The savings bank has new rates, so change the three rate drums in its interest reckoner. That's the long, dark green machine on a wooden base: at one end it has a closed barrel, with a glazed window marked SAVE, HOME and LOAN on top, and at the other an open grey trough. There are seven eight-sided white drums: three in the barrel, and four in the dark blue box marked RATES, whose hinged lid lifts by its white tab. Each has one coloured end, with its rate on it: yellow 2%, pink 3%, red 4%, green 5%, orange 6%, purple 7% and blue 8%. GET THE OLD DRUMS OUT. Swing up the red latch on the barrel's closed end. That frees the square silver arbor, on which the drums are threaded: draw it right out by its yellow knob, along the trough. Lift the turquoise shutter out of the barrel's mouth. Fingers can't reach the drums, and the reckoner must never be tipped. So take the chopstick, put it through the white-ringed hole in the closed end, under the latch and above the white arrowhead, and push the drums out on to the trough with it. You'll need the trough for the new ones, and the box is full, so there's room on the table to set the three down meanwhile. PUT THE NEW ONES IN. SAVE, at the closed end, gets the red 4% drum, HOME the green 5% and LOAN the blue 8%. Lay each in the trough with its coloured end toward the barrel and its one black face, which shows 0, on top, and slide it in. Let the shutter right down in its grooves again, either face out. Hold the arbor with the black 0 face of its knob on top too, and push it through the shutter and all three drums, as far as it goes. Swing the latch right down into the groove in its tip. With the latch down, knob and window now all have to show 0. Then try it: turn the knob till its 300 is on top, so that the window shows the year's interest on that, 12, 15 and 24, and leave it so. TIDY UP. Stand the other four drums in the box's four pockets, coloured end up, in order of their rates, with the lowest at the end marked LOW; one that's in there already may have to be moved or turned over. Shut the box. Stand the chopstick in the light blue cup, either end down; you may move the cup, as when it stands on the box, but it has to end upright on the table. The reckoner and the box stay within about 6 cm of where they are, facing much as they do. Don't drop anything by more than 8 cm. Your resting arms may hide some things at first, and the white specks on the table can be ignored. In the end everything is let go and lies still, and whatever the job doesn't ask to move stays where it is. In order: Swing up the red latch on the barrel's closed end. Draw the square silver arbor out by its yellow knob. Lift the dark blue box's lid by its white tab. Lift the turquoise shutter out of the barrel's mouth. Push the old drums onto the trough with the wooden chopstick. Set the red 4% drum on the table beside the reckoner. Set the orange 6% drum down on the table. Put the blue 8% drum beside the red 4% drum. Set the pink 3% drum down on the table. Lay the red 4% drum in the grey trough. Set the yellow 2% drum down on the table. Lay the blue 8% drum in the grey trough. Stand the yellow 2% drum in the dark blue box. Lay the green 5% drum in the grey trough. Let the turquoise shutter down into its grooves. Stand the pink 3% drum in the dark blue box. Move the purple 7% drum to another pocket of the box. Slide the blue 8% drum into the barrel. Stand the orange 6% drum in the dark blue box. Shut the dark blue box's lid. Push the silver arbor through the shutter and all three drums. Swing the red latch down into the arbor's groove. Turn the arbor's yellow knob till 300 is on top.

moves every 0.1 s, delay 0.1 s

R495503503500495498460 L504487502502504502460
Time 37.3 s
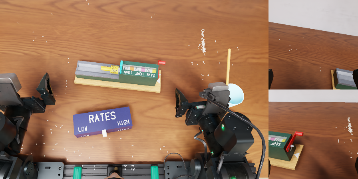C568 R556637308486531594599504513098 L441634312502515599599483501097

R490507507499489495460 L509475503505508503460
R487514513498484490460 L517477508504515506460
R486520516497481485460 L524480510503521509474
R485524517498479483462 L529488512500526511486
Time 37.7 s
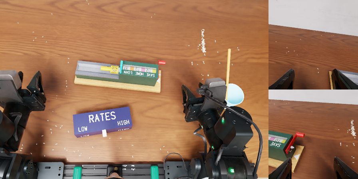C568 R555638312481532593598499520037 L442632314507515599599485495040

R485525517498478481481 L533492512499528512500
R485526516499477481495 L535491512500529512500
R486525516500476482500 L535490512501530512500
R487525516502476483500 L533490513502529511500
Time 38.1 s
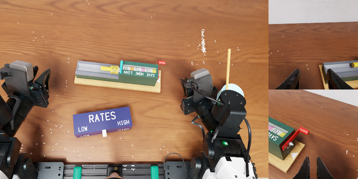C568 R551646320471538588591483538007 L450635318529523593596493472032

R486522517504475483500 L532489513503529511500
R489518520506476484500 L532490512503529511500
R494513525508477484500 L532489512504529511500
R493507530511476485500 L531488513505529511500
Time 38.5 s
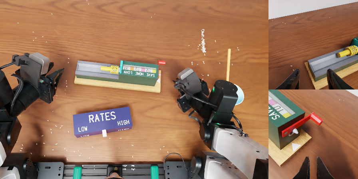C568 R549657325460546579577471556007 L458639322550533580585498448032

R489508529512475486500 L531489513505529510500
R484509528513474487500 L531490512505529510500
R483510528514473488500 L532490512506529509500
R486508525512479489500 L531489512506529509500
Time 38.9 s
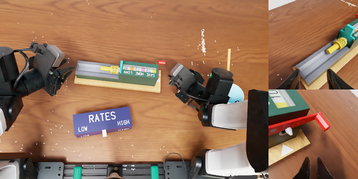C568 R546664333449547572559458569007 L466642326565543563569501428032

R489505522511484491500 L531490513506529509500
R492498515509490494500 L530490514507529508500
R492495510507492497500 L530491515508529507500
R493493506506494499500 L529492514508529507500
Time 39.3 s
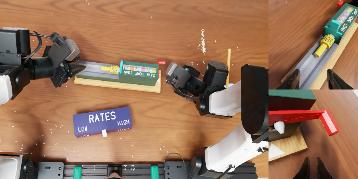C568 R545668338445548568547450573007 L474644329574553541548500412032

R494493506505495500500 L529492515508529506500
R494493506504495500500 L529492516508528506500
R494494505503496500500 L529493517508528505500
R494495504503496500500 L529495516507528505500
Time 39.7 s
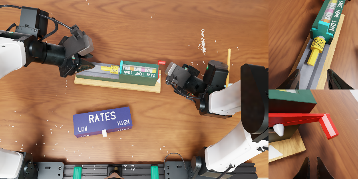C568 R544667339444546569544447572007 L481646331577562517523498403032

R496498501 L529496517507528505500
R498499501 L521503511507522502500
R499498501 L513508507507515500500
L506511500504509500500
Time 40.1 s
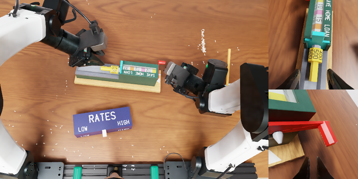C568 R543666339442545568542446573007 L488648334575566498499498400032

L506509500502507500500
L506507499501506500500
L506506500501505499500
L506505503502504499500
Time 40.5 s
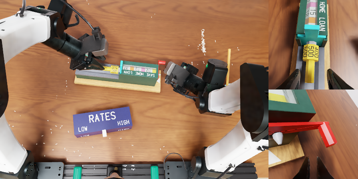C568 R543666339442545568542446573007 L488652332574567493494497400032

L506505504502503498500
L505507503502502498500
L505507503502502498500
L504506501
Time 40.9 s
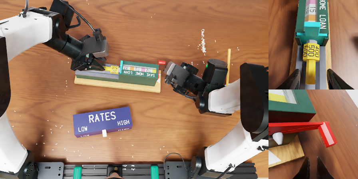C568 R543666339442545568542446573007 L489654333573568493493498400032

L504505499
L504504499
L504503499
L504503499
L504503500
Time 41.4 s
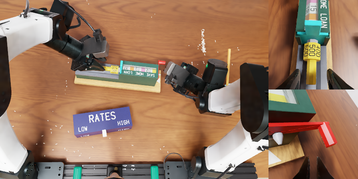C568 R543666339442545568542446573007 L489655333573568493493498400032

L503502499
L503501499
L502499500
L502499499
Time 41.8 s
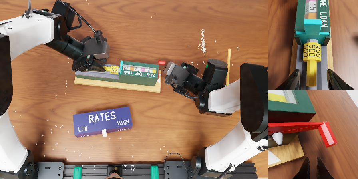C568 R543666339442545568542446573007 L489656333573568493491498400032

hold
hold
hold
hold
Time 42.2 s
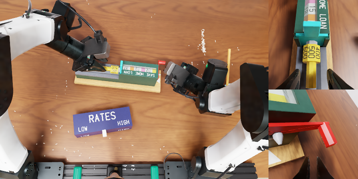C568 R543666339442545568542446573007 L490656333574567492491498400032

hold
R498500505 L500503501
R496501510500501500500 L501506502
R494502514 L502510502500500500500
R494506515 L502512501500501500500
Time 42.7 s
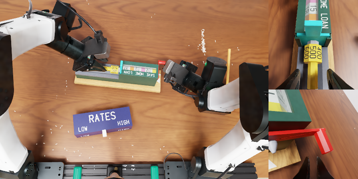C568 R542665341441544568541444572007 L490657334574566493491499400032

R495504514499501499500 L502512500
R495499513501499497500 L501511501500500499500
R495492509505496493500 L501506501
R495487505509492489500 L500503500
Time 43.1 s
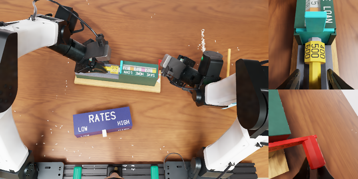C568 R541664346443545568540443572007 L491661334575566492490500400032

R495480501512490487500
R494475500514489487500
R493475497514489488500
R492476495513489488500
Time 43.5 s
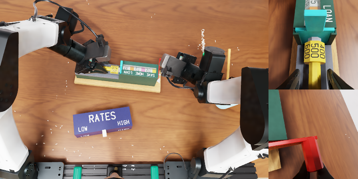C568 R541660346444547568528433569007 L491661334575566492490500401032

R491477492513488488500
R491479490513488488500
R490482488512488490500
R490485486511489492500
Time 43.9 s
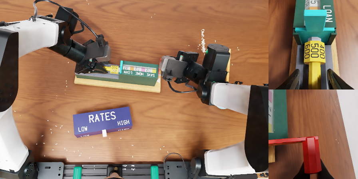C568 R541654344445547569514423563007 L491661334575566492490500401032

R490493487507491495500
R490502487502493498500
R490507489499494500500
R490507489498495501500
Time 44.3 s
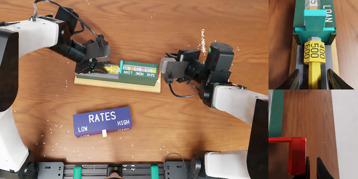C568 R541649343445544571505417556007 L491661334575566492490500401032

R497506489498496502500
R503505488498496502500
R507502486497496502500
R509499485498497502500
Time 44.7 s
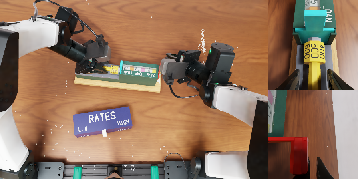C568 R540649342444545569504418556007 L491661334575566492490500401032

R510496488
R511497491
R510501491
R510502491
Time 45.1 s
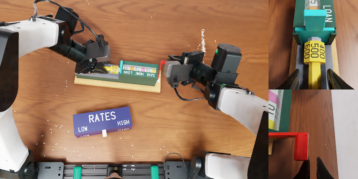C568 R542646339441544568503417556007 L491661334575566492490500401032

R510501491
R510501491
R509502493
R508505495
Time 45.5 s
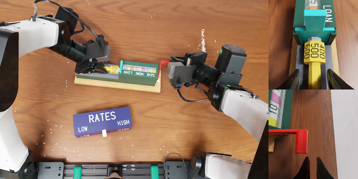C568 R543645337441544568503417556007 L491661334575566492490500401032

R507506496
R506507496
R506507496
R507507497498502501500
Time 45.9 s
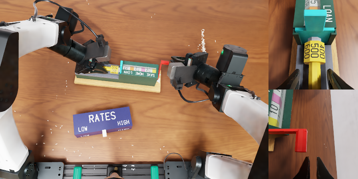C568 R543644337441544568503417556007 L491661334575566492490500401032

R505505497
R503504498
R501503499
hold
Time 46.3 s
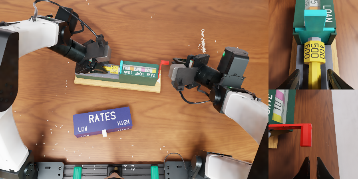C568 R545646336441544568504418557007 L491661334575566492490500401032

hold
hold
L500499500500500500477
L500500500500500500477
L500500500500500500489
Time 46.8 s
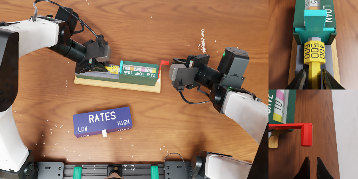C568 R545646336441544568504418557007 L491661334575566492490500401017

hold
hold
hold
L500500500505500500505
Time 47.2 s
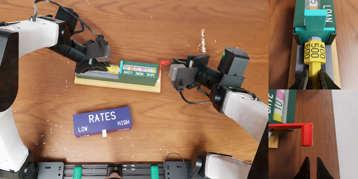C568 R545646336441544568504418557007 L491661334575566492490500401014

L500500500510500500500
L499500500515500500500
L498500500518500500500
L498500500520500501500
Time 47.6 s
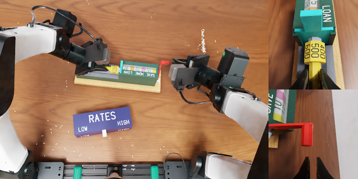C568 R545646336441544568504418557007 L491661334577563500490511401014

L498500500520499502500
L498500500520499502500
L498500500520499502500
L498500500520499502500
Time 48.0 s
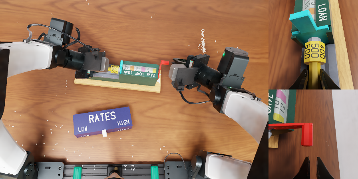C568 R545646336441544568504418557007 L491661334579559514491534406014

L498500501521498502500
L498500501521498502500
L498500501520498502500
L498501501520498502500
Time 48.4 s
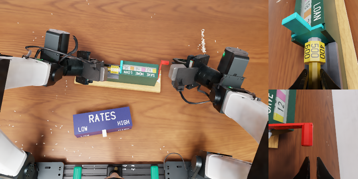C568 R545646336441544568504418557007 L491661334581552528492556417014

L498501501520497502500
L498501501518497502500
L498501502515498502500
L498502503509498502500
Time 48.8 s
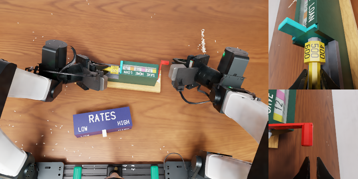C568 R545646336441544568504418557007 L491661334581544539494573432014

L499502503505498503500
L499501503503498503500
L499501503502498503500
L498501503502498503500
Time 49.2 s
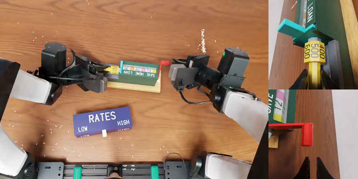C568 R545646336441544568504418557007 L491661334581542541494576435014

L499501503502498503500
L499501503502498502500
L499501502502499502500
hold
hold
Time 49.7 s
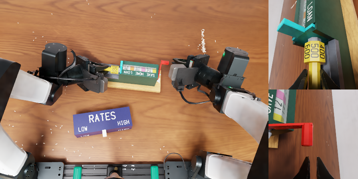C568 R545646336441544568504418557007 L491661334581542542494576436014

L500505506499499502514
L502509511497499502509
L501506506496499501500
L500505499495499501500
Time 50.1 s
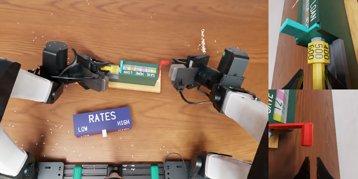C568 R545646336441544568504418557007 L491661335580542543493577437023

L499499494496499501500
L498495490496499500500
L497488486493499499500
L498481483491500499500
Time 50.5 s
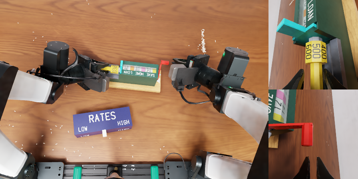C568 R545646336441544568504418557007 L491661334578546543491575434023

L499475491486500498500
L501471501482500497500
L504465514482500495500
L507460518484500494500
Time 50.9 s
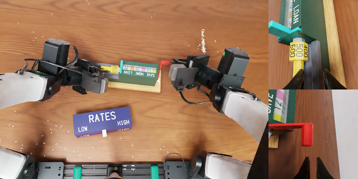C568 R545646336441544568504418557007 L489661328574560531487557419023

L505463518483500493500
L505469516481499493500
L504475516480499493500
L505479515479499493500
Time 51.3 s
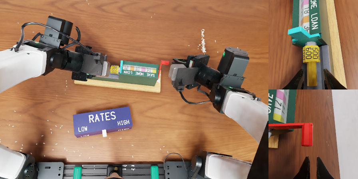C568 R545646336441544568504418557007 L489654330572568517487537408023

L505480516479498493500
L505480517479498493500
L504482517479497494500
L505484518479497493500
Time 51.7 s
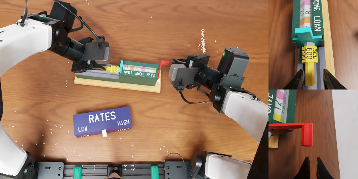C568 R545646336441544568504418557007 L490652332570572498487510401023

L505486518479497493500
L505488518479497493500
L504490518479496494500
L504492519480496494500
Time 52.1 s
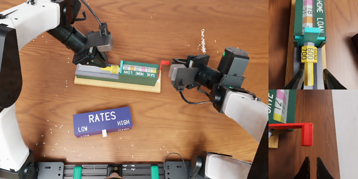C568 R545646336441544568504418557007 L490652333568570479489482402023

L504494519481496493500
L504497520481496493500
L504495518488495493500
L504496518492495493500
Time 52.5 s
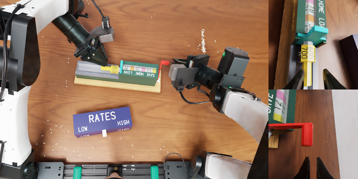C568 R545646336441544568504418557007 L490654335566565462490457410023

L503494515492495493500
L503497516490495493500
L503500515491494493500
L502498513494494493500
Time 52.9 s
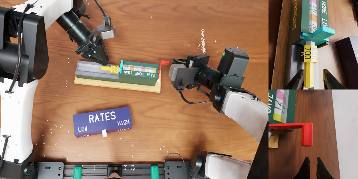C568 R545646336441544568504418557007 L490655336566560454491446416023

L502494510496494493500
L502491511498494493500
L502492512499494493500
L502493512500494493500
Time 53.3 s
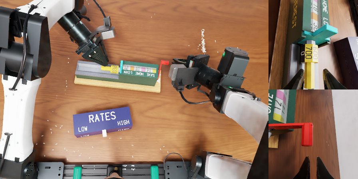C568 R545646336441544568504418557007 L490655336566558452490443419023

L501494512500494494500
L501494512500494494500
L501494510500495495500
L502496506499496496500
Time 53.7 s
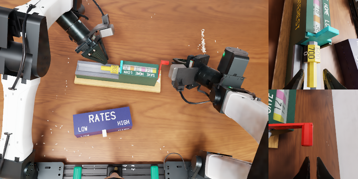C568 R545646336441544568504418557007 L490655338569556454491443418023

L503497503499498497500
L502499501
hold
hold
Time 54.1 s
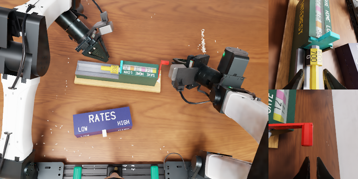C568 R545646336441544568504418557007 L491654339572553455491443418023

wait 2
L499503498
L499506497
L499507496
L499509494
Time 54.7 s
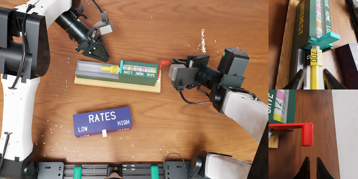C568 R545646336441544568504418557007 L491654339572553455491443418023

L498509493
L498507493
L499504494
L499501496
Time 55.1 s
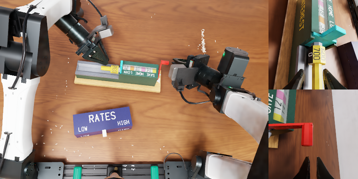C568 R545646336441544568504418557007 L491657338572553455492442419023

L499498497
L499498497
L499498497
L499498497
L500497498
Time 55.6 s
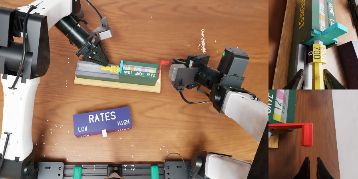C568 R545646336441544568504418557007 L491658337572553454492441419023

L500495500
L500494500
L500494500
L500496500
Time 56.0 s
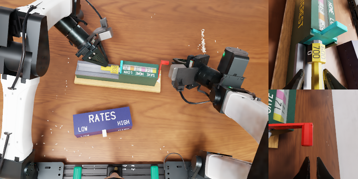C568 R545646336441544568504418557007 L490658337572553454492442419023

hold
hold
L500504498
L500507496
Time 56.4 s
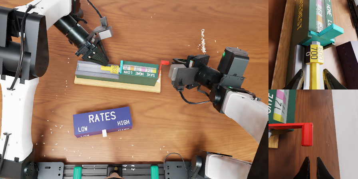C568 R545646336441544568504418557007 L490657337572553455491443418023

L500508494
L501508493
L501504495
L502503495
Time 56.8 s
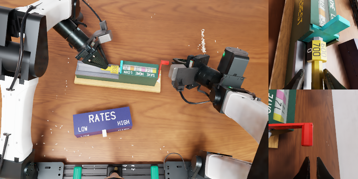C568 R545646336441544568504418557007 L490660336572553455491443418023

L502504495
L502503496
L502502497
L502501498
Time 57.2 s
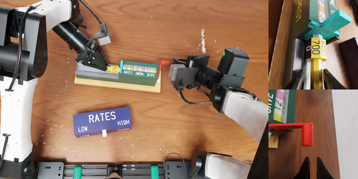C568 R545646336441544568504418557007 L490661335572553456491443418023

L502501498
L502501498
L502501499499500502486
L501501499499500502486
L501501499499500501494
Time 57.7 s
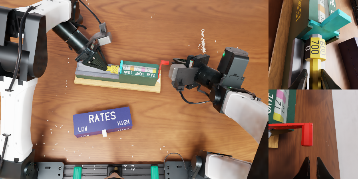C568 R545646336441544568504418557007 L490661334572553455492443418015

L501501500500500501495
L501501500500500501495
L501501500499500501495
L501501499504501501505
L501502500509501500500
L501501499514501500500
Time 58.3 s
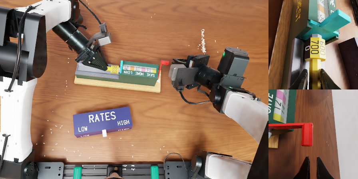C568 R545646336441544568504418557007 L490661334572554457492445417014

L501501499517501499500
L501501499518501499500
L501501499518500499500
L501501499518500499500
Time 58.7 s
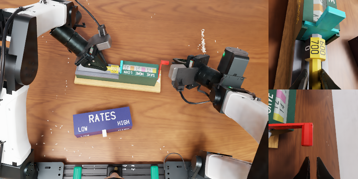C568 R545646336441544568504418557007 L490661334573561469491464407014

L501501499518500499500
L501501499518500499500
L501501499518500499500
L501501499518500499500
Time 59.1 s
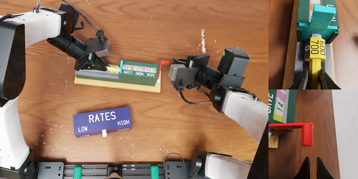C568 R545646336441544568504418557007 L490661334574565485491487401014

L501501499518500499500
L501501500518500499500
L501501500518500499500
L501501500518500499500
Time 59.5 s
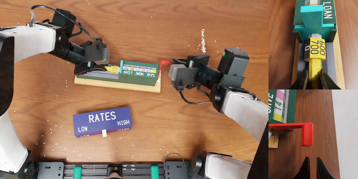C568 R545646336441544568504418557007 L490661334576565501491511401014

L501501500518501500500
L501501500519501500500
L501501500519501499500
L501501500520501499500
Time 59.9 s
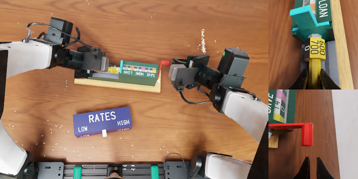C568 R545646336441544568504418557007 L490661334577562515492534406014

L501501500520501500500
L501501500520500500500
L501501501519500500500
L501502501519500500500
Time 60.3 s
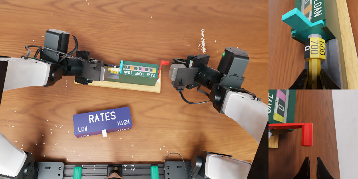C568 R545646336441544568504418557007 L490662334579554530493556417014

L501502501519501500500
L501502501517501500500
L501503501515501500500
L501504501508501500500
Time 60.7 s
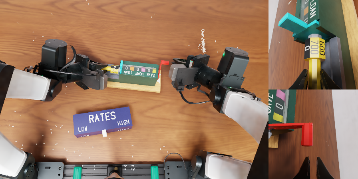C568 R545646336441544568504418557007 L490661334579545542494573432014

L501504501503501500500
L502504501
L502505501
L501504502
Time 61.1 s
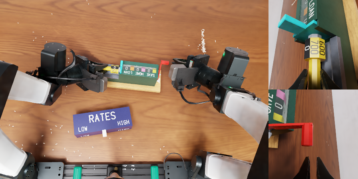C568 R545646336441544568504418557007 L490661334579543544494576436014

L501504502
L501504501
L502504501
L501503501
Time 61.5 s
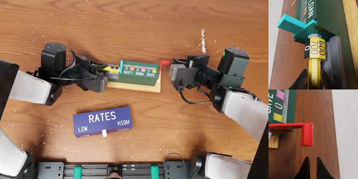C568 R545646336441544568504418557007 L490661334579543544494577436014

L501503501
L501502501
L501502501
R498494498498500500540 L503496508501501500514
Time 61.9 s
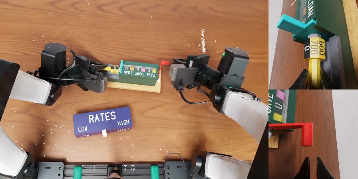C568 R545646336441544568504418557007 L490661334579543544494577436014

R495488497497501501540 L505491514502501500509
R493472496496503502522 L504489509
R492456497496506502500 L502489503
R489449497495508503500 L501485499
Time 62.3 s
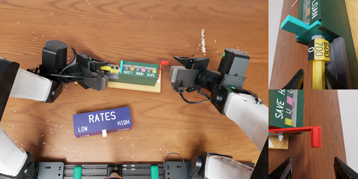C568 R544645332441550564506424565048 L491661336580543543494576435024

R488450496493510504500 L500482495
R486460491488512506500 L499477491501499501512
R484467488486514507500 L498475487499498501512
R484473487484516507500 L500474491493497503506
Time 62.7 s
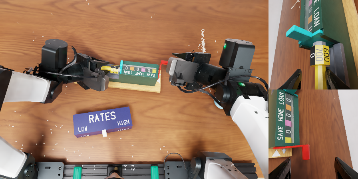C568 R539634327443556560514434574049 L492657333580544541492575435031

R484476486483518507500 L501481496486496506500
R484479486483519508500 L503482505484496507500
R485480486483519508500 L504476513487495506500
R485483485482520509500 L504479513486495506500
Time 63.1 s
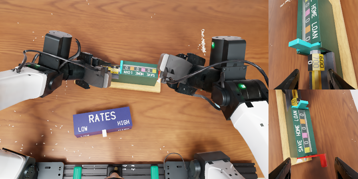C568 R532631320447566553527453584049 L492653329576557532488560421034

R484484484482520509500 L505482511485495507500
R483485483482520509500 L505488511484495507500
R482485484483519509500 L505494510482495507500
R482487484483519509500 L504499510481495508500
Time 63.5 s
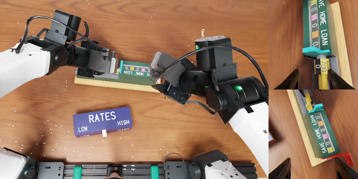C568 R527631312450574544542476588049 L495648331570568521487541410034

R482489483482520509500 L504499510481495508500
R481491482481520509500 L505501510482495508500
R480492483481520509500 L505503509482496508500
R480494482481519509500 L501513505482496507500
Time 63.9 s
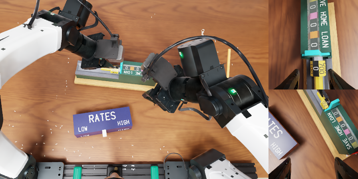C568 R521632304451580535555498583049 L496648333563577505487517402034

R479496481480519510500 L497523502483496507500
R478497481480519510500 L492523501489497504500
R478499480479518510500 L489517503495497502500
R478503477478518509500 L491507503
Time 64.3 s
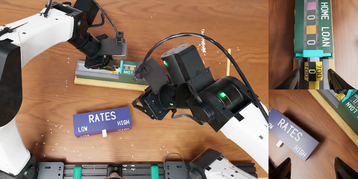C568 R515633297449582526567519572049 L497654333558581494489501401034

R477506475477517509500 L491504502
R477511473476517509500 L492504500
R478515472475517509500 L493504500
R478519471475516509500 L493505500
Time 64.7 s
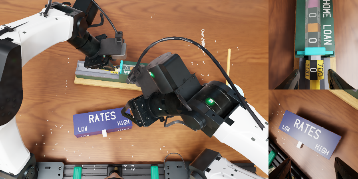C568 R508636290446582516574538555049 L496655334558581494489501401034

R478521471474516509500 L493505500
R480527472475515508500 L494504499
R482532474477514506500 L496504498
R487536477480511504500 L498504497
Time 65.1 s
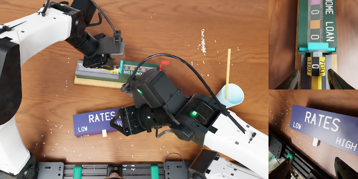C568 R501644283439579507576555534049 L495655334559581495491500400034

R490535480483509503500 L499504497
R493531483486507502500 L499502498
R496518487490505501500
R495514490493503500500
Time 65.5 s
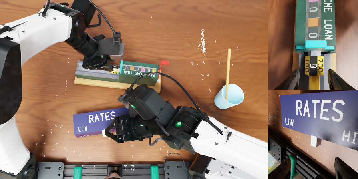C568 R498656279437578501576562519049 L495656334558581494491499400034

R491511493496502501500
R491514493496501500500
R494513494496501500500
R495510495497501500500
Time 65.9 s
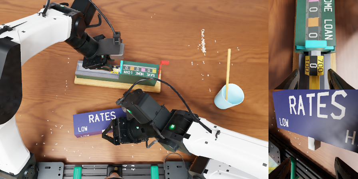C568 R495660278436577500576564514049 L495656334558581494491499400034

R494507495
R493506495
R493506496
R492506497
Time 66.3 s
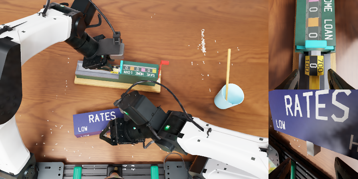C568 R494662277435576499576564513049 L495656334558581494491499400034

R494504497
R497502498
R498500499
R497499499
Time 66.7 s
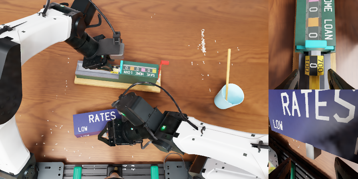C568 R493664277436577498576564512049 L495656334558581494491499400034

R498499499
R498500499
hold
hold
hold
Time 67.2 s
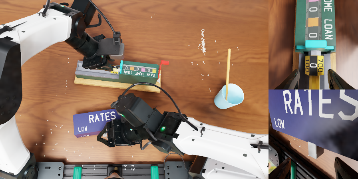C568 R492663276435576497576564512049 L495656334558581494491499400034

hold
hold
L497505501
L493509501
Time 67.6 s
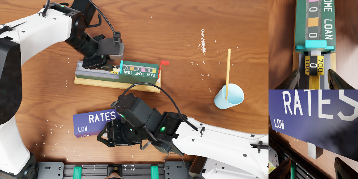C568 R492663276436576498576564512049 L495656334558581494491499400034

L491513500
L492514500
L494512500
L496510499
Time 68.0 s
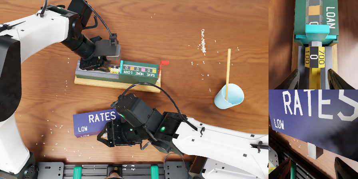C568 R492663276436577498576564512049 L492659334558581494491499400034

L497509499
L496509499
L496510500
L497508499
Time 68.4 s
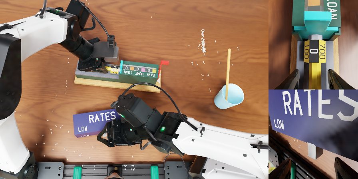C568 R492663276436577498576564512049 L490661334558582494491499400034

L499506499
L500503498
L501502499
L501502499
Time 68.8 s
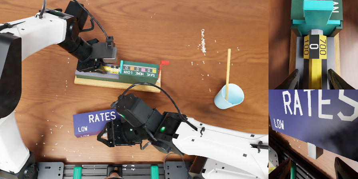C568 R492663276436577498576564512049 L489662334557582494491499400034

L501502499
L501502499
L501501499
hold
hold
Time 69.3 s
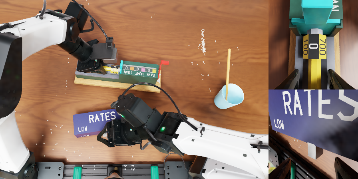C568 R492663276436577498576564512049 L489663334558581494491499400034

hold
R495502501 L500500500500501500474
R491506501 L500500500500501500474
R487509501 L500500500500501500489
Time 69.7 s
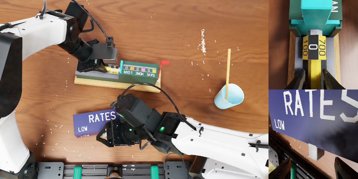C568 R491664276435576498575564513049 L490663334558581494490499400018

R487508502 L500500500500500500495
R488505503 L500500500500500501495
R487499505501502500500 L500500500500500501495
R487496507 L501500500500500500504
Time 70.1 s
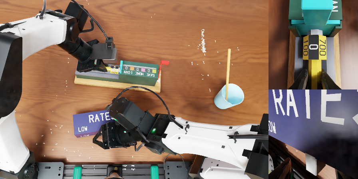C568 R488668275437577496576563513049 L490663334558581494490499400014

R488494508503502502500
R490490509503502502500
R493488509503501502500
R493485509502501502500
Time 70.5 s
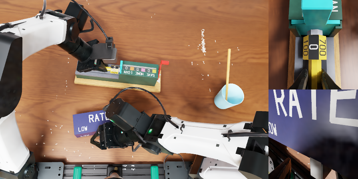C568 R487668275437577496577563512049 L490663334558581494490499400014

R494485508502501502500
R494486508503501502500
R495487508503501503500
R495488507503501503500
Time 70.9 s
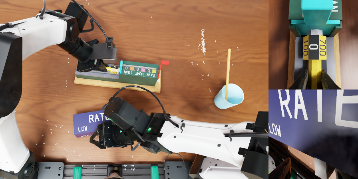C568 R486668275438578496577562512049 L490663334558581494490499400014

R495488507502501503500
R495489507502501502500
R496491505
R496493504
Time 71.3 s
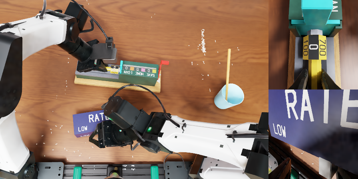C568 R486666276437578497577563512049 L490663334558581494490499400014

R496494503
R496495503
R497496502
R497496501
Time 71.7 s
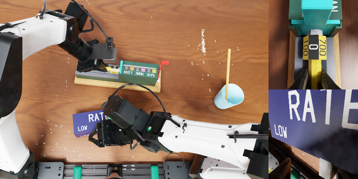C568 R486665276437578498577563513049 L490663334558581494490499400014

R498497501
R498498501
hold
hold
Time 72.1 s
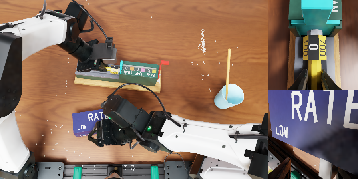C568 R485665277437577499577563513049 L490663334558581494490499400014

hold
L495500501
L491500501
L489500501
L487500502
L485499502
L488499502
L489499502
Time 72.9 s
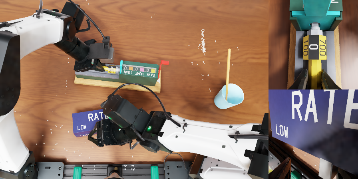C568 R485665277437577499577563513049 L487663334558581493490499400014

L489499502
L487499502
L490499502
L493499502
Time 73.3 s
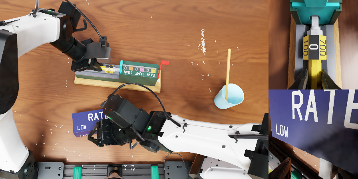C568 R485665277437577499577563513049 L485663335559581493490499401014

L495498501
L495498501
L495498501
L496498501
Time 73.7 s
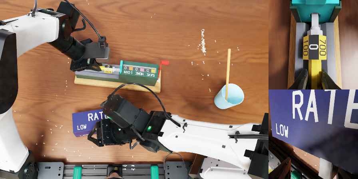C568 R485665277436577499576563513049 L484663335558581493490499401014

L497498501
L498498501
hold
hold
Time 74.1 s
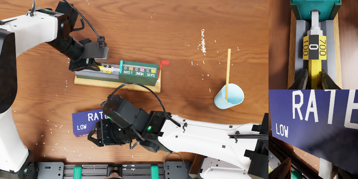C568 R485665277436577499576563513049 L483663335558581493490499401014

hold
L497499501
L494499501500500501500
L492498501
L493498502
L494498502
L493498503
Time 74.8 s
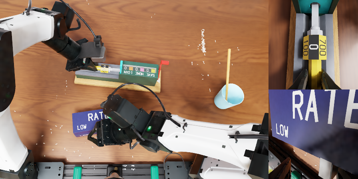C568 R485665277436577499576563513049 L481663335558581493491498400014

L492498503
L492498503
L492498503
L492497503
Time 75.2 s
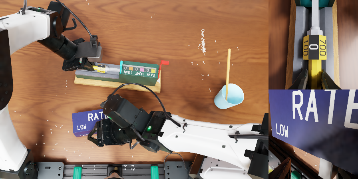C568 R485665277436577499576563513049 L478663335558581493491497400014

L492497503
L494497503502502501500
L495497503502502502500
L494497504502502502500
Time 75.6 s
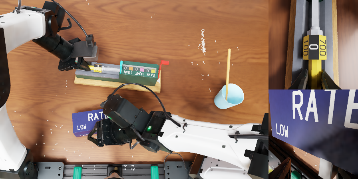C568 R485665277436577499576563513049 L475663335558581493492497400014

L493497504503502501500
L493497504503502501500
L493497504502502501500
L493497503502502501500
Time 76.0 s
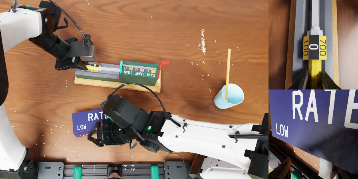C568 R485665277436577499576563513049 L473663335558581493492497400014

L492497504502502501500
L493498504503503501500
L493498504503503501500
L494498504502503501500
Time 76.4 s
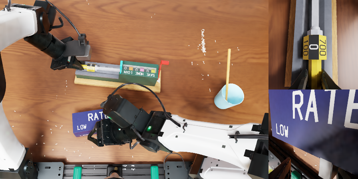C568 R485665277436577499576563513049 L469663335557582493492497400014

L493498504502502501500
L494498504502502501500
L495498504502502500500
L494498504
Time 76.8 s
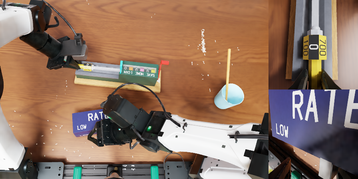C568 R485665277436577499576563513049 L466662335557582494492498400014

L494498504502503500500
L494499504502503500500
L495499505502503500500
L495500505
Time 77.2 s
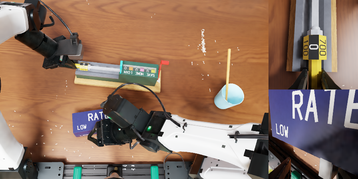C568 R485665277436577499576563513049 L463662336556582494492498400014

L494500504
L494500504
L494499505
L495500505
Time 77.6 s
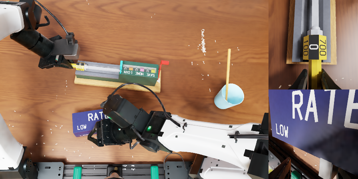C568 R485665277436577499576563513049 L460662336556583494492498400015

L495500505
L496500505
L496499505
L496499505
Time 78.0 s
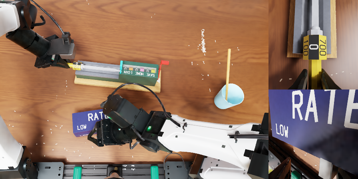C568 R485665277436577499576563513049 L458662336556583494492498400015

L495500505
L494500505
L494500504
L494500505
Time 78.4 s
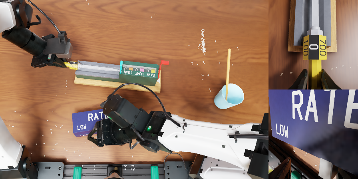C568 R485665277436577499576563513049 L455662336556583494492498400015

L495500505
L496500505
L496500504
L496500505
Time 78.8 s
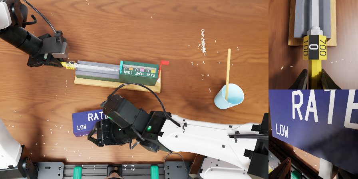C568 R485665277436577499576563513049 L452662337556583494492498400015

L495500505
L496500505
L499500504
L502500504
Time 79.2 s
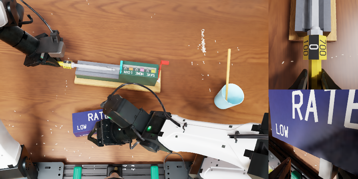C568 R485665277436577499576563513049 L450662337556582494491499400015

L503500503
L503500503
L503500503
L503501503
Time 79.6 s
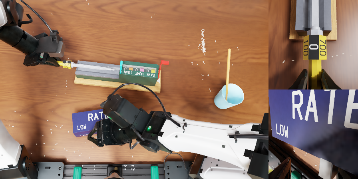C568 R485665277436577499576563513049 L450662337556583494491499400015

L503501501
L503500500
L502499500
hold
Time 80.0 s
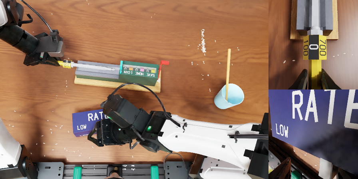C568 R485665277436577499576563513049 L450662338556582494490499400015

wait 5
R502495502500499501500 L501493501
R504491505 L501487501
R503483508 L501475502
R502476512 L502464503
R500474515503499501500 L503457510503500501500
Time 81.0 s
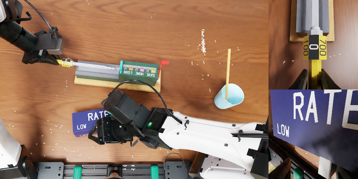C568 R486663278437577496577563511049 L450658337557582491490496401015

R498475517504499502500 L504452516505500501500
R497480513504498502500 L504461515505500501500
R497482513504498502500 L503469517504500502500
R497483515503498502500 L502475518
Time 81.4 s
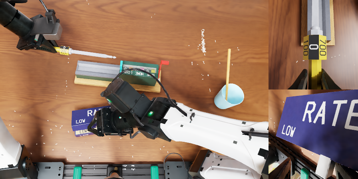C568 R485657282437578496577563511049 L451645341556582492489498401015

R496486522503499502500 L502489523
R496492526504499501500 L501504525
R497500526503499499500 L502522523498498502500
R499505526503499498500 L502532522498498502500
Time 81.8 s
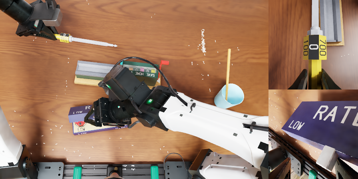C568 R483652288434575495574566512049 L451641349556583494488501401015

R502508522504500497500 L501529516498498502500
R504511520504501496500 L500531514498498503500
R506514520504501494500 L499534514500498503500
R506516522503502494500 L499538515500498503500
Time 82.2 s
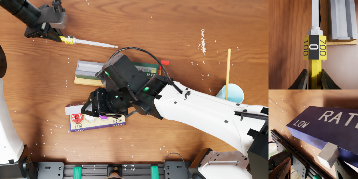C568 R480650294431572495571569514049 L452650355556583493488500401015

R507519520502502493500 L499544509497498503500
R509522516501501492500 L499549504495498502500
R509523512500501492500 L499546498495498502500
R510523509499501492500 L499542494495498502500
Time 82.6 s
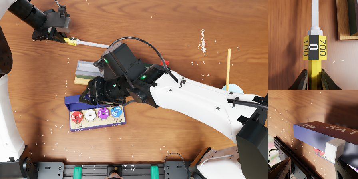C568 R478648302430571498570569516049 L452662361555583496488503401015

R511522503498501492500 L500532492495498502500
R512521499497501492500 L500526492495498502500
R512521496497501492500 L500519492495498502500
R512520496497501492500 L499514493496498502500
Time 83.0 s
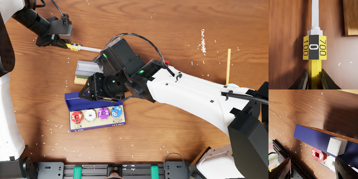C568 R478649305430572499571569517049 L452670361555584496488502401015

R516517492497501492500 L499512493496498502500
R519514488497501492500 L499511493496498502500
R526507487497501493500 L499511493496498502500
R531500488498502495500 L499511493496498502500
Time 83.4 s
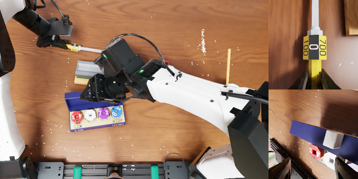C568 R480651303433575497573566515049 L452671360555584495489502401015

R535485496 L499508494497499502500
R539480500503500500500 L499505497
R530487499 L499503499
R529488500506494501500
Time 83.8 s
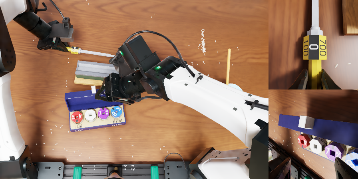C568 R491648303436577499577563511049 L452673359553584494490499401015

R532486500508491502500
R526486501508492503500
R521484504514488504500
R522485505517485505500
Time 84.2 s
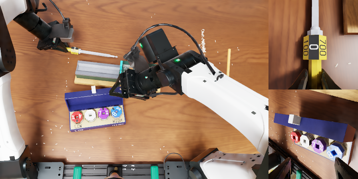C568 R501645305437577500576562517049 L452673359553585494490499401015

R525484509521483505500
R525483509523480505500
R523483509524479505500
R522481511525478506500
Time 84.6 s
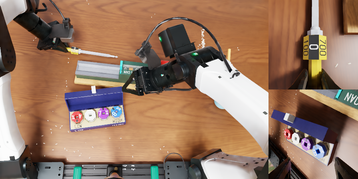C568 R510643309435576503572560535049 L452673359553584494490499401015

R521480511526478506500
R519481510525479506500
R512485506520483505500
R509487505517485504500
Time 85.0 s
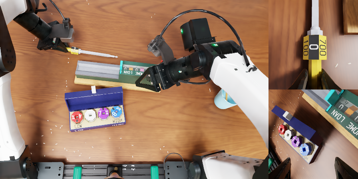C568 R518639314431572508562552559049 L452673359553584494490499401015

R508489504514487504500
R509490504512488503500
R507491503511489503500
R504492502509491503500
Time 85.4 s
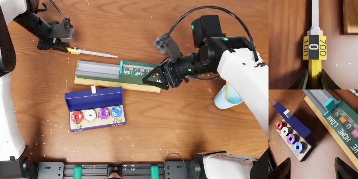C568 R522636316429570509554545571049 L452673359553584494490499401015

R504493502508493503500
R504493501507493503500
R505493502507494503500
R504492502507494503500
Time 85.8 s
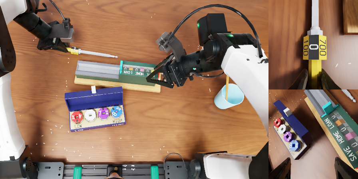C568 R524635318428568510549540578049 L452673359553584494490499401015

R501493500505495503500
R499494499503496503500
R498495498501497503500
R498495498501498503500
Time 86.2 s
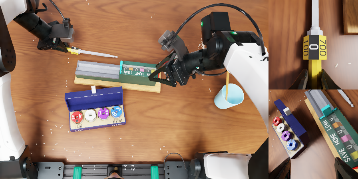C568 R526635319427567511545537581049 L452673359553584494490499401015

R498495498
R498496498
R499496498
R499497498
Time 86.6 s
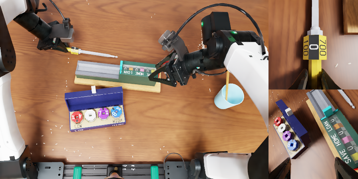C568 R525634318426566510544537582049 L452673359553584494490499401015

R499498499
hold
hold
hold
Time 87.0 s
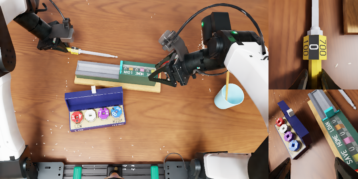C568 R525634318425565510543538582049 L452673359553584494490499401015

L500489503503500500519
L500478506506500500519
L498474505505500500512
L495470504505499500500
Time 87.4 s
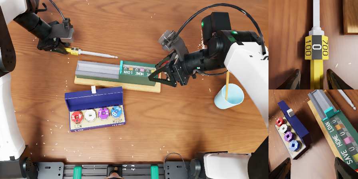C568 R525634318425565510543537582049 L452673359553584494490499401032

L494464506506499500500
L493459507507500500500
L492454509507500500500
L490450511509500501500
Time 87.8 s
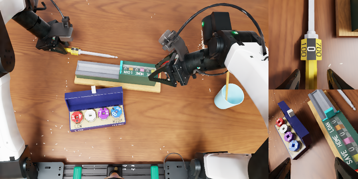C568 R525633318425565510543537582049 L452670357553584491490496401033

L489452512509500501500
L490456511509500501500
L496460508509500501500
L502462504508500502500
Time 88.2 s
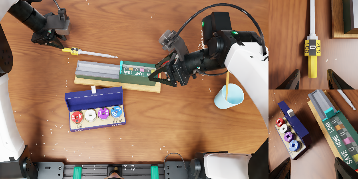C568 R525633318425565510543537582049 L451662358554584492490497401033

L509456497507499503500
L514451491505498504500
L521451483502498505500
L522455478501497507500
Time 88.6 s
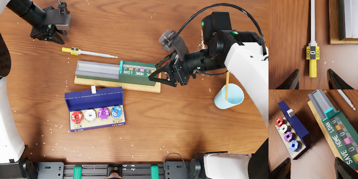C568 R525633318425565510543537582049 L454653357553585495489501401033

L520461476500496507500
L518464473499495508500
L517466471500494508500
L517467469500494508500
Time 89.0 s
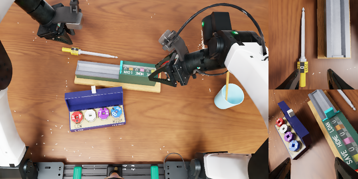C568 R525633318425565510543537582049 L463643349549587494490498401033

L510473478501494506500
R497501502501499500500 L509476477501494506500
R495501504503497500500 L510479470501493507500
R493502506505496500500 L514477465501493508500
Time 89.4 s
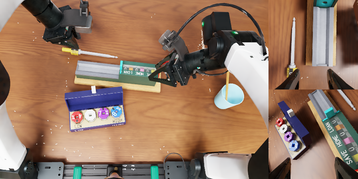C568 R525633318425565510543537582049 L469638340544589493493496400033

R493502506504496500500 L509478476503494506500
R490504508506494501500 L506482476504493505500
R487505512509492501500 L505488470503492506500
R485506514510490502500 L508488462502492507500
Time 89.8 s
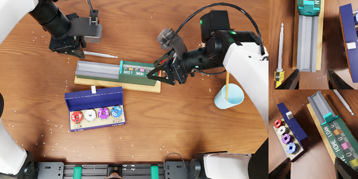C568 R523633320424564512541532586049 L475634330540591494496495400033

R488506508507491501500 L506486474503493505500
R487504509508491502500 L502492475504492505500
R485502513511490503500 L501499471504491505500
R483503515512489503500 L502502461503491506500
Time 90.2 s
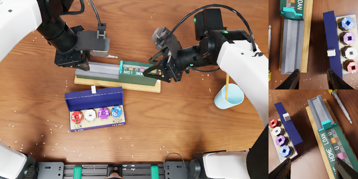C568 R520635323423563512534525591049 L479633320537593495500495400033

R486502511508491502500 L500497474504493505500
R486501512509490502500 L497502477504491504500
R484500515511489503500 L495510475505491504500
R482501517513488503500 L495514466504491504500
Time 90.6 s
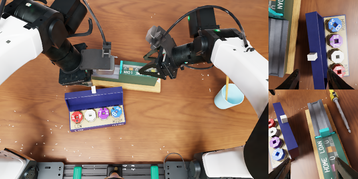C568 R517636326422561511527517595049 L481636309534594498504497400033

R481502516514488503500 L495518469504491504500
R480502516514488503500 L494521476503490504500
R482502514512489503500 L493522481502490505500
R484506511508491503500 L493520490502492504500
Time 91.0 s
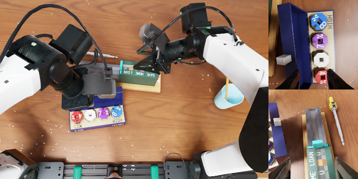C568 R512637331419558511517505598049 L481644297531595500508498400033

R487508508505494502500 L494516496502493503500
R488509506503495502500 L494513500502495503500
R489509504502496501500 L495510500502496503500
R490510503502497501500 L495509501503497502500
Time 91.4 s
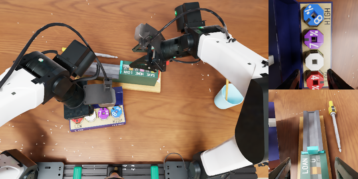C568 R510639333418557511513500599049 L480651294529596500513497401033

R492508502501497501500 L496505502503497502500
R493511499 L496504503502498502500
R494514498498498500500 L497504504503498502500
R493515498 L496507503502498502500
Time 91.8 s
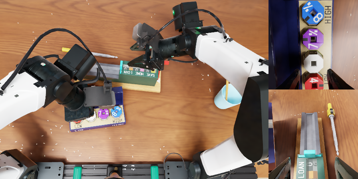C568 R508639334418556512512497599049 L480654294529596501513497401033

R493517497497498500500 L496508502502498503500
R494517496496499500500 L496506503502498503500
R495516496496499500500 L496503503502498502500
R496513496496499500500 L496501504502498502500
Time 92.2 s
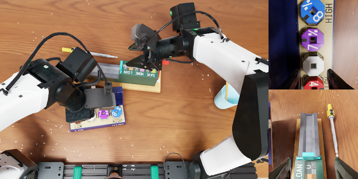C568 R507640334417555512511496599049 L480656294528596500513497401033

R497512496496499500500 L496499504502498502500
R497512496497499500500 L497499504503498502500
R497512496497499500500 L497498505503498501500
R497510496497499500500 L497498505503498502500
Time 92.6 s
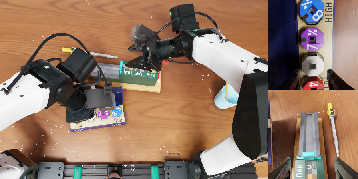C568 R507641334418555511511497599049 L480657294528596500514496401033

R498505498 L497498503502499501500
R499502500 L498498503
R499500500 L499498502
L499498501
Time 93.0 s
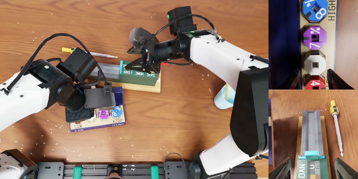C568 R506643334418556509511499599049 L479657294526596502514498401033

L500498501
hold
hold
hold
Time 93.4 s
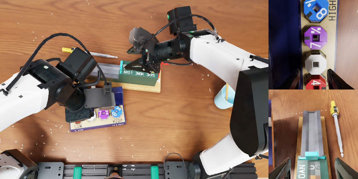C568 R506643334417556509510499599049 L479657294526596502514498401033

R497505500 L500502500500500500532
R494510500 L500504500500500500532
R493514499 L500506500500500500540
R494514498 L500507499500500500531
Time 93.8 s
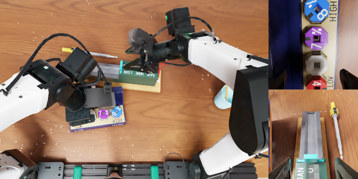C568 R505644334417555509510497600049 L480657295527596503514499401071

R496511500 L499507499500500501516
R498509500 L500506499
R498509501 L499504500
R498510501 L499504499
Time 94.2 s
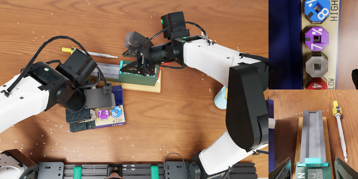C568 R503648333416554509509498600049 L480658295527596504514500401094

R498511501 L499504499
R499509501 L499504499
R501507502 L499503499
R502504502 L499503499
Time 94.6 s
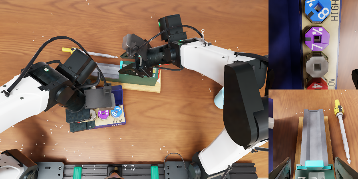C568 R501650333416554508509499600049 L479658295527596504514500401094

R502503503 L499503499
R502503503 L500502499
R502503503
R502503502
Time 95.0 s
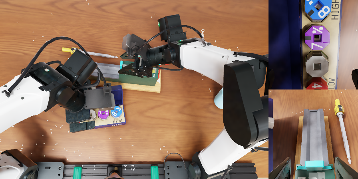C568 R501650333416554508509500600049 L479659295526596504515500401094

R502502502
R501501501
hold
hold
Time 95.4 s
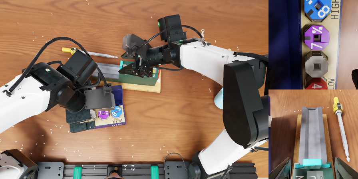C568 R502651334417556509510499599049 L479659295526597503515499401094

hold
R500500500500499500460 L498495500499500501460
R500500500500499500460 L496491498499500502460
R500494500500499500481 L492481499499500504472
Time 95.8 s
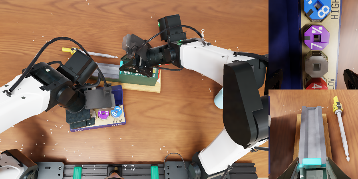C568 R502651334418556509510499599024 L479659294525597502515498401064

R500488500500499500491 L492470504501500506490
R500482501501499500491 L490466508504500507495
R499477501501500501491 L487469508505500509500
R500472501 L484483507505500510500
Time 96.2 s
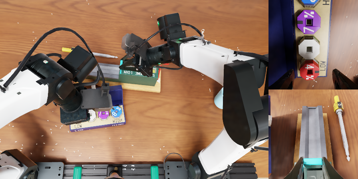C568 R502650334418557508510500600020 L474653291515599497516494401046

R500468501 L484494507505500511500
R500463501502500503490 L487506507504501509500
R500461501503500503490 L489514506503501508500
R500456501503499503490 L492518503501500506500
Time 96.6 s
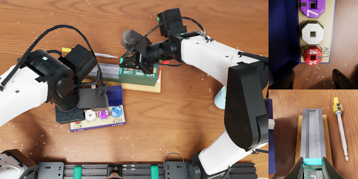C568 R502647334419559508510501599020 L470653292505600499516498401046

R500451501503499503490 L493518500500500504500
R506446503504500499490 L496511499
R512444506504500496490 L497505499
R518445515507500489490 L498502500
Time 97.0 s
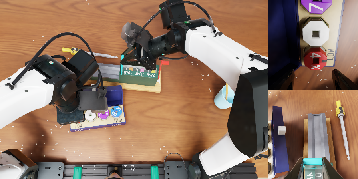C568 R503638331421562503510508599020 L469657292502600499516499401046

R522449521509499483490 L498501500
R527462525510499479490 L498501500
R530478526509499476490 L498501500
R532490524507499474490 L498501500
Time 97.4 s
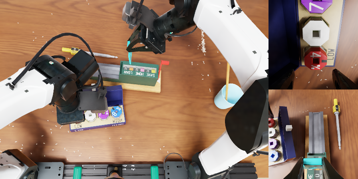C568 R507623334433574501509506599020 L469658292502600499516499401046

R532493523507499474490
R532496523506499474490
R532499521505499473490
R533505521505499473490
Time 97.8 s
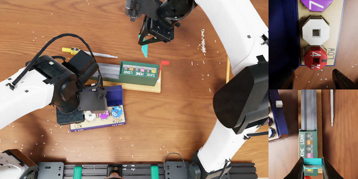C568 R516622338455590500510504599020 L468658292501600499516499401046

R533508520504499472490
R532512518503498472490
R532515518503498472490
R533520518503499472490
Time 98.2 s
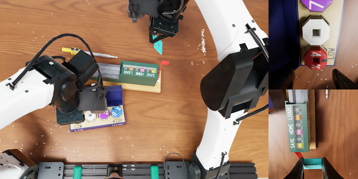C568 R525627343482598499510503599020 L468658292501600499516499401046

R533523517502499472490
R533526517502499472490
R532528516502499473490
R525519512502500479490
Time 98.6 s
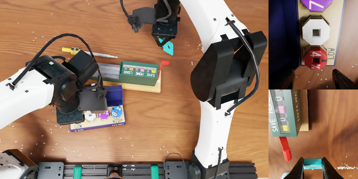C568 R533637347508600498509502600020 L468658292501600499516499401046

R524523510501500480490
R524529510501500479490
R523530509500500480490
R523533507499500481490
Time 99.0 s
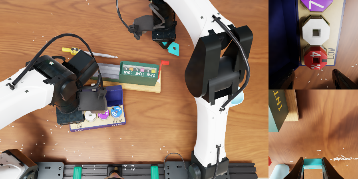C568 R538646350526596498509500600020 L468658292501600499516499401046

R522533508500500482490
R522534508500500482490
R519534506499500483490
R516530505500500486490
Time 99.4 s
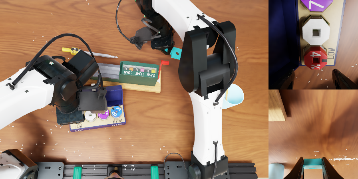C568 R544659352541591496509500600020 L468658292501600499516499401046

R513524504501500489490
R510513503501500492490
R508511502501499494490
R505511502501499495490
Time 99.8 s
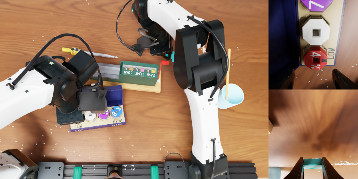C568 R546667353549587496509500600020 L468658292501600499516499401046

R505512501500499496490
R504511500500500496490
R504509500500500497490
R504509501500499497490
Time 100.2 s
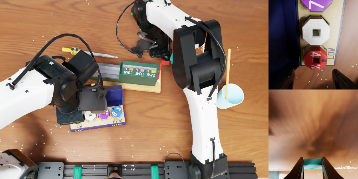C568 R547670354550587496509499600020 L468658292501600499516499401046

R504509501500499497490
R504510500500499497490
R504507500500499497490
R504503500499499497490
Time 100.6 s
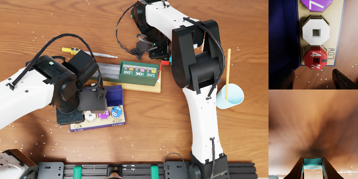C568 R546673354550587496509499600020 L468658292501600499516499401046

R504501500500499497490
R504501502
R504500501
R504499501
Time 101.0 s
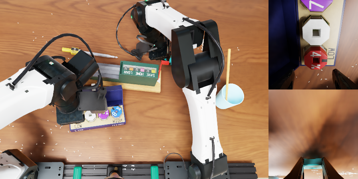C568 R547674353550587496509499600020 L468658292501600499516499401046

R503499501
R502500501
hold
hold
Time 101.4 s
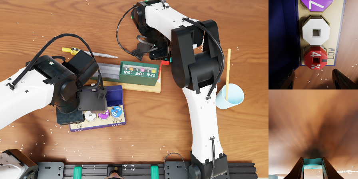C568 R547674354552586497509498600020 L468658292501600499516499401046

hold
hold
R499490502502500501519
R497480505505500502519
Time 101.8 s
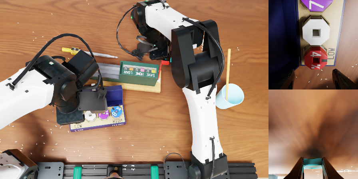C568 R548674354552585497509498600022 L468658292501600499516499401046

R496476506505500502513
R496472506505500502500
R495466506505500503500
R493461509507500503500
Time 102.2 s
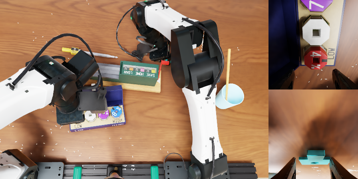C568 R548673353553585496508500600037 L468658292501600499516499401046

R491456510508501504500
R490453510508501504500
R491457510508501504500
R492461509508501504500
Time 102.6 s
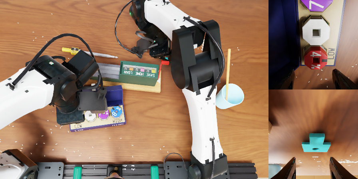C568 R547666353553585495508500600037 L468658292501600499516499401046

R496463507508502505500
R500463505508503505500
R502453503510504507500
R504445501511504508500
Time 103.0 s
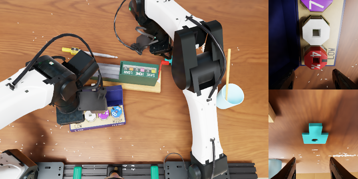C568 R546661353553585496508499600037 L468658292501600499516499401046

R506435498512506511500
R509431494512507512500
R514433491514510516500
R516436489516511518500
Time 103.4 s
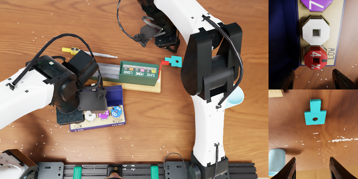C568 R548646351548588501511492599037 L468658292501600499516499401046

R518441483517512520500
R518449479516512520500
R517457478515513521500
R516460478515512522500
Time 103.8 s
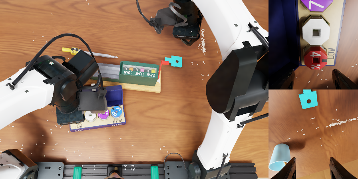C568 R555629347535593512525479595037 L468658292501600499516499401046

R516463478515512522500
R515463478515512522500
R514465478516511522500
R512468479516511522500
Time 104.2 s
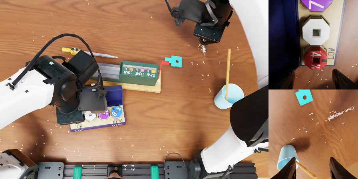C568 R563619340521595522541471587037 L468658292501600499516499401046

R511470478516510522500
R510471479516510522500
R510472479517509521500
R509473480517509521500
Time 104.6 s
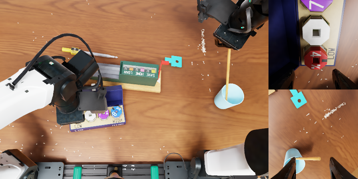C568 R570611334508594535557467575037 L468658292501600499516499401046

R508475480517509521500
R507477481517508522500
R507480481517508522500
R506482482518507521500
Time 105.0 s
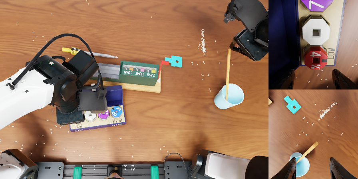C568 R577606328498588548572468562037 L468658292501600499516499401046

R505485483519506521500
R504488484519506520500
R501498488517504518500
R498506491515502516500
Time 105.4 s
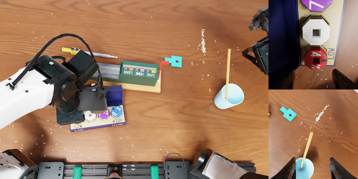C568 R584606323491579561584473547037 L468658292501600499516499401046

R497516494511501514500
R497518497509500513500
R496514498508500511500
R494508502507499508500
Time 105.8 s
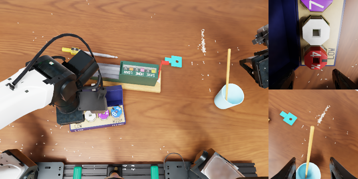C568 R587615321485573566589480542037 L468658292501600499516499401046

R492503505506499506500
R492501507506499505500
R492501506505500505500
R492499505504499505500
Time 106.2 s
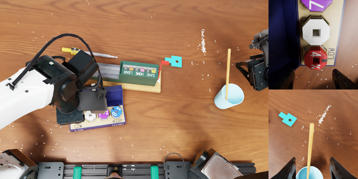C568 R588620322484571568590482540037 L468658292501600499516499401046

R491498505503499505500
R491498506503498504500
R491499506503498504500
R492500506503499504500
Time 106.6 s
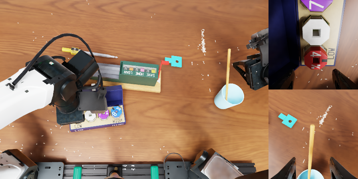C568 R587622324483571568590483540037 L468658292501600499516499401046

R493498505503499504500
R494497503502499503500
R495495502502499503500
R495494502503499502500
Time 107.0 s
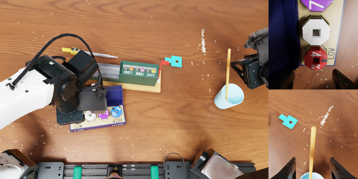C568 R586624325482571568590484540037 L468658292501600499516499401046

R495493502503499502500
R495493501503499502500
R495493501503499502500
R496493501503498502500
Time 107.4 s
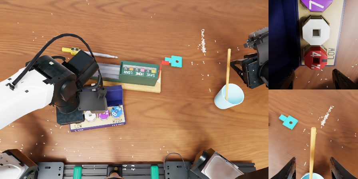C568 R586624325482571568591485540037 L468658292501600499516499401046

R496494500503499501500
R498495500
R499497500
hold
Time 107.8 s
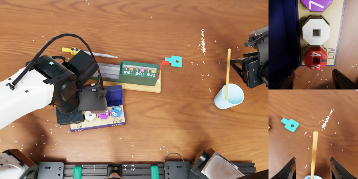C568 R585622325480569570590485540037 L468658292501600499516499401046

hold
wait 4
L500503500
L500506499
L500508499
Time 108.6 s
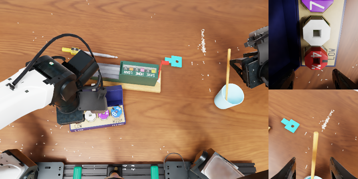C568 R585622325480568570590485540037 L468658293501600500516499401046

L499509498500499500500
L499510498
L498510497499498501500
L499506498
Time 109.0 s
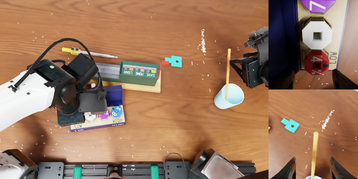C568 R585622325480568570590485540037 L468661292502600501516500401046

L499504499
L500503499
L500503499
L500503499
L500503499
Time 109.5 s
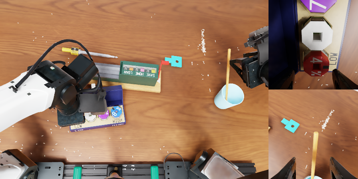C568 R585622325480568570590485540037 L468661292502600500517500401046

L500502499
hold
hold
hold
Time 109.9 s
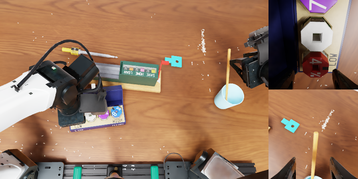C568 R585622325480568570590485540037 L468662292501600500518500402046

R500503503 L499504500
R500506507499500501500 L499507500
R499511511497500502500 L499510500
R499515513496501502500 L498510499
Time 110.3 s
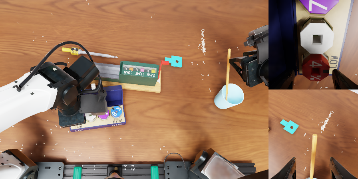C568 R585623327480568571590485540037 L468663292502600500518500402046

R500514511497501502500 L498508499
R500513508497502502500 L498507499
R500512507497501501500 L499506500
R499511507497501501500 L499506500
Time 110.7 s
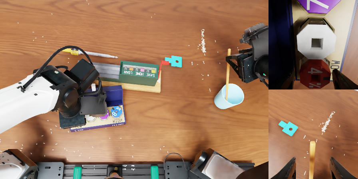C568 R584626331479568570590486540037 L468666292501600500518500402046

R499509505 L499504500
R499509504 L499502500
R499509505
R499510505
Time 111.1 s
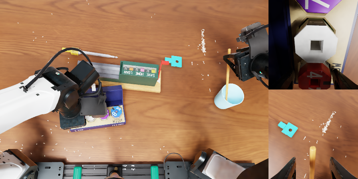C568 R584628333479569570591487540037 L468668292501600500518499402046

R500509503
R501507501
R501505501
R501504501
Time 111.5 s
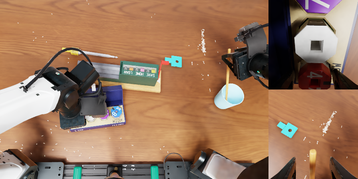C568 R584629333479569569591487540037 L468668292501600500518499402046

R501504501
R500504501
R500503501
hold
hold
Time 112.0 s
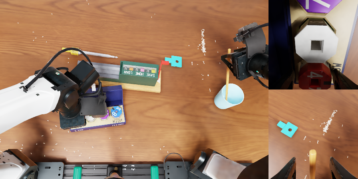C568 R584630334479570568591488540037 L468668292501600500518500402046

hold
hold
hold
R500500500500500500462
R500500500500500500462
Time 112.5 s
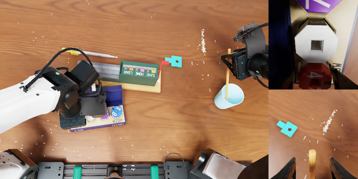C568 R584630334479570568591488540026 L468668292501600500518500402046

R500500500500500500486
R500500500500500500494
R500500500500500500494
R500500500500500500494
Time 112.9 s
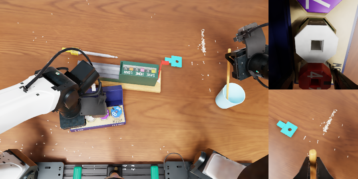C568 R584630334479570568591488540007 L468668292501600500518500402046

R500494500
R500488499
R500477500
R501466501
R503453504504500498494
R503448504504500498494
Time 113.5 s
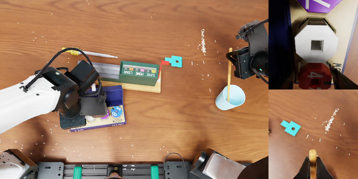C568 R583626332478572566591491540007 L468668292501600500518500402046

R503457504504500498494
R503457504504500498494
R502457502
R503463503503500499494
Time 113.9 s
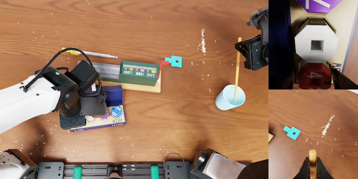C568 R583614333478571566591490540007 L468668292501600500518500402046

R504467504502501500494
R503473503499503502494
R506480505496507505494
R508488506494511508494
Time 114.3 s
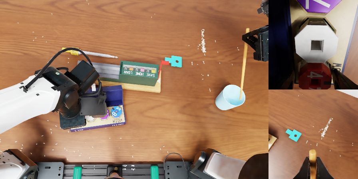C568 R584606334478572566592493539007 L468668292501600500518500402046

R509497506491514511494
R509501506489516512494
R509502506488518512494
R510502506488519511494
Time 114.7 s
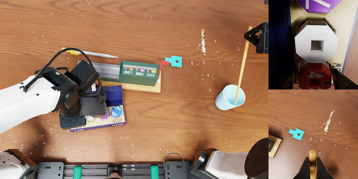C568 R586608335477577559596508527007 L468668292501600500518500402046

R509503505488519511494
R510504505488519511494
R509505505488519510494
R509505505488520510494
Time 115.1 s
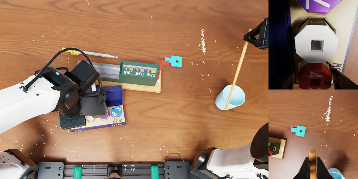C568 R589612337477583550597523507007 L468668292501600500518500402046

R509506504487520509494
R509506504487520509494
R509507505487520508494 L500500500500500500481
R509508504487520508494 L500500500500500500481
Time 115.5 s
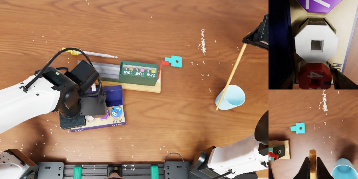C568 R591617337476588541593532484007 L468668292501600500518500402041

R509508503487521507494 L499495500499500500491
R509509503486521506494 L499491499499500500493
R509509503486521506494 L500485500500500500493
R509510503486521505494 L501479501500500499493
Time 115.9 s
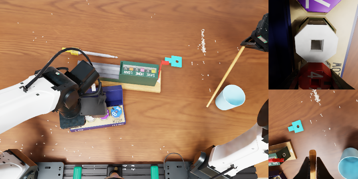C568 R593623338475592530584536460007 L468667292501600499518499402034

R509511502486521504494 L502471503
R509511502485521504494 L503466504502500498490
R509512501485521503494 L504459505503501498490
R509513501485522502494 L507454508504501497504
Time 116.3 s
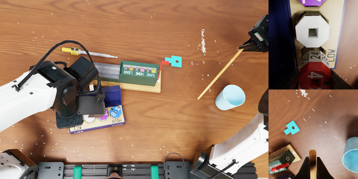C568 R595629338474595519572532438007 L466661290498600496518496402034

R508513500485522501494 L515454514505504496500
R508513500485521501494 L520458517505507496500
R508512500486520500494 L527463519504510496500
R508511500487518500494 L532467519503513498500
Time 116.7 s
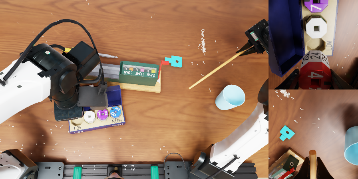C568 R596635337474596507556522420007 L470648293500600498515498401034

R507508500489516499494 L531472517502513498490
R507507500490514498494 L534476517502514498504
R507508499490514498494 L537478517502515498500
R507509499489514498494 L542479517502517498500
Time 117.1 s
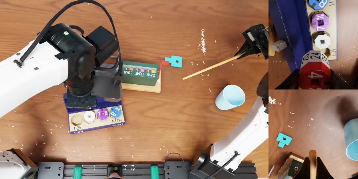C568 R597640337472596499542511410007 L480641298500600498503498400033

R506505499492510498494 L529484511502512498490
R506505500492510497494 L530489510501513498490
R506505499492510497494 L535492510501514499504
R506508499490512497494 L545494512501517498500
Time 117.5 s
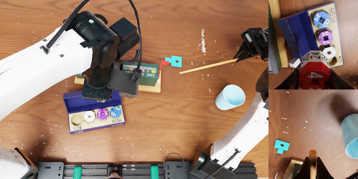C568 R598643336472596493532502405007 L490638303500600499490499401033

R505506499492509498494 L531494507501512499500
R506506499492509497494 L530498505501512498500
R506507498492510496494 L534501505501513498500
R506509498490512496494 L543505506501515498500
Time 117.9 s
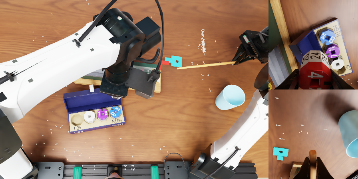C568 R598647335472595487522493403007 L500639305499600498477498403033

R505506498492509497494 L531503504501512498500
R506508498491509497494 L530506502501512498500
R506508498491510496494 L535508502502512497500
R506511497489511495494 L543514501502514497490
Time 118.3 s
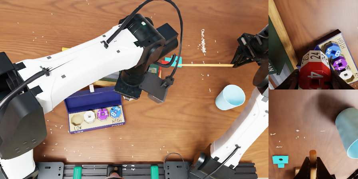C568 R599650334471594481512483402007 L510644306498600498465497406034

R505507498492509496494 L530510500501511498504
R505508497493508496494 L528511500501510498500
R504510496494507496494 L531514500501511497500
R503515494493507496494 L536519499501512497500
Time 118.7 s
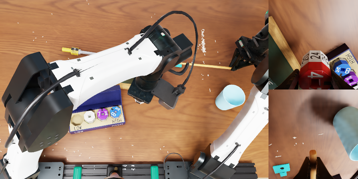C568 R599654333471593476502475403007 L519650306499600498455497411033

R498522490493505497494 L532523495501512498490
R495524487494503498494 L528520496501510498504
R493521487496501499494 L523515498501508498500
R497509491 L517507500501506498500
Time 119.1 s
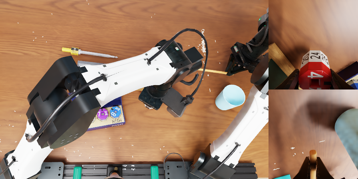C568 R598662331471592473497471404007 L527659304498600498446497416034

R496502493 L513506501501504497490
R496500495 L512505502501503497490
R494499495 L510508500501503498504
R495494497 L507510498
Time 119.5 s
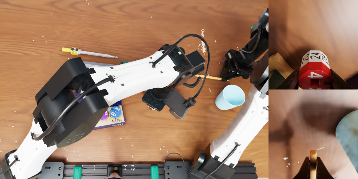C568 R595667328470591470497468405007 L531663305500600499444499417034

R498491499502500497494 L505508498500503500490
R497490499502501498494 L502509497
R496490499502501498494 L501511497499502500504
R494490500503500498494 L500512497
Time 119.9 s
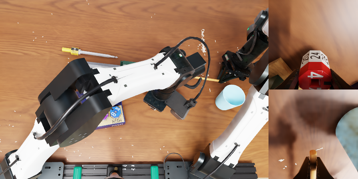C568 R594668327471590469497467406007 L532664305502600500443501418034

R493490501503500498494 L500512497499502501490
R496489501503500498494 L500509497
R499489501502501498494 L500507497499502501504
R501489501503501498494 L500505497
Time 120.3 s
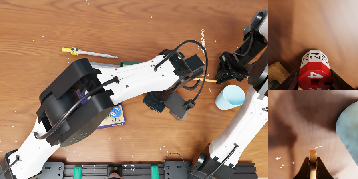C568 R591668327471591469497467406007 L532667305502600500443501418034

R501489501503500498494 L500504497499501501490
R501489501503500499494 L501504497
R501489502503500499494 L501504497499501501504
R501491501 L501503497
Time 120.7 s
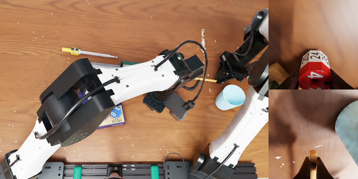C568 R592668327472591470497468405007 L532668305501600500443500418034

R501494500 L501500498499501500490
R501498499 L501499499
L501498500500501500504
L501498500
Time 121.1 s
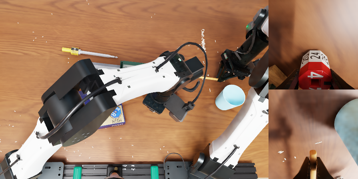C568 R592666328473592472497470405007 L532668304500600499442500418034

L502498500500500499490
L502498500
L502498500500500499504
hold
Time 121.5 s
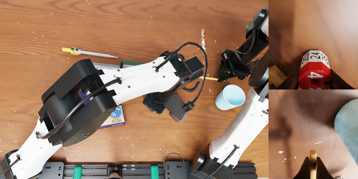C568 R592666328473592472497470405007 L532668304500600499442500419034

L501499500500500499490
L502498500
L501499500500500500504
L501499500
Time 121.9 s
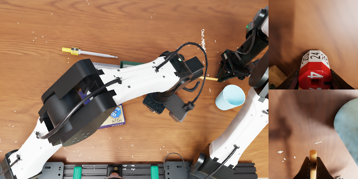C568 R592666328473592472497470405007 L532668304500600499442500419034

L502498500500500499490
L501499501
L501499501500500500504
hold
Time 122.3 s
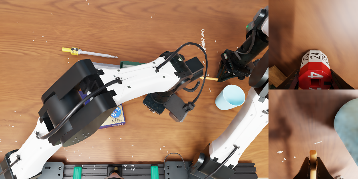C568 R592666328473592472497470405007 L532668304501600499442499419034

L501499501500500500490
hold
L499501500500500500504
hold
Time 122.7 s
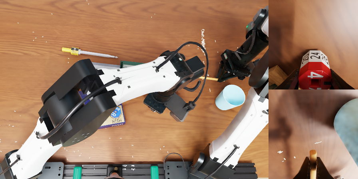C568 R592666328473592472497470405007 L533668305501600499442500419034

L498505499500500501490
L497508499501499502490
L496508498501499502504
L496508498
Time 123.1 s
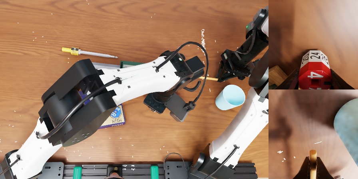C568 R592666328473592472497470405007 L533668305501600499442500419034

L495508499500499503490
L494508499500499503490
L494507499500499503523
L495505500501499502523
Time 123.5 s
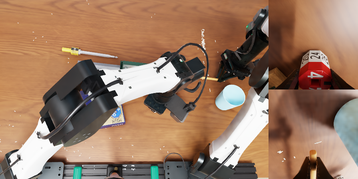C568 R592666328473592472497470405007 L533669304501600499441500419037

L495505500501499502514
L495504499
L497502500
hold
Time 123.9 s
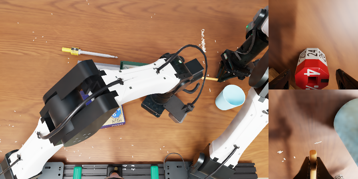C568 R592666328473592472497470405007 L532670304499600499442499419055

L500495500
L499491499500500501500
L499486499
L502481500
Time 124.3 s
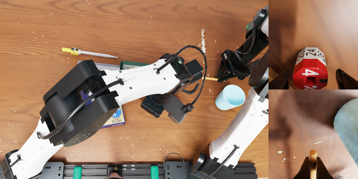C568 R592666328473592472497470405007 L531670304498600499442498419055

L506475503501500497500
L508471504502500496500
L508466504502500496500
L508460504502500495500
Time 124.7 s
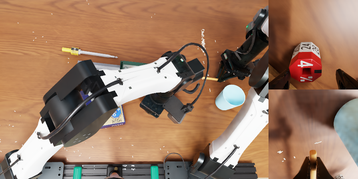C568 R592666328473592472497470405007 L530667303495600498442495419055

L509461504502500494500
L509463504503500494500
L505464507503499494506
L502464511503498494506
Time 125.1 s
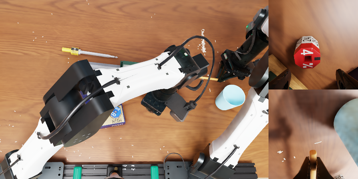C568 R592666328473592472497470405007 L530662303494600497442494419056

L498458515503497494500
L495451519504496494500
L487446527504494494500
L482444532505493494500
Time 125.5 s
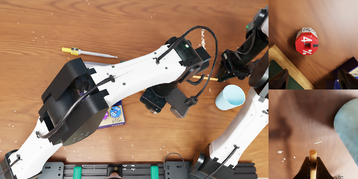C568 R592666328473592472497470405007 L528655305492600496444493417060

L477450535506492495500
L473458535506491495500
L473464532505492496500
L469470531505492497500
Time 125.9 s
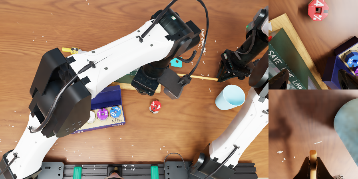C568 R592666328473592472497470405007 L519646314492600497454494411060

L468474531506492497500
L466476529506492497500
L462482525505492498500
L459488523503492500500
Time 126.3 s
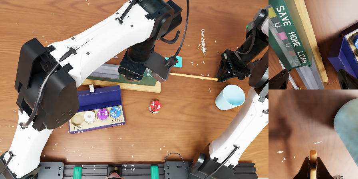C568 R592666328473592472497470405007 L509642323492600499464497407060

L460491522503492500500
L459492521503492500500
L458492519504492500500
L459491517504493500500
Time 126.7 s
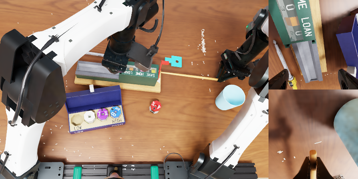C568 R592666328473592472497470405007 L496644329490599498476496403060

L458491515504493500500
L459490513503493500500
L467489510503495500500
L472489509504496499500
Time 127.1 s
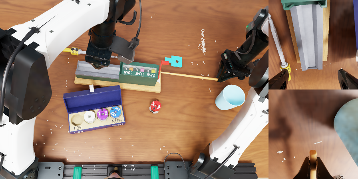C568 R592666328473592472497470405007 L484645333488599497486496401060

L476489507504497499500
L481488505503498499500
L486493504503499499500
L490497503503500499500
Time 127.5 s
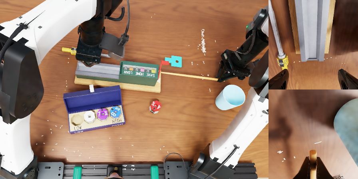C568 R592666328473592472497470405007 L477646335487599498491496400060

L491499502503500499500
L492497502503500499500
L493493502503501498500
L494492503503501498500
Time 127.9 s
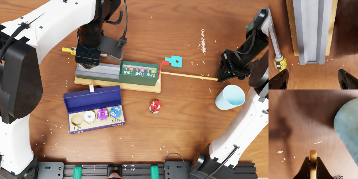C568 R592666328473592472497470405007 L476649335487599497492496400060

L494493503503501498500
L494495503503501498500
L494495503503501498500
L494492503503501498500
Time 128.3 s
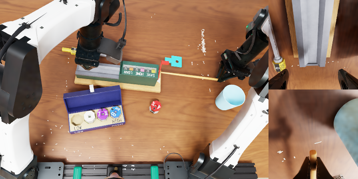C568 R592666328473592472497470405007 L476651335487599497492496400060

L495489503503501499500
L495488503503501499500
L496488503503501498500
L496488503503501498500
L496487503503501498500
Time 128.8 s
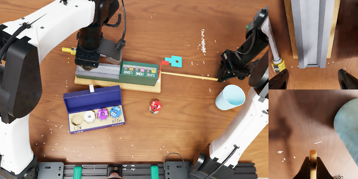C568 R592666328473592472497470405007 L476652335487599497492496400060

L496489502503501499500
L498493501
L499498500
hold
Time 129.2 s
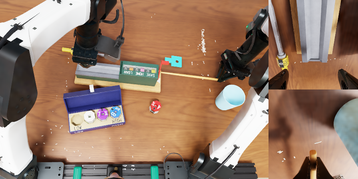C568 R592666328473592472497470405007 L475649336488599501491499400060

hold
hold
R498500500500499497494
R497500500499498495494
R496499501500498493494
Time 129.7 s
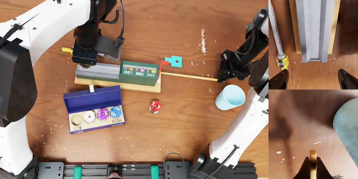C568 R591666327473592471497469405007 L475649336488599500490499400060

R496498503501497491494
R499496503501499492494
R502492504502500493494
R504491505503500494494
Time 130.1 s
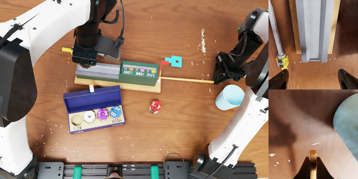C568 R589668326476591467499466406007 L475649335488599500490499400060

R504491505504500495494
R503491506504500496494
R503491506504500496494
R502491505503500496494
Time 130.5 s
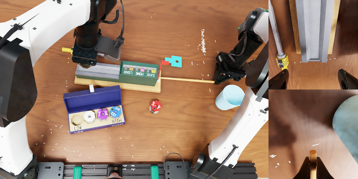C568 R590668326478592468498466406007 L475649335488599500490499400060

R502494504503500497494
R501497502
hold
hold
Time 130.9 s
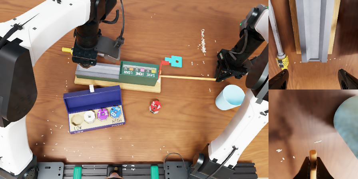C568 R590665328481594471497470405007 L475649335488599500490499400060

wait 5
R497500501
R494500501500500501494
R494500501
R493500502
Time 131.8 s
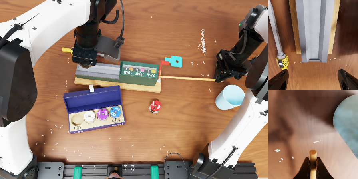C568 R589666327481594470497469405007 L475649335488599500490499400060

R492500502
R493500502
R494499501
R494500501
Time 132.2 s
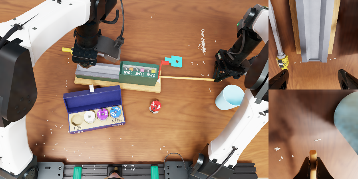C568 R589666327482594470497469405007 L475649335488599500490499400060

R494500501
R494500502
R494500502
R495500501
R495500501
R495500501
R496501501
R496501501
R496501501
R496499501
R496497501
R496497501
R496497501
R496497501
R496497501
R496497501
R496497501
R496497501
R496497501
R499498500
R502499500
hold
R503499500
R505500500
R505500500
R504500500
R504500500
R504500500
R504500500
R504500500
R504500500
R503500500
R502500501
R502501501
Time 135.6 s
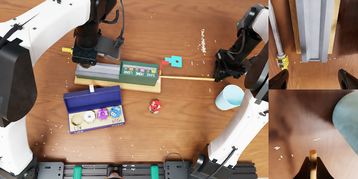C568 R589665327482594470497469405007 L475649336488599500490499400060

R503502501
R505502499
R505502499
R504502499
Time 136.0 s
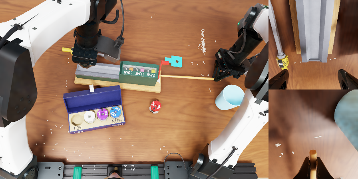C568 R588665328480593471498470405007 L475649336488599500490499400060

R503502499
R503501499
R502501499
R502500500
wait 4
R501502499
R501503499
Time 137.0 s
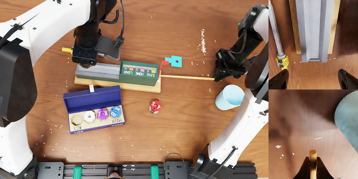C568 R589665328480593471498470405007 L475649336488599500490499400060

R501503499
R500503499
R500503499
R500503499
R500502498
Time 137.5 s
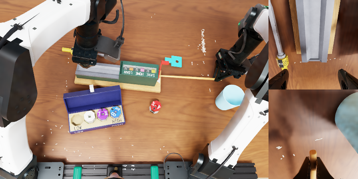C568 R589666328481594471498470405007 L475649336488599500490499400060

R499502497
R499502497
R499502497
R499501497
R499501498
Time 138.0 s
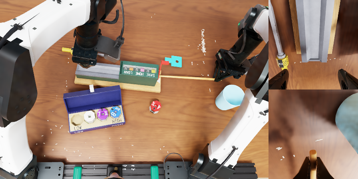C568 R589666328481594471498470405007 L475649336488599500490499400060

hold
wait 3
R498498501
R495497502
R494496503500499501494
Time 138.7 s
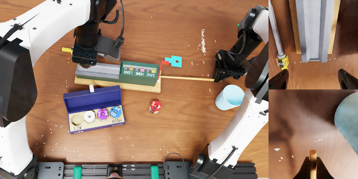C568 R589666327480593470498469405007 L475649336488599500490499400060

R495496503
R496496502
R496496503
R496496503
R496496503
R497497503
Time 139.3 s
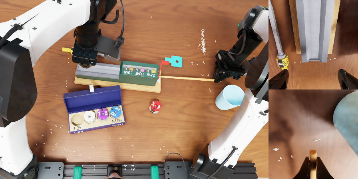C568 R589666327480593470497469405007 L475649336488599500490499400060

R497497504
R498498504
R498499504
R498499502
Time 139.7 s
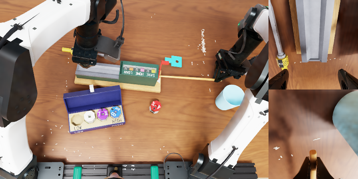C568 R589665327480593470497469405007 L475649336488599500490499400060

R499500502
R499500501
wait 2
R496501500
R493501500
R493501500
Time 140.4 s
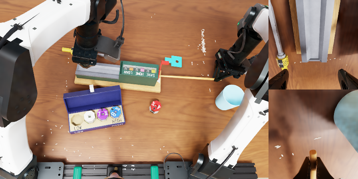C568 R588665328481593470498469405007 L475649336488599500490499400060

R492501499
R493501498500502500494
R493501497
R492501496
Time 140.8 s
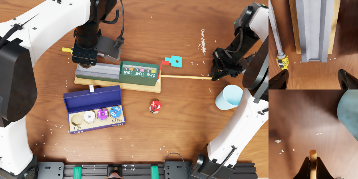C568 R586665329481593470499469405007 L475649336488599500490499400060

R490501495500503500494
R492500496
R495499497501503499494
R498498497
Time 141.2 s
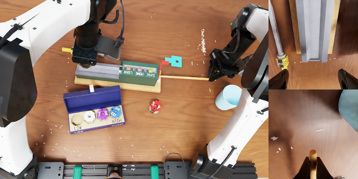C568 R584666328479593469499468405007 L475649336488599500490499400060

R498497496
R499497497
R499496497
R500496498
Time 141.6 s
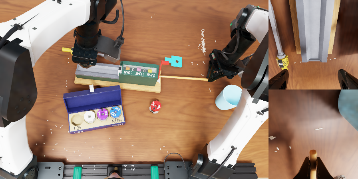C568 R583666328479593469498468405007 L475649336488599500490499400060

R500497499
R501498500
hold
hold
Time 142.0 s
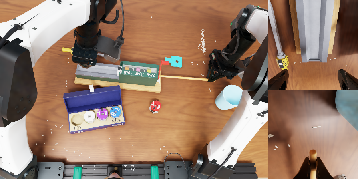C568 R583666327479593470497469405007 L475649336488599500490499400060

hold
R495499500
R489499499500501500494
R480500498
R475501498499503501494
R472501498499503501494
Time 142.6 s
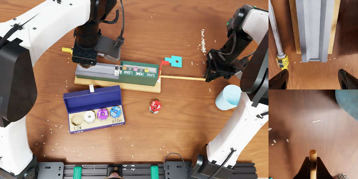C568 R579665327481594471496470405007 L475649336488599500490499400060

R471501497499504501494
R470501498499503502494
R470501499498503502494
R470501500498503502494
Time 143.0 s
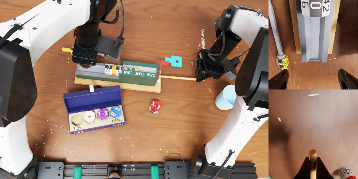C568 R571665327481594472494470405007 L475649336488599500490499400060

R470501500499502502494
R470501501499502502494
R471501501499502502494
R472501501499502503494
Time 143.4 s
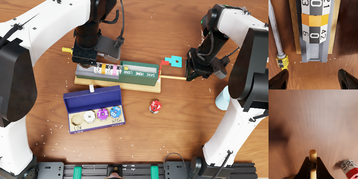C568 R562665327481594471494470405007 L475649336488599500490499400060

R475501501499502503494
R478501501499502503494
R479501501499502502494
R486501500
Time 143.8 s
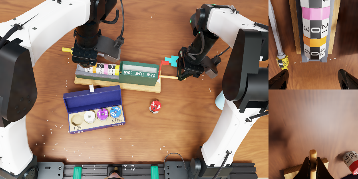C568 R554665328481594471494470405007 L475649336488599500490499400060

R491501500
R503501499
R511501498
R522501497
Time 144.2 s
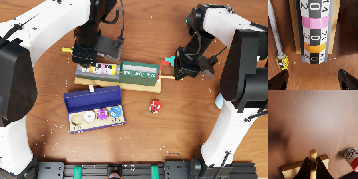C568 R552665328481594471493470405007 L475649336488599500490499400060

R531501496
R538501496
R540501497
R541501497
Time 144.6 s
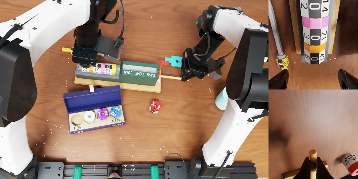C568 R560665327478593472492469405007 L475649336488599500490499400060

R541501498
R541501500500496499494
R541501502500495499494
R542502504500494500494
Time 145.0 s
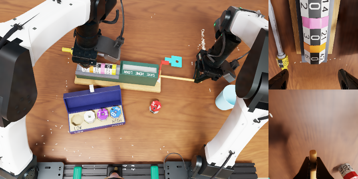C568 R571665326478594472491470405007 L475649336488599500490499400060

R542505505499495501494
R542506504499495501494
R541506504499494501494
R539502506499495500494
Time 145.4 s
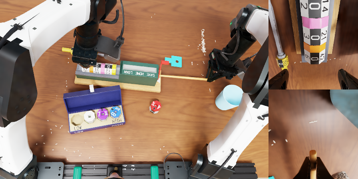C568 R583664327479594472494470405007 L475649336488599500490499400060

R538498509499496500494
R536492513499497500494
R535488515
R530493511498497501494
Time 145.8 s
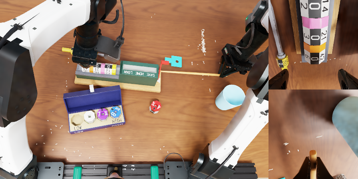C568 R593660331480594472495471405007 L475649336488599500490499400060

R525498508498497501494
R518498503499495500494
R513495502501493498494
R513484501505489495494
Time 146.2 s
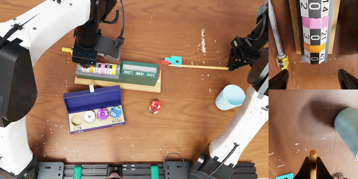C568 R598655334481594473496472404007 L475649336488599500490499400060

R514472502508487492494
R517458504513484488494
R519452505515482486494
R519454503514481485494
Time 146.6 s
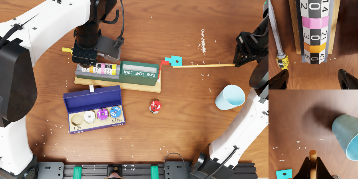C568 R601647335490598481503481402007 L475649336488599500490499400060

R517459501512480484494
R516462500511480483494
R513463497509480483494
R513465495508481482494
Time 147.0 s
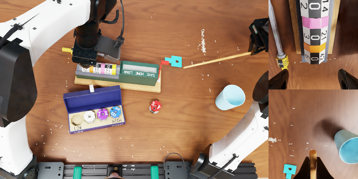C568 R606631337509600500517499401007 L475649336488599500490499400060

R513466494507482481494
R512468492506483480494
R512468492506483479494
R511470490505484478494
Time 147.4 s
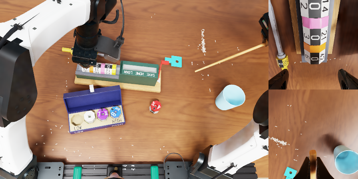C568 R609618337527595518532509406007 L475649336488599500490499400060

R511472488504485478494
R510474486503487477494
R510476485502488476494
R508479482502490476494
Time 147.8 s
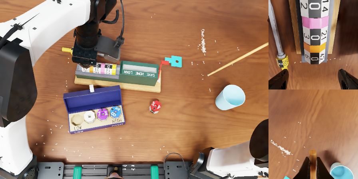C568 R611607334544583535546513412007 L475649336488599500490499400060

R508481480501491475494
R507488480500493477494
R506494482498495480494
R506500485496496484494
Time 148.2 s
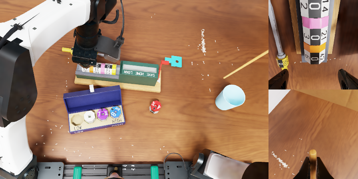C568 R612598329559565548555512417007 L475649336488599500490499400060

R506502488495497487494
R505503492494498491494
R504504492495499491494
R504505493497499491494
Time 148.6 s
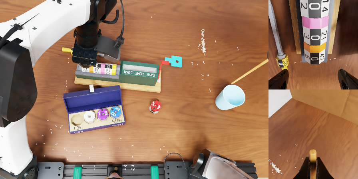C568 R612597325565557550558507419007 L475649336488599500490499400060

R504505491497499490494
R504504492497499491494
R503505495495499494494
R503506498494499496494
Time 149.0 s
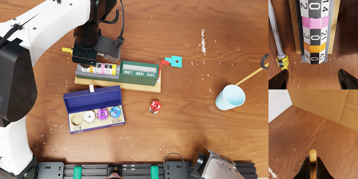C568 R613596323568551553558505419007 L475649336488599500490499400060

R503506501494499497494
R503506501495500497494
R503506501495500498494
R503506501495500498494
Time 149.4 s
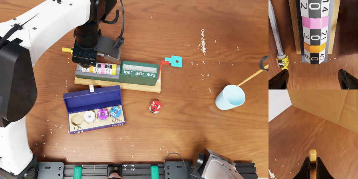C568 R613597322569550552559503419007 L475649336488599500490499400060

R503505501496500498494
R502505501496500499494
R502505501
R501503501
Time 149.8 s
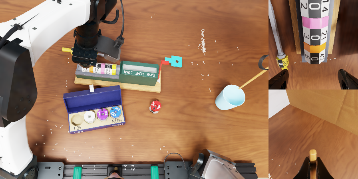C568 R613597322570550551559500419007 L475649336488599500490499400060

hold
hold
hold
R503505498500501500494 L500506500500499500500
R507510496501503501494 L500512500500498500500
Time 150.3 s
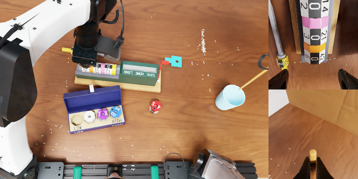C568 R613598323570551550559499419007 L475649336488599501490499400060

R505523496 L499521499
R500531496 L499527498498497500500
R498537493 L498527498498497500500
R497536492 L498526497497497500500
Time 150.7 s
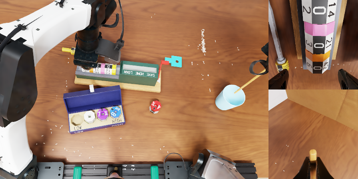C568 R614607323570552549559498419007 L475654336489599502491501400060

R498524493503502500494 L497520497497497501500
R498520495 L498518497498498501500
R498517498503501501494 L498518498
R500517499502501502494 L498515497
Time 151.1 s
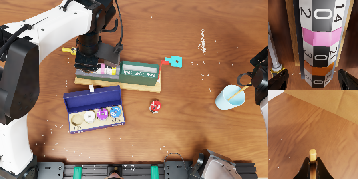C568 R613618321570552548558497419007 L475659337489599502492501400060

R503516500501501503494 L498511496497498501500
R504513502501501504494 L499507497
R504515503500501505494 L499506498
R503511503501500505494 L499506499
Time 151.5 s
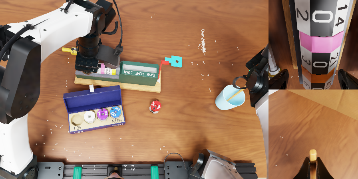C568 R613623321570554547558497419007 L475661336489599501492501400060

R503506501502500504494 L499505499
R502503501503500503494 L499504499
R501502501503500502494
R501502500502500502524
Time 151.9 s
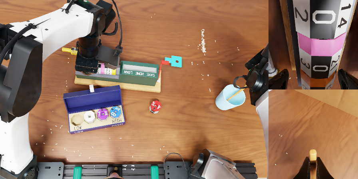C568 R614625322569555547558497419007 L474662336488599500493499400060

R501502500502501503524
R501501500502501502516
hold
hold
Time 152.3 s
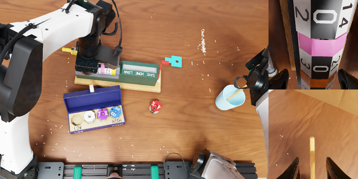C568 R614625322568555548558499418029 L474662336488599500494499400060

hold
R496497498
R492494497500499500500
R489491494
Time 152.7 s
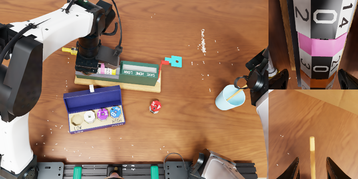C568 R614625322568556547557500418029 L474662336488599500494499400060

R487485492
R485482493
R488482494502500498500
R491481495502501497500
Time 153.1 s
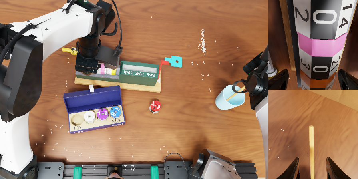C568 R610625319566558547558500419029 L474662336488599500494499400060

R493480496502501497500
R495480497503501496500
R496477498504502496500
R495477498504501496500
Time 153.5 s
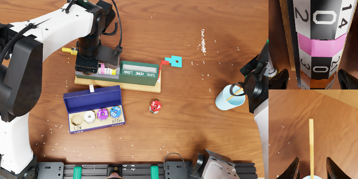C568 R608624317566559547558499419029 L474663336488599500494499400060

R495477498503501496500
R497477500504501496500
R499478501504501496500
R500480501503501497500
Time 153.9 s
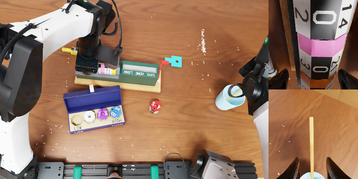C568 R606623316566559547558499419029 L474663336488599500494499400060

R500480501503501497500
R500480502504501496500
R500481502504501496500
R500485501503501497500
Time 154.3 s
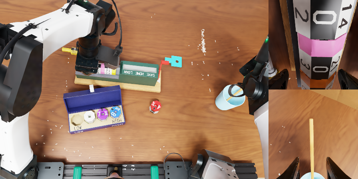C568 R606622316567558547558499419029 L474663336488599500494499400060

R501490501
R500496500
hold
hold
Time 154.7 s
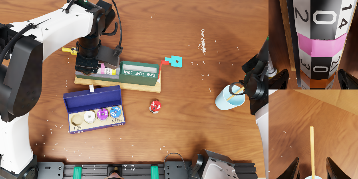C568 R606618316568555547557500418029 L474663336488599500494499400060

hold
hold
L500500500500501500466
L500500500500501500466
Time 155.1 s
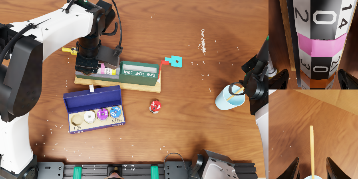C568 R606618316569555547557500418029 L474663336488599500494499400051

L500500500500500500485
L500500500500500500493
L500500500500500500493
L500500500500500500493
L500495499
L499490498
L500480500
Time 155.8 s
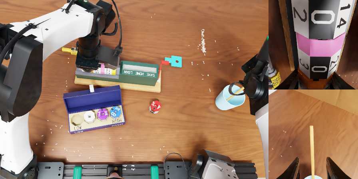C568 R606618316568555547557500418029 L474662336488599499494498400034

L501470501
L500465504503500499490
L498463506504500498490
L489469508505500498490
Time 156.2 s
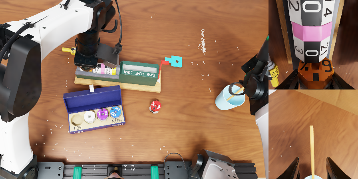C568 R606618316568555547557500418029 L473658334486599495494495400034

L480475510506500497490
L469480510506500498490
L462485507505501498490
L466490502503502499490
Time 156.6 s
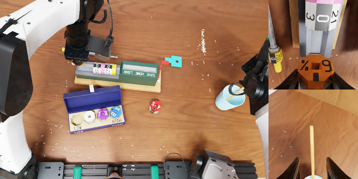C568 R606618316568555547557500418029 L466653337488599497498497400034

L465493501502503500490
L464495502502503500490
L459495502502502500490
L470493500502502500490
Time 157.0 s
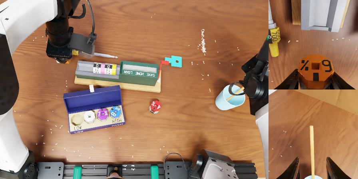C568 R606618316568555547557500418029 L453654339489599497499497400034

L470494500502503501490
L468495502503503501490
L460497502503502501490
L469495500502502501490
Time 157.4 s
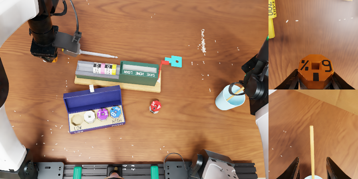C568 R606618316568555547557500418029 L442655340489599497501497400034

L469496500502503501490
L467497502502503501490
L459500502502502501490
L470500500501503502490
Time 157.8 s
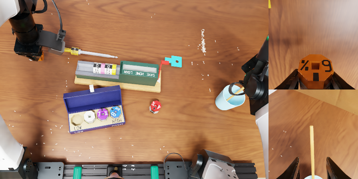C568 R606618316568555547557500418029 L430656341489599498503498400034

L471504500500503502490
L468508500499503501490
L460511500
L470509500
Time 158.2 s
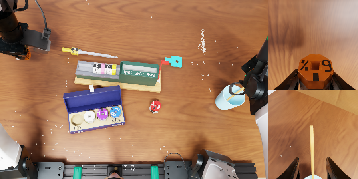C568 R606618316568555547557500418029 L419657342489599499504499400034

L472508503499503501490
L469507507
L465507509501502501490
L466507507
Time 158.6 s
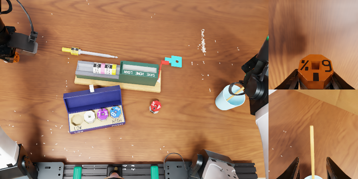C568 R606618316568555547557500418029 L408662342490599496504496400034

L472506508502502501490
L479504508502502501490
L486506507502502501490
L492508507502502501490
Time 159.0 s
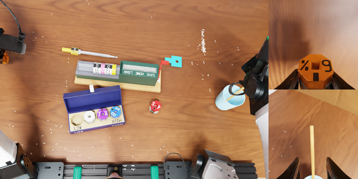C568 R606618316568555547557500418029 L399665342490599496505497400034

L495509506
L497509503
L498509501
L499509500
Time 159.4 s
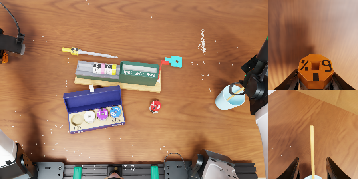C568 R606618316568555547557500418029 L397668344489599498505499400034

L500510498
L501512496
L501510495
L501508494
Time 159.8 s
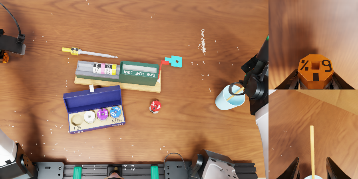C568 R606618316568555547557500418029 L397670346489599500504500400034

L501506495
L502505495
L502505495
L502505495
L501503497
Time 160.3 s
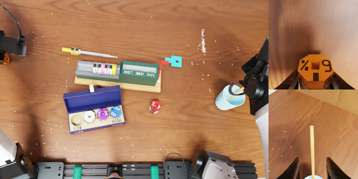C568 R606618316568555547557500418029 L397671345489599499504499400034

hold
hold
hold
R494502499497496499516 L502503500500500501490
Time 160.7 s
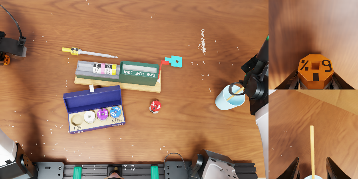C568 R606618316568555547557500418029 L397671344489599498504499400034

R488504499495492498516 L503505500501499502490
R479507498492486497508 L503504500
R473512496489482495500 L502501500
R469518494486479494500
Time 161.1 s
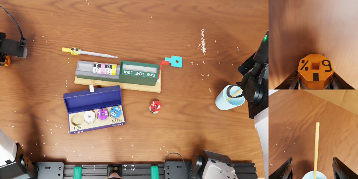C568 R602617316565556552564497423045 L397673344489599499504499400034

R469522493484478494500
R469523493483478493500 L501500499500499502522
R469522494483478493500 L501501499500499502522
R468522493483478493500 L502495498499499502514
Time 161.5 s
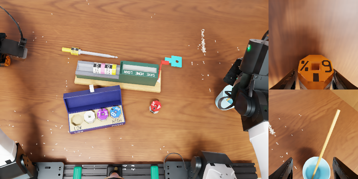C568 R591620315555559559579484441045 L397673344488599499504499400047

R469521493484478493500 L503489500
R469521493485478492500 L503484502
R470521493485479492500 L503479503
R470522492485479492500 L502473506503499501500
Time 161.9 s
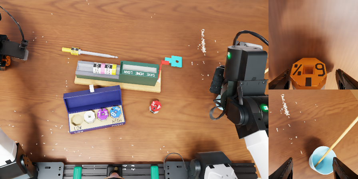C568 R579624313544565562590472465045 L398674342488599496504496400054

R471521492485479492500 L501468509505500502500
R472520492485479492500 L500459513506500502500
R472520493485479492500 L500453513507500502500
R470518494486479492500 L500455515508500503500
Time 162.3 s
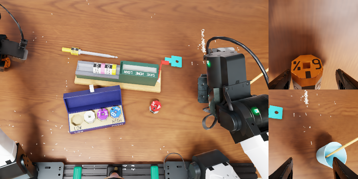C568 R568628311534570563593464491045 L399670341489599492504492400054

R469517494486479493500 L500459513508500503500
R469515495486479493500 L501468512507500502500
R469511496487479494500 L500475510506499502500
R468509497488479494500 L500478510506499502500
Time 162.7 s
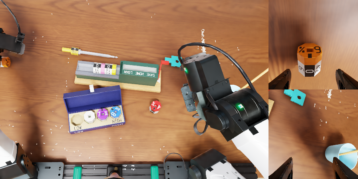C568 R558634308525578558589458519045 L399664342489599494504494400054

R467510496488478494500 L500478510506500502500
R467509496488478495500 L500478510506500502500
R468510495488478495500 L500478510506500502500
R467510495488478495500 L500482508505500502500
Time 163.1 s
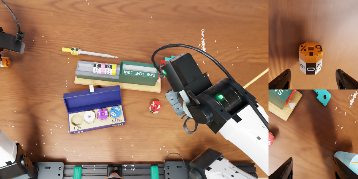C568 R547637307517584552579457544045 L399662342488599495504496400054

R467511494488477494500 L499489505503500501500
R466511494487477494500 L500496501
R467511494487477494500 L500500500
R467511494487477495500
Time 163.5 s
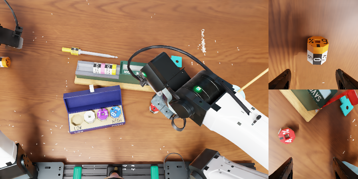C568 R536640305511589544564460566045 L399658344487599499504500400054

R467511493487477495500
R466511493487476495500
R466512493487476494500
R466512492486476494500
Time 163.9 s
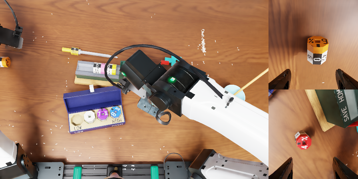C568 R525643304508594535544466583045 L399658344487599499504500400054

R467512492486476494500
R467512492486476495500
R467513492486476495500
R467513491486475495500
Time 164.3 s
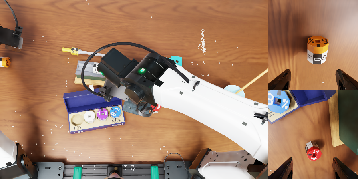C568 R514647302507597524522475594045 L399658344487599499504500400054

R467513491486475495500
R468512491486476496500
R471512492487478496500
R477511493489482497500
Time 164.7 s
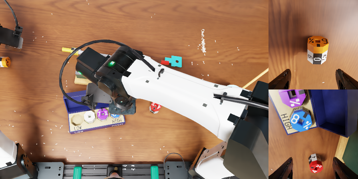C568 R504650300509599513499487599045 L399658344487599499504500400054

R483513494492486498500
R488513495493489499500
R491514496494491498500
R493512497495493499500
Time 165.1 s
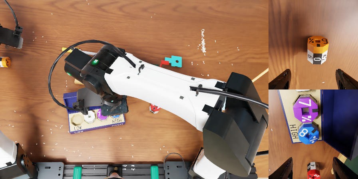C568 R499652298510599507486494599045 L399658344487599499504500400054

R495512497496495499500
R497512498497496500500
R499514498497497499500
R501516498497498499500
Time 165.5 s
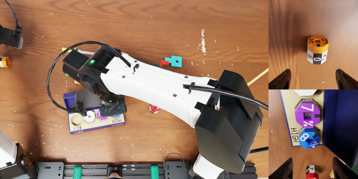C568 R497654298510599506483496598045 L399658344487599499504500400054

R503516497497498498500
R504515495496498497500
R506515494496498497500
R506514495496498497500
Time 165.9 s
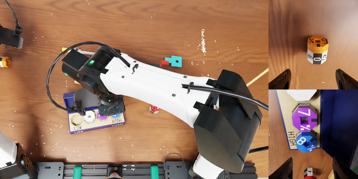C568 R496654299508599507483495598045 L399658344487599499504500400054

R506513495496498497500
R505513495496498497500
R505511496497499497500
R503507498
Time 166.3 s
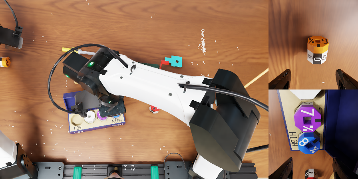C568 R497657298510599505481497598045 L399658344487599499504500400054

R501502499
hold
hold
R500504499
R500507499
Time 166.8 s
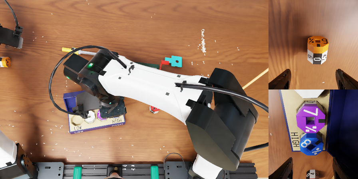C568 R497658298511599504481499598045 L399658344487599499504500400054

R500508498
R500508498
R499508498
R499509498
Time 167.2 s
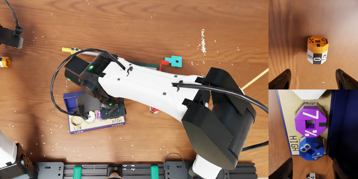C568 R498660298511599504481499598045 L399658344487599499504500400054

R499506497
R499503497
R499500498
R499500498
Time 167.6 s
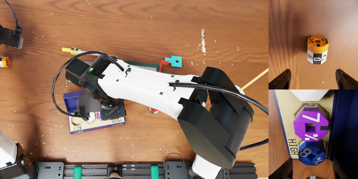C568 R498662297511599503481499598045 L399658344487599499504500400054

R499500498
R499500498
hold
hold
R500503501
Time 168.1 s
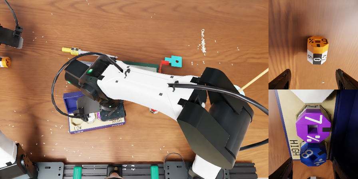C568 R497662297511599503480499598045 L399658344487599499504500400054

R500506501
R502508501
R503509501499501500500
R503508502
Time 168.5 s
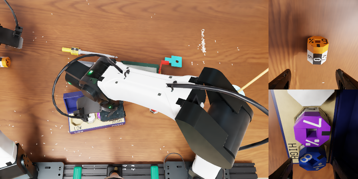C568 R497664297511599504481498598045 L399658344487599499504500400054

R503508502
R503509503
R503507502
R503504502
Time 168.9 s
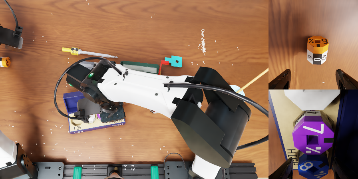C568 R497667297510599504481499598045 L399658344487599499504500400054

R503501502
R502501502
R502501502
R502500502
R502500502
R501500502
R501500502
hold
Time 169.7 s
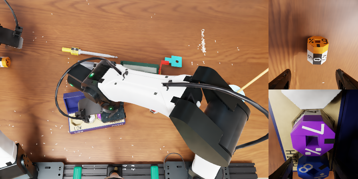C568 R498668297511599503481499598045 L399658344487599499504500400054

hold
hold
hold
R500500500500500500482
R500500500500500500482
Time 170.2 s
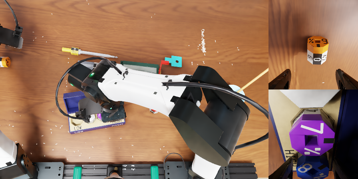C568 R498668297511599503481499598040 L399658344487599499504500400054

R500500500500500500491
R500500500500500500493
R500500500500500500493
R500500500500500500493
R500494500
R500489500
R499483501
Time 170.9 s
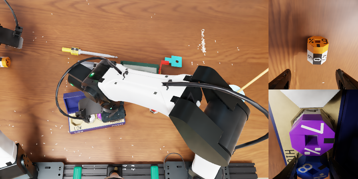C568 R498668297511599503481499598035 L399658344487599499504500400054

R497478502
R497470502
R497463503
R497456503503501503490
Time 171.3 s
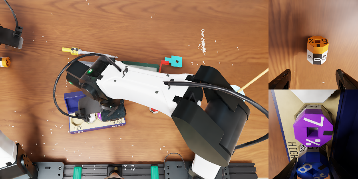C568 R499664296514599501481502598035 L399658344487599499504500400054

R496451504504502504490
R498453509505508506490
R504457510505514507490
R512465510505521506490
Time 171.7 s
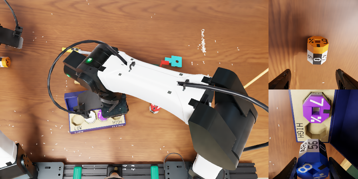C568 R501653296515599499484503599035 L399658344487599499504500400054

R515469508505525506490
R516473507504527505490
R518476505504528505490
R518480503504529504490
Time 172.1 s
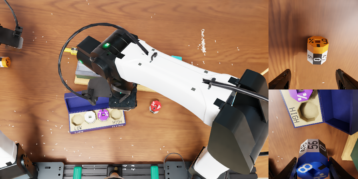C568 R507647299513599498507501600035 L399658344487599499504500400054

R520482501503529504490
R523487498502529503490
R523489497501529502490
R522491496501528502490
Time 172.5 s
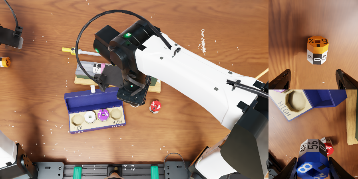C568 R514643301510599497534500594035 L399658344487599499504500400054

R522492496502528502490
R522494495502529502490
R521495495502529502490
R519498495502529502490
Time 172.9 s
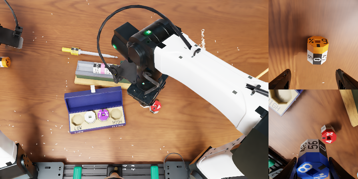C568 R522643301508599494559500581035 L399658344487599499504500400054

R519500494501529501490
R518501494502529501490
R518503495502529502490
R517504494503529502490
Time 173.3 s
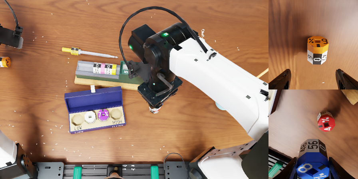C568 R529644299507599490579500561035 L399658344487599499504500400054

R517505494502528501490
R516507493502528501490
R516509493502529501490
R516511492502529501490
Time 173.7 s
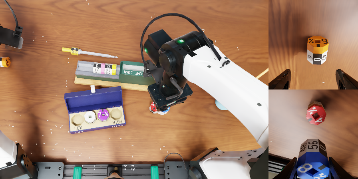C568 R536648297504599489593500537035 L399658344487599499504500400054

R515512491501529501490
R515515491501528500490
R514516491501528500490
R513519491501528500490
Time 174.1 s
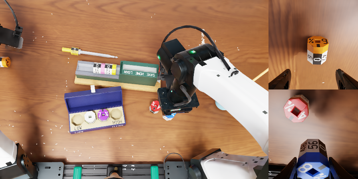C568 R541654294501599487599500510035 L399658344487599499504500400054

R511520491501526500490
R508515493501520500490
R505512496501514500490
R502511499502509500490
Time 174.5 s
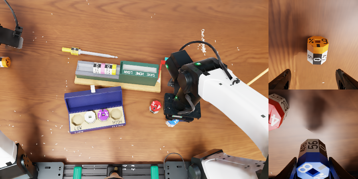C568 R545661291499599486599500488035 L399658344487599499504500400054

R502511500502507500490
R502510499501505500490
R502507499501504500490
R501507499500503499490
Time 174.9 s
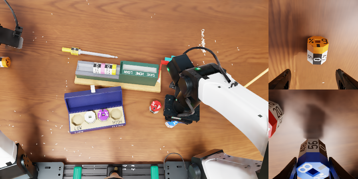C568 R546665291497599488598501482035 L399658344487599499504500400054

R501507499
R501509499
R501509499
R501506499
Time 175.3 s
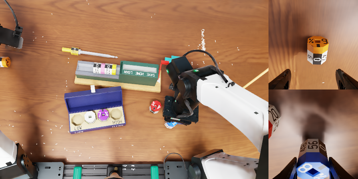C568 R546668291497599488598501482035 L399658344487599499504500400054

R501502500
R500501500
hold
R500503500502501500490 L505499499500500500513
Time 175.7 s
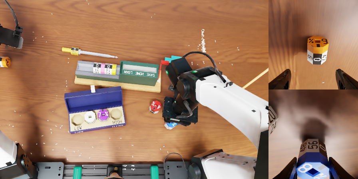C568 R546669290497599487598500481035 L399658344487599499504500400054

R500506500502500500490 L511498499500500500513
R500504500 L523496497500501500506
L533495494
L540492490
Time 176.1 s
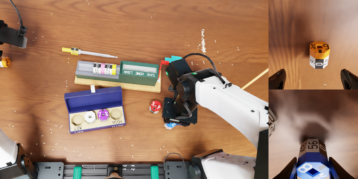C568 R546670291497599488598501481035 L403659345487599499502499400066

L542487490501499500500
L538484491503498500500
R500501500501500500522 L538485490503498500500
R500501500501500500522 L539487489
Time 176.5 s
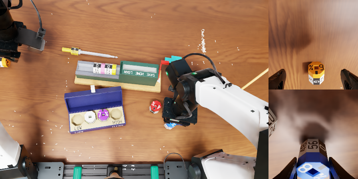C568 R546670291497599489598501481038 L417657344487599498498498400066

R501500499500500500514 L541487488501498499500
R501496500 L542487489
R501492501 L541488488502498499500
R500490502 L542488489502498499500
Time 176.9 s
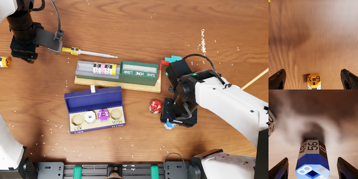C568 R546670290497599488598501481055 L432655342487599498496497400066

R499490504 L527490490502497499500
R498487507503500501500 L527489491502496499500
R498485509503500501500 L531488491502497498500
R498482511504500501500 L539486491502498498500
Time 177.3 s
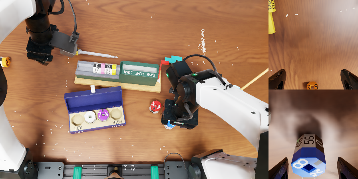C568 R547669288498599486598500481055 L443654340486599497495496400066

R498485511504500501500 L529486495504498498500
R498484510504500501500 L530484498505497497500
R498483510504500501500 L534483498504497497500
R498481511504500501500 L542481498504498497500
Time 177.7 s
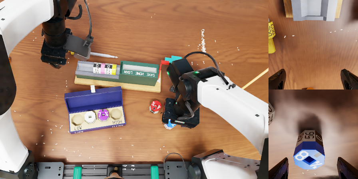C568 R547667289498599486598500481055 L453653337486599496493495400066

R499478512504500501500 L547483498504498497500
R499475511504500501500 L545488496503498497500
R499474512504500501500 L543492496501497497500
R499475512505500501500 L542494495500497497500
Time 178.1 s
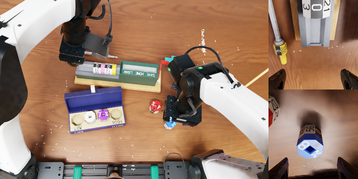C568 R546662289498599486598499481055 L468648336486599500490499401066

R499478511504499501500 L540494496500497497500
R500482510504499501500 L532495496500497497500
R500486509504499501500 L527496497500497497500
R500489508504499501500 L523498497500497497500
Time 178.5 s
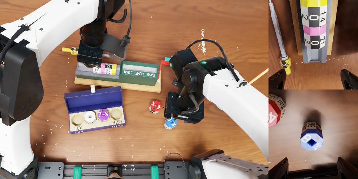C568 R546658290498599486598500481055 L479646335486599500489499401066

R500490508504500501500 L518498498500497498500
R500490508504500501500 L512504498500497498500
R500491508504499501500 L508508500500497497500
R500491508504499501500 L505511500500498497500
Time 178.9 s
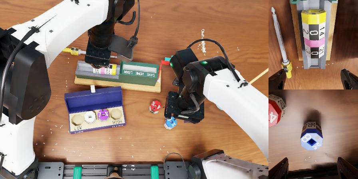C568 R546657290497599487598500481055 L484646335487599501489500401066

R500493506 L504512498
R500496503 L501514495497498499500
R500498502 L500514495497498499500
L500516495497498499500
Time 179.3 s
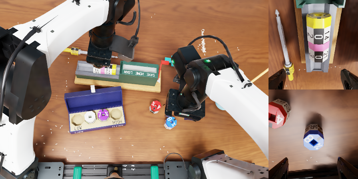C568 R546655292496599490598502482055 L485648336488599503490501401066

L499516495497498499500
L499512495497499499500
L499509495497499499500
L499507495
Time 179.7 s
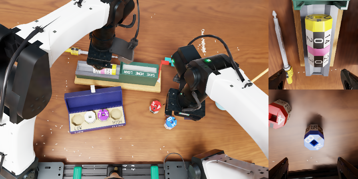C568 R546655292496599490598502482055 L485650336488599502490501401066

L499507495
L499507495
L500504497
L500502498
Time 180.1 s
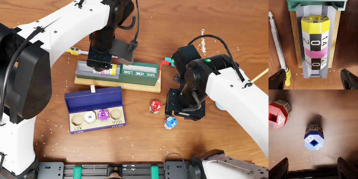C568 R546655292496599490598502482055 L485651335488599500490499401066

hold
hold
hold
hold
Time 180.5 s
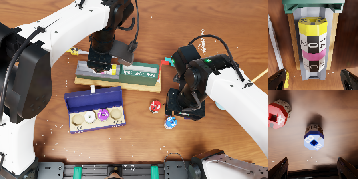C568 R546655292496599490598502482055 L485652334489599499490498401066

hold
L499503501501498500500
L498508502
L496512501500498501500
L495514501500498501500
L495513501
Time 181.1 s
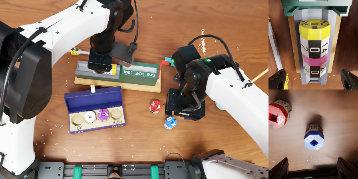C568 R546655292496599490598502482055 L485655335489599500491499400066

L495512501
L495511502
L495511502
L495509501
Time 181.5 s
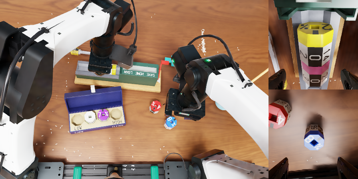C568 R546655292496599490598502482055 L485658335490599501492500400066

L495509501
L495510502
L495511502
L494508501
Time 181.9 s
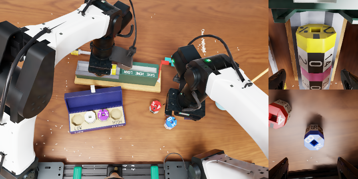C568 R546655292496599490598502482055 L485660335490599501492500400066

L495505501
L496503502
L496503502
L496503502
L496503502
L496502501
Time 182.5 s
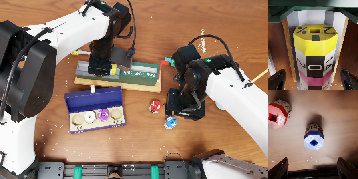C568 R546655292496599490598502482055 L484662335489599500492499400066

L498501501
hold
hold
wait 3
L499500501500500500460
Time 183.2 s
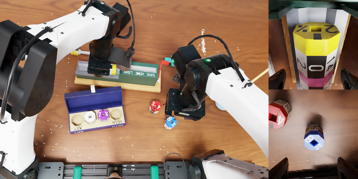C568 R546655292496599490598502482055 L484662335489599500493499400067

L500500500500500500460
L500500500500500500481
L500500500500500500493
L500500500500500500493
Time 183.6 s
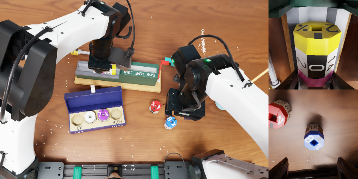C568 R546655292496599490598502482055 L484662335489599499493499400034

L500500500500500500493
L500495499
L499490498
L500480499
L500471500
L501463504502497498490
L502460507504495497490
L498465508506487496504
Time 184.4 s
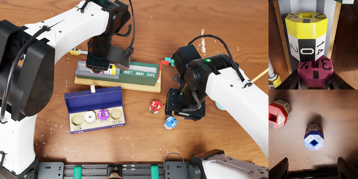C568 R546655292496599490598502482055 L482657333486599496494495400034

L495471507507480495500
L492475506507475495490
L491475505508473494490
L492477502507472494504
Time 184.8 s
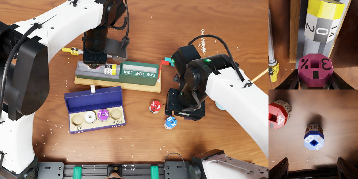C568 R546655292496599490598502482055 L479654335487599496512498401034

L491480499506472494500
L491484497504472495490
L490486497504471495490
L490486498504471495504
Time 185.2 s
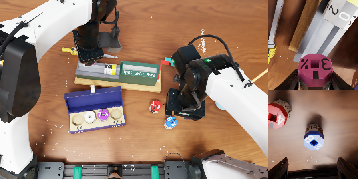C568 R546655292496599490598502482055 L475651335489599497538501407034

L490486497504471494500
L491486498505471494490
L491486498505471495490
L491486499505471495504
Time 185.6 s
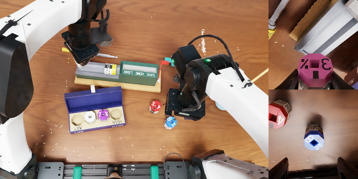C568 R546655292496599490598502482055 L470651335491599496562503422034

L491487499505471495500
L490488499505471495490
L490488499505471495490
L491488499505471495504
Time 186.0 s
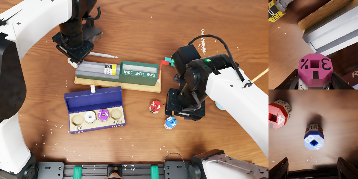C568 R546655292496599490598502482055 L466651335492600496581504442034

L491488499504471495500
L491488499504471495490
L490488499505471495490
L490489499505471495504
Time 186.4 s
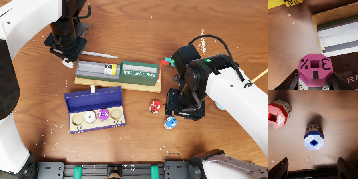C568 R546655292496599490598502482055 L461651335495600496594504467034

L490489499504471496500
L491490499504471496490
L491491499504471496490
L490490499504471496504
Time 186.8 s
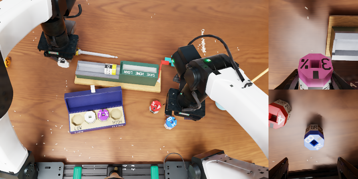C568 R546655292496599490598502482055 L457652335497600496600503495034

L490490500504471496500
L490490500504471496490
L490491500504471496490
L490491500504471496504
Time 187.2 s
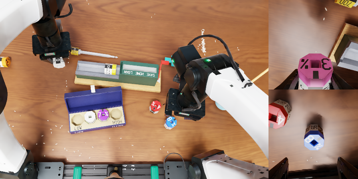C568 R546655292496599490598502482055 L452653335498600496597502523034

L490491500504471496500
L490492499504471496490
L490492499504471496490
L490492499503472496504
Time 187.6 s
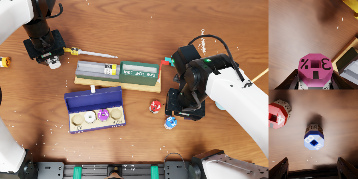C568 R546655292496599490598502482055 L448654335500600497587501549034

L490492500503472496500
L490493500503472496490
L490494500504471496490
L490494500504471497504
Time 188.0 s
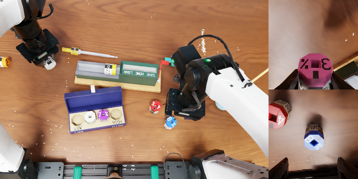C568 R546655292496599490598502482055 L443655335502600498570500571034

L490493500503471497500
L490493500503471496490
L489494501503471496490
L490495500503471496504
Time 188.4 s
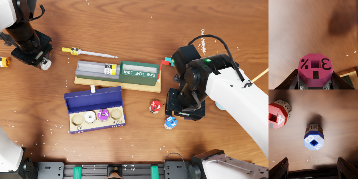C568 R546655292496599490598502482055 L439657335504600499547499588034

L490495500502472497500
L490495500502472496490
L489496501502471496490
L489498500502471496504
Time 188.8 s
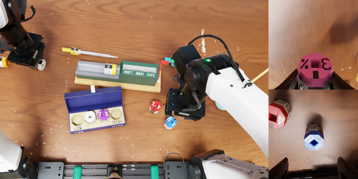C568 R546655292496599490598502482055 L434659335505600501521498598034

L490498500502471496500
L491499499501472496490
L490499500501472496490
L490500500501472496504
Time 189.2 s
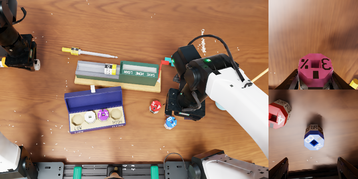C568 R546655292496599490598502482055 L430661335507600502493498600034

L490502500501471496500
L490505499500471496490
L490507499499471496490
L493510499499478496504
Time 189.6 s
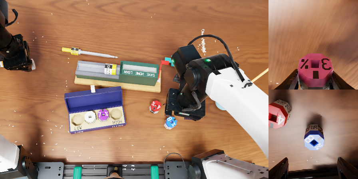C568 R546655292496599490598502482055 L425662336508600505465498594034

L497514498499484496500
L501514497499489497490
L502512497499492497490
L502507498499495498504
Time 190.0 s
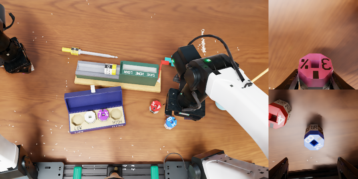C568 R546655292496599490598502482055 L423667336508599507451498587034

L502506498499497498500
L502507498499498498490
L502509498
L503510498500499498504
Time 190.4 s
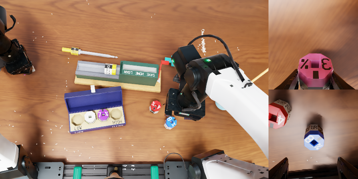C568 R546655292496599490598502482055 L422669336508599506449499586034

L503506498
L503503498499499498490
L503501498
L503500499500499498504
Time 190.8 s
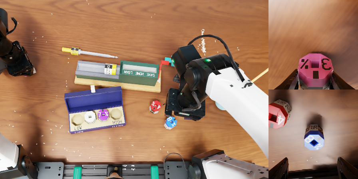C568 R546655292496599490598502482055 L423671336508599506449499586034

L502499499
L502499499500499498490
L502499499
L502499499500499499504
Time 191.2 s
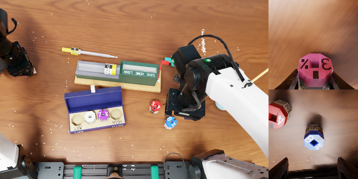C568 R546655292496599490598502482055 L423671336509599506448500586034

hold
L501499500500500500490
hold
L500499501501500500504
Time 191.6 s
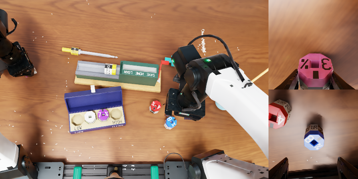C568 R546655292496599490598502482055 L423671336510599506448500585034

R496499498500493498512 L500500502
R492498498501486497512 L500503502501500501490
R492497499502480496506 L500502503
R494496502503476495500 L500502501500500501504
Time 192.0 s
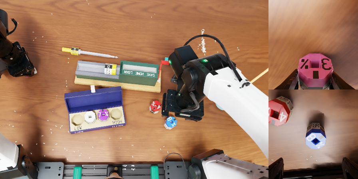C568 R545655291498599489599501488067 L423672336510599507447500585034

R496497503503474494500
R497497503503472494500 L500501501500500501490
R497498503502472494500 L500501501500500501522
R497497504503471493500 L500501501500501501523
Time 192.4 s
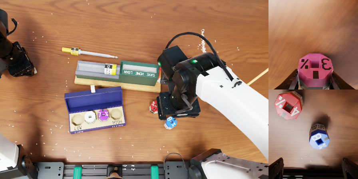C568 R542654292504600492599497512067 L423672336510599507447499585037

R497498504503471493500 L500497499500501501514
R498498504503471493500 L499493498
R498498504502471493500 L499488498
R497498505502471493500 L499483499
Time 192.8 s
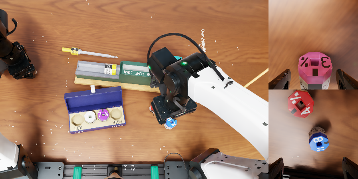C568 R541654292511599495592491537067 L423672336510599506447500585055

R496498505502471492500 L498477502
R496498505502471492500 L497472506503501501500
R497498505502471492500 L495465509505501501500
R497498506502472492500 L494461510506501502500
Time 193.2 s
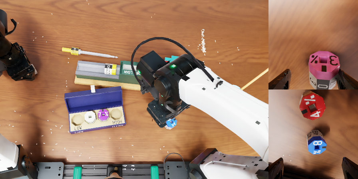C568 R539654293518598500578485561067 L424669333511599502447504585055

R496499506502472492500 L494463510506501502500
R495499506501471492500 L493467510506501502500
R496499506501471492500 L501475509505503501513
R495499506501471492500 L508479509505505501513
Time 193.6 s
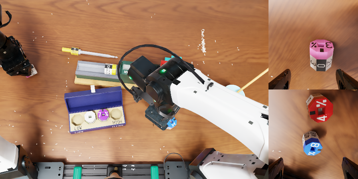C568 R537654293525597505558481579067 L424662333511599503446503584058

R495499507502471492500 L520480509506508500506
R494500507502471491500 L531479509506511499500
R495500506501474491500 L539477507505513498500
R496501505501476492500 L543478505505513497500
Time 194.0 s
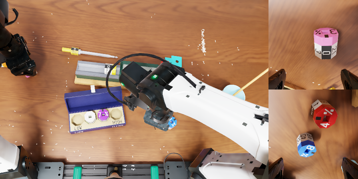C568 R536654294529595513534478591067 L430659334511599503453503588067

R496500506501479493500 L540479506505512497500
R497500505501480493500 L541478507505512497500
R497501504500480492500 L542478507505512496500
R496502504501480493500 L545477507506512496500
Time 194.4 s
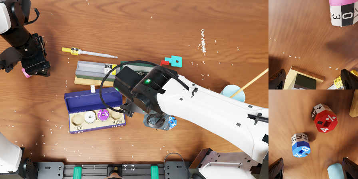C568 R534655295532593518514476596067 L443657333514599501466504594067

R496502504501480492500 L546477506505512495500
R498502503500480492500 L546477506505512495500
R499503502500480491500 L546477507505512495500
R499504502500480491500 L546479505504512495500
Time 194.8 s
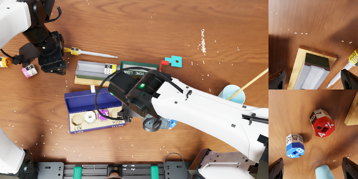C568 R532655296533591524496476597067 L457654334517599501480503598067

R499505501500480490500 L547481504503512495500
R501506500499480490500 L546485504502512495500
R502506499499479488500 L546488503501512496500
R502506500499477487500 L547488502500512496500
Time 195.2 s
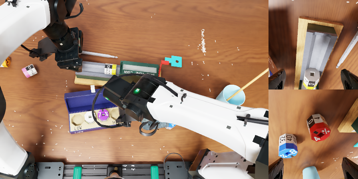C568 R530655297533589530478476595067 L472649334521598501494500600067

R502506500499481489500 L536489502501509496500
R502506500499480488500 L531490503501508496500
R501507500499478487500 L528491503501507497500
R501508500499475485500 L526500504501506497500
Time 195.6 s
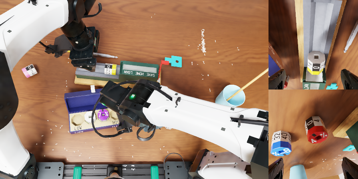C568 R529656297534587536460479589067 L482647334523597499504500600067

R501508500500474485500 L522508503501504497500
R503506500500480487500 L514507503501502498500
R503505500500480486500 L509510501
R502506501500480486500 L507512498
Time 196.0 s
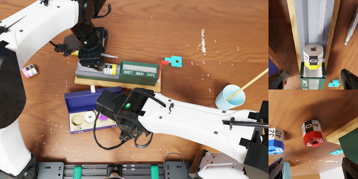C568 R528657298534583543440484579067 L488648335525597500508498600067

R503506500500482488500 L505513497
R506506501500484487500 L504510496
R507507503500484487500 L503506497
R507507503500486487500 L503505497
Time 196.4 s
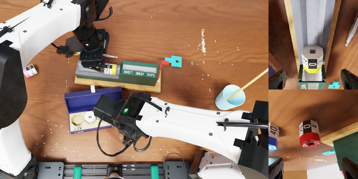C568 R527659299534581548428489569067 L488651335525597500508498600067

R509507502499488488500 L503504497
R509508503500490490500 L503504497
R509509502500492492500 L503504498
R509507501500494493500 L503503498
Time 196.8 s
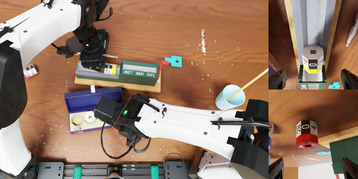C568 R527660300535578551422494562067 L489651335525597500508499600067

R508505499500496494500 L502502498
R507503499500497495500 L502501499
R507504499500497495500
R507503499500497495500
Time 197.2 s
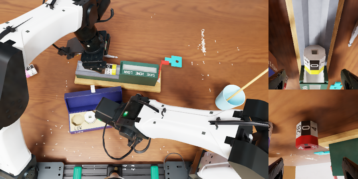C568 R527661300535578552420496560067 L489652335525597498508499600067

R507503498500498496500
R505502499500498497500
R503502499
hold
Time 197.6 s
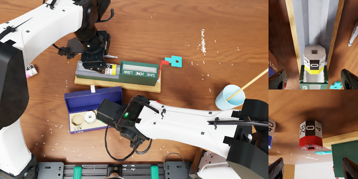C568 R529662300536577553419498558067 L489652335525597498508500600067

hold
hold
hold
R501503502 L501504500
R503507503500499500500 L501509500
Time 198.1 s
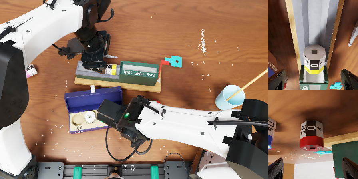C568 R529662300536577553418499558067 L489652335525597499508499600067

R505511504500498499500 L502514499
R508512505500498498500 L502516499
R508510505 L502514499
R507509505 L502511499
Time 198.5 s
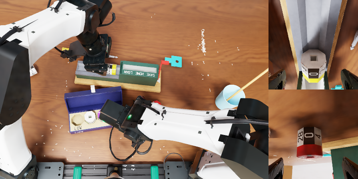C568 R530665301534576555417497556067 L490656335525597499509499600067

R505508505 L501509499
R505508504 L501508499
R505505503 L500506499
R505505503 L500506499
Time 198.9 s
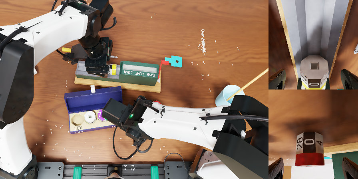C568 R531668303534576555417498555067 L491660335525597498508499600067

R504506503 L501507500
R504506503 L501508500
R504504502 L500505499
R503502502 L500502499
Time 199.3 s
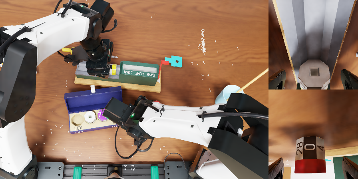C568 R532670303535576555417498555067 L492662335525597498508499600067

R503501501
R502501501
R502500501
R502500501
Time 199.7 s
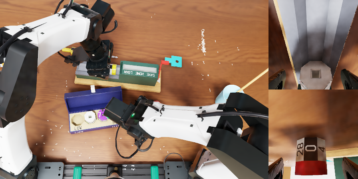C568 R532670304535576555417499555067 L492662334525597498508500600067

hold
hold
hold
hold
R500500500500499500460 L499500501500499500460
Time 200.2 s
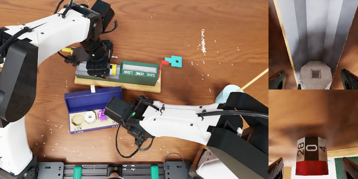C568 R532670304535576554417499556067 L492662334525597498508500600067

R500500500500499500460 L499500501500499500460
R500500500500499500481 L499500501500499500481
R500500500500500501493 L499500501500500500493
R500500500500500501493 L499500501500500500493
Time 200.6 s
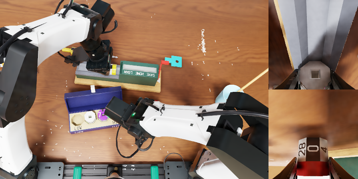C568 R532670304535576555416499555034 L492662334525597498508500600034

R500500499500500501493 L499500501500500500493
R500495499 L499495500
R500490499 L499491499
R498482500 L499481500
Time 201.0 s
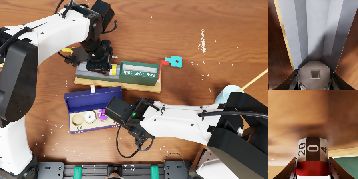C568 R533670304535576555416499555034 L492662334525597498508500600034

R497475500 L500472501
R493475503501500503490 L499465503
R489476506502500505490 L498460507504500498490
R486479507501501507490 L491463508506501497490
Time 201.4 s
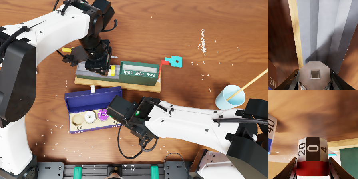C568 R535665303537576554416502555034 L491659332523597493508505600034

R485479507499502508490 L484467508507501497504
R478473510497505513490 L470474505506502497500
R474469511495507516490 L462480501505503498490
R476474510496506516490 L468486497504504498490
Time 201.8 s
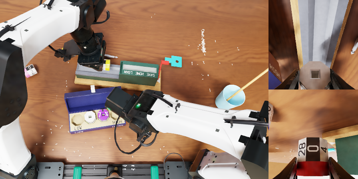C568 R533659305536578551419499558034 L485653334524597496506502600034

R476478508496506517490 L467490494503505498504
R477479507495506517490 L465491493503506498500
R473477509494507518490 L458491493503506498490
R472477509494508519490 L457491493503506498490
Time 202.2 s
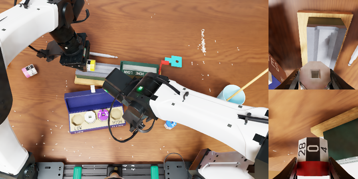C568 R528652308529585545423492563034 L472653333524597496507502600034

R472480509493508519490 L458492493503507498504
R473483508492508518490 L458493493503507498500
R478489504494506514490 L473492494504507498500
R478490504494506514490 L473492494504507498490
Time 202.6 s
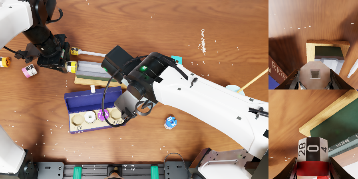C568 R522646311519590539430485570034 L458654331524597495508503600034

R477489505493507515490 L468493493504507499490
R474486508493508517490 L459494492503506499504
R478489505494506514490 L470493494503505499500
R477490504493506514490 L471494494504506500500
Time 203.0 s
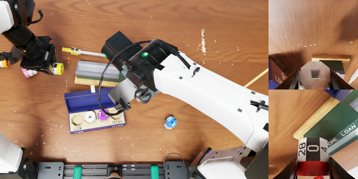C568 R518643314511594534436481575034 L447655329525597495510503599034

R476490505492506515490 L467496493504507500490
R473488508492508517490 L458497491503506500490
R478490505494506514490 L469496493503506501504
R477491504494506514490 L470498493502507501500
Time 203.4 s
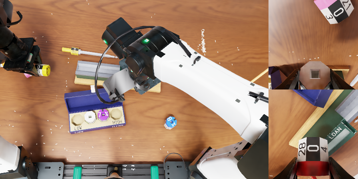C568 R514641316502596528443478579034 L436655328526597496511501599034

R476491505493507515490 L467500492501507501500
R473489508492508517490 L458503491501506500490
R477491505493506514490 L469502495501505500490
R477491504493506515490 L469502496501506501504
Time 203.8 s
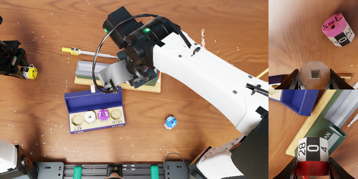C568 R509639319493597523451477584034 L426657325526596495513501599034

R475492505493506516490 L465501497502507501500
R473491507492508518490 L455502498503506501490
R476491506494506515490 L466499500503506502490
R474491507494506515490 L467499500503507502504
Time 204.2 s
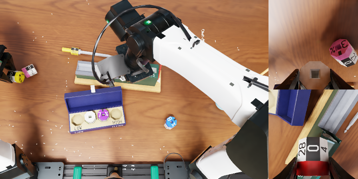C568 R506639320484597518458477588034 L415659323527596494515502599033

R472491508493506516490 L463500499502507502500
R470492510492508518504 L455502498502506502500
R476492507494506515500 L466501499502505502500
R474492507493507517490 L466501499502506502500
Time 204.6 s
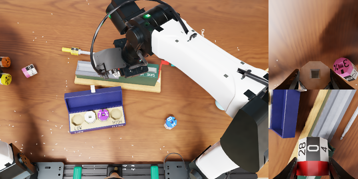C568 R501639323475596514467478592034 L405661322527596494517501599033

R471493509492507519490 L462501499502506502490
R472494509492507518490 L462502498502505502490
R469496509490508520490 L464503497502505502504
R465496510489510523504 L467503497502506502500
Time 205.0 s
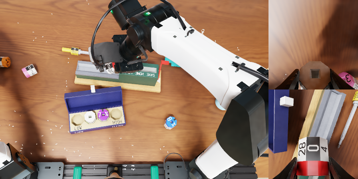C568 R496640326464592512476478595034 L394664321527596494519501598033

R463501511487511525500 L472509500502505502500
R464506508484511525490 L479515500501504502490
R466514504482510524490 L486516502502504502504
R468518502480510524490 L490514503502503502500
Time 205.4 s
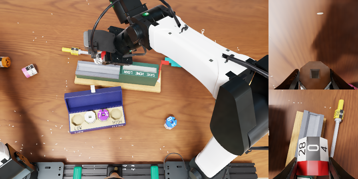C568 R487640334444582514492478597034 L388668320527596494521501598033

R470522500480509522490 L493507500501503501500
R475522497481508520490 L496504497500502500490
R480519494483506516490 L496502496
R486517492485503511490 L496501496500501501504
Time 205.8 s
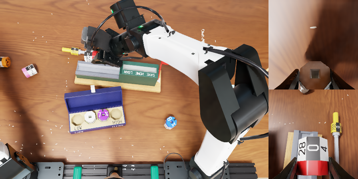C568 R479648338430570513505487599034 L387671321526596495522499597033

R489514493488502508490 L497501496
R492513494491500506504 L497500496
R493512494492500505500 L497500497
R494509494493499504490 L498500498
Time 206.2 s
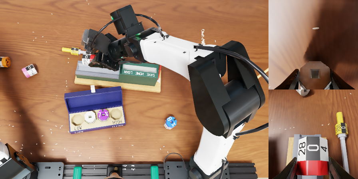C568 R477652338426567511509494599034 L387671321526596495523499597033

R494508494494499504490
R495508494495499504490
R495510494495499503504
R495511493494498503500
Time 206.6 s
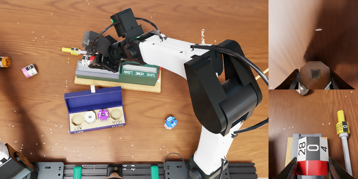C568 R477655338426566511510495599034 L386672320526597494523500597033

R495508494495498503490
R495505494495498503490
R495502494495498503490
R495501494495498503504
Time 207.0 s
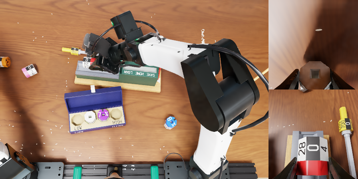C568 R477657337426566510510496599034 L386672320525597494523500597033

R495501495496498503500
R495501495496498503490
R496500496496499503490
R496498498497499502490
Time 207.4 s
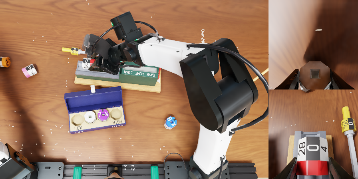C568 R476658336425566508509498600034 L386672320525597494523500597034

R497498499499500502504
R498498501 L500499501500500500490
R499498501501500500490
L499499501500500500504
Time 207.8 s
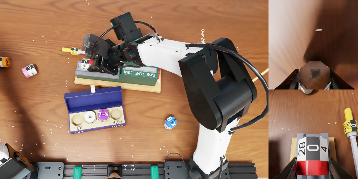C568 R475657336424564506509500600034 L386672320525597494523500597033

L499499501
R500499501501500500504 L499499502
L499499502
R500499500500500500490 L499499502
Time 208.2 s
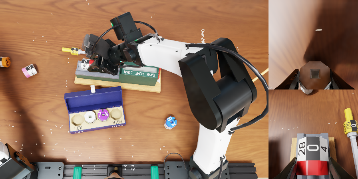C568 R475657336424564506509500600034 L386672320525597494523500597033

L499499502
L499499502
R500499501501500500504 L499499502
L499499502
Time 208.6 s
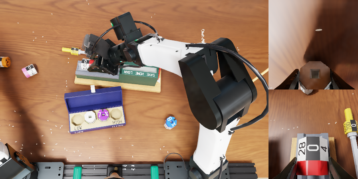C568 R475657336424564506509500600034 L386672320525597494523500597033

R500499500500500500490 L499499502
L499499502
hold
R500499501500500500504
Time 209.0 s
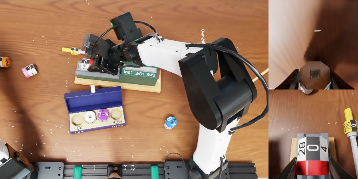C568 R475657336424564506509500600034 L386671320525597495523499597033

hold
R500499501500500500490
hold
hold
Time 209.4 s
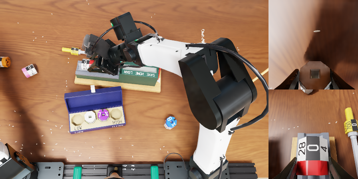C568 R476658336424565506509501600034 L386671321525597495523499597033

R499502501501500500504 L497503497499501502500
R499505501 L494507495497501503500
R499508501500499500490 L495506494497501503500
R500512500 L498505495497501501500
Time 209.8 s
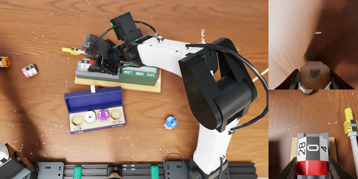C568 R475658336424564506509500600034 L385671320523597494524501597033

R500511500 L500505495
R500507500500499500504 L500505497
R500504500 L500505497499501500522
R500504500501499500490 L500505497499500500522
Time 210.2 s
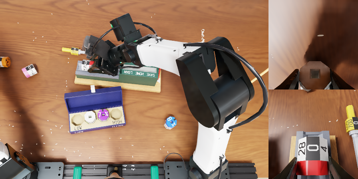C568 R476659336424565506509501600034 L385672320522597493524502597038

R500504500 L501505497499500499513
R500504500 L502504496
R500504500 L502504497
R501504499 L501503497
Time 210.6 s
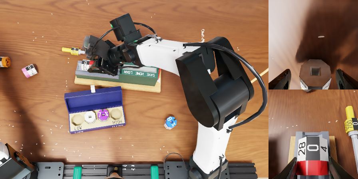C568 R475660336424565506508500600034 L384672320522597493524502597054

R500502499500500500522 L501498496
R501501499500500500522 L501494496498500499500
R504498498499500500514 L499489497
R506495497 L498484499
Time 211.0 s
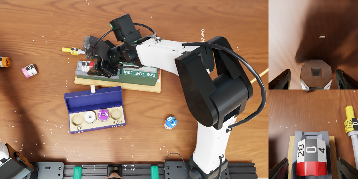C568 R475660336424565506508500600055 L385672319523597491525503597054

R509491497 L494480503
R510487497 L491477505502500502500
R510481497 L490472505503500502500
R510475498 L490467505503500503500
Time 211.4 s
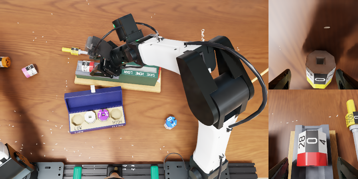C568 R478661336425566505508503600055 L385668318525596489525505597054

R512468498503499502500 L490468505503500503500
R514465498503499502500 L491470506503500503500
R512467499503499502500 L494477507505500508513
R508469500504499502500 L498484507507500513513
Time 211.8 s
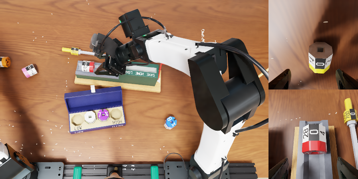C568 R483656335426567504508504600055 L383663318525596488525505597058

R505469500503501502513 L504486504508500520506
R504467501501503501513 L510486499507499523500
R507458499498507501506 L514487497506498524500
R510451498495510500500 L512489495505496525500
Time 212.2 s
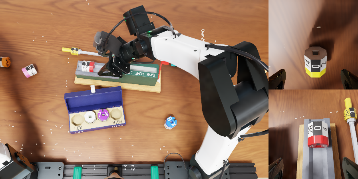C568 R485652333426568502509507599067 L384662320505600497527501596067

R514452497492514499500 L511490494505495525500
R516457497490517498500 L510491494505495526500
R519467496488519497500 L508490493506495526500
R521473495486521496500 L507490492506495526500
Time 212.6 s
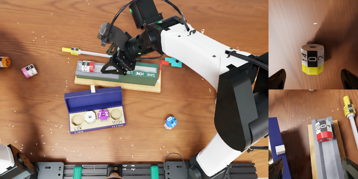C568 R490642330429570501520519596067 L389663320479598504527502596067

R521477495486521496500 L507490492507494526500
R521478495486521495500 L507490493507494527500
R522480494485521495500 L507491492507494527500
R522481494486521495500 L506490492508494528500
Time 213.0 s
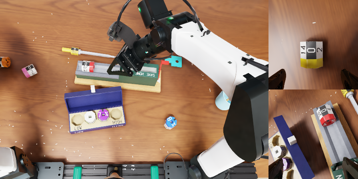C568 R497639326433574500539535585067 L393664319455589511527502596067

R522482495487521495500 L505489492508494528500
R522483494486521495500 L505488492508494528500
R522485493486521495500 L504488492509494528500
R522486493486521495500 L504487491510494529500
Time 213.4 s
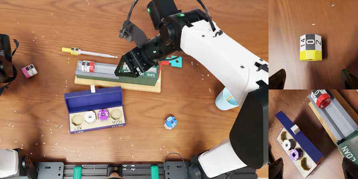C568 R504638322438578497556548568067 L397665318434573517527503596067

R523486493486521495500 L505488490509494529500
R523488492486520494500 L506491489508494529500
R523490492486520494500 L504497492507496523500
R522490491486520494500 L502500495507497519500
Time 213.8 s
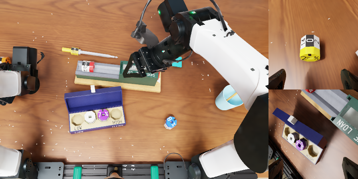C568 R511637319441580493570555545067 L400665318417551522526502596067

R523491491486520494500 L495502496505497512500
R523492490486520493500 L490503496502497508500
R524494490486519493500 L491500496500498505500
R524496489485519493500 L494499494498499504500
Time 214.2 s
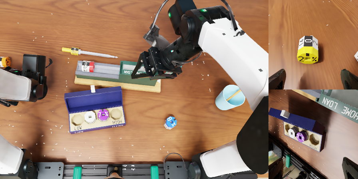C568 R518637315444582488579558520067 L400667319412540524525498597067

R524497488485519493500 L496497495498499503500
R524499487485519493500 L497497496
R524501485484519492500 L497497496
R524503483483518492500 L498497496
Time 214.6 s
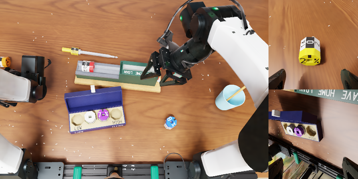C568 R525637312445582483583555494067 L399667318411539523525499597067

R524505482482518492500 L498497497
R524506483482518492500 L499498498
R525508482482518492500 L499499498
R525509482481518491500
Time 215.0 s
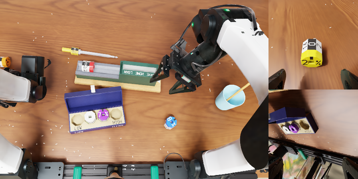C568 R532638308445581478582547469067 L398666317410538522524500597067

R525511481480517491500
R525513481480517491500
R526517479479517490500
R528518478478516489500
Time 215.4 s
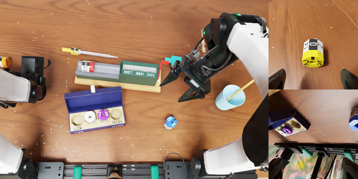C568 R540641304445579474576535446067 L398667317410538522524500597067

R528520477478515488500
R529523478479515488500
R524528479480514490500
R519529482483512492500
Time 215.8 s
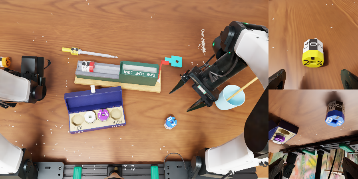C568 R548647299446578468567517428067 L398667317410538522524500597067

R513526486486509494500
R508521488489507496500
R505519489492506497500
R503516489493504497500
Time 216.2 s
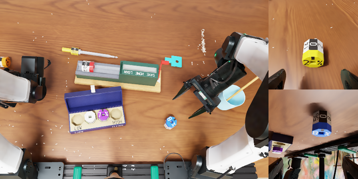C568 R551655297444575465560507420067 L398667317410538522524500597067

R502513490493504498500
R502508491494503498500
R500507491495502498500
R497507492496501498500
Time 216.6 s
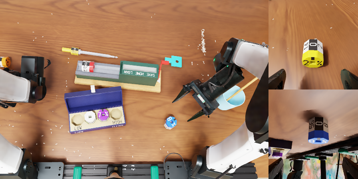C568 R551658295443574464557504418067 L398666317410538522524500597067

R496508491497500499500
R494508491496500499500
R495506491496500499500
R495503492496500499500
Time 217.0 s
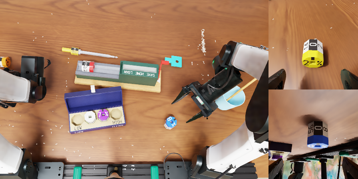C568 R551661295443575465556504417067 L398666317410538522524500597067

R496501493497500499500
R496501493
R497501493
R497501493
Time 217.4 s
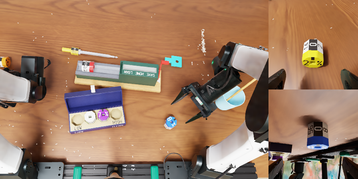C568 R551661295443574465555503417067 L398666317410538522524500597067

R498500495
R499500497
hold
hold
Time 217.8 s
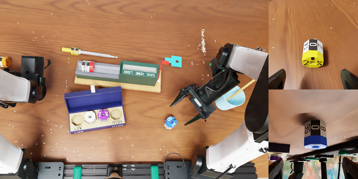C568 R550661293443574463555501417067 L398666317410538522524500597067

hold
hold
R499502498 L496502501
R497506496 L492505501500501500500
R495511494 L487509502
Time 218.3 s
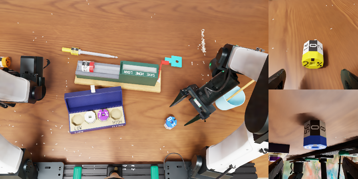C568 R550662293444574463556501417067 L397666318410537522523498597067

R494512493 L486514500495503500500
R494510493 L488517499492504499500
R494508495 L491518498491504499500
R494507497 L493516500493504499500
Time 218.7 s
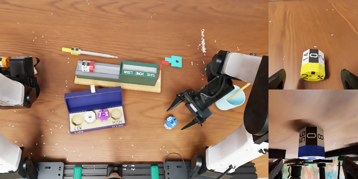C568 R548666290445575463556501417067 L392667318410536524523495597067

R494506498 L494515501494503499500
R495504499 L497514500494503499500
R495504499 L497513501495502499500
R495505499 L496513501496502499500
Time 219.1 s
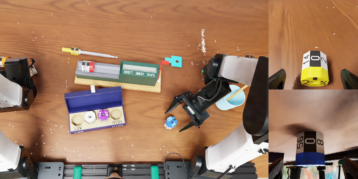C568 R547668289445575463557500418067 L390669318410536524525497597067

R494506498 L495514501496501499500
R495504499 L498512501496502499500
R496502499498501502500 L500510501497502499500
R497501500498501502500 L501507502498502499500
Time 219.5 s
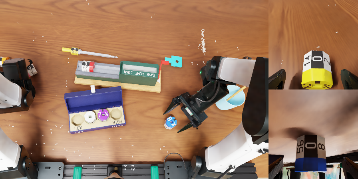C568 R546670289446576464557501418067 L388671318410537524525499597067

R498501500 L501508500497501498500
R498501500 L501508500497501498500
R498501500 L501507500
R498501500 L501506501
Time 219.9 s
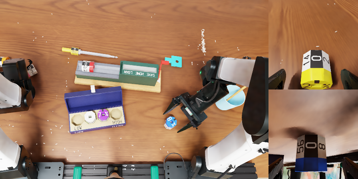C568 R546670289445575463556501417067 L389672318411538524526500597067

L500504501
L500502502
L500500502
L500499502
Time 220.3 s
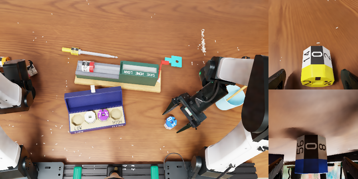C568 R545670289444574463556500417067 L389673318411539524526501596067

L500499502
L500499502
L500499502
L500499502
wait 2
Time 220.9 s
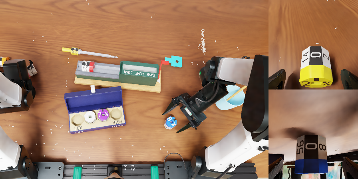C568 R545670289444574463556500417067 L389673319411539524526501596067

hold
hold
R501500501500500500460 L500500500500500501460
R501500501500500500460 L500500500500500501460
R501500501501500500481 L500499500501500501481
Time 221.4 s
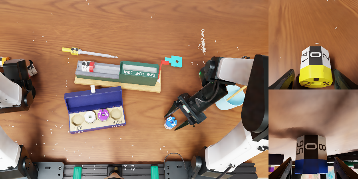C568 R545670289444574462556500417041 L389673319411539524526501596040

R501500501501500500493 L500499500501500500493
R501500501501500500493 L500499500500500500493
R501500501501500500493 L500499499500500500493
R500495501 L500493499
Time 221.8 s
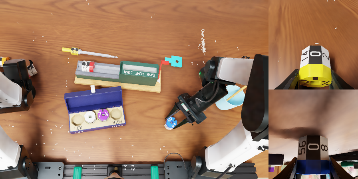C568 R545670289444574462556500417034 L389673319411539524526500596034

R500490501 L500487499
R500481501 L501477500500501500490
R501475501 L502468502
R501477503 L509470502498506500504
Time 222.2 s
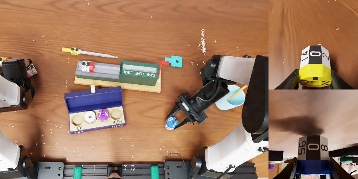C568 R545667288444573461556499417034 L389670317411540523526504596034

R501481503 L515476502493511499500
R501488502 L521483500488516498490
R500493501 L524489497485518497490
R500496501 L525492494483519497504
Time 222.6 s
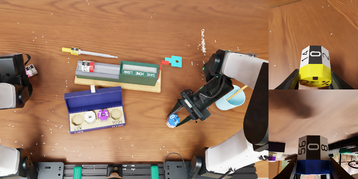C568 R545662289444573462556499417034 L393662317414543527535511593034

R500496500 L526493493482520498500
R500496500 L526493493482521498490
R501496500 L527494492482521498490
R500497500 L527494492482521498504
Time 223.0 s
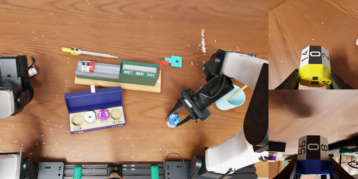C568 R545661289444574462556500417034 L400659314421551534552527581034

L527493493482521498500
L526491496484521498500
L526487500485521498490
L527484503487521498490
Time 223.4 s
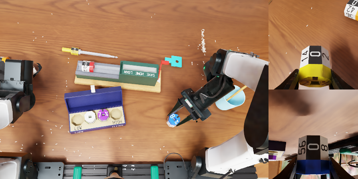C568 R545661289444574463556501417034 L408658309429561535567543560034

L527483503487521498504
L528483502487521499500
L528483501487521499500
L528484501487521498490
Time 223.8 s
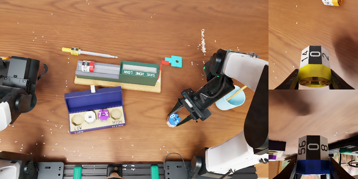C568 R545661289444574463556501417034 L415654307438569536578552535034

L527484500487521498490
L528485499487521498504
L528485499486521498500
L529485498486521498500
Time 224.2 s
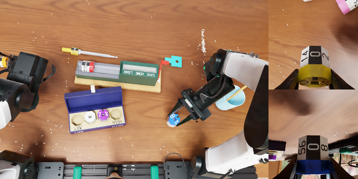C568 R545661289444574463556501417034 L423650304445576535583556508034

L529486498486521498490
L529488497486521498490
L529489496485520498504
L529489496485520498500
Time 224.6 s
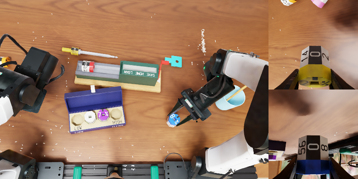C568 R545661289444574463556501417034 L431646302452582532582555481034

L529490496485521498490
L529491494485521498490
L529492493484521498504
L530493493484521498500
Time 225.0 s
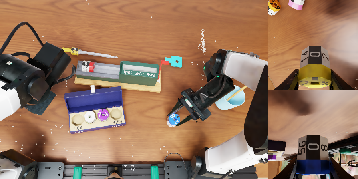C568 R545661289444574463556501417034 L438643300458587526575549455034

L530494493484521498490
L530495492484521498490
L530496491483520499504
L530498491483520499500
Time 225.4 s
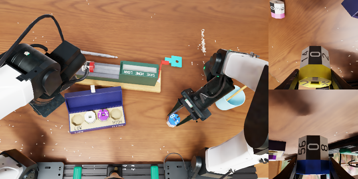C568 R545661289444574463556501417034 L446641298461590518562540432034

L530499491483520498490
L529501489482520498490
L530503489482520498504
L530506488481520498500
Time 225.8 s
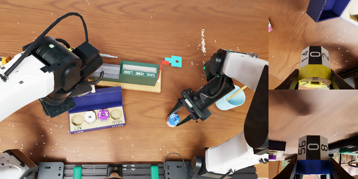C568 R545661289444574463556501417034 L455641296462592509546527415034

L530509488481520498490
L529514488482519498490
L526518488484517498504
L521515490487514498500
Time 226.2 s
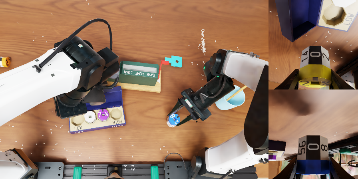C568 R545661289444574463556501417034 L462645293461592500527511404034

L517515494491509497490
L513514496494506496490
L509513496495504497504
L506512493495503498500
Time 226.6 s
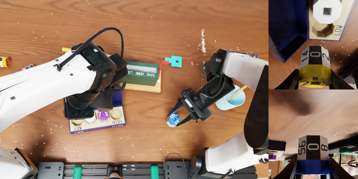C568 R545661289444574463556501417034 L467650293462593497518504402034

L503511492495502499500
L501511491496502500490
L500512492496501500490
L500513492496501500504
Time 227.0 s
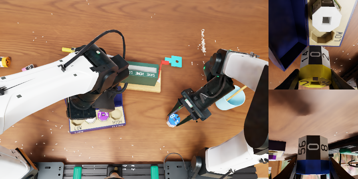C568 R545661289444574463556501417034 L468652293463593497517503401034

L499513492496501500500
L498510491496501500490
L499507491496501500490
L499505492496500500504
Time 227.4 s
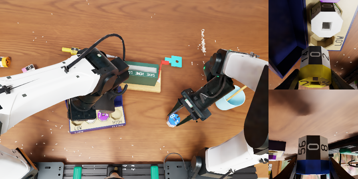C568 R545661289444574463556501417034 L468655293463593496516503401034

L500505492496500500500
L500505492497500500490
L500504493497500499490
L500503494497500499504
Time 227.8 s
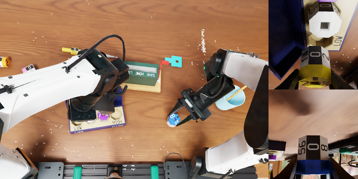C568 R545661289444574463556501417034 L468655293463593495516502401034

L500502496
L500501498499500500490
hold
L500500500500501500504
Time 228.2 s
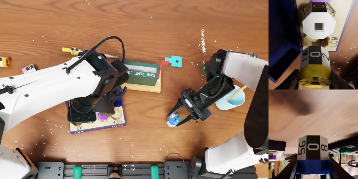C568 R545661289444574463556501417034 L468656291463593493517500401034

hold
L499504499500501500490
L499507499
L499509498500500500504
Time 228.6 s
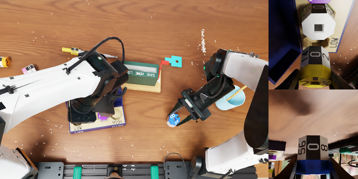C568 R545661289444574463556501417034 L468657291464593494516500401034

L499508498
L499509498500500500490
L498509498
L498507498500500501504
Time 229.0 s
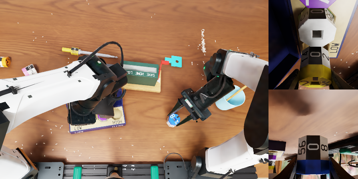C568 R545661289444574463556501417034 L468660291464593494516500401034

L499504499
L500502500500500500490
hold
L499500500501500500504
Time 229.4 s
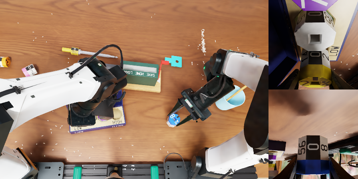C568 R545661289444574463556501417034 L467661290464593494515500401034

L500501500
L500503501501500500490
L500504501
L499505500500500501504
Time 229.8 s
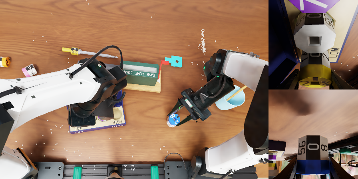C568 R545661289444574463556501417034 L468662290464593494515500401034

L499505500
L499506500
L499504500500500500490
L499502500
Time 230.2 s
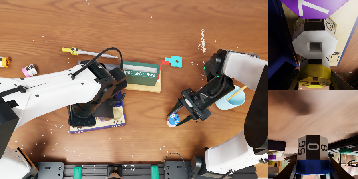C568 R545661289444574463556501417034 L467664290464593494515500401034

L499501501500500500504
L500500501
hold
L500503501500500500490
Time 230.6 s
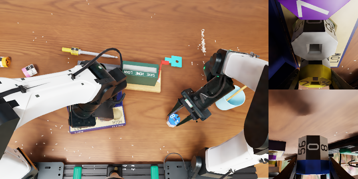C568 R545661289444574463556501417034 L467664290464593494515500401034

L499506500
L499508500500499501504
L499508500
L499506500500499501490
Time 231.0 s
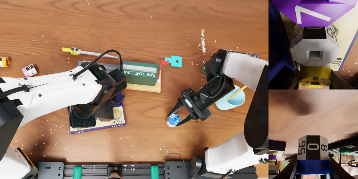C568 R545661289444574463556501417034 L468666291464593494515500401034

L499503500
L499501500501499500504
hold
L499500500501499500514
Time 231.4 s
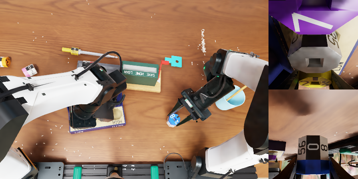C568 R545661289444574463556501417034 L467667290464593494515500401034

L499499500500500500512
L500499500500500500507
hold
hold
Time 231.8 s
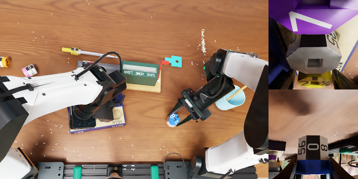C568 R545661289444574463556501417034 L467667290464593494515499401045

hold
L501495500
L501491500500499501500
L503486501
L508483504
L512481506503500497500
L512479506503500497500
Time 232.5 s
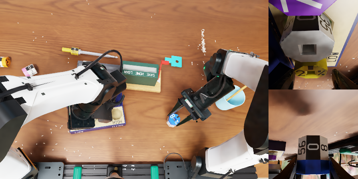C568 R545661289444574463556501417034 L466664289461592491515497401045

L513474506504499497500
L515470506504499496500
L514473506504499496500
L513477506504499496500
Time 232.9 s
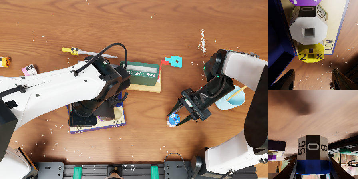C568 R545661289444574463556501417034 L468658290460591492515497401045

L514481505503499498500
L516483505502499500500
L523484507502499502500
L528488508501498506500
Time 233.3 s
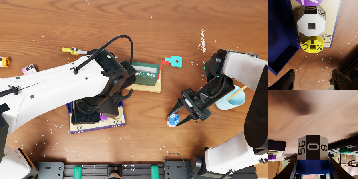C568 R545661289444574463556501417034 L471652290460591493514498401045

L530497509500498507500
L528505509501497506500
L521507507501497505500
L515508505502497503500
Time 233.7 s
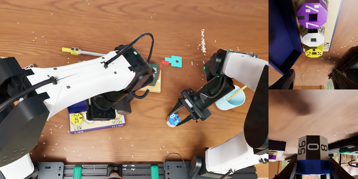C568 R545661289444574463556501417034 L480652292453588491515497401045

L510508504502498502500
L508508504
L508508505
L506507505
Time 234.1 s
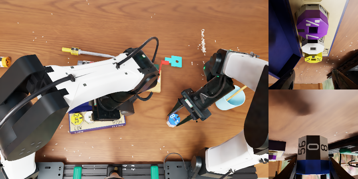C568 R545661289444574463556501417034 L481655292450586489517497401045

L504507504
L501508503
L498509502
L496507500
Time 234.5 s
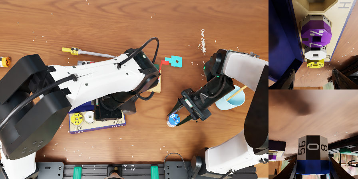C568 R545661289444574463556501417034 L483656294452587491517499401045

L496505500
L498504501
L498503501
L498503501
L498503501
L498503501
L499502501
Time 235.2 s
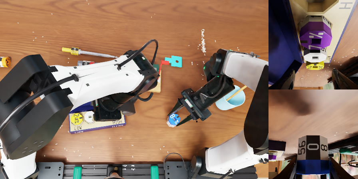C568 R545661289444574463556501417034 L482658293452587491517499401045

hold
hold
hold
hold
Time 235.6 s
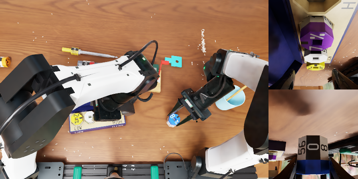C568 R545661289444574463556501417034 L482658293451587491517499401045

L499503500
L498506500
L496506499
L496506498
L496507498
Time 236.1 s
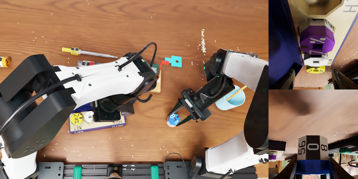C568 R545661289444574463556501417034 L482660293451587491517500401045

L496507499
L497504499
L498501500
hold
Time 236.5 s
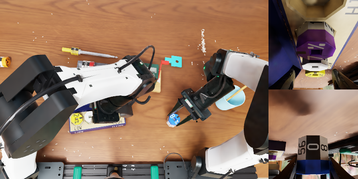C568 R545661289444574463556501417034 L481662293451587491517500401045

hold
L497504500
L495508500
L494509499
L494508499
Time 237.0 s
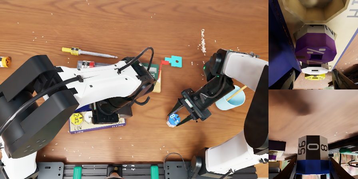C568 R545661289444574463556501417034 L480663293451587492517500401045

L494507500
L494507500
L494507500
L494507500
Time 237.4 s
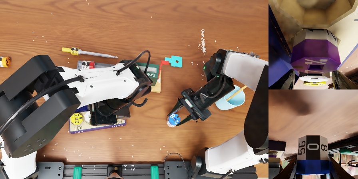C568 R545661289444574463556501417034 L479666292451587492517500401045

L496504501
L497502501
hold
hold
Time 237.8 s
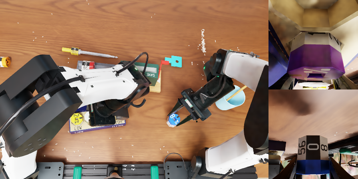C568 R545661289444574463556501417034 L478667292451587491517500402045

hold
hold
hold
hold
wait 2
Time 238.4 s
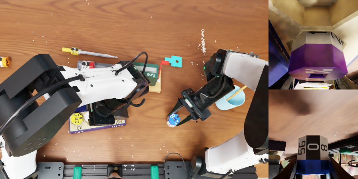C568 R545661289444574463556501417034 L478667292451587491517500401045

L497500503500499500481
L494500505500496500481
L494494504500497501491
L494489503500498501493
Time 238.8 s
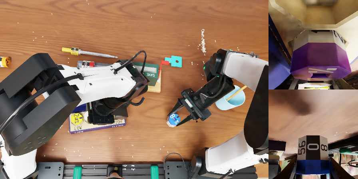C568 R545661289444574463556501417034 L477667293452587490518498402034

L495484503501499501493
L496479503501499501493
L499471504
L501464505503499499490
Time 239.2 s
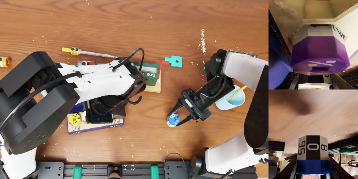C568 R545661289444574463556501417034 L475665292449585487519496402034

L502456506504500497490
L503451507504500496504
L506449512506501490500
L505449515506501485500
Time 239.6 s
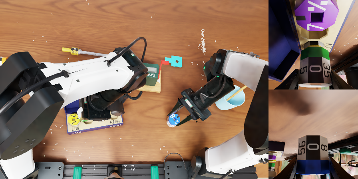C568 R545661289444574463556501417034 L474654292447584486520496402033

L502458519504502483500
L501469520501503482500
L499477521500505479500
L500480521501506475500
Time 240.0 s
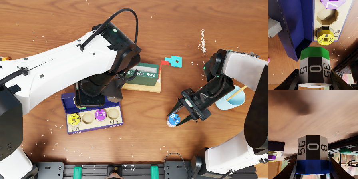C568 R545661289444574463556501417034 L472644299459591489519496402033

L501480521503507472500
L500482519503508471500
L499488516502508472500
L498491513500509472500
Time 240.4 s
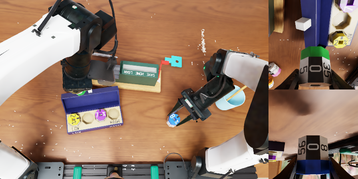C568 R545661289444574463556501417034 L469640308483598494517497401033

L499493512500509471500
L501494513501510470500
L503494513503510469500
L505494514503510469500
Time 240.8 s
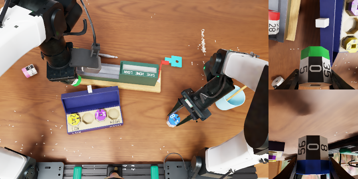C568 R545661289444574463556501417034 L464642315508600495513494401033

L506494514504510469500
L507495515505509468500
L507496518505510468500
L507496522506510468500
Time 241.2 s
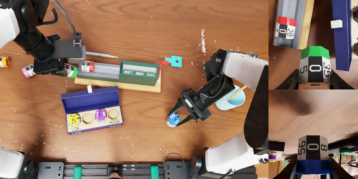C568 R545661289444574463556501417034 L461643322534594499508496400033

L507495527508510468500
L507491532511509467500
L506493532512509467500
L505495532513508467500
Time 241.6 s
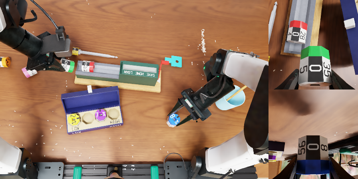C568 R545661289444574463556501417034 L458648329558581498502496400033

L505503528512507470500
L506506525512506474500
L507502521511505480490
L510499516509504484504
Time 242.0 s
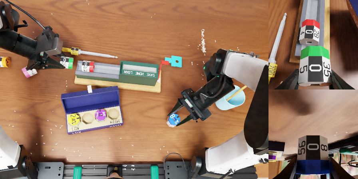C568 R545661289444574463556501417034 L457655334576565498497500400033

L511498512508503487500
L511499509506502488500
L510498507505502489500
L509498506504501490500
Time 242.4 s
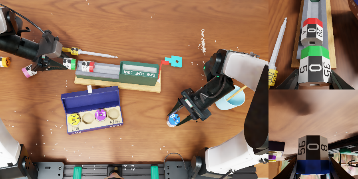C568 R545661289444574463556501417034 L458659336582558497493504400033

L509497506503501492500
L508496506503500492500
L510493505504500493490
L512489505505501493504
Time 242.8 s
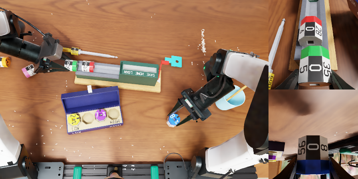C568 R545661289444574463556501417034 L459662336583555496492505400033

L513487503505501493500
L512488502504501493500
L511488502503500494500
L510488502503500494500
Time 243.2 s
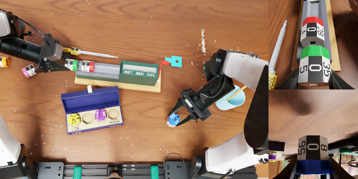C568 R545661289444574463556501417034 L459662336584554497491508401033

L510488502502500495500
L510487503502500495500
L510487503502500495500
L508489503502500496500
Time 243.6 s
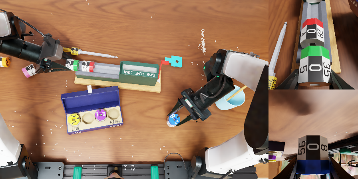C568 R545661289444574463556501417034 L460662336585552497491509401033

L504490503502500497500
L502492502502500498490
L501494502502500499504
L500495502
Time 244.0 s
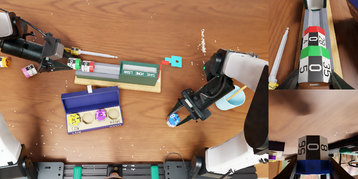C568 R545661289444574463556501417034 L462660337587549498492510401033

L500497501
hold
hold
hold
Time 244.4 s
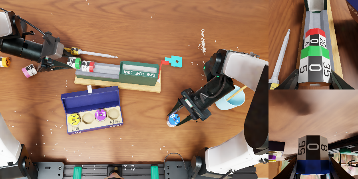C568 R545661289444574463556501417034 L462659337587549498492511401033

hold
L504500500498500501500
L509501498495501501490
L514501498492501501490
L516502498490500501504
L516504499490499501500
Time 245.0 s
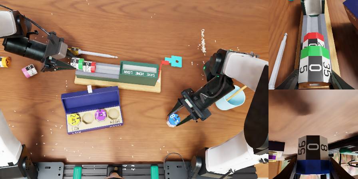C568 R545661289444574463556501417034 L465659336587549495489508401033

L516506499489499501500
L517507501491498501500
L519509502493498501500
R499494501501499500490 L520511500493498500500
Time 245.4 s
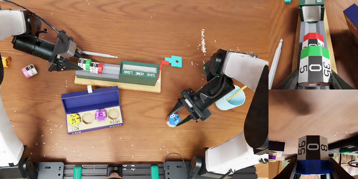C568 R545661289444574463556501417034 L471659336586550491487503401033

R497489502503497501490 L521512496492497500500
R493478506507494501490 L521512493492497499500
R488470511511491502490 L520509491491497500500
R484468514515487503504 L520505492492497500500
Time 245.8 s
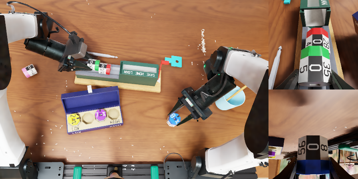C568 R544657289445575463558502419034 L479661336586550490487503401033

R481471516517485505500 L520503493493497500500
R478477516518484506490 L516504493493497500500
R477481516518483506490 L513505492492496500500
R476484516518483506490 L506505493493496500500
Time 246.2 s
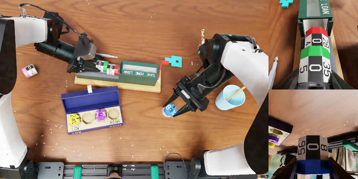C568 R539648294448579467570517430034 L485661336586550490487502401033

R476485518519482506504 L502504494493497500500
R476486518520482506490 L500504496494498500500
R476486517520482506493 L500504496496498500500
R476487517520482506493 L500504497496498500540
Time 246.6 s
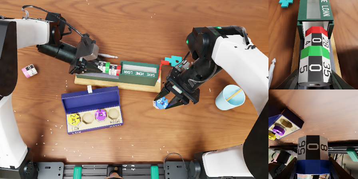C568 R532644298450582471580531448034 L487662335586550490488500401033

R476487517520482506493 L500504496496498500540
R476488517520482506490 L496501497497499500521
R476489517520481506490 L492498498
R476489517520481506490 L489494501
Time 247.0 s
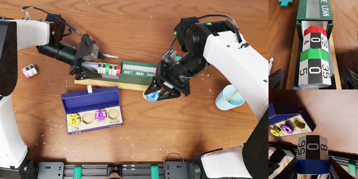C568 R524642303450584478585543470034 L487662334586549489489496401072

R476490517520481506504 L488491504
R476491517520481505500 L485487509505499499500
R476492517520481504490 L484484512506500499500
R476494517520480504490 L482480513507500500500
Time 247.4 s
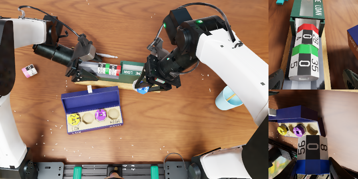C568 R517639308448584486586552496034 L484660332586549486490490401072

R477496518519481503490 L480478513508501500500
R478499518519481503504 L482481512508501500500
R478500518519481502500 L484485512509501500500
R478500518519480502490 L483490510508500501489
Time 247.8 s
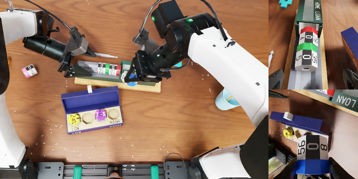C568 R509637313445584493581555522034 L479655333587548487490490401072

R477500518520480502490 L481492508507498501489
R477501518520480503490 L472494507507495501494
R477501518520481502504 L465495504506492501500
R478502517519482502500 L458499499504490502500
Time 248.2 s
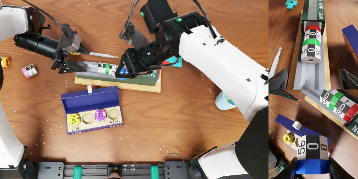C568 R502636318443582498572551547034 L473652335587548492494494400062

R479502516517483502490 L455503496503489502500
R483502513514486501490 L460505496503491502500
R483502513514486501490 L460506495502491502500
R482502513514486502504 L458507494502490502500
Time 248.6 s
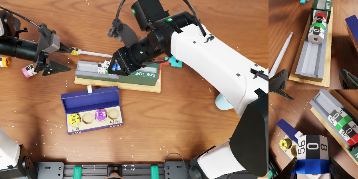C568 R496637322440580502562545564034 L460651334588548505508496400062

R482502514515486502500 L456508493502490503500
R481503513514486502490 L455509493502490503500
R481502512514486502490 L455510493502490503500
R481503512514486502490 L456511493502490503500
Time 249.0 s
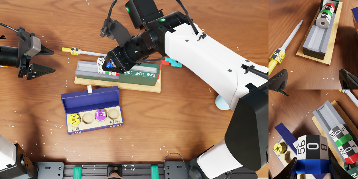C568 R491637325437578505552537577034 L447652333586547518522497402062

R480503512514486502504 L456513492501490503500
R480504512514486502500 L457515491500490503500
R480504511514486503490 L458517490500491502500
R479505512514486503490 L458522489498491503500
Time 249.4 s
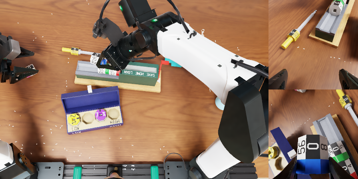C568 R486638329435575507541528587034 L433653332582548531536500407062

R478507512515485503490 L458526489497492503500
R479507509513486503504 L465525490497494503500
R478512509513484503500 L468524492498494503500
R476516510515483504490 L469522494499494503500
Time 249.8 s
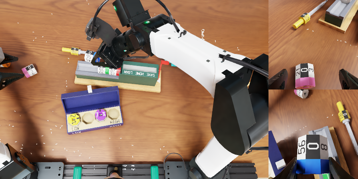C568 R481640332432573510530516594034 L421657329578549540546499411062

R477524510514483503490 L475520498499495502500
R480528505511485502490 L483519500499497501500
R484528502508488502504 L489517502
R489526499505491501500 L493515503500499500500
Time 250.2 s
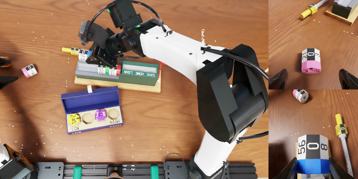C568 R476646337428569511517502599034 L416661329575549544551500414062

R493526494502493500490 L496514504
R496528492500495499490 L499513504
R496527491499495499490 L502512502
R497523491498496499504 L503512499497499497500
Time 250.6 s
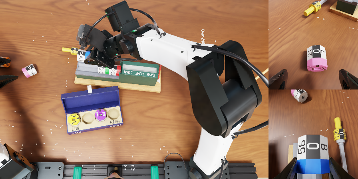C568 R474650338427567512512496599034 L414662331574550546551504414062

R497521491497497499500 L504512498496500497500
R497521491497497500490 L503511497497500497500
R497522491497497500490 L502511497497500497500
R498523491497497499490 L502511497497500498500
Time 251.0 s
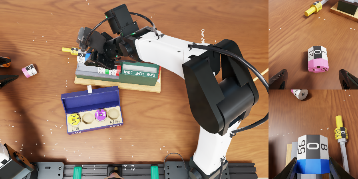C568 R473652338426567511511496599034 L414662331574549546552504414062

R498520491497497499504 L502511497497500498500
R498516491497497499500 L501509497497500498500
R498514492497498500490 L501506498
R498514492497498500490 L500503499
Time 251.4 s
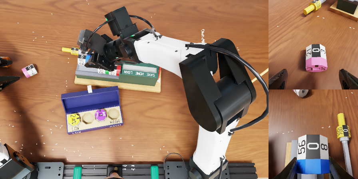C568 R473654338427567511511496599034 L415664331575549545552501414062

R498514491497498499490
R498514491497498499504
R498511493498498499500
R499506496499499500490
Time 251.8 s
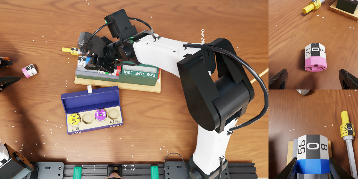C568 R473657337427568509510498599034 L415665331575548545552500414062

R499502498
hold
R499500499500499500504
R500499500
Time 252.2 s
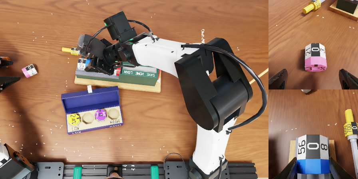C568 R473658336427568508509498600034 L415665331575548545552500414062

R500499501500500500490
hold
R500502502 L502504501
R500505502499500499504 L504507502500499501500
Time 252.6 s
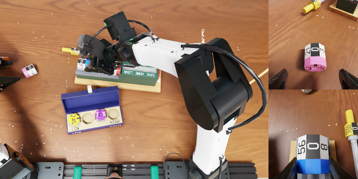C568 R473658336427567508509498600034 L415665330575549545552500414062

R501508503 L509512504500498501500
R500508503499500499490 L514515504499497499500
R500503504 L515512504498498498500
R500501504 L514509504498498497500
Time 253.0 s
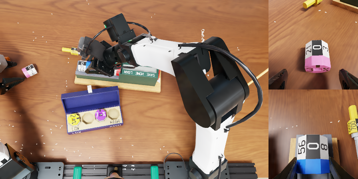C568 R473660336427568507508500600034 L417670332573550547553503415062

R500501504500501500504 L512507504498498497500
R500501504 L511507504498498497500
R500501504499501500540 L509504502499499497500
R500501504499501500540 L506501501499499497500
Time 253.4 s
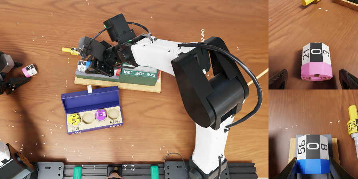C568 R473661336427568506508500600043 L420673333572551547554501416062

R500498504500501500521 L504499500
R499492505 L503499500
R499492504 L504499500
R500494502 L504499500
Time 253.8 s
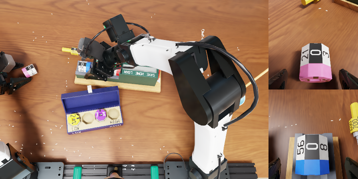C568 R473662336428569506508500600073 L420673333573551546554499416062

R504492502 L503498501
R507489502 L502498501
R507484502 L501498501
R509479503503501502500
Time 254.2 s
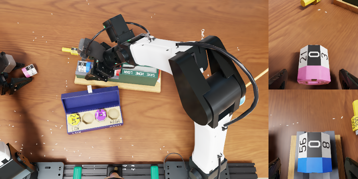C568 R474663335429570504508503600073 L421673333573550547554499416062

R509473505504501503500
R510471503504500503500
R513471501503499502500
R515470501503499502500
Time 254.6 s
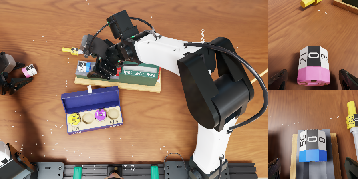C568 R476658335429570505510503599073 L421673333573549547554499416062

R513469503505499502500
R510470504506499503500
R512476506505500499472
R516483507504502495472
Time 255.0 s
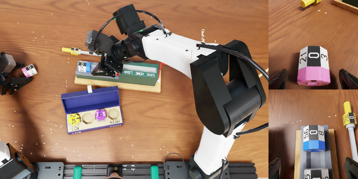C568 R480653335429570504510504599066 L421673333573549547554499416062

R525483512505504489487
R534482516507506484500
R540479521508507480500
R543478523509507477500
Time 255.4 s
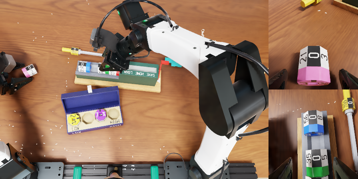C568 R488650335439579503514507599046 L421673333573549547554499416062

R545478524509505475500
R546478524508504474500
R547481524507503473500
R548489523505503472500
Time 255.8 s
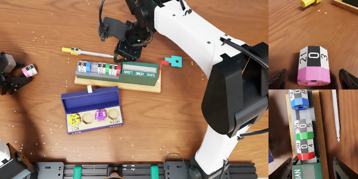C568 R500642339460591507520501598046 L421673333573549547554499416062

R550496521503502471500
R551497521502501471500
R551496521501499471500
R550497521501498471500
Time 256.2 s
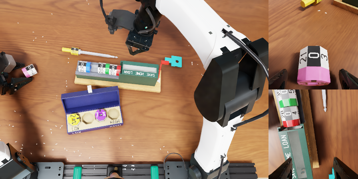C568 R513637343485599506521497598046 L421673333573549547554499416062

R550502521500497470500
R551505520499497470500
R552511519498496470500
R552516518497495470500
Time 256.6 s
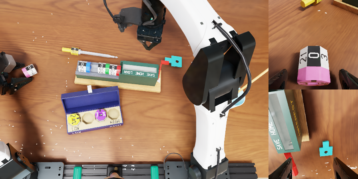C568 R525637347511599502519496598046 L421673333573549547554499416062

R549524517496494472500
R546529516496493474500
R537524512496494479500
R533529508496495482500
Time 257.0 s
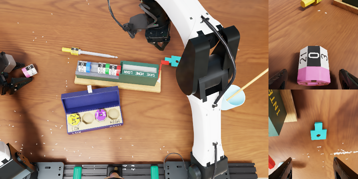C568 R536644351533594499514496599046 L421673333573549547554499416062

R529535505495495483500
R528537503494496484500
R524528500494496487500
R520524500496497490500
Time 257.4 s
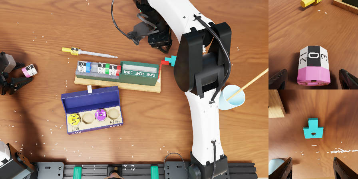C568 R542653354544590498511497599046 L421673333573549547554499416062

R517521500497497491500
R515522498496497492500
R515522497496498492500
R514520497496498493500
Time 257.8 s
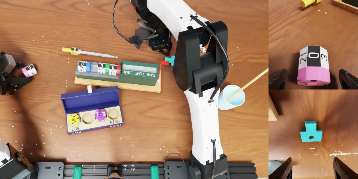C568 R543658355547588499509496599046 L421673333573549547554499416062

R514516497496498493500
R513515497496498494500
R513516497497498494500
R512517496497498494500
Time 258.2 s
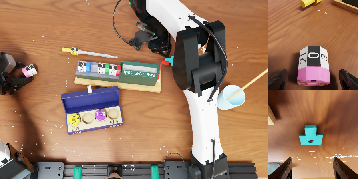C568 R544660355547588499509497600046 L421673333573549547554499416062

R513518495496498494500
R512514496496499494500
R512511496496499494500
R512510497497499494500
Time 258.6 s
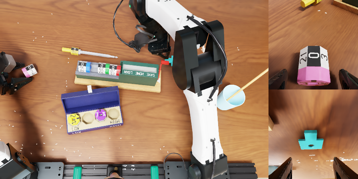C568 R544663355548588498509497600046 L421673333573549547554499416062

R512507498498499495500
R511507498498499495500
R512507497498499495500
R510506497497499495500
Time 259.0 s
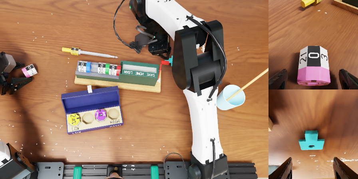C568 R545664354549587498509498600046 L421673333573549547554499416062

R507505498498499496500
R503503500
hold
hold
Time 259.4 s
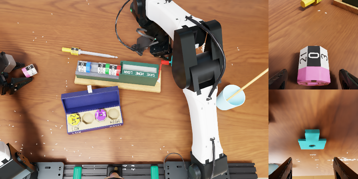C568 R547665354552585497508499600046 L421673333573549547554499416062

hold
hold
R499504499
R500509500500501501500
R500514499
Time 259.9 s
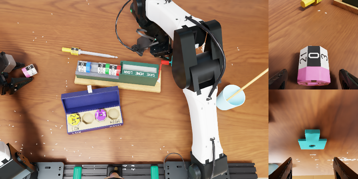C568 R547666354553585497508499600046 L421673333573549547554499416062

R501516499
R501516498499502501500
R501511498
R500508499
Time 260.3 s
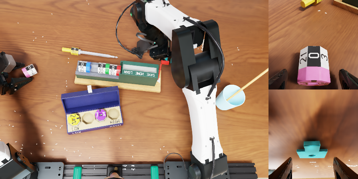C568 R547671354552585497508499600046 L421673333573549547554499416062

R499508499
R499509499
R499511498
R499511499
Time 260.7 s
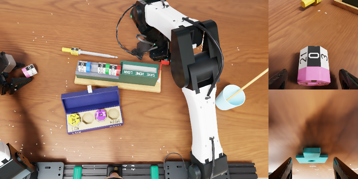C568 R548673354552585497508499600046 L421673333573549547554499416062

R499508499
R499505499
R499502499
R499502499
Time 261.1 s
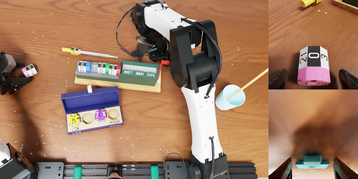C568 R548675354552585496509499600046 L421673333573549547554499416062

R499502499
R499502499
hold
R499502499
R499501499
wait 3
R499501500
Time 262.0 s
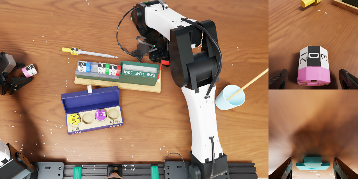C568 R548675354552585496509499600046 L421673333573549547554499416062

R500502500
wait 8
R500500499
R500499499
R500499499499501500462
R500499499499501500462
R499500500500500500483
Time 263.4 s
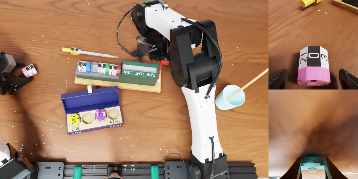C568 R548675354552585496510498600022 L421673333573549547554499416062

R499500500500500500489
R499500500499500500489
R499500500499500500489
hold
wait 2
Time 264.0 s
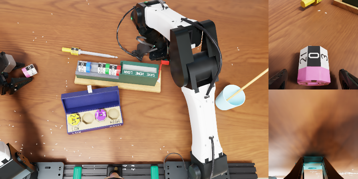C568 R548675354552585496510499600020 L421673333573549547554499416062

hold
hold
hold
R499494500 L500500500500500500464
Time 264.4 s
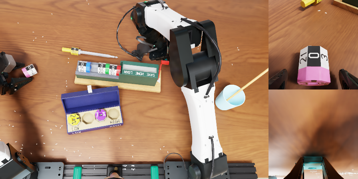C568 R548675354553585496510499600020 L421673333573549547554499416062

R499488500 L500500500500500500464
R499476500 L500494499500500500484
R499463504 L501488499500500499493
R499451507505500502490 L501478499500500500493
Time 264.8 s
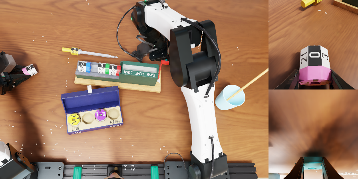C568 R548674352552585491510504599020 L421672333573549547554499416034

R499442508507499503490 L501472498499500501493
R500441506508499508490 L506473496499501507490
R501439505511499514490 L512478494498503513490
R502442501511499520490 L521482485493503517504
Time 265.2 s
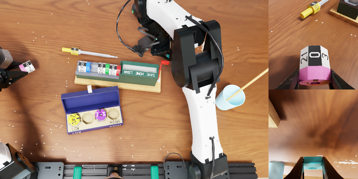C568 R547664351549587490511506599020 L423663332572552546553502415034

R502448495509498523490 L525486478489503519500
R501459490506497524490 L525487475487501521490
R499465488505496525490 L524487475486500522490
R497468487505496525490 L523488474485499523504
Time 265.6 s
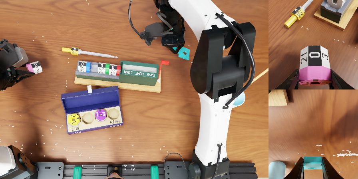C568 R549652351529596495513501599020 L433655327561569538545509411034

R496467487506496526490 L520488474485499523500
R495472490506496519490 L509496482488497517490
R495473490506496519490 L507495484489496518490
R495474489507496521490 L511490483489497520504
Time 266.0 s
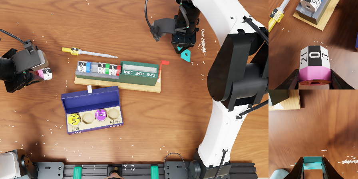C568 R549647347507600496513503599020 L442649319547584527539508408034

R497476491506496517490 L508488489493498516500
R497473491507496518490 L506482494496497518490
R495473489508496521490 L510481491494498521490
R497473487508497524490 L517477487493499524504
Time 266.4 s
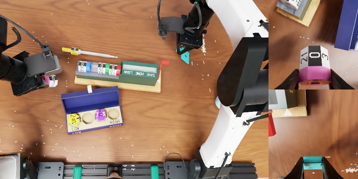C568 R550644345489599497512504599020 L448646312532593517534505406034

R497471487509497526490 L516475489494498526500
R494473487510496526490 L514478490495497527490
R492474487510495527490 L514481491496496527490
R492475487510496527490 L515488492496496527504
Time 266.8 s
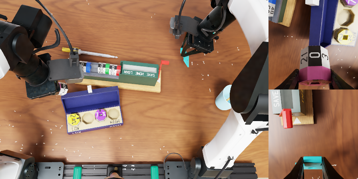C568 R551641341465594499513505599020 L458638304510599505524503403034

R492475487510496527490 L517492492496496527500
R492476486511496527490 L519498493497496527490
R492477487512496527490 L520503493497497527490
R492478486511497527490 L520513494498497525504
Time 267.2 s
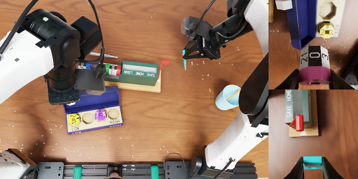C568 R552639338441581502512506599020 L466636297483598495519498402034

R492480486512497527490 L521521494499498523500
R492482489511497523490 L518527496500498519490
R493485492511497518490 L514527499501498516490
R494489495509498513490 L510524502502497512504
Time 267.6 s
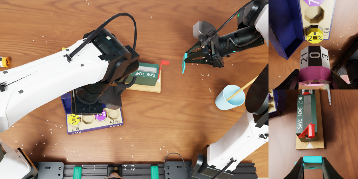C568 R552636334424564505511504599020 L473643292461592490517496401034

R495493495507498509490 L506516504503498508500
R496494496505499506490 L503515505502498506490
R496493496504499504490 L501516505502499505490
R497494496503500502490 L500518504501499506504
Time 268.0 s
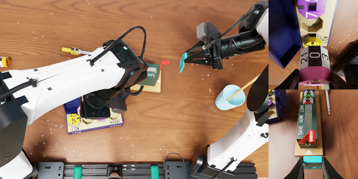C568 R551635333418557507509501600020 L476648292457590490518498402034

R498495496 L497517502500500506500
R498495496 L496514502500500506490
R499494498 L495513502500500506490
R499493499 L495514502500500506504
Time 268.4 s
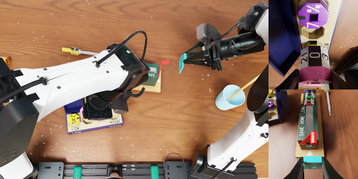C568 R550636333417556507509501600020 L477651292456589490518498402034

R500493499 L495515502500500506500
R500494499 L495515502500500505490
R500497500 L495512502501500505490
L495509501500500505504
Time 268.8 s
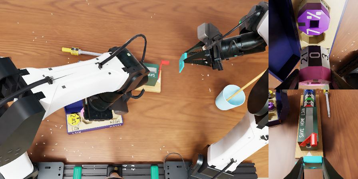C568 R550634332417556508509499600020 L477654292456589490519498402034

L495507501500500506500
L495507502500500505490
L495507502500500505490
L495506502500500505504
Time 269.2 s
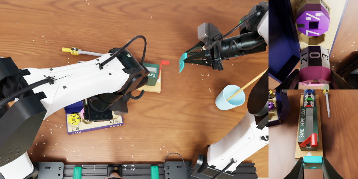C568 R550634332417556508509499600020 L477655292456589490519498402034

L496505502501500504500
L497503502501500503490
L499501501
L500501501500500501504
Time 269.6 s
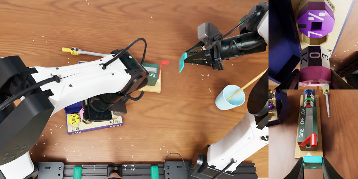C568 R550634333417556509509498600020 L476656292452587490519499402034

L500500500
L500500500500500500490
hold
L501499500500500500504
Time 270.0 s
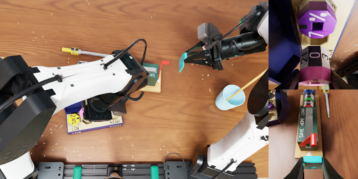C568 R550634333418556509509498600020 L476656292452587490519499402034

L501503500499500499500
L501506500
L501508499498500498490
L499509498497500499490
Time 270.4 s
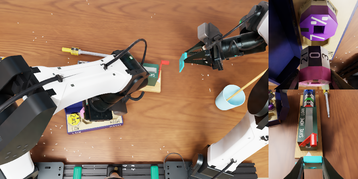C568 R550634333418556509509498600020 L476657293452587491519500402034

L499510497497500499504
L499511497496500499500
L499508497496500499490
L499504497497501499490
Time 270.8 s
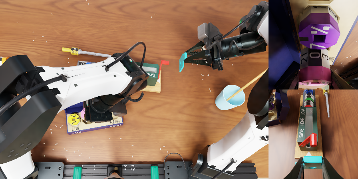C568 R550634333418556509509498600020 L476660293452588491519500402034

L500502497497501499504
L500501498497500498500
L500501498497500498500
L500501498497500498490
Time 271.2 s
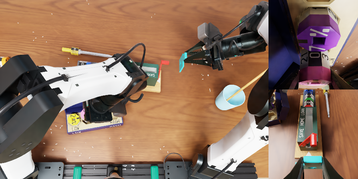C568 R550634333418556509509498600020 L476661292452587491518499402034

hold
L500501499499500499504
hold
hold
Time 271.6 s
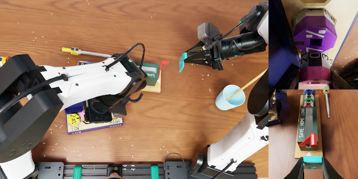C568 R550634333418556509509498600020 L476661292453588489518497402034

L500501500500500500490
L500503500
L500504501500500500504
L499505500
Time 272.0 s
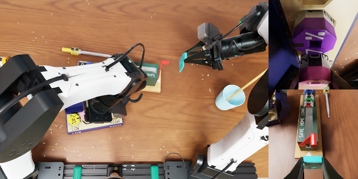C568 R550634333418556509509498600020 L476661292454588489518497402034

L499506500
L499507500500500501490
L499505500
L499504499499500501504
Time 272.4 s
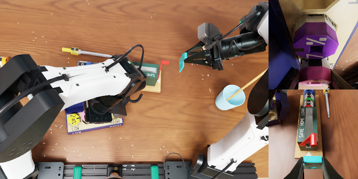C568 R550634333418556509509498600020 L476663292454588489518497402034

L499503500
L499503500499500501490
L499502500
L499502500500500501504
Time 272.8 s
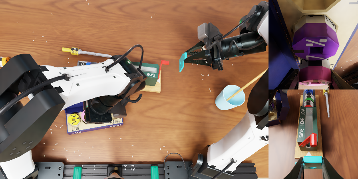C568 R550634333418556509509498600020 L476663292454588489518497402034

hold
L500501500500500501490
hold
L500500500500500501504
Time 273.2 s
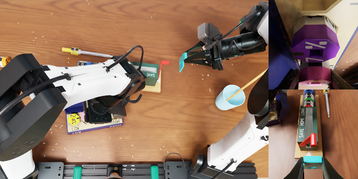C568 R550634333418556509509498600020 L476664292454588489518497402034

hold
L501499500501500500490
hold
L501502500501500500504
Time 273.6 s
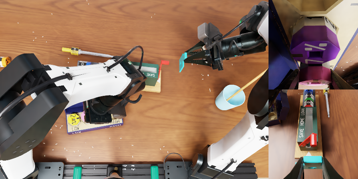C568 R550634333418556509509498600020 L476664292453588488518496402034

L501505500
L500507500500500500490
L499509499
L499507499500500500504
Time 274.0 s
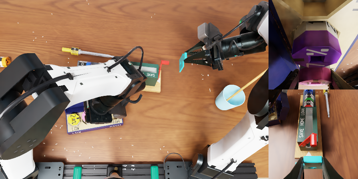C568 R550634333418556509509498600020 L476665292454588489518497402034

L499504499
L501498500501500498490
L503493501503500497490
L503492502503500496514
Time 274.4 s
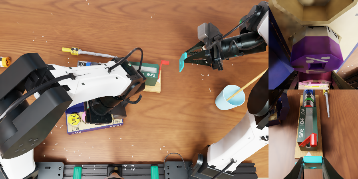C568 R550634333418556509509498600020 L476666292454588489518497402034

L503491502504500496513
L504488501503500496508
L505485500502500497500
L506482500
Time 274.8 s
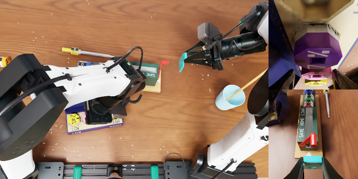C568 R550634333418556509509498600020 L476665292455589489518497402045

L509479502503500497500
L513477505504500495500
L514476505504500495500
L515472504504500495500
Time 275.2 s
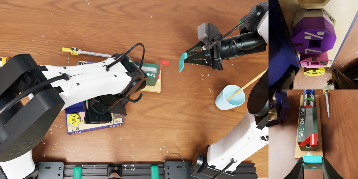C568 R550634333418556509509498600020 L476661292453588488518496402045

L516469504504499495500
L516471504504499495500
L515475504504499495500
L513482503505499491500
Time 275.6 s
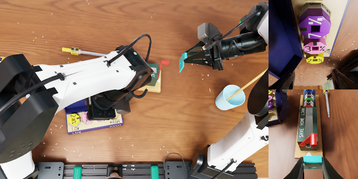C568 R550634333418556509509498600020 L479654293453587489518497402045

L513488504506499486500
L514490503507499481500
L511492500505500478500
L508494498504500478500
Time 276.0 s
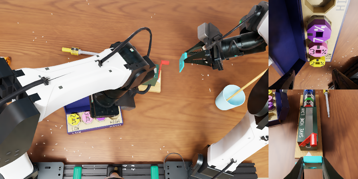C568 R550634333418556509509498600020 L483651295465594495518501402045

L507494498503501477500
L507494497503501477500
L507494497503502477500
L505501496500502484500
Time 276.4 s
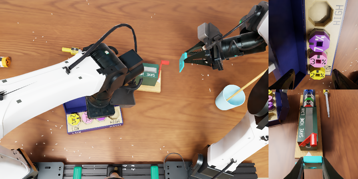C568 R550634333418556509509498600020 L485651295489599501520503402045

L503507495498502490500
L503512496497502494500
L502510496498502496500
L502506498498501496500
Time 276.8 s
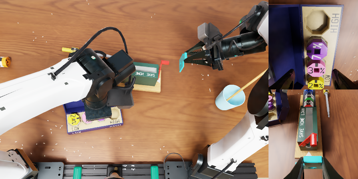C568 R550634333418556509509498600020 L486654295498600501519501402045

L501506498498501497500
L501507499
L500508498
L500509498
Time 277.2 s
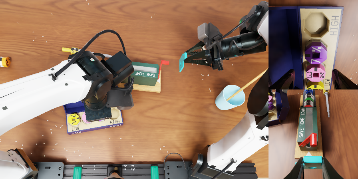C568 R550634333418556509509498600020 L486656294500600500519500402045

L500507498
L500505499
L501503499
L501502499
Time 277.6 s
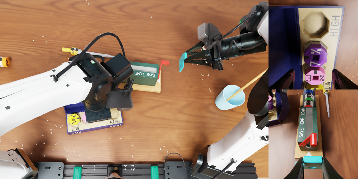C568 R550634333418556509509498600020 L486658294500600500519500402045

L501502499
L500502499
hold
hold
hold
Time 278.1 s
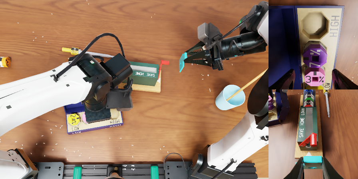C568 R550634333418556509509498600020 L486658294501600499518499402045

hold
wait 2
L501503500
L502506500500501501500
L501507500
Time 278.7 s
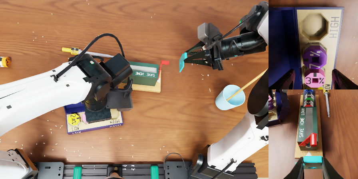C568 R550634333418556509509498600020 L486659294502600499518499402045

L501508499
L502508499500501501500
L502509498501502500500
L501506498
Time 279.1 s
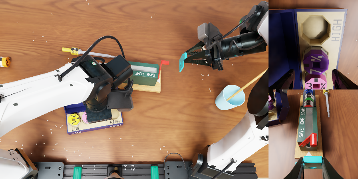C568 R550634333418556509509498600020 L487661295502600499518499402045

L500503498
hold
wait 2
L501504499
L501507499
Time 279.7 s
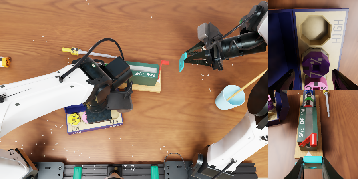C568 R550634333418556509509498600020 L487662295502600500517499402045

L500510498
L500510497
L500509497
L500509497
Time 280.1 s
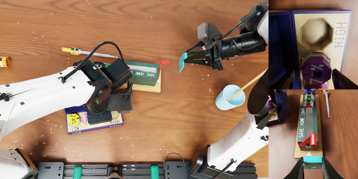C568 R550634333418556509509498600020 L487665295503600500517499401045

L500509498
L500507498
L500504498
L500502498
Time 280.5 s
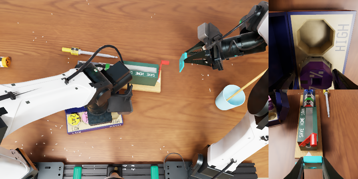C568 R550634333418556509509498600020 L487667294502600500517499401045

L500502498
L500502498
hold
hold
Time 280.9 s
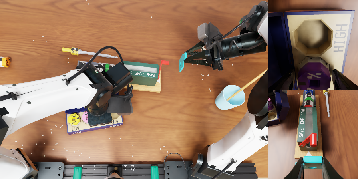C568 R550634333418556509509498600020 L487668294502600499516499401045

hold
hold
L499500501500499501481
L500500501500499501481
L500499501500499501491
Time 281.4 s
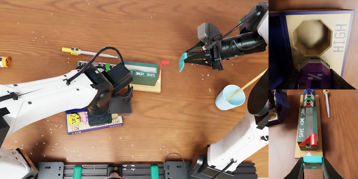C568 R550634333418556509509498600020 L487668294502600499516499401035

L500499501500499500493
L500499500500499500493
L500499500500499500493
L499495500
L499491499499499501490
L500486500
L501480501500499500504
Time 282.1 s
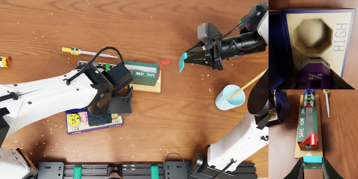C568 R550634333418556509509498600020 L486668294501600499516499401034

L503474502
L504468503502499498490
L504461503502499497490
L504456503503499496504
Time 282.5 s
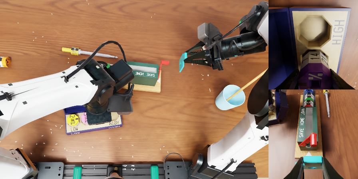C568 R550634333418556509509498600020 L485663293497600497517497401034

L512460508504500495500
L515465509504500494490
L523476510503499495490
L528483510503499496504
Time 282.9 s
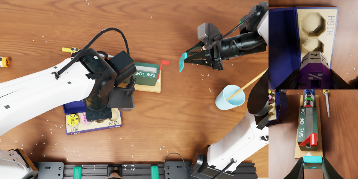C568 R550634333418556509509498600020 L487654293498600497516498401034

L531490509502499496500
L527494508501498497490
L519494507501498497490
L514497506501498497504
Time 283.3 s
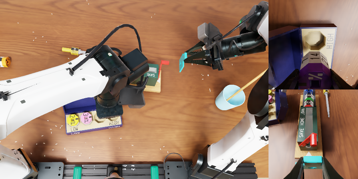C568 R550634333418556509509498600020 L494653295499600498516499401034

L510500505501499497500
L510502505501499497490
L508503503
L505504501500499498504
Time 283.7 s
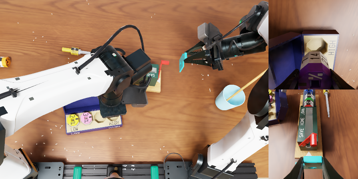C568 R550634333418556509509498600020 L496654296500600499517499401034

L503505500
L501507499499499499490
L501507498
L501505498499500500504
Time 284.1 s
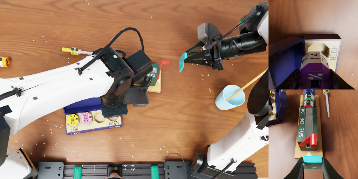C568 R550634333418556509509498600020 L497656297501600500517500401034

L501502498
L501500499499500499490
hold
L501500499499499499504
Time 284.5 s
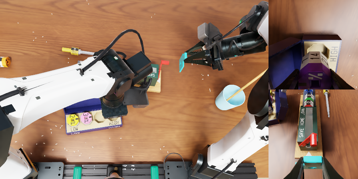C568 R550634333418556509509498600020 L497657297501600500517500401034

L500504498
L500507497499500500500
L499508495499500500490
L500505496
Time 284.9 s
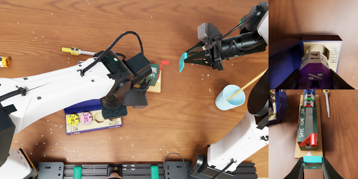C568 R550634333418556509509498600020 L497659296501600500517500401034

L500505496499500500504
L500506497
L500508496499500500490
L499507496
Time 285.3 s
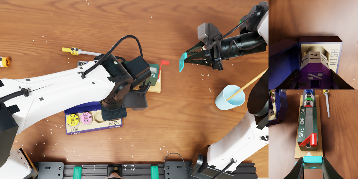C568 R550634333418556509509498600020 L497661296501600500516500401034

L500504497498500500504
L501502498
L501501498499500499490
L501500498
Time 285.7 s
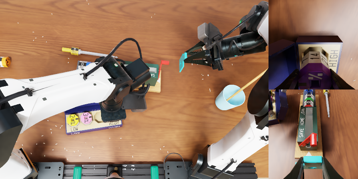C568 R550634333418556509509498600020 L496662295500600499516499401034

L501500498499500499504
L502499499
L502499499
L501499499500500499490
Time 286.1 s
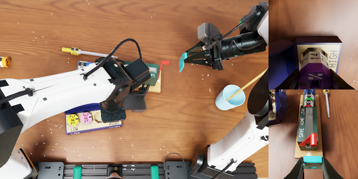C568 R550634333418556509509498600020 L496662295501600499516499401034

hold
L501501500500500500504
L500503500
L500504500
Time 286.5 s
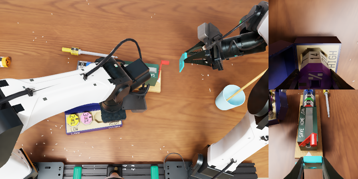C568 R550634333418556509509498600020 L497662295501600499516498401034

L500506499500500500490
L499507499
L499508499499500501504
L499506499
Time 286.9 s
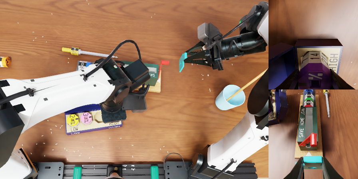C568 R550634333418556509509498600020 L497663295502600499516499401034

L499505499499500501490
L499503499
L499503499500500501504
L499502499
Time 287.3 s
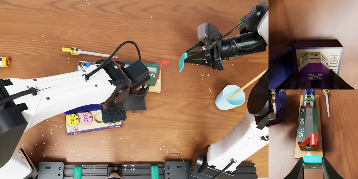C568 R550634333418556509509498600020 L497664295502600499516498401034

L499502499500500501490
L499502500
L499502500500500501504
hold
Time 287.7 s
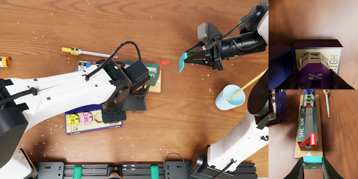C568 R550634333418556509509498600020 L497665295501600498516498401034

hold
L499500500500500500490
L496503504500498500490
L493506509500496500504
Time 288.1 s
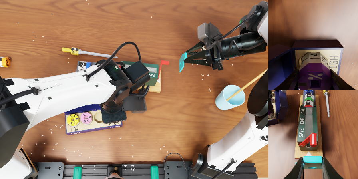C568 R550634333418556509509498600020 L497665295501600498516498401034

L493507508500497501500
L494508507500497501490
L496505504
L496502504500498500504
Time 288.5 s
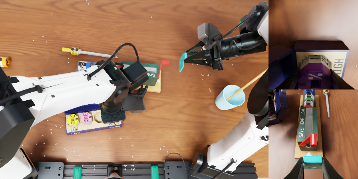C568 R550634333418556509509498600020 L496667295501600498517498402034

L497500505
L496500504
L497500505500498500514
L496500505500498500512
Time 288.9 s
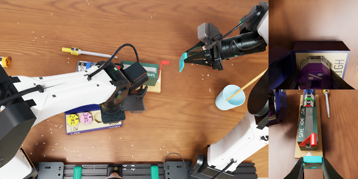C568 R550634333418556509509498600020 L496668295501600498518498402036

L497500504501499500507
L499500502
hold
hold
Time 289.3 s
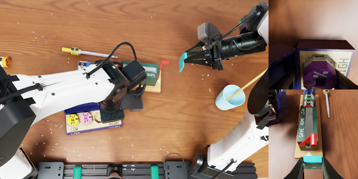C568 R550634333418556509509498600020 L495668296501600498519498402045

L499495500
L498491499500500501500
L498489499499500502500
L499488500
L502486502499500501500
L505485504499500500500
L508477506
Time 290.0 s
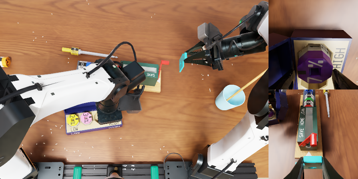C568 R550634333418556509509498600020 L493667294496600495519496402045

L508472506
L509472507502501497500
L509474507503501497500
L506474509502501495460
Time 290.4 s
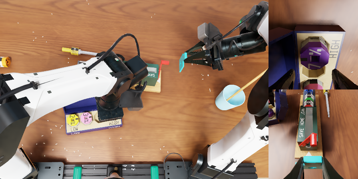C568 R550634333418556509509498600020 L493662295494600493520494402045

L504472512502501494460
L499465517502502491484
L497460519502503488500
L493460524501505484500
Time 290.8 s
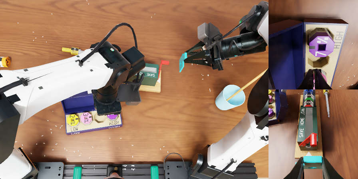C568 R550634333418556509509498600020 L490656298495600492522493403002

L490464528500507482500
L485472530498508481500
L484477530498510480500
L485478529499511479500
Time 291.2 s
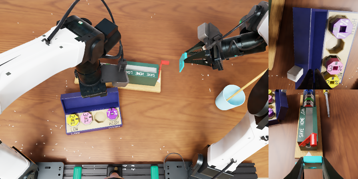C568 R550634333418556509509498600020 L482650307508599490522488403002

L486481529499512478500
L486485530499512478500
L485490530499512478500
L494492521500511483500
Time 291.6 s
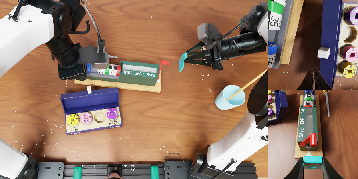C568 R550634333418556509509498600020 L472647317525596486517482403002

L494493522501511482500
L490494526501510481500
L485496531501509480500
L486501531501510480500
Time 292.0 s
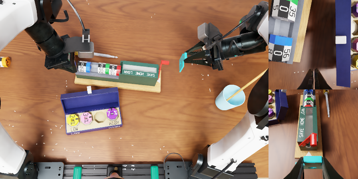C568 R550634333418556509509498600020 L465648324537591481510476403002

L491504530502511479500
L495511526504510481500
L498514522505509484500
L502510517505507487500
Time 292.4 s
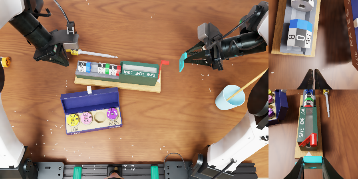C568 R550634333418556509509498600020 L459654332549583475500471404002

L505509516506506490500
L506508513505504492500
L507507511505503493500
L507503509504502494500
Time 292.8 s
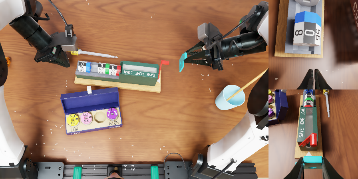C568 R550634333418556509509498600020 L458660334553581474494473404002

L508502506503502494500
L508503504503501495500
L509505503502501495500
L510506500501501496500
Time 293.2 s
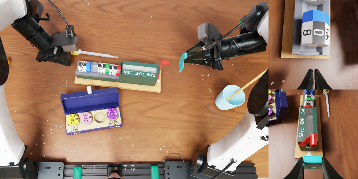C568 R550634333418556509509498600020 L458662336554581477493477403002

L513503500502502496500
L515501500503502496500
L513499500502502496500
L512496499501501496500
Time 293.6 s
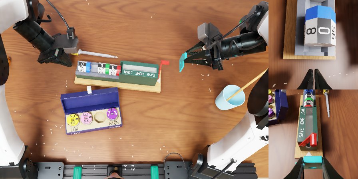C568 R550634333418556509509498600020 L459664337554581479492480402002

L510494500501501496500
L510494499501501496500
L510494500501501496500
L510494500501501496500
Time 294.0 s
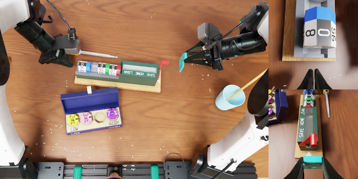C568 R550634333418556509509498600020 L460665337554581479492480402002

L509494500501501497500
L506495500
L503496501
L501497501
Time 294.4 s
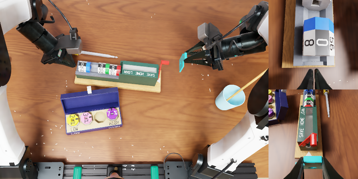C568 R550634333418556509509498600020 L462664337556580478491480402002

L500497501
L499497501
L499497501
L499497501
L499498501
L499498501
hold
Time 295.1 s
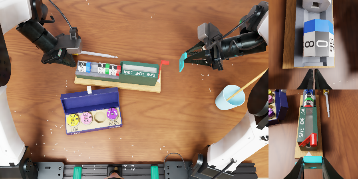C568 R550634333418556509509498600020 L462663337557580479491480402002

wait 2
L503499500
L505499500501500500500
L508499500
L510501499502500500500
L508502498
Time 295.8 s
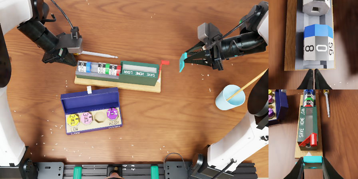C568 R550634333418556509509498600020 L463662337556580480490483402002

L507503496
L508503497
L509504496499498499500
L511503496
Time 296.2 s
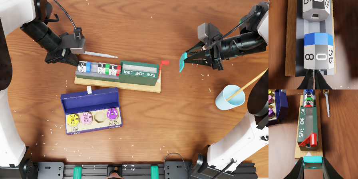C568 R550634333418556509509498600020 L466662337556581481489484402002

L511502496
L511502496499499499500
L511503496
L511503496
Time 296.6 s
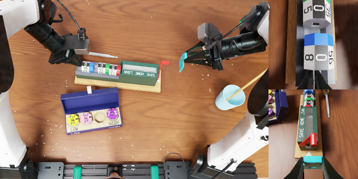C568 R550634333418556509509498600020 L468662337556581482489485402002

L511503496499498499500
L509503496
L509502495499498499500
L510502496
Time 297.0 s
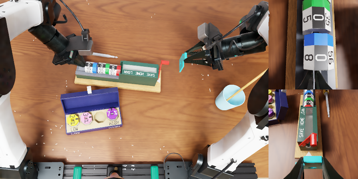C568 R550634333418556509509498600020 L471662336556581483489486402002

L511503496
L511503496499499499500
L511503496
L511502495499499499500
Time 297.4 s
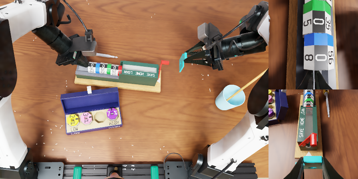C568 R550634333418556509509498600020 L474662336556581484489487401002

L511503495
L511503495499498499500
L511503496500498499500
L511502495
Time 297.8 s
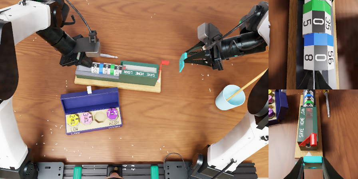C568 R550634333418556509509498600020 L477662336556581485489489401002

L511502495
L511503495
L511503496499499499500
L511503496
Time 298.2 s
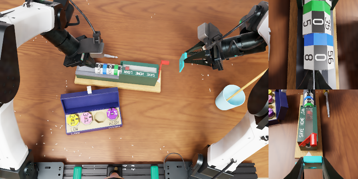C568 R550634333418556509509498600020 L480662336556582486490490401002

L509503496
L509503495
L509503495499498499500
L510503495
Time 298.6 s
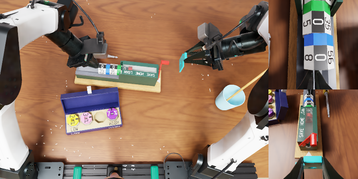C568 R550634333418556509509498600020 L482662336556582487489491401002

L511503495499499499500
L511503496
L511504496499499499500
L510503496
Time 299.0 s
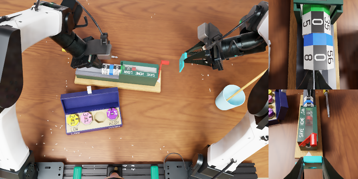C568 R550634333418556509509498600020 L485662335557582488489493401002

L510503495499498499500
L510503495
L510503495499499500500
L510504495
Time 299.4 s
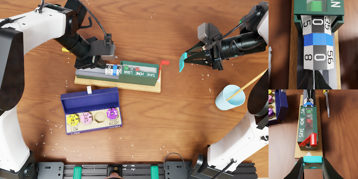C568 R550634333418556509509498600020 L488662335557581489490494401002

L510504496500499500500
L509504496
L509504496
L506504496
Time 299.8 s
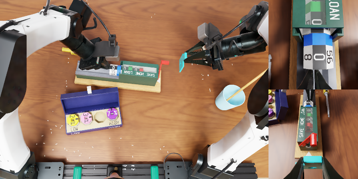C568 R550634333418556509509498600020 L492662335558581490489496401002

L506505497500498501500
L507505497
L508505496
L508505496
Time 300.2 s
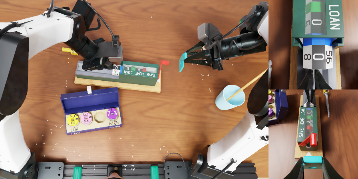C568 R550634333418556509509498600020 L494662334558581491489497401002

L507505497500499501500
L507505498
L507505497
L508505496500498501500
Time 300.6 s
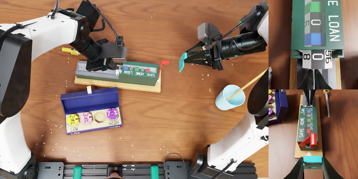C568 R550634333418556509509498600020 L497661334558581492489498401002

L508505497
L506505497
L505505497
L506505498500498501500
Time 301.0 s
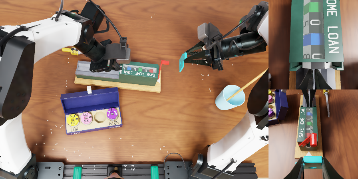C568 R550634333418556509509498600020 L500661333558581493489499401002

L508505498
L508505497500499501500
L504505497
L501506498
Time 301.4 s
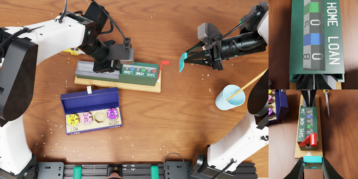C568 R550634333418556509509498600020 L503661333559581494489500401002

L501505498
L501505498
L501505498
L501505498
L501504498
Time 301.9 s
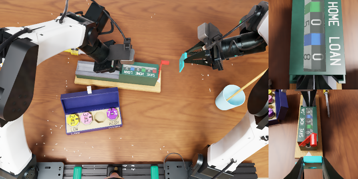C568 R550634333418556509509498600020 L503662333558581494490500400002

L500503498
L500503499
L500502499
hold
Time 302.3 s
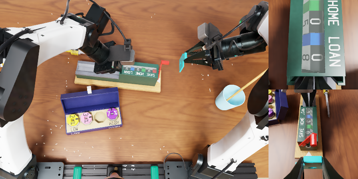C568 R550634333418556509509498600020 L503662333558581494491500400002

hold
L493501500
L487501501
L477499503
L469495504
L468485505
L473475504
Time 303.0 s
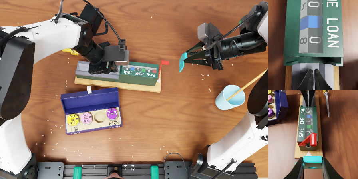C568 R550634333418556509509498600020 L497663333557582493492497400002

R497494500 L482472504503502498500
R494488500500499500490 L487473508505502498500
R490476500 L489477512503498500540
R487464501 L488481513501493502540
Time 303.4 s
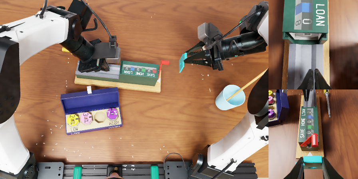C568 R550633332417556508509500600020 L491658331556582491492495400012

R482456502 L485483514499487506540
R479451502503500500490 L481485514496483509527
R483462502 L484486514497485508514
R478469502 L482488516497483509500
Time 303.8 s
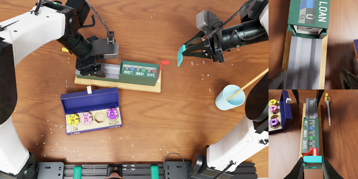C568 R545623332418557506508500600020 L488655331552585491501489401065

R471473501 L479488515496480510500
R461479501 L477488515496477511500
R456484501502502502490 L475488515496476512500
R467490496498503503490 L480489514498481509500
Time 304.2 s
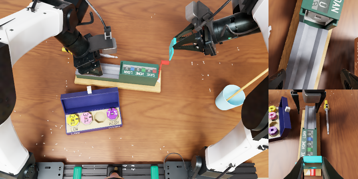C568 R536618334418557508506496600020 L484654332545589493519483403066

R468503492493503503490 L481489515499483509500
R467511495494503502490 L481490514499483509500
R462514494495502502490 L481489514499483509500
R462515492494502502490 L480490513498482509500
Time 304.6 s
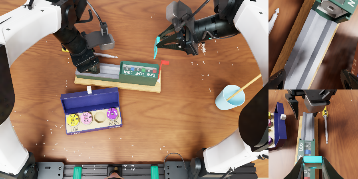C568 R525620335418556509507494600020 L481653332538592494535480408066

R463517492494503501490 L479490514499481509500
R465517493494503500490 L479491514499481509500
R466517493493503499490 L477492513499479511500
R466516494494503499490 L475491514499477512500
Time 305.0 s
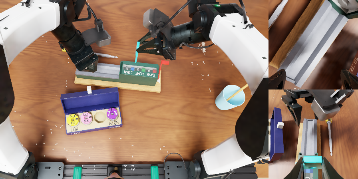C568 R512627335417555508506495600020 L477652333531595495551480416066

R472516495495503499490 L474491514499474513500
R480517495494504499490 L472492514499473514500
R490518496495504498490 L472493514499473514500
R496520496495503498490 L471494514500472514500
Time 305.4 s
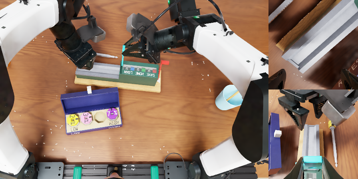C568 R503631334416554508507497600020 L472651334520598497570483430066

R499515497496502498490 L471495514500472514500
R499511498497501498490 L470496513500472515500
R499508498 L470497514501472515500
R499508498 L469499513501472515500
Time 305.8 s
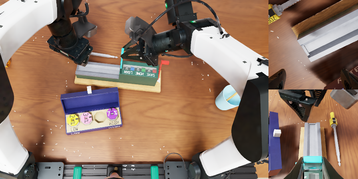C568 R503633334417555508509499600020 L467650335509600499586492450066

R499508498 L468501512501472516500
R499508498 L468502512501472516500
R499506499 L469502512502472516500
R499504499 L468502512503472516500
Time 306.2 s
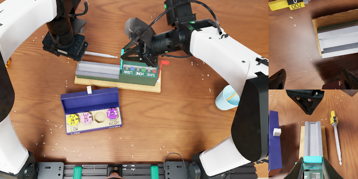C568 R503635333417556508509500600020 L461649336497600500596502472066

L468502512504472516500
L467502512504472517500
L467502511505472517500
L467501511506472517500
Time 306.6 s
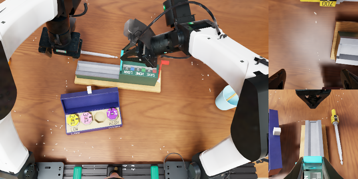C568 R502636333418556508510500600020 L456650337485599500599515497066

L467501511507473517500
L467501511508473517500
L466501511508473517500
L466501511509473518500
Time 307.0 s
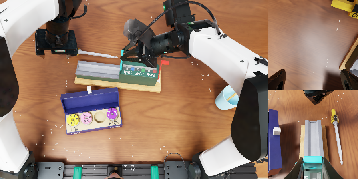C568 R502636333418556508510500600020 L450651338473596500594527522066

L466501511510474518500
L466501511511475518500
L466501511511475518500
L465502510512475518500
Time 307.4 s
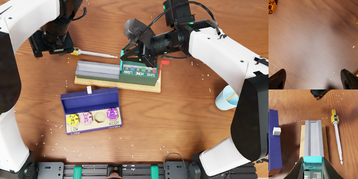C568 R502636333418556508510500600020 L444652339460592500582535546066

L465503510513476518500
L465502510513476518500
L465503507513477519500
L465505507513477519500
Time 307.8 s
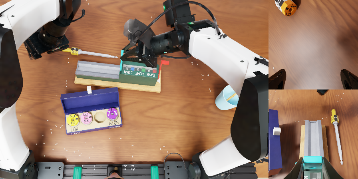C568 R502636333418556508510500600020 L438652341449586500564538566066

L465505506514478519500
L464506506515478519500
L464507504515479520500
L464507503515479520500
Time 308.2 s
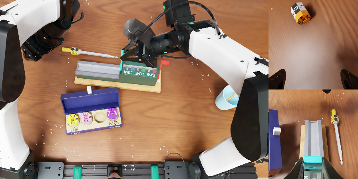C568 R502636333418556508510500600020 L431654343438579500544534583066

L464507502515480520500
L464507503516481520500
L464507503517482520500
L465507502517483520500
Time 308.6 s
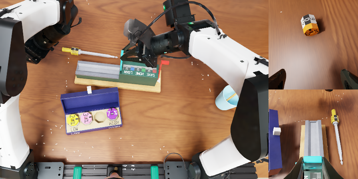C568 R502636333418556508510500600020 L425656344428569499522524594066

L465508502517484520500
L465508501518485520500
L467510501514488517500
L470509499508492514500
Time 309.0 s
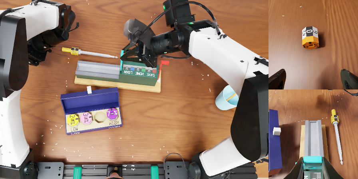C568 R502636333418556508510500600020 L418659346420559500505506600066

L473509498504495512500
L476508497501497510500
L479507497499497509500
L480507497497498508500
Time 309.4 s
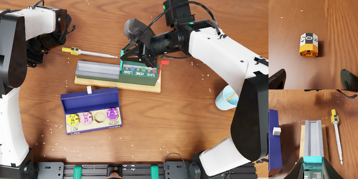C568 R502636333418556508510500600020 L413662346416555501499497600066

L481508497497499507500
L481508497496499507500
L481508495495499507500
L483506496494500507500
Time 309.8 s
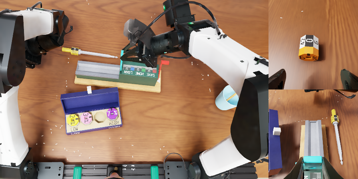C568 R502636333418556508510500600020 L411664346416554501498495600066

L485505495494500506500
L487504496494501506500
L487503496494500506500
L487502496494500506500
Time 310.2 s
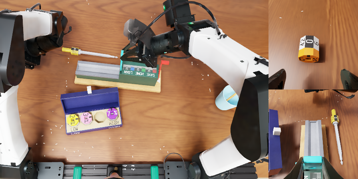C568 R502636333418556508510500600020 L410665346416554501498495600066

L487502497494500506500
L490501498495500505500
L494500499497501504500
L498498501
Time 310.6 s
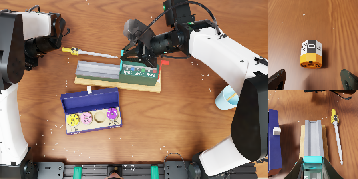C568 R502636333418556508510500600020 L408666345414550499498499600066

L499498501
hold
hold
hold
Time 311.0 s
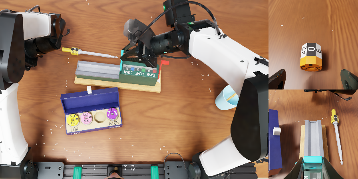C568 R502635333418556508510500600020 L407665345413549499499500600066

R500502501
R501505502
R501508502
R502510501500501501490
R502509501
R502505500
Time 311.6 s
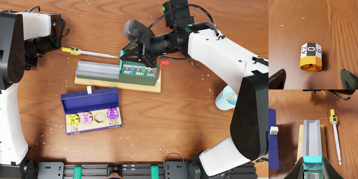C568 R502637334417556509510498600020 L407665345413549499499500600066

R502502501
R502501501
R502501501
R502501501
R502501501
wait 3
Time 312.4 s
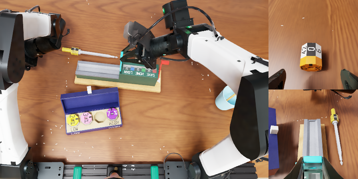C568 R502638334417555508510499600020 L407665345413549499499500600066

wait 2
R502503500
R503506500500499501490
R504507500
R504505501
R503501502
R502499502
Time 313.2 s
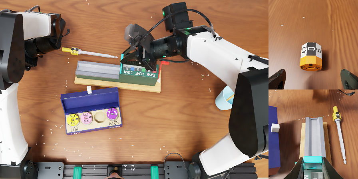C568 R502640333417555507509502600020 L407665345413549499498500600066

R502499502
R502500502
R502500502
R502500502
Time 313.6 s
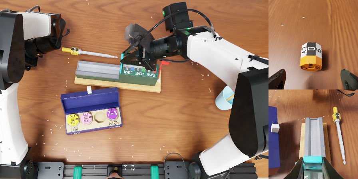C568 R503640333416554507509501600020 L407665345413549499498500600066

hold
hold
hold
hold
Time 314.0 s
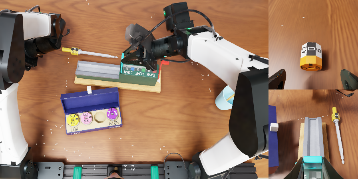C568 R503640333416554507509500600020 L407665345413549499498500600066

R499500500
R498500500
R498500499
R498501499
R498501498
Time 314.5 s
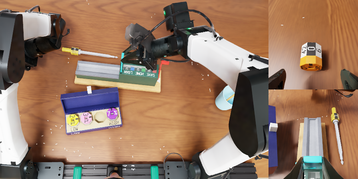C568 R503640334416554508509499600020 L407665345413549499498500600066

R498501498
R498501498
R499501499
R499500499
R498501499
R497501498
R498502498
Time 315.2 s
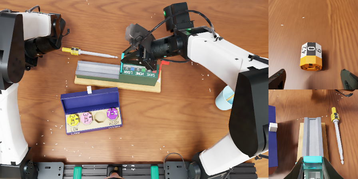C568 R503640334416554508509499600020 L407665345413549499498500600066

R499502498
R498501499
hold
hold
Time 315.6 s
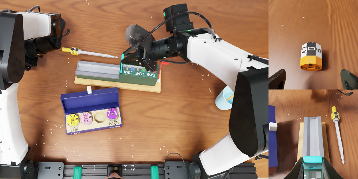C568 R503641334416554508510500600020 L407665345413549499498500600066

hold
hold
hold
hold
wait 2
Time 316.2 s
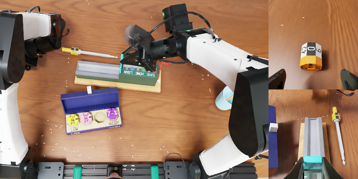C568 R502641333416554508509500600020 L407665345413549499498500600066

hold
R503500502
R505500503
R505499503
R505499502
R503499502
R503499502
R503499503
R503499503
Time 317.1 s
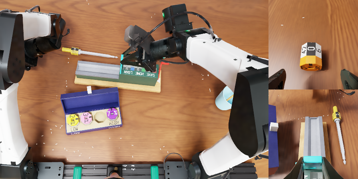C568 R502641333416555507509500600020 L407665345413549499498500600066

R502498503
R502498503
R502498503
R501498503
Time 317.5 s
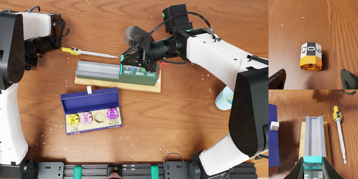C568 R503641333416555507508500600020 L407665345413549499498500600066

R501498503
R501498503
R501498502
R500499501
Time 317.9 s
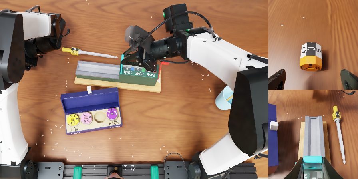C568 R503641333416554507508500600020 L407665345413549499498500600066

R500499501
hold
R500501501
R500503502500501500490
R500506502
R499510501
R499512499
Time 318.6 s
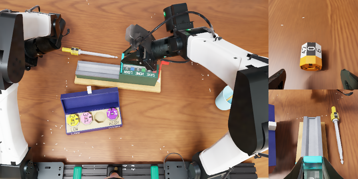C568 R503641334416554508509499600020 L407665345413549499498500600066

R499515498
R500518495497501499490
R501520493496501498490
R501523491495501498490
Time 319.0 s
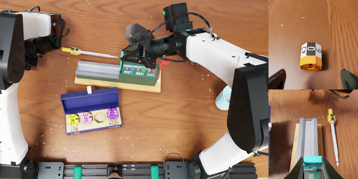C568 R502641336415552510509495600020 L407665345413549499498500600066

R500500500500500500490
R500500500
hold
hold
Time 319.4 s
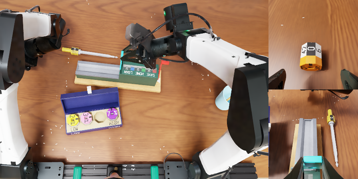C568 R502641336415552510509495599020 L407665345413549499498500600066

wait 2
R499497500
R499492499
R497489496
R496486493499499499490
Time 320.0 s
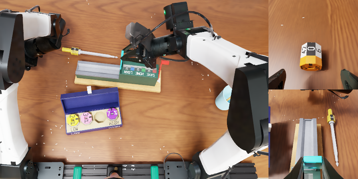C568 R503641336415553510509496600020 L407665345413549499498500600066

R496484490498499499490
R497480491499500499490
R497481494
R496484496
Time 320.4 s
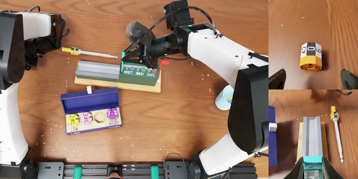C568 R503639335417555507510502600020 L407665345413549499498500600066

R495490497
R496495496
R495496496
R495499495
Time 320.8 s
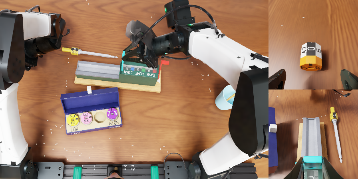C568 R504638335417555508510501599020 L407665345413549499498500600066

R496503494
R496504493
R497505491
R497505490
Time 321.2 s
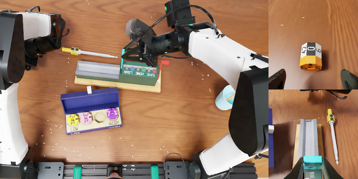C568 R503638336417554510510498599020 L407665345413549499498500600066

R497505490
R497505490
R497505490
R496502492
R497498495
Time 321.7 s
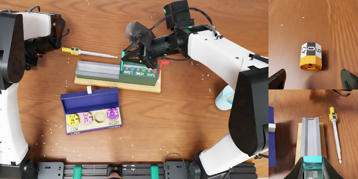C568 R503640335417555508510500600020 L407665345413549499498500600066

R499496498
R500496499
R500498499
hold
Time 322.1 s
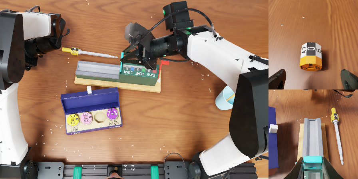C568 R503639334417554508509500600020 L407665345413549499498500600066

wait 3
R500501500
R501503501
R501505501
R502506501
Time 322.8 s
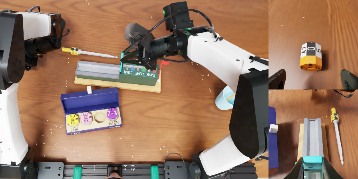C568 R503639334416554508509499600020 L407665345413549499498500600066

R502505501
R502505501
R502504501
R502504501
R502504501
R502504501
R502504501
R501504501
R501504500
R500504500
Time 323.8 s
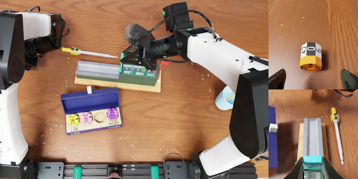C568 R503640334416554508509499600020 L407665345413549499498500600066

R500504500
R500502500
hold
hold
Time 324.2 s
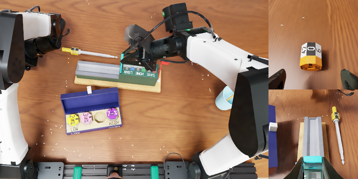C568 R503641334417555508509499600020 L407665345413549499498500600066

hold
R500500500
R501500501
R501502501
R501503501
R501502500
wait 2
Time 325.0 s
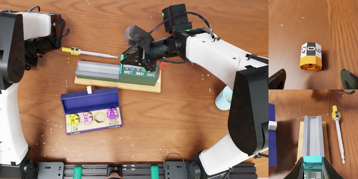C568 R503642334417555508509499600020 L407665345413549499498500600066

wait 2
R501502500
R501505500
R501506500
R500508500
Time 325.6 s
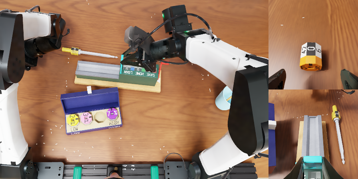C568 R503643334417555508509499600020 L407665345413549499498500600066

R500509500
R500508500
R500507500
R500507500
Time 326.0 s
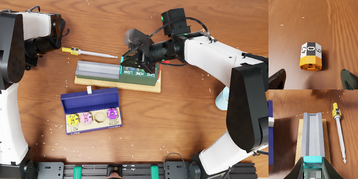C568 R503645334417555508509499600020 L407665345413549499498500600066

R500507500
R500507500
R500508500
R500507500
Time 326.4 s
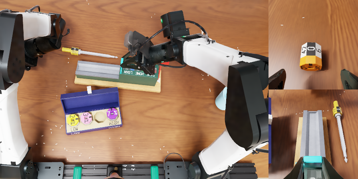C568 R503648334417555508509499600020 L407665345413549499498500600066

R500508500
R500508500
R500507500
R500504500
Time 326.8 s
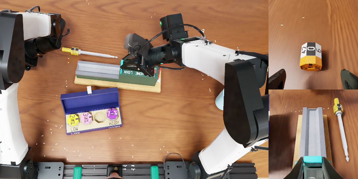C568 R503650334417555508509499600020 L407665345413549499498500600066

hold
hold
hold
R500501500500500500525 L497503499
R500500500500500500525 L495506498
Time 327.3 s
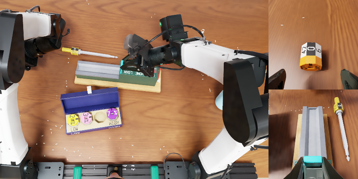C568 R503651334417555508509499600023 L407665345413549499498500600066

R502495500500501500516 L490511495
R504490500 L486515489497501500500
R506485500 L485517487495501500500
R507478501 L487514487493501500500
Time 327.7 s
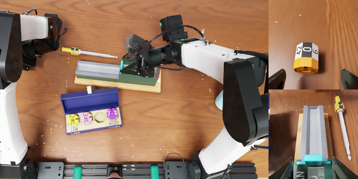C568 R503651333417555507509502600043 L404668346413550501498494600066

R507467504504500501500 L489511491494502500500
R507458507507499502500 L490511492494502500500
R506457510509499502500 L493509491493501501500
R504461510510499502500 L496506491494501501500
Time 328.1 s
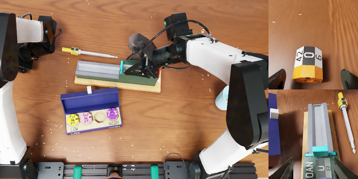C568 R506648331417556504510507599043 L401671345413550501498495600066

R508469508508503500500 L499506492495501501500
R512474507506506498500 L499504492495501500500
R522476506503513495500 L499504492496501500500
R530480505500518492500 L499504492496501501500
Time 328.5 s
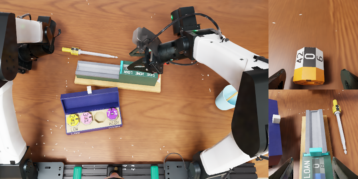C568 R509641332417555508512503599043 L401672345413550500499497600066

R536485502498523490500 L499503494497500500500
R539489501497525490500 L499501497
R540491499496527490500
R541492499495527491500
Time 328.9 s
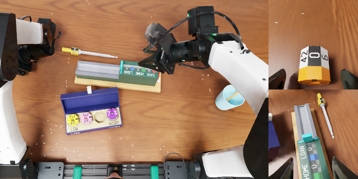C568 R519637333424561524532502595043 L401672344413550500499499600066

R541493497495528491500
R541494496496528492500
R541495495496528493500
R541495494497529493500
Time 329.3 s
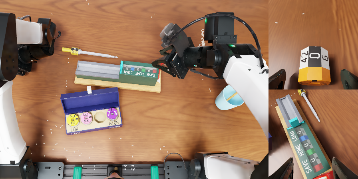C568 R530635331436566539555504584043 L400672344413550499499499600066

R541496493497529494500
R541496491497529494500
R541497491497530495500
R541497490498530495500
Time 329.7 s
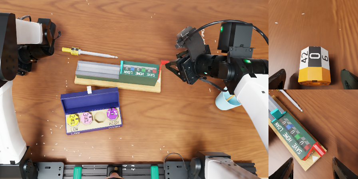C568 R541634328451570552575503566043 L400672344413550499499499600066

R541498489499530496500
R541498488499530497500
R541498486500530497500
R538498486500529497500
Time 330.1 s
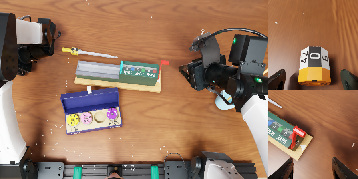C568 R552633325468571563590502544043 L400672344413550499499499600067

R530499490500523497500
R527499491500520498500
R525500491500518498500
R523499491501517498500
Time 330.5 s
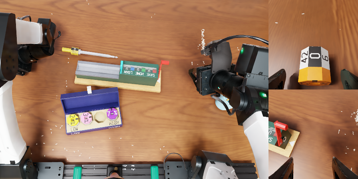C568 R560633321481571568597502525043 L400673344413550499499499600067

R520498492501515498500
R518498493500513498500
R517498494500512498500
R517499493501512497500
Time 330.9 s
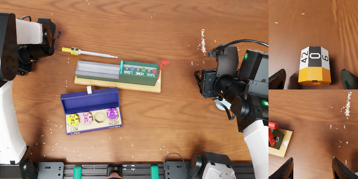C568 R564633320488570570599502515043 L400673344413550499499499600067

R517499493501512497500
R516498493501512497500
R514497495501510498500
R512498496500508498500
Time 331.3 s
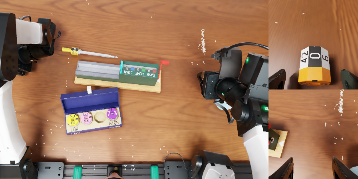C568 R566634318493570571600502508043 L400673344413550499499499600067

R510498497500506497500
R508498497500505497500
R508498497500505497500
R508498497500505497500
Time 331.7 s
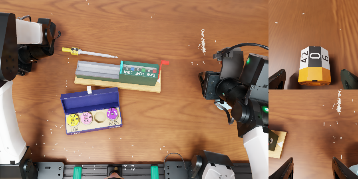C568 R567634318494570571600502506043 L400673344413550499499499600067

R506498498500504498500
R504498499
R502498500
R501498500
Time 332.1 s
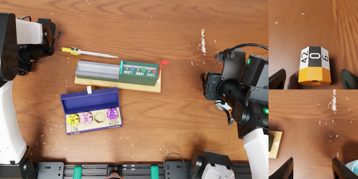C568 R569634317498570571600501502043 L400673344413550499499499600067

R500498501
R499498501
hold
R499498501
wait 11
L500500500500500500460
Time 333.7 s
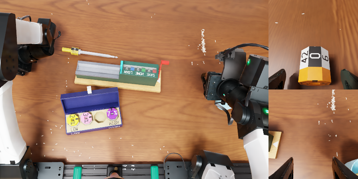C568 R569633317499570571600500502043 L400673344413550499499499600067

L500500500500500500460
L500500500500500500482
L500500500500500500494
L500500500500500500494
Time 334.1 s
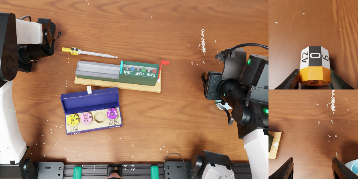C568 R569633317499570571600500502043 L400673344413550499499499600034

L500500500500500500493
L500494499
L500488499499500500504
L501477499500501500500
L503466503502502500490
L509457503500506500490
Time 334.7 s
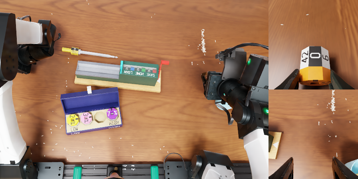C568 R569633317499570571600500502043 L400672341413550496499505600034

L515453503497510499504
L521457499493515499500
L527463496489518498500
L528468492485520498500
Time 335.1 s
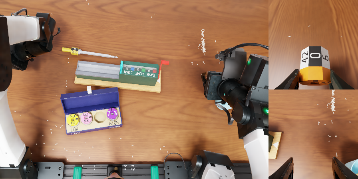C568 R569633317499570571600500502043 L404661339414550500507512599033

L528470492484520498490
L527472492484520498504
L527473492485520498500
L527475491485520497500
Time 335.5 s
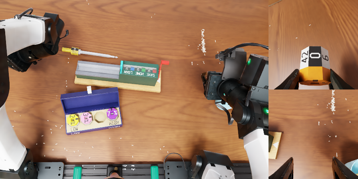C568 R569633317499570571600500502043 L411654335415553507526530592033

L528476490484520497490
L528478490484520497504
L528479490485520497500
L528481490485520497500
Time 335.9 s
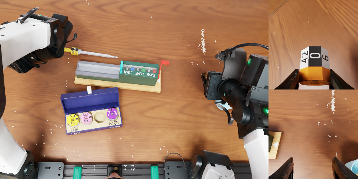C568 R569633317499570571600500502043 L419648331418557512543546578033

L528481490485520497490
L528483489484520497490
L527484488485520497504
L528485489485520496500
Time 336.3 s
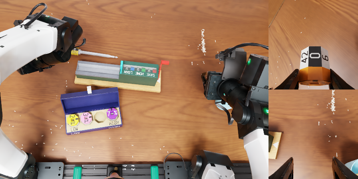C568 R569633317499570571600500502043 L427644326422561515557559557033

L528485489485520496500
L529486489485520496500
L529486491486520495500
L530485492487520494500
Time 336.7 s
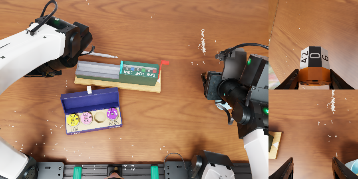C568 R569633317499570571600500502043 L434642321426565516567568531033

L531484493487520494500
L532484493487520494500
L533486493487520493500
L532487492487519493500
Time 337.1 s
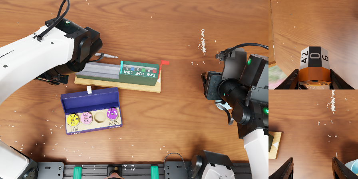C568 R569633317499570571600500502043 L441641316430570516571570504033

L532488492487519493500
L533489492487519493500
L533490491487519492490
L533492491486519493504
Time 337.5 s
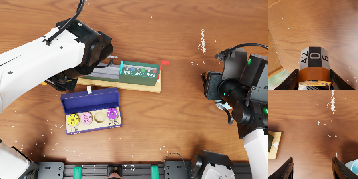C568 R569633317499570571600500502043 L449639312435575515571566478033

L533494490485520493500
L533496490484520493500
L533498489483520494500
L533500488483520494500
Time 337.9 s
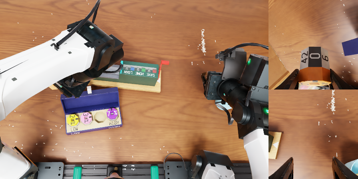C568 R569633317499570571600500502043 L457638308440579513567558454033

L534501488483520494500
L533501487483519494500
L533502487482519494490
L533503487482519494490
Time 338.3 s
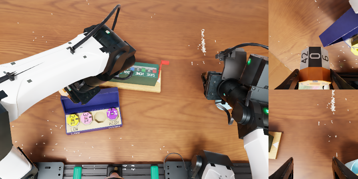C568 R569633317499570571600500502043 L464640304444582508557546432033

L534504486482520493504
L534505485482520493500
L534505485481520493500
L534507485481520494500
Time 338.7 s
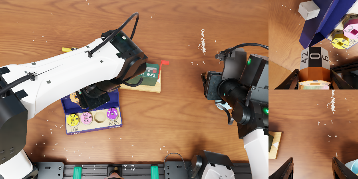C568 R569633317499570571600500502043 L472642300446584502544530415033

L534508484481520494500
L533512484482519493500
L531513486484517493500
L526510490488513493500
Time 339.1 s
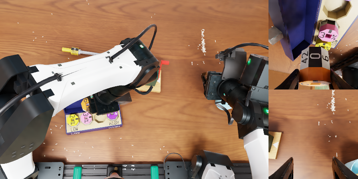C568 R569633317499570571600500502043 L479647295447585495527511404033

L522510494492509493500
L518510496495506493500
L516510498497504494500
L514510497498504495500
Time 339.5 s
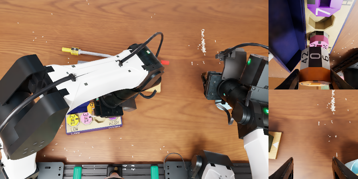C568 R569633317499570571600500502043 L483651294448585492519503402034

L511507496498503496500
L509507495498502497490
L507508495498502497504
L507510495498502497500
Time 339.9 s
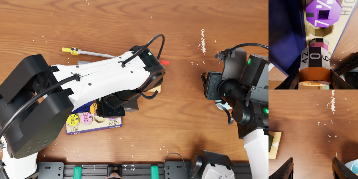C568 R569633317499570571600500502043 L484653295450586493518502402033

L506510495498502497500
L506507495498501498490
L506504495
L507502495499501497504
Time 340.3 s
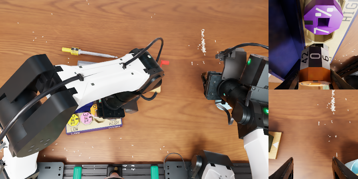C568 R569633317499570571600500502043 L484656294450586492518502402033

L507501495499501497500
L507500495499501497500
L505500496499501498490
L504500498499501498504
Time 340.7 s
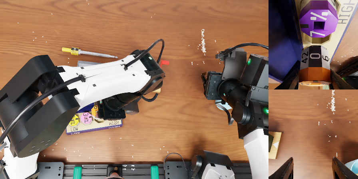C568 R569633317499570571600500502043 L485656294450586492517501401033

L502499500
hold
L501499500501500499490
hold
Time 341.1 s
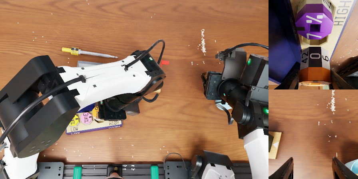C568 R569633317499570571600500502043 L486656293451587491517499401034

L500498500501500500504
hold
hold
hold
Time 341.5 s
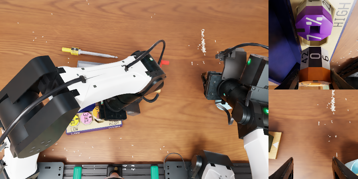C568 R569633317499570571600500502043 L486657293451587492516500401033

hold
L500498501500500500490
L500498501500500500504
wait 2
L500499501500500499490
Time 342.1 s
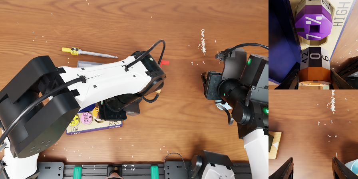C568 R569633317499570571600500502043 L486656293451587492516499401033

hold
L501503501500499499504
L501506501
L501509501
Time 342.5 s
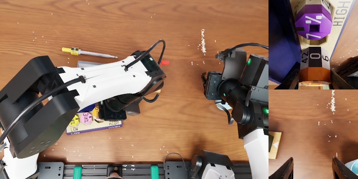C568 R569633317499570571600500502043 L486656293451587492516500401033

L501511501
L499513500499499500490
L498514499
L497513498498499502504
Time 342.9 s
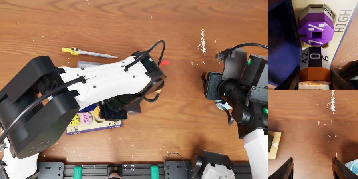C568 R569633317499570571600500502043 L487658294453588493516501401033

L497510498
L498510498
L498510498
L498510498
L498510498
L497509498
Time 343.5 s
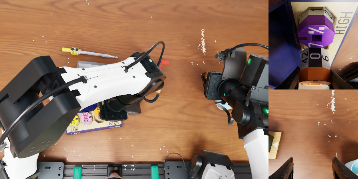C568 R569633317499570571600500502043 L487659294453588493516500401033

L498506499
L499503500
L500501501500500500490
hold
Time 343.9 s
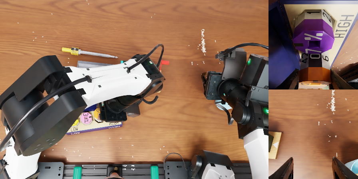C568 R569633317499570571600500502043 L486661293452587491516499401033

L499502501500500500504
L499504501
L499505500
L499505500
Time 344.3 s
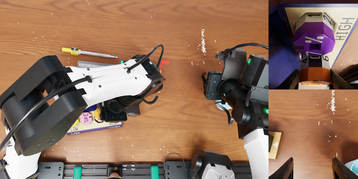C568 R569633317499570571600500502043 L486661293452587491516499401033

L499505500
L499505500
L499504500
L499502500
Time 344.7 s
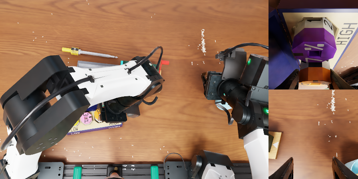C568 R569633317499570571600500502043 L486663293452587491516499401033

hold
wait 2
L499503500
L499506500
L499508500
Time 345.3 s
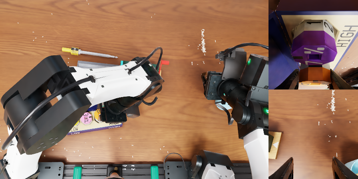C568 R569633317499570571600500502043 L486664293452587491516499401033

L499508500
L499505500
L499502500
hold
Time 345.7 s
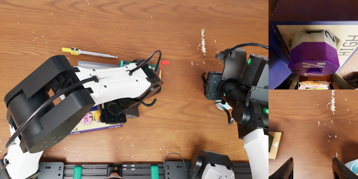C568 R569633317499570571600500502043 L486666293452587491516499401033

hold
L500500500500500500514
L500500500500500500512
L500500500500500500507
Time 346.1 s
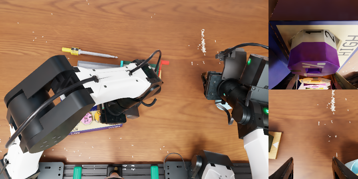C568 R569633317499570571600500502043 L486666293452587491516499401041

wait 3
L501496500
L502492500
L504487500
L507483501
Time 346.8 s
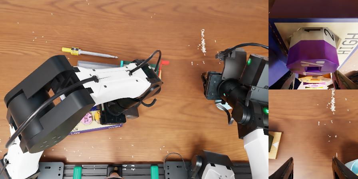C568 R569633317499570571600500502043 L485666293451586490516499401045

L512481504502500498500
L515479504502500497500
L516475504502500497500
L517472504503500497500
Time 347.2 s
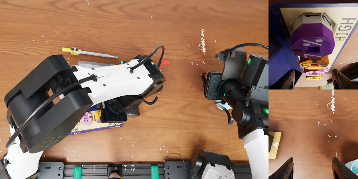C568 R569633317499570571600500502043 L486661293450586489517498401045

L516475503503499497500
L515479502503500497500
L511481503502500496460
L507481506502500494460
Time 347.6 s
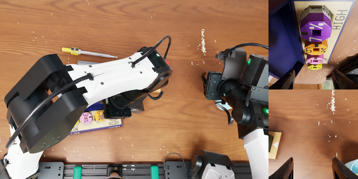C568 R569633317499570571600500502043 L489655294450586490518498402033

L504474512503500490484
L503465517504501486500
L502459525506501480500
L502459528507503477500
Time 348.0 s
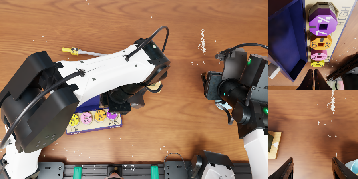C568 R569633317499570571600500502043 L488650297456589490520498402002

L500467532508504475500
L499474535507505474500
L494481534506505474500
L491488531505506475500
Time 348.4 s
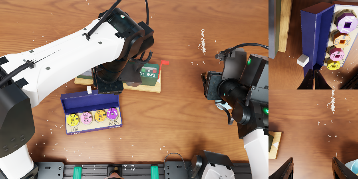C568 R569633317499570571600500502043 L487643310480598498522502402002

L491502525502507479500
L493513520499508481500
L497511509498508487500
L498515507499507488500
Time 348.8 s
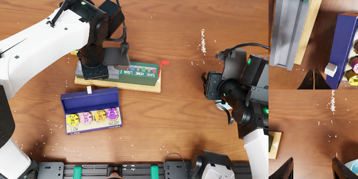C568 R569633317499570571600500502043 L482647320501600501522501402002

L501519508500506487500
L498517506500505489500
L500516502499504492500
L503515499500504494500
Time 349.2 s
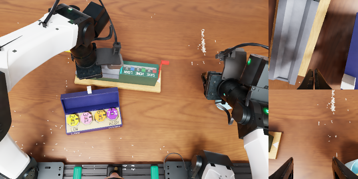C568 R569633317499570571600500502043 L481654324512599502520499402002

L503515498500504495500
L502510497499503497500
L503508497500503497500
L504507498501502497500
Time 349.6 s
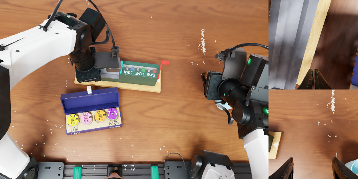C568 R569633317499570571600500502043 L481659324516599502518499402002

L504508496501502498500
L504506497501502498500
L503503495
L503501492
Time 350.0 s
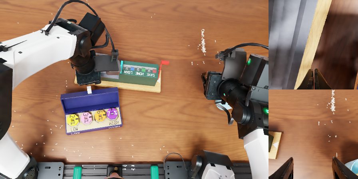C568 R569633317499570571600500502043 L480663323517599503518500402002

L503499492
L504495495
L505492499502502497500
L506490500502502497500
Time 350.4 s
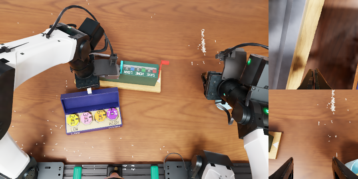C568 R569633317499570571600500502043 L479665321516599501518498402002

L506490500502502497500
L506490500502502497500
L507490500502502497500
L506490501502502498500
L504492501
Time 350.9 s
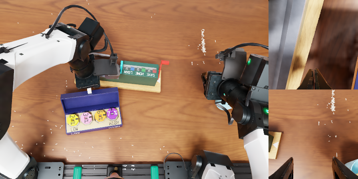C568 R569633317499570571600500502043 L480664321517599501518498402002

L503495502
L503496502
L503497502
L502497502
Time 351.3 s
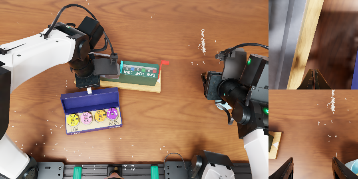C568 R569633317499570571600500502043 L480664321518598502517499401002

L502497503
L501498502
L500499501
L500500500
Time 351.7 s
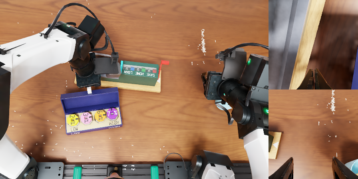C568 R569633317499570571600500502043 L481663322518598502516499401002

hold
L500500495
L501499490
L501496485
L498496479
L497494472497497502500
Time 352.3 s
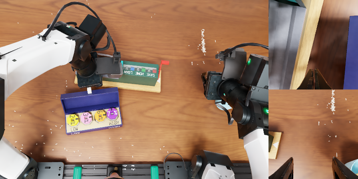C568 R569633317499570571600500502043 L483660320520598505514502401002

L497492469497497502500
L498493468497496502500
L497496467497496502500
L497501465497496503500
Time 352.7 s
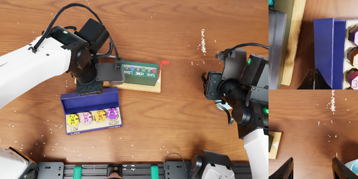C568 R569633317499570571600500502043 L485654312521598505513502401002

L497503464497495503500
L497507464497495504500
L496511465497495504500
L495517469497494504500
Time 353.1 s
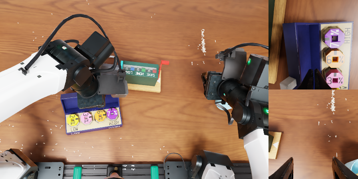C568 R569633317499570571600500502043 L487651301522597504512502401002

L494520473497494504500
L493521479498494504500
L494521483498494504500
L493518489499495504500
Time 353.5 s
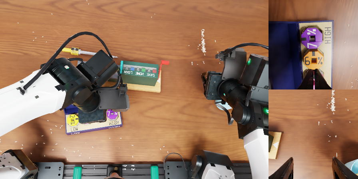C568 R569633317499570571600500502043 L488654292522598503512500401002

L493518491499495504500
L493518492499496504500
L492519492499496504500
L492517493499496504500
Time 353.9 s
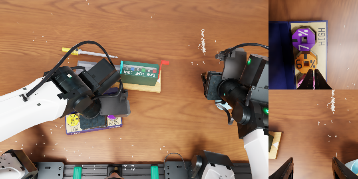C568 R569633317499570571600500502043 L488656290521598503513500401002

L491517494499496504500
L492517494499496504500
L492518494499497504500
L492516495499497504500
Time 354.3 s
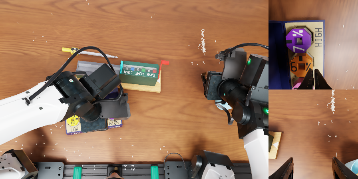C568 R569633317499570571600500502043 L488659288521598503514500401002

L491514496499497504500
L491513497499497504500
L491512497499497504500
L491512497499497504500
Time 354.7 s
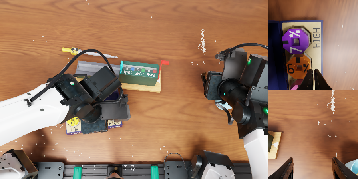C568 R569633317499570571600500502043 L488660288521598503514500401002

L491512497499497504500
L493509498499497504500
L496506500500498503500
L498504500
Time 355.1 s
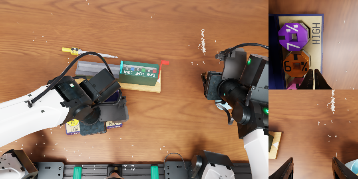C568 R569633317499570571600500502043 L487661287519598503516500401002

L498504500
L499503499
hold
hold
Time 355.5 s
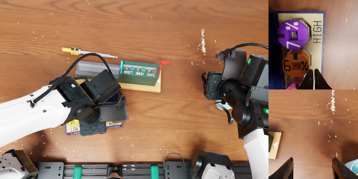C568 R569633317499570571600500502043 L486662287517598503517500401002

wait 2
L499494500
L499489499
L498478502499500500500
L500467507500499499500
L507457522503499495500
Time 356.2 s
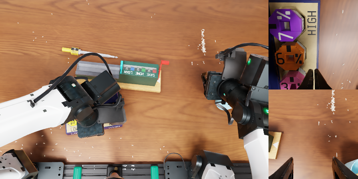C568 R569633317499570571600500502043 L484661285513599499517497401002

L509454534504499493500
L506456544504500493500
L503460549502501494500
L501473549501502495500
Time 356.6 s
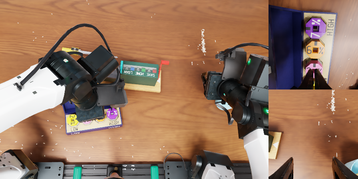C568 R569633317499570571600500502043 L484649295515599502522499402002

L501483548501503495500
L501489538501504495500
L502498536501506495500
L505504537502507494500
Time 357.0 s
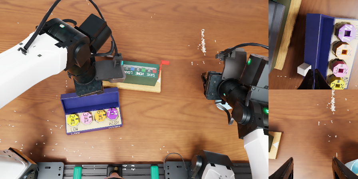C568 R569633317499570571600500502043 L483646310517599502524498403002

L505504528501506495500
L504508527502505495500
L504510528503504494500
L503508524502503495500
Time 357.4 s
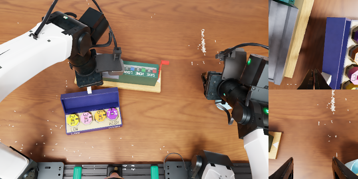C568 R569633317499570571600500502043 L483652318519598502520498402002

L503510515501503496500
L505510510501503496500
L504511507501503496500
L501513499499502497500
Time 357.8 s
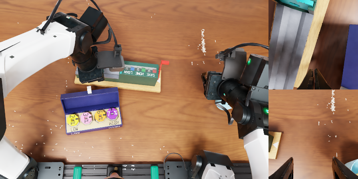C568 R569633317499570571600500502043 L484656323521598504519500402002

L501513496499502497500
L501511496500502497500
L502508496500502497500
L502505493499502498500
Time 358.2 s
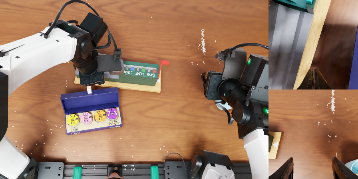C568 R569633317499570571600500502043 L484661323522597505519501402002

L502502492499502498500
L502500491499502498500
L504498492499503498500
L505495495500502497500
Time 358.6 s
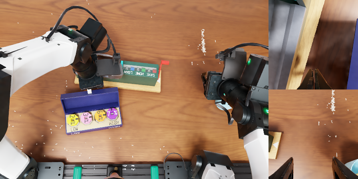C568 R569633317499570571600500502043 L483664320521598503518499402002

L504494498501502497500
L503493498501502497500
L504493499501502497500
L504492499501502497500
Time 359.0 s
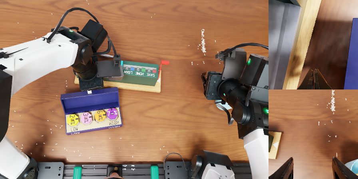C568 R569633317499570571600500502043 L483664320521598502518499402002

L504492499501501497500
L504493499501501497500
L503494499
L502497499
L500500499
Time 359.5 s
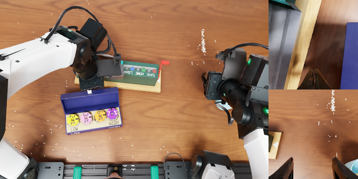C568 R569633317499570571600500502043 L484662320523597503517499402002

L500500500
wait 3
L500499495
L501499489
L502495482
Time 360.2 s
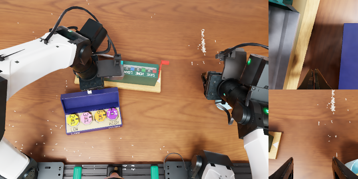C568 R569633317499570571600500502043 L485662319524597504516500401002

L502493477
L502493474
L502494473497498501500
L501496473497497502500
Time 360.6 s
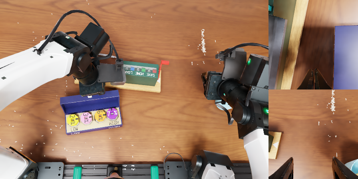C568 R569633317499570571600500502043 L486658313525597506513502401002

L501496473497496502500
L500497473498496502500
L500497475498495502500
L500500476499495502500
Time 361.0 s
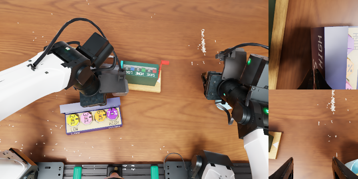C568 R569633317499570571600500502043 L488655304525597504512501401002

L501503476499495502500
L500507478498495502500
L499509482498495502500
L498511486499495502500
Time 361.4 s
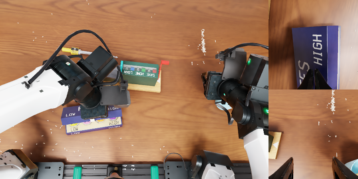C568 R569633317499570571600500502043 L489655296525597503512500401002

L499512488499495502500
L498509493500495502500
L498509495500495502500
L498508497500496502500
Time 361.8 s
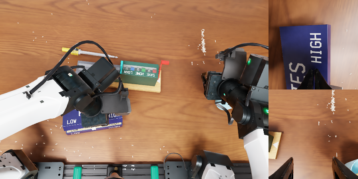C568 R569633317499570571600500502043 L490658291525597502513499401002

L498509496500496502500
L498508498500497502500
L498508498501497502500
L498509499501497502500
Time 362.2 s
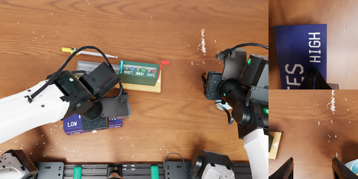C568 R569633317499570571600500502043 L490660289525597502513499401002

L498510498501496502500
L498508499500496502500
L497506501500496502500
L498504503501496502500
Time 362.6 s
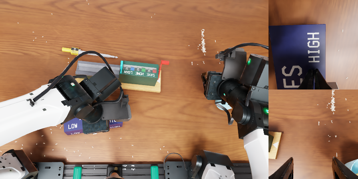C568 R569633317499570571600500502043 L490661288525597502513499401002

L498504503501497502500
L498504503501497502500
L497503503501497502500
L497503502501497502500
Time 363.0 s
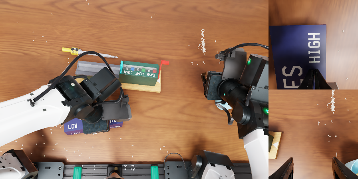C568 R569633317499570571600500502043 L490662288525597502514499401002

L498503502
L498503501
L498502501
R496500501501502503464 L498498500
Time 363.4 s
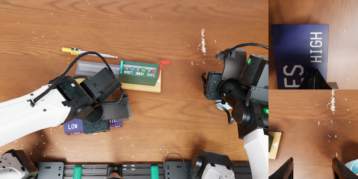C568 R569633317499570571600500502043 L490662288524597503516499401002

R492501502501505506464 L498494500
R487502502501511511485 L498486500
R484504502500515515500 L499478501
R485506501500519517500 L503473503
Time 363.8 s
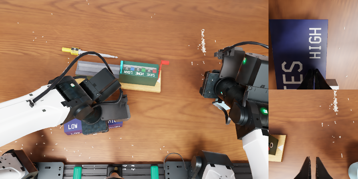C568 R566632318497569572600506498005 L488661287521598502516498401002

R486507501499521518500 L509471507502501496500
R487507501499523519500 L506477513502501495540
R488507501500524519500 L502483518502502494540
R488508501499524519500 L495487527502503493519
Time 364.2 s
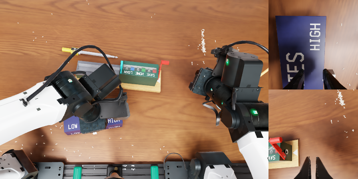C568 R560633319497569573596523482005 L487657288520598503517499402031

R489509501499524519500 L490489533502506492500
R491507501499522517500 L488489538501508492500
R493507501499520515500 L488491539501510491500
R494507501499519513500 L488491540502511491500
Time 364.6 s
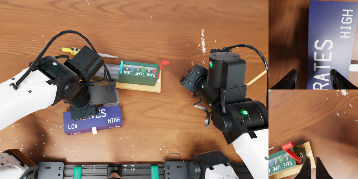C568 R554633319499568573585540464005 L480657298523597503519498402041

R497505501500514509500 L495491528502510492500
R497504501501513509500 L495490529502510491500
R495503501501513509500 L492490533502510490500
R493505501500513510500 L486491540502509490500
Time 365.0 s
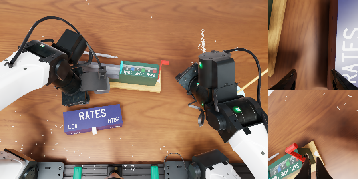C568 R552635320501569572575548453005 L475657307528596502515497401041

R496505500500512508500 L491491531502509492500
R496503501500512508500 L491491531503509491500
R494502502501512509500 L489491534503509491500
R492502502501513510500 L484491540503508490500
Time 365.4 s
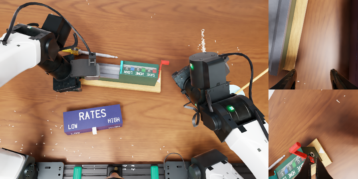C568 R550636320502570571565553446005 L469658318532595501512497401041

R495500502502511508500 L489491532503508491500
R495499503502512509500 L489491532503508491500
R494499503502512509500 L487491534503508491500
R492499503501513510500 L482492541504508490500
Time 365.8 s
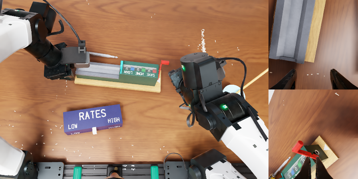C568 R547638320503571571554558439005 L462658327536593500509496400041

R494497504502511508500 L487492532504507491500
R493495505503512509500 L488492533504508491500
R491492506503513510500 L487491536504508491500
R490492506503514511500 L482492543505508490500
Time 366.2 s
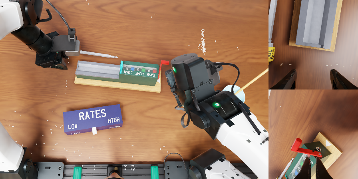C568 R544640319504572569543561434005 L456658337540591498504495400041

R493491506504511509500 L487493532504506491500
R493492505504512510500 L488493532505507491500
R491493506503513511500 L487492533504507491500
R490493507503513510500 L486493535505506491500
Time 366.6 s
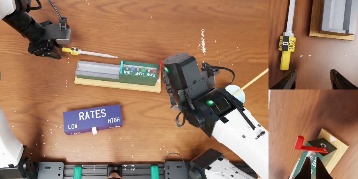C568 R542640320504573569529565430005 L450658347545589496500495400041

R494496514503512509500 L490495531505507491500
R498499519504510507500 L497495528504508492500
R500499516503507504500 L501494522505506492500
R502500513502504502500 L504500516505505493500
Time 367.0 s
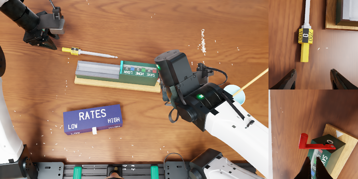C568 R539641323505572569517567428005 L446658356548588494495496400041

R503499512502503501500 L506503510504504494500
R503499512 L506505510503503494500
R502500509 L506504509503503495500
R501498507 L507503509503502495500
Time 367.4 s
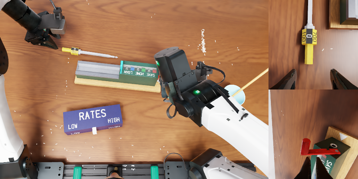C568 R539643326506572569514568428005 L447661357549587493492496400041

R500496505 L507502508503502495500
R500496504 L509503507503502495500
R500496504 L510505505502502495500
R499496503 L511505502501502495500
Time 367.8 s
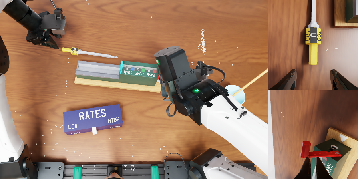C568 R540643326507572569514568428005 L447662359549587495492499400041

R499496503 L509505499499502495500
R499497502 L508504499499501495500
L507503499499501495500
L506502499499501495500
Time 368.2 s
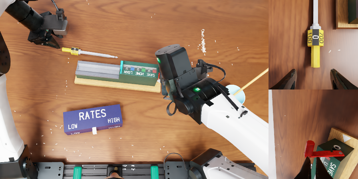C568 R539642327506571570514569429005 L448663359549587495491500400041

L506502499499501495500
L507502500499501495500
L505501500500501496500
L504500501501501497500
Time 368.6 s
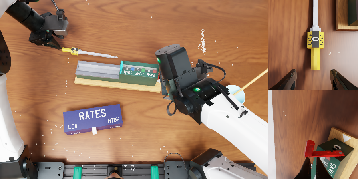C568 R539642327506571570514569429005 L449664359551586495491499400041

L502498501
hold
hold
hold
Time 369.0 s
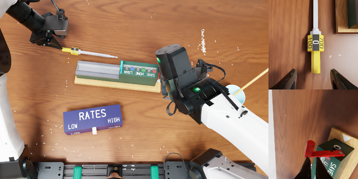C568 R539642327506571570514569429005 L449663359553585495490500400041

hold
L500504500
L501508500
L503514498
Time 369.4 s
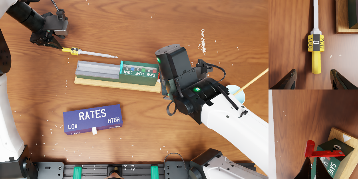C568 R539642327506571570514569429005 L449664359553585495490501401041

L504517496
L505516496
L504514496497499500500
L503513497497499500500
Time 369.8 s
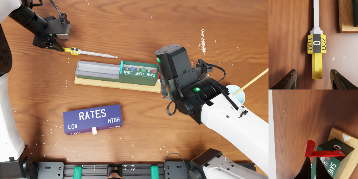C568 R539642327506571570514569429005 L450668359553585496489502401041

L503512497
L503510497
L503509497
L503510498
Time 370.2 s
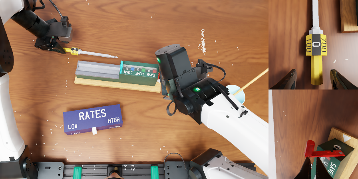C568 R539642327506571570514569429005 L451671359553585495488502401041

L503510497497498500500
L502508497497498500500
L502506497497498500500
L501504498
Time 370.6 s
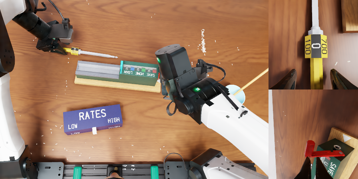C568 R539642327506571570514569429005 L452673359553585495488501401041

L501504498498498500500
L501504498
L501503497498498500500
L501502498
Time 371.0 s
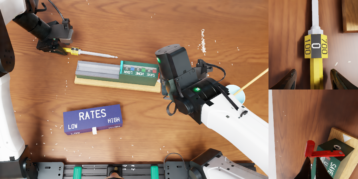C568 R539642327506571570514569429005 L452673359553585495489501401041

hold
hold
L500500500500500500464
L500500500500500500464
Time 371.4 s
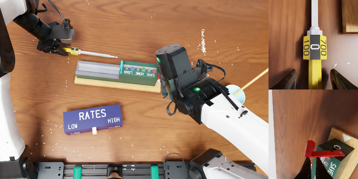C568 R539642327506571570514569429005 L452673358553585494490500401030

L500500500500500500486
L500500500500500500492
L500500500500500500492
L500500500500500500492
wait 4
L500495499
L500490499
L500478499
L499466500
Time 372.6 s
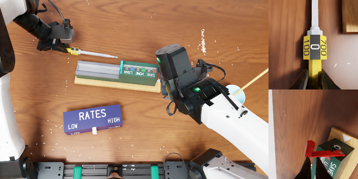C568 R539642327506571570514569429005 L452673358553585493490499401014

L495456500
L491446503507500500490
L485440496509500500490
L480436491510500499490
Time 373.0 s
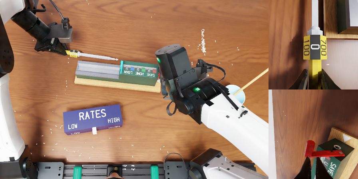C568 R539642327506571570514569429005 L452667353553584487490491401014

L474446483510500499490
L472459475508501498490
L475479472506502498490
L478490473506502498490
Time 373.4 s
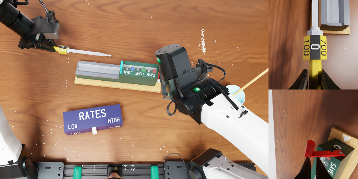C568 R539642327506571570514569429005 L445655346555583491492494400014

L484499481506502498490
L489504488507502499490
L498506495507502499490
L504505497506502499490
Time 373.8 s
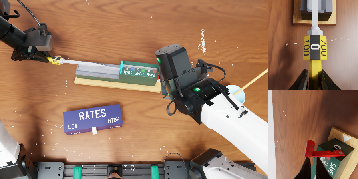C568 R539642327506571570514569429005 L441660339556582490492494401014

L504498500506501499490
L507492501505501500490
L510488502505501500490
L512486503505501500490
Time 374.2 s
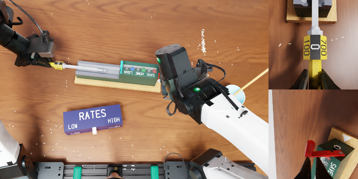C568 R539642327506571570514569429005 L443665338556582491491495401014

L511485503505500500490
L509485503505499500490
L509485502505499500490
L509485502504499500490
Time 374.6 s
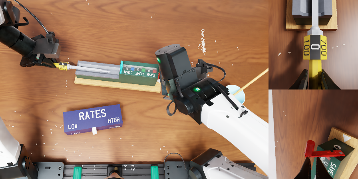C568 R539642327506571570514569429005 L446665337556582491490496401014

L507485503504499500490
L504485504504499500490
L502485504505499500490
L501485504505500500490
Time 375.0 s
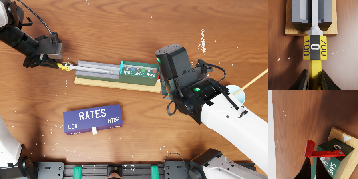C568 R539642327506571570514569429005 L448665337556582491490495401014

L501485503505500500490
L500485504505500500490
L500485504505500500490
L500487504504500500490
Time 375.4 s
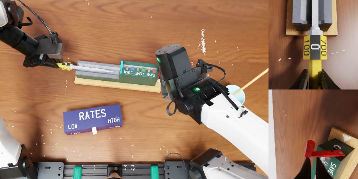C568 R539642327506571570514569429005 L448664337556582492490497401014

L500492502
L500497501
hold
hold
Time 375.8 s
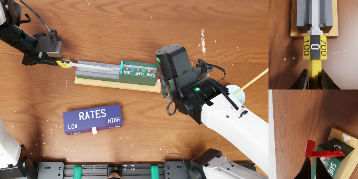C568 R539642327506571570514569429005 L448662338556583494490500400014

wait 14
L503499501
L506499500
L507499500
L509500499499499499490
L510501499
L509502499
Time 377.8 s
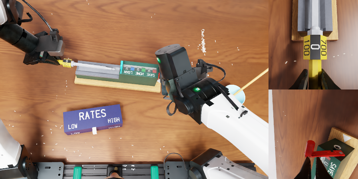C568 R539642327506571570514569429005 L450661338556582494490500401014

L507502499
L504503498
L502504498
L502504498
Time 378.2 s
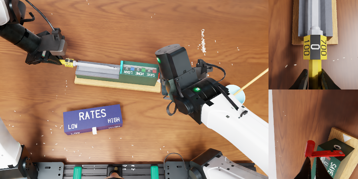C568 R539642327506571570514569429005 L452660338557582494490499400014

L502504498
L502504497
L502504496
L501503496
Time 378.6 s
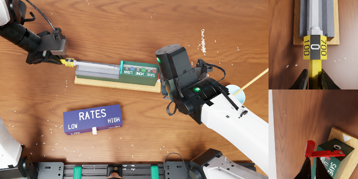C568 R539642327506571570514569429005 L452660338557582494491500400014

L500502497
hold
hold
hold
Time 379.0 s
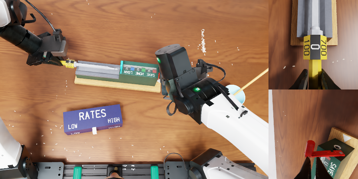C568 R539642327506571570514569429005 L452661337557582493491498400014

hold
L503501500
L506501499
L508501499
L506500499
L506500499
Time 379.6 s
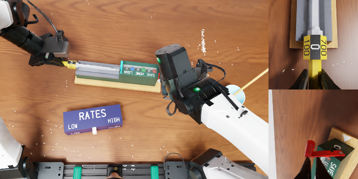C568 R539642327506571570514569429005 L454662337557582493490499400014

L507500499
L509499499
L510499499
L509499499
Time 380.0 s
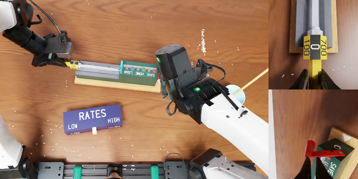C568 R539642327506571570514569429005 L456662337557582493490499400014

L509500499
L509499499
L507499499
L507499499
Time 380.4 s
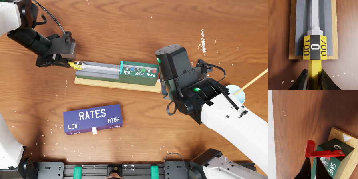C568 R539642327506571570514569429005 L459662337556582493490499400014

L508499500
L509500500
L510500499
L509499499
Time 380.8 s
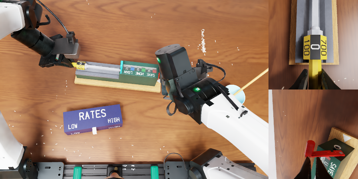C568 R539642327506571570514569429005 L461662337556582494490499400014

L509499499
L509499499
L510500499
L510499499
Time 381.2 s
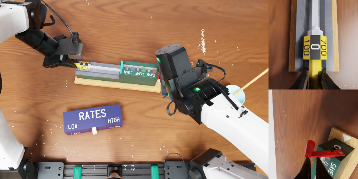C568 R539642327506571570514569429005 L464662336556582494490499400014

L510500499
L509500499499500499490
L507500499
L507500499
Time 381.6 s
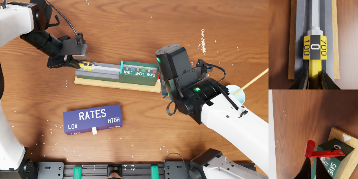C568 R539642327506571570514569429005 L467662336556582493490499400014

L508500499
L510500499
L510499499
L510499499
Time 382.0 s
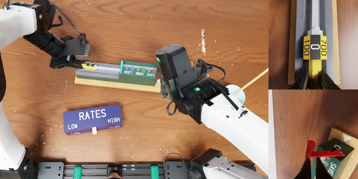C568 R539642327506571570514569429005 L469662336557582493490498401014

L510499499
L510500499
L510499499
L509499498
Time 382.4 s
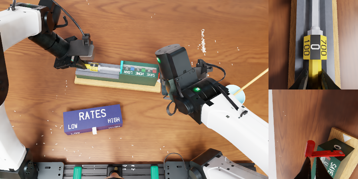C568 R539642327506571570514569429005 L473662336557582493490498401014

L509499498
L509500499500499499490
L507500499
L507499499
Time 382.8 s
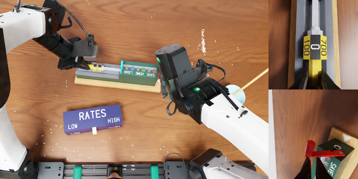C568 R539642327506571570514569429005 L475662335557582493490499400014

L508499499
L510499499
L510499499
L510499499
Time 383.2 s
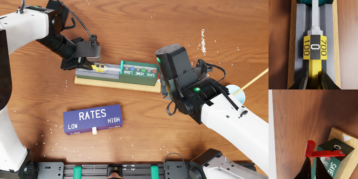C568 R539642327506571570514569429005 L478662335557582493490499400014

L510499499
L510499499
L507499499
L507499499
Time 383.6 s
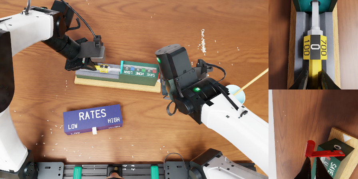C568 R539642327506571570514569429005 L481663335557582493490499400014

L507499500
L509499500
L507499500
L504499500
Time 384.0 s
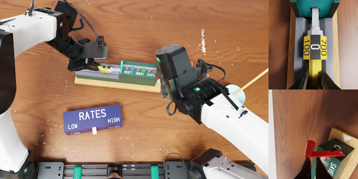C568 R539642327506571570514569429005 L483663334557582493491498400014

L501499501
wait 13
L504498501
L508497500
L511498500
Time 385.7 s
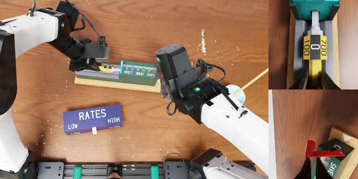C568 R539642327506571570514569429005 L484662334557582493491498400014

L511498500
L511498500
L509499500
L510499500
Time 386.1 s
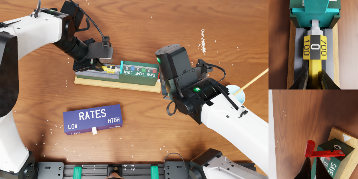C568 R539642327506571570514569429005 L487662334557582494491499400014

L510499500
L510499500
L508499501
L507499501
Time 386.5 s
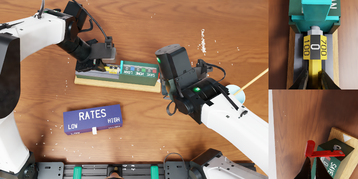C568 R539642327506571570514569429005 L489662334557582494491498400014

L507499501
L507499501
L507499501
L507499501
L507499501
L507499501
L502499502
L498499502
L497499502499501499490
L500499502
L503498503
L506499502
L508499502
L509500501
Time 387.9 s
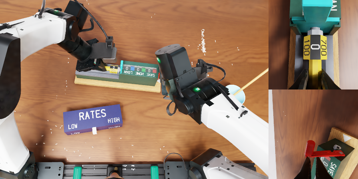C568 R539642327506571570514569429005 L489662334556582494491499400014

L508500500
L506501501
L506501501
L506500501
L506500501
L506501500
L506501500
L506501500
L506501500
R501503504 L506501500
R501506509 L506501500
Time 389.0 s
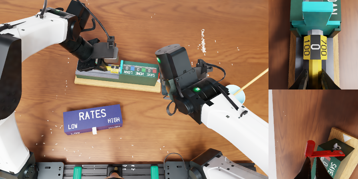C568 R539642327506571570514569429005 L490661334556583494491499400014

R502510514 L506501500
R503513515497499499500 L506501500
R502514513490498500500 L506501500
R500512513484497501500 L506501500
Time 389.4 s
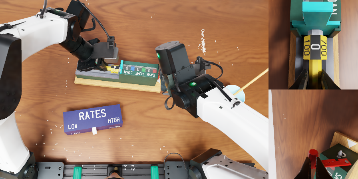C568 R541645331508572569513568427005 L490661334556583494491499400014

R497509515480497504500 L506501500
R495510515479497505500 L506501500
R494511514479497506500 L506501500
R494512513479497506500 L506501500
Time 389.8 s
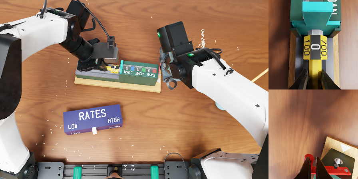C568 R542649336509586550513549414005 L490661334556583494491499400014

R494513511479497506500 L506501500
R493513509481497506500 L506501500
R493508506488497506500 L506501500
R494507504490497506500 L506501500
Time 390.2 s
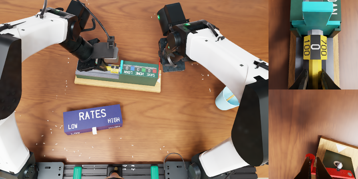C568 R542654339507596529512528405005 L490661334556583494491499400014

R495507502489498505500 L506501500
R497509503489498504500 L506501500
R497510503490499504500 L506501500
R497509502491499504500 L506501500
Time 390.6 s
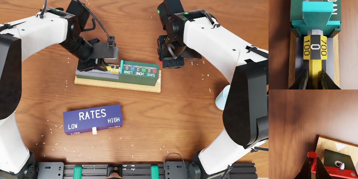C568 R541656340504598518512517402005 L490661334556583494491499400014

R497508501493499503500 L506501500
R497506501495499503500 L506501500
R497503500497499503500 L506501500
R498502500498499503500 L506501500
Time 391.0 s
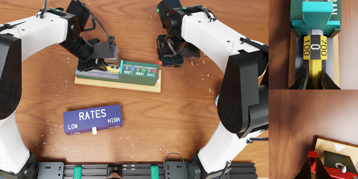C568 R541658341503599512512512401005 L490661334556583494491499400014

R498502500498499502500 L506501500
R498502499 L506501500
R498502500 L506501500
R498502500 L506501500
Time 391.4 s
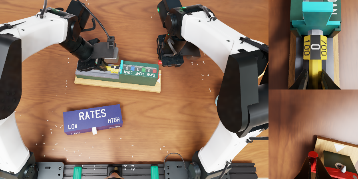C568 R541658341503599511513511401005 L490661334556583494491499400014

R499502500 L506501500
R499502499 L506501500
R499502499 L506501500
R499502499 L506501500
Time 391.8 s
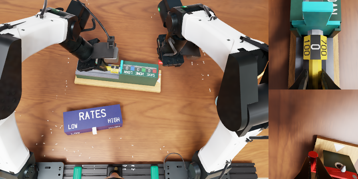C568 R541658341502599511513510401005 L490661334556583494491499400014

R499502499 L506501500
R499502499 L506501500
R499502499 L506501500
R499502499 L506501500
R499496499 L506501500
R500490499 L506501500
R504483499 L506501500
R509475501 L506501500
R513473503503501500500 L506501500
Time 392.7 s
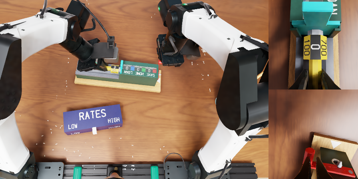C568 R541656339501600507513507401005 L490661334556583494491499400014

R513473503505500500500 L506501500
R509477503505500500500 L506501500
R505479502506500500500 L506501500
R503480503506500499500 L506501500
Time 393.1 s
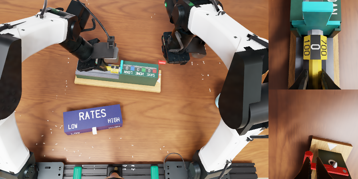C568 R544654339501600505513505401005 L490661334556583494491499400014

R503481503506500499500 L506501500
R503482503506500499500 L506501500
R503482503506500499500 L506501500
R503485502505500499500 L506501500
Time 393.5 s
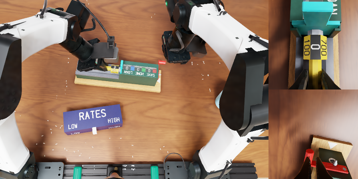C568 R544652340500600507513507401005 L490661334556583494491499400014

R503491502 L506501500
R503497501 L506501500
R503500500 L506501500
R502501500 L506501500
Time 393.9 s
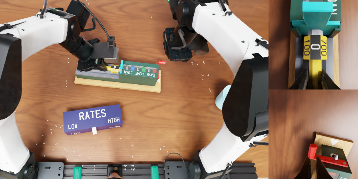C568 R544649340500599510513510401005 L490661334556583494491499400014

L506501500
L506501500
L506501500
L506501500
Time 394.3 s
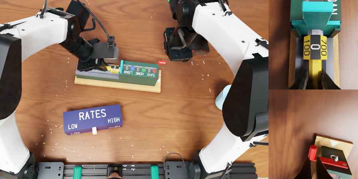C568 R544649340501599511513510401005 L490661334556583494491499400014

L506501500
R500499497501496498500 L505502501502501498490
R500497494503492496500 L505504501504501497490
R503495488506487493500 L505504501510501497490
R506495484507483491500 L504503499515500497490
R506496481507480489500 L502501499518500497490
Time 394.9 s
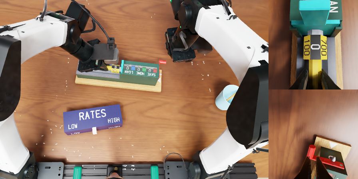C568 R546646339504599516519515403005 L491662335558582500490506401014

R506497482507478488500 L501501498518499498490
R506498482506477487500 L501500498518499498490
R506498482506477486500 L501500499518499499490
R506499482506477486500 L501500499518499499490
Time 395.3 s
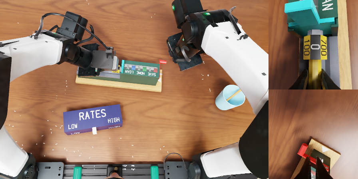C568 R549643335509595528540523411005 L491662335560578518491529405014

R507499482507477486500 L501500499518499499490
R507499482506477486500 L500500498518499499490
R506499481506477486500 L499500498518499499490
R506499482506477486500 L499500498518499499490
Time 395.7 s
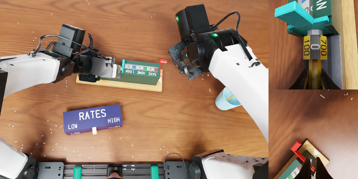C568 R551639330513590541560526425005 L491662336562571534492549413014

R506499482506477486500 L499500499519500499490
R506500483506477485500 L499500498519500499490
R506501483505477485500 L499500498518499499490
R506501483505477485500 L499500498516499500490
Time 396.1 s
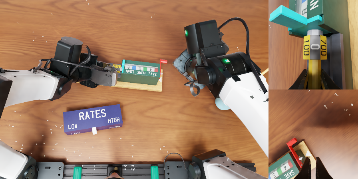C568 R554635325513583554577525442005 L491662336563560549493568427014

R506501483505477486500 L499501498513500499490
R506501484505478486500 L499502498508500499490
R505502484505477486500 L499503498503500500490
R505503485505477486500 L499502498
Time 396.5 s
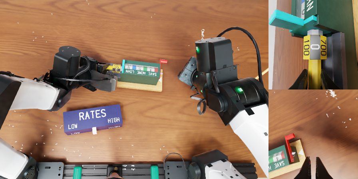C568 R556631320511575565591519463005 L491662336563552557494577437014

R503504485504478487500 L499502498
R499507490501482491500 L499502498
R497508492500483492500 L499502498
R496509492500484494500 L499502498
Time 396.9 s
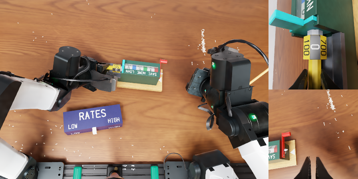C568 R559628316509567573597510479005 L491662336563552558494577437014

R496508492501485494500 L499502498
R495507493501486495500 L499503498
R495508494500486496500 L499502498
R495509493500486496500 L499503499
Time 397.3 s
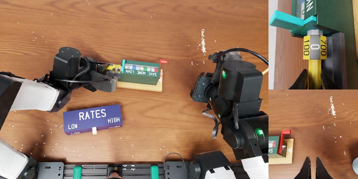C568 R561626314506563578599503490005 L491662336563551558494578438014

R494511494499487497500 L499502499
R492512496498489498500 L499502499
R491513498496492500500 L499502499
R492513499496494501500 L499502499
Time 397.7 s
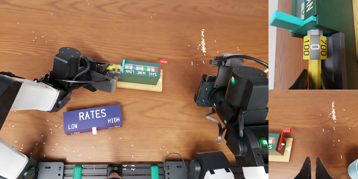C568 R561625312502560580600499498005 L491662336563551558494578438014

R493513499496496502500 L499502499
R494513499496497502500 L499502499
R495511499496498502500 L499502499
R496507500497498501500 L499502499
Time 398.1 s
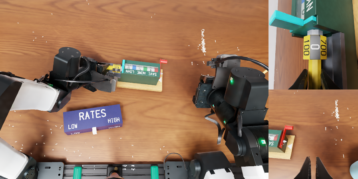C568 R560627312500561579600499501005 L491662336563551558494578438014

R498504500 L500502499
R499502500 L500502499
L499502499
L500502499
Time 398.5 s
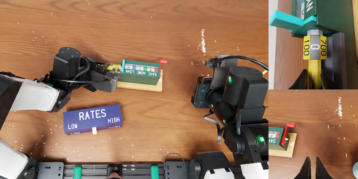C568 R559628312498563578600500503005 L491662336563551558494578438014

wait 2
L500501499500500500514
L500501499500500500510
L499501499500500500506
L496503501
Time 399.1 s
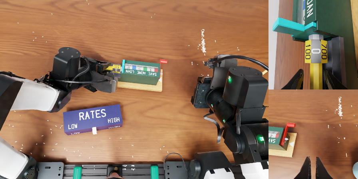C568 R559628312498563578600500503005 L493661335566550557494578438024

L495503503500497502500
L495503503500497502500
L494500499500497502500
L494498496499497502500
L494493491499497502500
L495489487
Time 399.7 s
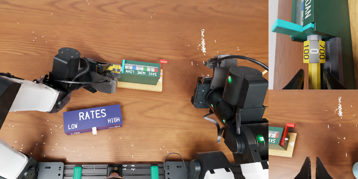C568 R559628312498563578600500503005 L492661334565551556493578437023

L497483487498498500500
L498479488495499499500
L498473498490498497500
L501468509486498496500
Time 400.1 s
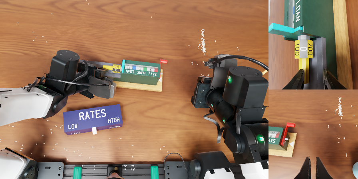C568 R559628312498563578600500503005 L490661327562559551491571430023

L506462518485499493500
L507459522485499492500
L507465520483500492500
L508472520482501492500
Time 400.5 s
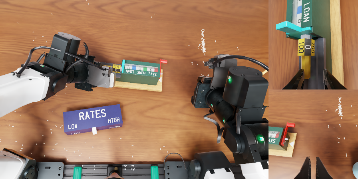C568 R559628312498563578600500503005 L490656328561570536492551414023

L507478519480501492500
L507480518480501493500
L507480519480500493500
L507481519481500492500
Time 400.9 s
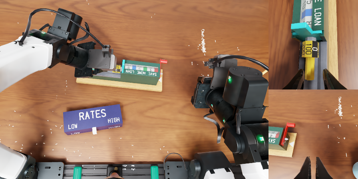C568 R559628312498563578600500503005 L490653331562577515493524403023

L506484519480500492500
L506486519480500493500
L506488518481500492500
L506488518482500492500
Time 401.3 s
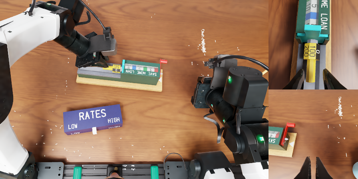C568 R559628312498563578600500503005 L491652334564576493495495400023

L504490517482500492500
L504492517483501492500
L504495517484501492500
L504497517484501492500
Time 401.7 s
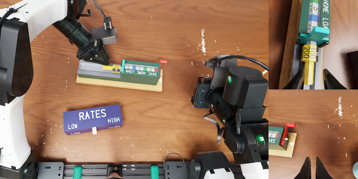C568 R559628312498563578600500503005 L492652336566570472496466406023

L503495515492500492500
L503497515496500492500
L502495513495500493500
L502498514493500493500
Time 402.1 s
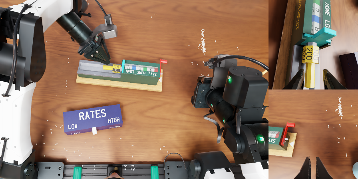C568 R559628312498563578600500503005 L492654337567562460495450414023

L501501513495499494500
L500499510498499494500
L499494507500499494500
L499492507502499494500
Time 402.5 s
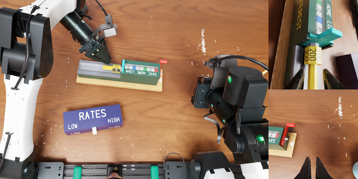C568 R559628312498563578600500503005 L493656338568556453494441420023

L499494508503499495500
L499495508503499495500
L499495508503499496500
L499495508502499496500
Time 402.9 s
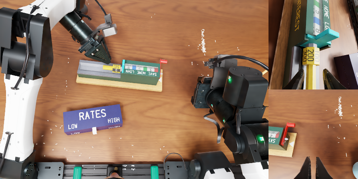C568 R559628312498563578600500503005 L493655338569555453492441420023

L499495508502499496500
L499496506502499497500
L500497504
L501498502
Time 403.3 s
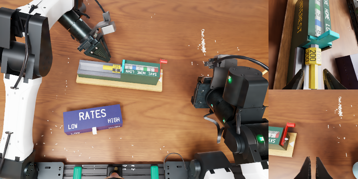C568 R559628312498563578600500503005 L492654339571554455492442419023

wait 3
L500503498
L500506496
L499507495
L499509494
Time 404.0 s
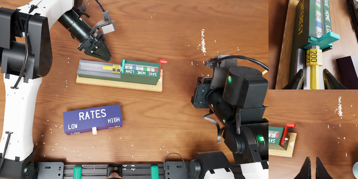C568 R559628312498563578600500503005 L492654340572554455491443418023

L499509493
L500508493
L500504494
L500500496
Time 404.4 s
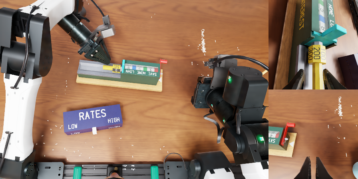C568 R559629312498563578600500503005 L492658339571553455492442419023

L501498497
L501498497
L500497497
L500497497
L501496498
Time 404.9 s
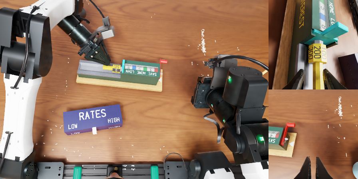C568 R559629312498563578600500503005 L492659338571553454492441419023

L501495499
L501494499
L500494500
L500496500
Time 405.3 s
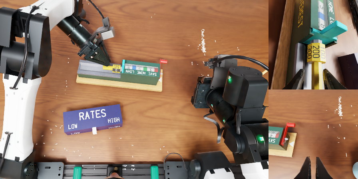C568 R559629312498563578600500503005 L492658338571553455492442419023

hold
hold
hold
L500503498
L500506497
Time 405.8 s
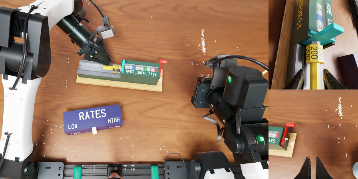C568 R559629312498563578600500503005 L492658338572553455491443418023

L500508495
L500508494
L500505495
L500503495
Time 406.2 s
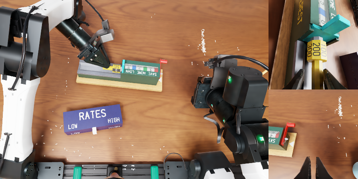C568 R559629312498563578600500503005 L492660336572554455492443418023

L501504495
L501503496
L502501498
L502501499
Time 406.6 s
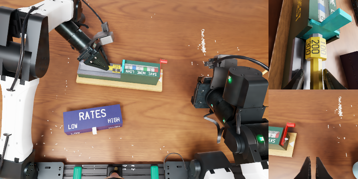C568 R559629312498563578600500503005 L491662335572554456492443418023

L502501499
L502501499
L502501499499501500486
L502501499499501500486
L501501499500500500494
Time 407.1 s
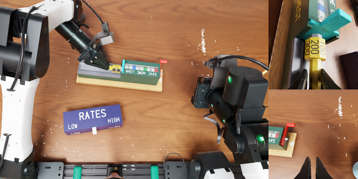C568 R559629312498563578600500503005 L492661335572554455492443418014

L501501500500500500495
L501501500500500500495
L501501500500501500505
L501501500505501500500
L501501500509500499500
L501501499514500499500
L501500499517500499500
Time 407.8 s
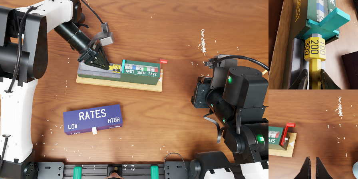C568 R559629312498563578600500503005 L492662335572556459491448415014

L501500499519500499500
L501500499519500499500
L501501499518500499500
L501501499518500499500
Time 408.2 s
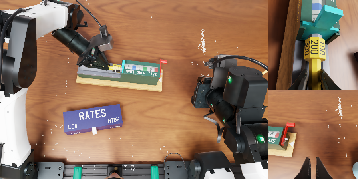C568 R559629312498563578600500503005 L492662335573562473490470405014

L501501500519500499500
L501501500519500499500
L501501500519500499500
L501501500519500499500
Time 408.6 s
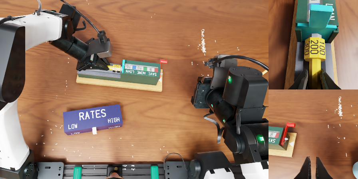C568 R559629312498563578600500503005 L492662335575565488490493401014

L501501500519500499500
L501501500519500499500
L501501501520500499500
L501501501520500499500
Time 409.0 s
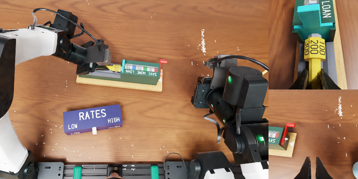C568 R559629312498563578600500503005 L492662335576564504491517402014

L501500501520500499500
L501500501520500499500
L501501501520500499500
L501501501520500499500
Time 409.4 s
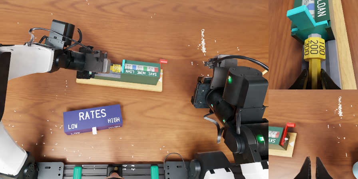C568 R559629312498563578600500503005 L492662335578560519491540409014

L501500501520499499500
L501500501519499500500
L501501501519499500500
L501501501519499500500
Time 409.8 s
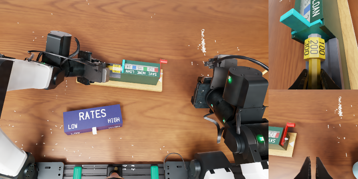C568 R559629312498563578600500503005 L492662335579551533493561421014

L501501501518499500500
L501502501515500499500
L501503501508500500500
L501503501
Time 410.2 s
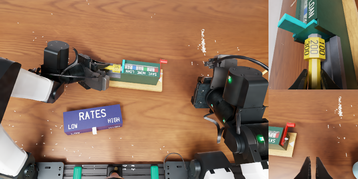C568 R559629312498563578600500503005 L492661335579543543494576435014

L501503501
L501503502
L501503501
L501503501
L501503501
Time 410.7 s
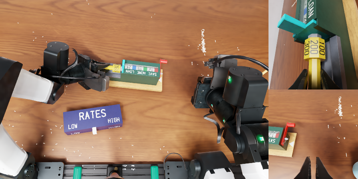C568 R559629312498563578600500503005 L492661335580542543494577436014

L501503501
L501502501
L501502501
L501502501500500500514
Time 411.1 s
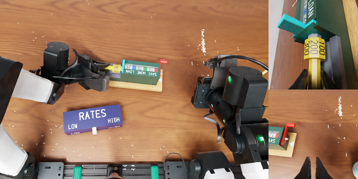C568 R559629312498563578600500503005 L492661335580542543494577437014

L501502502500500500509
L500503501
L497505501
L497505502
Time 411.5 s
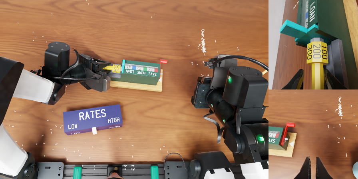C568 R559629312498563578600500503005 L493660335580541543493578438023

L497505502
L497504502
L497502498
L497499495
L497496491
L496493488
L496488485497498502500
L496483486495497503500
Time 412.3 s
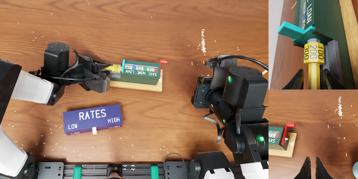C568 R559629312498563578600500503005 L492661333580543542493576436023

L497480490492495505500
L498479497489493506500
L500476506489492507500
L501472514491491507500
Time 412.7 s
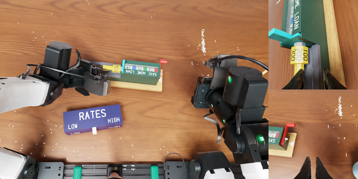C568 R559629312498563578600500503005 L491660327574557535488562422023

L500474514491491507500
L500476514490491508500
L500478513492492506500
L501479513495493505500
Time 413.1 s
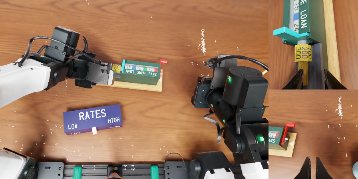C568 R559629312498563578600500503005 L491656328565571528488546412023

L500487509497495503500
L500492507500496501500
L500494505
L500495504
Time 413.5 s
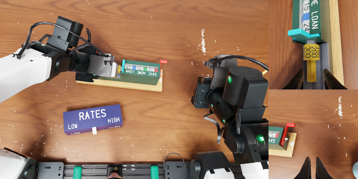C568 R559629312498563578600500503005 L491653330562574527490541410023

L500494504
L500494504
L501494503
L501494503
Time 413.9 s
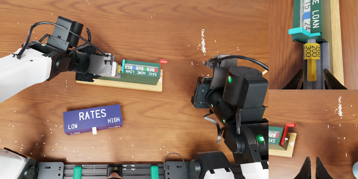C568 R559629312498563578600500503005 L491653330561574527491541409023

L501495502
L500496502
L500497501
L500497501
L500497501
L500497501
L500497500
L500497500
hold
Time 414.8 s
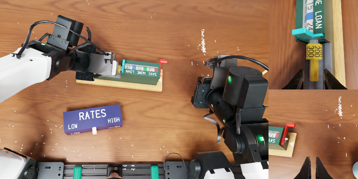C568 R559629312498563578600500503005 L491652331561574528491542410023

hold
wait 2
L494499500499496499500
L488497499499492497500
L479495495498486495500
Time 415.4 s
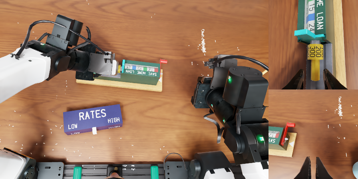C568 R559629312498563578600500503005 L491650331562573530493543410023

L469499490495480494500
L464504486493477494500
L464505487492475493500
L463505487491474493500
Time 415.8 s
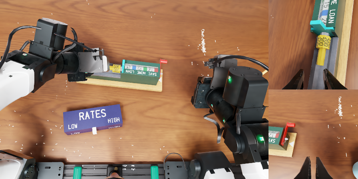C568 R559629312498563578600500503005 L484645330561567542512545412023

L463505487491474492500
L463506487491474492500
L463507486491474492500
L463508487491474492500
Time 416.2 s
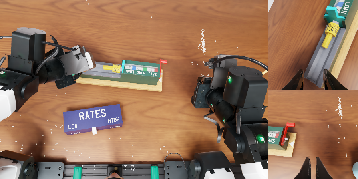C568 R559629312498563578600500503005 L473640327555562556537541417023

L463509486490474492500
L463510486490474491500
L463510487491474491500
L463510487491474491500
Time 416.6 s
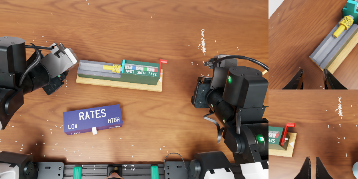C568 R559629312498563578600500503005 L463637323545559567560535428023

L464510487490474491500
L464510487491474491500
L464510488491474491500
L463510487491473491500
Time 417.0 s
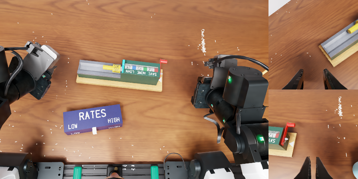C568 R559629312498563578600500503005 L453633320533557575579526445023

L463511488491474491500
L463508489493474490500
L464506489493474490500
L465504489494474490500
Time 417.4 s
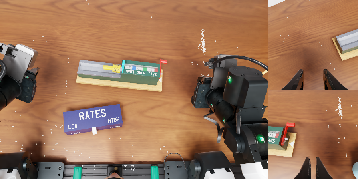C568 R559629312498563578600500503005 L442632316518558579593516467023

L467501491495476491500
L475499495496481494500
L478497496497484495500
L480498495497486495500
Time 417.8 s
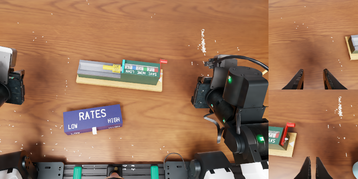C568 R559629312498563578600500503005 L434631313506560580599507487023

L480499495497486496500
L483499496498488497500
L485500497498490497500
L486501497497491497500
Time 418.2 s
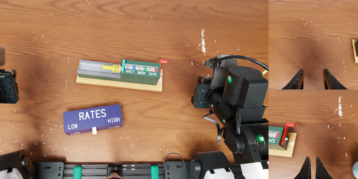C568 R559629312498563578600500503005 L429629312499560580600503499023

L487501497497491497500
L487501497497491498500
L487502497497491498500
L489504497497493498500
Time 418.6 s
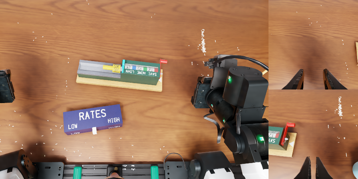C568 R559629312498563578600500503005 L427628311495561579600501505023

L492504498497495499500
L494505499497497499500
L495504499497497500500
L495505499497498500500
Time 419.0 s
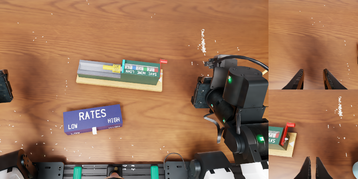C568 R559629312498563578600500503005 L426628311493561579600500508023

L496505499497498500500
L496505500
L497503500
L498501500
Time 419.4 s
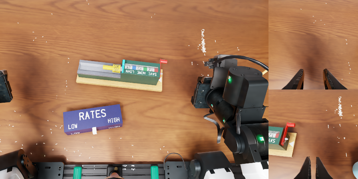C568 R559629312498563578600500503005 L425629311492562578600500510023

hold
hold
hold
hold
R500500500500500500534
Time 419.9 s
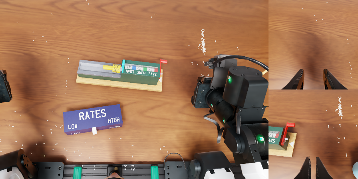C568 R559629312498563578600500503005 L424629311492563577599500510023

R500500500500500500534
R500500500500500500516
hold
hold
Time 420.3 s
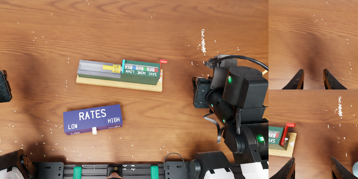C568 R559629312498563578600500503039 L424629311492563577599500510023

hold
hold
hold
hold
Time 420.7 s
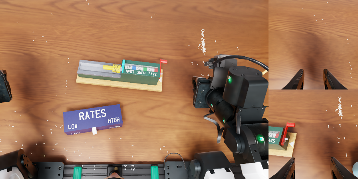C568 R559629312498563578600500503039 L424629311492563577599500510023

hold
hold
hold
hold
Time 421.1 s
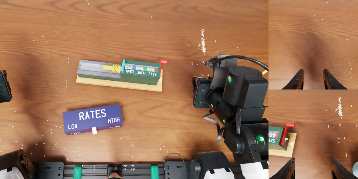C568 R559629312498563578600500503039 L424629311492563577599500510023

hold
hold
hold
hold
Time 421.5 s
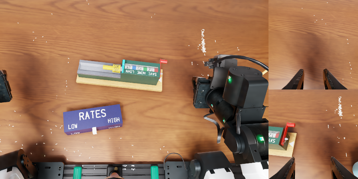C568 R559629312498563578600500503039 L424629311492563577599500510023

done
